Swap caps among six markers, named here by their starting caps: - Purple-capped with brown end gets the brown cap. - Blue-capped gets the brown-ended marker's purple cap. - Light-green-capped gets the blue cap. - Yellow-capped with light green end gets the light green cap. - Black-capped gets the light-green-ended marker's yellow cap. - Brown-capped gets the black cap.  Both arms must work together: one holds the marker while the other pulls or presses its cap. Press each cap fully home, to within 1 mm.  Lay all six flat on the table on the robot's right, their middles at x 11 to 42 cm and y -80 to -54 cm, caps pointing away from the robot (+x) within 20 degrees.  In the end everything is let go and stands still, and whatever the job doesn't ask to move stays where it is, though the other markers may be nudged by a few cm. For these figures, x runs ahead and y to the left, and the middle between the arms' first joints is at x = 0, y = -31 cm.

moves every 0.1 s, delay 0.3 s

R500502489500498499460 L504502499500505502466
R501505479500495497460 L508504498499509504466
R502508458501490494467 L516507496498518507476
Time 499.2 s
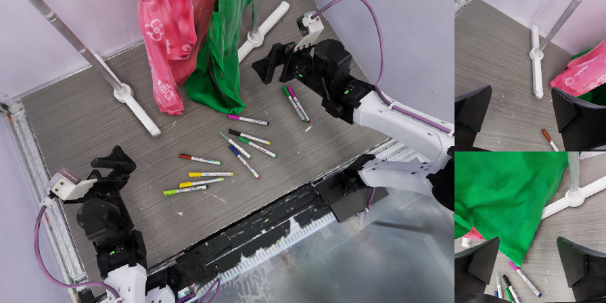C579 R522658343441533573580534549090 L417661272448523582570456556090

R501506442503486492493 L521504495499525511500
R496508430505482490500 L526503495500531513500
R492514428504480488500 L532502496501536515500
R483524433504479485500 L536503497501540516500
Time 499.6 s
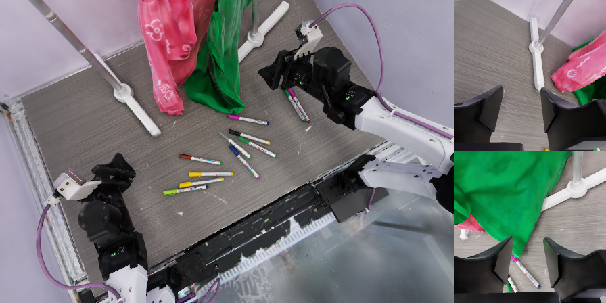C579 R523661336439537570579532552047 L419664270454525585575459552056

R477532439503480483500 L538502496501542517500
R467536448504480483500 L539502495501542518500
R459537456505481483500 L540504494501543518500
R453536464506482484500 L541509492500543517500
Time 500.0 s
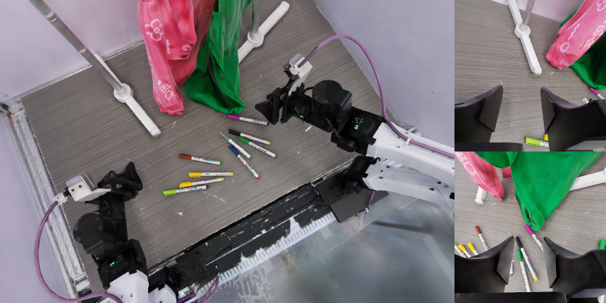C579 R517664312426540554566523572045 L426668268478525594590468529056

R444526469507481488500 L540513490498542516500
R435510473508481494500 L539511489499542515500
R428503474508480497500 L538506490500542515500
R431503473508480498500 L536506489500542515500
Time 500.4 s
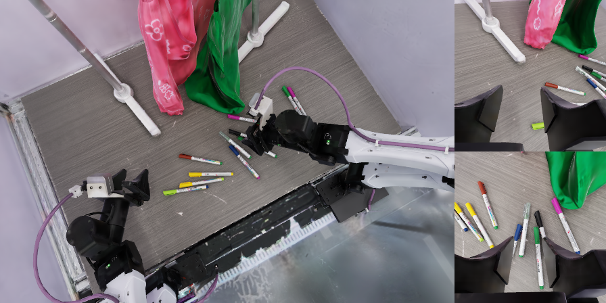C579 R507683294427559535550511586045 L435671266510526596598482495056

R435506472507480497500 L537509487500542514500
R449503477505483499500 L539511484499542513500
R459498482504487500500 L541512482499542512500
R475493489503491501500 L540511481499539510500
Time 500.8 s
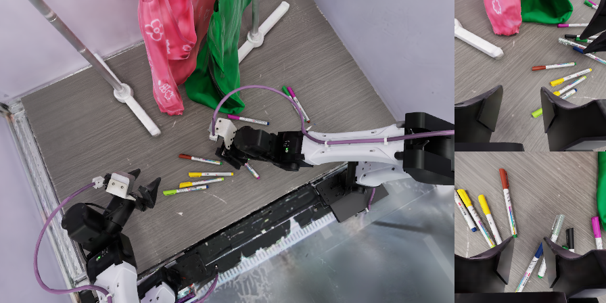C579 R490691284429567523532502595045 L443675265539533586592495461056

R482490494502495502500 L538509481499537509500
R488490496501496502500 L532505482499530506500
R491491497501497502500 L526502484500524503500
R491491497501497502500 L517499487500515501500
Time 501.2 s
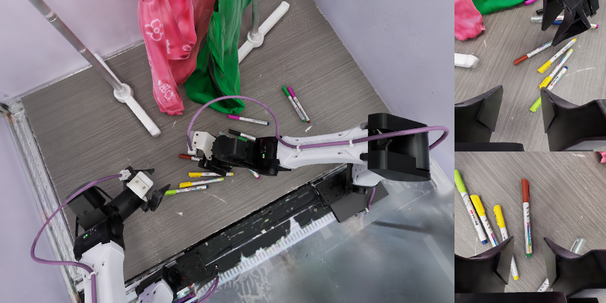C579 R480694279429568517521498598045 L452679262561545566571505430056

R490491498501498502500 L511498491500509499500
R491492498 L508496494500505498500
R494495498 L506495497499503498500
R499499498 L505494498499502497500
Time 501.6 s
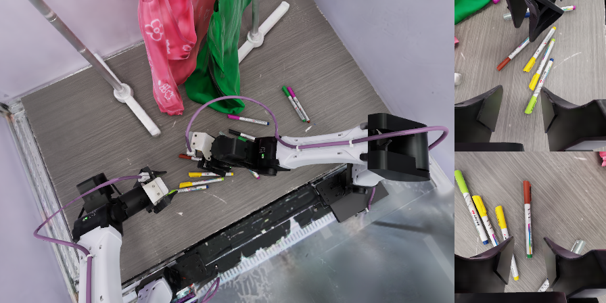C579 R479694279429568516520498598045 L457682260571549551554509416056

L505494498499502497500
L504495498499501497500
L504497498
L503498499
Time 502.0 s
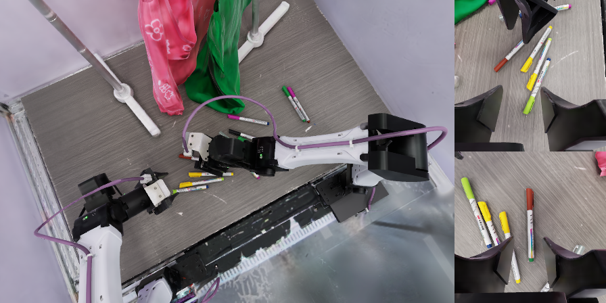C579 R477692279427567515519498598045 L458681259572549549552510415056

L503497500
L502497501
L502497501
L501498501
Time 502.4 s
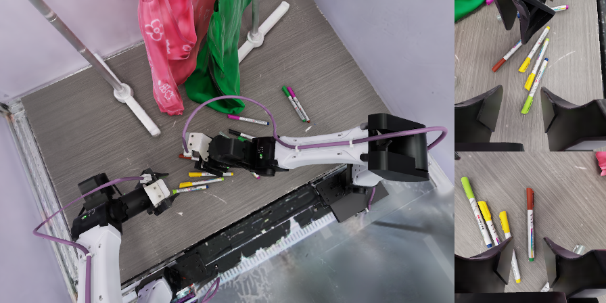C579 R477692278427567515519498598045 L459681258572549548552508415056

hold
hold
hold
hold
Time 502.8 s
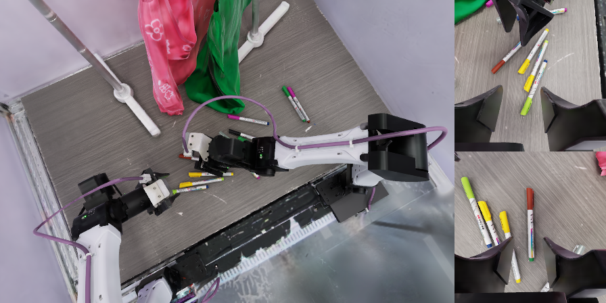C579 R477692278427567515519498598045 L459681258573548548551507415056

R495508503500499500487
R491515505500498500487
R488523506500498501491
R484523508500498503500
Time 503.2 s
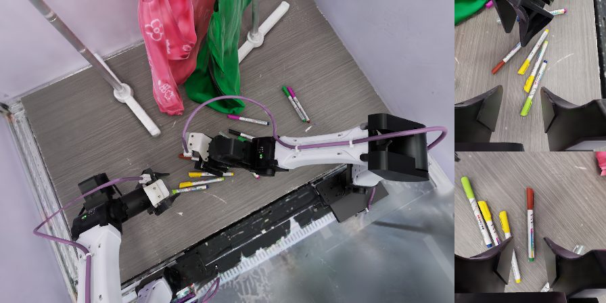C579 R477692278427567515519498598043 L459680258573548548551507415056

R485515507500498505500
R487509507500499506500
R489501507501500506500
R492498505501500505500
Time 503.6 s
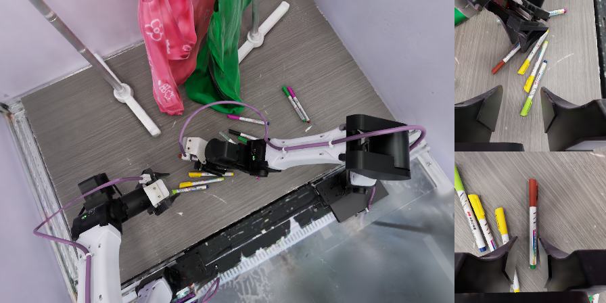C579 R476702278430571513516498599032 L459680258573548548551507415056

R495498505501500504500
R497498505
R498498505
R499499505
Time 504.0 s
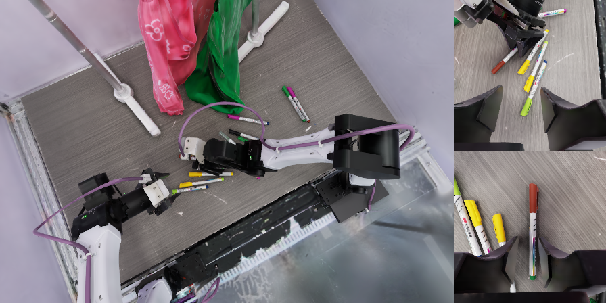C579 R474703278428569512515498599032 L459680258573548548551507415056

R499500504
R501502503
R503503501
R504504500
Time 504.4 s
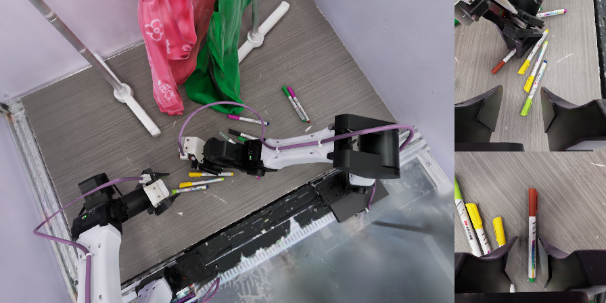C579 R473702279427567513515498599032 L459680258573548548551507415056

R504504499
R502502500
R501501499
hold
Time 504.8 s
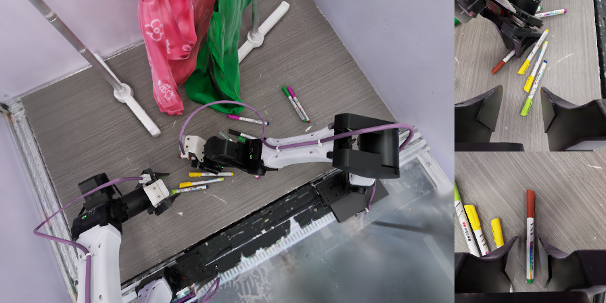C579 R473702280426566513515498599032 L459680258573548548551507415056

R501501500500500499467
R501501500500500499467
R501501500500500499480
R501501500500500499492
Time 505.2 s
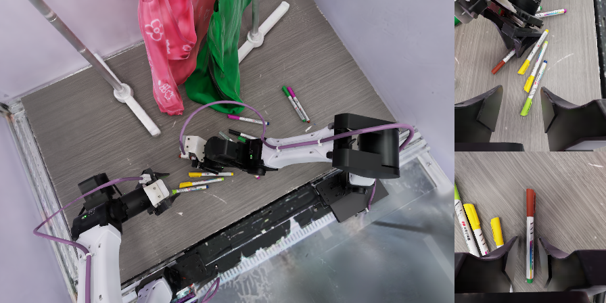C579 R473703280426566513515498599026 L459680258573548548551507415056

R501501500500500499492
R501501500500500499492
R501489500498500499492
R501477500497499499492
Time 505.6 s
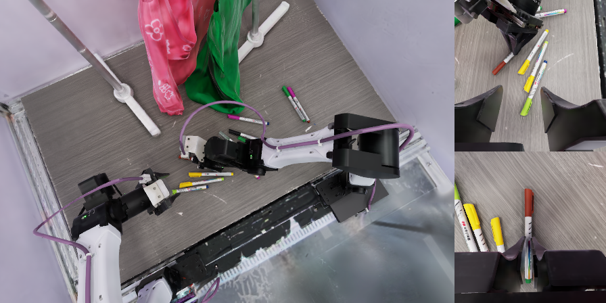C579 R473703280426566513515498599009 L459680258573548548551507415056

R506459497489496499492
R511442494482493499492
R517443491474490501492
R521453486467488503492
R529472478462486502492
R534485472459484500492
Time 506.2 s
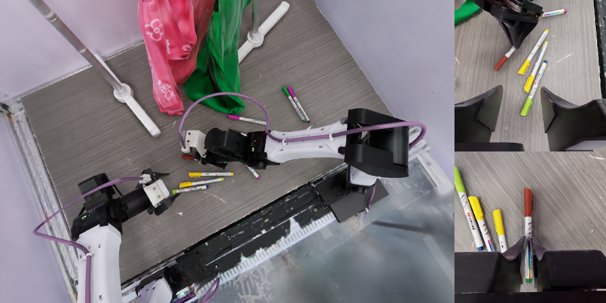C579 R476697280429571504513506599009 L459680258573548548551507415056

R537487468457482500492 L508502502500503500500
R538485467457481500492 L515504505500507500500
R537484468458482501492 L530508510500512500500
R537487469459482500492 L539513514499516500500
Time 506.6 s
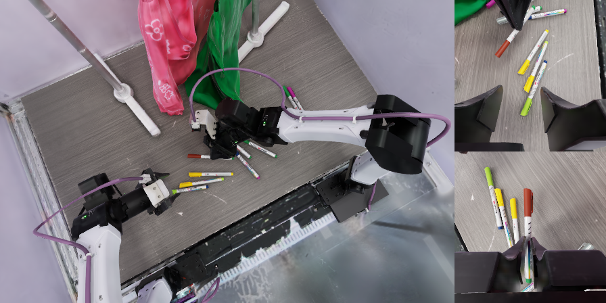C579 R483691280429567477505538593009 L459680258573548548551507414056

R532491471465484500492 L542515518499517500500
R527491474471486500492 L540514520500516501500
R515489480480490501492 L528508521502512501500
R506488486487493502492 L519504522503508502500
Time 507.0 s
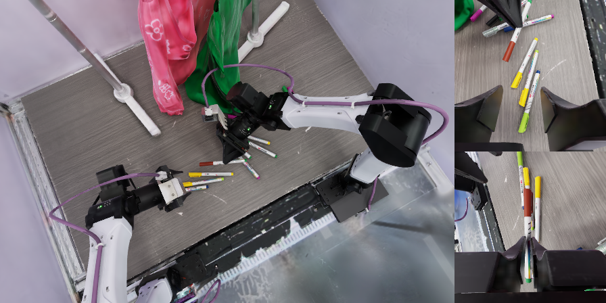C579 R492689275434553447495568573009 L470683259580547536538507408056

R502489490492495502492 L513502519503503502500
R500489493494496502492 L512501516
R500489495495497502492 L514500514
R499490495496497502492 L515501512
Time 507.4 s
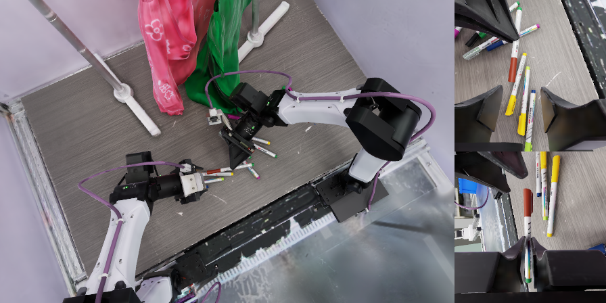C579 R497689271438544434492579560009 L481686263585547523523506403056

R499490496496497503492 L513502511500498502476
R499490496496497502492 L512503510500498502476
R498490497497498502492 L506502509500497502483
R498493498498498502492 L502502508500497502500
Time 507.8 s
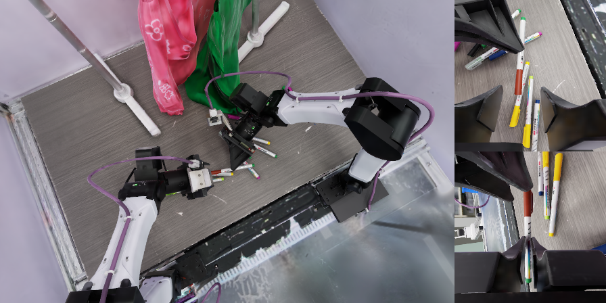C579 R497689271439543433491580559009 L486686265586547522522507403053

R499496498 L499503506500497502500
R500498499 L498503505
L498503504
L498503503
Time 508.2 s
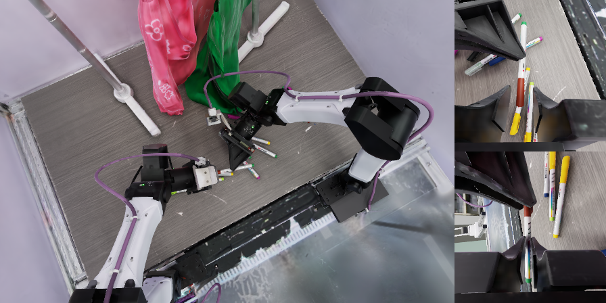C579 R496687270440539431489582557009 L489685266585547523522507403033

L499503503
L499502502
hold
hold
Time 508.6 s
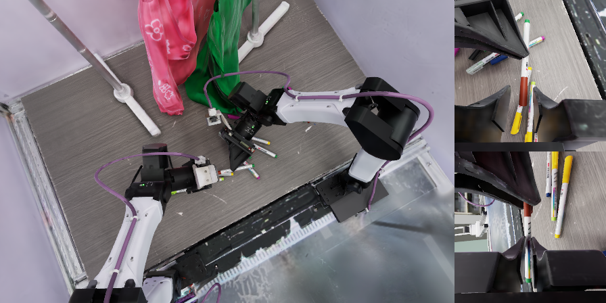C579 R497686270440539430488582556009 L488686267585548524524507403033

hold
hold
L500499497500500499488
L500497494500500499488
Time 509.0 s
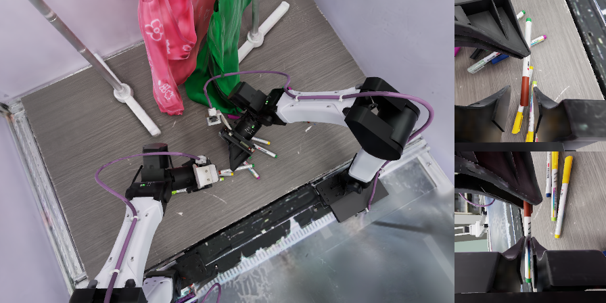C579 R497686270440539430488582556009 L488686268584548525524508403033

L500497494500500499471
L500495496501500499479
L500494499501500499488
L500495499501500499491
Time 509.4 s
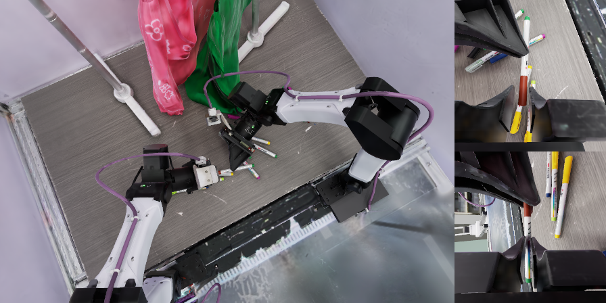C579 R497686270440539430488582556009 L488687267584549524524507403017

L500495499501500499491
L500495499501500499491
R502501501 L499495499
R503501502 L498496499
R503502502 L498496498
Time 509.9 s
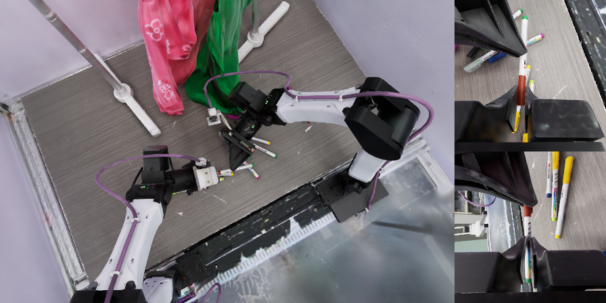C579 R497686270440538430487582556009 L488687266584549524524507403010

R504502501 L499497498
R504502501 L499497498
R504503501 L498497499
R504503501 L498497499
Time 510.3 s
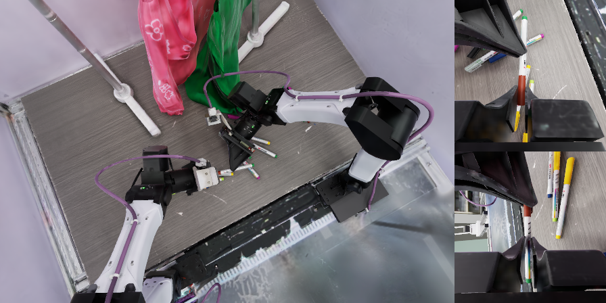C579 R496686270440538430487582555009 L488686266584549525524508403010

R505503501 L498497499
R505503501 L497497499
R506503501 L497497499
R507503502 L495497499
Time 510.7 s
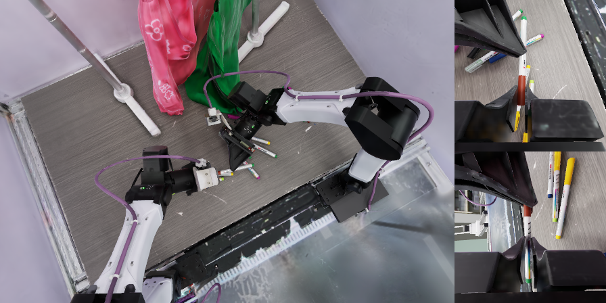C579 R496686270440538430486582556009 L488686266584549524524508403010

R509503502501502497492 L494498500
R510504503501502497492 L492499499
R512504504501502497492 L491500499
R514506504500502496492 L489502498498499502491
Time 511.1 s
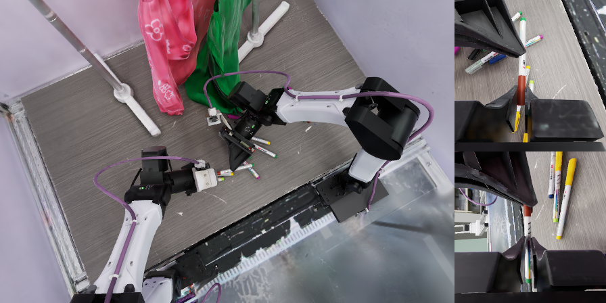C579 R496685269440537429485582556009 L488686266585547524523509403010

R516507504500502495492 L488503497497499503491
R519508503499502494492 L485505496496498503491
R517507501500502496492 L490504496497500502491
R521506502503505496492 L496502497
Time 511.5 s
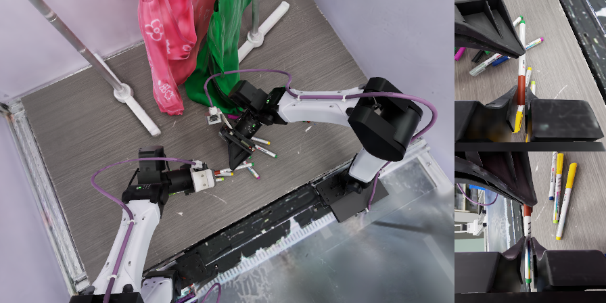C579 R497684270439537430483581556009 L486684266586545525522510403010

R525504505507509496492
R529499507513515495492 L502501501
R528496510518521494492 L502501502
R527498513522526492492 L502501503
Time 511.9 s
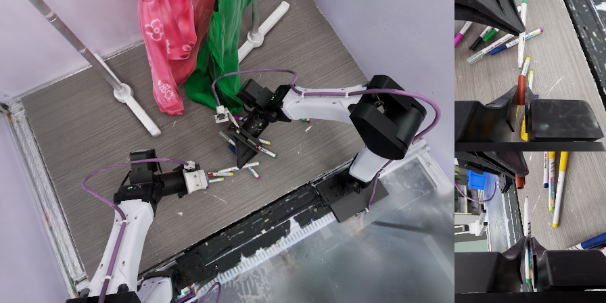C579 R503687272439540432490582557009 L482685264584547525525507403010

R526501517523530491492 L502501503
R525504521524533490492 L502502502
R526506523524534489492 L502503501
R527507524524535489492 L501503500
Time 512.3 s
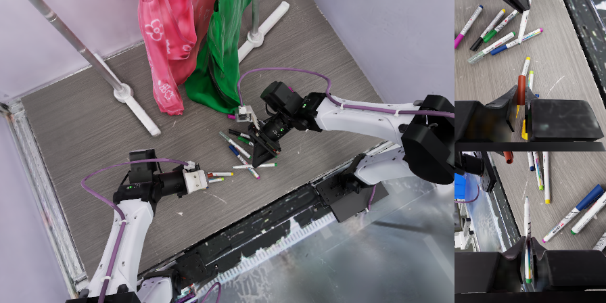C579 R514686273432555452506570571009 L482685264584548525524508403010

R529507523523536489492 L501502500
R533510521522537487492
R536510522521538487492
R537510524522539487492 L497503506
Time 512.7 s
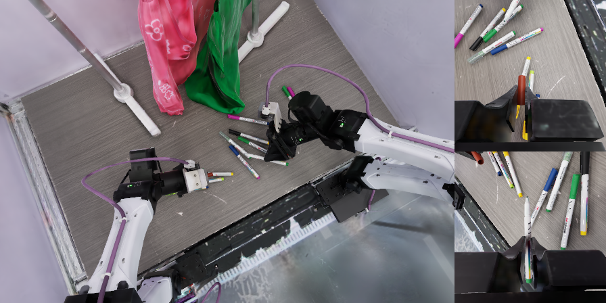C579 R523685279427568489533548581009 L482685265585548524524507403010

R540511526522540487492 L494506513498500500491
R542512527524542488492 L496512532496500499491
R543512529525543489492 L499517546494500499491
R535528527521536492492 L501528543494500499491
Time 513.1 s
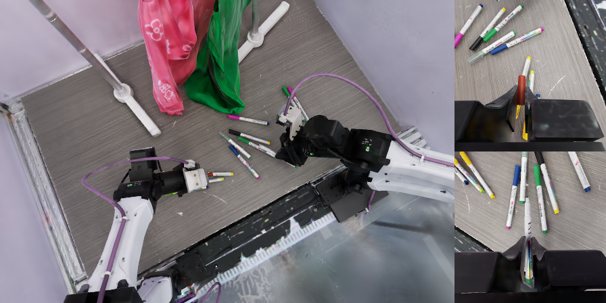C579 R533685282436573525558525577009 L482686266585548524524507403010

R525542525517530496492 L502535533494499499491
R514541520512522500492 L503532515496499499491
R501529514509515504492 L502525507
R486509509507509511492 L500515503
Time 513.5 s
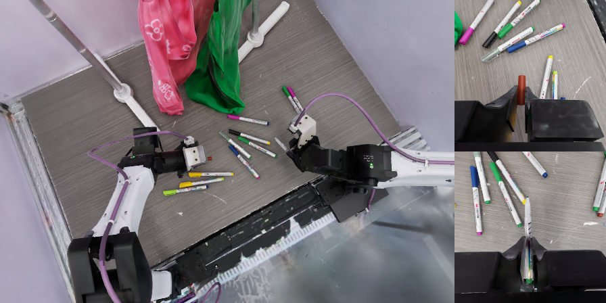C579 R543690286456572554579501562009 L481693278585548521523501403010

R481501508506507514492 L500511500
R485500506505505511514 L501510496500499500527
R490499505504505509513 L501508495499499499527
R492498504503504507511 L501506496498499499524
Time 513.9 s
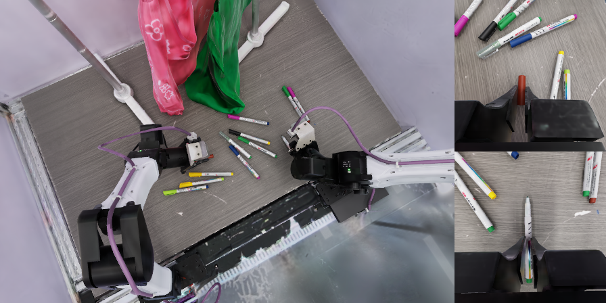C579 R548702289469571563585491552009 L482700281585548520523499403010

R494498504503504506500 L501505495
R496499504503504505500 L501505494
R496499504503504505500 L501505494
R497499503503503504500 L501504495
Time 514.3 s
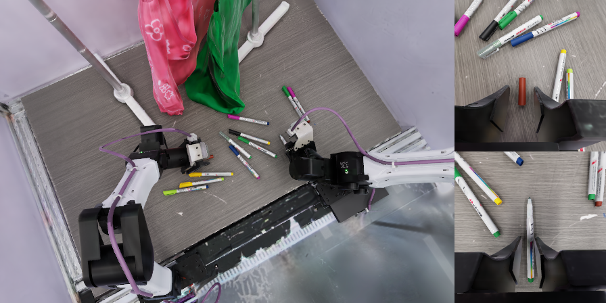C579 R546702289467569564586494551021 L482701281585548521523501403036

R498499502502502503500 L500503497
R499499501
hold
hold
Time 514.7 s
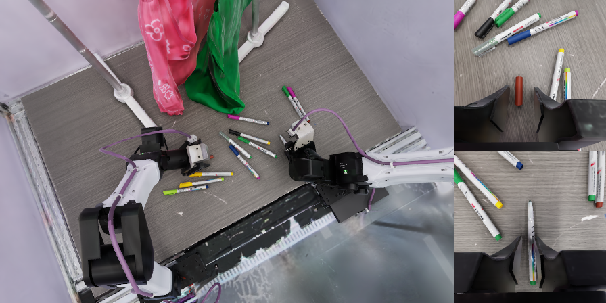C579 R545702290466567566587496549021 L482702280585548520524499403036

hold
hold
R501488500 L500491500
R501476500 L500482500
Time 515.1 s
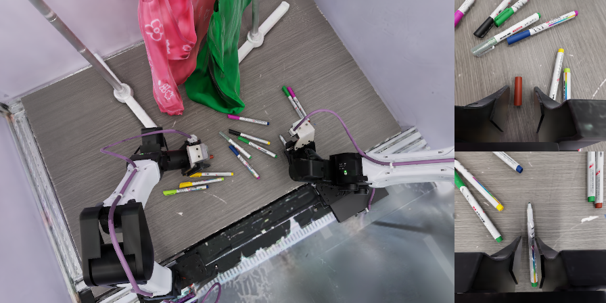C579 R545702290466566567588497547021 L482702280585548520524498403036

R506465515500500499524 L499467491502500501513
R510456531500501500524 L498452483505500501513
R521470553499501498517 L497448471508500502509
R526487561498497495500 L497457458509501502500
R522499561497491495500 L496475459505501502500
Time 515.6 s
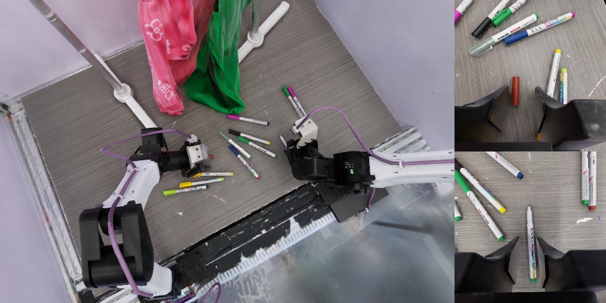C579 R545696292466564569589499546036 L482700279586548520524497403044

R510501557498485497500 L494486467503500502500
R497499545500482501500 L495492482
R487492537503481504500 L496494490
R479483526506483506500 L497495496
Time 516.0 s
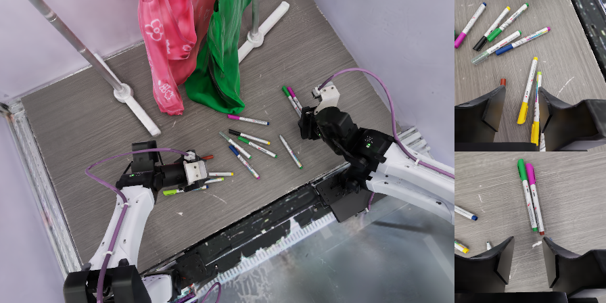C579 R560692313481567572596497528045 L482687268585547523523505403048

R478477520508486507500 L497495498
R479476515507489507500 L497495499
R483478513506492506500 L497495499
R485480512505494506500 L497496499
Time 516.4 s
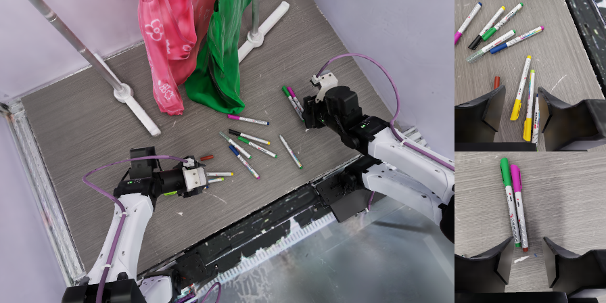C579 R563697321478572566593495536045 L482687265585547523523506403048

R486481511505495506500 L497497499
R488483510504495505500 L498499500
R492490506503497503500
R496496502
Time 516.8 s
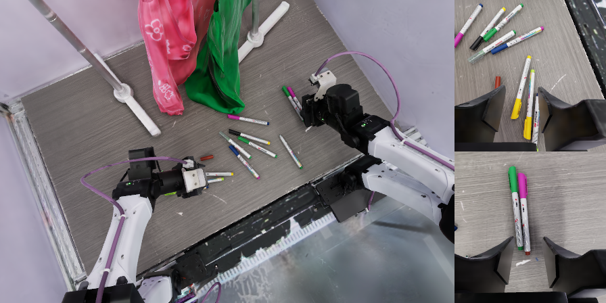C579 R560695322474570567591496540045 L482685265585547524523507403048

hold
R500502498
R501502498
R501502499
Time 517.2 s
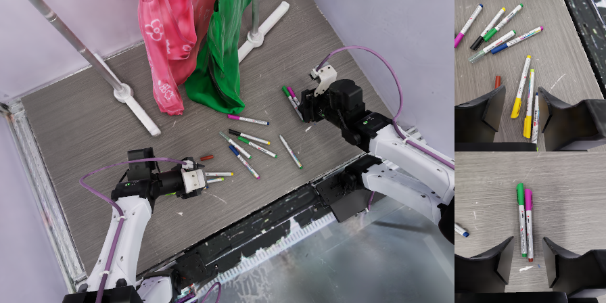C579 R558691325469566568590498543045 L481685265585547524523508403048

R502502499
R502502499
R502502499
R501502499
R501502498
R501502498
R501507503499499500475
R502512507499498500475
R501515510499497500482
R501514510500497500500
R499509505501496501500
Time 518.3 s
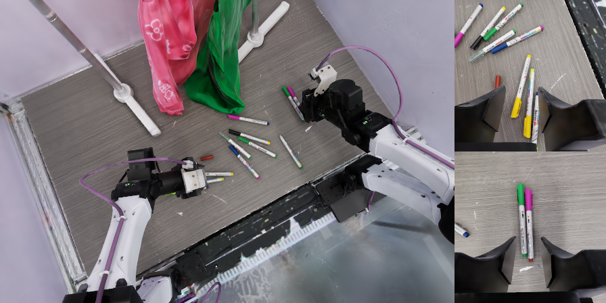C579 R558692325469566568590498543029 L481685265585548524523508403048

R498508503501496501500
R499510501501497500500
R500513501
R501515500
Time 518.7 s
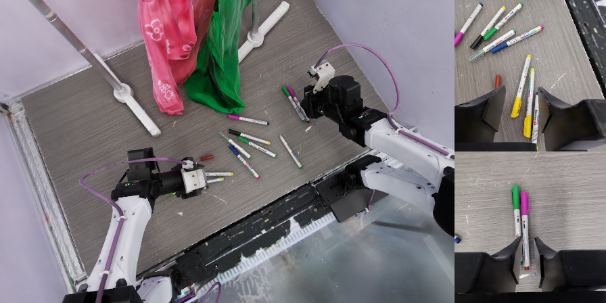C579 R558695328468567567590498544020 L481685265584548524523508403048

R501514501
R501510501
R501507500
R502505498
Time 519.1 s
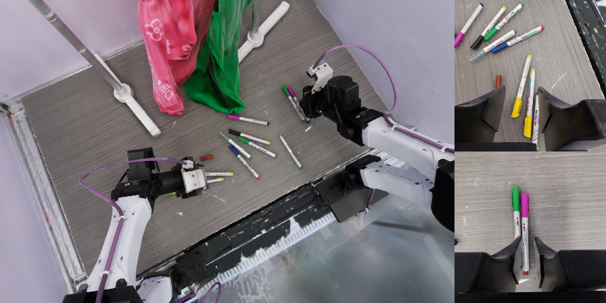C579 R558697329468567567589498545020 L481685265584548524523508403048

R502505497
R502506496
R502507496
R502506497
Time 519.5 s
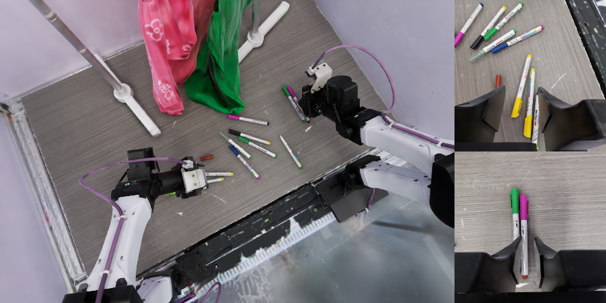C579 R558698330467566568589498545020 L481685265584548524523508403048

R501503498
hold
hold
hold
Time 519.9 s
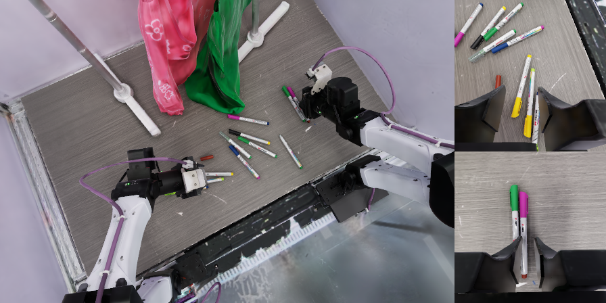C579 R558699329467567567589498546020 L481685265584548524523508403048

R499501499
R498501498
R498501499
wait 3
R498501499
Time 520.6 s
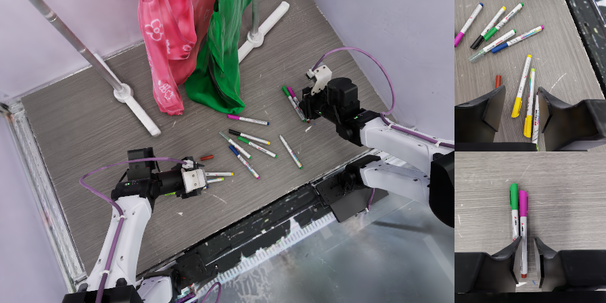C579 R558699329467567567589498546020 L481685265584548524523508403048

R498502499
R497504499
R499505499
R500506499
R500505500
R500506500
R500505501
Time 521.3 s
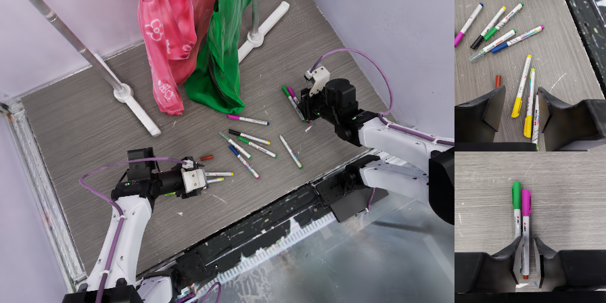C579 R557701329466567566588498547020 L481685265584548524523508403048

R500503502
R500500502
R500499502
hold
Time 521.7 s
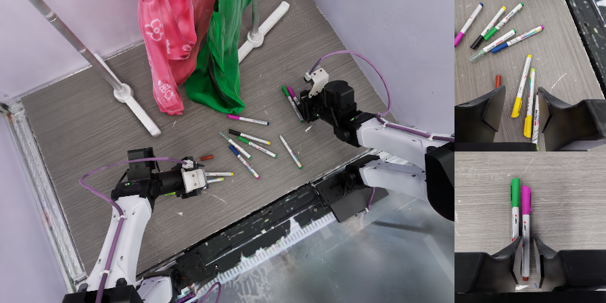C579 R558703328466567566588498547020 L481685265584548524523508403048

hold
hold
hold
R501500500500500500480
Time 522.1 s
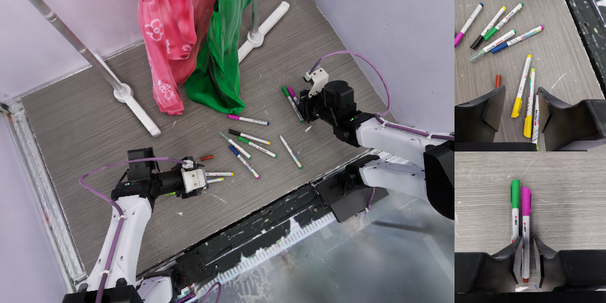C579 R557703329466567566588498547020 L481685265584548524523508403048

R500500500500500500480
R500500500500500500489
R500500500500500500491
R500500500500500500491
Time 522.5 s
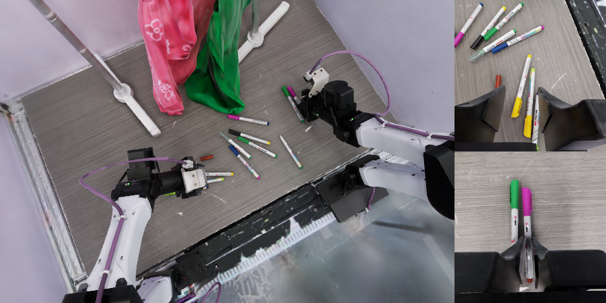C579 R558703329467567567589498546010 L481685265584548524523508403048

R500500500500499500491
R500489500498498501491
R500478499497496501491
R492460493493490503491
R483444489489484505491
R467454473484476508492
R458476454477471508491
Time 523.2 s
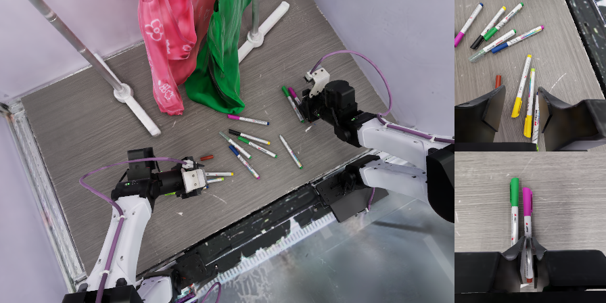C579 R558701328466568565589499547009 L481685265584548524523508403048

R452500437471468508492
R448506431470466508492
R446499435472466510492
R445491440474467512492
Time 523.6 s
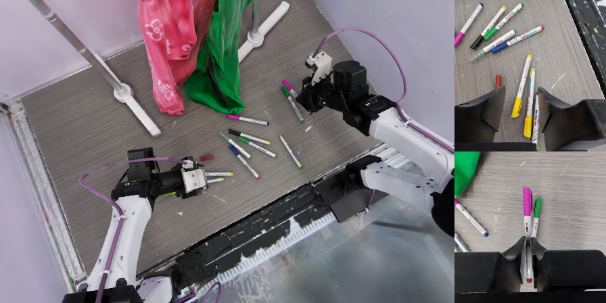C579 R549687325451570552579511560009 L481685265584548524523508403048

R443487443474468514492
R443485443474469514492
R444484442473469515492
R445482442473469515492
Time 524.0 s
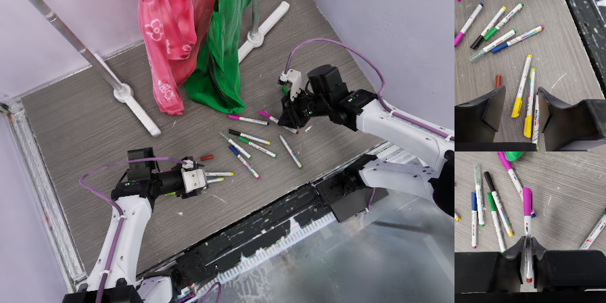C579 R533691307436575514556533576009 L481685265584548524523508403048

R445481444473469516492
R444479445473470516492
R446477449474471517492
R449476452475473517492
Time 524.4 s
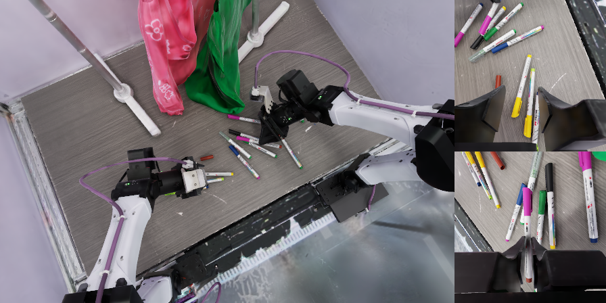C579 R518692291431569476529556578009 L481685265584548524523508403048

R460475462479478515492
R470476470483482513492
R484476483487488510492
R494478493491493508492
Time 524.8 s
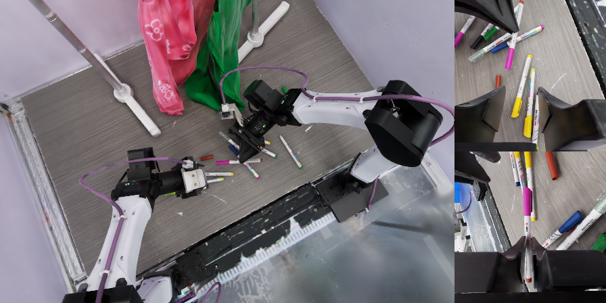C579 R502692276436554445504574567009 L481685265584548524523508403048

R499481497493495506492 L508500501
R500483498494496505492 L516500502
R500485497495496504492 L522500503500500500484
R499485497495496504492 L524501503501500500484
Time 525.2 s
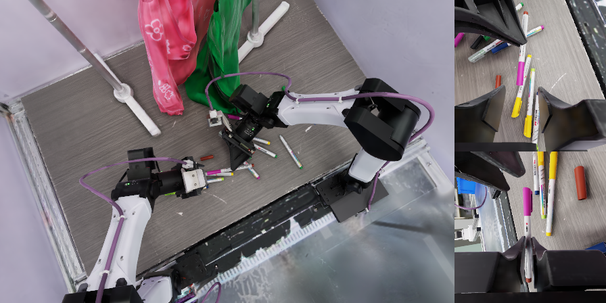C579 R497690271439545435494579561009 L481685265584548524523507403048

R499485497495496504492 L514501502501498501488
R499485497495496504492 L506500503502497501500
R500487498495497503492 L500498503502497501500
R502492498496498501492
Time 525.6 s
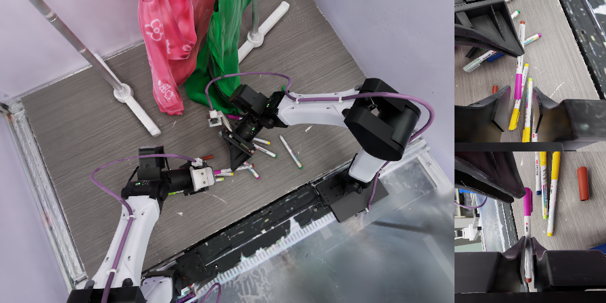C579 R497690271439544434492579560009 L487686265585547521521506402033

R502497498497499500492
R501499499
hold
hold
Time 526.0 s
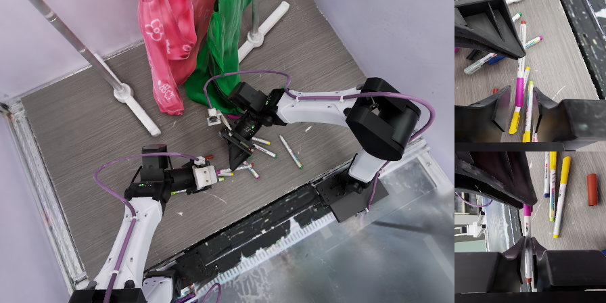C579 R497686270440540431488581557009 L488686266585547523523506403032

hold
hold
hold
hold
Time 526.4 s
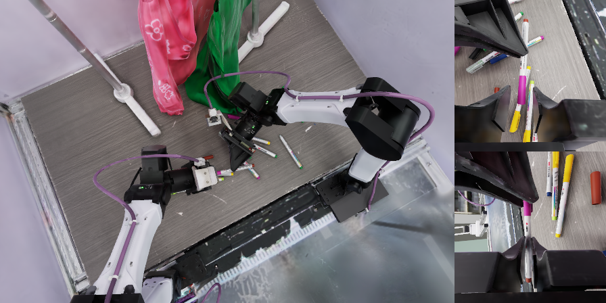C579 R497686269440539430488582556009 L488685266584548525524507403032

L501501499500500500468
L501501499500500500468
L500500500500500500480
L500499500500500500491
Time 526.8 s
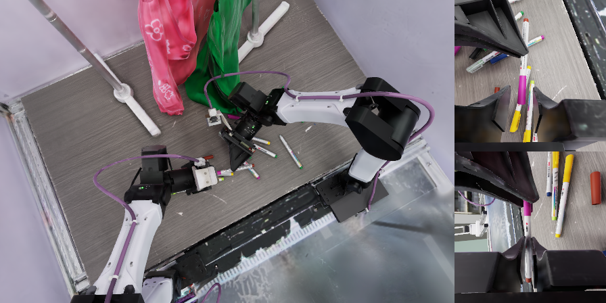C579 R497686269440539430488582556009 L488685266584548525524508403026

L500500500500500500491
L500499500500500500491
R501500501 L499499500
R502500502 L497499500
R503500502 L497499499
R503500502 L497499499
R503500501 L498499499
R503500501 L498499499
R504500501 L498499498
R504500501 L498499498
R504500501 L497499498
R505500501 L496499499
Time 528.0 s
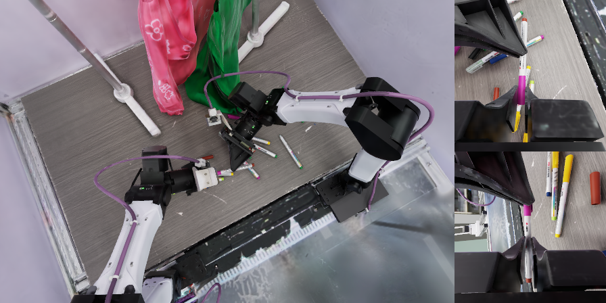C579 R497686270440539430488582556009 L488686266584548525524508403010

R507500501 L495499498
R508500501 L494499498
R510501501 L492500497
R511502501 L490501495496499499491
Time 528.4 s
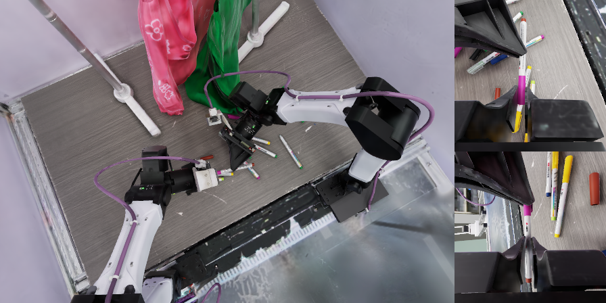C579 R497686270440539430487582556009 L488685266584548525523510403010

R513502500 L488502494496499499491
R514504500499501497492 L487504493495498500491
R517506500499501496492 L484506492494497501491
R518506499499501496492 L485507492494498501491
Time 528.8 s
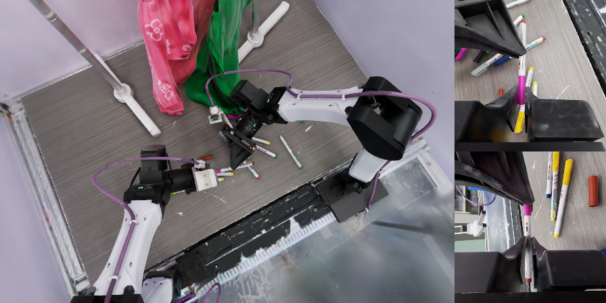C579 R497685271439537430485581557009 L488684267585546525521513403010

R511503497 L489506499495500500491
R506501497 L489505508496501499491
R503501495 L489509532496501498491
R503501494 L492513549495501498491
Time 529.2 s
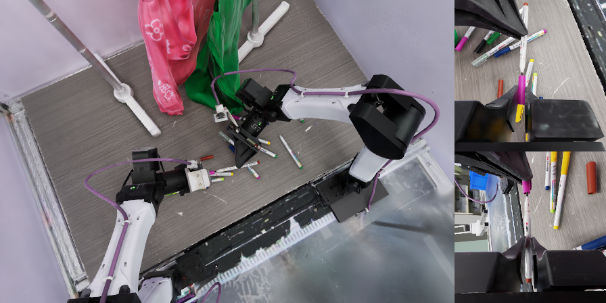C579 R501686272439538431488582555009 L483685265584548526524509403010

R503501494 L495517562495501497491
R503501494 L496517567495501497491
R502501495 L498525553495501497491
R501501497 L501532539495501497491
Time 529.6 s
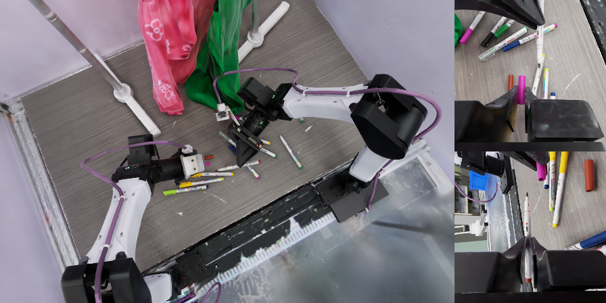C579 R502686273438538431488582556009 L479688276584550523524505403010

R500501498 L503534514495501496491
R500501498 L504530503497501497491
L504520500
L505515499501501497491
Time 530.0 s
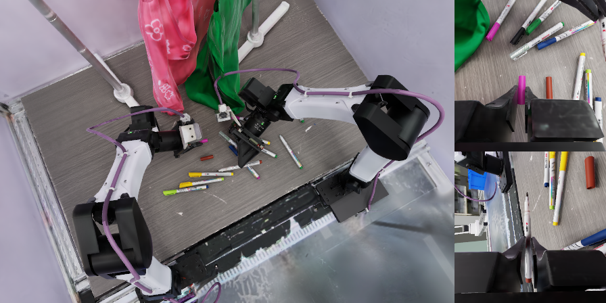C579 R503686272439539431488582556009 L477695293584550521524501403010

L505513498500501497527
L505512498500501497527
L506510498500501497524
L505509498500501497500
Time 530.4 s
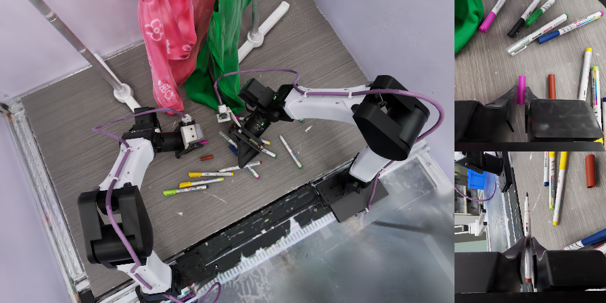C579 R503686272439539431489582557009 L477700293584550520524499403011

L505508498499501497500
L505508498499501497500
L505507498499501497500
L504504498
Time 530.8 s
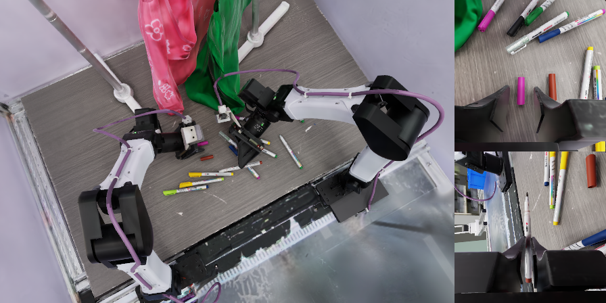C579 R503686272439539431489582557009 L477701293584550521524500403036

L502500499
hold
hold
hold
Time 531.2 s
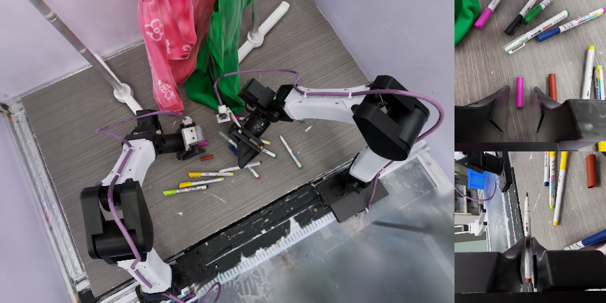C579 R503686272439539431489582556009 L478703292585549520524499403036

hold
L500489500
L500478500
L505474484500500500510
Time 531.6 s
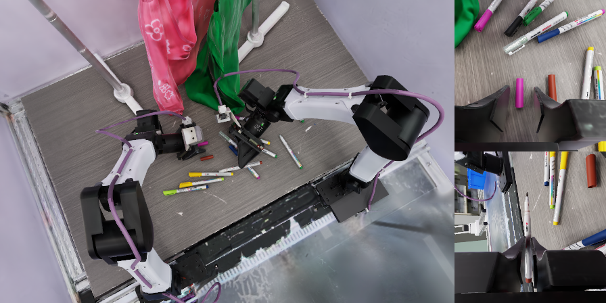C579 R503686272439539431489582556009 L478702292585548520524499403036

L509470469501500500510
L511477464502500501507
L512487469503500501500
L507501488504499501500
L502510499503499501500
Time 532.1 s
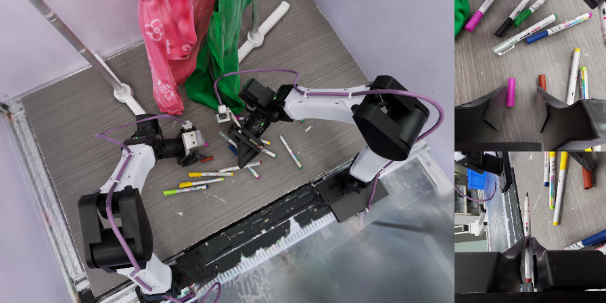C579 R503686272439539431489582556009 L479700285586548519523496403045

L498511509504499501500
L498512512504499501500
L498511508
L499505506
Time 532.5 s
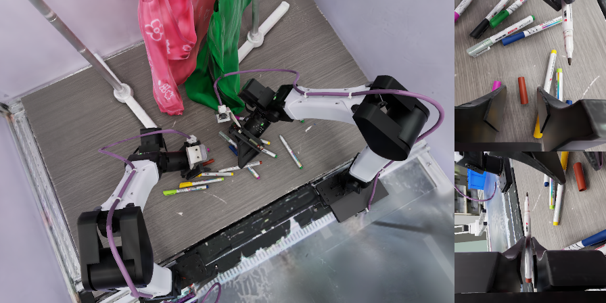C579 R503686272439539431489582556009 L482701278586548518523496403045

L497503503
L498503502
L498503501
L498503501
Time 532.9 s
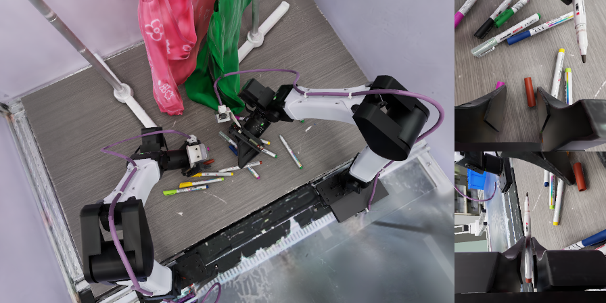C579 R503686272439539431489582556009 L482703280586547520523499403045

L498503501
L498503500
L498503500
L498503500
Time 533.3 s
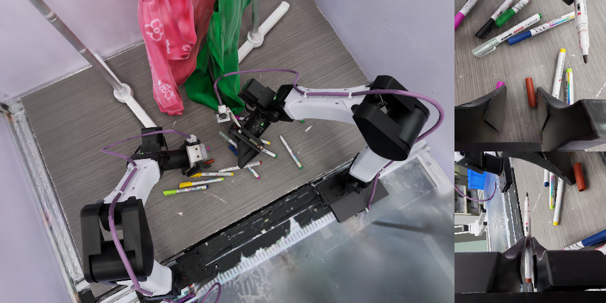C579 R503686272439539431489582556009 L482703281586546520523499403045

L498503500
L498503500
L498503500
L498502500499500502460
L498502500499500502460
L498502499499500502468
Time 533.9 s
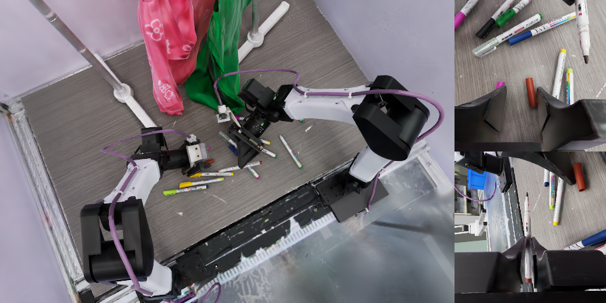C579 R503686272439539431489582556009 L482703281586546520523499403045

L498502500500500502491
L498502500500500502491
L498502500500500501491
L498489499
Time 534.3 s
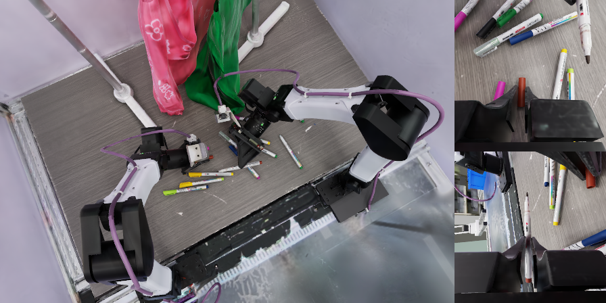C579 R503686272439539431489582556009 L482703281586547521524499403010

L499477498
L497462481503500502491
L495448463507501501491
L497442454510501499491
L498446453511501497491
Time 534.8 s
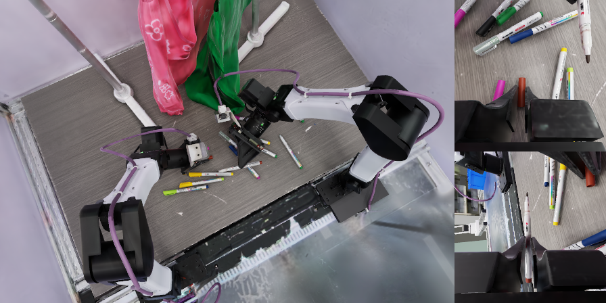C579 R503686272439539431489582556009 L481702280585549520524498403010

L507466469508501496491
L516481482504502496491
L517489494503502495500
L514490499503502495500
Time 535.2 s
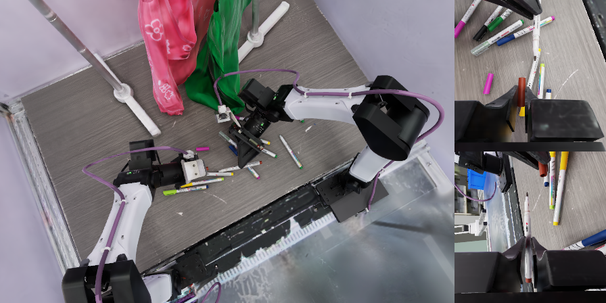C579 R503686272439539431489582556009 L479689268582552524524506403005

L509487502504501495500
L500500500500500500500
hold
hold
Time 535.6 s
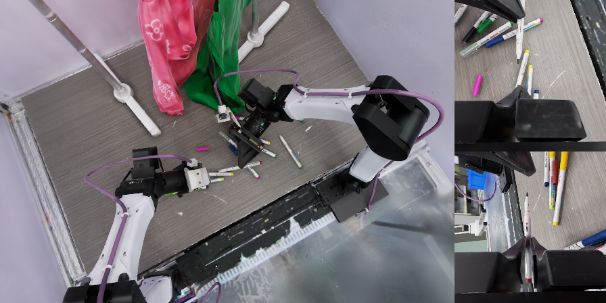C579 R503686272439539431489582556009 L481689264582553522524504403000

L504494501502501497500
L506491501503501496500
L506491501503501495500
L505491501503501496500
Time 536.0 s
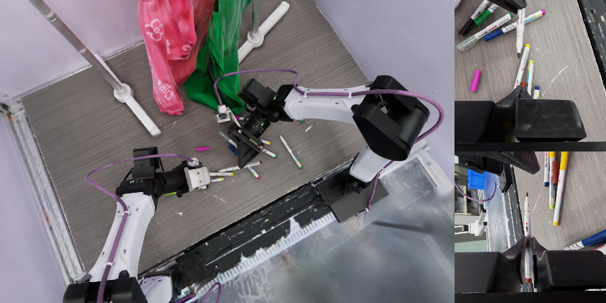C579 R503686272439539431489582556009 L480691264580556522525503403000

L503494501499502493516
L501498500495503492516
L497503501491504490515
L493508502487504489500
L494506499490503491500
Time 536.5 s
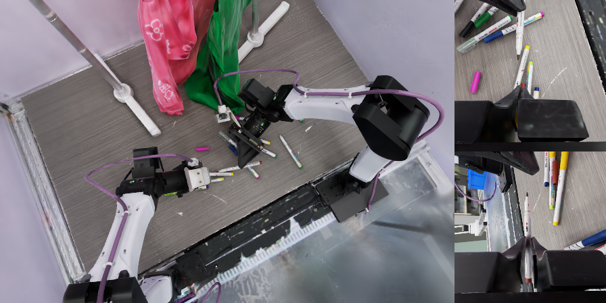C579 R503686272439539431489582556009 L481690264581555521523503403008

L496504496491503491500
L498501495492503492500
L497501498491502492500
L497504498492501493500
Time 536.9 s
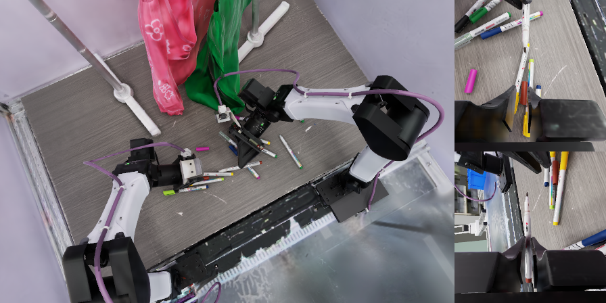C579 R503686272439539431489582556009 L479694265585550513520491402016

L499505496494501494500
L500505497496501495500
L500503499497500496500
L500501501498500497500
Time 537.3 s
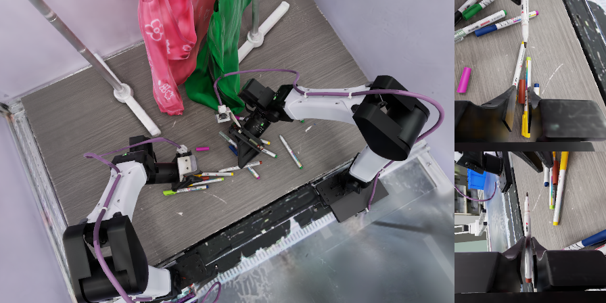C579 R503686272439539431489582556009 L478695265588546508517483403016

hold
L499498501
hold
L499499500498499498500
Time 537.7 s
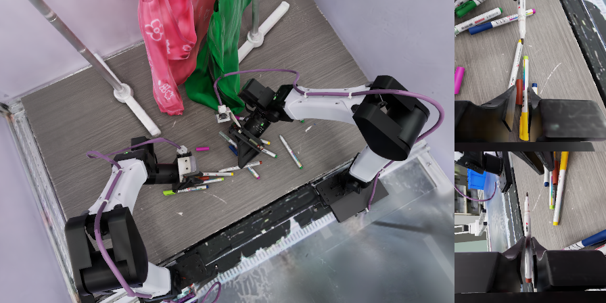C579 R503686272439539431489582556009 L478697264589545506515482403016

hold
hold
hold
hold
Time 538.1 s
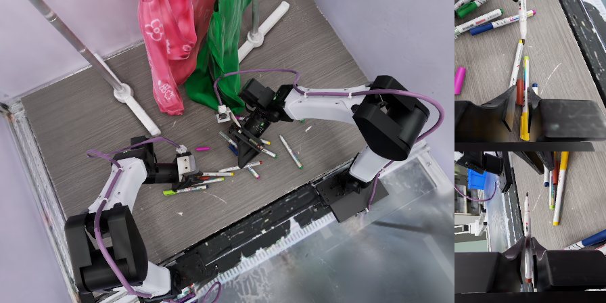C579 R503686272439539431489582556009 L478697264590544505515481403016

hold
hold
hold
L498503499499499502500
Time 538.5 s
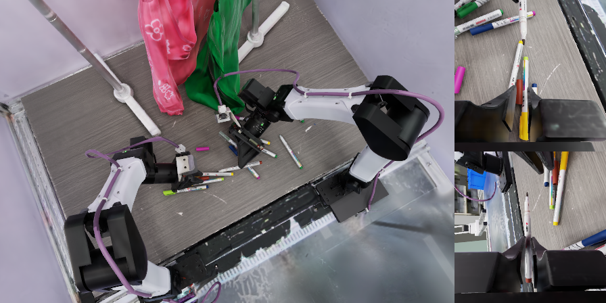C579 R503686272439539431489582556009 L478696264590543506516480403016

L495505499498499503500
L494507498498498504500
L493509498498498504500
L493511498498499504500
L495512497498500504500
L496514497499500504500
L497512497499501504500
L497510497500501505500
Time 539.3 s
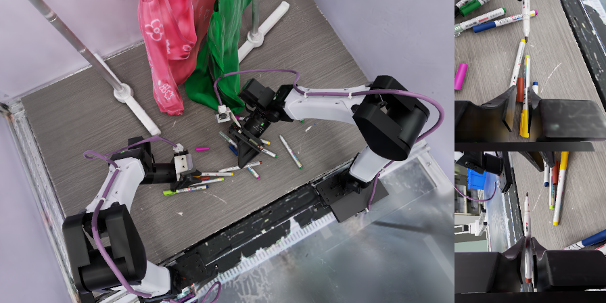C579 R503686272439539431489582556009 L477697265590543507518479404016

L497510496499501504500
L497509496499501504500
L497509496499501504500
L497509496499501504500
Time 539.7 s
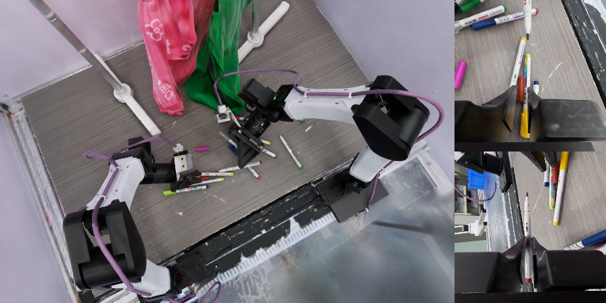C579 R503686272439539431489582556009 L477698265590543507518479404016

L498508496499500504500
L498506497499500503500
L499504498
hold
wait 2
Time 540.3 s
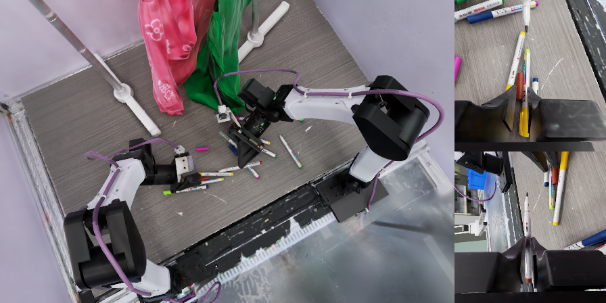C579 R503686272439539431489582556009 L476700264589546506518478404016

L501498500
L501498500
L501498500
L501498500
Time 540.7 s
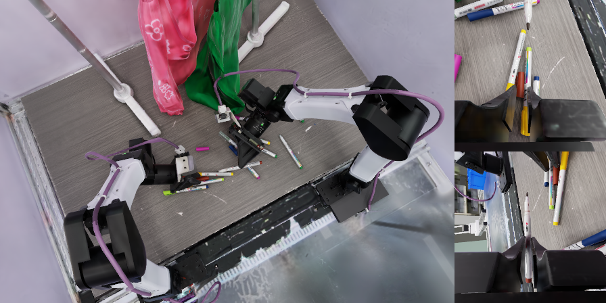C579 R503686272439539431489582556009 L476700264588547506518478404016

L501498500
L501498500
L501498500
L501500500
L502503501
L502503502
L503503504
L503503506
L504503507
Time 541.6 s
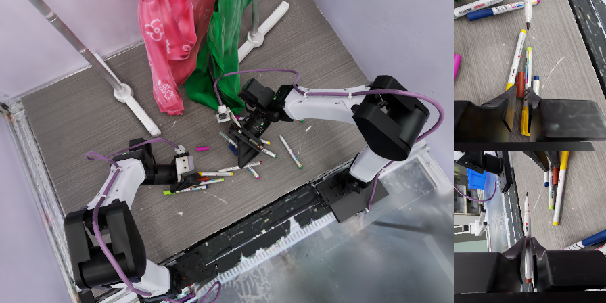C579 R503686272439539431489582556009 L476700264588547506519478404016

L504503508503500500500
L504504510506500501500
L503504510511500501500
L503504509515500502500
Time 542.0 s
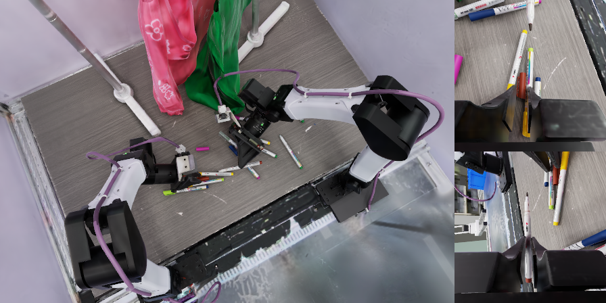C579 R503686272439539431489582556009 L476701265588547507519478404016

L502501509518500503500
L501500510519501504500
L500499511515501503500
L499499511510501502500
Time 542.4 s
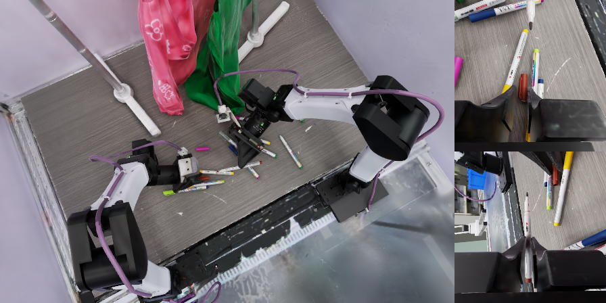C579 R503686272439539431489582556009 L477702265587547510519485403016

L499498510507500501500
L499498507505500501500
L500498506504500501500
L500498504504501501500
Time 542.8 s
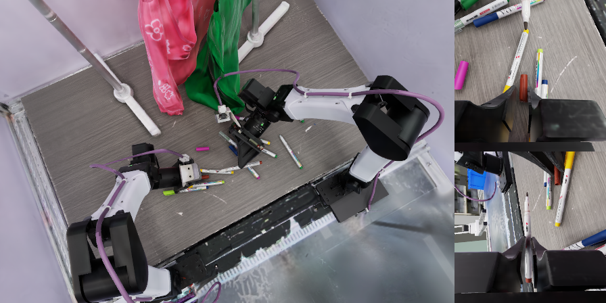C579 R503686272439539431489582556009 L477703266586548515519495402016

L500498503
L500498502
hold
hold
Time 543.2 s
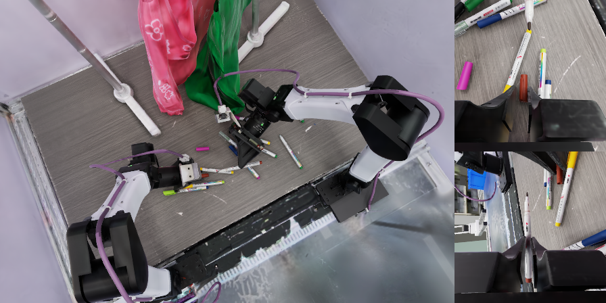C579 R503686272439539431489582556009 L477703267586548516520498402016

hold
hold
hold
hold
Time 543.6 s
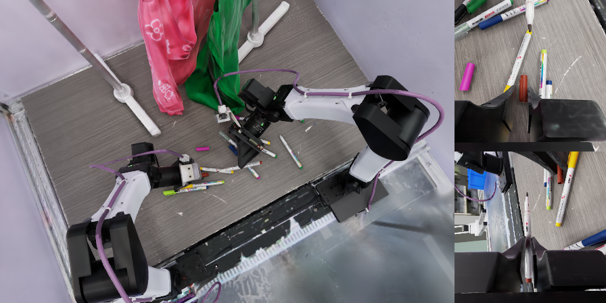C579 R503686272439539431489582556009 L477702267586548516519499402016

hold
hold
hold
hold
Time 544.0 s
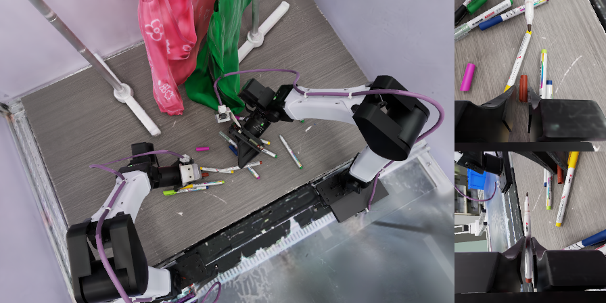C579 R503686272439539431489582556009 L477702268586548516519500402016

L500502499
L500503499
L500503499499499500484
L500502499499499500484
L500502499499499499491
L500502499499500499491
L500502499499500499491
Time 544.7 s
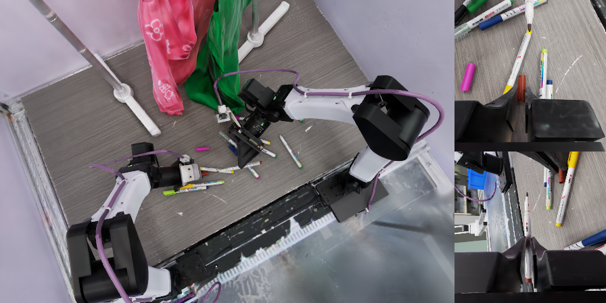C579 R503686272439539431489582556009 L477702268586548516519500402010

L500493499
L500484499499499500491
L501468495502498500491
L501452493504497501491
L505452490505496501491
L508462485503495500491
L513483486497496499491
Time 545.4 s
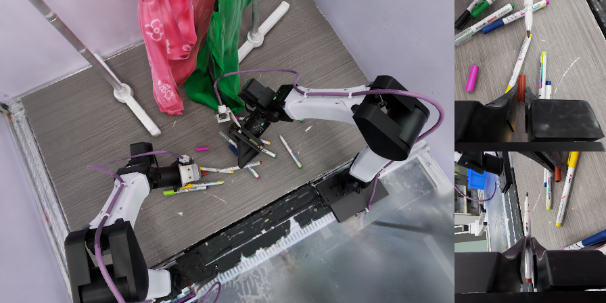C579 R503686272439539431489582556009 L477697268586548519519504402010

L515497493495497499491
L510502501496498499491
L504504503497497500491
L500502504498497500491
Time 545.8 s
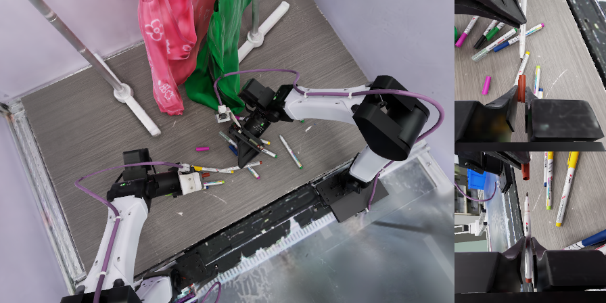C579 R503686272439539431489582556009 L480685264585547524522511403010

L499501503
L499501502
L499501502
hold
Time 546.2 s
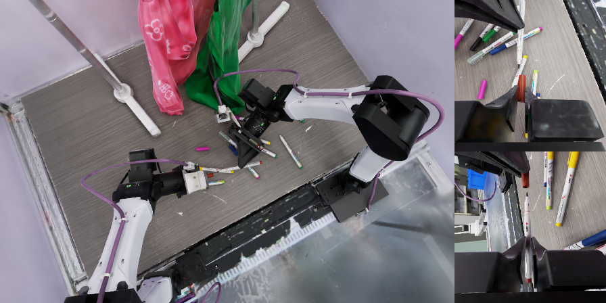C579 R503686272439539431489582556009 L482685264585548524523508403010

hold
hold
hold
hold
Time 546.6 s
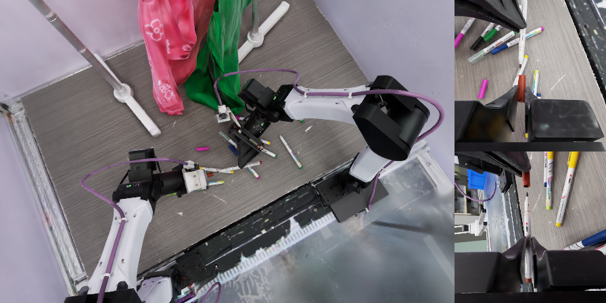C579 R503686272439539431489582556009 L482685265584548525524508403010

L502500501
L505500503
L505500504
L504500503
L502500502
hold
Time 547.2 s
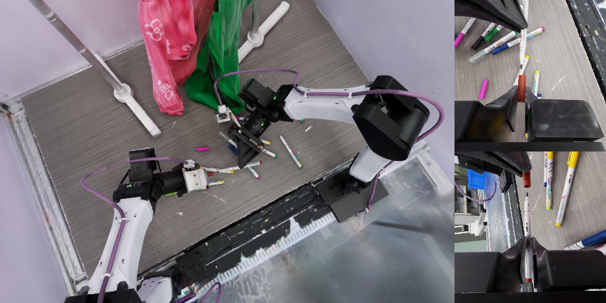C579 R503686272439539431489582556009 L482685265584548525524508403010

hold
hold
L503500501
L505499502
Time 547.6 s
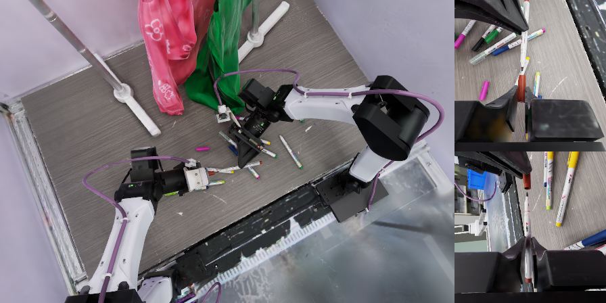C579 R503686272439539431489582556009 L483685266584548525524508403010

L506499502
L506500502
L505500502
L505500502
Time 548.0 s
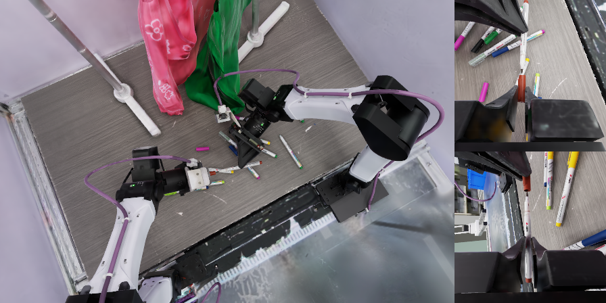C579 R503686272439539431489582556009 L484685266584548524524507403010

L503501501
hold
hold
hold
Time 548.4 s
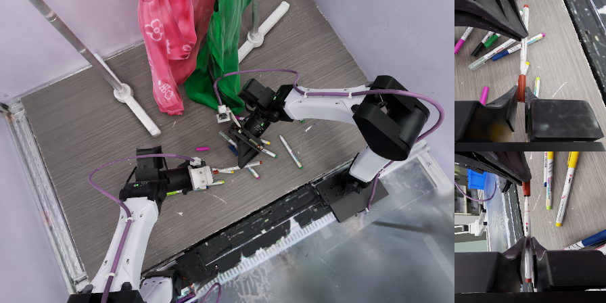C579 R503686272439539431489582556009 L486685266584548524524507403010

hold
R496500499 L503501501
R492500498 L507500502
R489500498 L509500502
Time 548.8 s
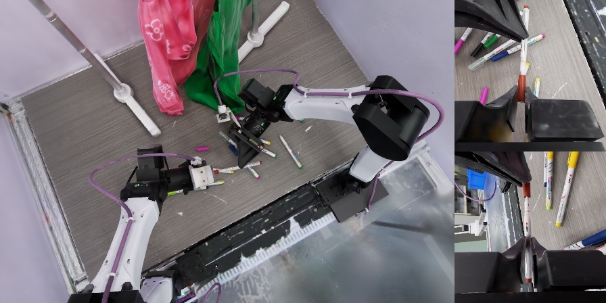C579 R503686272439539431489582557009 L486685267585548524524507403010

R487500498 L509500503
R487500499 L505500504
R487500501 L503500505
R489500502 L500500505501498502491
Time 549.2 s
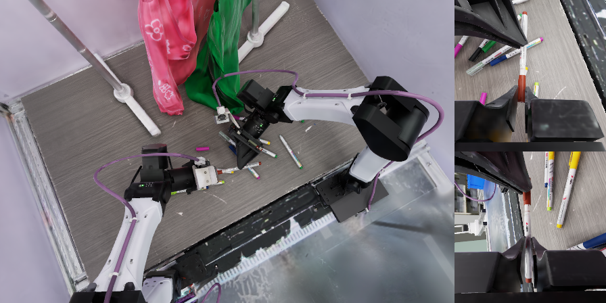C579 R502686271439539431488582557009 L489685266585547523522507403010

R490500502 L498500505501498502491
R490500502 L498500505502498502491
R490500502 L498500505502498502491
R490500502 L499500505502498502491
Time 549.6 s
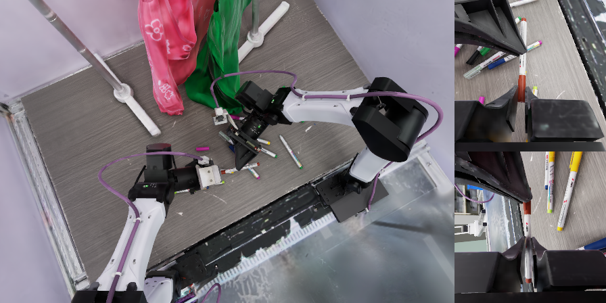C579 R501686270439540431489581557009 L491685266586547523523506403010

R490499502 L499499505502499502491
R490498502 L499498505
R491497501 L501496504
R493496501 L502495504
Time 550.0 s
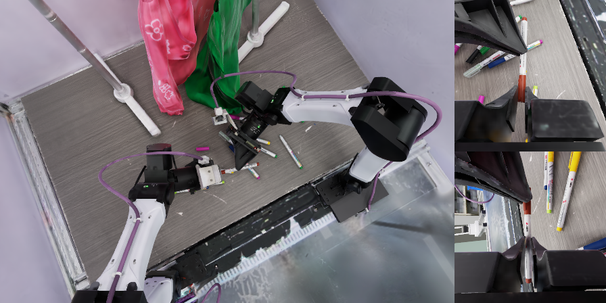C579 R500687270439540431490582557009 L490686267585548523524505403010

R494496500 L503495503
R494496500501499503492 L504495503502501498491
R494496500501499503492 L505495503502501498491
R494496500501499503492 L505494503502501498491
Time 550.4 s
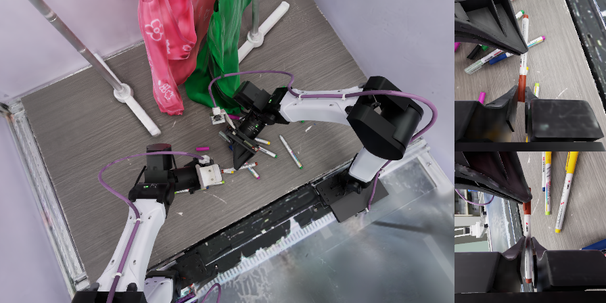C579 R499687271439540431491582556009 L489686267583550525525506403010

R495496499501499503492 L506494503502502498491
R493496499501499503492 L507494503502502497491
R492496498501499503492 L509494503502502497491
R491496498501499503492 L511494503503502497491
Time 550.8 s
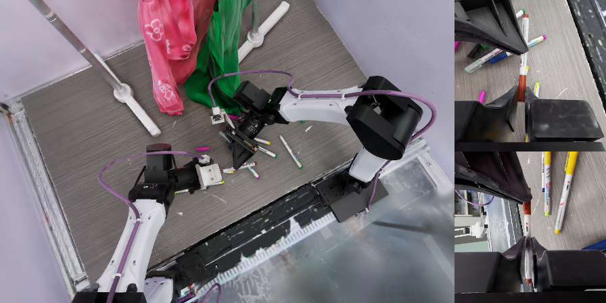C579 R499687271439540431491582556009 L489686267583551525526506404010

R489496498501498503492 L513494504503503497491
R489495498501498504492 L513493504504503497491
R489494499501498505492 L513491506505504496491
R490493498501498505492 L514490505505505495491
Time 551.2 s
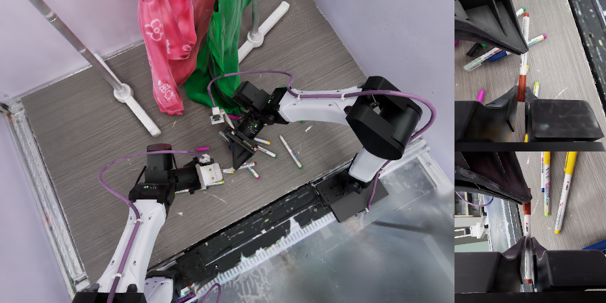C579 R499688271440541432493583556009 L489687267582552525527505404010

R490492498502498505492 L515489505505505494491
R494492499502498505492 L510489504505505494491
R499492500502498506492 L506489503505505494491
R502492501502498505492 L504488502505505494491
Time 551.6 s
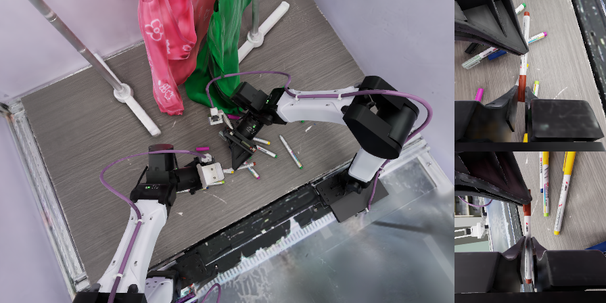C579 R498688271440541431494583555009 L489688267580554526528504404010

R506492502502498505492 L500488501505505494491
R506492501501498505492 L501488501505505494491
R505492501501498505492 L503488500504505493491
R506493501501499504492 L503489500503505494491
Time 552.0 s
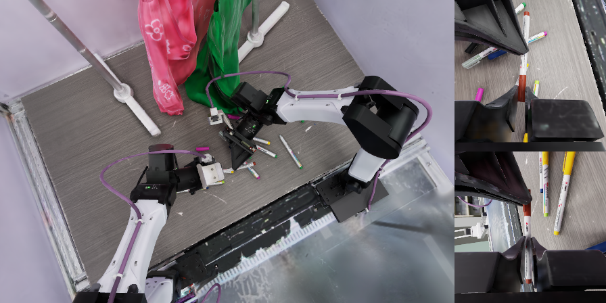C579 R498688271440541431493583556009 L489688267580554526528505404010

R506493500500499504492 L503489500503504494491
R506493500500499504492 L504489500503504494491
R507493500500499504492 L504489500502504494491
R507493500500499504492 L504490500502503494491
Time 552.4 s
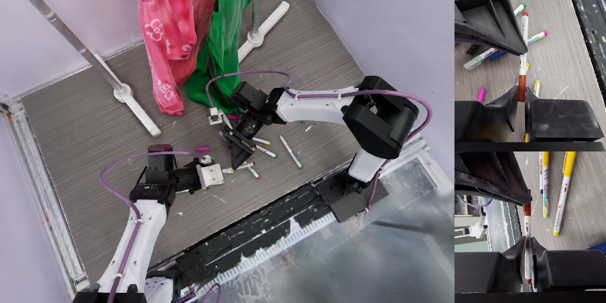C579 R498688271440541432492582556009 L488688267581553526526507404010

R507495499500499503492 L504491499501503495491
R506498497 L504495498500502496491
R505501496 L503498497499501498491
R504502497 L502500497
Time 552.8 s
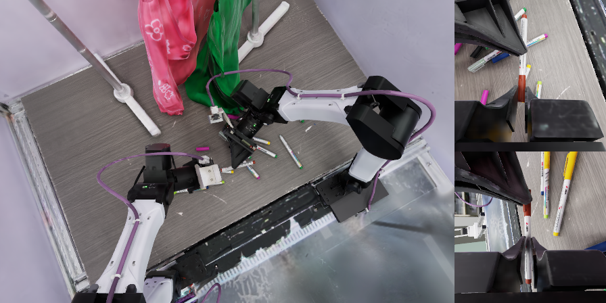C579 R498687272439541432490581558009 L489686268582550526525509404010

R503502497 L501501498
R502502498
R502503499
R501503499
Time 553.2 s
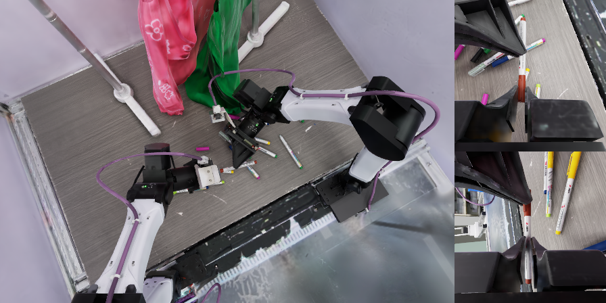C579 R499686271438539432488581557009 L489685267584548525524508403010

R501503499
R501503499
R501503499 L499502500
R501503499 L499502500
R501503499 L499502500
R501502499 L499502500
R501502500 L499502500
R501502500 L498502501
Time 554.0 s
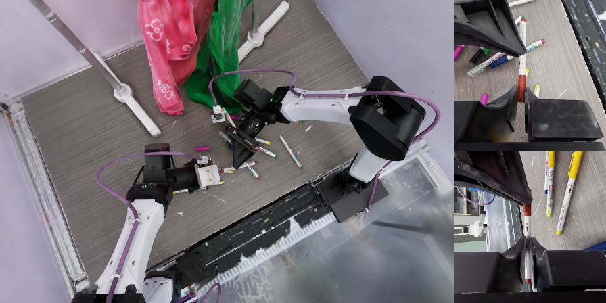C579 R499686271438538431488581557009 L490685267585547524524507403010

R501502500 L499502501
R501502500 L498502500
R501502500 L499501500
L499501501
L499501501500500501523
L499501501500500501523
L498501500500500501521
R499501502
R498501503
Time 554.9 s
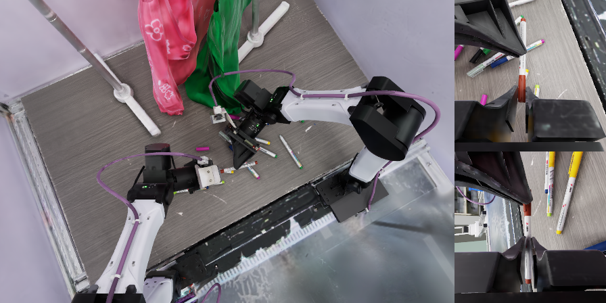C579 R499686271439538431488582556009 L490685267585547524524508403020

R498501503
R498501503
R509501505502502499491 L490501496498500500516
R519501508503503499492 L480501494498500500516
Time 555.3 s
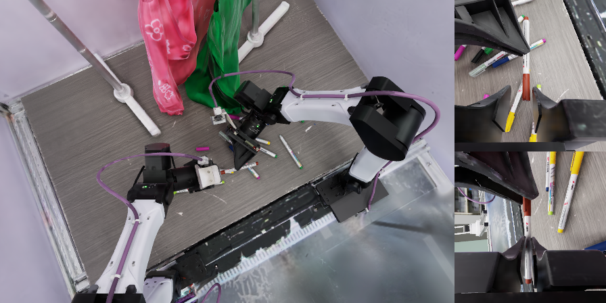C579 R500686270439539430488582556009 L490685268584548525523509403032

R538501520507509497492 L474501492498500499512
R552499532512514495491 L476501491
R559499545518520494491 L489501490499502497500
R560501552521522492491 L499501491498503496500
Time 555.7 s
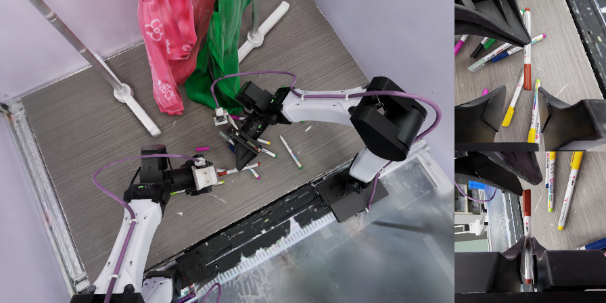C579 R503687271439539431490582556009 L486685267583549526525509403047

R561506553521522489492 L505499494498503495500
R562509554521523487492 L505498495498502495500
R564511553520523485491 L505497496498502495500
R565511552520523485491 L505497497498502495500
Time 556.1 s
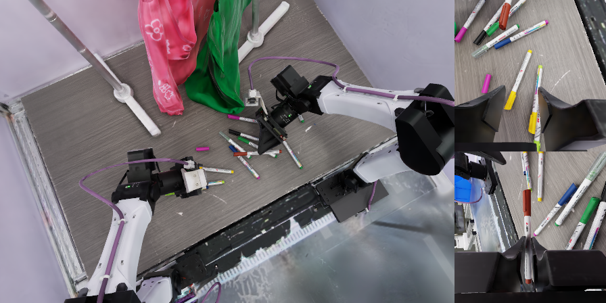C579 R519684285427550452505573568009 L480686266582551527525511404048

R565510553520523485491 L504498498498501495500
R565510553520523485492 L503498500499500497500
R565509554520523485492 L501497501
R565508554520523486492 L500498501
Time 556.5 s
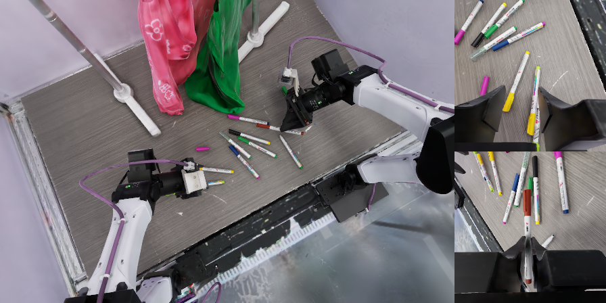C579 R537685303424563484531557576009 L481686265583550525523509403048

R565507557521523486492 L500498501
R564505560522524486492
R564503563523524486492
R564501566524525486492
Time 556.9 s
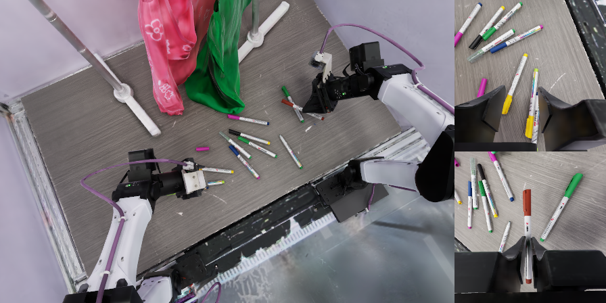C579 R556686320431571515556539573009 L481686264584548524523508403048

R565506566524525487492
R564512566523525487492
R547528550517520490492
R530538535513514493492
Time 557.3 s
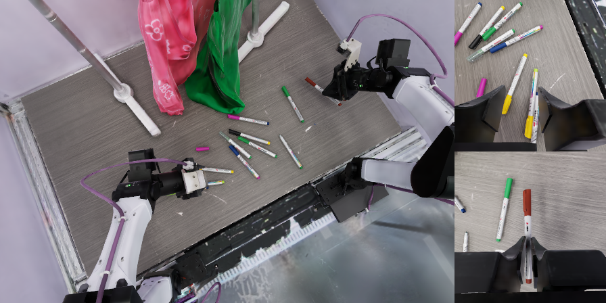C579 R574687336446572544575518563009 L481686264584548524523507403048

R516531523510509495492
R512520519509506496492
R509506519509505496492
R508504515508505497492
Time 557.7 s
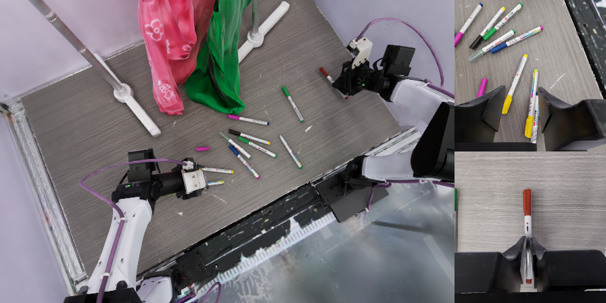C579 R585698345459570558585506552009 L481685264584548524524507403048

R506504510505505498514
R506503509503504498513
R506501508502504498511
R505501508502504498500
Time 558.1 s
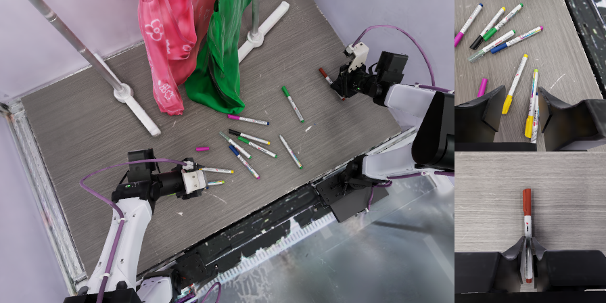C579 R586702347461568563586502551009 L481685264584548524524508403048

R505500508502504498500
R505500508502504498500
R505501506501503499500
R504501504
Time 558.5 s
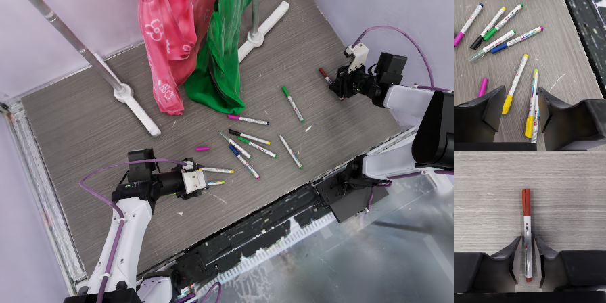C579 R586702348462567564586502550021 L481685264584548524524508403048

R502500502
R502499502
R501498501
hold
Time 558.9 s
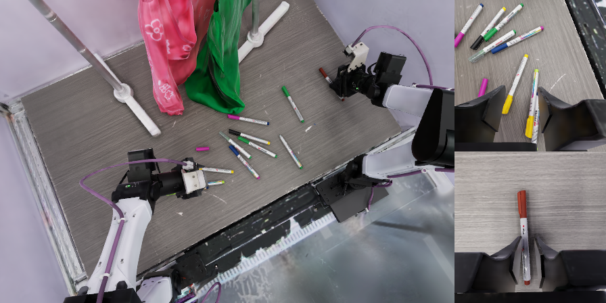C579 R587703349464567565588500548021 L481685264584548525524508403048

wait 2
R500486501
R500474501
R487462488501499500524
R475452478502497500524
R456465458501496500517
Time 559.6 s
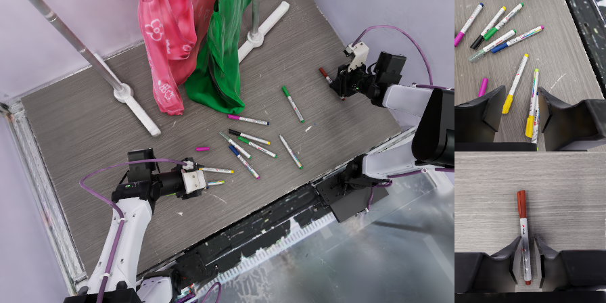C579 R587702349464567565588501548021 L481685264584548525524508403048

R445487442497496500500
R441511429492497501500
R445519427490499500500
R450515432492502499500
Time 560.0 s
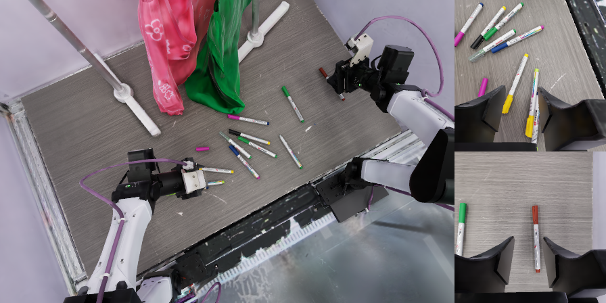C579 R579687345462561569585495552045 L481685264584548525524508403048

R453512437494504499500
R456512439494506498500
R460515442494508497500
R462514445495510496500
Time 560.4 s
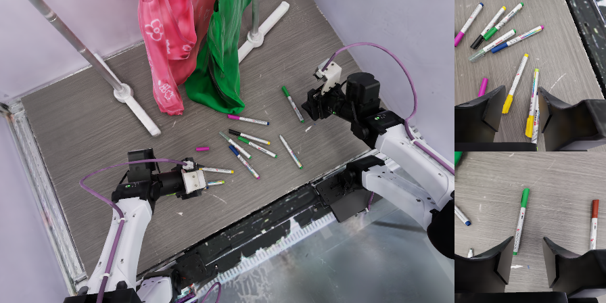C579 R556687323453563562578497562045 L481685264584548525524508403048

R463512450498511497500
R460504455501512498500
R453494459503512502500
R449488463504511504500
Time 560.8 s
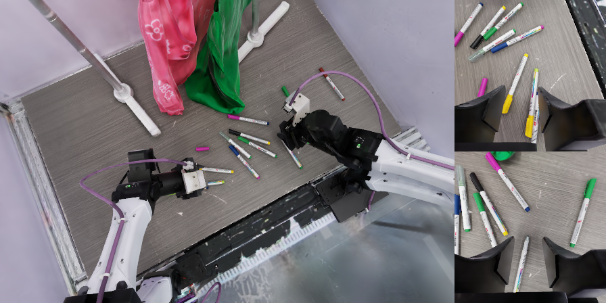C579 R537691300449567553571499570045 L481686264584548525524508403048

R450489464504510505500
R463491474504509504500
R474493482504508503500
R489493496504508502500
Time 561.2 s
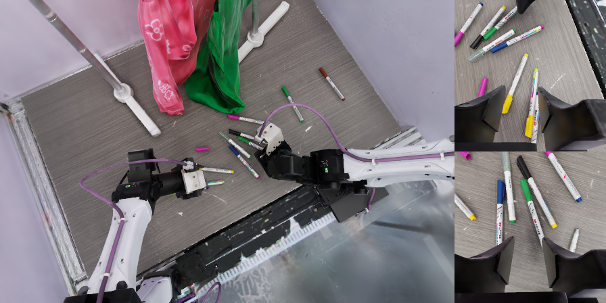C579 R521693282451570552571497571045 L481686264584548525524508403048

R498494503505506501500
R503494507505505500500
R504495507505504499500
R504495506505503498500
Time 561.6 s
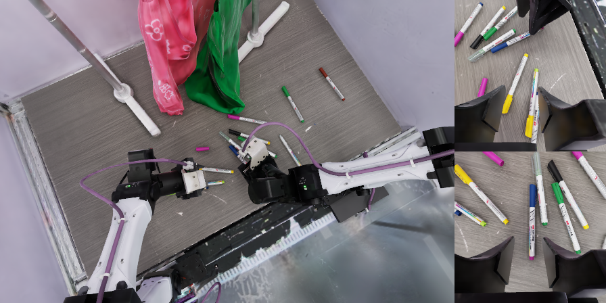C579 R511693274450568554573500568045 L481686264584548525524508403048

R504496505504502498500
R502496505504502498500
R501497503
R501498502
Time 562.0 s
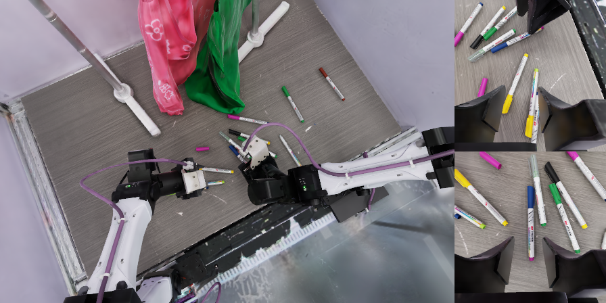C579 R512692275451567556575499566045 L481686264584548525524508403048

hold
hold
hold
hold
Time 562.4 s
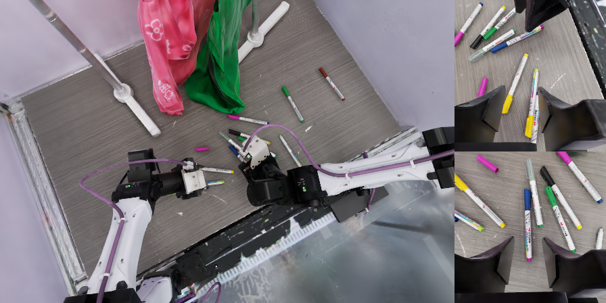C579 R512691276453566559576496565045 L481686264584548525524508403048

hold
R498509501499499501488
R498518502499498501488
R497526502499497501491
R500533502499496500500
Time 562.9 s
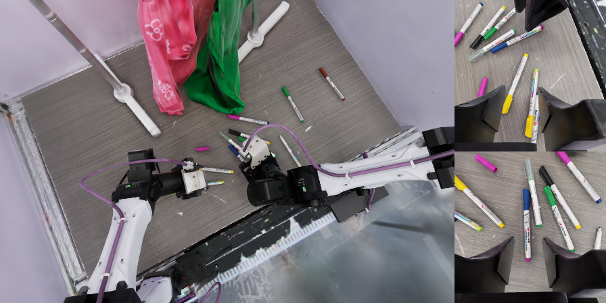C579 R512691276453566559576496565043 L481686264584548525524508403048

R500530501499497500500
R498525500499497501500
R497515499498497502500
R499510499498497501500
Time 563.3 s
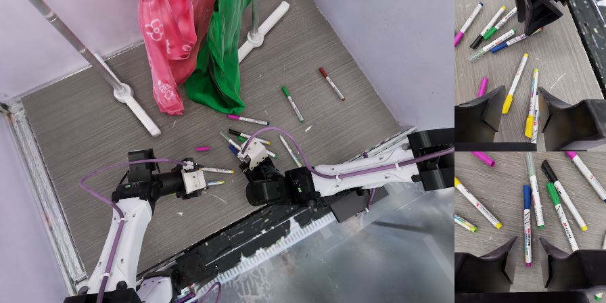C579 R512698276453566559575495565033 L481686264584548525524508403048

R501506499498498501500
R502506499498498500500
R503507499498498499500
R504507499498498499500
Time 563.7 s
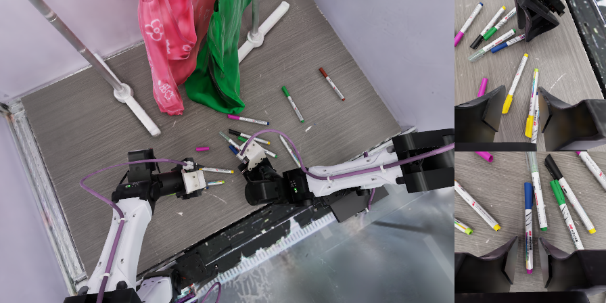C579 R511701276452565559575496566033 L481686264584548525524508403048

R504507499498498499500
R503505499
R500502499
hold
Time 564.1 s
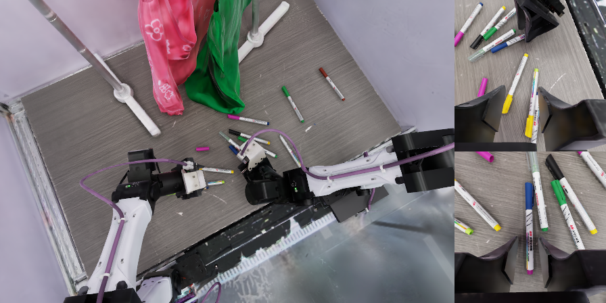C579 R511702276451565558575496566033 L481686264584548525524508403048

hold
hold
hold
hold
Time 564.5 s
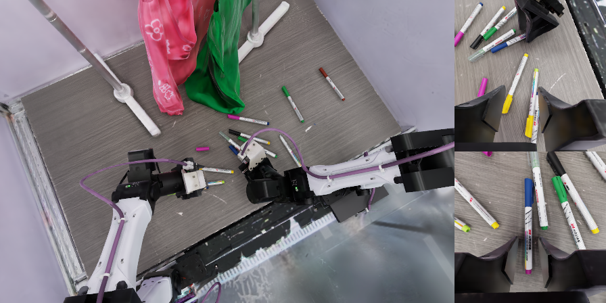C579 R512703276451566557574497567033 L481686264584548525524508403048

R501500500500500500467
R501500500500500500467
R501500500500500500480
R501500500500500500491
R501500500500500500491
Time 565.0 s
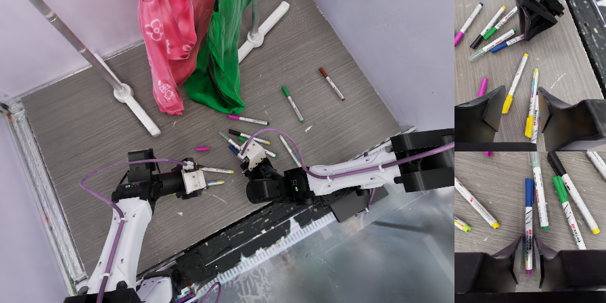C579 R512703276451566557574497568015 L481686264584548525524508403048

R501500500500500500491
R501488500499499500491
R500476500498498500491
R499459500493492502491
R494445498488487504491
R488454495481480506491
R484470491477474507491
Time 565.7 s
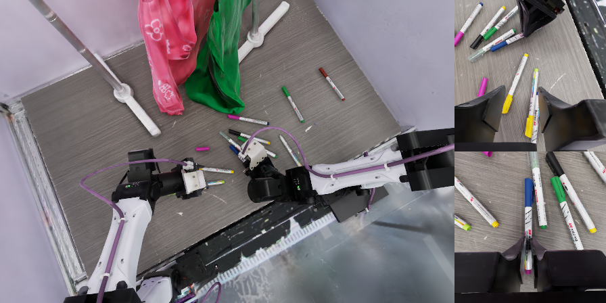C579 R512701276450567555573498568010 L481686264584548525524508403048

R486491486475468505491
R485498481473465506491
R481495477472463510491
R478492475472462512491
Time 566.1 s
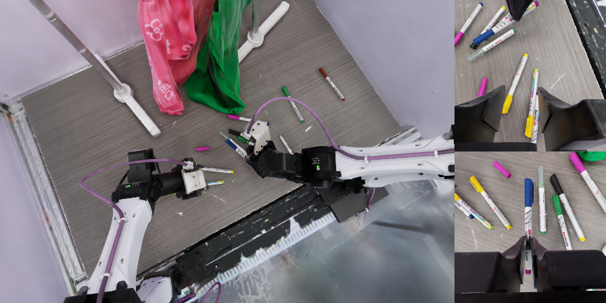C579 R511689279440571538565515575010 L481686264584548525524508403048

R477490475471462513491
R474483477471462516491
R472475480471463519491
R473473482472464521491
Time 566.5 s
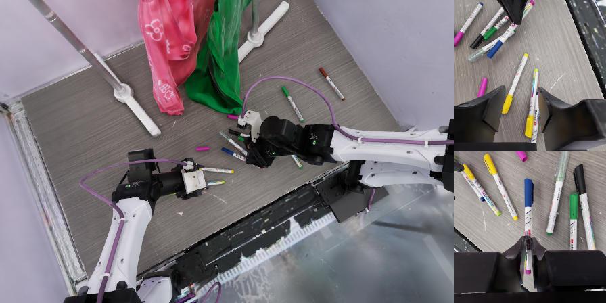C579 R510693278434575501545538580009 L481686264584548525524508403048

R478474482473465520491
R483476482473467518491
R490478482477472514491
R494480484480478512491
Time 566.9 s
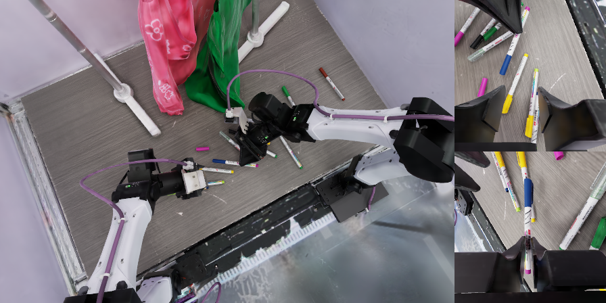C579 R503692276432563463519564575009 L481686264584548525524508403048

R501481486485485509491
R504482489489490507491
R504484492492493505491 L508500502
R501486494494495504491 L516500503
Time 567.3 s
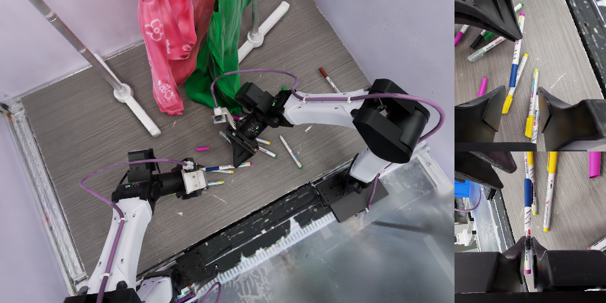C579 R499691273437548439497577564009 L481686264584548525524508403048

R499486495494496504491 L521499505500500500484
R497486496495497504491 L522497507501500500484
R496486497495497504491 L512495509502498500488
R496487497495497504491 L505495509502497501500
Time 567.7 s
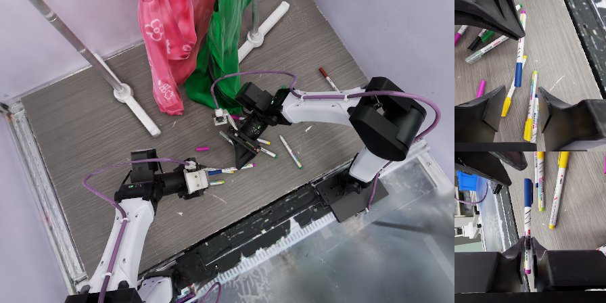C579 R501690272439544434493579560009 L484686264585548523523507403046

R497488497495497503491 L500496507502497501500
R498492498496498502491 L499496505502498501500
R500497498497499500491 L499496504
R501501498 L499496503
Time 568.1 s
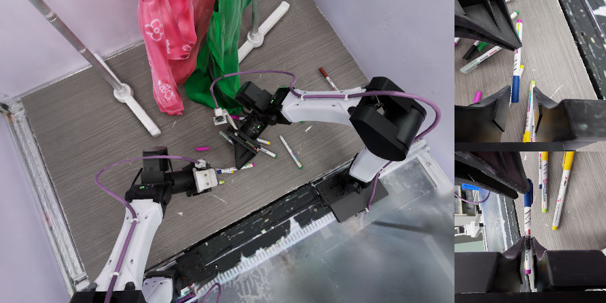C579 R500688271439542432490580559009 L488686265585548522522506403032

L500497503
L500498502
hold
hold
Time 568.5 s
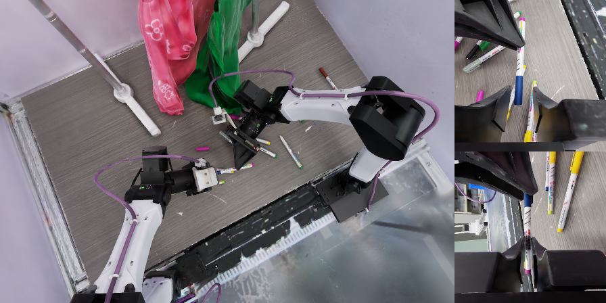C579 R500686271440539430488582556009 L488686265585548524524507403032

hold
L500500500500500500468
L500500500500500500468
L500500500500500500480
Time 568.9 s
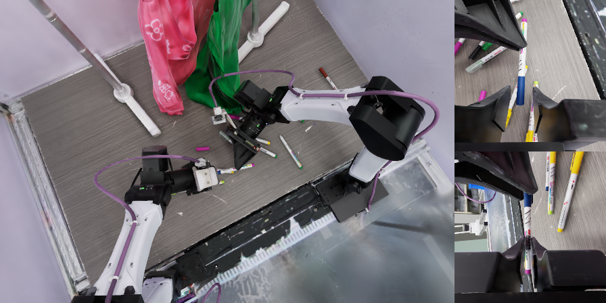C579 R500686271440539430488582556009 L488685266584548525524508403032

L500500500500500500491
L500500500500500500491
L500500500500500500491
R502501501 L499500499
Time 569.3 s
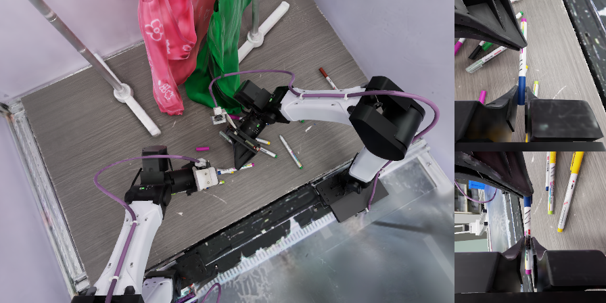C579 R500686271440539430488582556009 L488685266584548525524508403010

R503501501 L497500499
R503501501 L497500499
R503501501 L497500499
R504501501 L498500498
R504501501 L498500498
R504501501 L498500498
R504501501 L498500498
R505501501 L497500498
R506501501 L497500498
R507501501 L495500498
R508501501 L494500497
R510501501 L492500497
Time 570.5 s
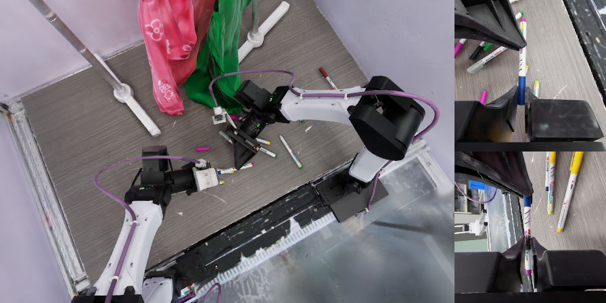C579 R500686271440539430488582556009 L488685266584548525523509403010

R511502502 L490501496497499500491
R513502502 L489502496496498501491
R515503502 L487504495496498501491
R515503502 L487504495496498501491
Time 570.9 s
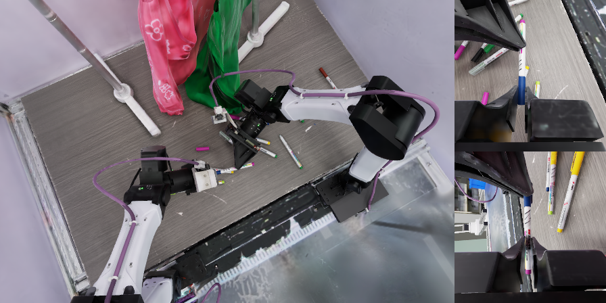C579 R500686271439538430486582556009 L488685266585546524522511403010

R511500501 L493501497
R507499501503500500491 L495502505498501499491
R504498500503499501491 L495503514498501499491
R501497498503499501491 L501510534497501498491
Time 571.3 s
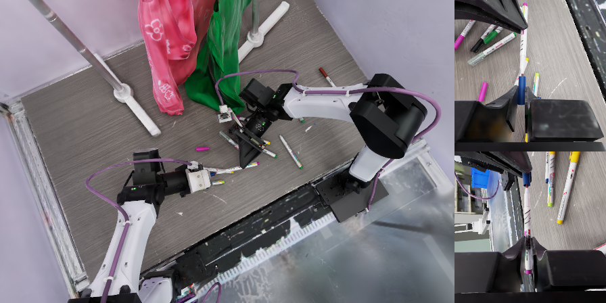C579 R504687272440537429489584554009 L483686265584548525524508403010

R500496498503499502491 L508517548494501497491
R499496499503499502491 L511528545494501497491
R499496499503499502491 L512535538496501497491
R499497499503500501491 L511531521
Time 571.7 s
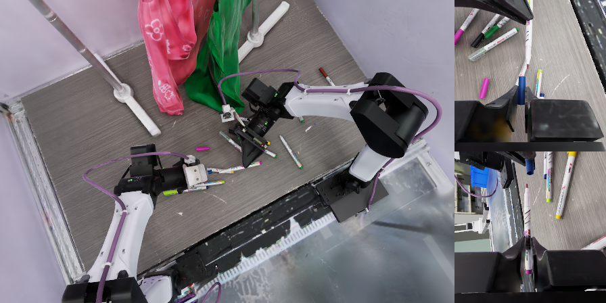C579 R506687272440538430490584554009 L481688269584549523525504403010

R499498499 L508525513
L506515510503500498491
L506511506504500499491
R498501500 L507510501501501498527
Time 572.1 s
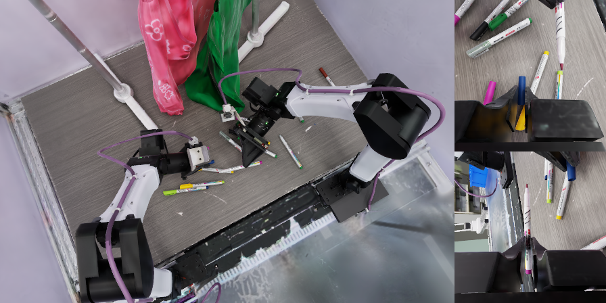C579 R506686272439538430488582555009 L483699277585550519524496403010

L507509500500501498527
L507506501500501498524
L507506502
L507506501
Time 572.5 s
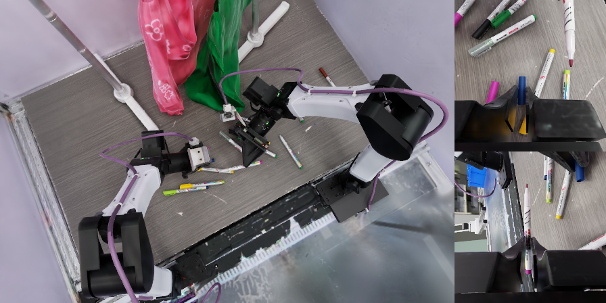C579 R506686273439539431489582556009 L482701278584549521525499403023

L507506500
L506505499
L505502499
L503499500
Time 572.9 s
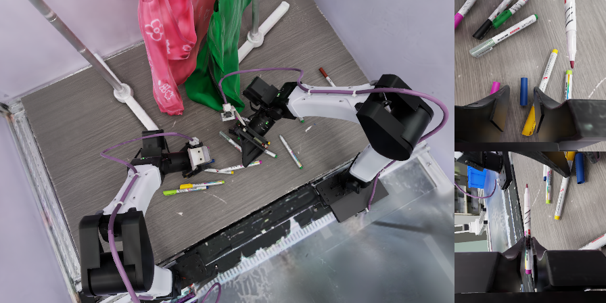C579 R506686273439539431489582556009 L483701279584549521525500403035

L502499500
hold
hold
hold
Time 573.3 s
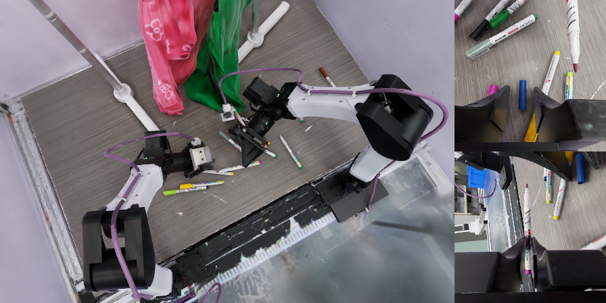C579 R506686273439539431489582556009 L484702279585548521524499403035

hold
L500490499
L500479499
L494470509500506501510
L489461520501511501510
L481467536503518500508
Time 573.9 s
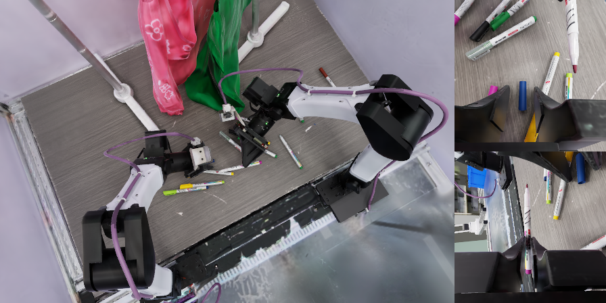C579 R506686273439539431489582556009 L484702279585548521524499403035

L477487532499522500500
L480511508493518500500
L487518488492514500500
L496514475494509500500
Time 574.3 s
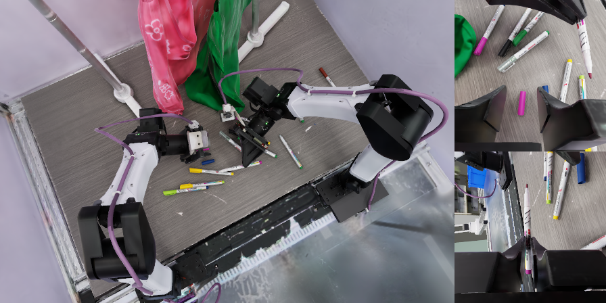C579 R506686273439539431489582556009 L482692291587548514513506401046

L497509483498505501500
L497511491500503501500
L497516491
L497513494
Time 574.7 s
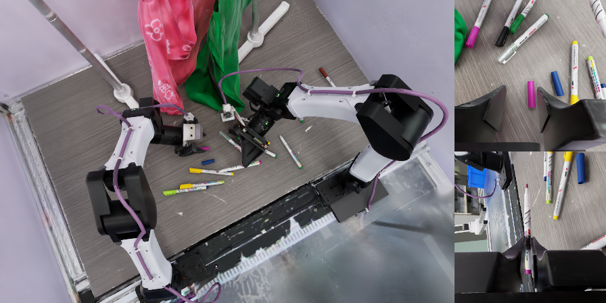C579 R506686273439539431489582556009 L479699292588547501501499400046

L496509496
L496503498
L496501499
L496501499
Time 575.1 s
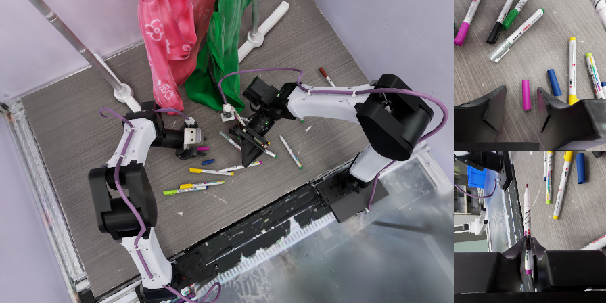C579 R506686273439539431489582556009 L479702290588547499500498400046

L496501498
L496501498
L496501498
L496501498
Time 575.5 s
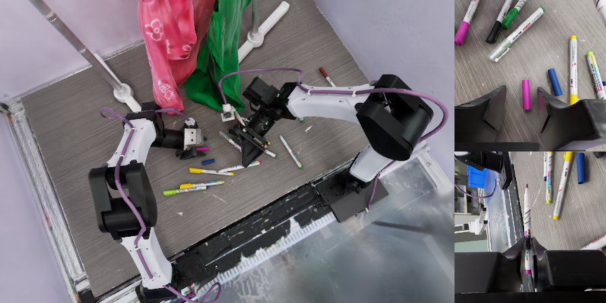C579 R506686273439539431489582556009 L479703290588547499499499400046

L496501498
L497501498
L497501498
L498501499
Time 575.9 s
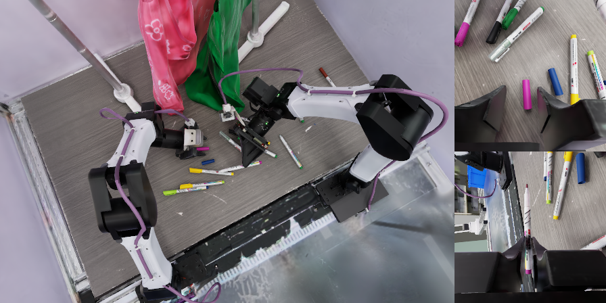C579 R506686273439539431489582556009 L479703290588547499499500400046

hold
hold
hold
L499501500500500501460
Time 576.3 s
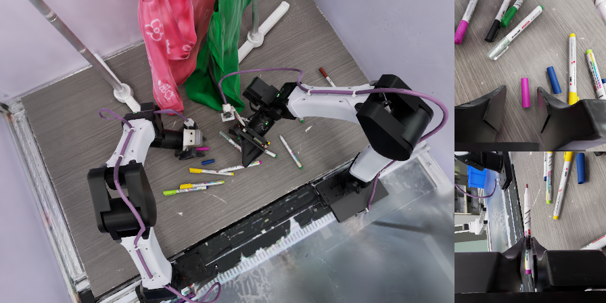C579 R506686273439539431489582556009 L479703290588547499499499400046

L499501500500500501460
L500501500500500501467
L500501501500500501491
L500501501500500501491
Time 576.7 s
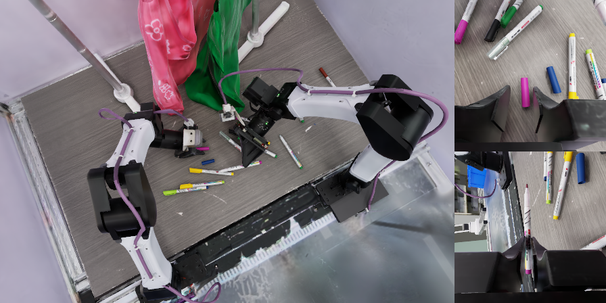C579 R506686273439539431489582556009 L479703289588547498499499400022

L500501501500500501491
L500490501501499501491
L500479500
L500467485503494501491
L502455469505489501491
L504449451508485499491
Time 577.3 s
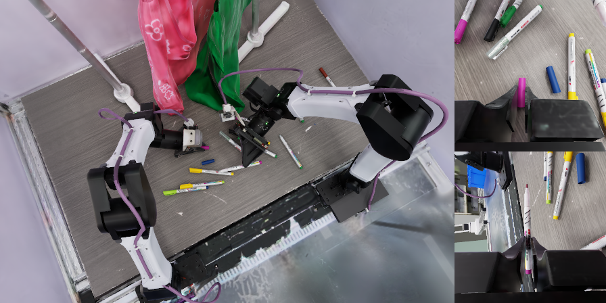C579 R506686273439539431489582556009 L479703289588547498499499400010

L503449452513482499491
L504461463513483498491
L506472473511485497491
L511482493509490497491
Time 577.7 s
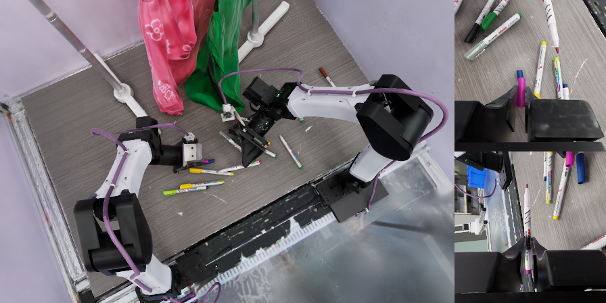C579 R506686273439539431489582556009 L479694274586551505508497400010

L516488504506494497491
L514491511505497497491
L512492509505499497491
L507492506505500496491
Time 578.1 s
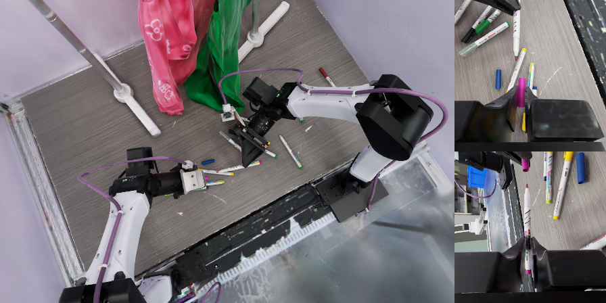C579 R506686272439539431489582556009 L480687263583551521522504403010

L506492504505501496491
L506491503505501497491
L507491503505501497491
L506491502504501497491
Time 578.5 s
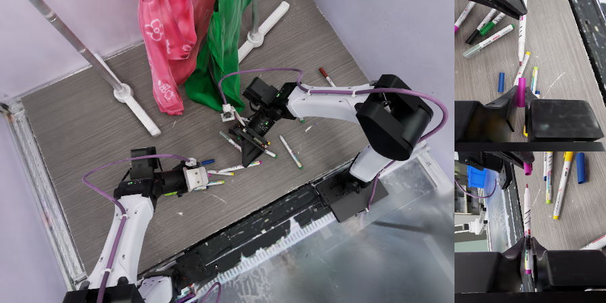C579 R506686272439539431489582556009 L481687265583551523525504403010

L505492501504502497491
L505494501502502497491
L504496499501502497491
L503497499
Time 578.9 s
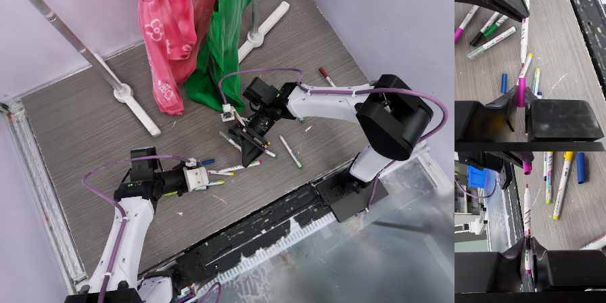C579 R506686272439539431489582556009 L481686265582551525525507403010

L502498500
hold
hold
hold
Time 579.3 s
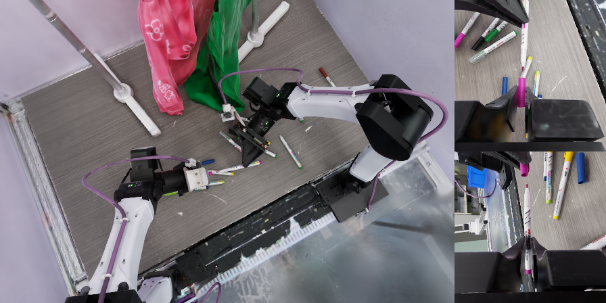C579 R506686272439539431489582556009 L482685265584548525524507403010

hold
L502503501
L504505501
L504505501
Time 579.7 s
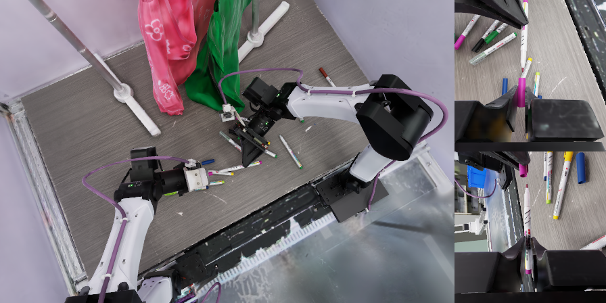C579 R506686272439539431489582556009 L483685265584548525524508403010

L502506501
L500506500
L500507499497498500491
L500507498497498500491
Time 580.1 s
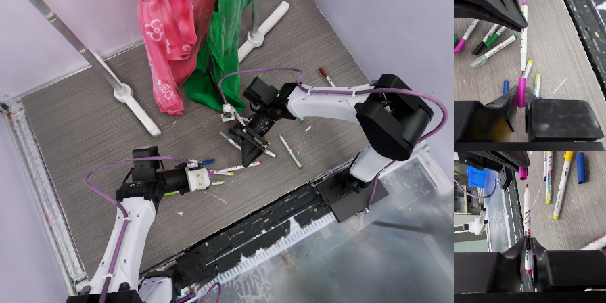C579 R506686272439539431489582556009 L484684266585547524522510403010

L500507498497498500491
L499506498497499500491
L499504500
L499503500
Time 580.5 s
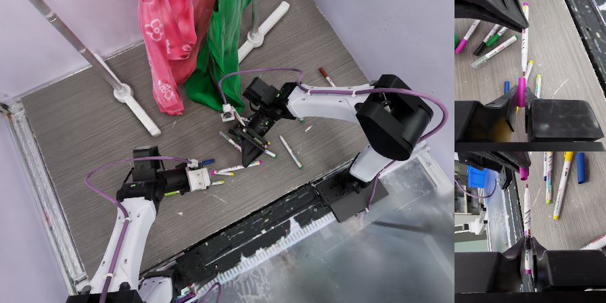C579 R506686272439539431489582556009 L484685266585547525523510403010

hold
hold
hold
hold
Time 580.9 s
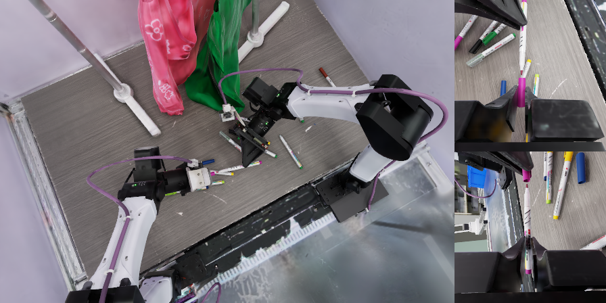C579 R506686272439539431489582556009 L484686266585547524523507403010

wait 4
L501499501
L502500502
L504499502
L505500503
L506500503
L505500503
L503501502
L502500501
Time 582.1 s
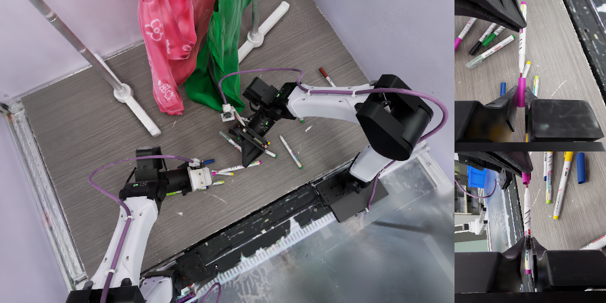C579 R506686272439539431489582556009 L485686266585547524523507403010

hold
hold
R496500500 L505500502
R492500499 L508500503
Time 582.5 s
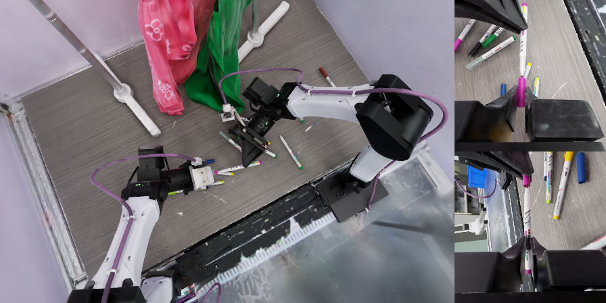C579 R506686272439539431489582556009 L486686266585548524523507403010

R489500498 L510500504
R486499499 L510499505
R487498500 L508498506
R488498501 L505499506502498501491
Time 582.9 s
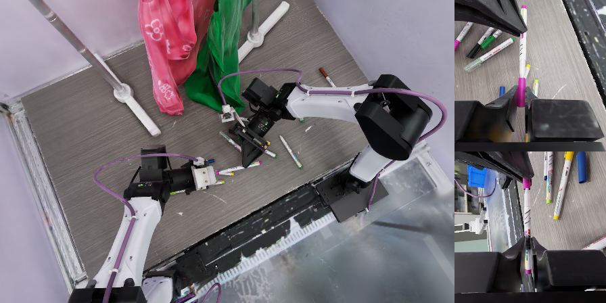C579 R505687272440539431489582556009 L488686266585548523523506403010

R490498502 L503498506503498502491
R491498503 L500498506503498502491
R492498504 L498498506503499502491
R492497504 L498497506503499502491
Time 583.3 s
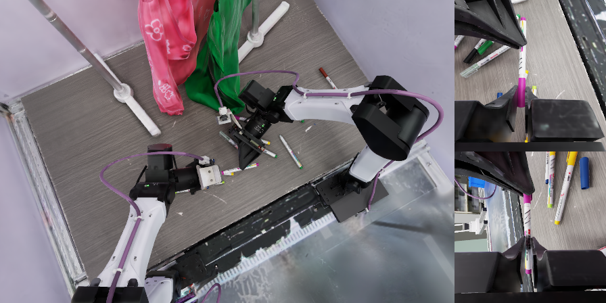C579 R503687271440538430488582556009 L491686266585547522523505403010

R492497504 L499497506503499502491
R492497504 L499497506503499502491
R492497503 L499497506503499501491
R492496503 L500496506503499501491
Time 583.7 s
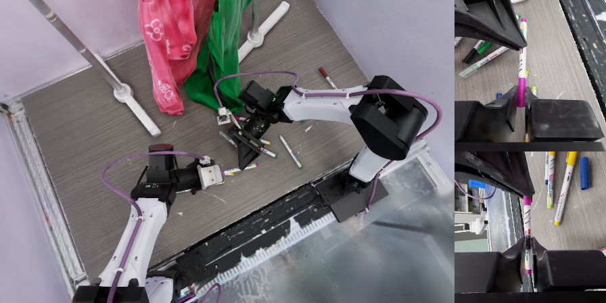C579 R503687271440538430488582555009 L491687266585548523523504403010

R493496503 L501495505503500500491
R494496503502500502492 L502495505503500500491
R495497502502499503491 L503495504
R495497501501499503491 L504496503
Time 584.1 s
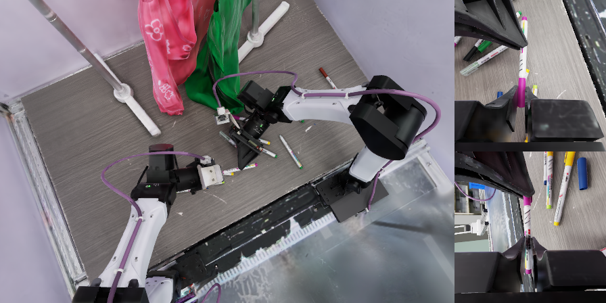C579 R502687271440539431490583555009 L491687267584549524524505403010

R496497500 L505496502502501498491
R496497499 L505495502502502497491
R495497499 L507495502502502497491
R494497499 L509495503502502497491
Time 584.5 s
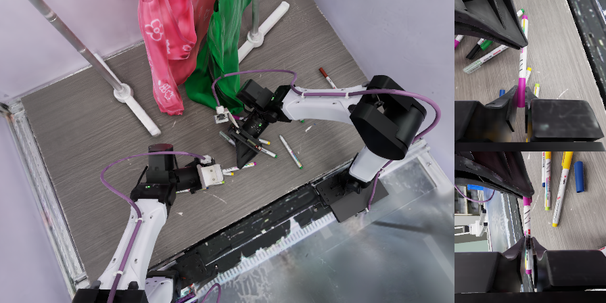C579 R502687272440540431491582556009 L490687267583551525525506403010

R492497498 L510495503502502497491
R491497498501499503492 L512495503503502497491
R490496498501499503491 L513494504503503497491
R490496498501499504491 L513493504504503496491
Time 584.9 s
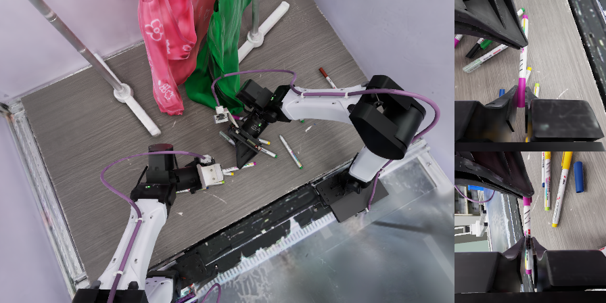C579 R502687272440540431491583556009 L490688267582551525526505404010

R490495499501498505491 L513492504504504495491
R490495499502498506491 L513491504505504495491
R495495500502498506491 L509491503505504495491
R499494501502498506491 L505490502505505494491
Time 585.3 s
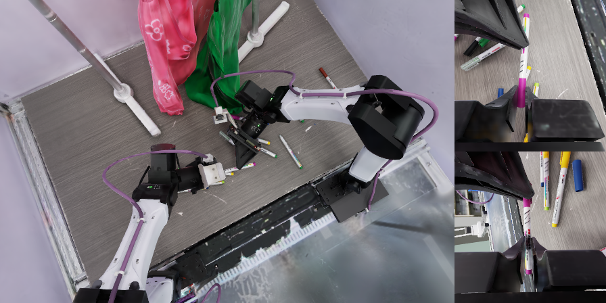C579 R501688271440541431494583555009 L490688267581553525527504404010

R503494501502498506492 L502490501505505494491
R506494502502498506491 L499490501505505494491
R506494502502498506491 L500490500505505494491
R506494501501498506491 L502490500504504494491
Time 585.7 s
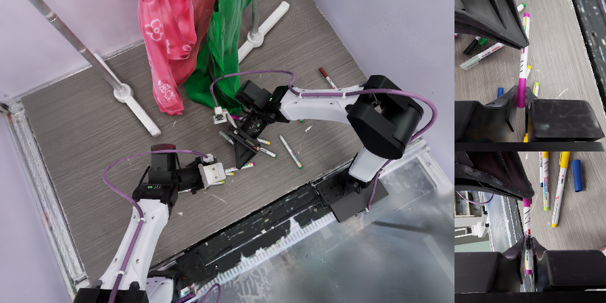C579 R501688271440541431494583555009 L490689267580554526528504404010

R507494501501498505491 L502490499503504494491
R507495500501498505491 L502491499502504494491
R507494500501498505491 L503491499502504494491
R507495500500499504491 L503491498502503494491
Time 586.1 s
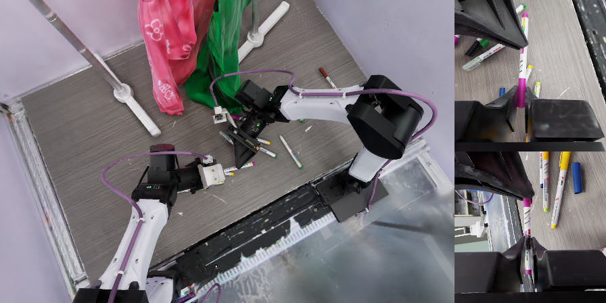C579 R501688272440541432493583556009 L489688267581553526526507404010

R507495499500499503491 L503492499501503494491
R507496498 L503493498500502495491
R507498497 L503495498500502497491
R506501496 L502498498
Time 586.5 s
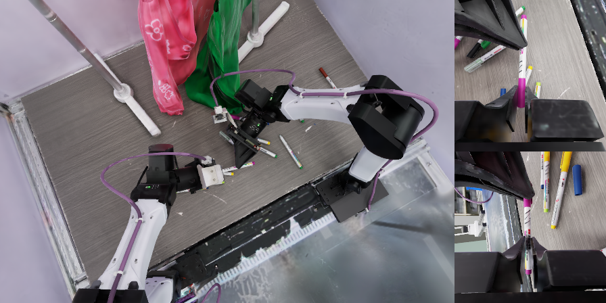C579 R501687272440541432490581557009 L489688267582551525525508404010

R505502496 L501500497
R503503497 L500502498
R503504498 L499503498
R502504499 L499503499
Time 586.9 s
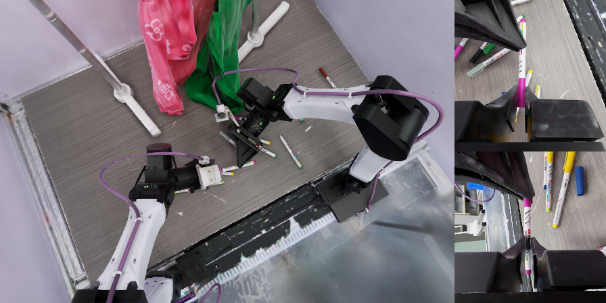C579 R502686272439539431488581557009 L490686268585547525524508403010

R502504499 L498503499
R501504500 L498503500
R501504500 L498503500
R501504500 L498503500
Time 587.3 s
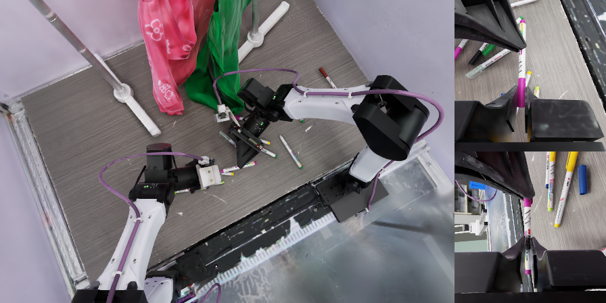C579 R502685272439538431487582556009 L491685267585547524523508403010

R501504500 L498503500
R501503500 L498503500
R501503500 L498503500
R501503500 L498504499
R501503500 L498503500
R501503500 L498503500
R501503500 L498503500499499501523
R501503501 L498503500499499501523
R501503501 L498503500499499501520
R496497503
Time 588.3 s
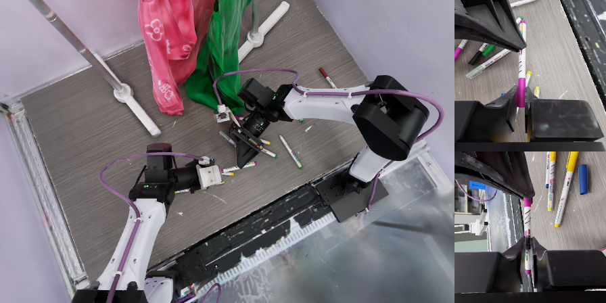C579 R502686272439538431487582556009 L491685267585547524523508403011

R494496503501499504491
R494495503501499504491
R494495503501499504491
R505495506502501503491 L491500496499500499517
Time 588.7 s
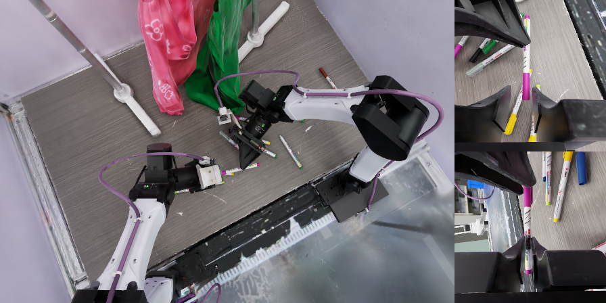C579 R504687271440541431492583556009 L490686267584548524523508403031

R516495508503503502491 L481500494499500499517
R535496520507509500491 L464498488500493499512
R553496530512515497491 L454494482500487498500
R563498541517521493491 L448490474500479497500
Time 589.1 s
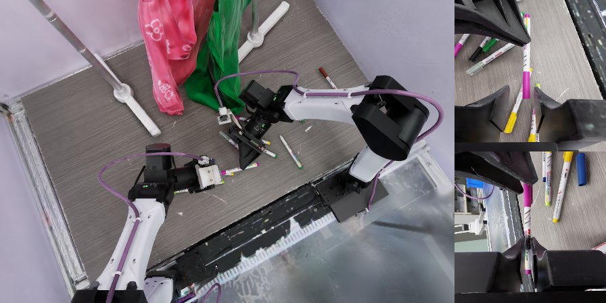C579 R504688271440541431490582557009 L488686267583549525524508403042

R564501547521524490492 L447487468501475497500
R564506549522525488492 L449487467500472496500
R565509549521526486492 L449490469499471495500
R566511550520526485492 L449493470498471494500
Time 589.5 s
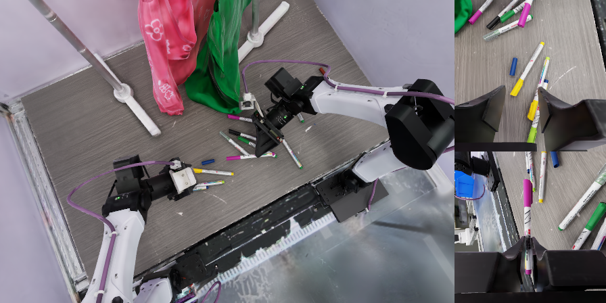C579 R517685283430548448501575567009 L470685265576551542543509410048

R566511550520526484492 L450495470498471493500
R566511549520526484492 L456495471498473493500
R566511549520526485492 L461495473499476494500
R566510550520527486492 L475496480500483494500
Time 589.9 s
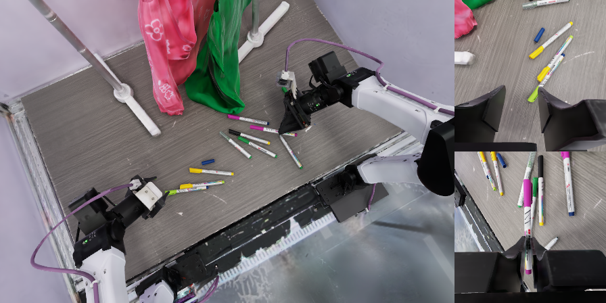C579 R535685302424563483529556577009 L448680257555550567572513432048

R564509553522527486492 L484498486501488495500
R563507557523527486492 L497498493502495496500
R563505560525527486492 L504497497502499496500
R563508562526528487492 L508498500502501496500
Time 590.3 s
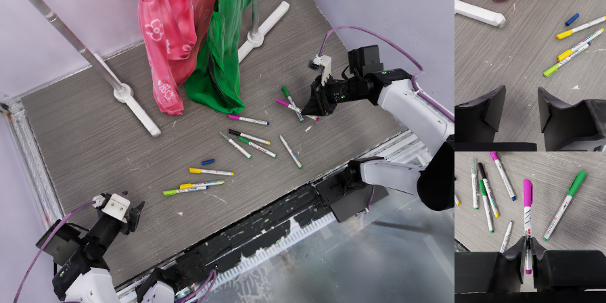C579 R555686318433572517557537573009 L432679249534551579589510455048

R563511563526528487492 L509498500502502496500
R545525548521521490492 L508498501503502497500
R528536535515515493492 L508498501503502497500
R513534520510509496492 L507498501502501497500
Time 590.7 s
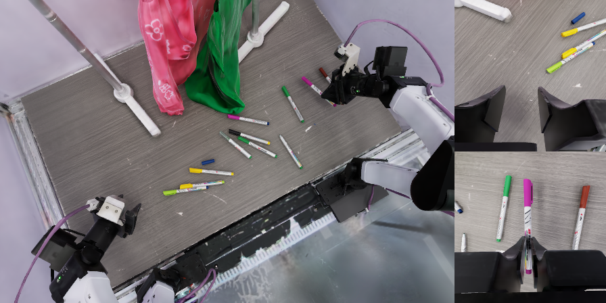C579 R573689333450572548578514560009 L430679247531551580591509459048

R508522515509507498492 L506500500
R505507515510505498492 L505501500
R503505510507505499492 L504502499
R501504506505504499514 L502502500
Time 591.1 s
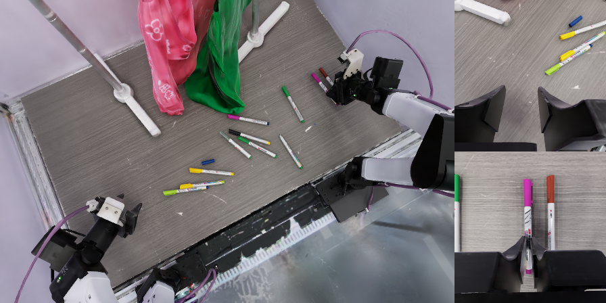C579 R581701340461571559586504551009 L431678248532549581591509458048

R501503504503504500513
R502502503502503500511
R502502502502503500500
R502502502501503500500
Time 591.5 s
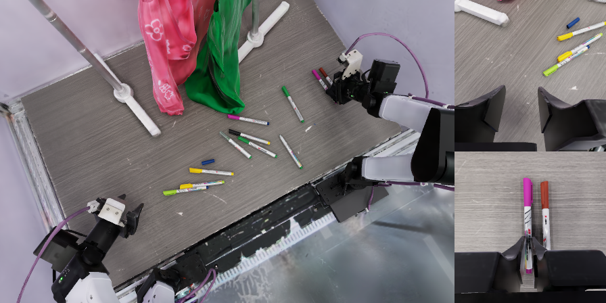C579 R582702342463568564587500550015 L432678248533548581591508458048

R502502501501503500500
R502502501
R501502500
hold
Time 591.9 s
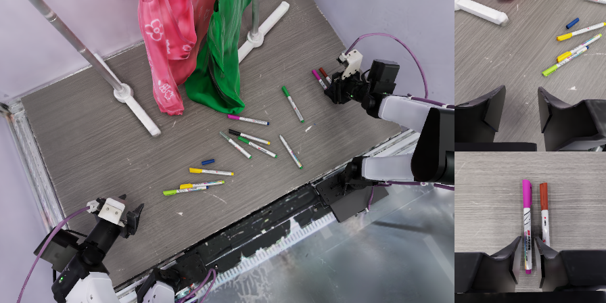C579 R582702343463567565587500549021 L432678247533548581591507459048

hold
hold
hold
hold
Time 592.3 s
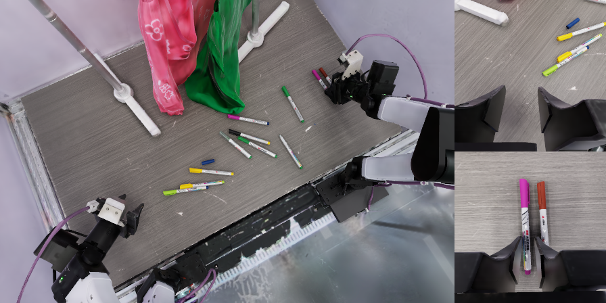C579 R582702343465567566588500547021 L432678248533548581591507459048

R500488499
R500476499500498500500
R486464489500494500524
R473452483501489500524
R453461470501483500517
R441478457499481500500
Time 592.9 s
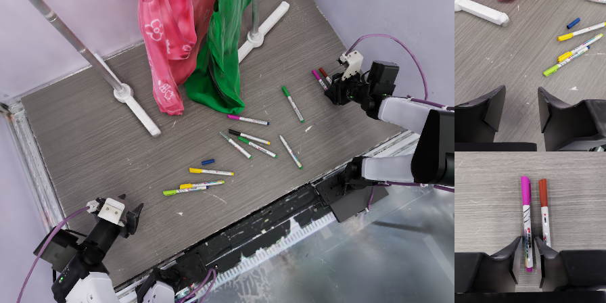C579 R582701342465568565588500548024 L432678248533548581591507459048

R436495447496480500500
R438506442494482499500
R442508442494484498500
R443506446495486498500
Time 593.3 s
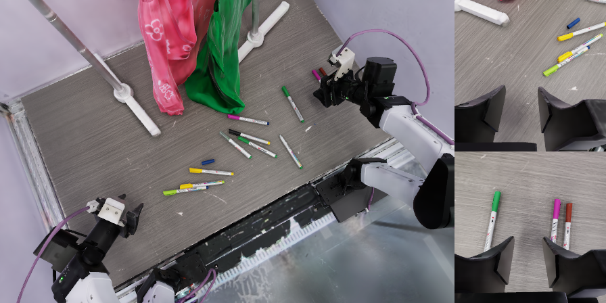C579 R566689335452563561577496564045 L432678248533548581591507459048

R444504450497487498500
R445503453498488499500
R445502456499489499500
R442500460500489500500
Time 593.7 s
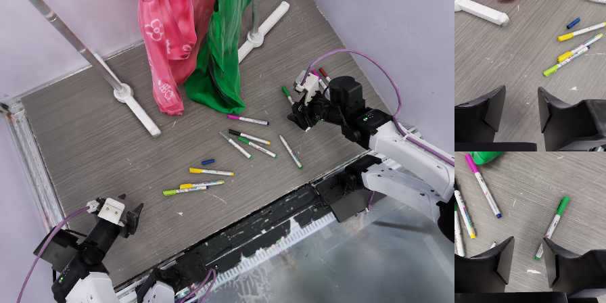C579 R543690315439566544558498582045 L432678248533548581591507459048

R438495463501489502500
R430485467503488505500
R423478469504488508500
R420477467504487508500
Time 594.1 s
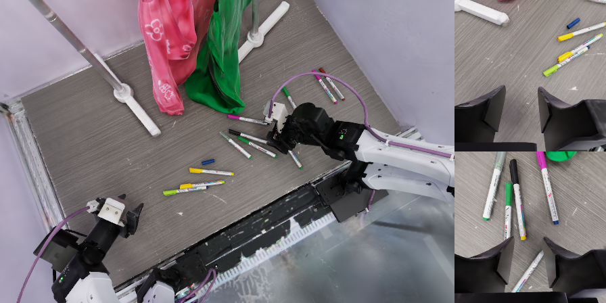C579 R527695296435571527538500592045 L432678248533548581591507459048

R421480465503486508500
R422481462502485507500
R423482461502484507500
R422483459502483507500
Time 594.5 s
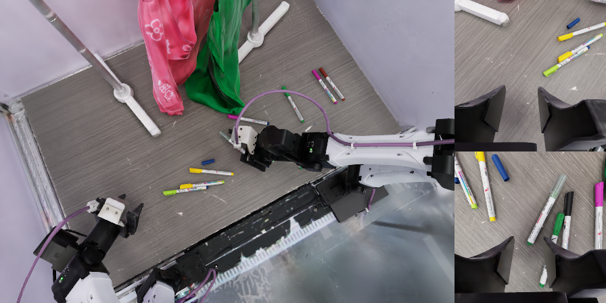C579 R506696281432572514520500598045 L432678248533548581591507459048

R426484459501483506500
R431485460501483506500
R445485468501485505500
R459487474501487503500
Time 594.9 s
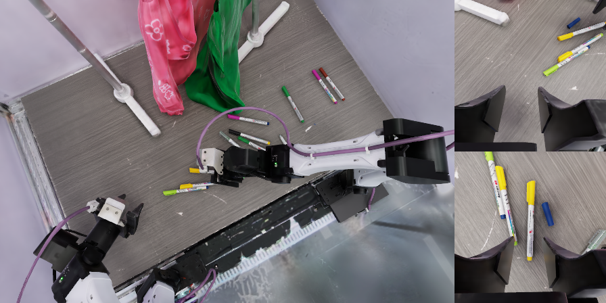C579 R484695267429570502503499600045 L432678248533548581591507459048

R477490485501491501500
R488491493501494501500
R495493497501495500500
R496492498501496500500
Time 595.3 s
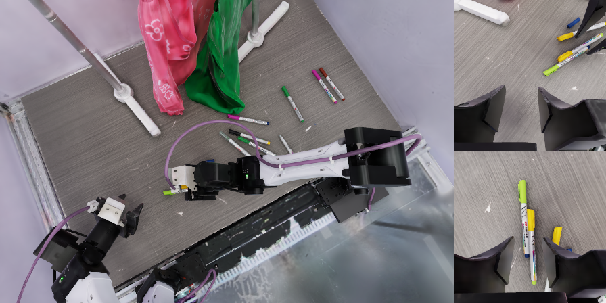C579 R468694257426567493490499600045 L432678248533548581591507459048

R496492499500497501500
R495491499500497501500
R495491499
R496493500
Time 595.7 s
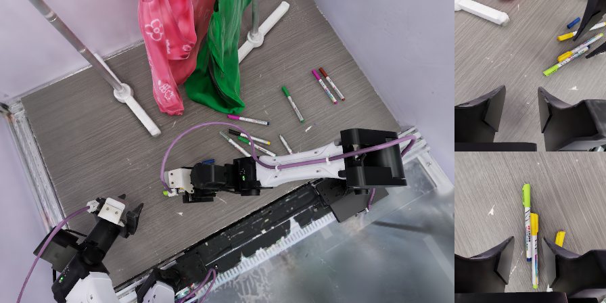C579 R467694256427568492488499599045 L432678248533548581591507459048

R498497501
hold
hold
hold
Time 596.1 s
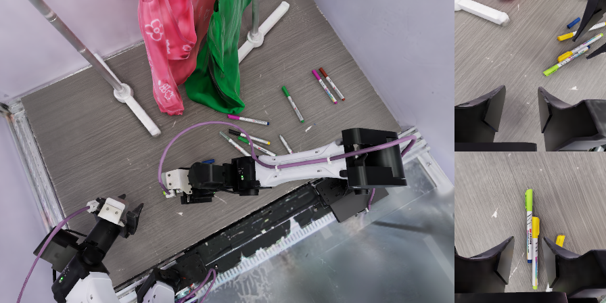C579 R466692255426567490485499599045 L432678248533548581591507459048

hold
R496504499500500500475
R492509498500500500475
R490512497500500500482
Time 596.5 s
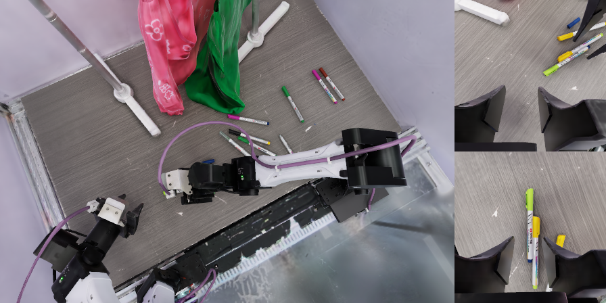C579 R466692255427567489485499599045 L432678248533548581591507459048

R490513498
R492507499
R491502498500501503500
R490500498500501504500
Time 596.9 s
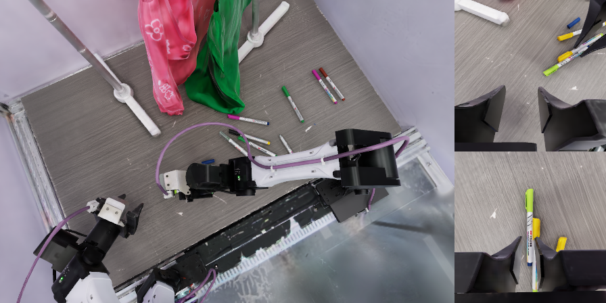C579 R465695255428569489485499599020 L432678248533548581591507459048

R489503497500501504500
R489505497500501504500
R491506497500501503500
R492502497500501504500
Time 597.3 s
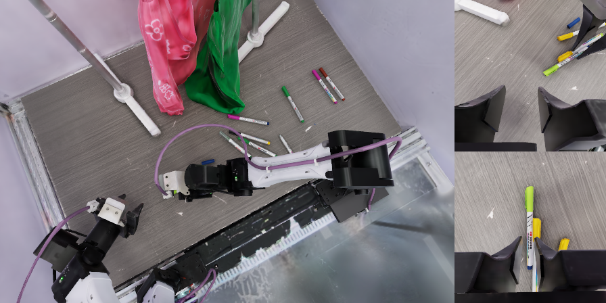C579 R464698255429569489485499599020 L432678248533548581591507459048

R492498497500501504500
R493496497500501504500
R494497497500501503500
R494498498500501503500
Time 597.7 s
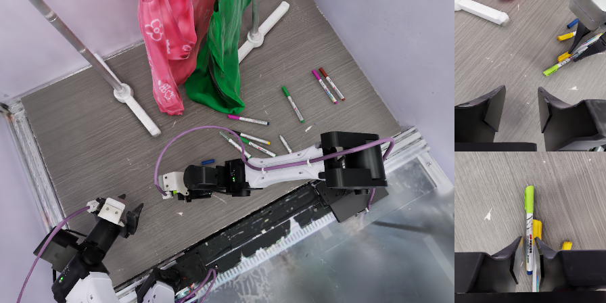C579 R463700255429569489485499599020 L432678248533548581591507459048

R494497498500501503500
R495498498
R497499499
R498499500
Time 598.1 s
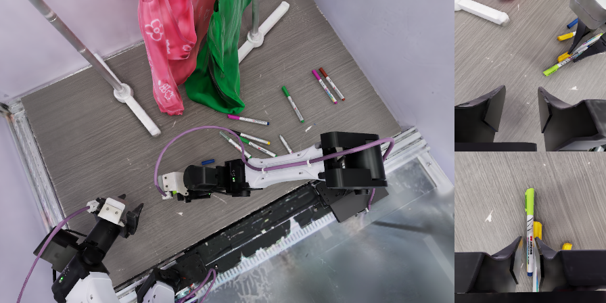C579 R463700255428568489484499599020 L432678248533548581591507459048

hold
hold
R501501502
hold
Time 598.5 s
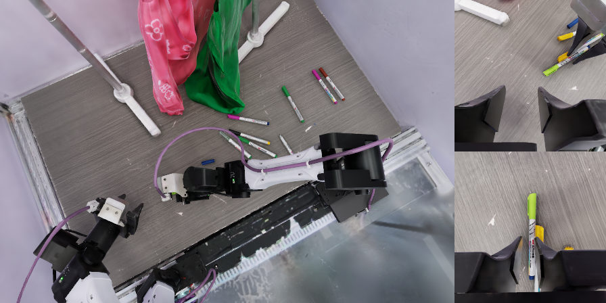C579 R462699254426567489484499599020 L432678248533548581591507459048

R501503499
R501504497
R501506497
R502506498
R502505500
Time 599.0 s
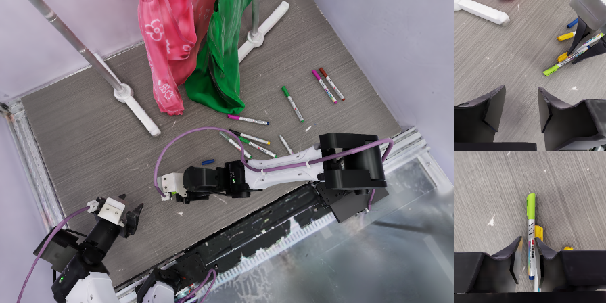C579 R461699254426567489485499599020 L432678248533548581591507459048

R502505503
R502506504
R503507505
R503508506
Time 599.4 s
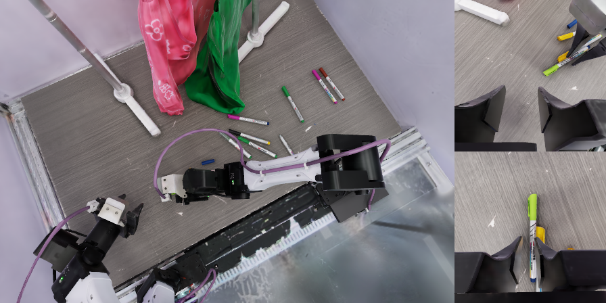C579 R461700253426566489485499599020 L432678248533548581591507459048

R503508507
R503508505
R504508505
R505508504
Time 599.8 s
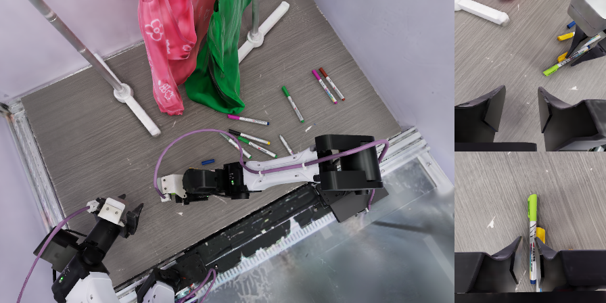C579 R461701253426566489485499599020 L432678248533548581591507459048

R505507504
R506507504
R506507504
R506507504
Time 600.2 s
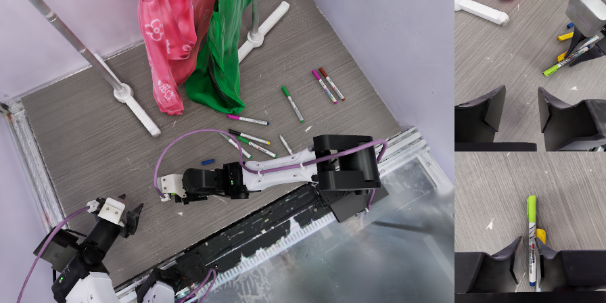C579 R460701254425566490485499599020 L432678248533548581591507459048

R506507504
R506507502
R505506500
R504504498
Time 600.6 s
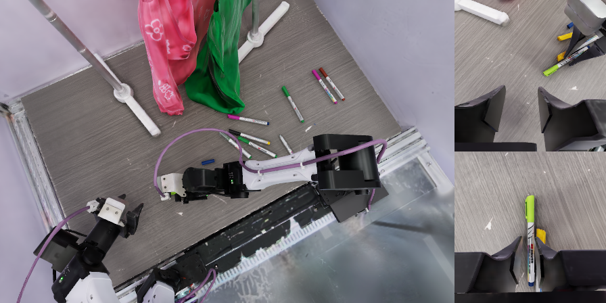C579 R460701254425566490486499599020 L432678248533548581591507459048

R502502498
R501501498
hold
hold
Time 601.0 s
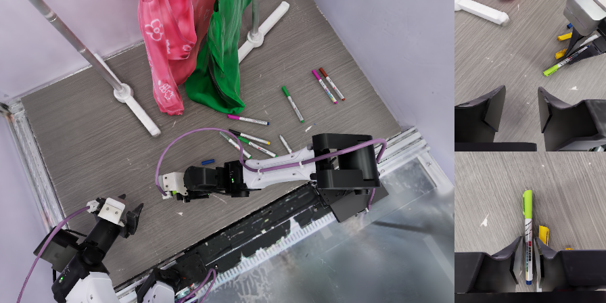C579 R461703255426567490486499599020 L432678248533548581591507459048

hold
R499499500500500500480
R499499500500500500480
R499499500500500500489
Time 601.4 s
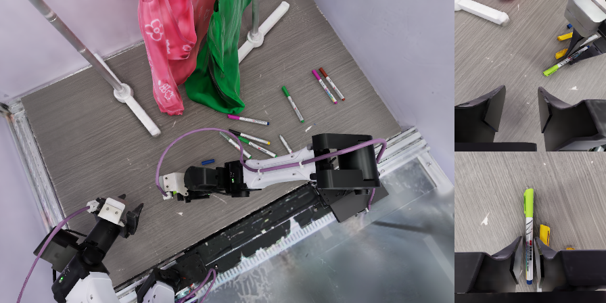C579 R462703255427567490485499599020 L432678248533548581591507459048

R499499500500500500491
R499499500500500500491
R500499500500500500491
R500488500499500500491
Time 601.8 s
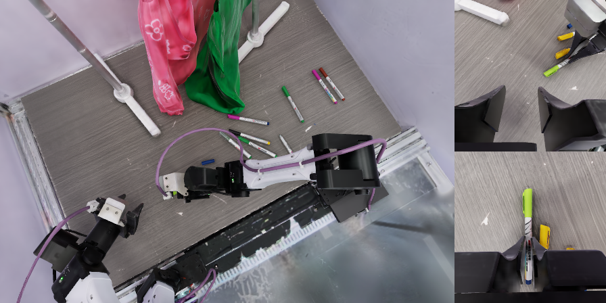C579 R462703255427567489485499599009 L432678248533548581591507459048

R499477499498499500491
R506459503491499498491
R513441506485499497491
R527442513475499497492 L510501503500505500500
R537449516468499498491 L519502506500511500500
R547467515462497496492 L538505512500520500500
R559488511459495491492 L549508516500527500500
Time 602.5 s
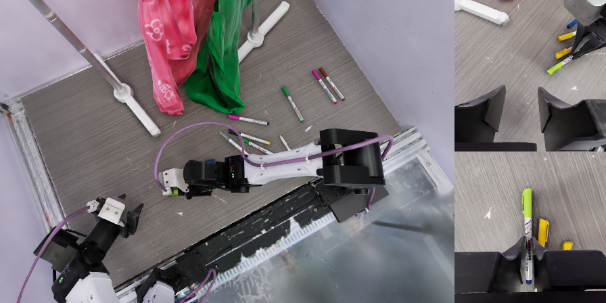C579 R464699256430570484484506598009 L432678248533548581591507459048

R562495505457493489491 L559508519501532500500
R561491502456492491491 L560508521502533501500
R556483500458492494491 L559506524504534501500
R553480499460492496491 L558504528505534502500
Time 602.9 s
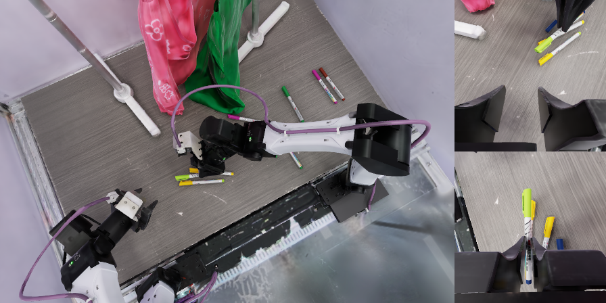C579 R475691267431563465487537592009 L445680251551549571579505439048

R544481495467492496492 L552501531507532502500
R537486491472492497492 L549498532509530502500
R524491485480493497492 L537496528509523501500
R512494483486494497492 L528495523508518500500
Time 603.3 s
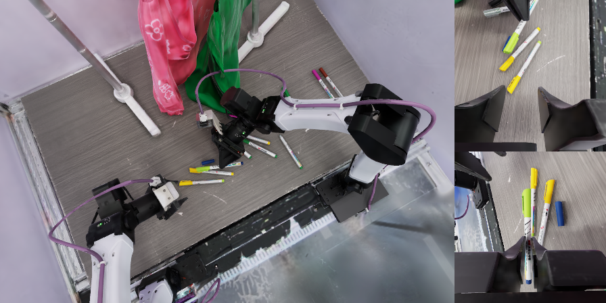C579 R490689273434551444490568573009 L467685255575550544550500414048

R507494485491495498492 L520493518507510500500
R505494487493496499492 L517492515506505499500
R505494489494497499492 L518492512505502499500
R504494490494497499492 L518492513504501499500
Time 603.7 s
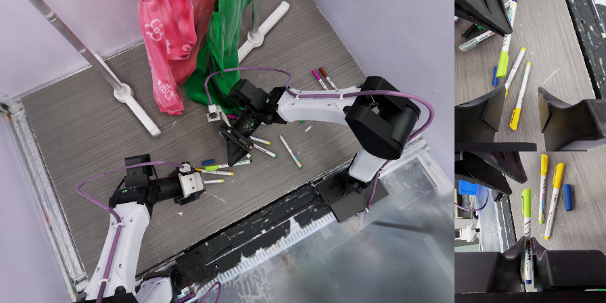C579 R495688273437542435489578561009 L479687261583550525527503404048

R504494491495497499492 L518492513505500498484
R502494491496497501492 L520491513506501498484
R500492492497497502492 L518489512507502496488
R497492495498498504492 L516487509507503495500
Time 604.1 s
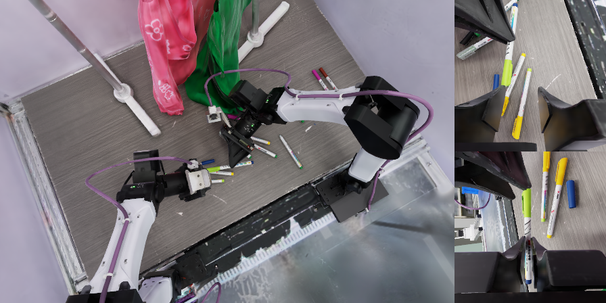C579 R496688272438542434491580559009 L483688263583552523525502403046

R495491496499498506492 L514485510508503495500
R494491496499498506492 L513485509509504495500
R494491496499498506492 L513484509509504495500
R494490497499498506492 L512484509510504495500
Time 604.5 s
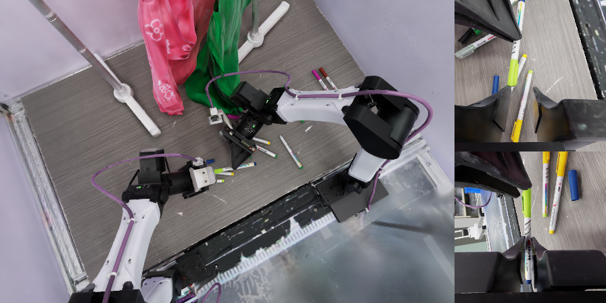C579 R498689271440543433494582557009 L484689264581554524527501404032

R494490497500497506492 L512484509510505495500
R494490497500497506492 L512484509510505495500
R494491497500498506492 L512484509509505495500
R494490497500498506492 L512484509509505495500
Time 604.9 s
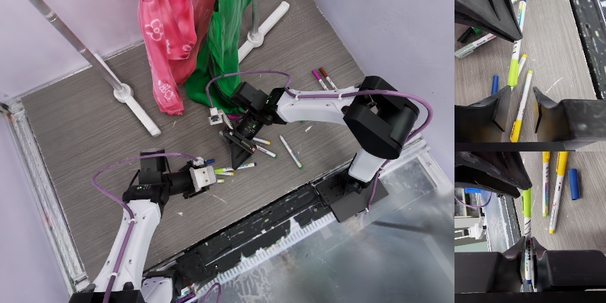C579 R498689271440543433495582557009 L485689264581554524528500404032

R494490497500498506492 L512484509509505495500
R494491497500498506492 L512484509509505495500
R494491497500498506492 L512484509509505495500
R500500500500500500492 L500500500500500500500
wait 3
R499499499500500501492 L498497501502501499516
R498498499500499502491 L495495501504502498516
R497497498500499503492 L493493502505503497512
R498497498 L493492503506503497500
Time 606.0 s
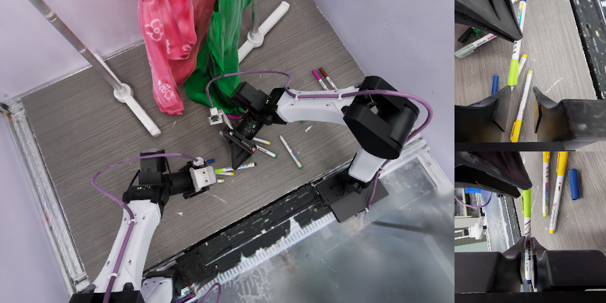C579 R498689271440543433495582557009 L485689263581554524528500404034

R498497498499499502492 L493490503506503496500
R500499500499500500492 L492490503505503496500
R500500501499501499492 L489489504505502496500
R501502501 L491490504504502496500
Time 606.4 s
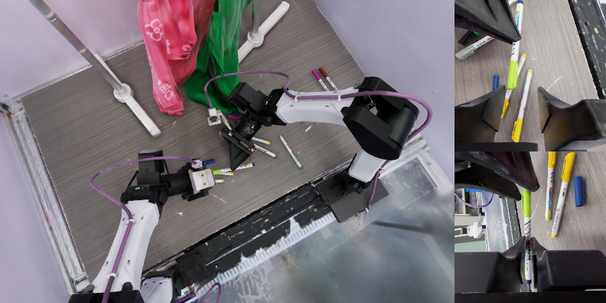C579 R496688270439540431489581557009 L484689263582552523525504403047

R502503502499502497492 L493493503502501497500
R503504502499502496492 L496496501
R504505503499502495492 L496497501
R505506503499502495492 L496497502
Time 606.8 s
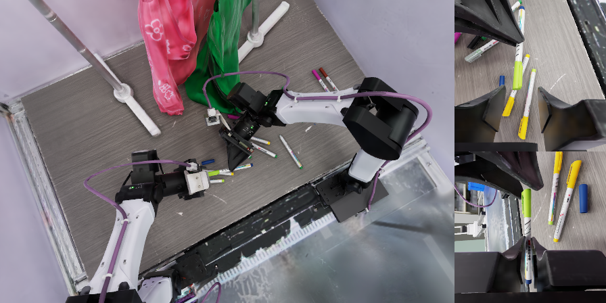C579 R495686270439537430484581557009 L482687264584549524523509403047

R505506503499502494492 L495497502
R505506503499502494492 L496497502
R505506502500502495492 L497498501
R503505502500502496492
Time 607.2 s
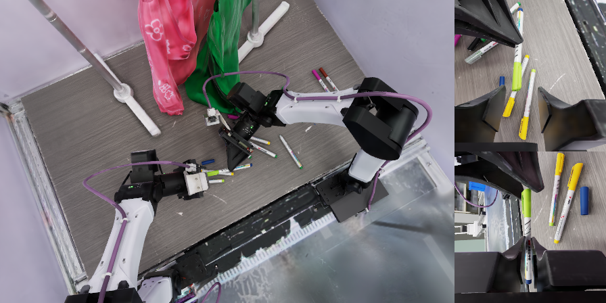C579 R495686270439536430483581556009 L482686264584548524522509403047

R501503502501502497492
R501503502501502498492
R501503502
R500502502
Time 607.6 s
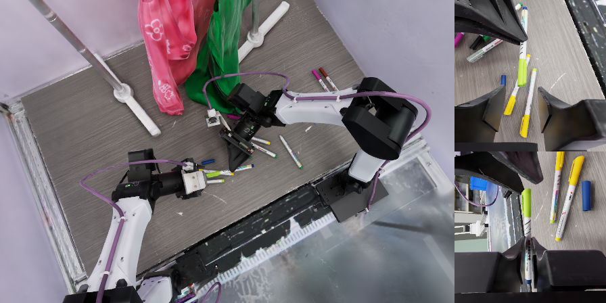C579 R496686269440537429486582555009 L481686264585548524523508403047

R500501501
R501501501
hold
hold
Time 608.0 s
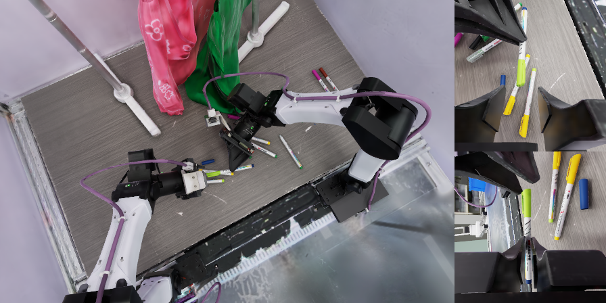C579 R496687269440539430488582556009 L481686264585548524523508403047

hold
hold
R498498500
R499498500
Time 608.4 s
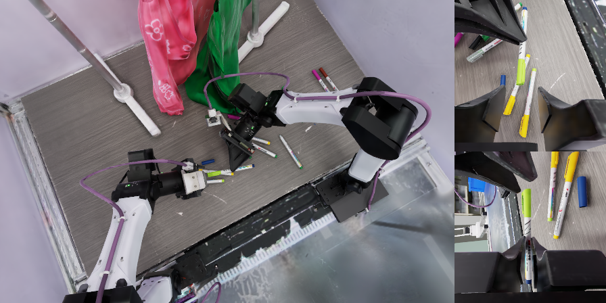C579 R497688269440539430490583555009 L481686264585548524523508403047

R499498500
hold
hold
R500496500501499500492 L508500503
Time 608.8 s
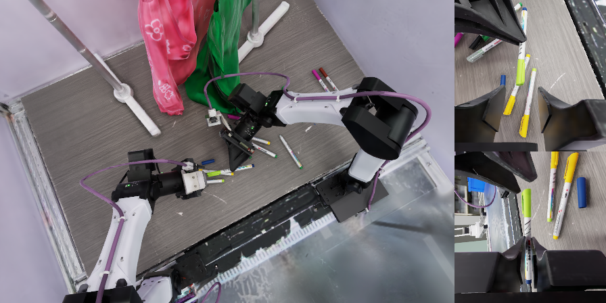C579 R496688270439539431489582556009 L481686264585548524523508403047

R500493500 L515500505
R500493500 L521501507499500500487
R499493500 L523501507499500501487
R498493501 L515503505499498502490
R497493501502499502492 L507505503499497502500
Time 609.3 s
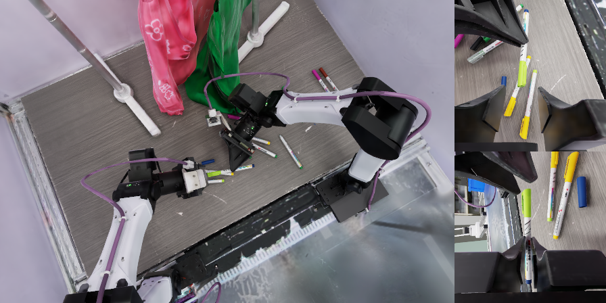C579 R497688269440539431489582556009 L483685265585547524523508403046

R497493501502499502492 L501507502499497503500
R497493501502499502492 L499507500499498503500
R497493502502499502492 L499507499499498503500
R497493502502499502492 L499507498499498503500
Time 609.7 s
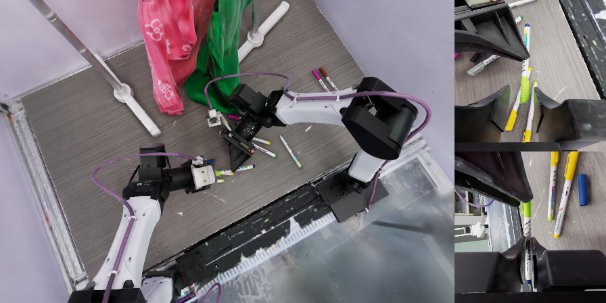C579 R497688269440539430490583555009 L488684267586545523522507403035

R498495502 L499507498500499503500
L500505498
hold
hold
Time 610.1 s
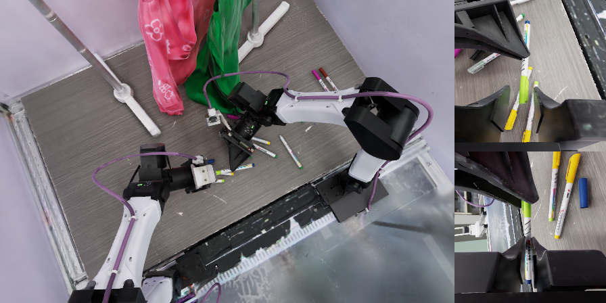C579 R496686270440539430488582556009 L488685267585547524524506403035

L500498500
L500498500
L500498500
L500498500
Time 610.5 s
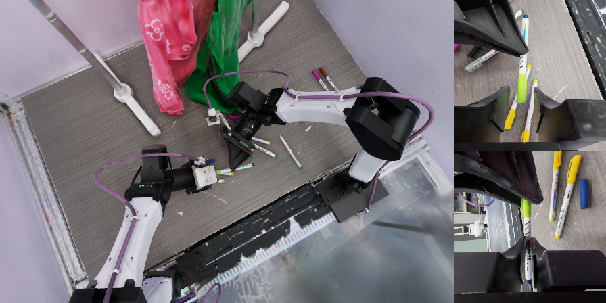C579 R496686270440539430488582557009 L488687267584548524524507403035

L500498500
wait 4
L501498499499500500485
L503496499499500500485
L503496499499500500470
L502497499499500500479
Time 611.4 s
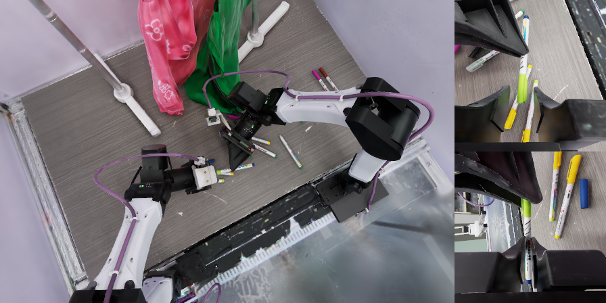C579 R496686270440539430488582557009 L488686267584548525524507403033

L501499500499500500489
L501498500499500500489
L501498500499500500489
R501501500 L499498499
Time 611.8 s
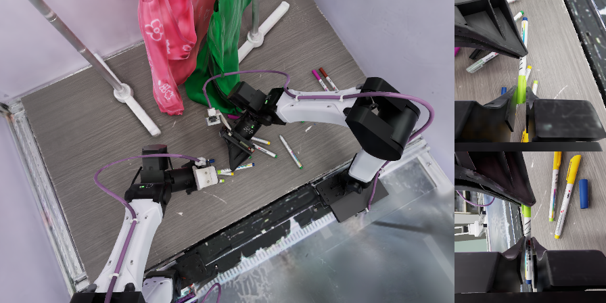C579 R496686270440540430488581557009 L488686267584548524524508403012

R502501500 L498498499
R502501500 L498498499
R503501500 L498498500
R503501500 L498498500
R503501500 L498498500
R503501500 L499498500
R503501500 L498499500
R504502500 L498499500
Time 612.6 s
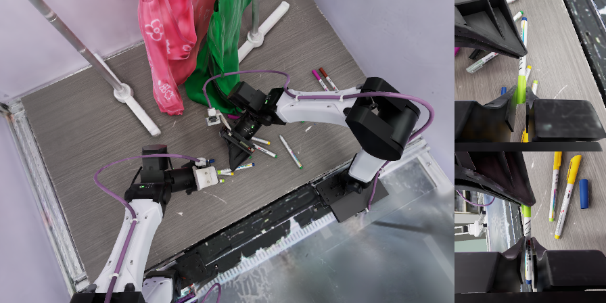C579 R496686270440539430488581557009 L488685266584548524523508403012

R505502501 L497499500
R506502501 L496500500
R508502501 L494500500
R510502502 L493500499
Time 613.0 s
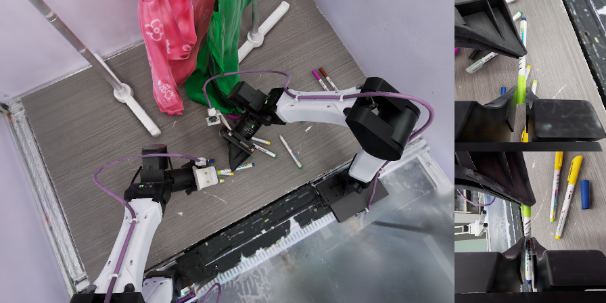C579 R496686270440539430487581556009 L488685266584549523523508403011

R512503502 L491501498
R514504502 L489502497
R515505501498501497492 L488504496
R518506502498501496492 L485505495497497501490
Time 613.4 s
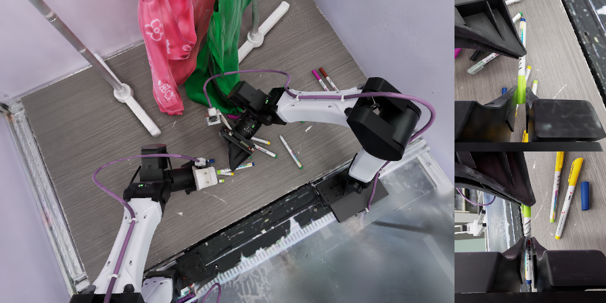C579 R496685270440539430485581557009 L488684266585548523522509403011

R521508502498501495492 L482508494496497501490
R521509501497502494492 L478512502494496502490
R516507498498501495492 L482513511494499501490
R509505495499500497492 L490517535493501500490
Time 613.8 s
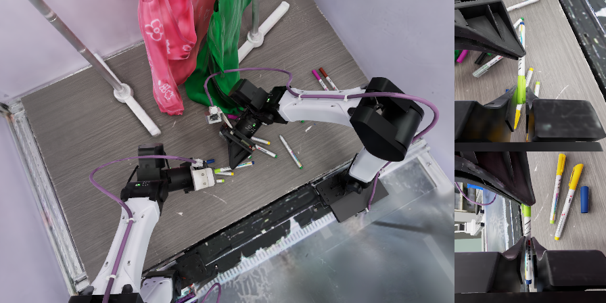C579 R497684271439538430482579558009 L486683267586546524521511403011

R506502494 L492522555493501499490
R505501495 L494531561493501499490
R505501495 L496538557494501498490
R504501495 L499539532495501499490
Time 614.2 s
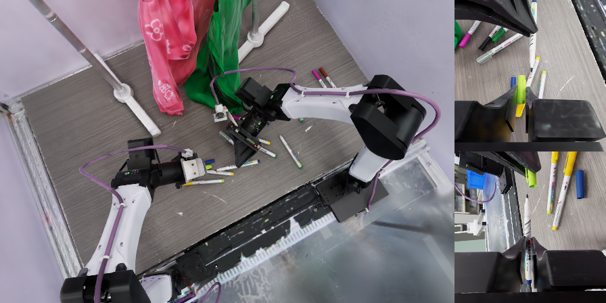C579 R500686272439539431487581557009 L481685273585548523524505403011

R503501496 L502538511497501499490
R501500498 L504529497
L504523494
L504519495501501499526
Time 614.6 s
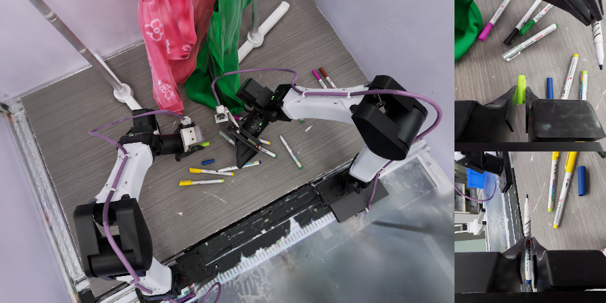C579 R502686272439539431487581557009 L478695290585549520524498403011

L504516496500501499526
L503513498500501499523
L503512498
L504512497
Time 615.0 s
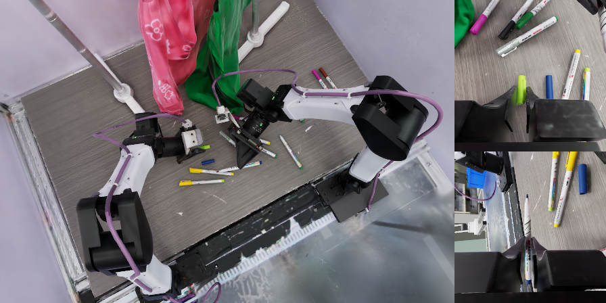C579 R502686271440539431487581557009 L478699289585549520524498403023

L504512497
L503511497
L503507498
L502502500
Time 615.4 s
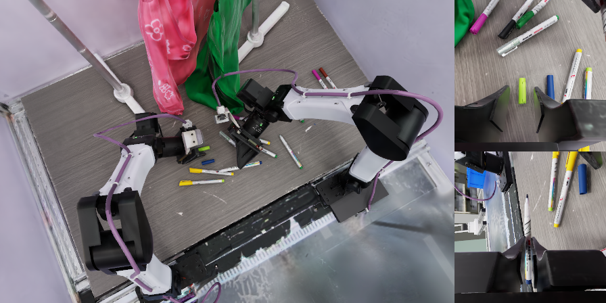C579 R502686271440539431487581557009 L478700289585549520524498403036

L502498500
L501498499
L501498499
hold
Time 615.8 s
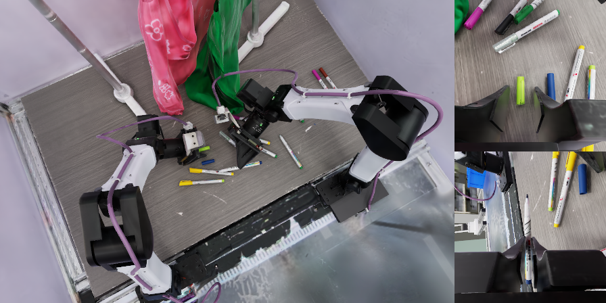C579 R502686271440539431487581557009 L479703288585549520524498403036

hold
hold
L500489500
L500479500
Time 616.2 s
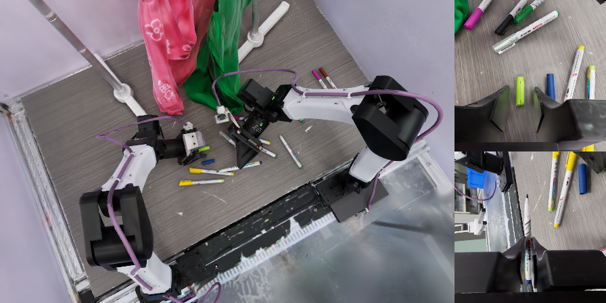C579 R502686271440539431488581557009 L479703288585548520524498403036

L503470491500500500491
L506461484502500501491
L509468476503500501494
L512483468
L509503476
L505513488
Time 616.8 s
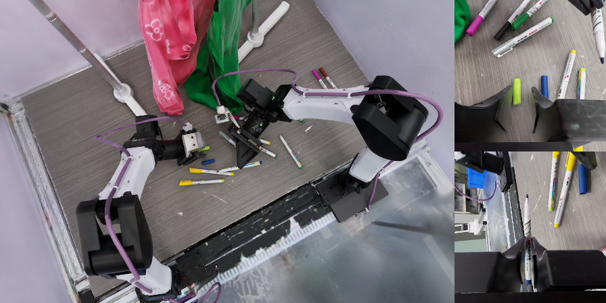C579 R502686271440539431488581557009 L479697286585548520523499403027

L501514503
L499516507
L499519506
L499521504
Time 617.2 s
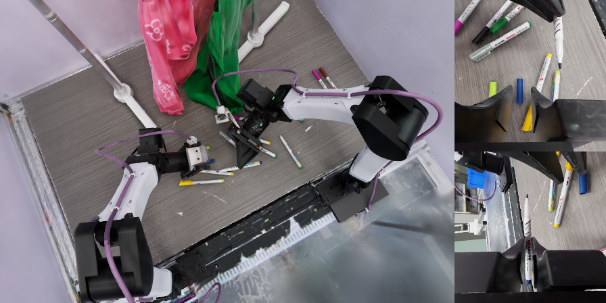C579 R502686271440539431488581557009 L483697277586548519522498403027

L499515503
L499508503
L499504503
L499503502
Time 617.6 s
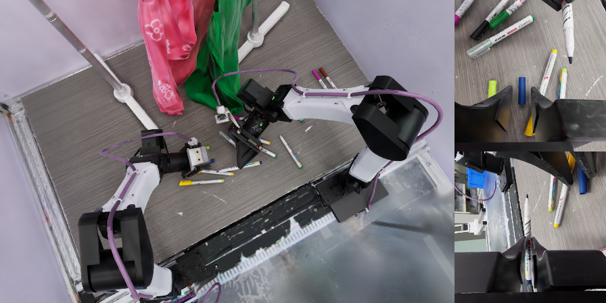C579 R502686271440539431488581557009 L482701278586548519522499403027

L499503501
L499503501
L499503500
L499503500
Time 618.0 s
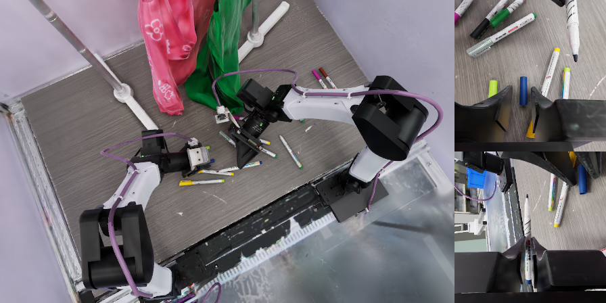C579 R502686271440539431488581557009 L482702279586548520523500403027

L499502500
hold
hold
hold
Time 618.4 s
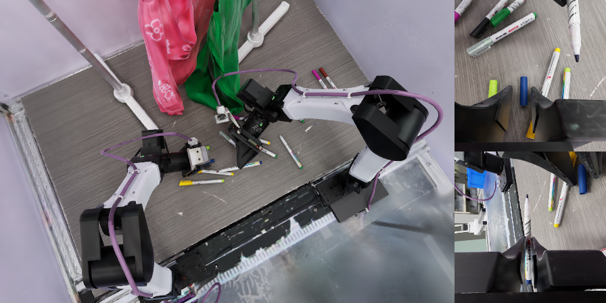C579 R502686271440539431488581557009 L482702279586547520523499403027

L499501500500499501473
L500501500500499501473
L500501500500500501483
L500501500500500501491
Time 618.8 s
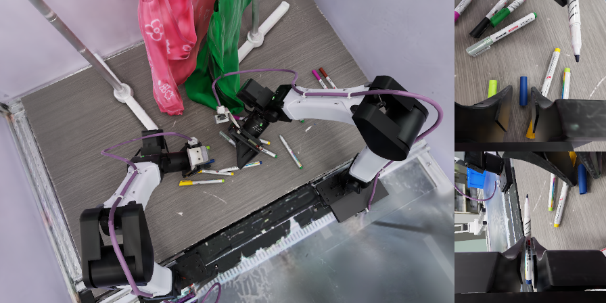C579 R502686271440539431488581557009 L482702279586547520523498403022

L499501500500500501491
L499501500500500501491
L499490499
L499478499
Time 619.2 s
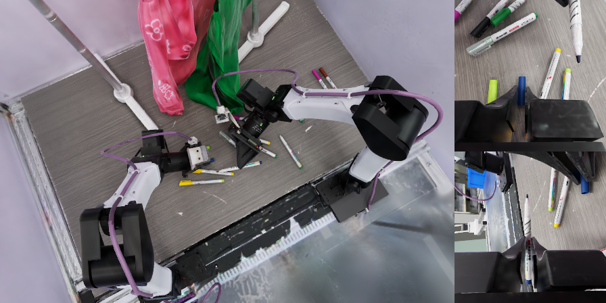C579 R502686271440539431488581557009 L482703279586547520524498403010

L495463484503500502491
L491448471507500502491
L490446462510500501491
L490455456508501500491
L499475470504500499491
L509489482
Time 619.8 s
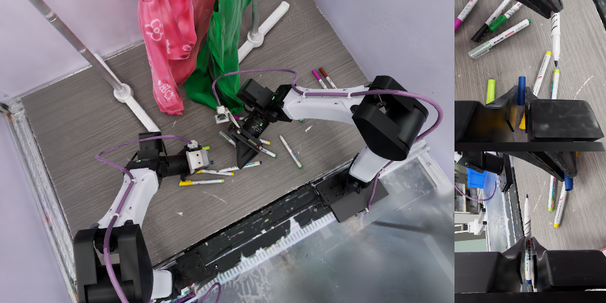C579 R502686271440539431488581557009 L482694274584549522524502403010

L511495492
L507495499
L502493503
L500492503
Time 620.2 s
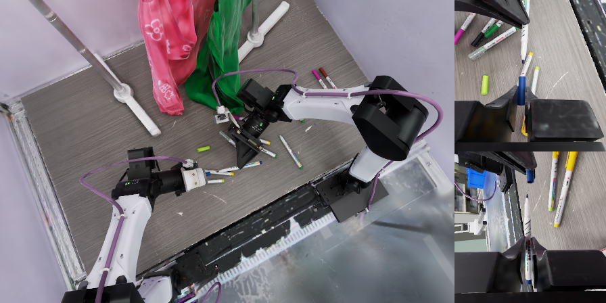C579 R502686271440539431488581557009 L481687265584549524524507403010

L500492502
L500493502
L500493502
L500495501
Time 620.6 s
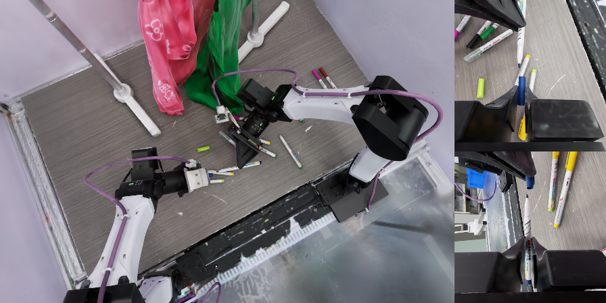C579 R502686271440539431488581557009 L482687265584549523523506403010

L501496501
L501497500
L502498500
L501498500
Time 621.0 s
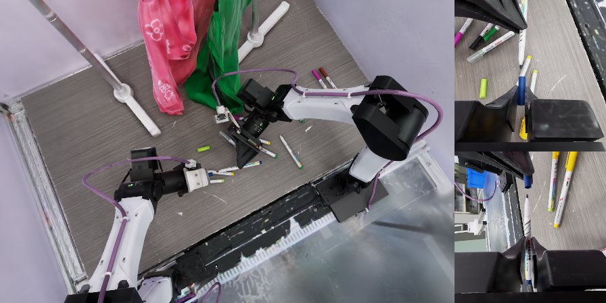C579 R502686271440539431487581557009 L482686265584549524524507403010

L502498500
L501498500
L502498500
hold
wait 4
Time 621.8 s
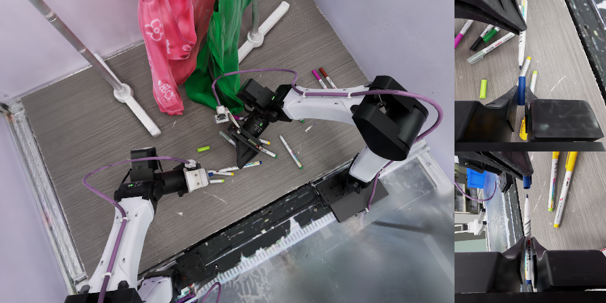C579 R502686271440539431487581557009 L483685265584548524524507403010

L502501503
L504502505
L503502505
L502502503
L501503501
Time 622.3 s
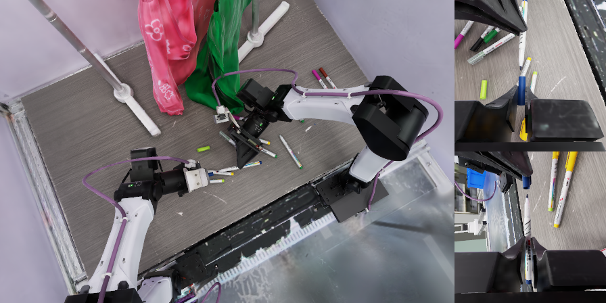C579 R502686271440539431487581557009 L483685265584548525524507403010

L501503501
L501503501
L501503500
L500503500
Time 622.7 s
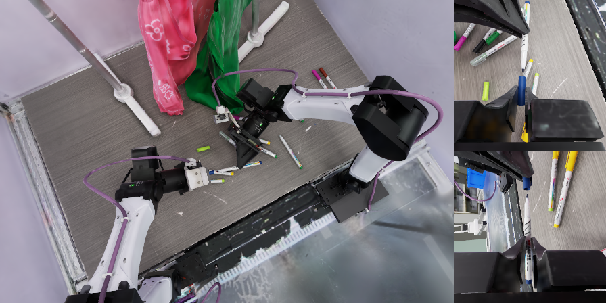C579 R502686271440539431487581557009 L483685266585547525524508403010

L499504500
L499503500
L499503500
L499502500
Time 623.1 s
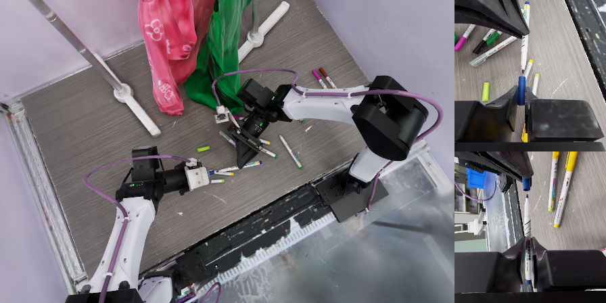C579 R502686271440539431487581557009 L484685266585547525524508403010

L499501501
L499501501
hold
hold
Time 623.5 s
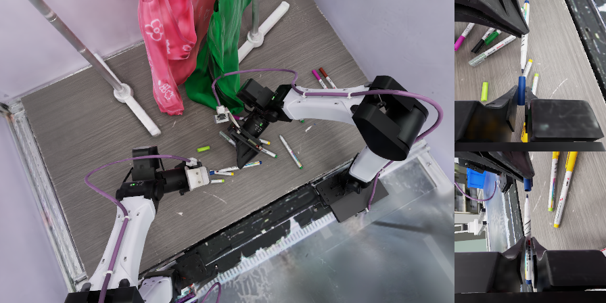C579 R502686271440539431487581557009 L484685266585547525524507403010

hold
hold
L500499500
L500498500
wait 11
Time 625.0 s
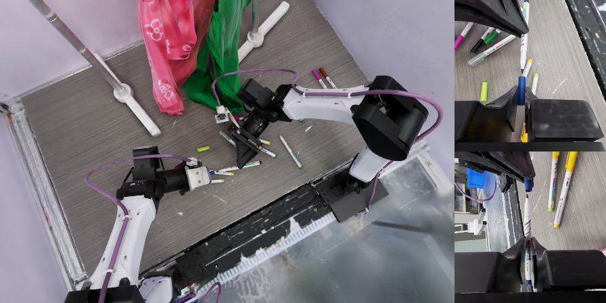C579 R502686271439539431487581557009 L484686266585548524524507403010

hold
hold
hold
L502501499
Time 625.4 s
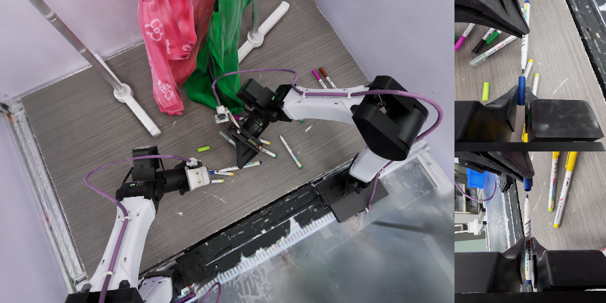C579 R502686271439539431487581557009 L484685266584548525524508403010

L504502500
L506502500
L506501501
L505501503
L505502502
L504502501
L503502500
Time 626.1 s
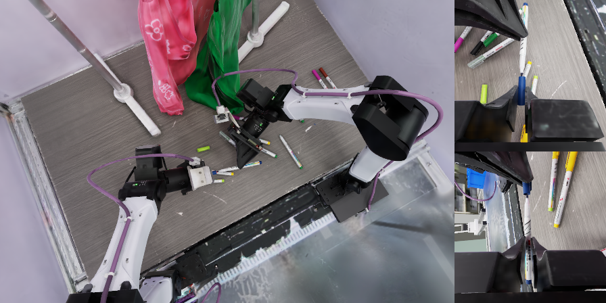C579 R502686271440539431487581557009 L485685266584548524524507403010

L502502500
L501502500
L501502500
L501502500
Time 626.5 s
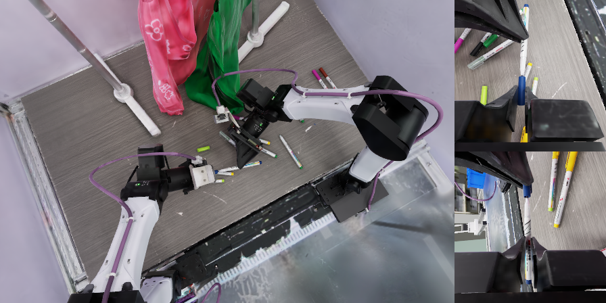C579 R502686271440539431487581557009 L486685267584549524524506403010

L501502500
L501502500
hold
hold
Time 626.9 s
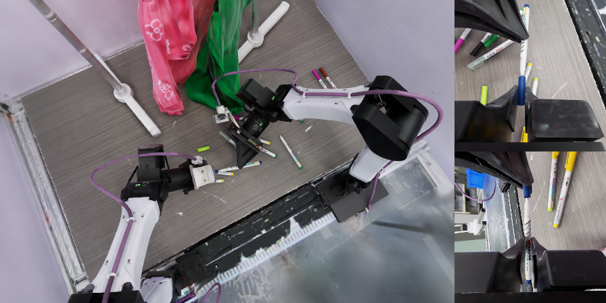C579 R502686272439540431488581557009 L486685267584549525524507403010

hold
hold
R497499498 L504500500
R493499497 L508500501
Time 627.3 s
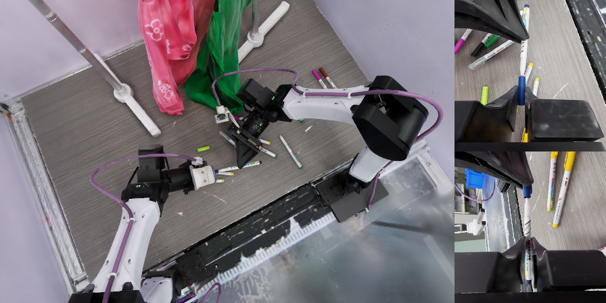C579 R502686272439540431488581558009 L486685267584548525524508403010

R490499497 L511500501
R488500496 L512501501
R488500497 L508502502
R489502498 L504503502498498501491
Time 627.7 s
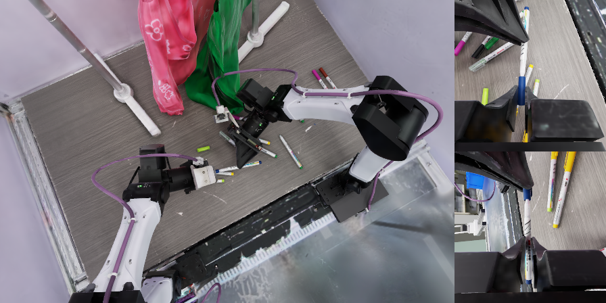C579 R501686271439540431488581557009 L488685267584547525524509403010

R491503499 L500503502497498502491
R492503499 L499503502498498502491
R492503499 L499503502498498502491
R492503499 L499503502498498502491
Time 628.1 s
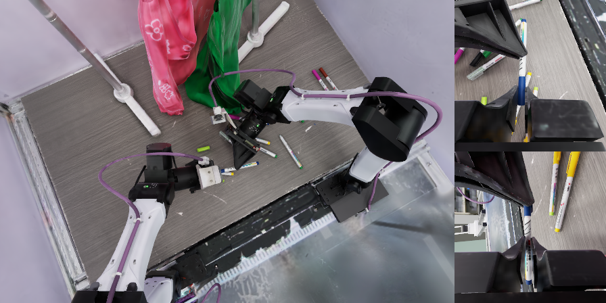C579 R500685271439540431488581557009 L491685267586546524522508403010

R491503499 L499503502499498503491
R491503499 L500503502499499503491
R492502499 L500502502
R493500499 L502501502
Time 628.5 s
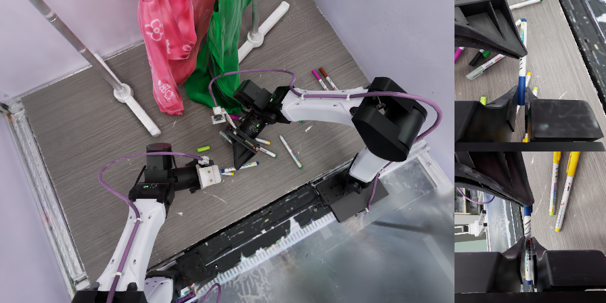C579 R500685271439540431488581557009 L491685267585546524523507403010

R494499500 L503499503
R495498500 L504498503
R495498500 L504497503
R495498500 L505497503
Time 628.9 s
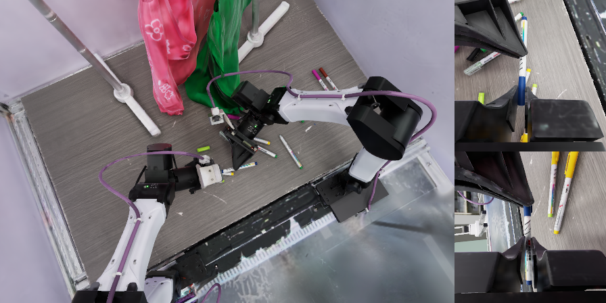C579 R499687270440540431489582556009 L490686267584549524525506403010

R495497500 L505497503
R494497500 L505497503
R493497500 L506496504
R491497499 L508496504502501498491
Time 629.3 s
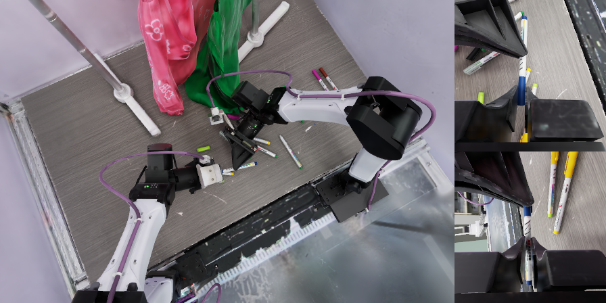C579 R498687270440540431489582556009 L490686267583550524525506403010

R490497499 L510496505502501498491
R488496499 L511495505503502498491
R488495499502499503492 L512494506504502498491
R487495500502499504492 L511493507505503497491
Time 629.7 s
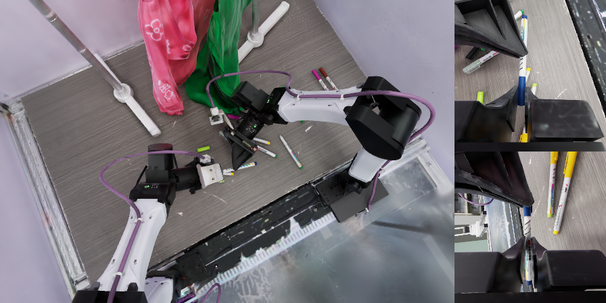C579 R498687270440540431490582556009 L490687267583551524526505403010

R488494500502499505492 L512492507506503496491
R489493500502499505492 L512490507506504495491
R493493501502499506492 L509490507507504495491
R497492503503499506492 L504489506507504495491
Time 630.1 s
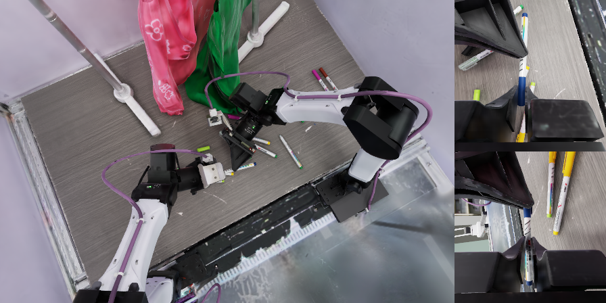C579 R498688270441541431492583555009 L490688266581553524527503404010

R501492503503499506492 L501489505507505495491
R504493504503499506492 L498489504507505495491
R504492504502499506492 L499489504506504495491
R504493503502499505492 L501489503505504495491
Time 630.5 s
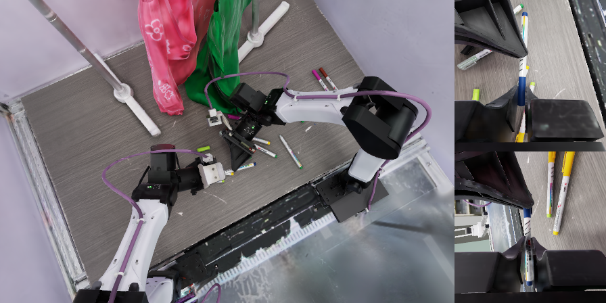C579 R498688270441541431493583555009 L490688266581553525528502404010

R505493503502499505492 L502489503504504495491
R505493502502499505492 L502489502504504495491
R505493502502499505492 L502489502504503494491
R505493502502499504492 L502489502503503494491
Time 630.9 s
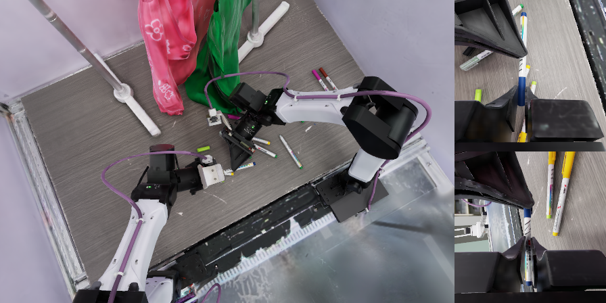C579 R497688270440541431492583556009 L490688266581553525526505404010

R505494501501499504492 L502490502503503495491
R505495499501498503492 L502492502502503496491
R505498498 L503495500501502497491
R505500496 L503498498
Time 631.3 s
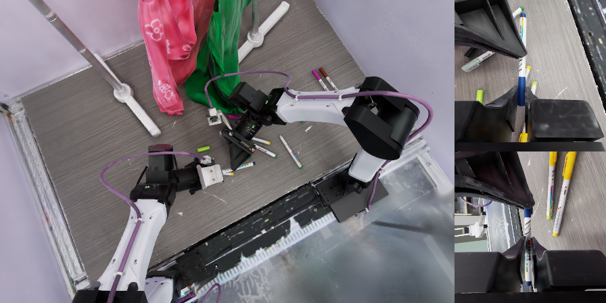C579 R497687270440541431490582557009 L489687267582551525525506403010

R505503496497499498492 L502501497
R504503497497500498492 L502502498
R503503498498500498492 L501502498
R503504498 L500502499
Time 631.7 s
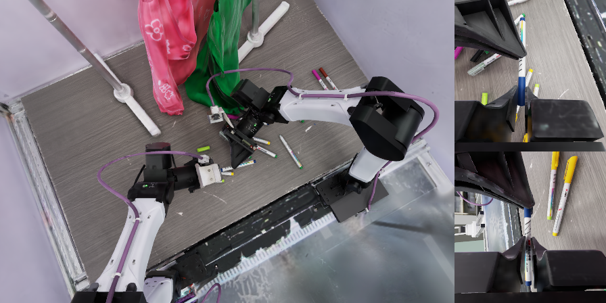C579 R498685271439540432487580558009 L490685268584548525524508403010

R502503498 L499502499
R502503499 L499502499
R502503499 L499502499
R502503499 L499502500
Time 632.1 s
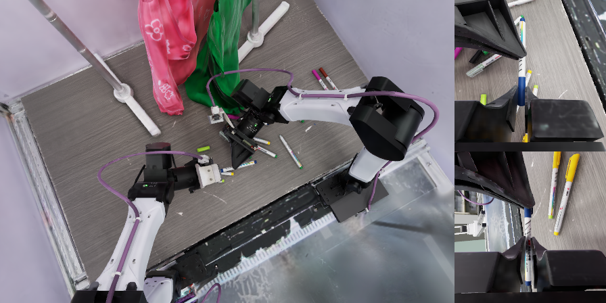C579 R498685271439539431487581557009 L490685267585547524523507403010

R501503499 L499502500
R501503500 L499502500
R501503500 L498502500
R501503500 L498502500
R501503500 L498502500
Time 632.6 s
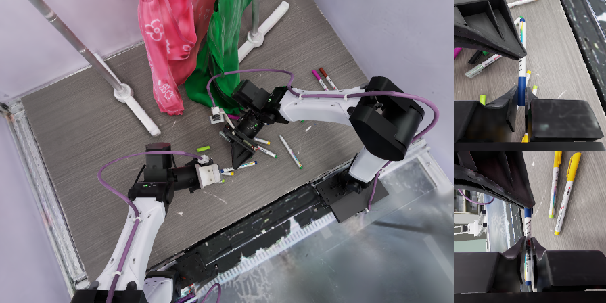C579 R498685271439539431487581557009 L490685267585547523523506403010

R501503500 L499502500
R501503500 L499502500
R500503500 L499502500
R500502500 L498502501
R500502500 L498502501
R500502500 L498502501
R500502501 L498502500500499501523
R500502501 L499502500500499501523
L499502500500499501520
hold
R499498501
R498498501
R499498501
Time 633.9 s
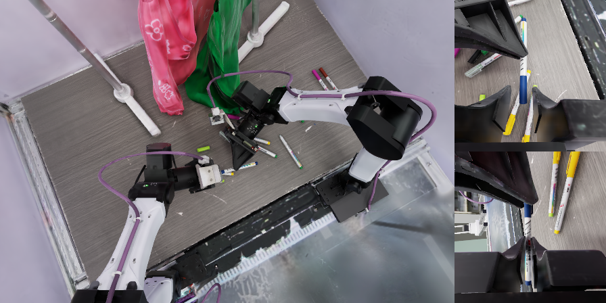C579 R499686270440539430488582556009 L490685267585548523523507403031

R510498504502502500492 L489499497500500500517
R521498507503504499492 L477498495500500500517
R538498519508510497492 L457496487500491500512
R549495533514515496492 L443491481500483499500
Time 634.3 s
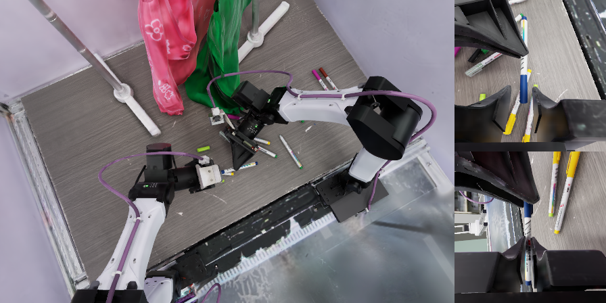C579 R499687270440539430488582556009 L490686267584548524523507403034

R553495547521521495492 L436485473500475498500
R554498554525524492492 L435484468500471497500
R555504556526525489492 L439486469499471496500
R556507557525526487492 L444490470498472495500
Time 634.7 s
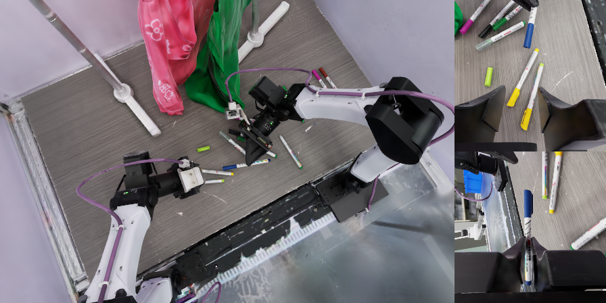C579 R510686276434544439497580560009 L475686265578550536537509408048

R557509558525527485492 L461493475497479494500
R558509558524527485492 L475495479498485493500
R559508559524527485492 L494496486498494493500
R559507561524527485492 L503497491499499494500
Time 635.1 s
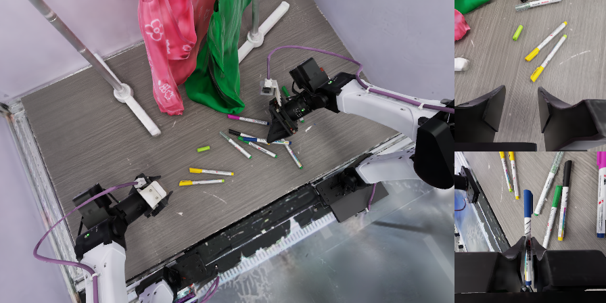C579 R526685294424559471521564574009 L451681257559550563567512427048

R559507561525528485492 L508497495500501494500
R558505563526528485492 L508497496500502495500
R558502567528528485492 L508496497501502495500
R559498571529529485492 L508496497501502495500
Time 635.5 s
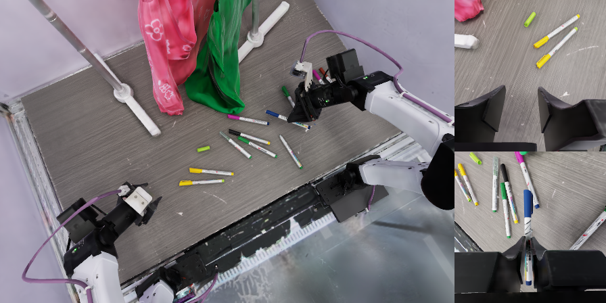C579 R543686311429570506549544575009 L445681254553551568574510434048

R559501573529529486492 L506496498501501495500
R559504573530529486492 L504497499500500496500
R543517557524522489492 L502498499
R527530542519516492492
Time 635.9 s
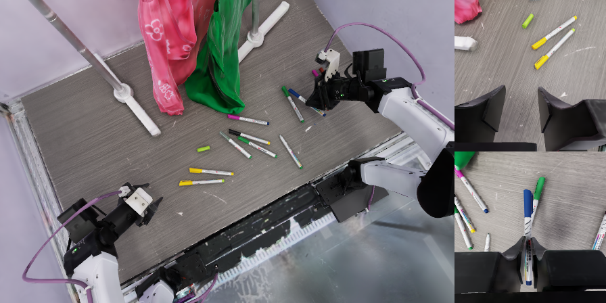C579 R560689327444574538573523565009 L446681253555550567574510433048

R513526528514510495492
R508515524512507497492
R504499525513506498491
R503498519510505498492
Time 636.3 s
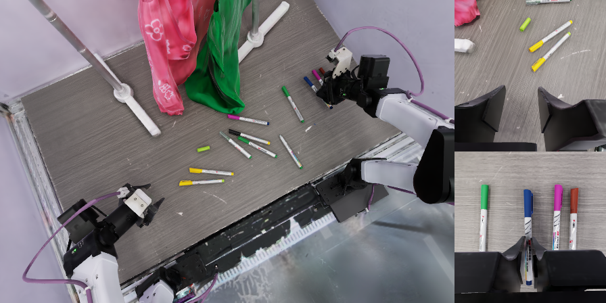C579 R572699337459572556585507553009 L447680253556548567574508433048

R502497514508505499514
R502496512506504499513
R503496511505504499511
R503496510505504499500
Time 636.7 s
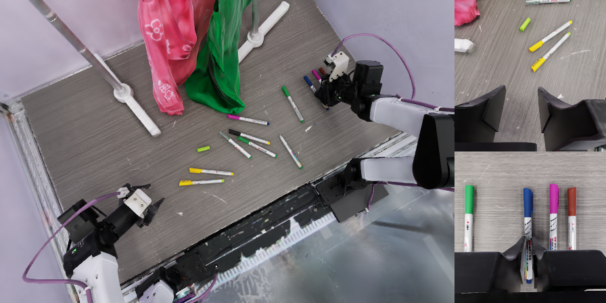C579 R572703340461569561586503551009 L447680253556548567574507433048

R503496510504504499500
R503496509504504499500
R502496508504503499500
R502497507503502499500
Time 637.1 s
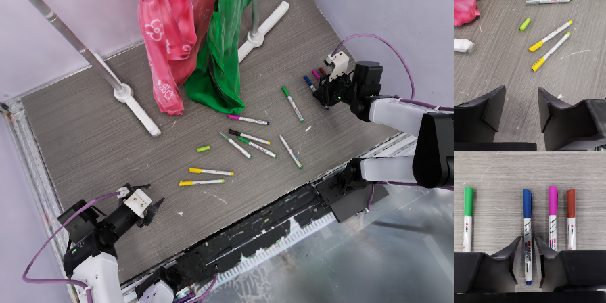C579 R572703341462568562586502551021 L447680253556548567574507433048

R501498504
hold
hold
hold
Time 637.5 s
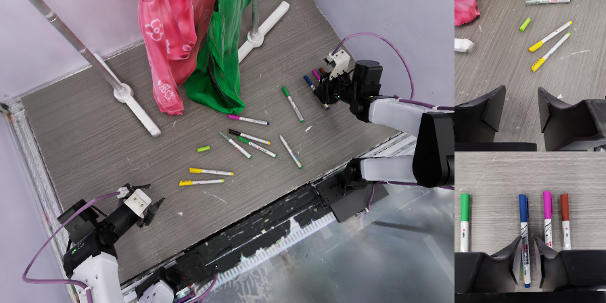C579 R573702343464566566588500548021 L447680253556548567574507433048

hold
R499489499
R499478499500498500500
R489464490500494500524
R478451484501490500524
R459461470501484500517
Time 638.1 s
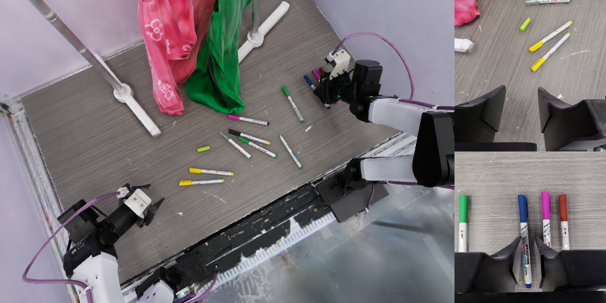C579 R573702343465567566588499548021 L447680253556548567574507433048

R448479455498480500500
R443498444495479499500
R446508440494481498500
R449511440494483497500
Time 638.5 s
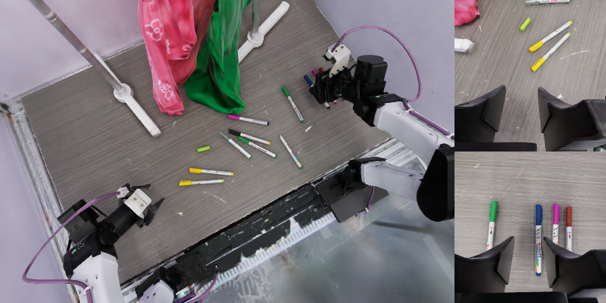C579 R564689338457563565582497557044 L447680253556548567574507433048

R450508444496484498500
R451505448497485498500
R451504450498486498500
R450502452499486499500
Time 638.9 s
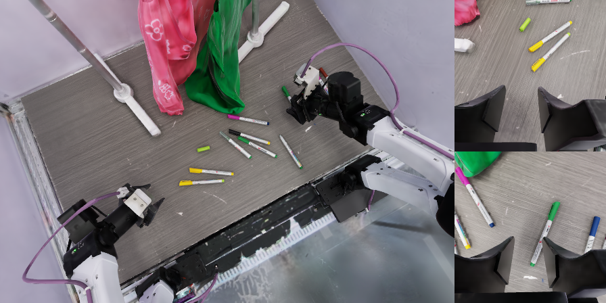C579 R543689320441564549563498578044 L447680253556548567574507433048

R447501455500486499500
R443495460501486501500
R436487463502486504500
R431482464503486506500
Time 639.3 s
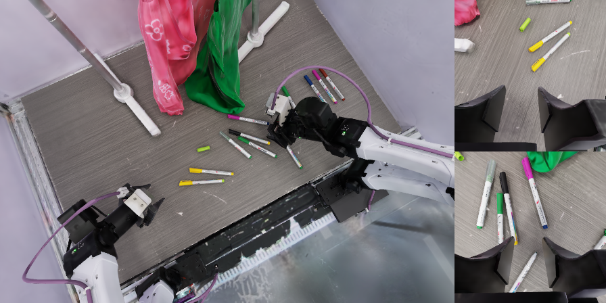C579 R527693300434568532543499590044 L447680253556548567574507433048

R430482462503485507500
R430484460502484506500
R430485459502483506500
R434485461501484506500
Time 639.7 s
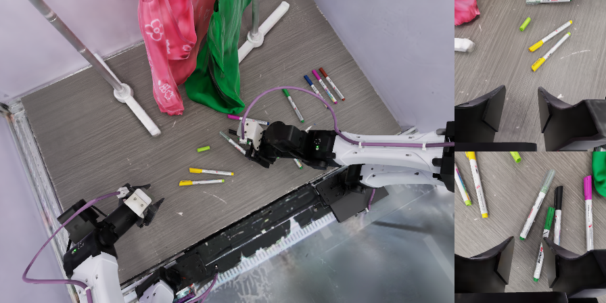C579 R510695284431571517523499597044 L447680253556548567574507433048

R438485461501484506500
R450486469501487505500
R460486476501489505500
R474487487501492504500
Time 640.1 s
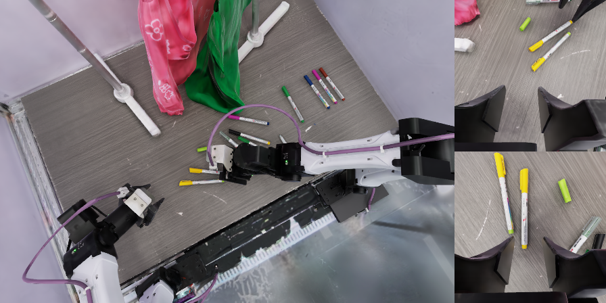C579 R491695270429570504505499600044 L447680253556548567574507433048

R484488494501495504500
R489489498501496503500
R491489498501497503500
R491489498500497503500
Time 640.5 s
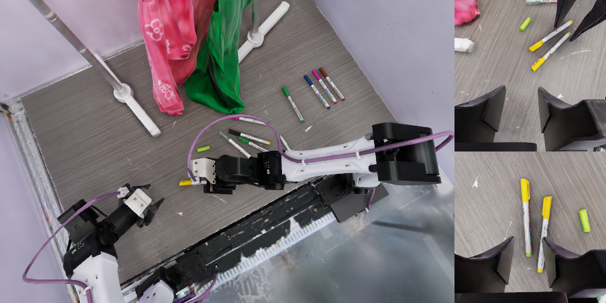C579 R481694263427569499497498600044 L447680253556548567574507433048

R491489498500497503500
R492491498500497503500
R495494499
R499499500
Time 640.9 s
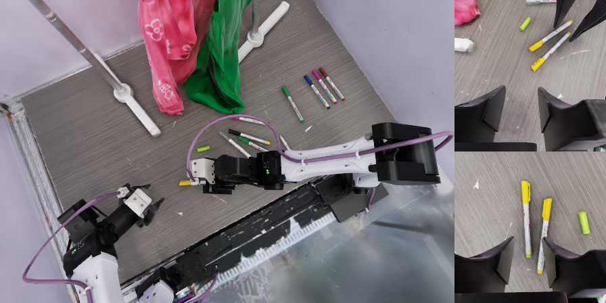C579 R480693263427568498496498600044 L447680253556548567574507433048

R499500500
R499500501
hold
R495508501500500500485
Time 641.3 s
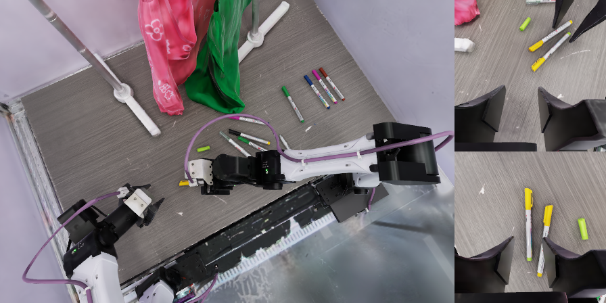C579 R479692262426567496493498600045 L447680253556548567574507433048

R490515500500498500485
R487523499500498500489
R486526499500497500500
R489520499
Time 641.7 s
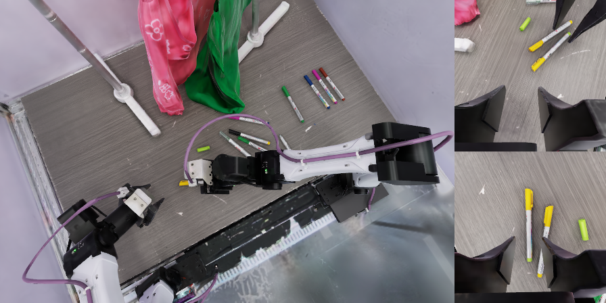C579 R478693262426567496493498600036 L447680253556548567574507433048

R491514500500499503500
R494504500500500504500
R496500500500500504500
R499500501
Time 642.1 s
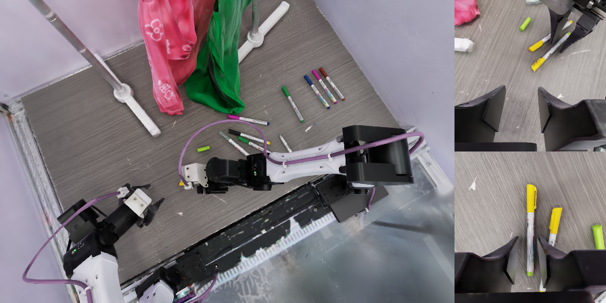C579 R476702261428569494490498599030 L447680253556548567574507433048

R501502501
R503503501
R504504500
R504505500
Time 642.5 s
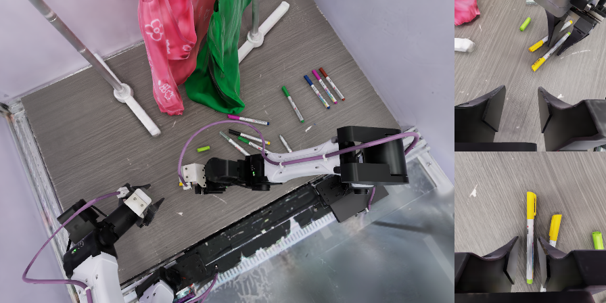C579 R474702261426566494490498599030 L447680253556548567574507433048

R505505500
R506505500
R505505500
R503503500
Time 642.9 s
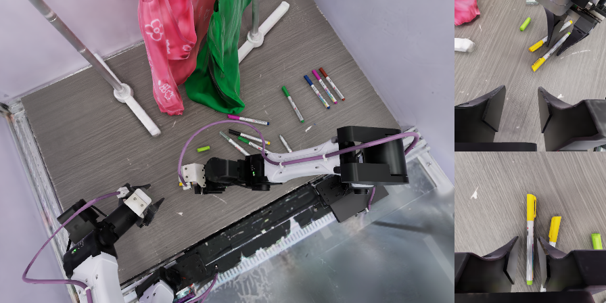C579 R473701261425566494490498599030 L447680253556548567574507433048

hold
hold
R501501500500500499470
R501501500500500499470
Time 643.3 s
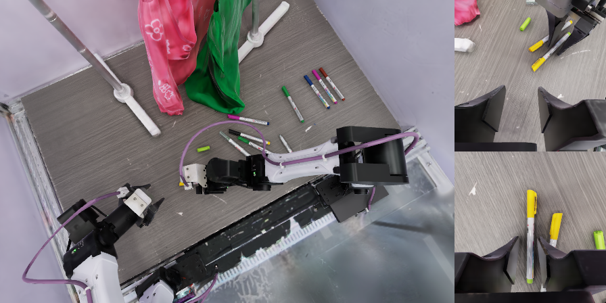C579 R474702261425566494490498599030 L447680253556548567574507433048

R501501500500500499482
R501501500500500499491
R501501500500500499491
R501501500500500500491
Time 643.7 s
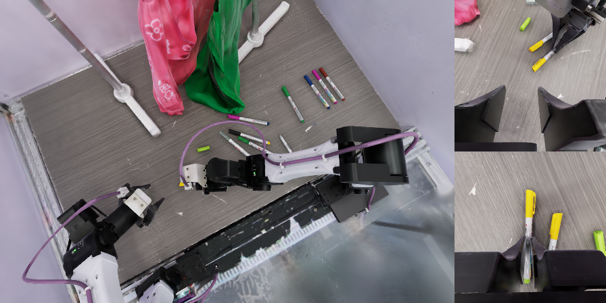C579 R474702261425566493490498599009 L447680253556548567574507433048

R501489500499500499491
R501478500498500499491
R506460501491499498491
R509442504484498497491
R515443509474497498491
R519453510467497499491
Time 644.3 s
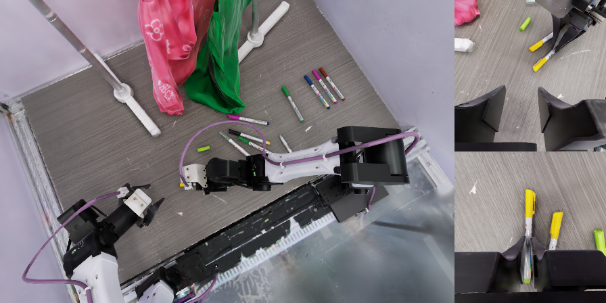C579 R475702261427568493489499599009 L447680253556548567574507433048

R529474506462495496491 L508501503500505500500
R535487500459492494491 L516503506500509500500
R537489496458490494491 L532505511500517500500
R539490494457490494491 L545509514500524500500
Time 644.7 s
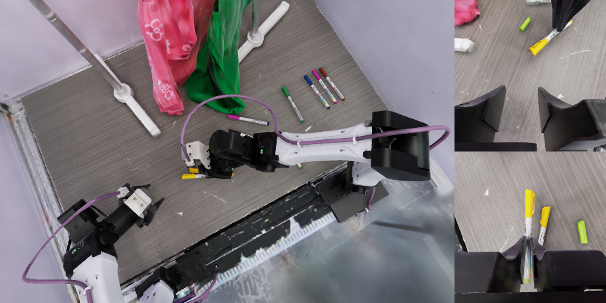C579 R479690267428566479490520597009 L447680253556548567574507433048

R538491493458490494491 L553510519501529500500
R538494493459490493491 L554510522502530501500
R531492491465490494492 L551509523503529501500
R524489490472491497492 L548507522504527501500
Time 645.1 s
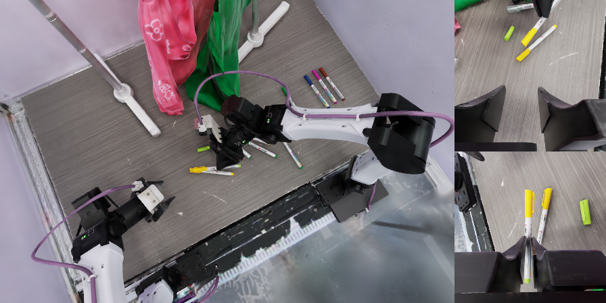C579 R488688272432558455489553584009 L457681255568549555561505421048

R510484489482493500492 L536506517504521501500
R499482490489495503492 L527505513504516500500
R495483492493496504492 L520503508503509500500
R495486494495497503492 L518502505503505499500
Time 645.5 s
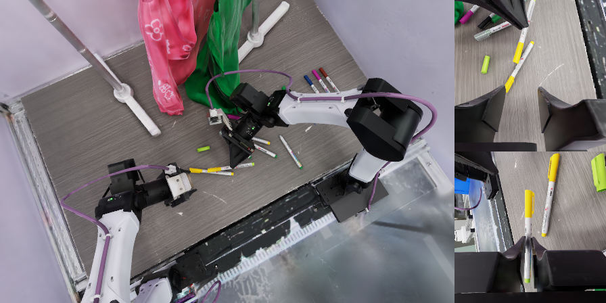C579 R497690273438547437493577563009 L474684262581549532534504406048

R495487495496497503492 L518502504502503499500
R495488495496497503492 L519502504
R495488495496497503492 L519503503
R495489495496497502492 L518504502
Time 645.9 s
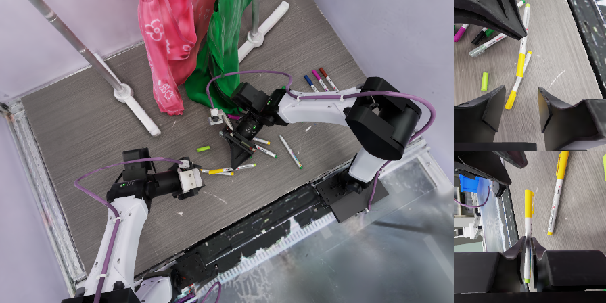C579 R498689271439543434491580560009 L480685265584549525525507403048

R496490496497498502492 L517505501
R499494497497499500492 L516504501
R502498498 L512504500
R502499499 L508503500
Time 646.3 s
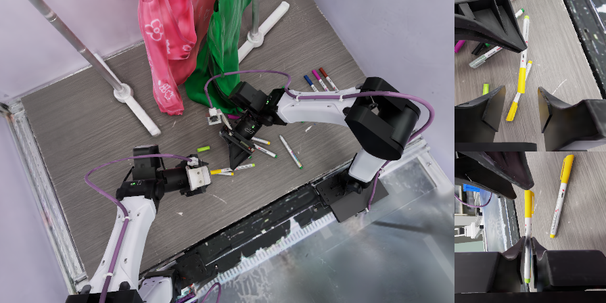C579 R496687271439541432488580559009 L485684266585548524523507403048

L504503499
L503503498
L503503497
L503503496
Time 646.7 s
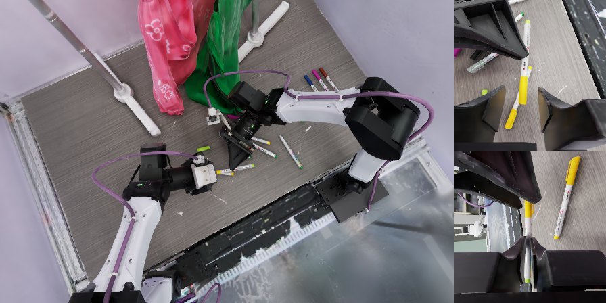C579 R496686270440539431488582557009 L488684267585548524524507403048

L502503497
L501501499
L501500500
hold
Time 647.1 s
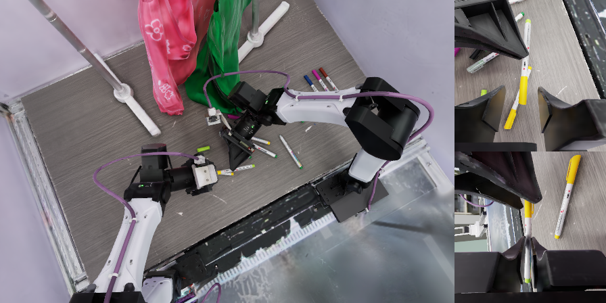C579 R496686270440539430488582556009 L488685267584548524524506403048

hold
hold
hold
hold
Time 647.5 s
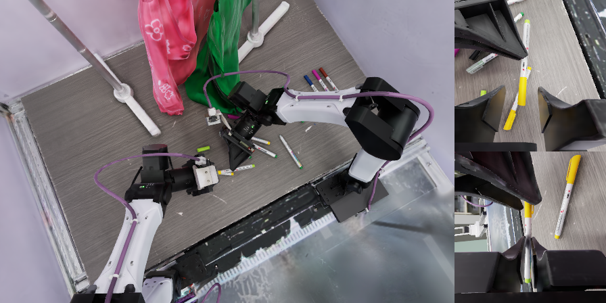C579 R496686270440539430488582556009 L488685267584548524524507403048

L500502499500500500472
L500503498500500500472
L500503498500500500460
L500501500500500500479
L500500501500500500489
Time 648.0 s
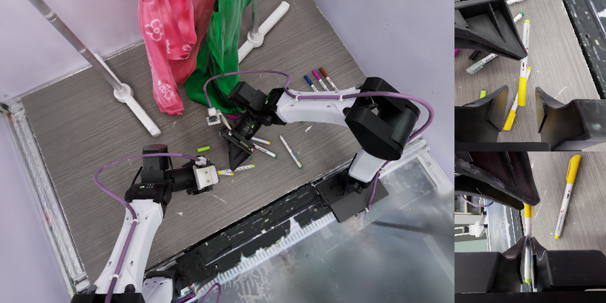C579 R496686270440539430488582556009 L488685266584548524524507403031

L500500501500500500491
L500500501500500500491
L500500501500500500491
R501500501 L498500500
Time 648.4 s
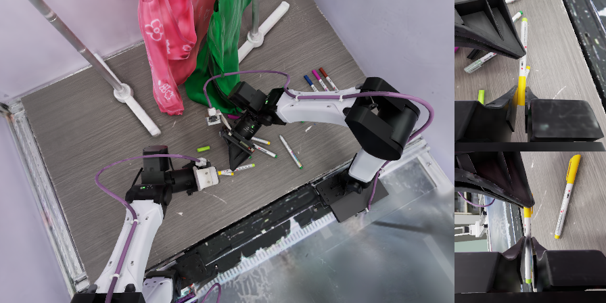C579 R496686270440539430488582556009 L488686266584548524524507403010

R502500501 L497500500
R502500501 L497500500
R503500500 L498500499
R503500500 L498500499
R503500499 L498500499
R503500499 L497500499
R503500500 L497500499
R504500500 L497499499
R505500500 L496499499
R506500500 L495499499
R508500500 L493499499
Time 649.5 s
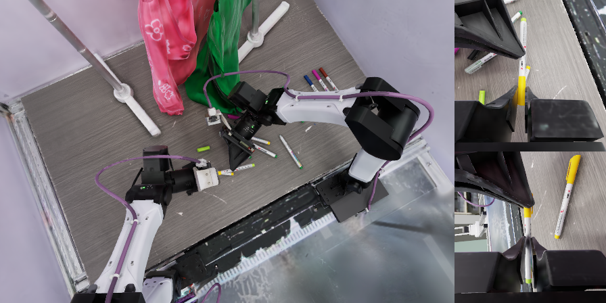C579 R496686270440539430488582556009 L488686266584548524523508403010

R510500501 L492499499
R512501501 L490500498
R513502501 L488502497
R515504501 L487503496497498501491
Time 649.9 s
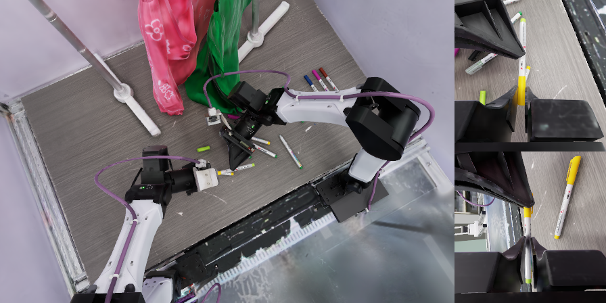C579 R496686270440539431487581557009 L488685266585547524522509403010

R518505501498500497492 L484505495496498501491
R521506502497500496492 L482507494495497502491
R520507500497501496492 L482513487493497502491
R512504497498500497492 L490516482492500500491
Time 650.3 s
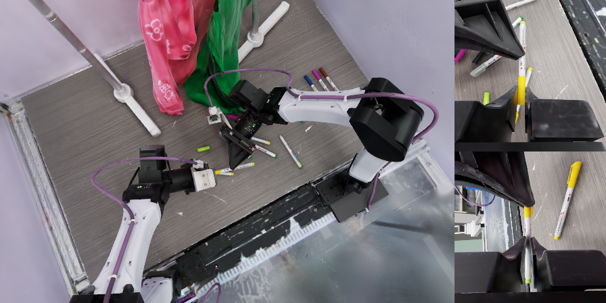C579 R496684271439539431484579559009 L488684266586545524521512403010

R508503495 L497530478490501499491
R505501496 L501544475489501498491
R504501497 L504547479490501498491
R503500497 L503539490496501499491
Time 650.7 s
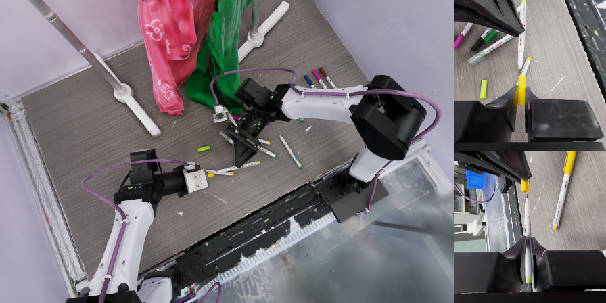C579 R501686272440540431488581557009 L482686264584548525524508403010

R503501497 L502524503
R503500497 L501517506504501500491
R502500498 L501511504503501499527
L502508502502501499527
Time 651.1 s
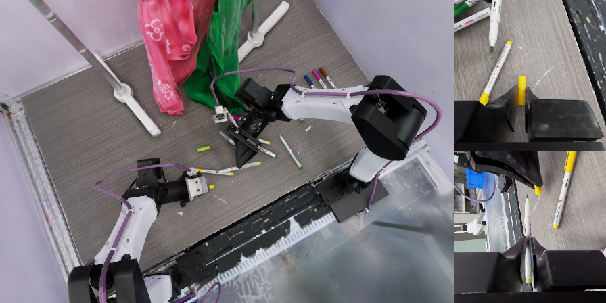C579 R501686272440540431488581557009 L482699257585549519524495403010

L502505500501501499524
L502504499
L502504498
L502504498
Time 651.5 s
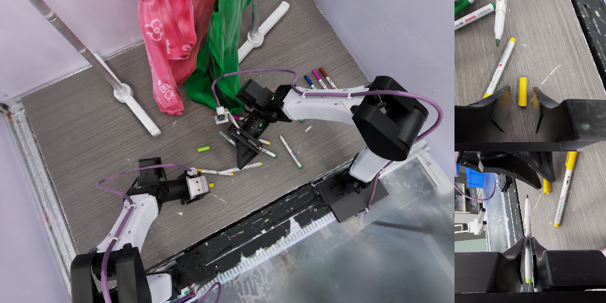C579 R502686271440540431488581557009 L482701259585549520524498403035

L502504497
L502502497
L502500499
L502499500
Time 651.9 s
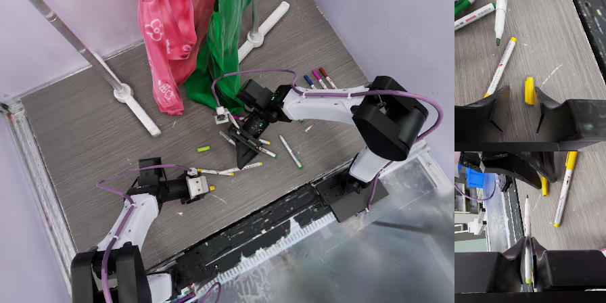C579 R502686271440540431488581557009 L482702259585549520523499403036

L502498500
L502498500
L502499499
hold
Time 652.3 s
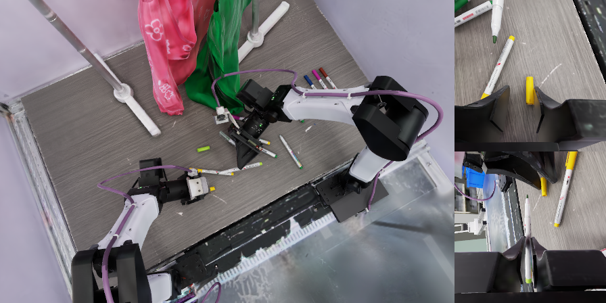C579 R502686271440540431488581557009 L482702259585549520523499403036

hold
hold
hold
L500488500
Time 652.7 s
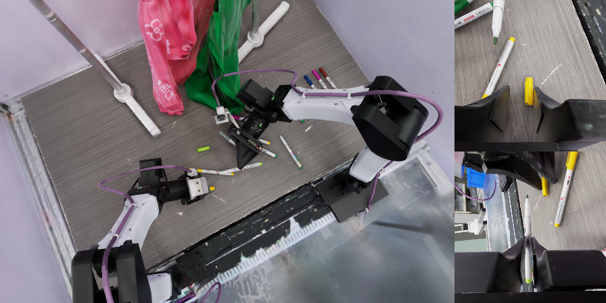C579 R502686271440540430488581557009 L483702259585548520523499403036

L500475500
L497468516500499500510
L494463534501499500510
L491473553500499500508
L491487558
L491500557494500500500
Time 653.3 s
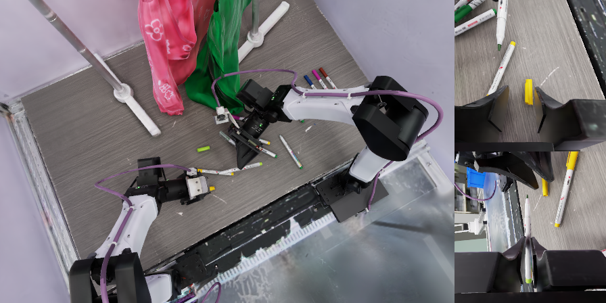C579 R502686271440540430488581557009 L482697261585548520523500403042

L490502556495500500500
L492505542497500500500
L494509528
L496515508
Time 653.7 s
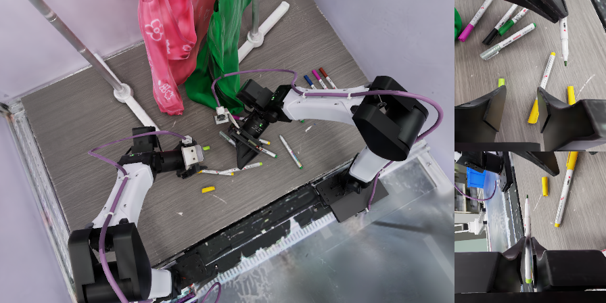C579 R502686271440540430488581557009 L480693281586547521523501403046

L498518501
L498517500
L498518499
L498514499
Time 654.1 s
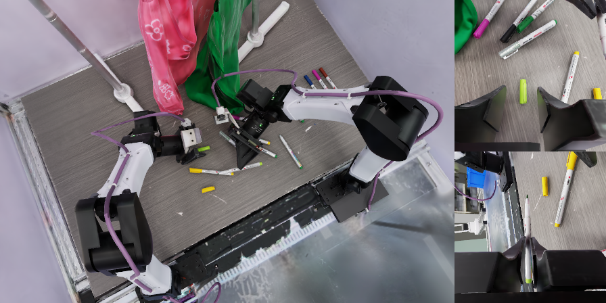C579 R502686271440540430488581557009 L479698289586548519523498403046

L497508501
L497502503
L497502502
L497502502
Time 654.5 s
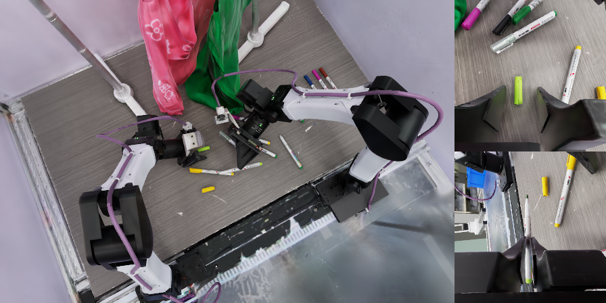C579 R502686271440540430488581557009 L479702288586548518523496403046

L497502501
L497502501
L497501501
L497501501
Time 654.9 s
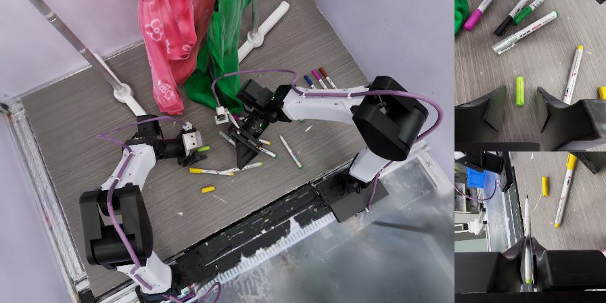C579 R502686271440540430488581557009 L479702288586547519523498403046

L498501500
hold
hold
hold
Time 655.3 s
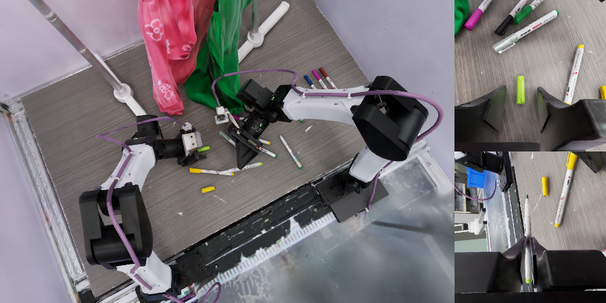C579 R502686271440540430488581557009 L478703288586547519523499403046

L499501500499499501460
L499501500499499501460
L499501500499499501467
L499501500499500501491
L499501500499500501491
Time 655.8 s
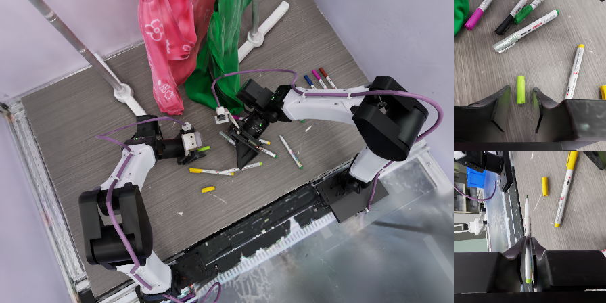C579 R502686271440540430488581557009 L478703288586547519523499403022

L499501500499500501491
L499490501
L499480501501500501491
L500468485502500501491
L500455471505500502491
L501451452507500502491
L501454441508500502491
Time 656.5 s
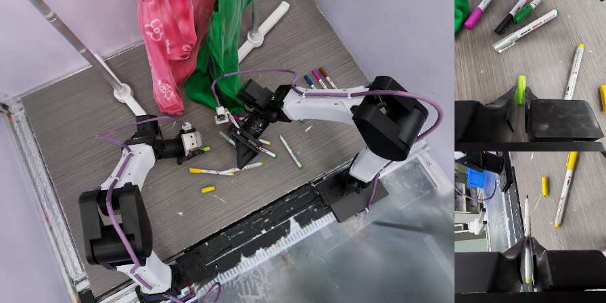C579 R502686271440540430488581557009 L478702288586548519523498403010

L504468445507500501491
L506478453505501501491
L511487474504501501491
L515492489503501500491
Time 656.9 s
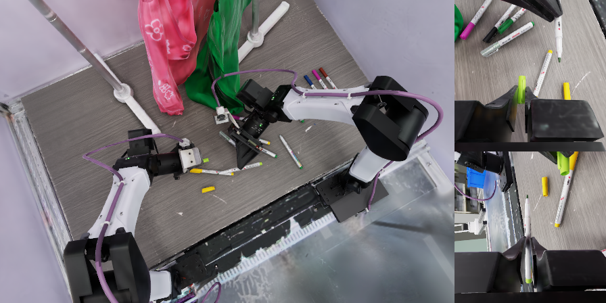C579 R502686271440540430488581557009 L478690274585548523524503403010

L513495497
L509496500
L504494502
L503494502
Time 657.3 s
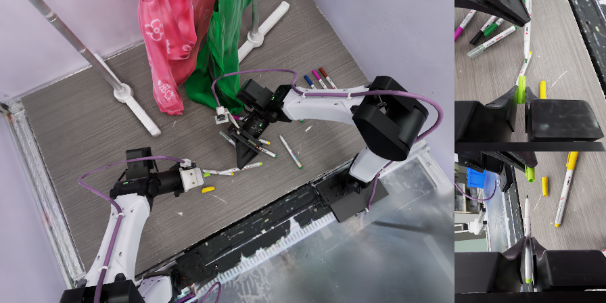C579 R502686271440540430488581557009 L480687265584548524524505403010

L503494501
L503494501
L503494500
L503496500
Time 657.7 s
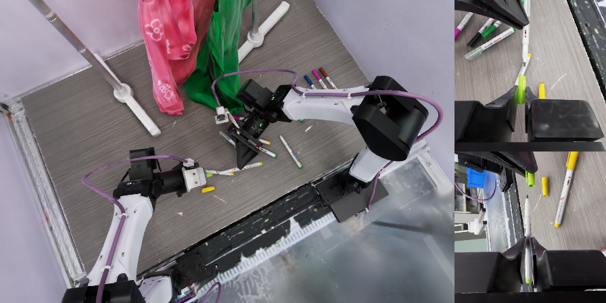C579 R502686271440540430488581557009 L481687265584548524525505403010

L502498499
hold
hold
hold
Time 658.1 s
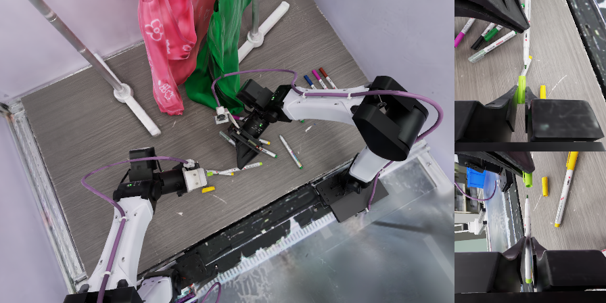C579 R502686271440540430488581557009 L482685265584548525524507403010

hold
L503500499
L506500498
L506500498
L504499500
L500499502
L499500502
hold
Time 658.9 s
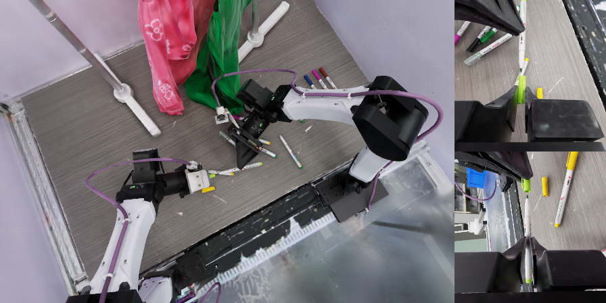C579 R502686271440540430488581557009 L484686264585548524523507403010

hold
L501500501
L503500502
L504500502
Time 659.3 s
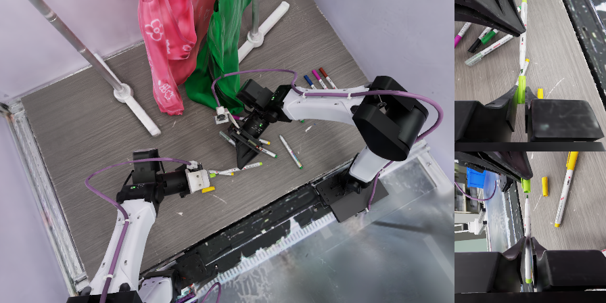C579 R502686271440540430488581557009 L484686264585547524524507403010

L505500502
L505500502
L505500502
L504501502
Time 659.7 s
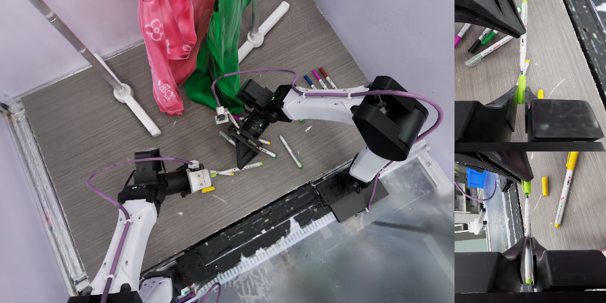C579 R502686271440540430488581557009 L485686265584548524524507403010

L501501501
hold
hold
hold
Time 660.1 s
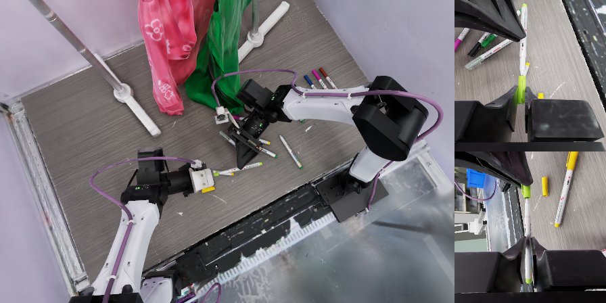C579 R502686271440540430488581557009 L486685265585547524524507403010

R496500499 L503501502
R492500498 L507501503
R489500498 L510501503
R487501498 L510501502
R487501498 L507502502
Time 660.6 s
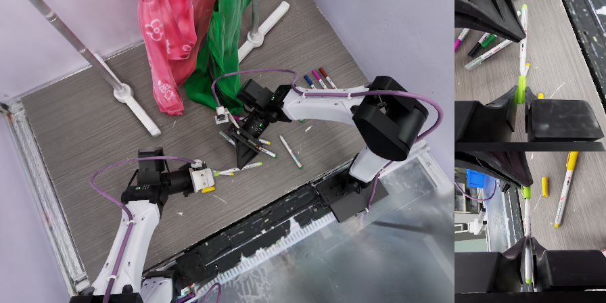C579 R502686271440540431488581557009 L487685265585547524524507403010

R488502500 L504503502
R490503501 L502503502
R491503501 L500504502
R491502501 L499503502
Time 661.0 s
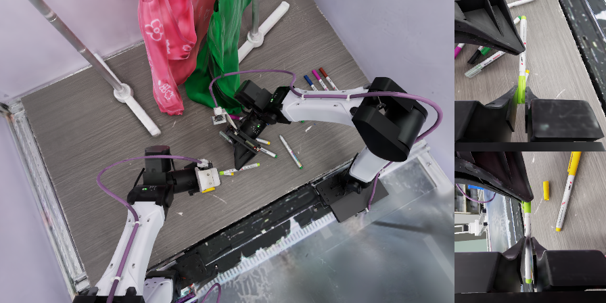C579 R500685270440539431488581557009 L490685266585546524523508403010

R491502501 L500503502
R491502501 L500503502
R491502501 L500503502
R491501501 L501502502
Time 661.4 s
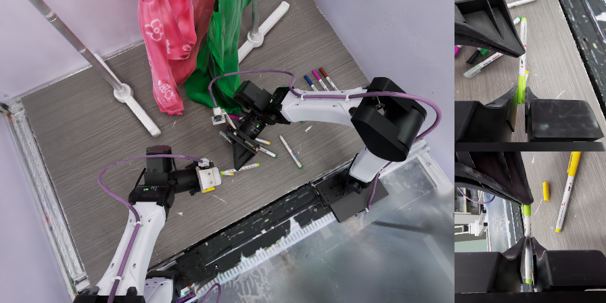C579 R500686270439539431488582557009 L491685266585547524524507403010

R493500501 L502500502
R494498501 L503498502
R495498501 L504497502
R495498501 L505497502
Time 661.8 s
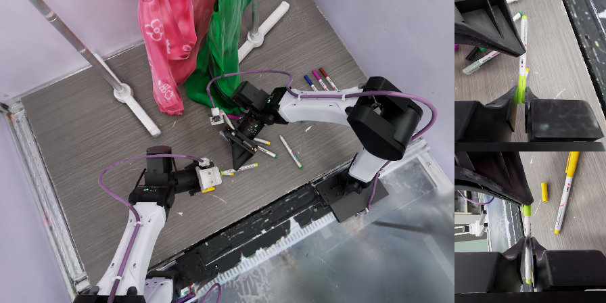C579 R499687270440540430489582556009 L490686266584549525525506403010

R495497500 L505496502
R495497500501499503492 L506496502501502498491
R495497500501499503492 L506496502502502498491
R494497500501499503492 L507496503502503498491
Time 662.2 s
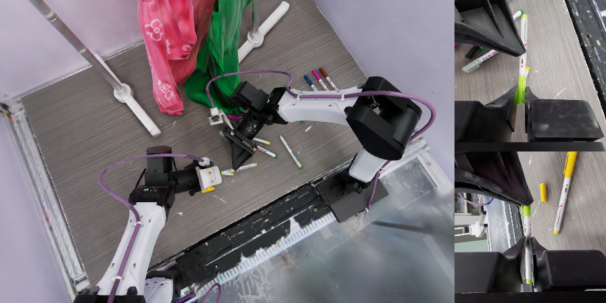C579 R498687270440540431491582556009 L489687266583550525526506404010

R492497499501499503492 L509495503502503498491
R491496499501499503492 L511495503502503497491
R489496499501499504492 L512494504502503497491
R489495499501499504492 L513493504502503496491
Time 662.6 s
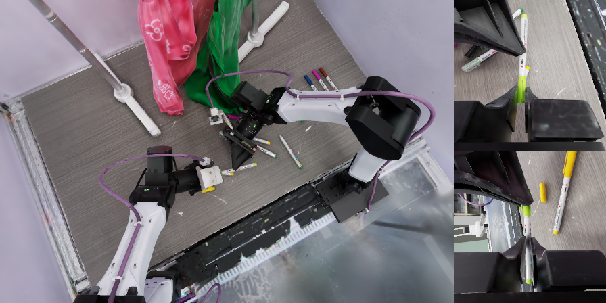C579 R498687270440541431491582556009 L489687266582551526526506404010

R489494499502499505492 L513492504503504495491
R489494499502498506492 L513491504504504495491
R489494499502498506492 L513491505504504494491
R493493500502498507492 L509490504504504494491
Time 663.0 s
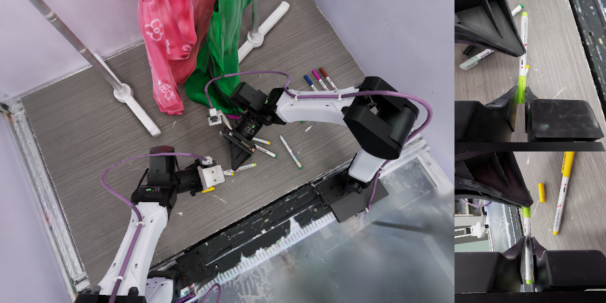C579 R498688270441541431493583555009 L490688266581553526527505404010

R498492502502498507492 L505489504505505494491
R501492503503498507492 L502489503505505494491
R504492504503498507492 L499489502505505494491
R504492503502498507492 L499489502505505494491
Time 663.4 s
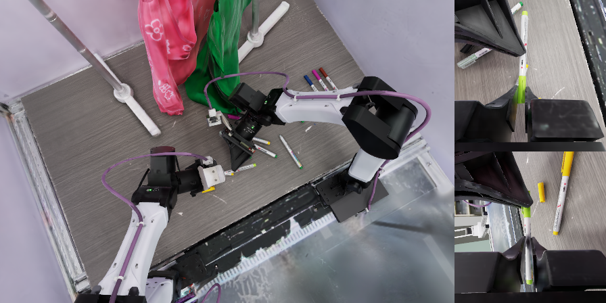C579 R498688270441542431494583555009 L489689265580554526528504404010

R504492503502499506492 L501489501504505494491
R505493502502499506492 L502489501503504494491
R506493502501499505492 L503489500502504493491
R507493502501499505492 L503489500502504493491
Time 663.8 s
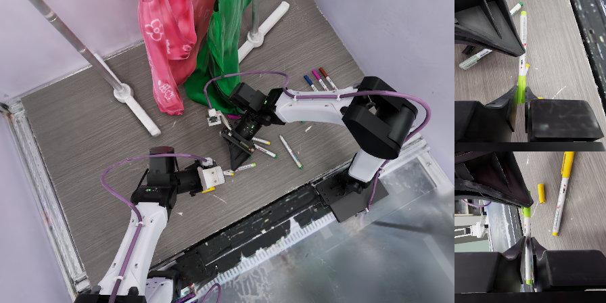C579 R497688270441541431493583556009 L489688266581553526526506404010

R507493502501499505492 L504489500502504493491
R507494500501498504492 L504490500501503494491
R507496498500498503492 L504492499500503495491
R507499496 L504495497499503496491
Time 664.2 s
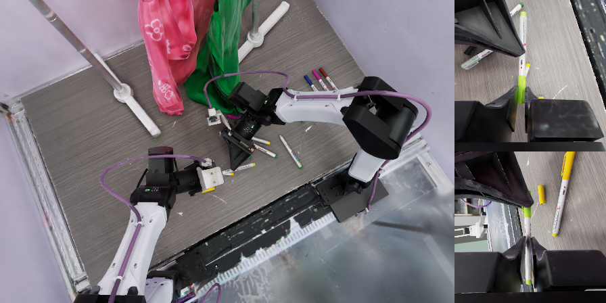C579 R497687270440541431492582557009 L489688266581552526526508404010

R506501495 L504498496499502497491
R505502496 L503500496
R504502497 L502500498
R503502498
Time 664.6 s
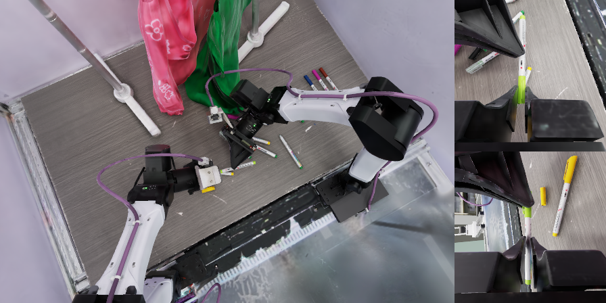C579 R497686271439540432487580558009 L489686267584549525524508403010

R502503498
R502503498
R502503499 L499502499
R502503500 L499502500
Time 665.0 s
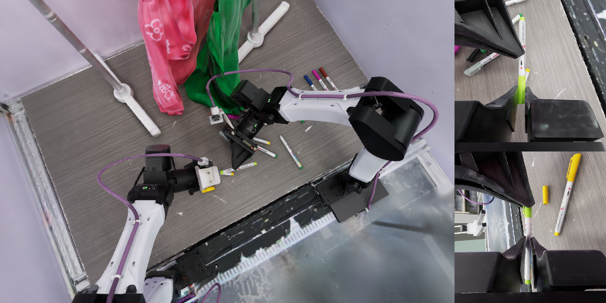C579 R498685271439539431486581557009 L490685266585548524524507403010

R501503500 L499502500
R501503499 L499502500
R501503499 L498502500
R501503500 L498502500
R501503501 L498501500
R500502500 L498501500
R500502500 L498501500
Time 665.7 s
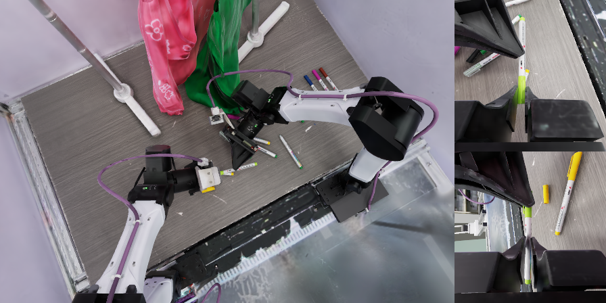C579 R498685270440539430487581557009 L490685266585547524523507403010

R500502500 L498501500
R500502501
R500502501
R500502500
R500502500
R500502501
R500502501
R500502501 L499501500499500501523
R500502500 L499501500499500501523
R500502501 L499501500499500501521
R499501501
R498500502
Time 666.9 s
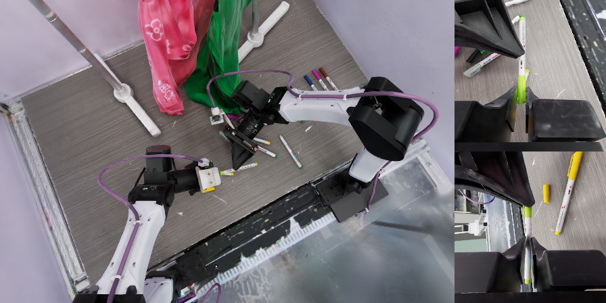C579 R499686270440539430487582556009 L490686266585548524523507403021

R498500502 L500499502
R498500502 L500498502
R509500505503502500492 L491498500501500499516
R520500507504503500492 L481498498501500499516
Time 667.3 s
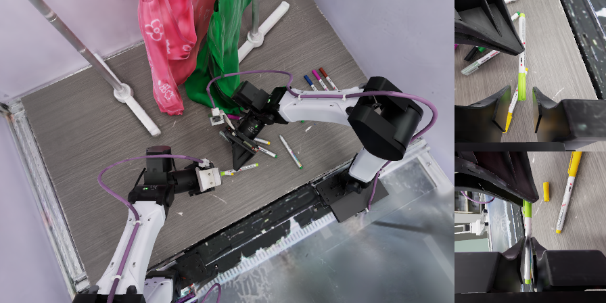C579 R499686270440539430488582556009 L490686265584549523523506403032

R536500520509510498492 L475498498501500499511
R548495532514516497492 L476498497
R550491545521521495492 L488498495499503497500
R548492551524524493492 L498500494498503496500
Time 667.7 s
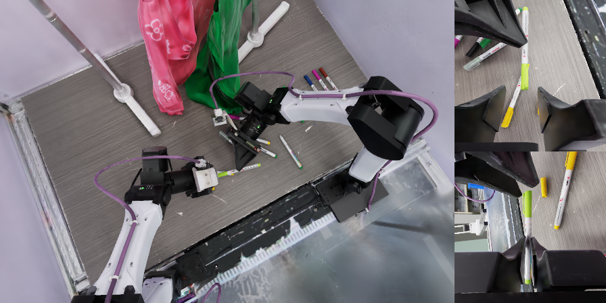C579 R502688271440540431491582556009 L486686265583550525524508403047

R547498553525525490492 L504500494498503495500
R550503553524526488492 L505499496498502495500
R551505554523527487492 L505499497498502495500
R551504555524527487492 L504499497498501495500
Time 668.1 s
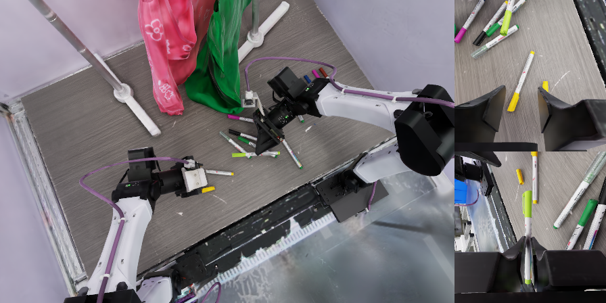C579 R517685285428553454508571570009 L480686266582551526524510403048

R551503555524527487492 L504499498499501496500
R551502556524528487492 L502498500
R552502558525528487492
R551500561526529487492
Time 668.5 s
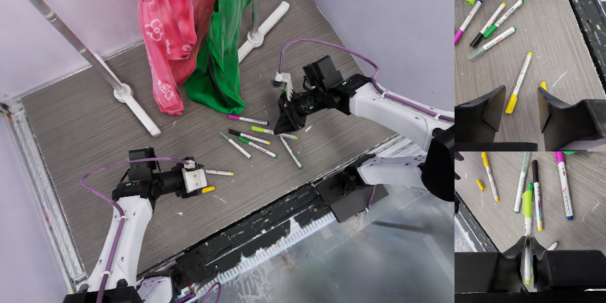C579 R532686301426567489536553577009 L481686265583550524523508403048

R551498564527529488492
R550495567528529488492
R551498568529529488492
R550500569530530488492
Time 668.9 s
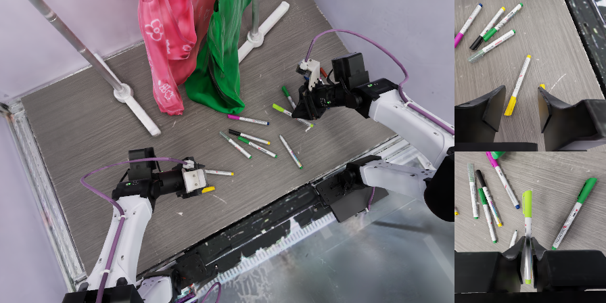C579 R548688316437574522562532571009 L482686265585548524523508403048

R536514554525523492492
R522525541519516495492
R509522528514510498492
R503511523512507500492
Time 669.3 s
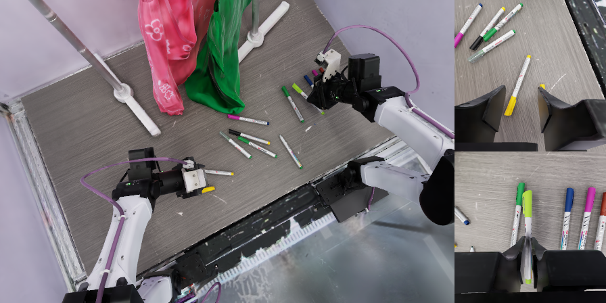C579 R562692331456574551581509557009 L482686265585548524523508403048

R500497522513505501492
R500496517510505501492
R500496513508504501514
R500497510505504500513
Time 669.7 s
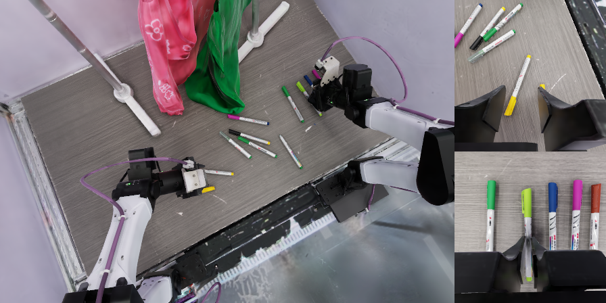C579 R566702335462571559585503552009 L481686265585548524523508403048

R500497507504504500511
R500494508504503500500
R500493509505503501500
R500493509505503501500
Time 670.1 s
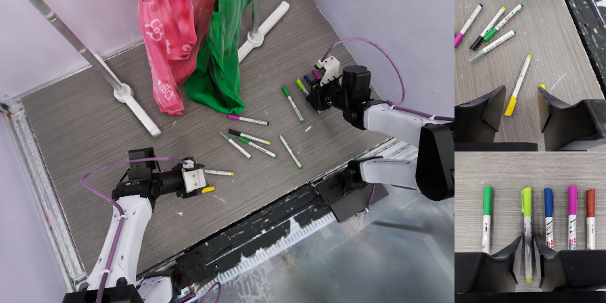C579 R566703337463569562586500551021 L481686265585548524523508403048

R500493508504503501500
R499495506503502501500
R499496503
R500497502
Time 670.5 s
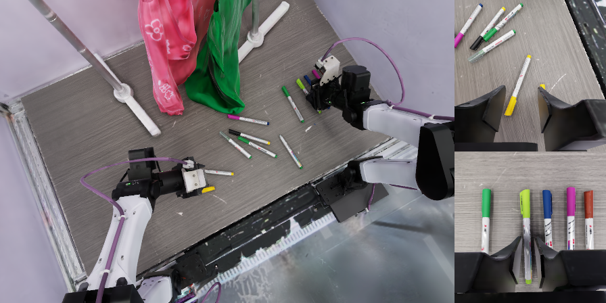C579 R566702338464568564587500549021 L481686265585548524523508403048

hold
hold
hold
R500487500
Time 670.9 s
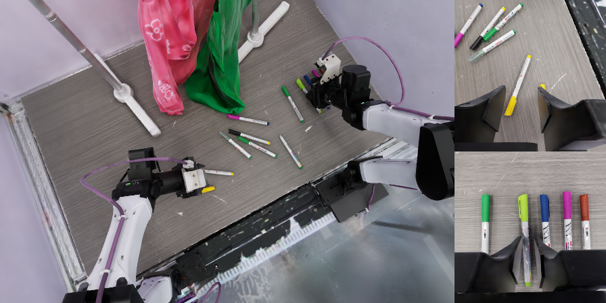C579 R566701339464566566588499548021 L481686265585548524523508403048

R500475500
R487464489500493500524
R474457481500487499524
R456471464498479499517
R446489451496475498500
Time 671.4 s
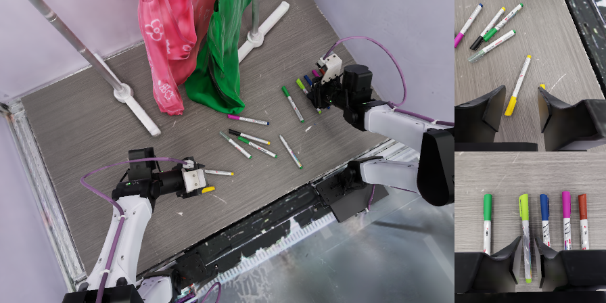C579 R566698338464566566588499548024 L481686265585548524523508403048

R442505442494473497500
R442511441494473496500
R445513441495474496500
R447512443496475496500
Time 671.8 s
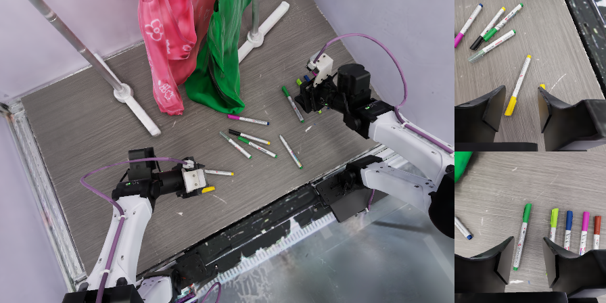C579 R550687329449562560575498566044 L481686265585548524523508403048

R450512448497477497500
R451511453498479497500
R460504468500485499500
R466497480501489501500
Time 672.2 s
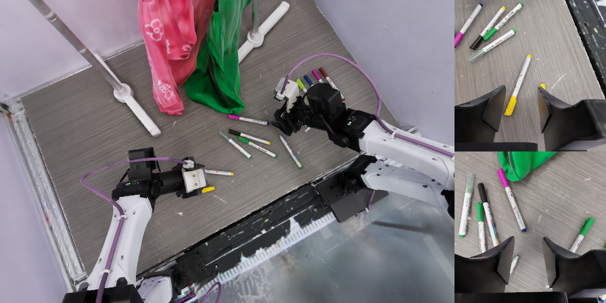C579 R530689310434565538549498587044 L481686265584548524523508403048

R476489496502496503500
R482486505503499504500
R487488506502500503500
R490490506502500502500
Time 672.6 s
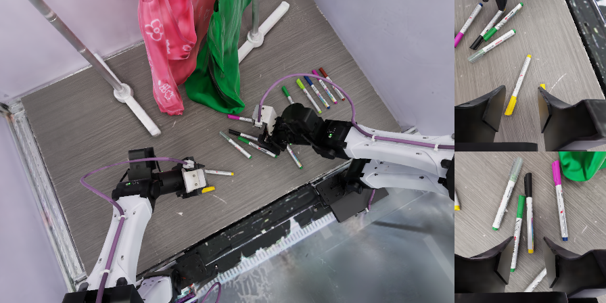C579 R520695296431569523531500595044 L481686265584548524523508403048

R491491506
R491491505
R493492504
R496495502
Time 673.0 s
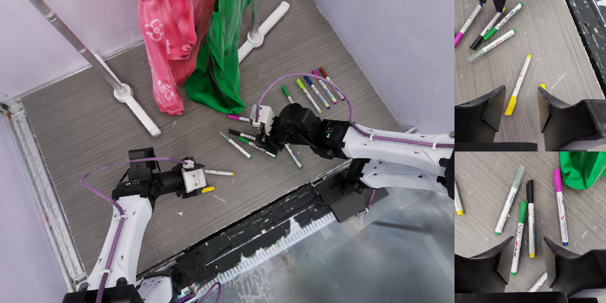C579 R519694296430568523531499595044 L481686265584548524523508403048

hold
hold
hold
hold
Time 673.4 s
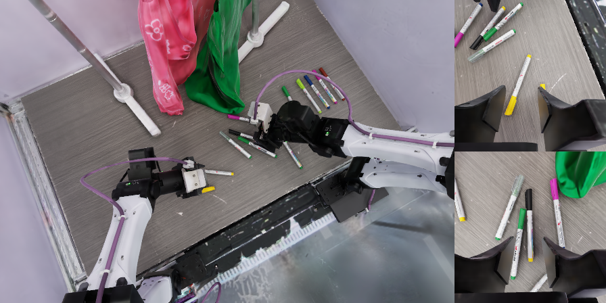C579 R516691298429566524531498595044 L481686265584548524523508403048

R500506502500499500479
R500511504500498500479
R500514506500498500485
R501513506
R502512504500497501500
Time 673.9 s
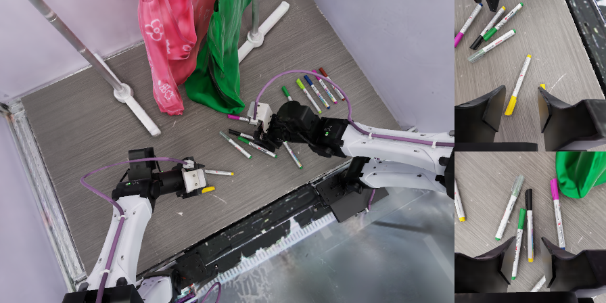C579 R516692298429567524531498595032 L481686265584548524523508403048

R502512501500496501500
R504515498499496501500
R505517497499496500500
R507516496498497500500
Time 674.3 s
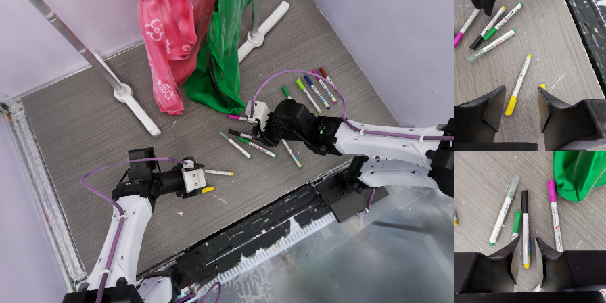C579 R515694300430567525531497595024 L481686265584548524523508403048

R507513495498497499500
R507510495
R507509494
R508509495
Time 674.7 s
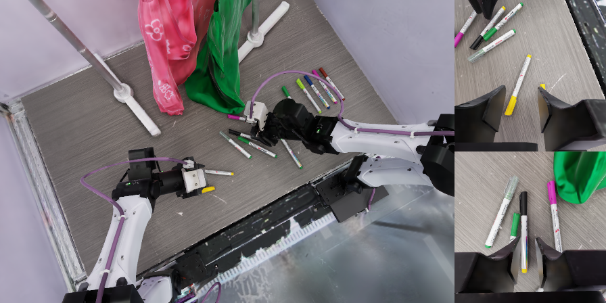C579 R514696301429566524529497596024 L481686265584548524523508403048

R508510495
R507509495
R505506496
R501502497
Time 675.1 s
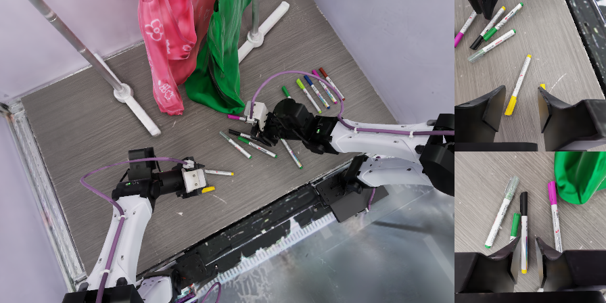C579 R515697301428566523528497596024 L481686265584548524523508403048

hold
hold
hold
R500501500
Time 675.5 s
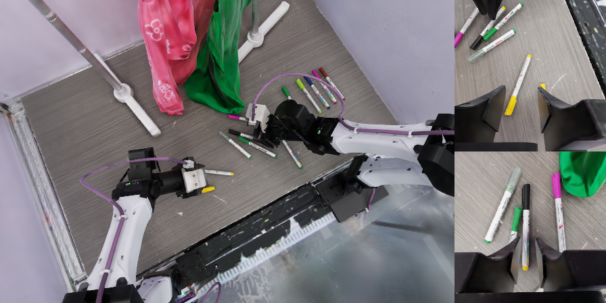C579 R516699300429567521527499596024 L481686265584548524523508403048

R500503499
R500505499
R500506499
R500506500
R499505500
R499505501
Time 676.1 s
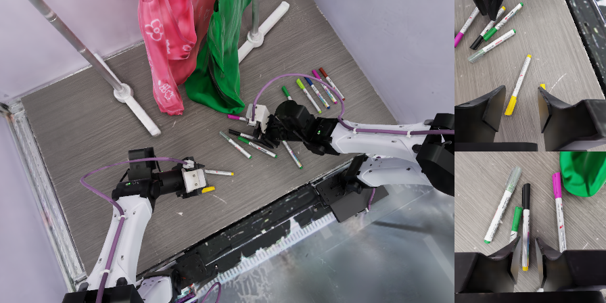C579 R516700300429567521527499596024 L481686265584548524523508403048

R499505501
R499503501
hold
hold
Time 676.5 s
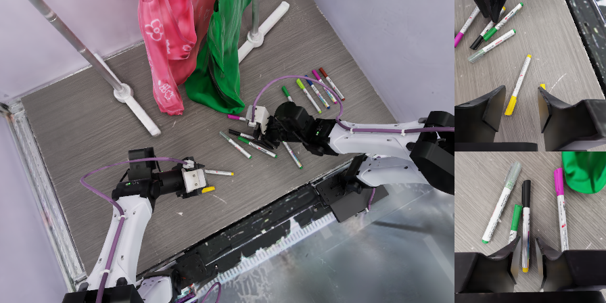C579 R516702299429567521527499596024 L481686265584548524523508403048

hold
hold
hold
R501501501500501500476
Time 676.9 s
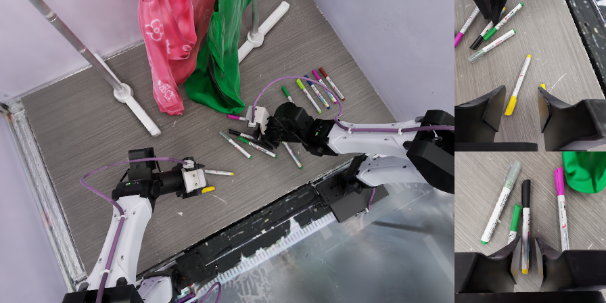C579 R516702300428567521527499596024 L481686265584548524523508403048

R501500501500501500476
R501500501500501500486
R500500500500501500492
R500500500500501500492
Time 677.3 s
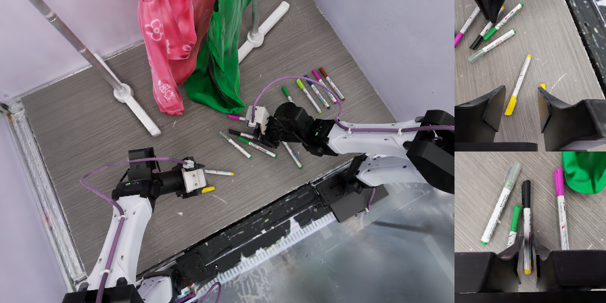C579 R516702300428566521527499596012 L481686265584548524523508403048

R501500501500501500492
R501490501499500500492
R500480500498500500492
R498461495492497500492
R493444492488494501492
R485449483479489502492
R484468469472485501492
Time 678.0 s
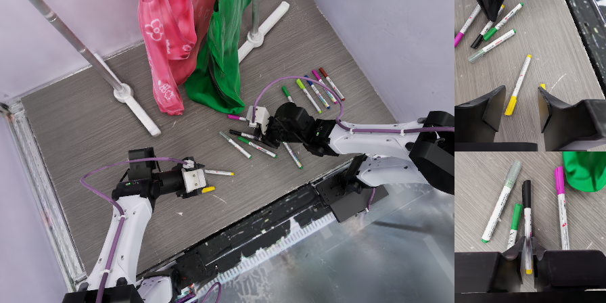C579 R517701299429567520527499596009 L481686265584548524523508403048

R487492455464481497492
R488502449461480496492
R485496451461480498491
R482488453462481502492
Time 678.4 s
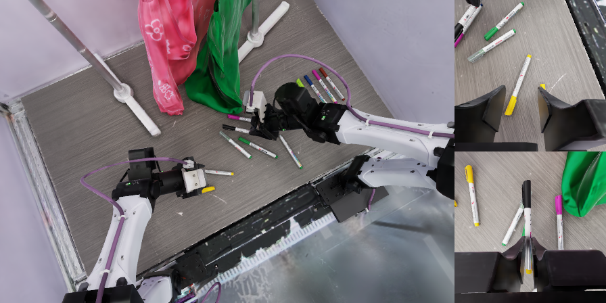C579 R511687298425566506520513597009 L481686265584548524523508403048

R480483455462481503492
R480482454462481504492
R481481456463482504491
R483480457465482504492
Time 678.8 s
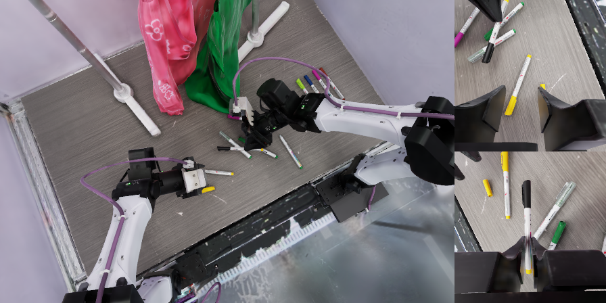C579 R507691286430566472507545589009 L481686265584548524523508403048

R487479463470485504492
R490478470476487504492
R496478482483491503491
R499479490488494503492
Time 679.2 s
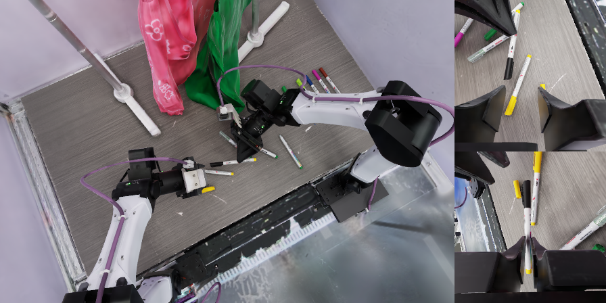C579 R501692276435553445496570572009 L481686265584548524523508403048

R501481494491495503492 L508500501
R502484495492496502492 L516500502
R501485495494496502492 L522500503500500500488
R499486495494496503492 L526501503500500500488
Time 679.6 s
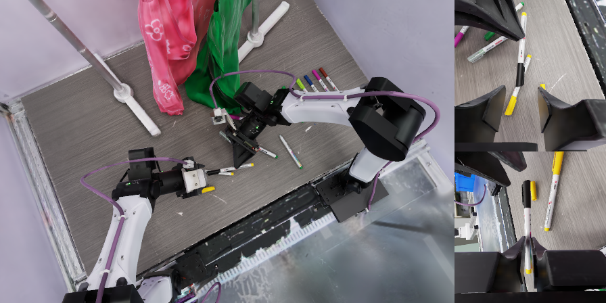C579 R500690272438545435491578562009 L481686265584548524523508403048

R499487496495497503491 L517501502500499500492
R499487496495497503492 L509500502
R499489496496497503492 L503500502
R500492497497498502492
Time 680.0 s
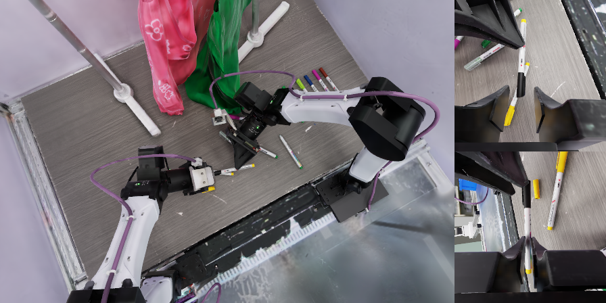C579 R500689271439544434491579560009 L487686266585548522522506403036

R501496498 L501501499
R501499499 L501501498
L501501498
hold
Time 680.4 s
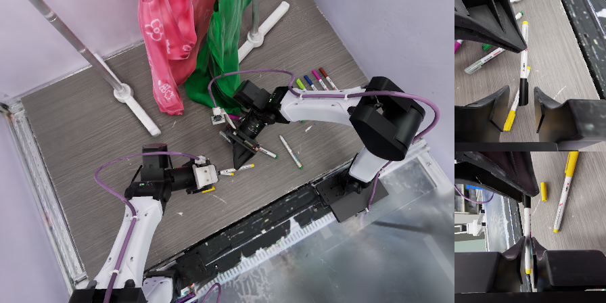C579 R499686271440540431487581557009 L488686267585548523523506403036

hold
hold
hold
hold
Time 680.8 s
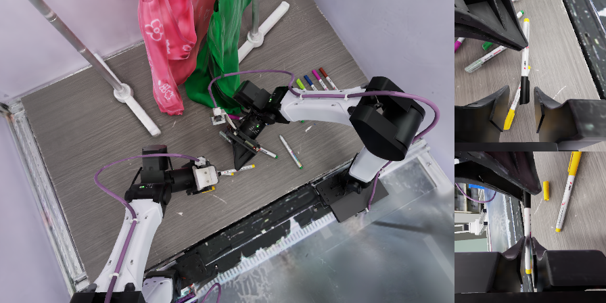C579 R500686270440539430487582556009 L488686266584548524524507403036

hold
hold
L500499497500500500484
L500498495500500500484
L500498496500500500468
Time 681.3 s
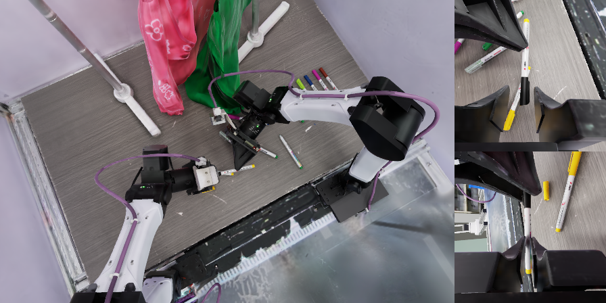C579 R500686270440539430487582556009 L488686266584548524524507403036

L500498498500500500479
L500499499500500500488
L500499499500500500489
L500499499500500500489
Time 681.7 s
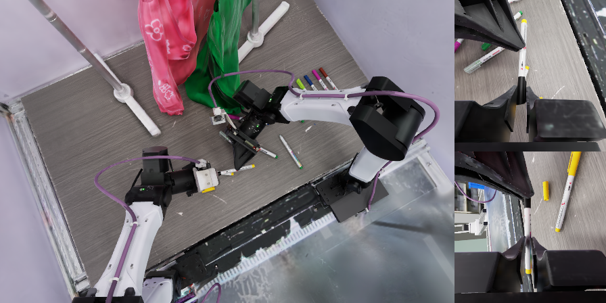C579 R500686270440539430487582556009 L488685265584548524524507403013

R501501501 L498500499
R503501501 L497500499
R503501501 L497500498
R503501501 L498500498
R503501501 L498500498
R504501501 L498500498
R504501501 L498500497
R504501500 L497500497
R505501500 L497499498
R505501500 L496499498
R507501500 L495499497
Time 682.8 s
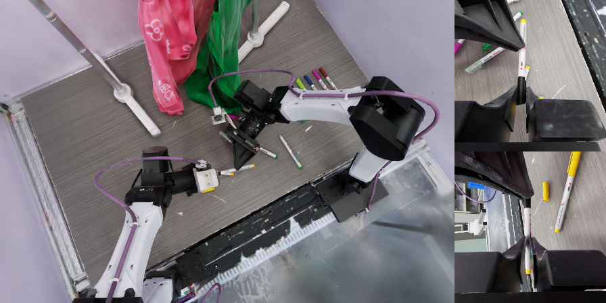C579 R500686271440539430487581557009 L488685265584548524523509403012

R508501501 L494500497
R510501501 L492500497497499500490
R511501502 L490501496496498500490
R513502502 L488502495496498501490
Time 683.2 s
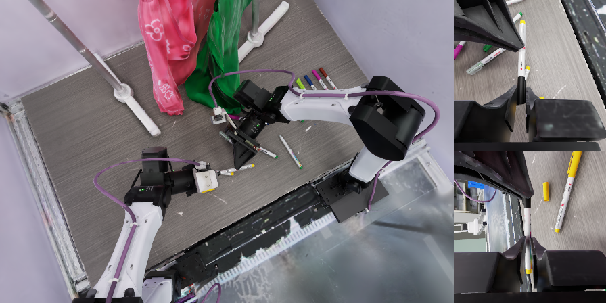C579 R500686271440538430485581557009 L488685265585547524522511403012

R515504502500501496492 L487504494495497501490
R514503500500501497492 L488504495496499501490
R511501499 L494501495
R506499499 L496502489497501500490
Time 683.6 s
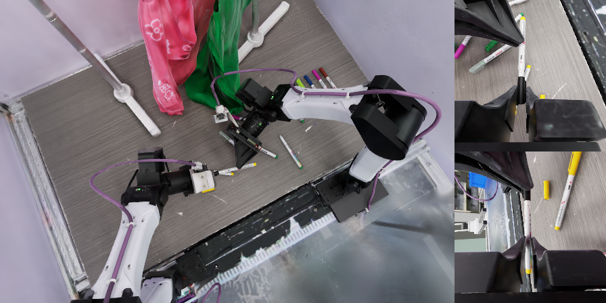C579 R502685272439538430486582556009 L486684265585546525523510403012

R503497497 L497503485
R501496494 L507509470497501499490
R500496494 L516516453495501498490
R500497494 L520527453494501498490
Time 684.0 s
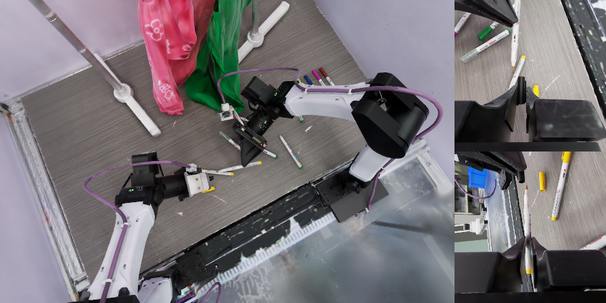C579 R505687273439539431489582556009 L483686262584549524524505403012

R500497494 L520534463496501498490
R500497495 L512533488
R499498497 L506528504
R499499498 L502519516504499500490
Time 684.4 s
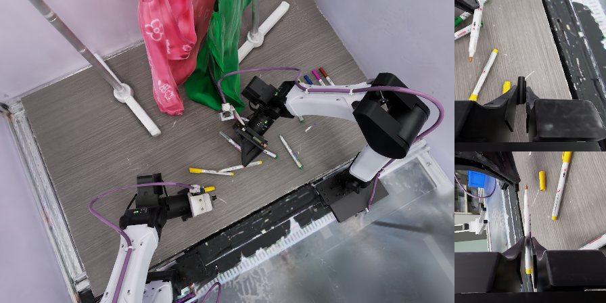C579 R505686273439539431489582556009 L486692246585549520524499403012

R499500498 L501514517504499500490
L501509513504500500525
L501505509503500500525
L502503506502500500522
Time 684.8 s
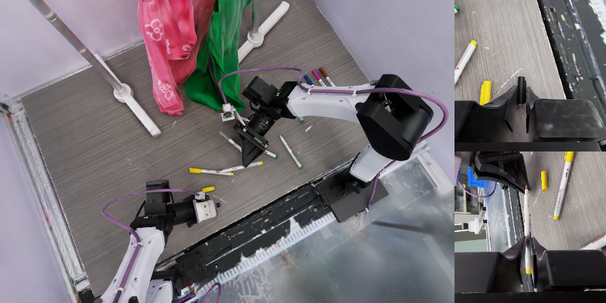C579 R506686273439539431488581557009 L488700243585549519524496403012

L503502505
L503503504
L502503504
L502503503
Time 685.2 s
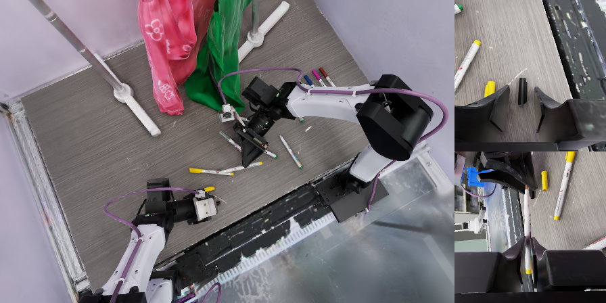C579 R505686272439539431488581557009 L488701245585549520524497403036

L502503501
hold
hold
hold
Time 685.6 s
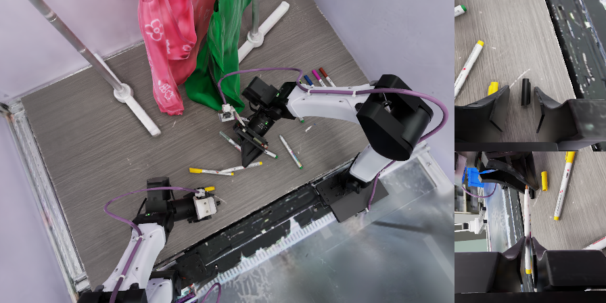C579 R505686272439539431488581557009 L488702246585548521524499403036

hold
hold
L499491499
L499481499
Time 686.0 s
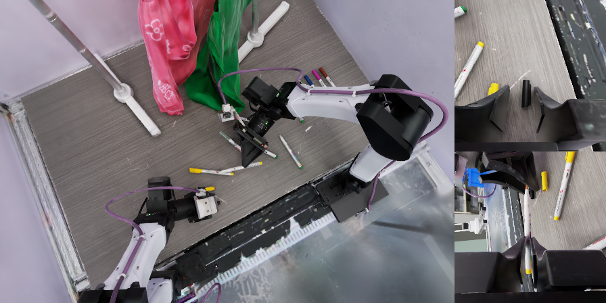C579 R505686272439539431488581557009 L488702246585548521524499403036

L495471508500500500510
L491464520501500500510
L485475531501500500507
L481489534
L485507520
L492513509
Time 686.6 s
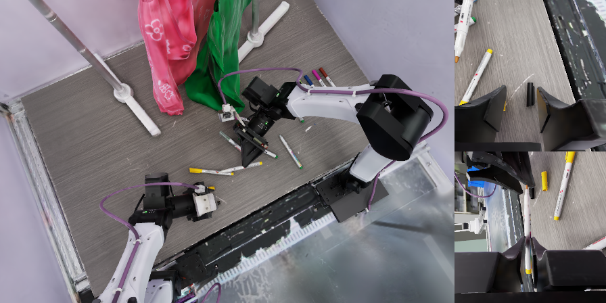C579 R505686272439539431488581557009 L487695250585548521524500403045

L498513500
L500512500503502498500
L500514499503501498500
L500514500503501498500
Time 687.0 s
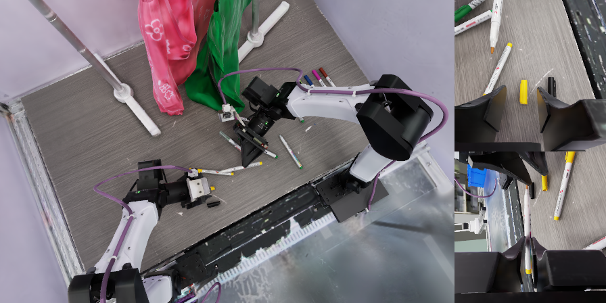C579 R505686272439539431488581557009 L483697257584550520525497403046

L500507502504501498500
L500501504504501499500
L499500502
hold
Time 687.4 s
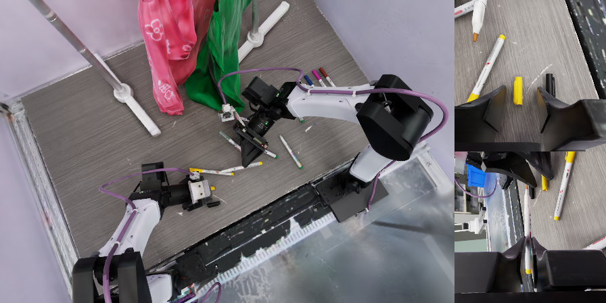C579 R505686272439539431488581557009 L483703255585549518524495403046

hold
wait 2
L499500500501500500460
L499500500501500500460
L499500500501499499468
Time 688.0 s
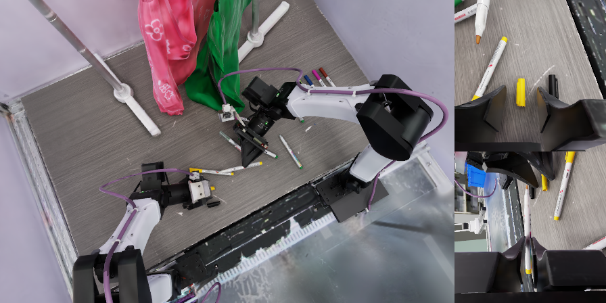C579 R505686272439539431488581557009 L484703256585549519523497403046

L499500501500499499490
L499500500500499499491
L499500500500500500491
L499490500
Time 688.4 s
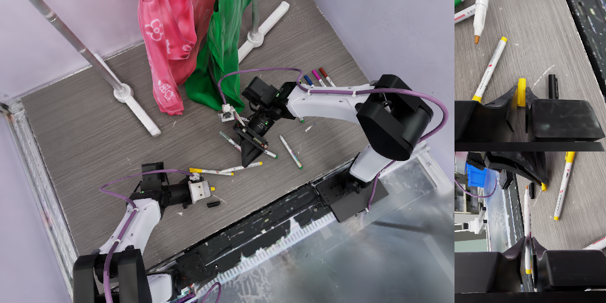C579 R505686272439539431488581557009 L484703256585548519523498403011

L500480500
L496464509503500501490
L492448519507500502490
L491448526509500502491
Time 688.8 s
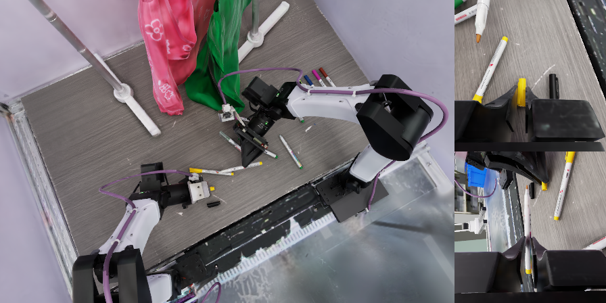C579 R505686272439539431488581557009 L483703256586548519523498403011

L493456523507500502491
L503475511
L511486505
L511491502
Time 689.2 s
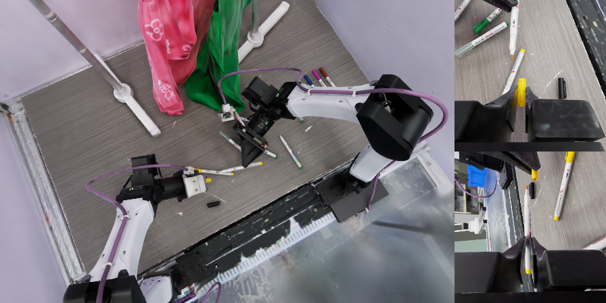C579 R505686272439539431488581557009 L481690263585548524523507403011

L508491502
L504491503
L502492504
L502492504
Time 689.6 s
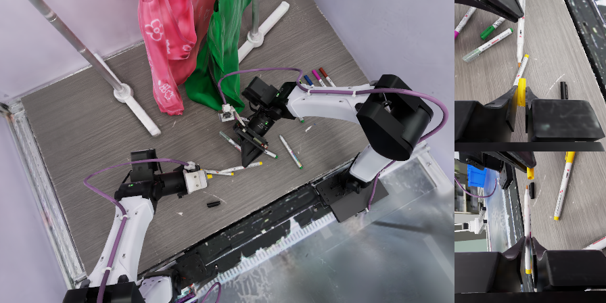C579 R505686272439539431488581557009 L482687264585548523523506403011

L502492504
L502492503
L502494503
L501496503
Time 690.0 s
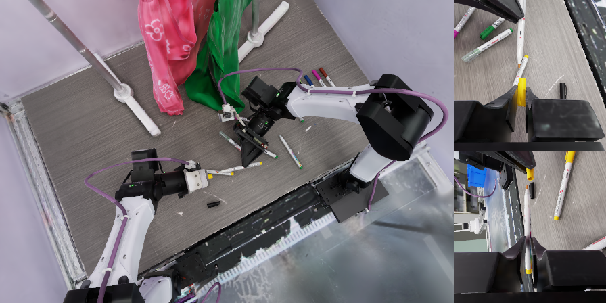C579 R505686272439539431488581557009 L483687264585548523524505403010

L500498503
L499498503
hold
hold
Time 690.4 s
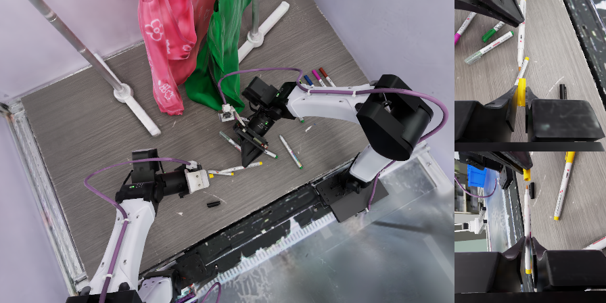C579 R505686272439539431488581557009 L483686264584548524524507403010

hold
L500502499
L500502499
L500502499
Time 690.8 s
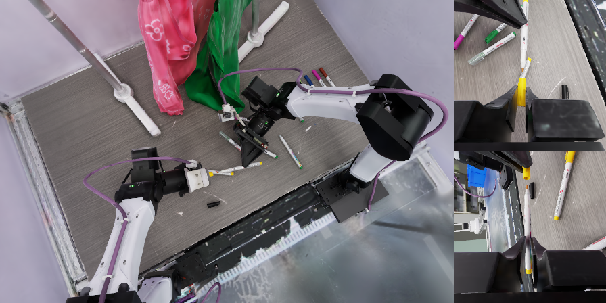C579 R505686272439539431488581557009 L483685265584548524524508403010

L500502499
L500502499
L500502498
L503502500
L505502501
L505502501
L504502500
L502503500
L501503499
L501503499
L501503498
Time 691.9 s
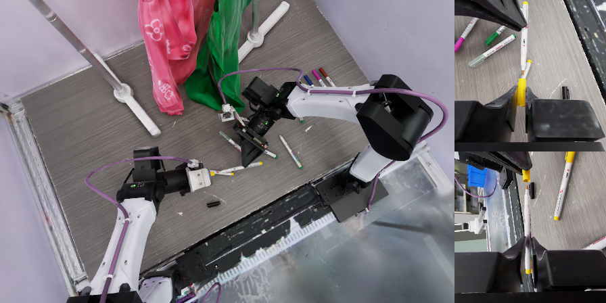C579 R505686272439539431488581557009 L484685266584548524523508403010

L501503498
L501503498
L500503498
L500503498
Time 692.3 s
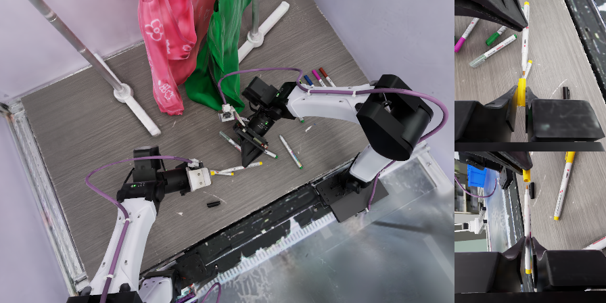C579 R505686272439539431488581557009 L484685266584548525523508403010

L500502499
hold
hold
hold
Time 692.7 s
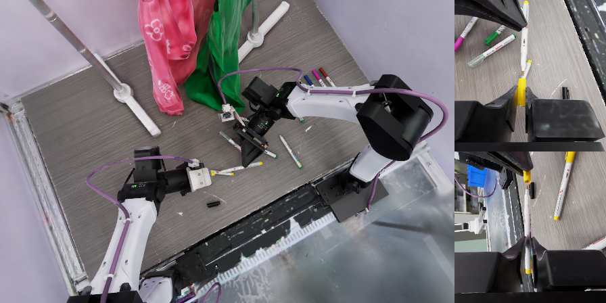C579 R505686272439539431488581557009 L484685266584548524524508403010

hold
L500499500
L501499500
hold
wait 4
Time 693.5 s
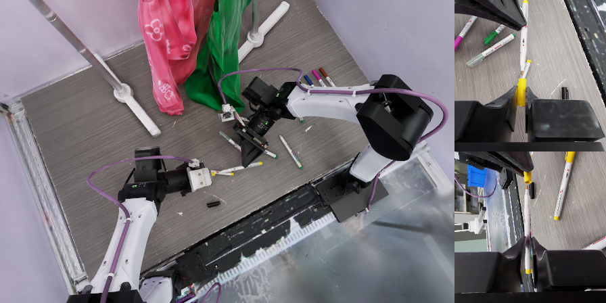C579 R505686272439539431488581557009 L485685265584548524524507403010

L500498500
L501498501
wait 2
L500498501
L499498501
L499498501
L499498501
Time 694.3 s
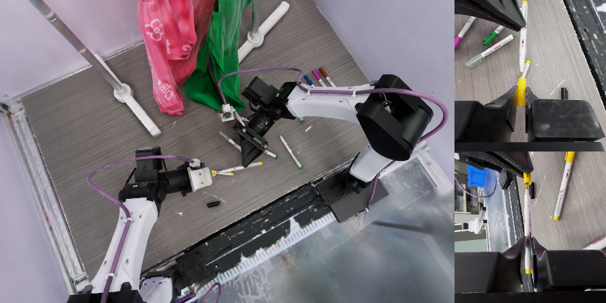C579 R505686272439539431488581557009 L485685265584548524524507403010

L499498501
L500498501
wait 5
L500498501
L500498502
hold
hold
hold
hold
L502499502
L504500502
L507500502
L508500502
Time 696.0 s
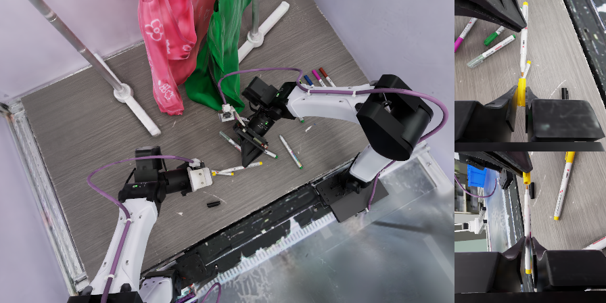C579 R505686272439539431488581557009 L485685266584548524524507403010

L506500501
L503500501
hold
hold
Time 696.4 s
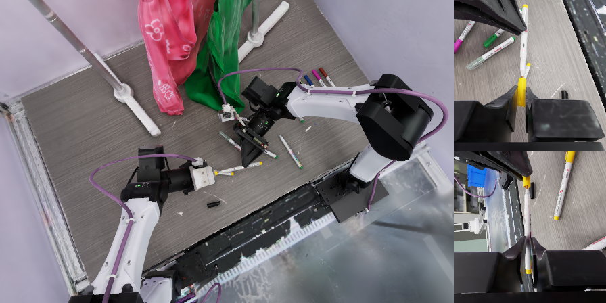C579 R505686272439539431488581557009 L486685266584549524523507403010

hold
R496500499 L505500502
R492500498 L508500503
R489500497 L511500503
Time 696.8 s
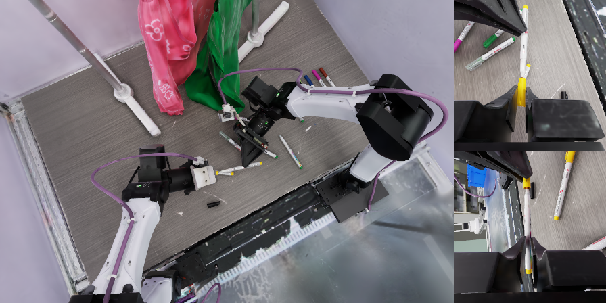C579 R505686272439539431488581557009 L487685266584549524524506403010

R487501497 L511501503
R488501497 L508501503
R489501499 L505502504
R491500500 L502501504
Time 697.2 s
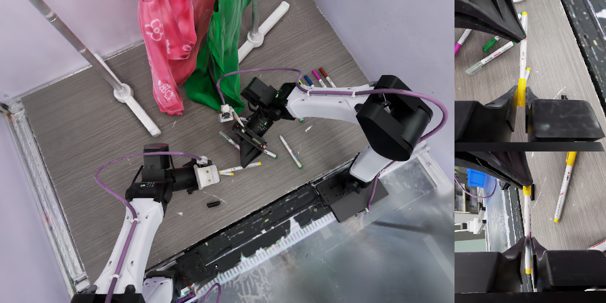C579 R504686272439539431487581557009 L489685266584548523523506403010

R492500501 L500501504
R493500501 L499500504
R492500501 L499500504
R492500501 L500501504
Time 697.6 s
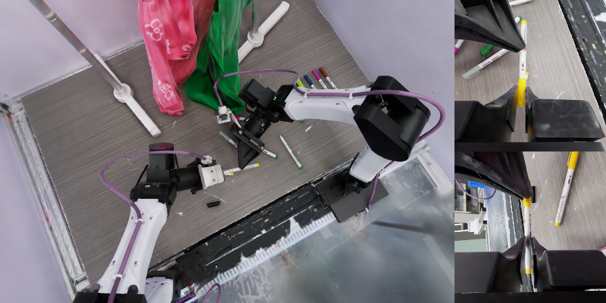C579 R503686271439538430487581557009 L492685266585548522523505403010

R492500501 L500500504
R492499501 L500499504
R493498501 L501497504
R494497501 L502496504
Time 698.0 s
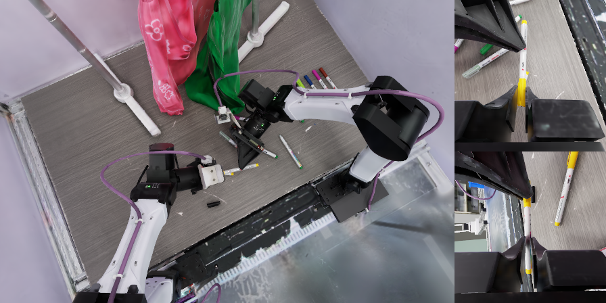C579 R503686271439539430487582556009 L491685266584549523523505403010

R494497501 L503496503503501499491
R495496500 L504495503503501498491
R495496500 L504495503502501498491
R495496500501499503492 L505495503502501498491
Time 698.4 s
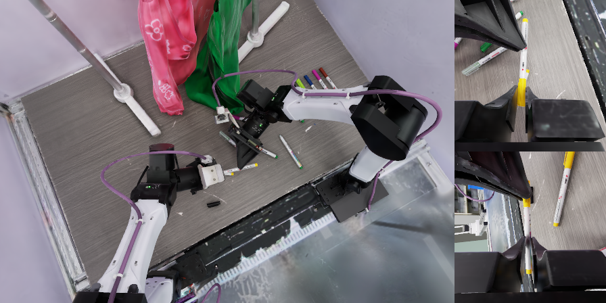C579 R502687271440540431490582556009 L491686267583550524525505403010

R495496500501499503492 L505495503502502498491
R494496499501499503492 L506495503502502498491
R493496498500499503492 L508494503502502498491
R491496498500498503492 L510494503502502497491
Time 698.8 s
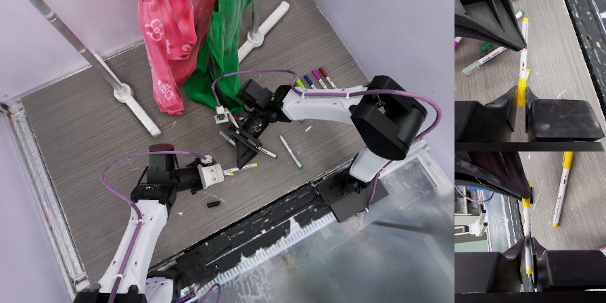C579 R502687271440541431491582557009 L491686267583551525525505403010

R490496498500498504492 L512494504503502497491
R490495497501498504492 L513493504503503497491
R492494497500498504492 L514492504504504496491
R491493498501498505492 L514490505505504496491
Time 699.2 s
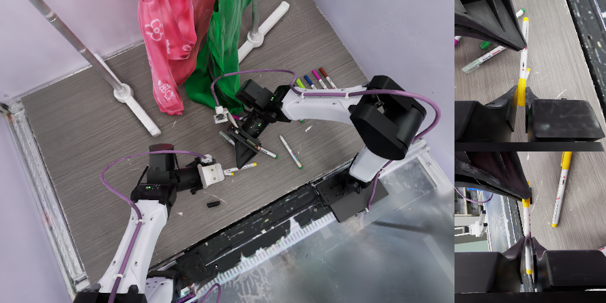C579 R501687272440541432492582557009 L490687267582552525527504404011

R491492498501498506492 L514490505505505496491
R495492499501498506492 L510490504505505496491
R500492500501498506492 L506489503506505495491
R503492500501498506492 L503489502506505495491
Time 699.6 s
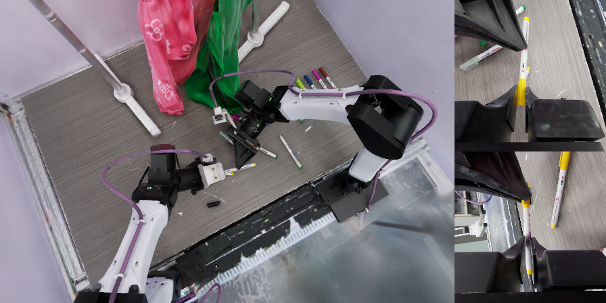C579 R501688271440542432493582556009 L490688267581553526528503404011

R506492501501498506492 L500489501505505495491
R506492501500498506492 L501489501505505495491
R506492500500498505492 L502489500504505495491
R507492500500498505491 L503489500503505495491
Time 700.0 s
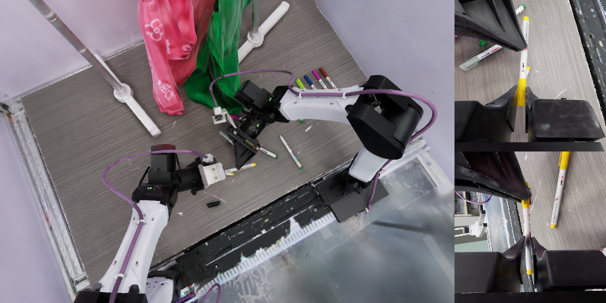C579 R501688272440542432493582557009 L490688267581553526528504404011

R507492499500498505492 L503489499503504495491
R507492499500498505492 L503490499502504495491
R507492499500498504492 L503490499502504495491
R507493499499498504492 L503490499502503495491
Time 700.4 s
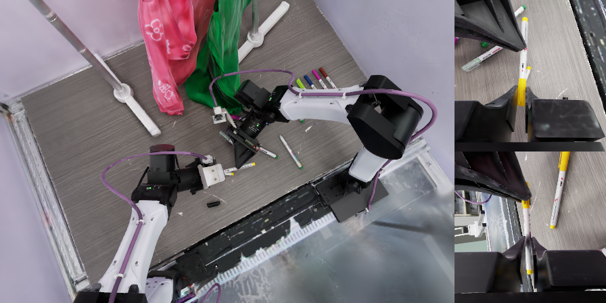C579 R500688272440542432492582557009 L490688267581552526526506404010

R507494498499499503492 L503492499500503497491
R505497498 L502495498
R505500497 L501498498
R504503496 L501501497
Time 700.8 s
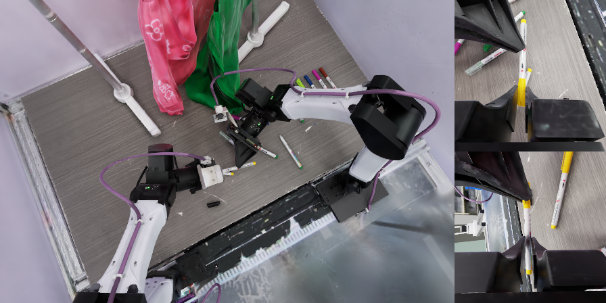C579 R501686272439540432489581558009 L490686267583549525524508403010

R503504497 L500503497
R502504498 L499504498
R501504499 L499504499
R501504500 L499504499
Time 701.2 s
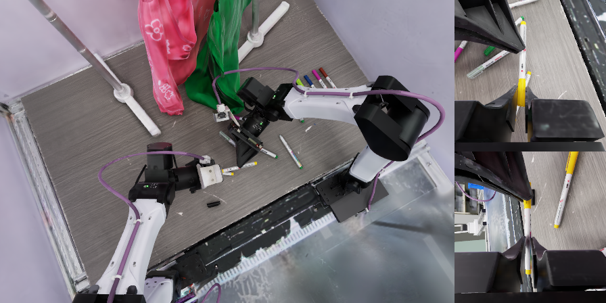C579 R502685272439538431487581557009 L491684267585548523523507403010

R501504500 L498504500
R501504500 L498504500
R501504500 L499504500
R501504500 L499504500
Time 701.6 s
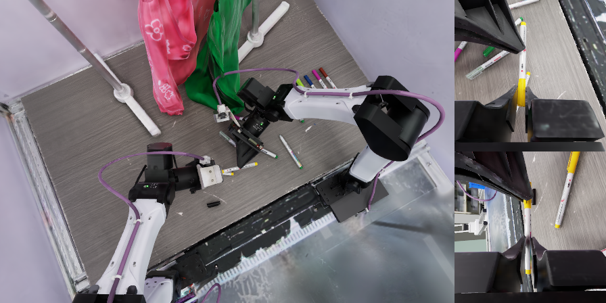C579 R502685272439538431486581557009 L491684267585547523522507403010

R501504500 L499504500
R501503500 L499504500
R501503500 L499504500
R501503500 L498503500
R501503501 L498503500
R500503501 L498503500
R500502501 L498503500
R500502501 L498502500
R501502501 L498502500
R500502501 L498502500
L498502500
L499502500
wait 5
L499501499500499500523
L499501499500499500523
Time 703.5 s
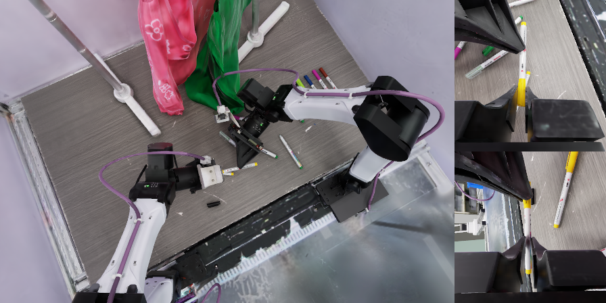C579 R502686272439539431486581558009 L491685267585548523522507403010

L499501499500499500520
R498495500 L502499496
R496492500499499504492 L503499495499501497500
R496492500499499504492 L503498496499501497500
R496492500499499504492 L503497497
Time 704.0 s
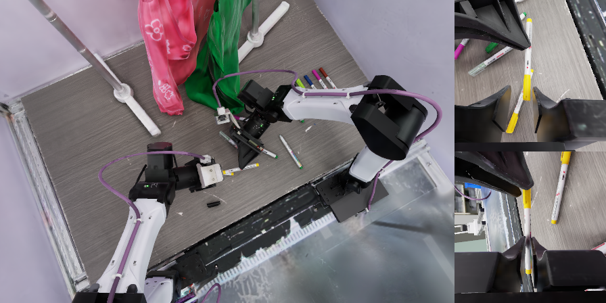C579 R503688271441542431491581557009 L490685268583550525524508403032

R507492503500501504492 L496495496
R518492506502502503492 L489495495
R534493517507508501492 L484497490
R547493527513514498492 L484499486499503498500
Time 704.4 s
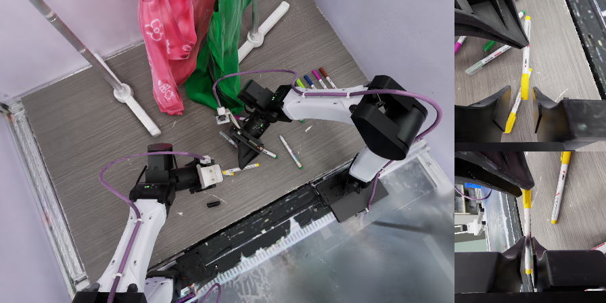C579 R503688271441542431491581557009 L490686267583550525525507403032

R549494537519520495492 L493504474498504498514
R547499543523523492492 L501508465497505498514
R544505546525525489492 L509516448495505497510
R544509548525527487492 L513522438494504496500
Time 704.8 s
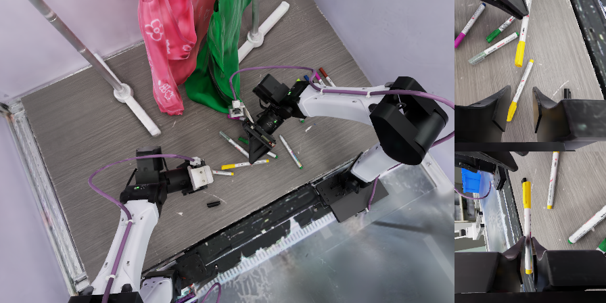C579 R512686277434545440498579561009 L484686266583550527527507404034

R545511549524528485492 L513524444494503496500
R545509551524529485492 L512523458496503496500
R545508552523530485492 L508518484499502497500
R546508553523530485492 L506518497500502497500
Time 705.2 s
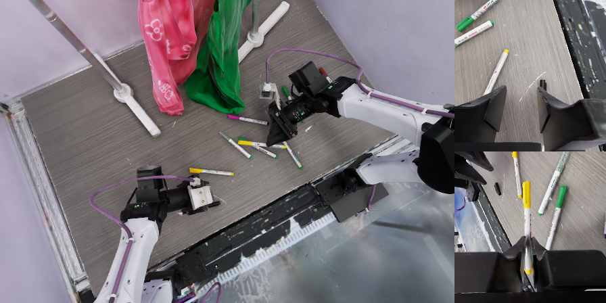C579 R525684291425559470519563576009 L485692251583550523526501403045

R546507555524531485492 L506517504501502497500
R546506558525531486492 L505518504500502497500
R546504559526532486492 L505511502500502497500
R547501561527532487492 L505504502501503498500
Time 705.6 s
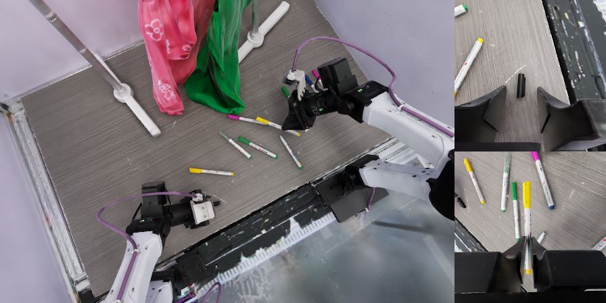C579 R538685305429570505547543577009 L485699244584550522526499403045

R547504562528532487492 L506500500501503498500
R547507564529533487492 L505500498500502498500
R534520550523525490492 L505500497499502498500
R522530538518518494492 L505500496498502498500
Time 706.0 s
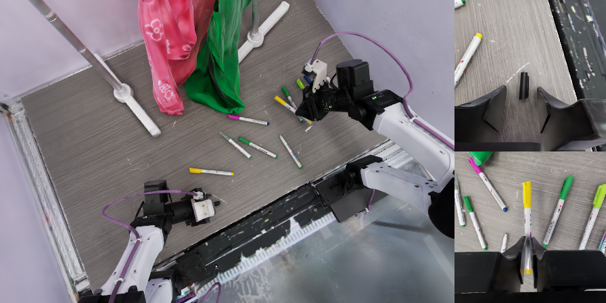C579 R551688318444574537571520567009 L485703245584550522526499403045

R511525527514512497492 L505500496498502498500
R506515522512508499492 L504501497498502498500
R502500522513507500491 L502501498
R502499518510506500491 L501500499
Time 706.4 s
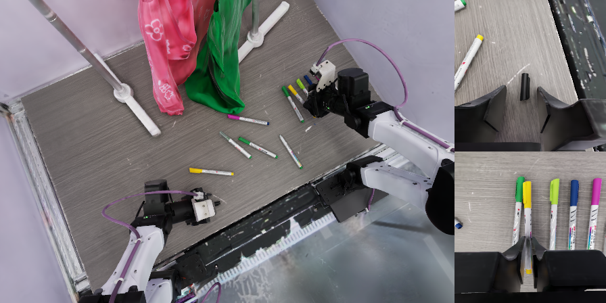C579 R560698327460573556584505554009 L486703245584549522525500403045

R502498514508505499514
R502497511507504499513
R503497509505504499511
R503497508505504499500
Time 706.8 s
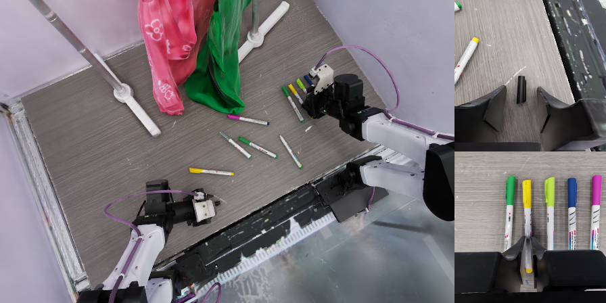C579 R560702330461569561586502551009 L487703244586548520524498403045

R503497508505504499500 L499500502
R503497508505504499500 L499500502
R503498507504503499500 L499500502
R502498505503502499500
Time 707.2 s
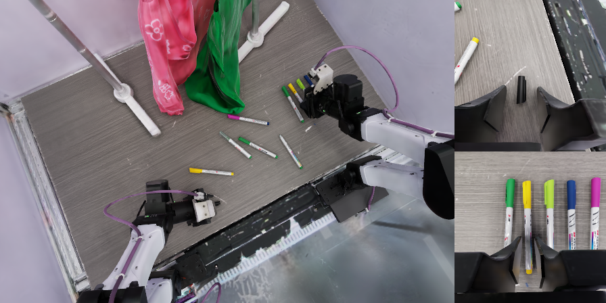C579 R560702330462568562586502551021 L487703244586548520524498403045

R501499503
hold
hold
hold
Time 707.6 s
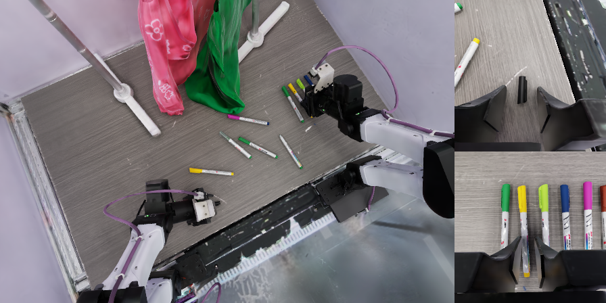C579 R561701332464566566587499549021 L487702245586548520524499403045

hold
L499501500500500501460
L499501500500500501460
L500500500500500500468
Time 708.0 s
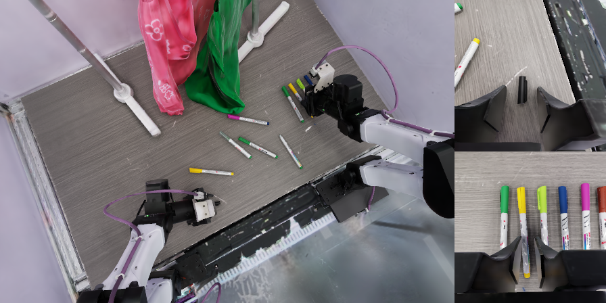C579 R561701332465566567588498548021 L487702245586548520524499403045

L500500500500500500489
L500500500500500500489
L500500500500500500489
R500489499 L500489500
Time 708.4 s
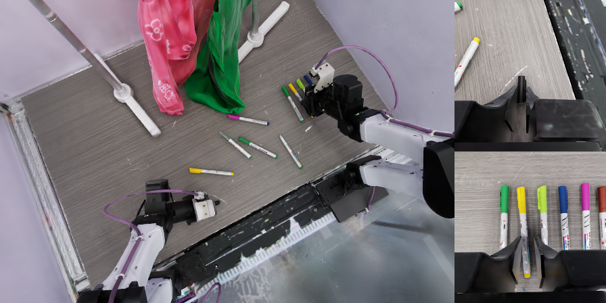C579 R561701332465566567588498548021 L487703245585548520524499403012

R500477499 L500478500
R495464484499500500524 L496465514503500500490
R489452474501500501524 L492456527505500501490
R481463453501500501517 L488462540504500501490
R482484435498503499500 L485471545503499501490
R485504424495505497500 L485486535500499500490
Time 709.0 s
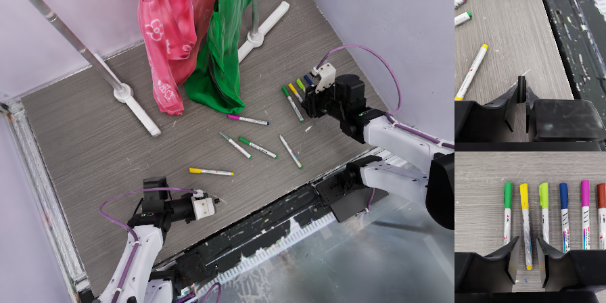C579 R560697329464566566587499550036 L486696248585548521523501403012

R493517421493509495500 L488493524500499500490
R502520429493514493500 L493497510
R506515440497517494500 L496497503
R511509462500520495500 L497498500
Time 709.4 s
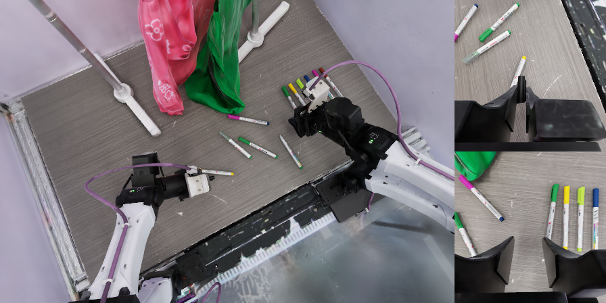C579 R546687309452561564580500560045 L483686263584548524523508403012

R509497481504520499500 L497499500
R507486502505520504500 L497499501
R505484509506516505500 L497499501
R504484511505511504500 L497499501
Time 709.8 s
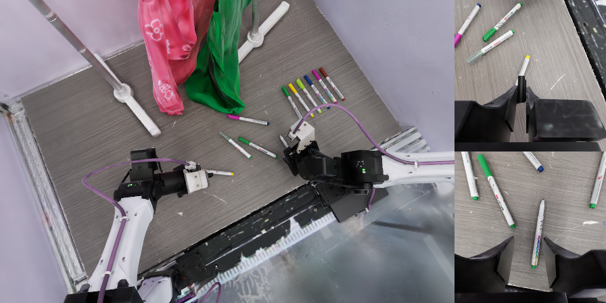C579 R544695284457570558578497562045 L482686264584549523522508403012

R503486510505507502500 L498499500
R502487509505505501500 L500499500
R501487508505504501500
R500489507504503501500 L501498500
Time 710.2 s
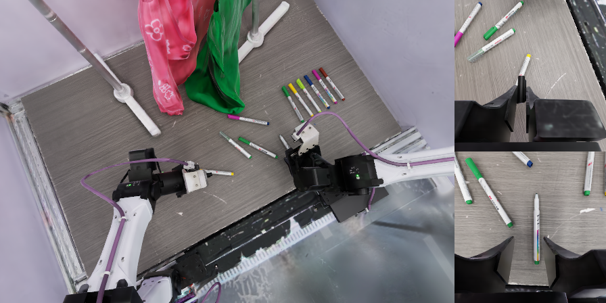C579 R545694284463568563585498552045 L481686265584549524523508403012

R501493505503502500500
R502497503
hold
hold
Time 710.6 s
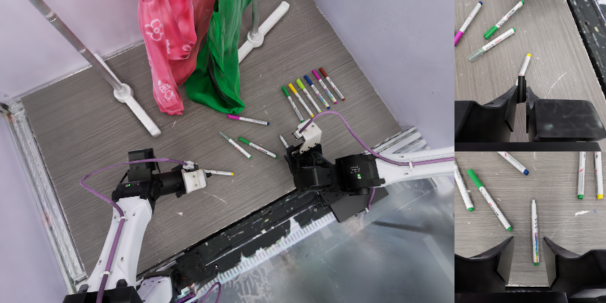C579 R545692286465566567587497549045 L481686265584549524523508403012

hold
hold
hold
hold
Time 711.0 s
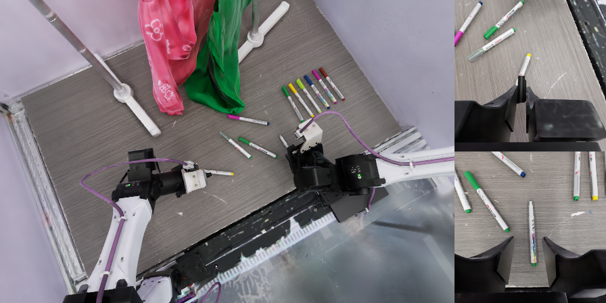C579 R546691286466565568588496548045 L481686264584549524523508403012

hold
R499500499
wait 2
R501509503499497500488
R503517506499496500488
R504527508499495500491
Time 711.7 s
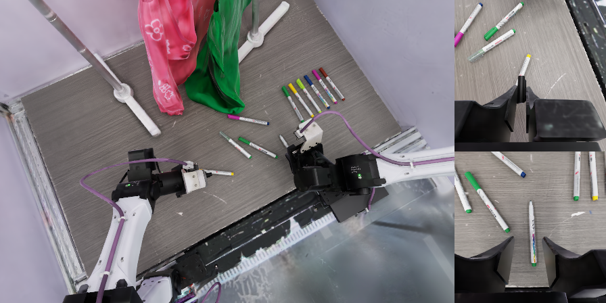C579 R546691286466565568588496548045 L481686264584548524523508403012

R506537505499493498500
R502536500498493497500
R498530497498493499500
R495520496498495500500
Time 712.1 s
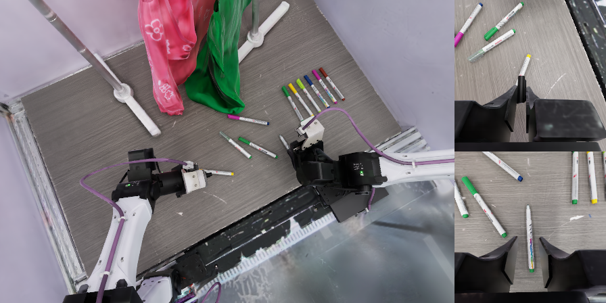C579 R547694289465564569588497548033 L481686264584548524523508403012

R497515496498496501500
R499512496497497500500
R502512496497497499500
R503512496497497498500
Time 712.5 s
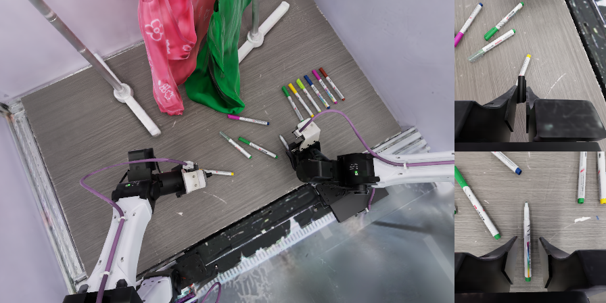C579 R547699290462563568586497551033 L481686264584548524523508403012

R504512496498497498500
R504510496498498498500
R502506497
R500502498
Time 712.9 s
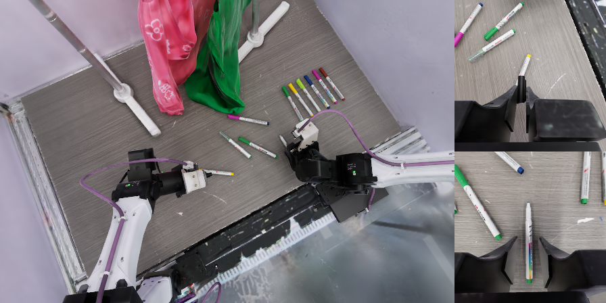C579 R546700290462564567585497552033 L481686264584548524523508403012

hold
hold
hold
hold
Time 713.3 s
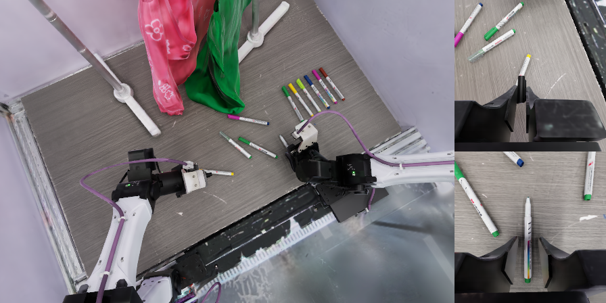C579 R547702289461565565585497553033 L481686264584548524523508403012

hold
R501501501500500500467
R501500501500500500467
R500500501500500500480
R500500500500500500491
R500500500500500500491
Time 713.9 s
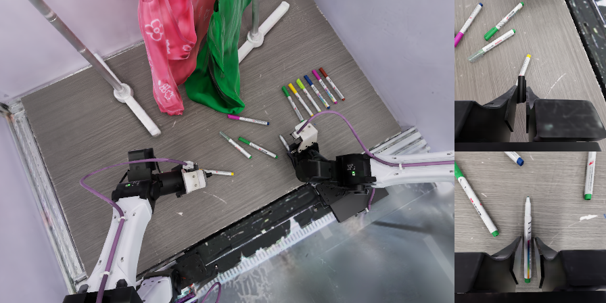C579 R547703289462566565585497553015 L481686264584548524523508403012

R500500500500500500491
R500489500499499501491
R500478500498497501491
R495460498493492503491
R488446495490486503491
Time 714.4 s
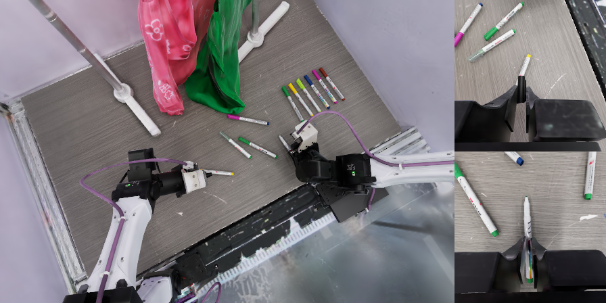C579 R547703289461566565585497553009 L481686264584548524523508403012

R477455490484478504491
R470474483481471503491
R465494476478466503491
R457497472476462507491
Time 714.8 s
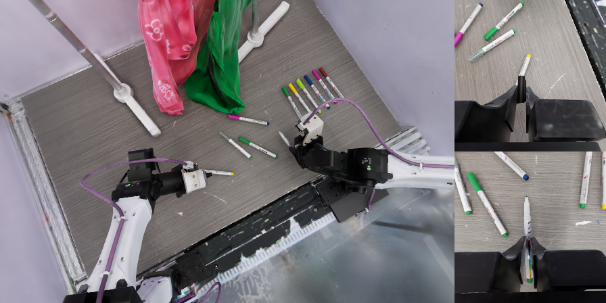C579 R545691290454566560583507556009 L481686264584548524523508403012

R447486473477462514491
R440476476478462520491
R438473477479463522491
R438471479479464523491
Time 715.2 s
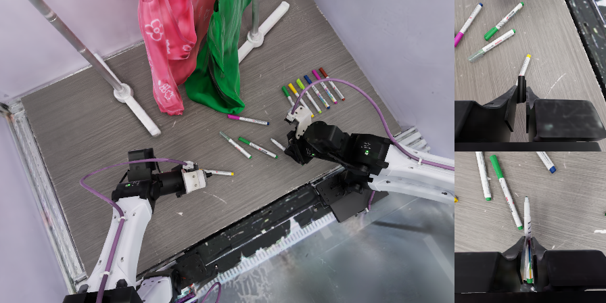C579 R540693286447579531570520569009 L481686264584548524523508403012

R440471480478465523491
R443471480478465523491
R446472481478466523491
R448472480477466523491
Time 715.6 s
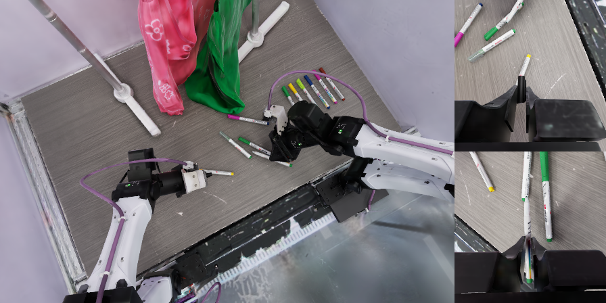C579 R526694280436577493546545576009 L481686264584548524523508403012

R453474481478468522492
R458475482478470520492
R469476482482475517492
R478477482484480514492
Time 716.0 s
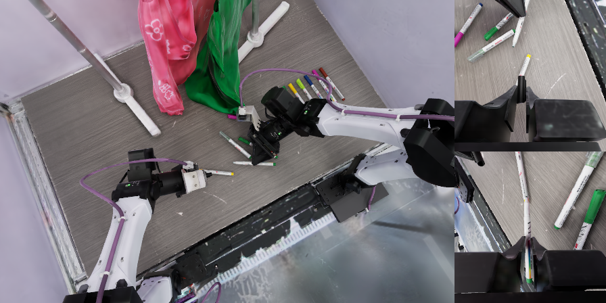C579 R512692276434562458518567572009 L481686264584548524523508403012

R492479483488486510492 L493501500
R500481487491490507492 L486501499
R502483491493493505492 L493502500
R500485493494495504492 L504503500
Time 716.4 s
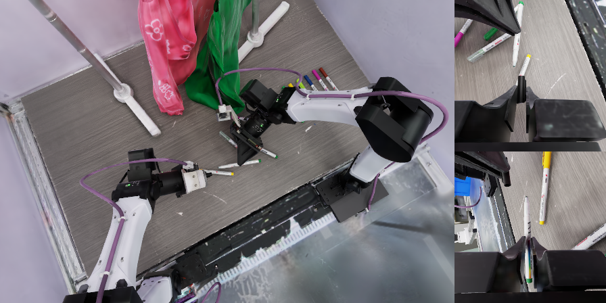C579 R502690274437547438496577563009 L481686264584548524523508403012

R498485495494496504492 L515505498497502499490
R497486495495497504492 L518506499497501499490
R497486496495497504492 L513506499
R496487495495497504492 L507507499
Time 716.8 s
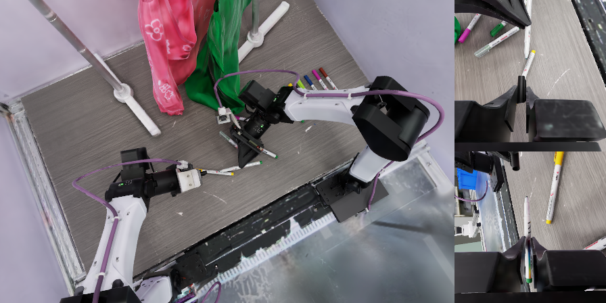C579 R503689272439544434492579561009 L478684265584548526524510403012

R497488496496497503492 L503506499
R498492497497498502492 L502506498
R500496498 L502507497
L502507496
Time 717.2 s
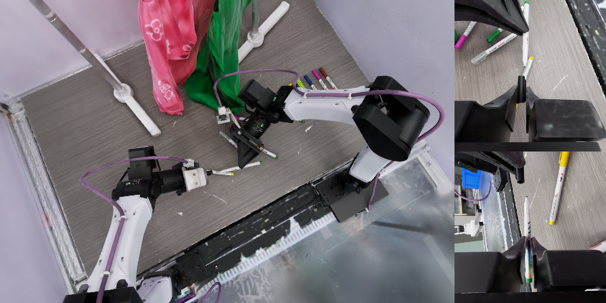C579 R502687272439542432490580559009 L482684266584548524523509403012

L502506497
L501504498
hold
hold
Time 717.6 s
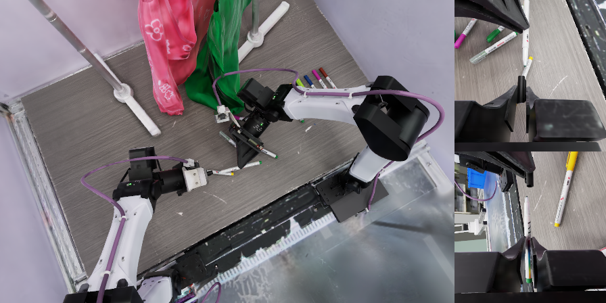C579 R502685271439539431488581557009 L482685266585547524524507403012

L499502500
hold
hold
hold
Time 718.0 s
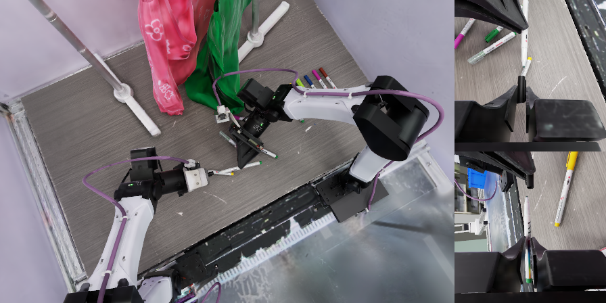C579 R502686271440539431488582556009 L482686265585547524524507403012

L503498499
L507496498
L507495498
L504495499
L500496502
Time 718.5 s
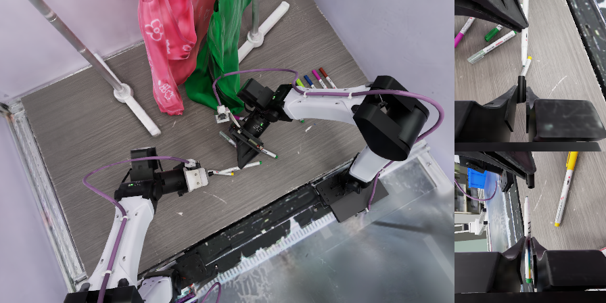C579 R502686271440539431488582556009 L483686265584548524524507403012

L499498501
L500498501
L500498501
L500498501
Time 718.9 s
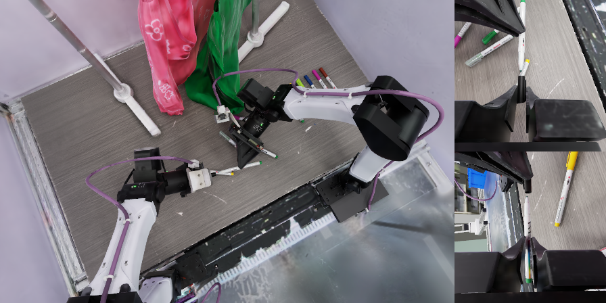C579 R502686271440539431488582556009 L484685265584548524524506403012

L500498501
hold
hold
hold
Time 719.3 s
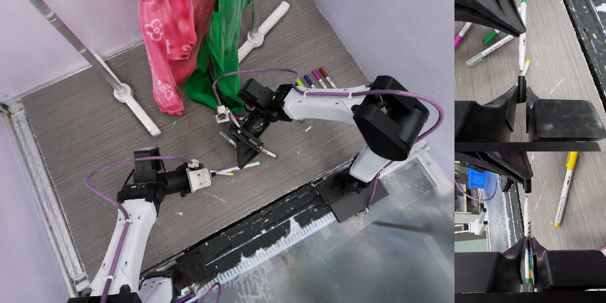C579 R502686271440539431488582556009 L484685265584548524524507403012

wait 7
L502500501
L504501501
L505501502
L506501502
L505501501
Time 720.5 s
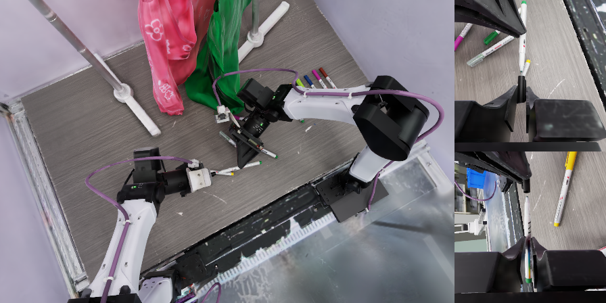C579 R502686272440539431488581557009 L484685265584548524524507403012

L505501501
L503501501
L502501500
hold
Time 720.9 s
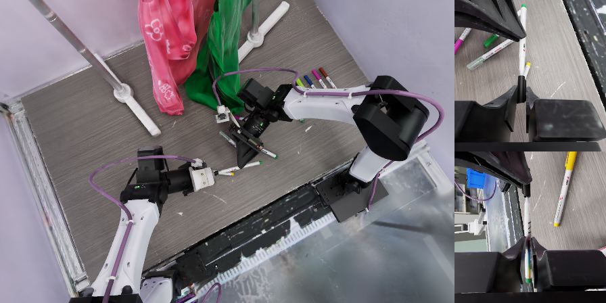C579 R502686272439539431488581557009 L486685266584548524524507403012

hold
hold
R497500499 L503501501
R493500499 L507501502
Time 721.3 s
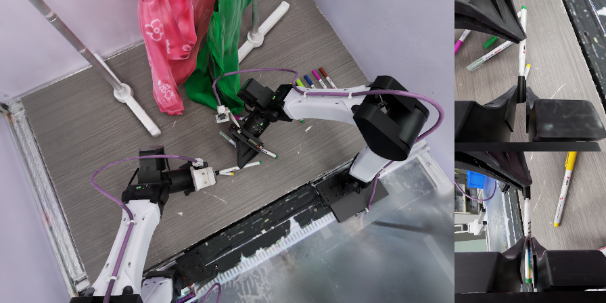C579 R502686272439539431488581557009 L487685266584548524524507403012

R491500498 L509501502
R489500498 L509501502
R490500499 L506501503
R490499500 L505500504
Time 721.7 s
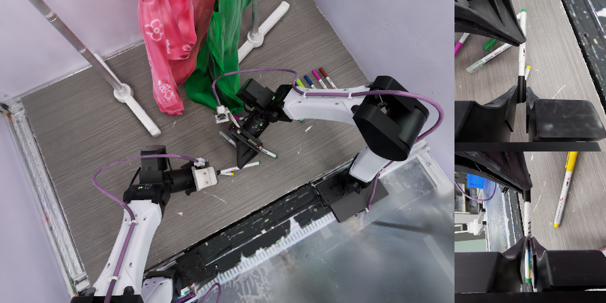C579 R502686271439539431487581557009 L488685266585548524523507403012

R492500501 L502501503
R494500501 L501500503
R493499501 L501500503
R493498502 L501499503
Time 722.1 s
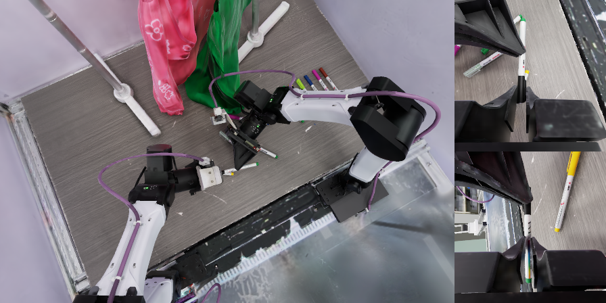C579 R500686270440539430487581557009 L491685266584548524524506403012

R493498502 L501499503
R493498502 L502498504
R494498501 L502498503
R494497501 L503497503
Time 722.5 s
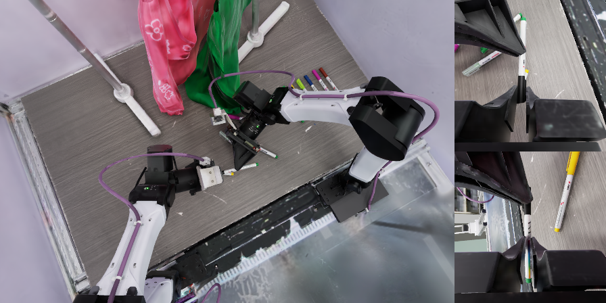C579 R500686270440539430488582557009 L490685266584549524524506403012

R495497501 L504497503
R495497501 L504496503
R496497500 L505496502502502498490
R496496500 L505496502502502498490
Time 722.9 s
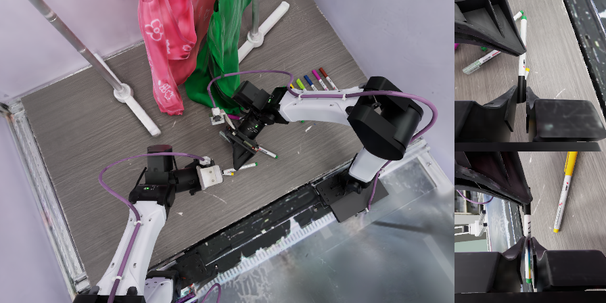C579 R499687271440540431490582557009 L490686266583550525525506403012

R496496500 L506496502502502498490
R495496500 L506496502502502498490
R494496499 L507496502502502498490
R493496499 L509495503502502497490
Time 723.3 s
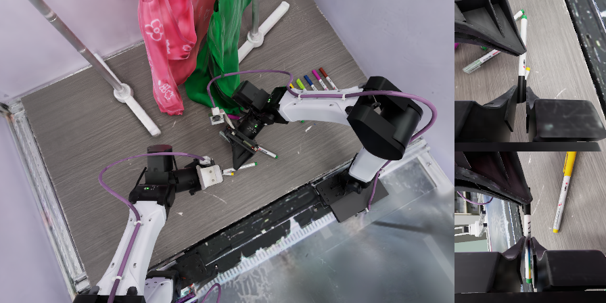C579 R499687271440540431490582557009 L490686266583550525526506403012

R491496498500499503492 L511495503502502497490
R489495498500499504492 L512494504502502497490
R489495499501499504492 L512493505503503497490
R488493500502499505492 L513491506504503496490
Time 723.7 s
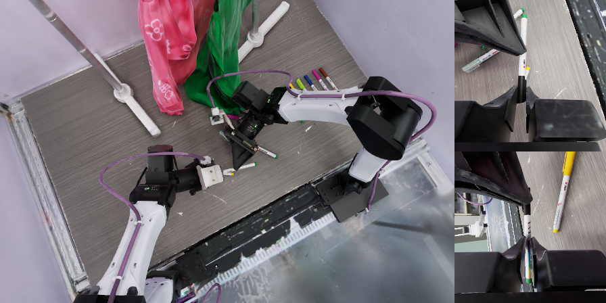C579 R499687271440541431491582556009 L490687266582551525526505404012

R489493500502498506492 L512490506505504495490
R489492500502498507492 L512490506505504495490
R493492500502498507492 L509489505505504495490
R498492501502498507492 L505489503505505494490
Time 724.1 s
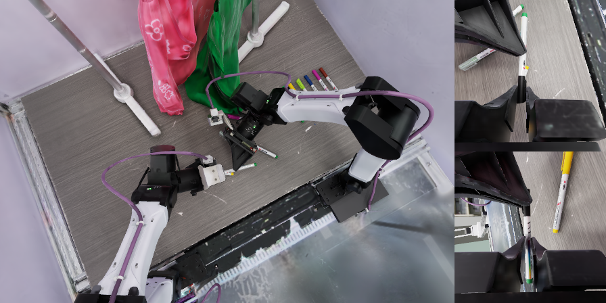C579 R499688270441542431494583556009 L490688266581553525527504404012

R501492502502498507492 L502489503505505494490
R505492503502498507492 L499489502505505494490
R505492502502498507492 L499489502505504494490
R505492502501498506492 L501489501504505494490
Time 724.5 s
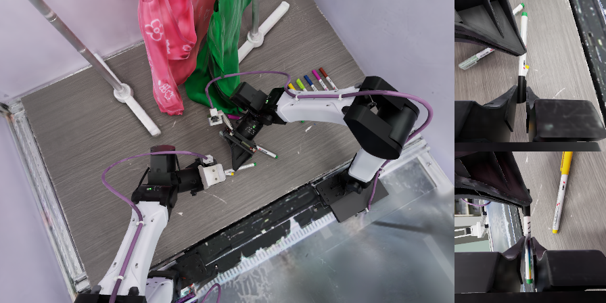C579 R498688270441542431494583556009 L490688266580554525528504404012

R505492501501498506492 L502489501503504494490
R505492501501498506492 L502489500503504494490
R506493501501498505492 L502489500502504494490
R506493501501498505492 L502490500502504494490
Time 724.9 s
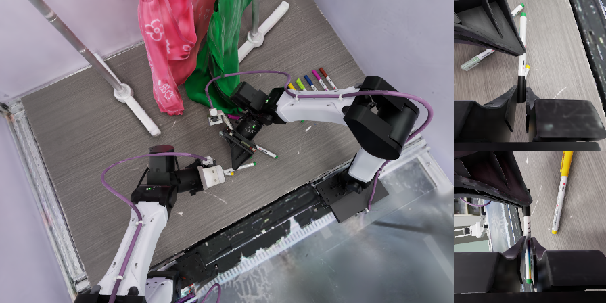C579 R498688271441542431493582556009 L489688266581553525526506404012

R505494500501498505492 L502490500502503494490
R505495499500499503492 L503492500501502496490
R505498497 L503496499500502497490
R505500496 L503499498
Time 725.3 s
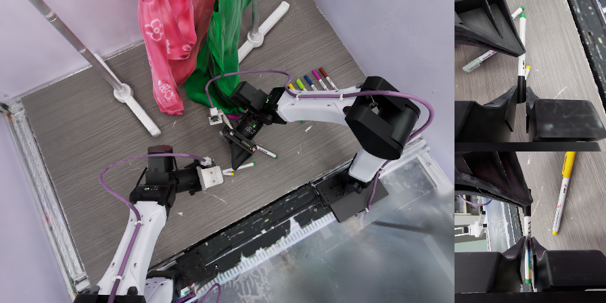C579 R498687271440541431490581557009 L489687266582551525525507403012

R505501496 L502500497
R504502496 L502501497
R503502497 L501501499
R502502499 L500502500
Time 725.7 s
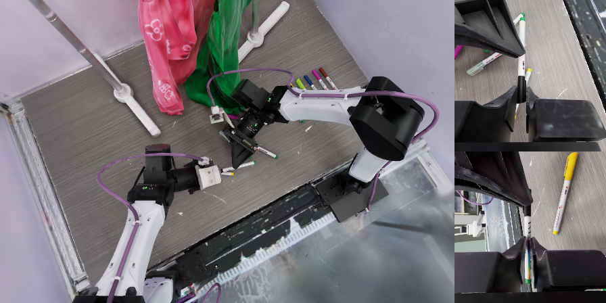C579 R498686271439540431488581558009 L490685267584548525524508403012

R501503500 L499502500
R501503500 L499503501
R501502500 L499502501
R501502500 L499502501
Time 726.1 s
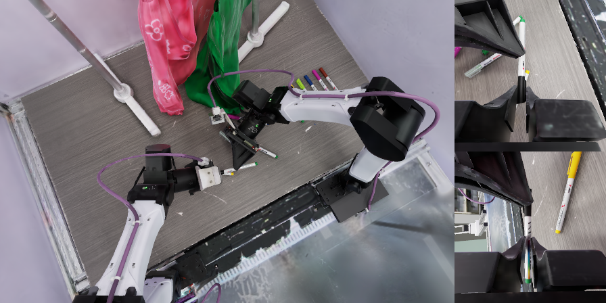C579 R499685270440539430487582556009 L490684266585547523523507403012

L499502501
R500502500 L498502501
L498502501
L498502501
L498502501
L499502501
L499502501
L499502501
L498502501
L498502501500499501521
L498502501500499501521
L499502501500499501518
L499502500
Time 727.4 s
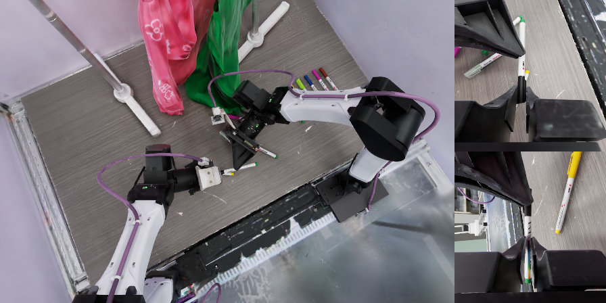C579 R499686270440539430487581557009 L490685266585547523523507403013

L499502499
L499502498
L499502498
R510500504501502499492 L491501496498500500516
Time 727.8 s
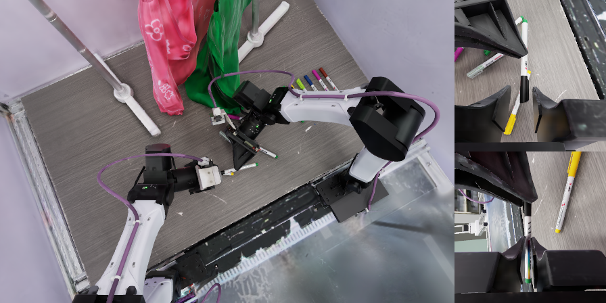C579 R499686270440539430487582556009 L490684267585547524523508403032

R521500507503503499492 L482501494498500500516
R535501518508510496492 L467494489498500500512
R544498527514516495492 L456485485
R541496537519521494492 L456475480499502498500
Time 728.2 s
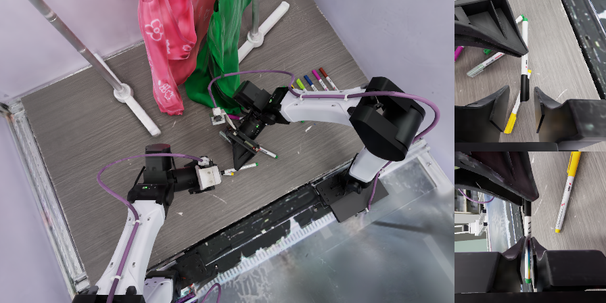C579 R500686270440539431488582556009 L489685267584548524523508403042

R536497542523524492492 L462470475498504496500
R531502545523526490492 L476474472497506495500
R531506546523528488492 L487479473495506493500
R531507548522529487492 L499486477495505493500
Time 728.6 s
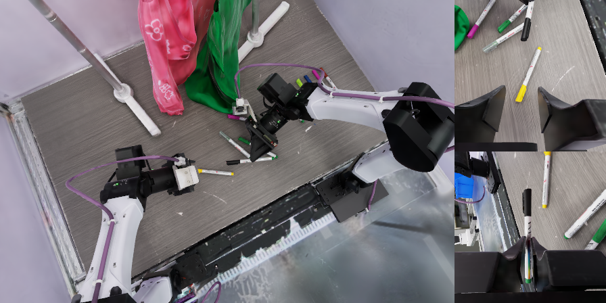C579 R512686279431549447502575567009 L473681267580552530528512405048

R531506551523530487492 L505490482496504492500
R530504553523531488492 L508491487497502493500
R531504554524532489492 L507492492497501493500
R531502556525533489492 L506492494498500493500
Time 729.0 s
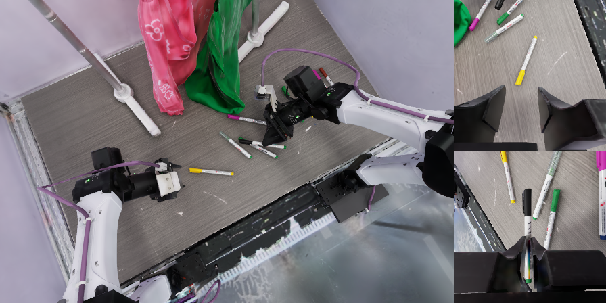C579 R522686292427565478527557578009 L466677263581552526524511403048

R532501558526533490492 L506492495498500494500
R532498560526533490492 L505493496498499494500
R533497561527534491492 L503494498498499496500
R532500561528534491492 L502496499
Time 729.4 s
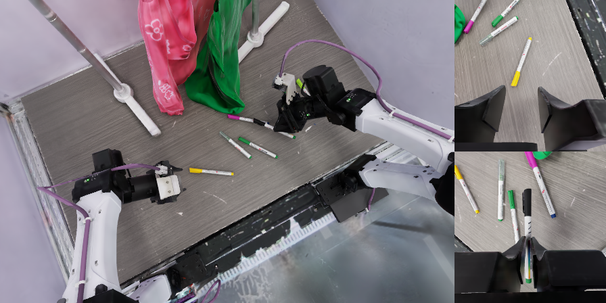C579 R532688304434574512554535577009 L467677261583551524522510403048

R532504561528534491492
R522517549523527495492
R512527537518519498492
R503525525513512501492
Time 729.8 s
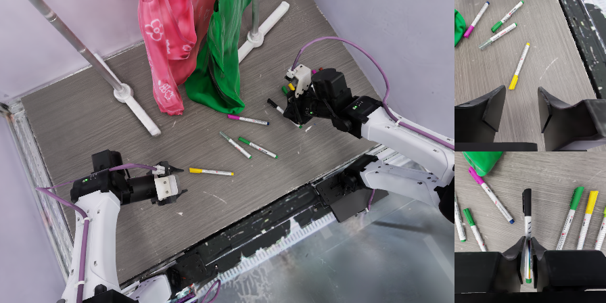C579 R542690318451575544576511564009 L468675260585548524523508403048

R497513520511508503492
R492498518511506505492
R492498513509505505492
R494497510507504504514
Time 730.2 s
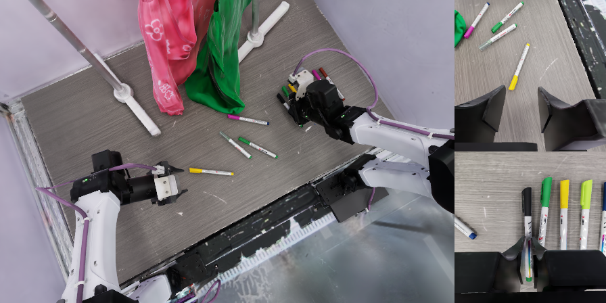C579 R548702324465573558585499553009 L468675260585548524523507403048

R496497509505504503513
R498497507504504502511
R498496507504504502500
R498495507504503502500
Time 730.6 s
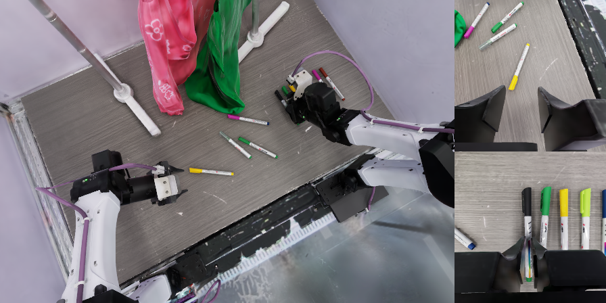C579 R547703326464569563586498551015 L468675260585548524523507403048

R498495507504503502500
R498496506503503502500
R499497504502502501500
R500499502
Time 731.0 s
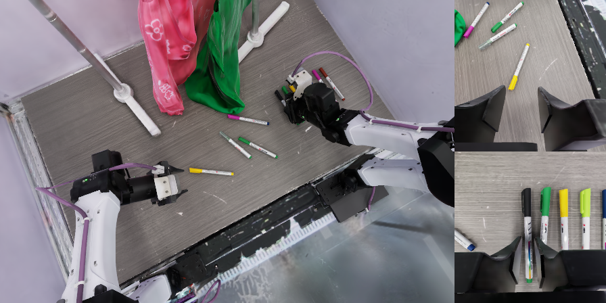C579 R546703326464568564586498550021 L468675260585548524523507403048

hold
hold
hold
hold
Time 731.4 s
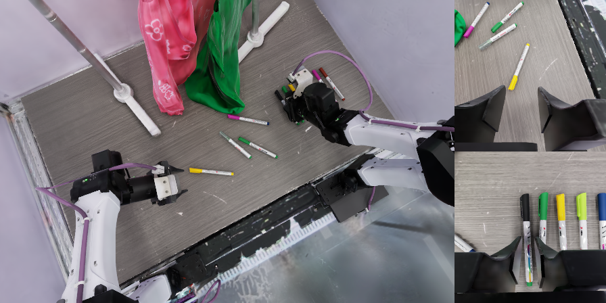C579 R546702328465566566588498548021 L468675260585548524523507403048

R500489499
R500477499
R509454497500500500540
R516433498501500501540
R531429495501499501540
R545441487497498498521
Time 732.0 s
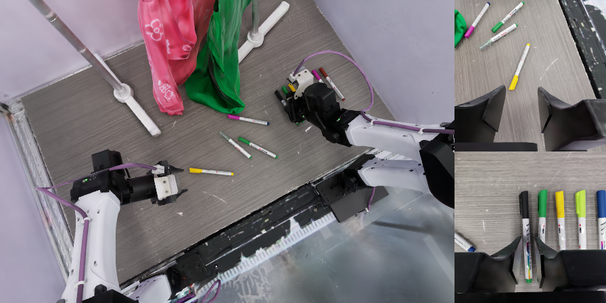C579 R547700327466567566588498548027 L468675260585548524523507403048

R544468479493496495516
R533484476491494494506
R515495479491492496500
R504496485494492498500
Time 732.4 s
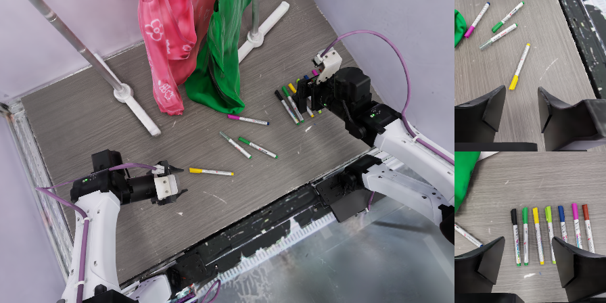C579 R556677330467559573590498543077 L468675260585548524523507403048

R498494491497493499500
R497490495499494500500
R497488498500495501500
R497487499501496501500
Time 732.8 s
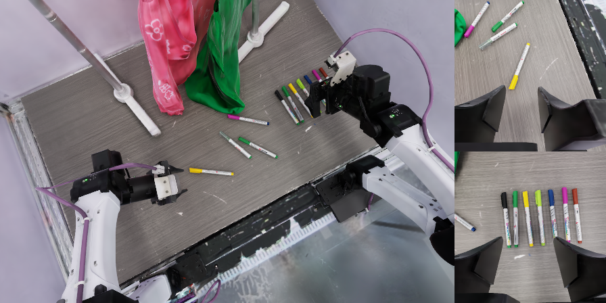C579 R563677325468566568589498545080 L468675260584548524523507403048

R497488500502497501500
R498494499
R499498499
hold
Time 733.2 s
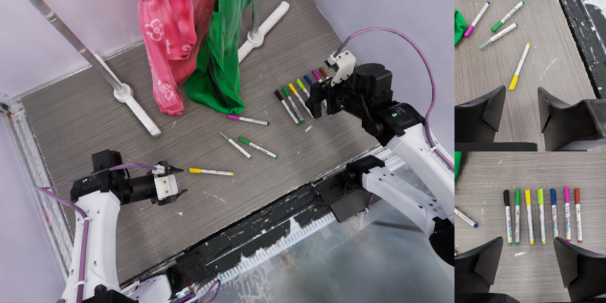C579 R562675324466567566588498547080 L468675260584548524523507403048

hold
hold
hold
hold
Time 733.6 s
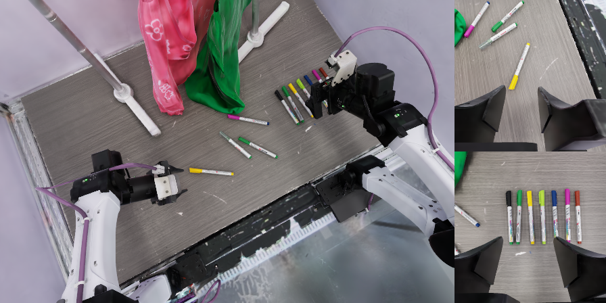C579 R562674324464566566587498549080 L468675260584548524523507403048

hold
hold
hold
hold
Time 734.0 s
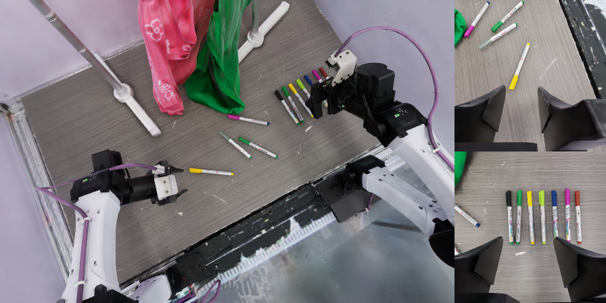C579 R562674324464566566587498549080 L468675260584548524523507403048

hold
hold
hold
hold
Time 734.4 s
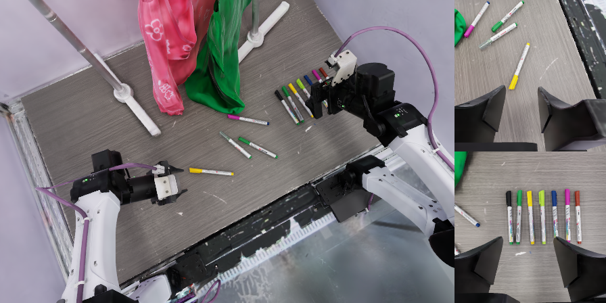C579 R562674324464566566587498549080 L468675260584548524523507403048

hold
hold
hold
hold
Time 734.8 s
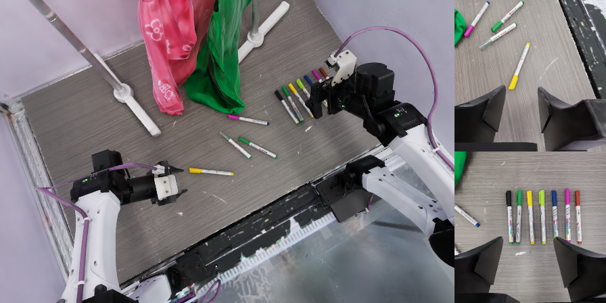C579 R562675324465567566587498549080 L468675260584548524523507403048

done
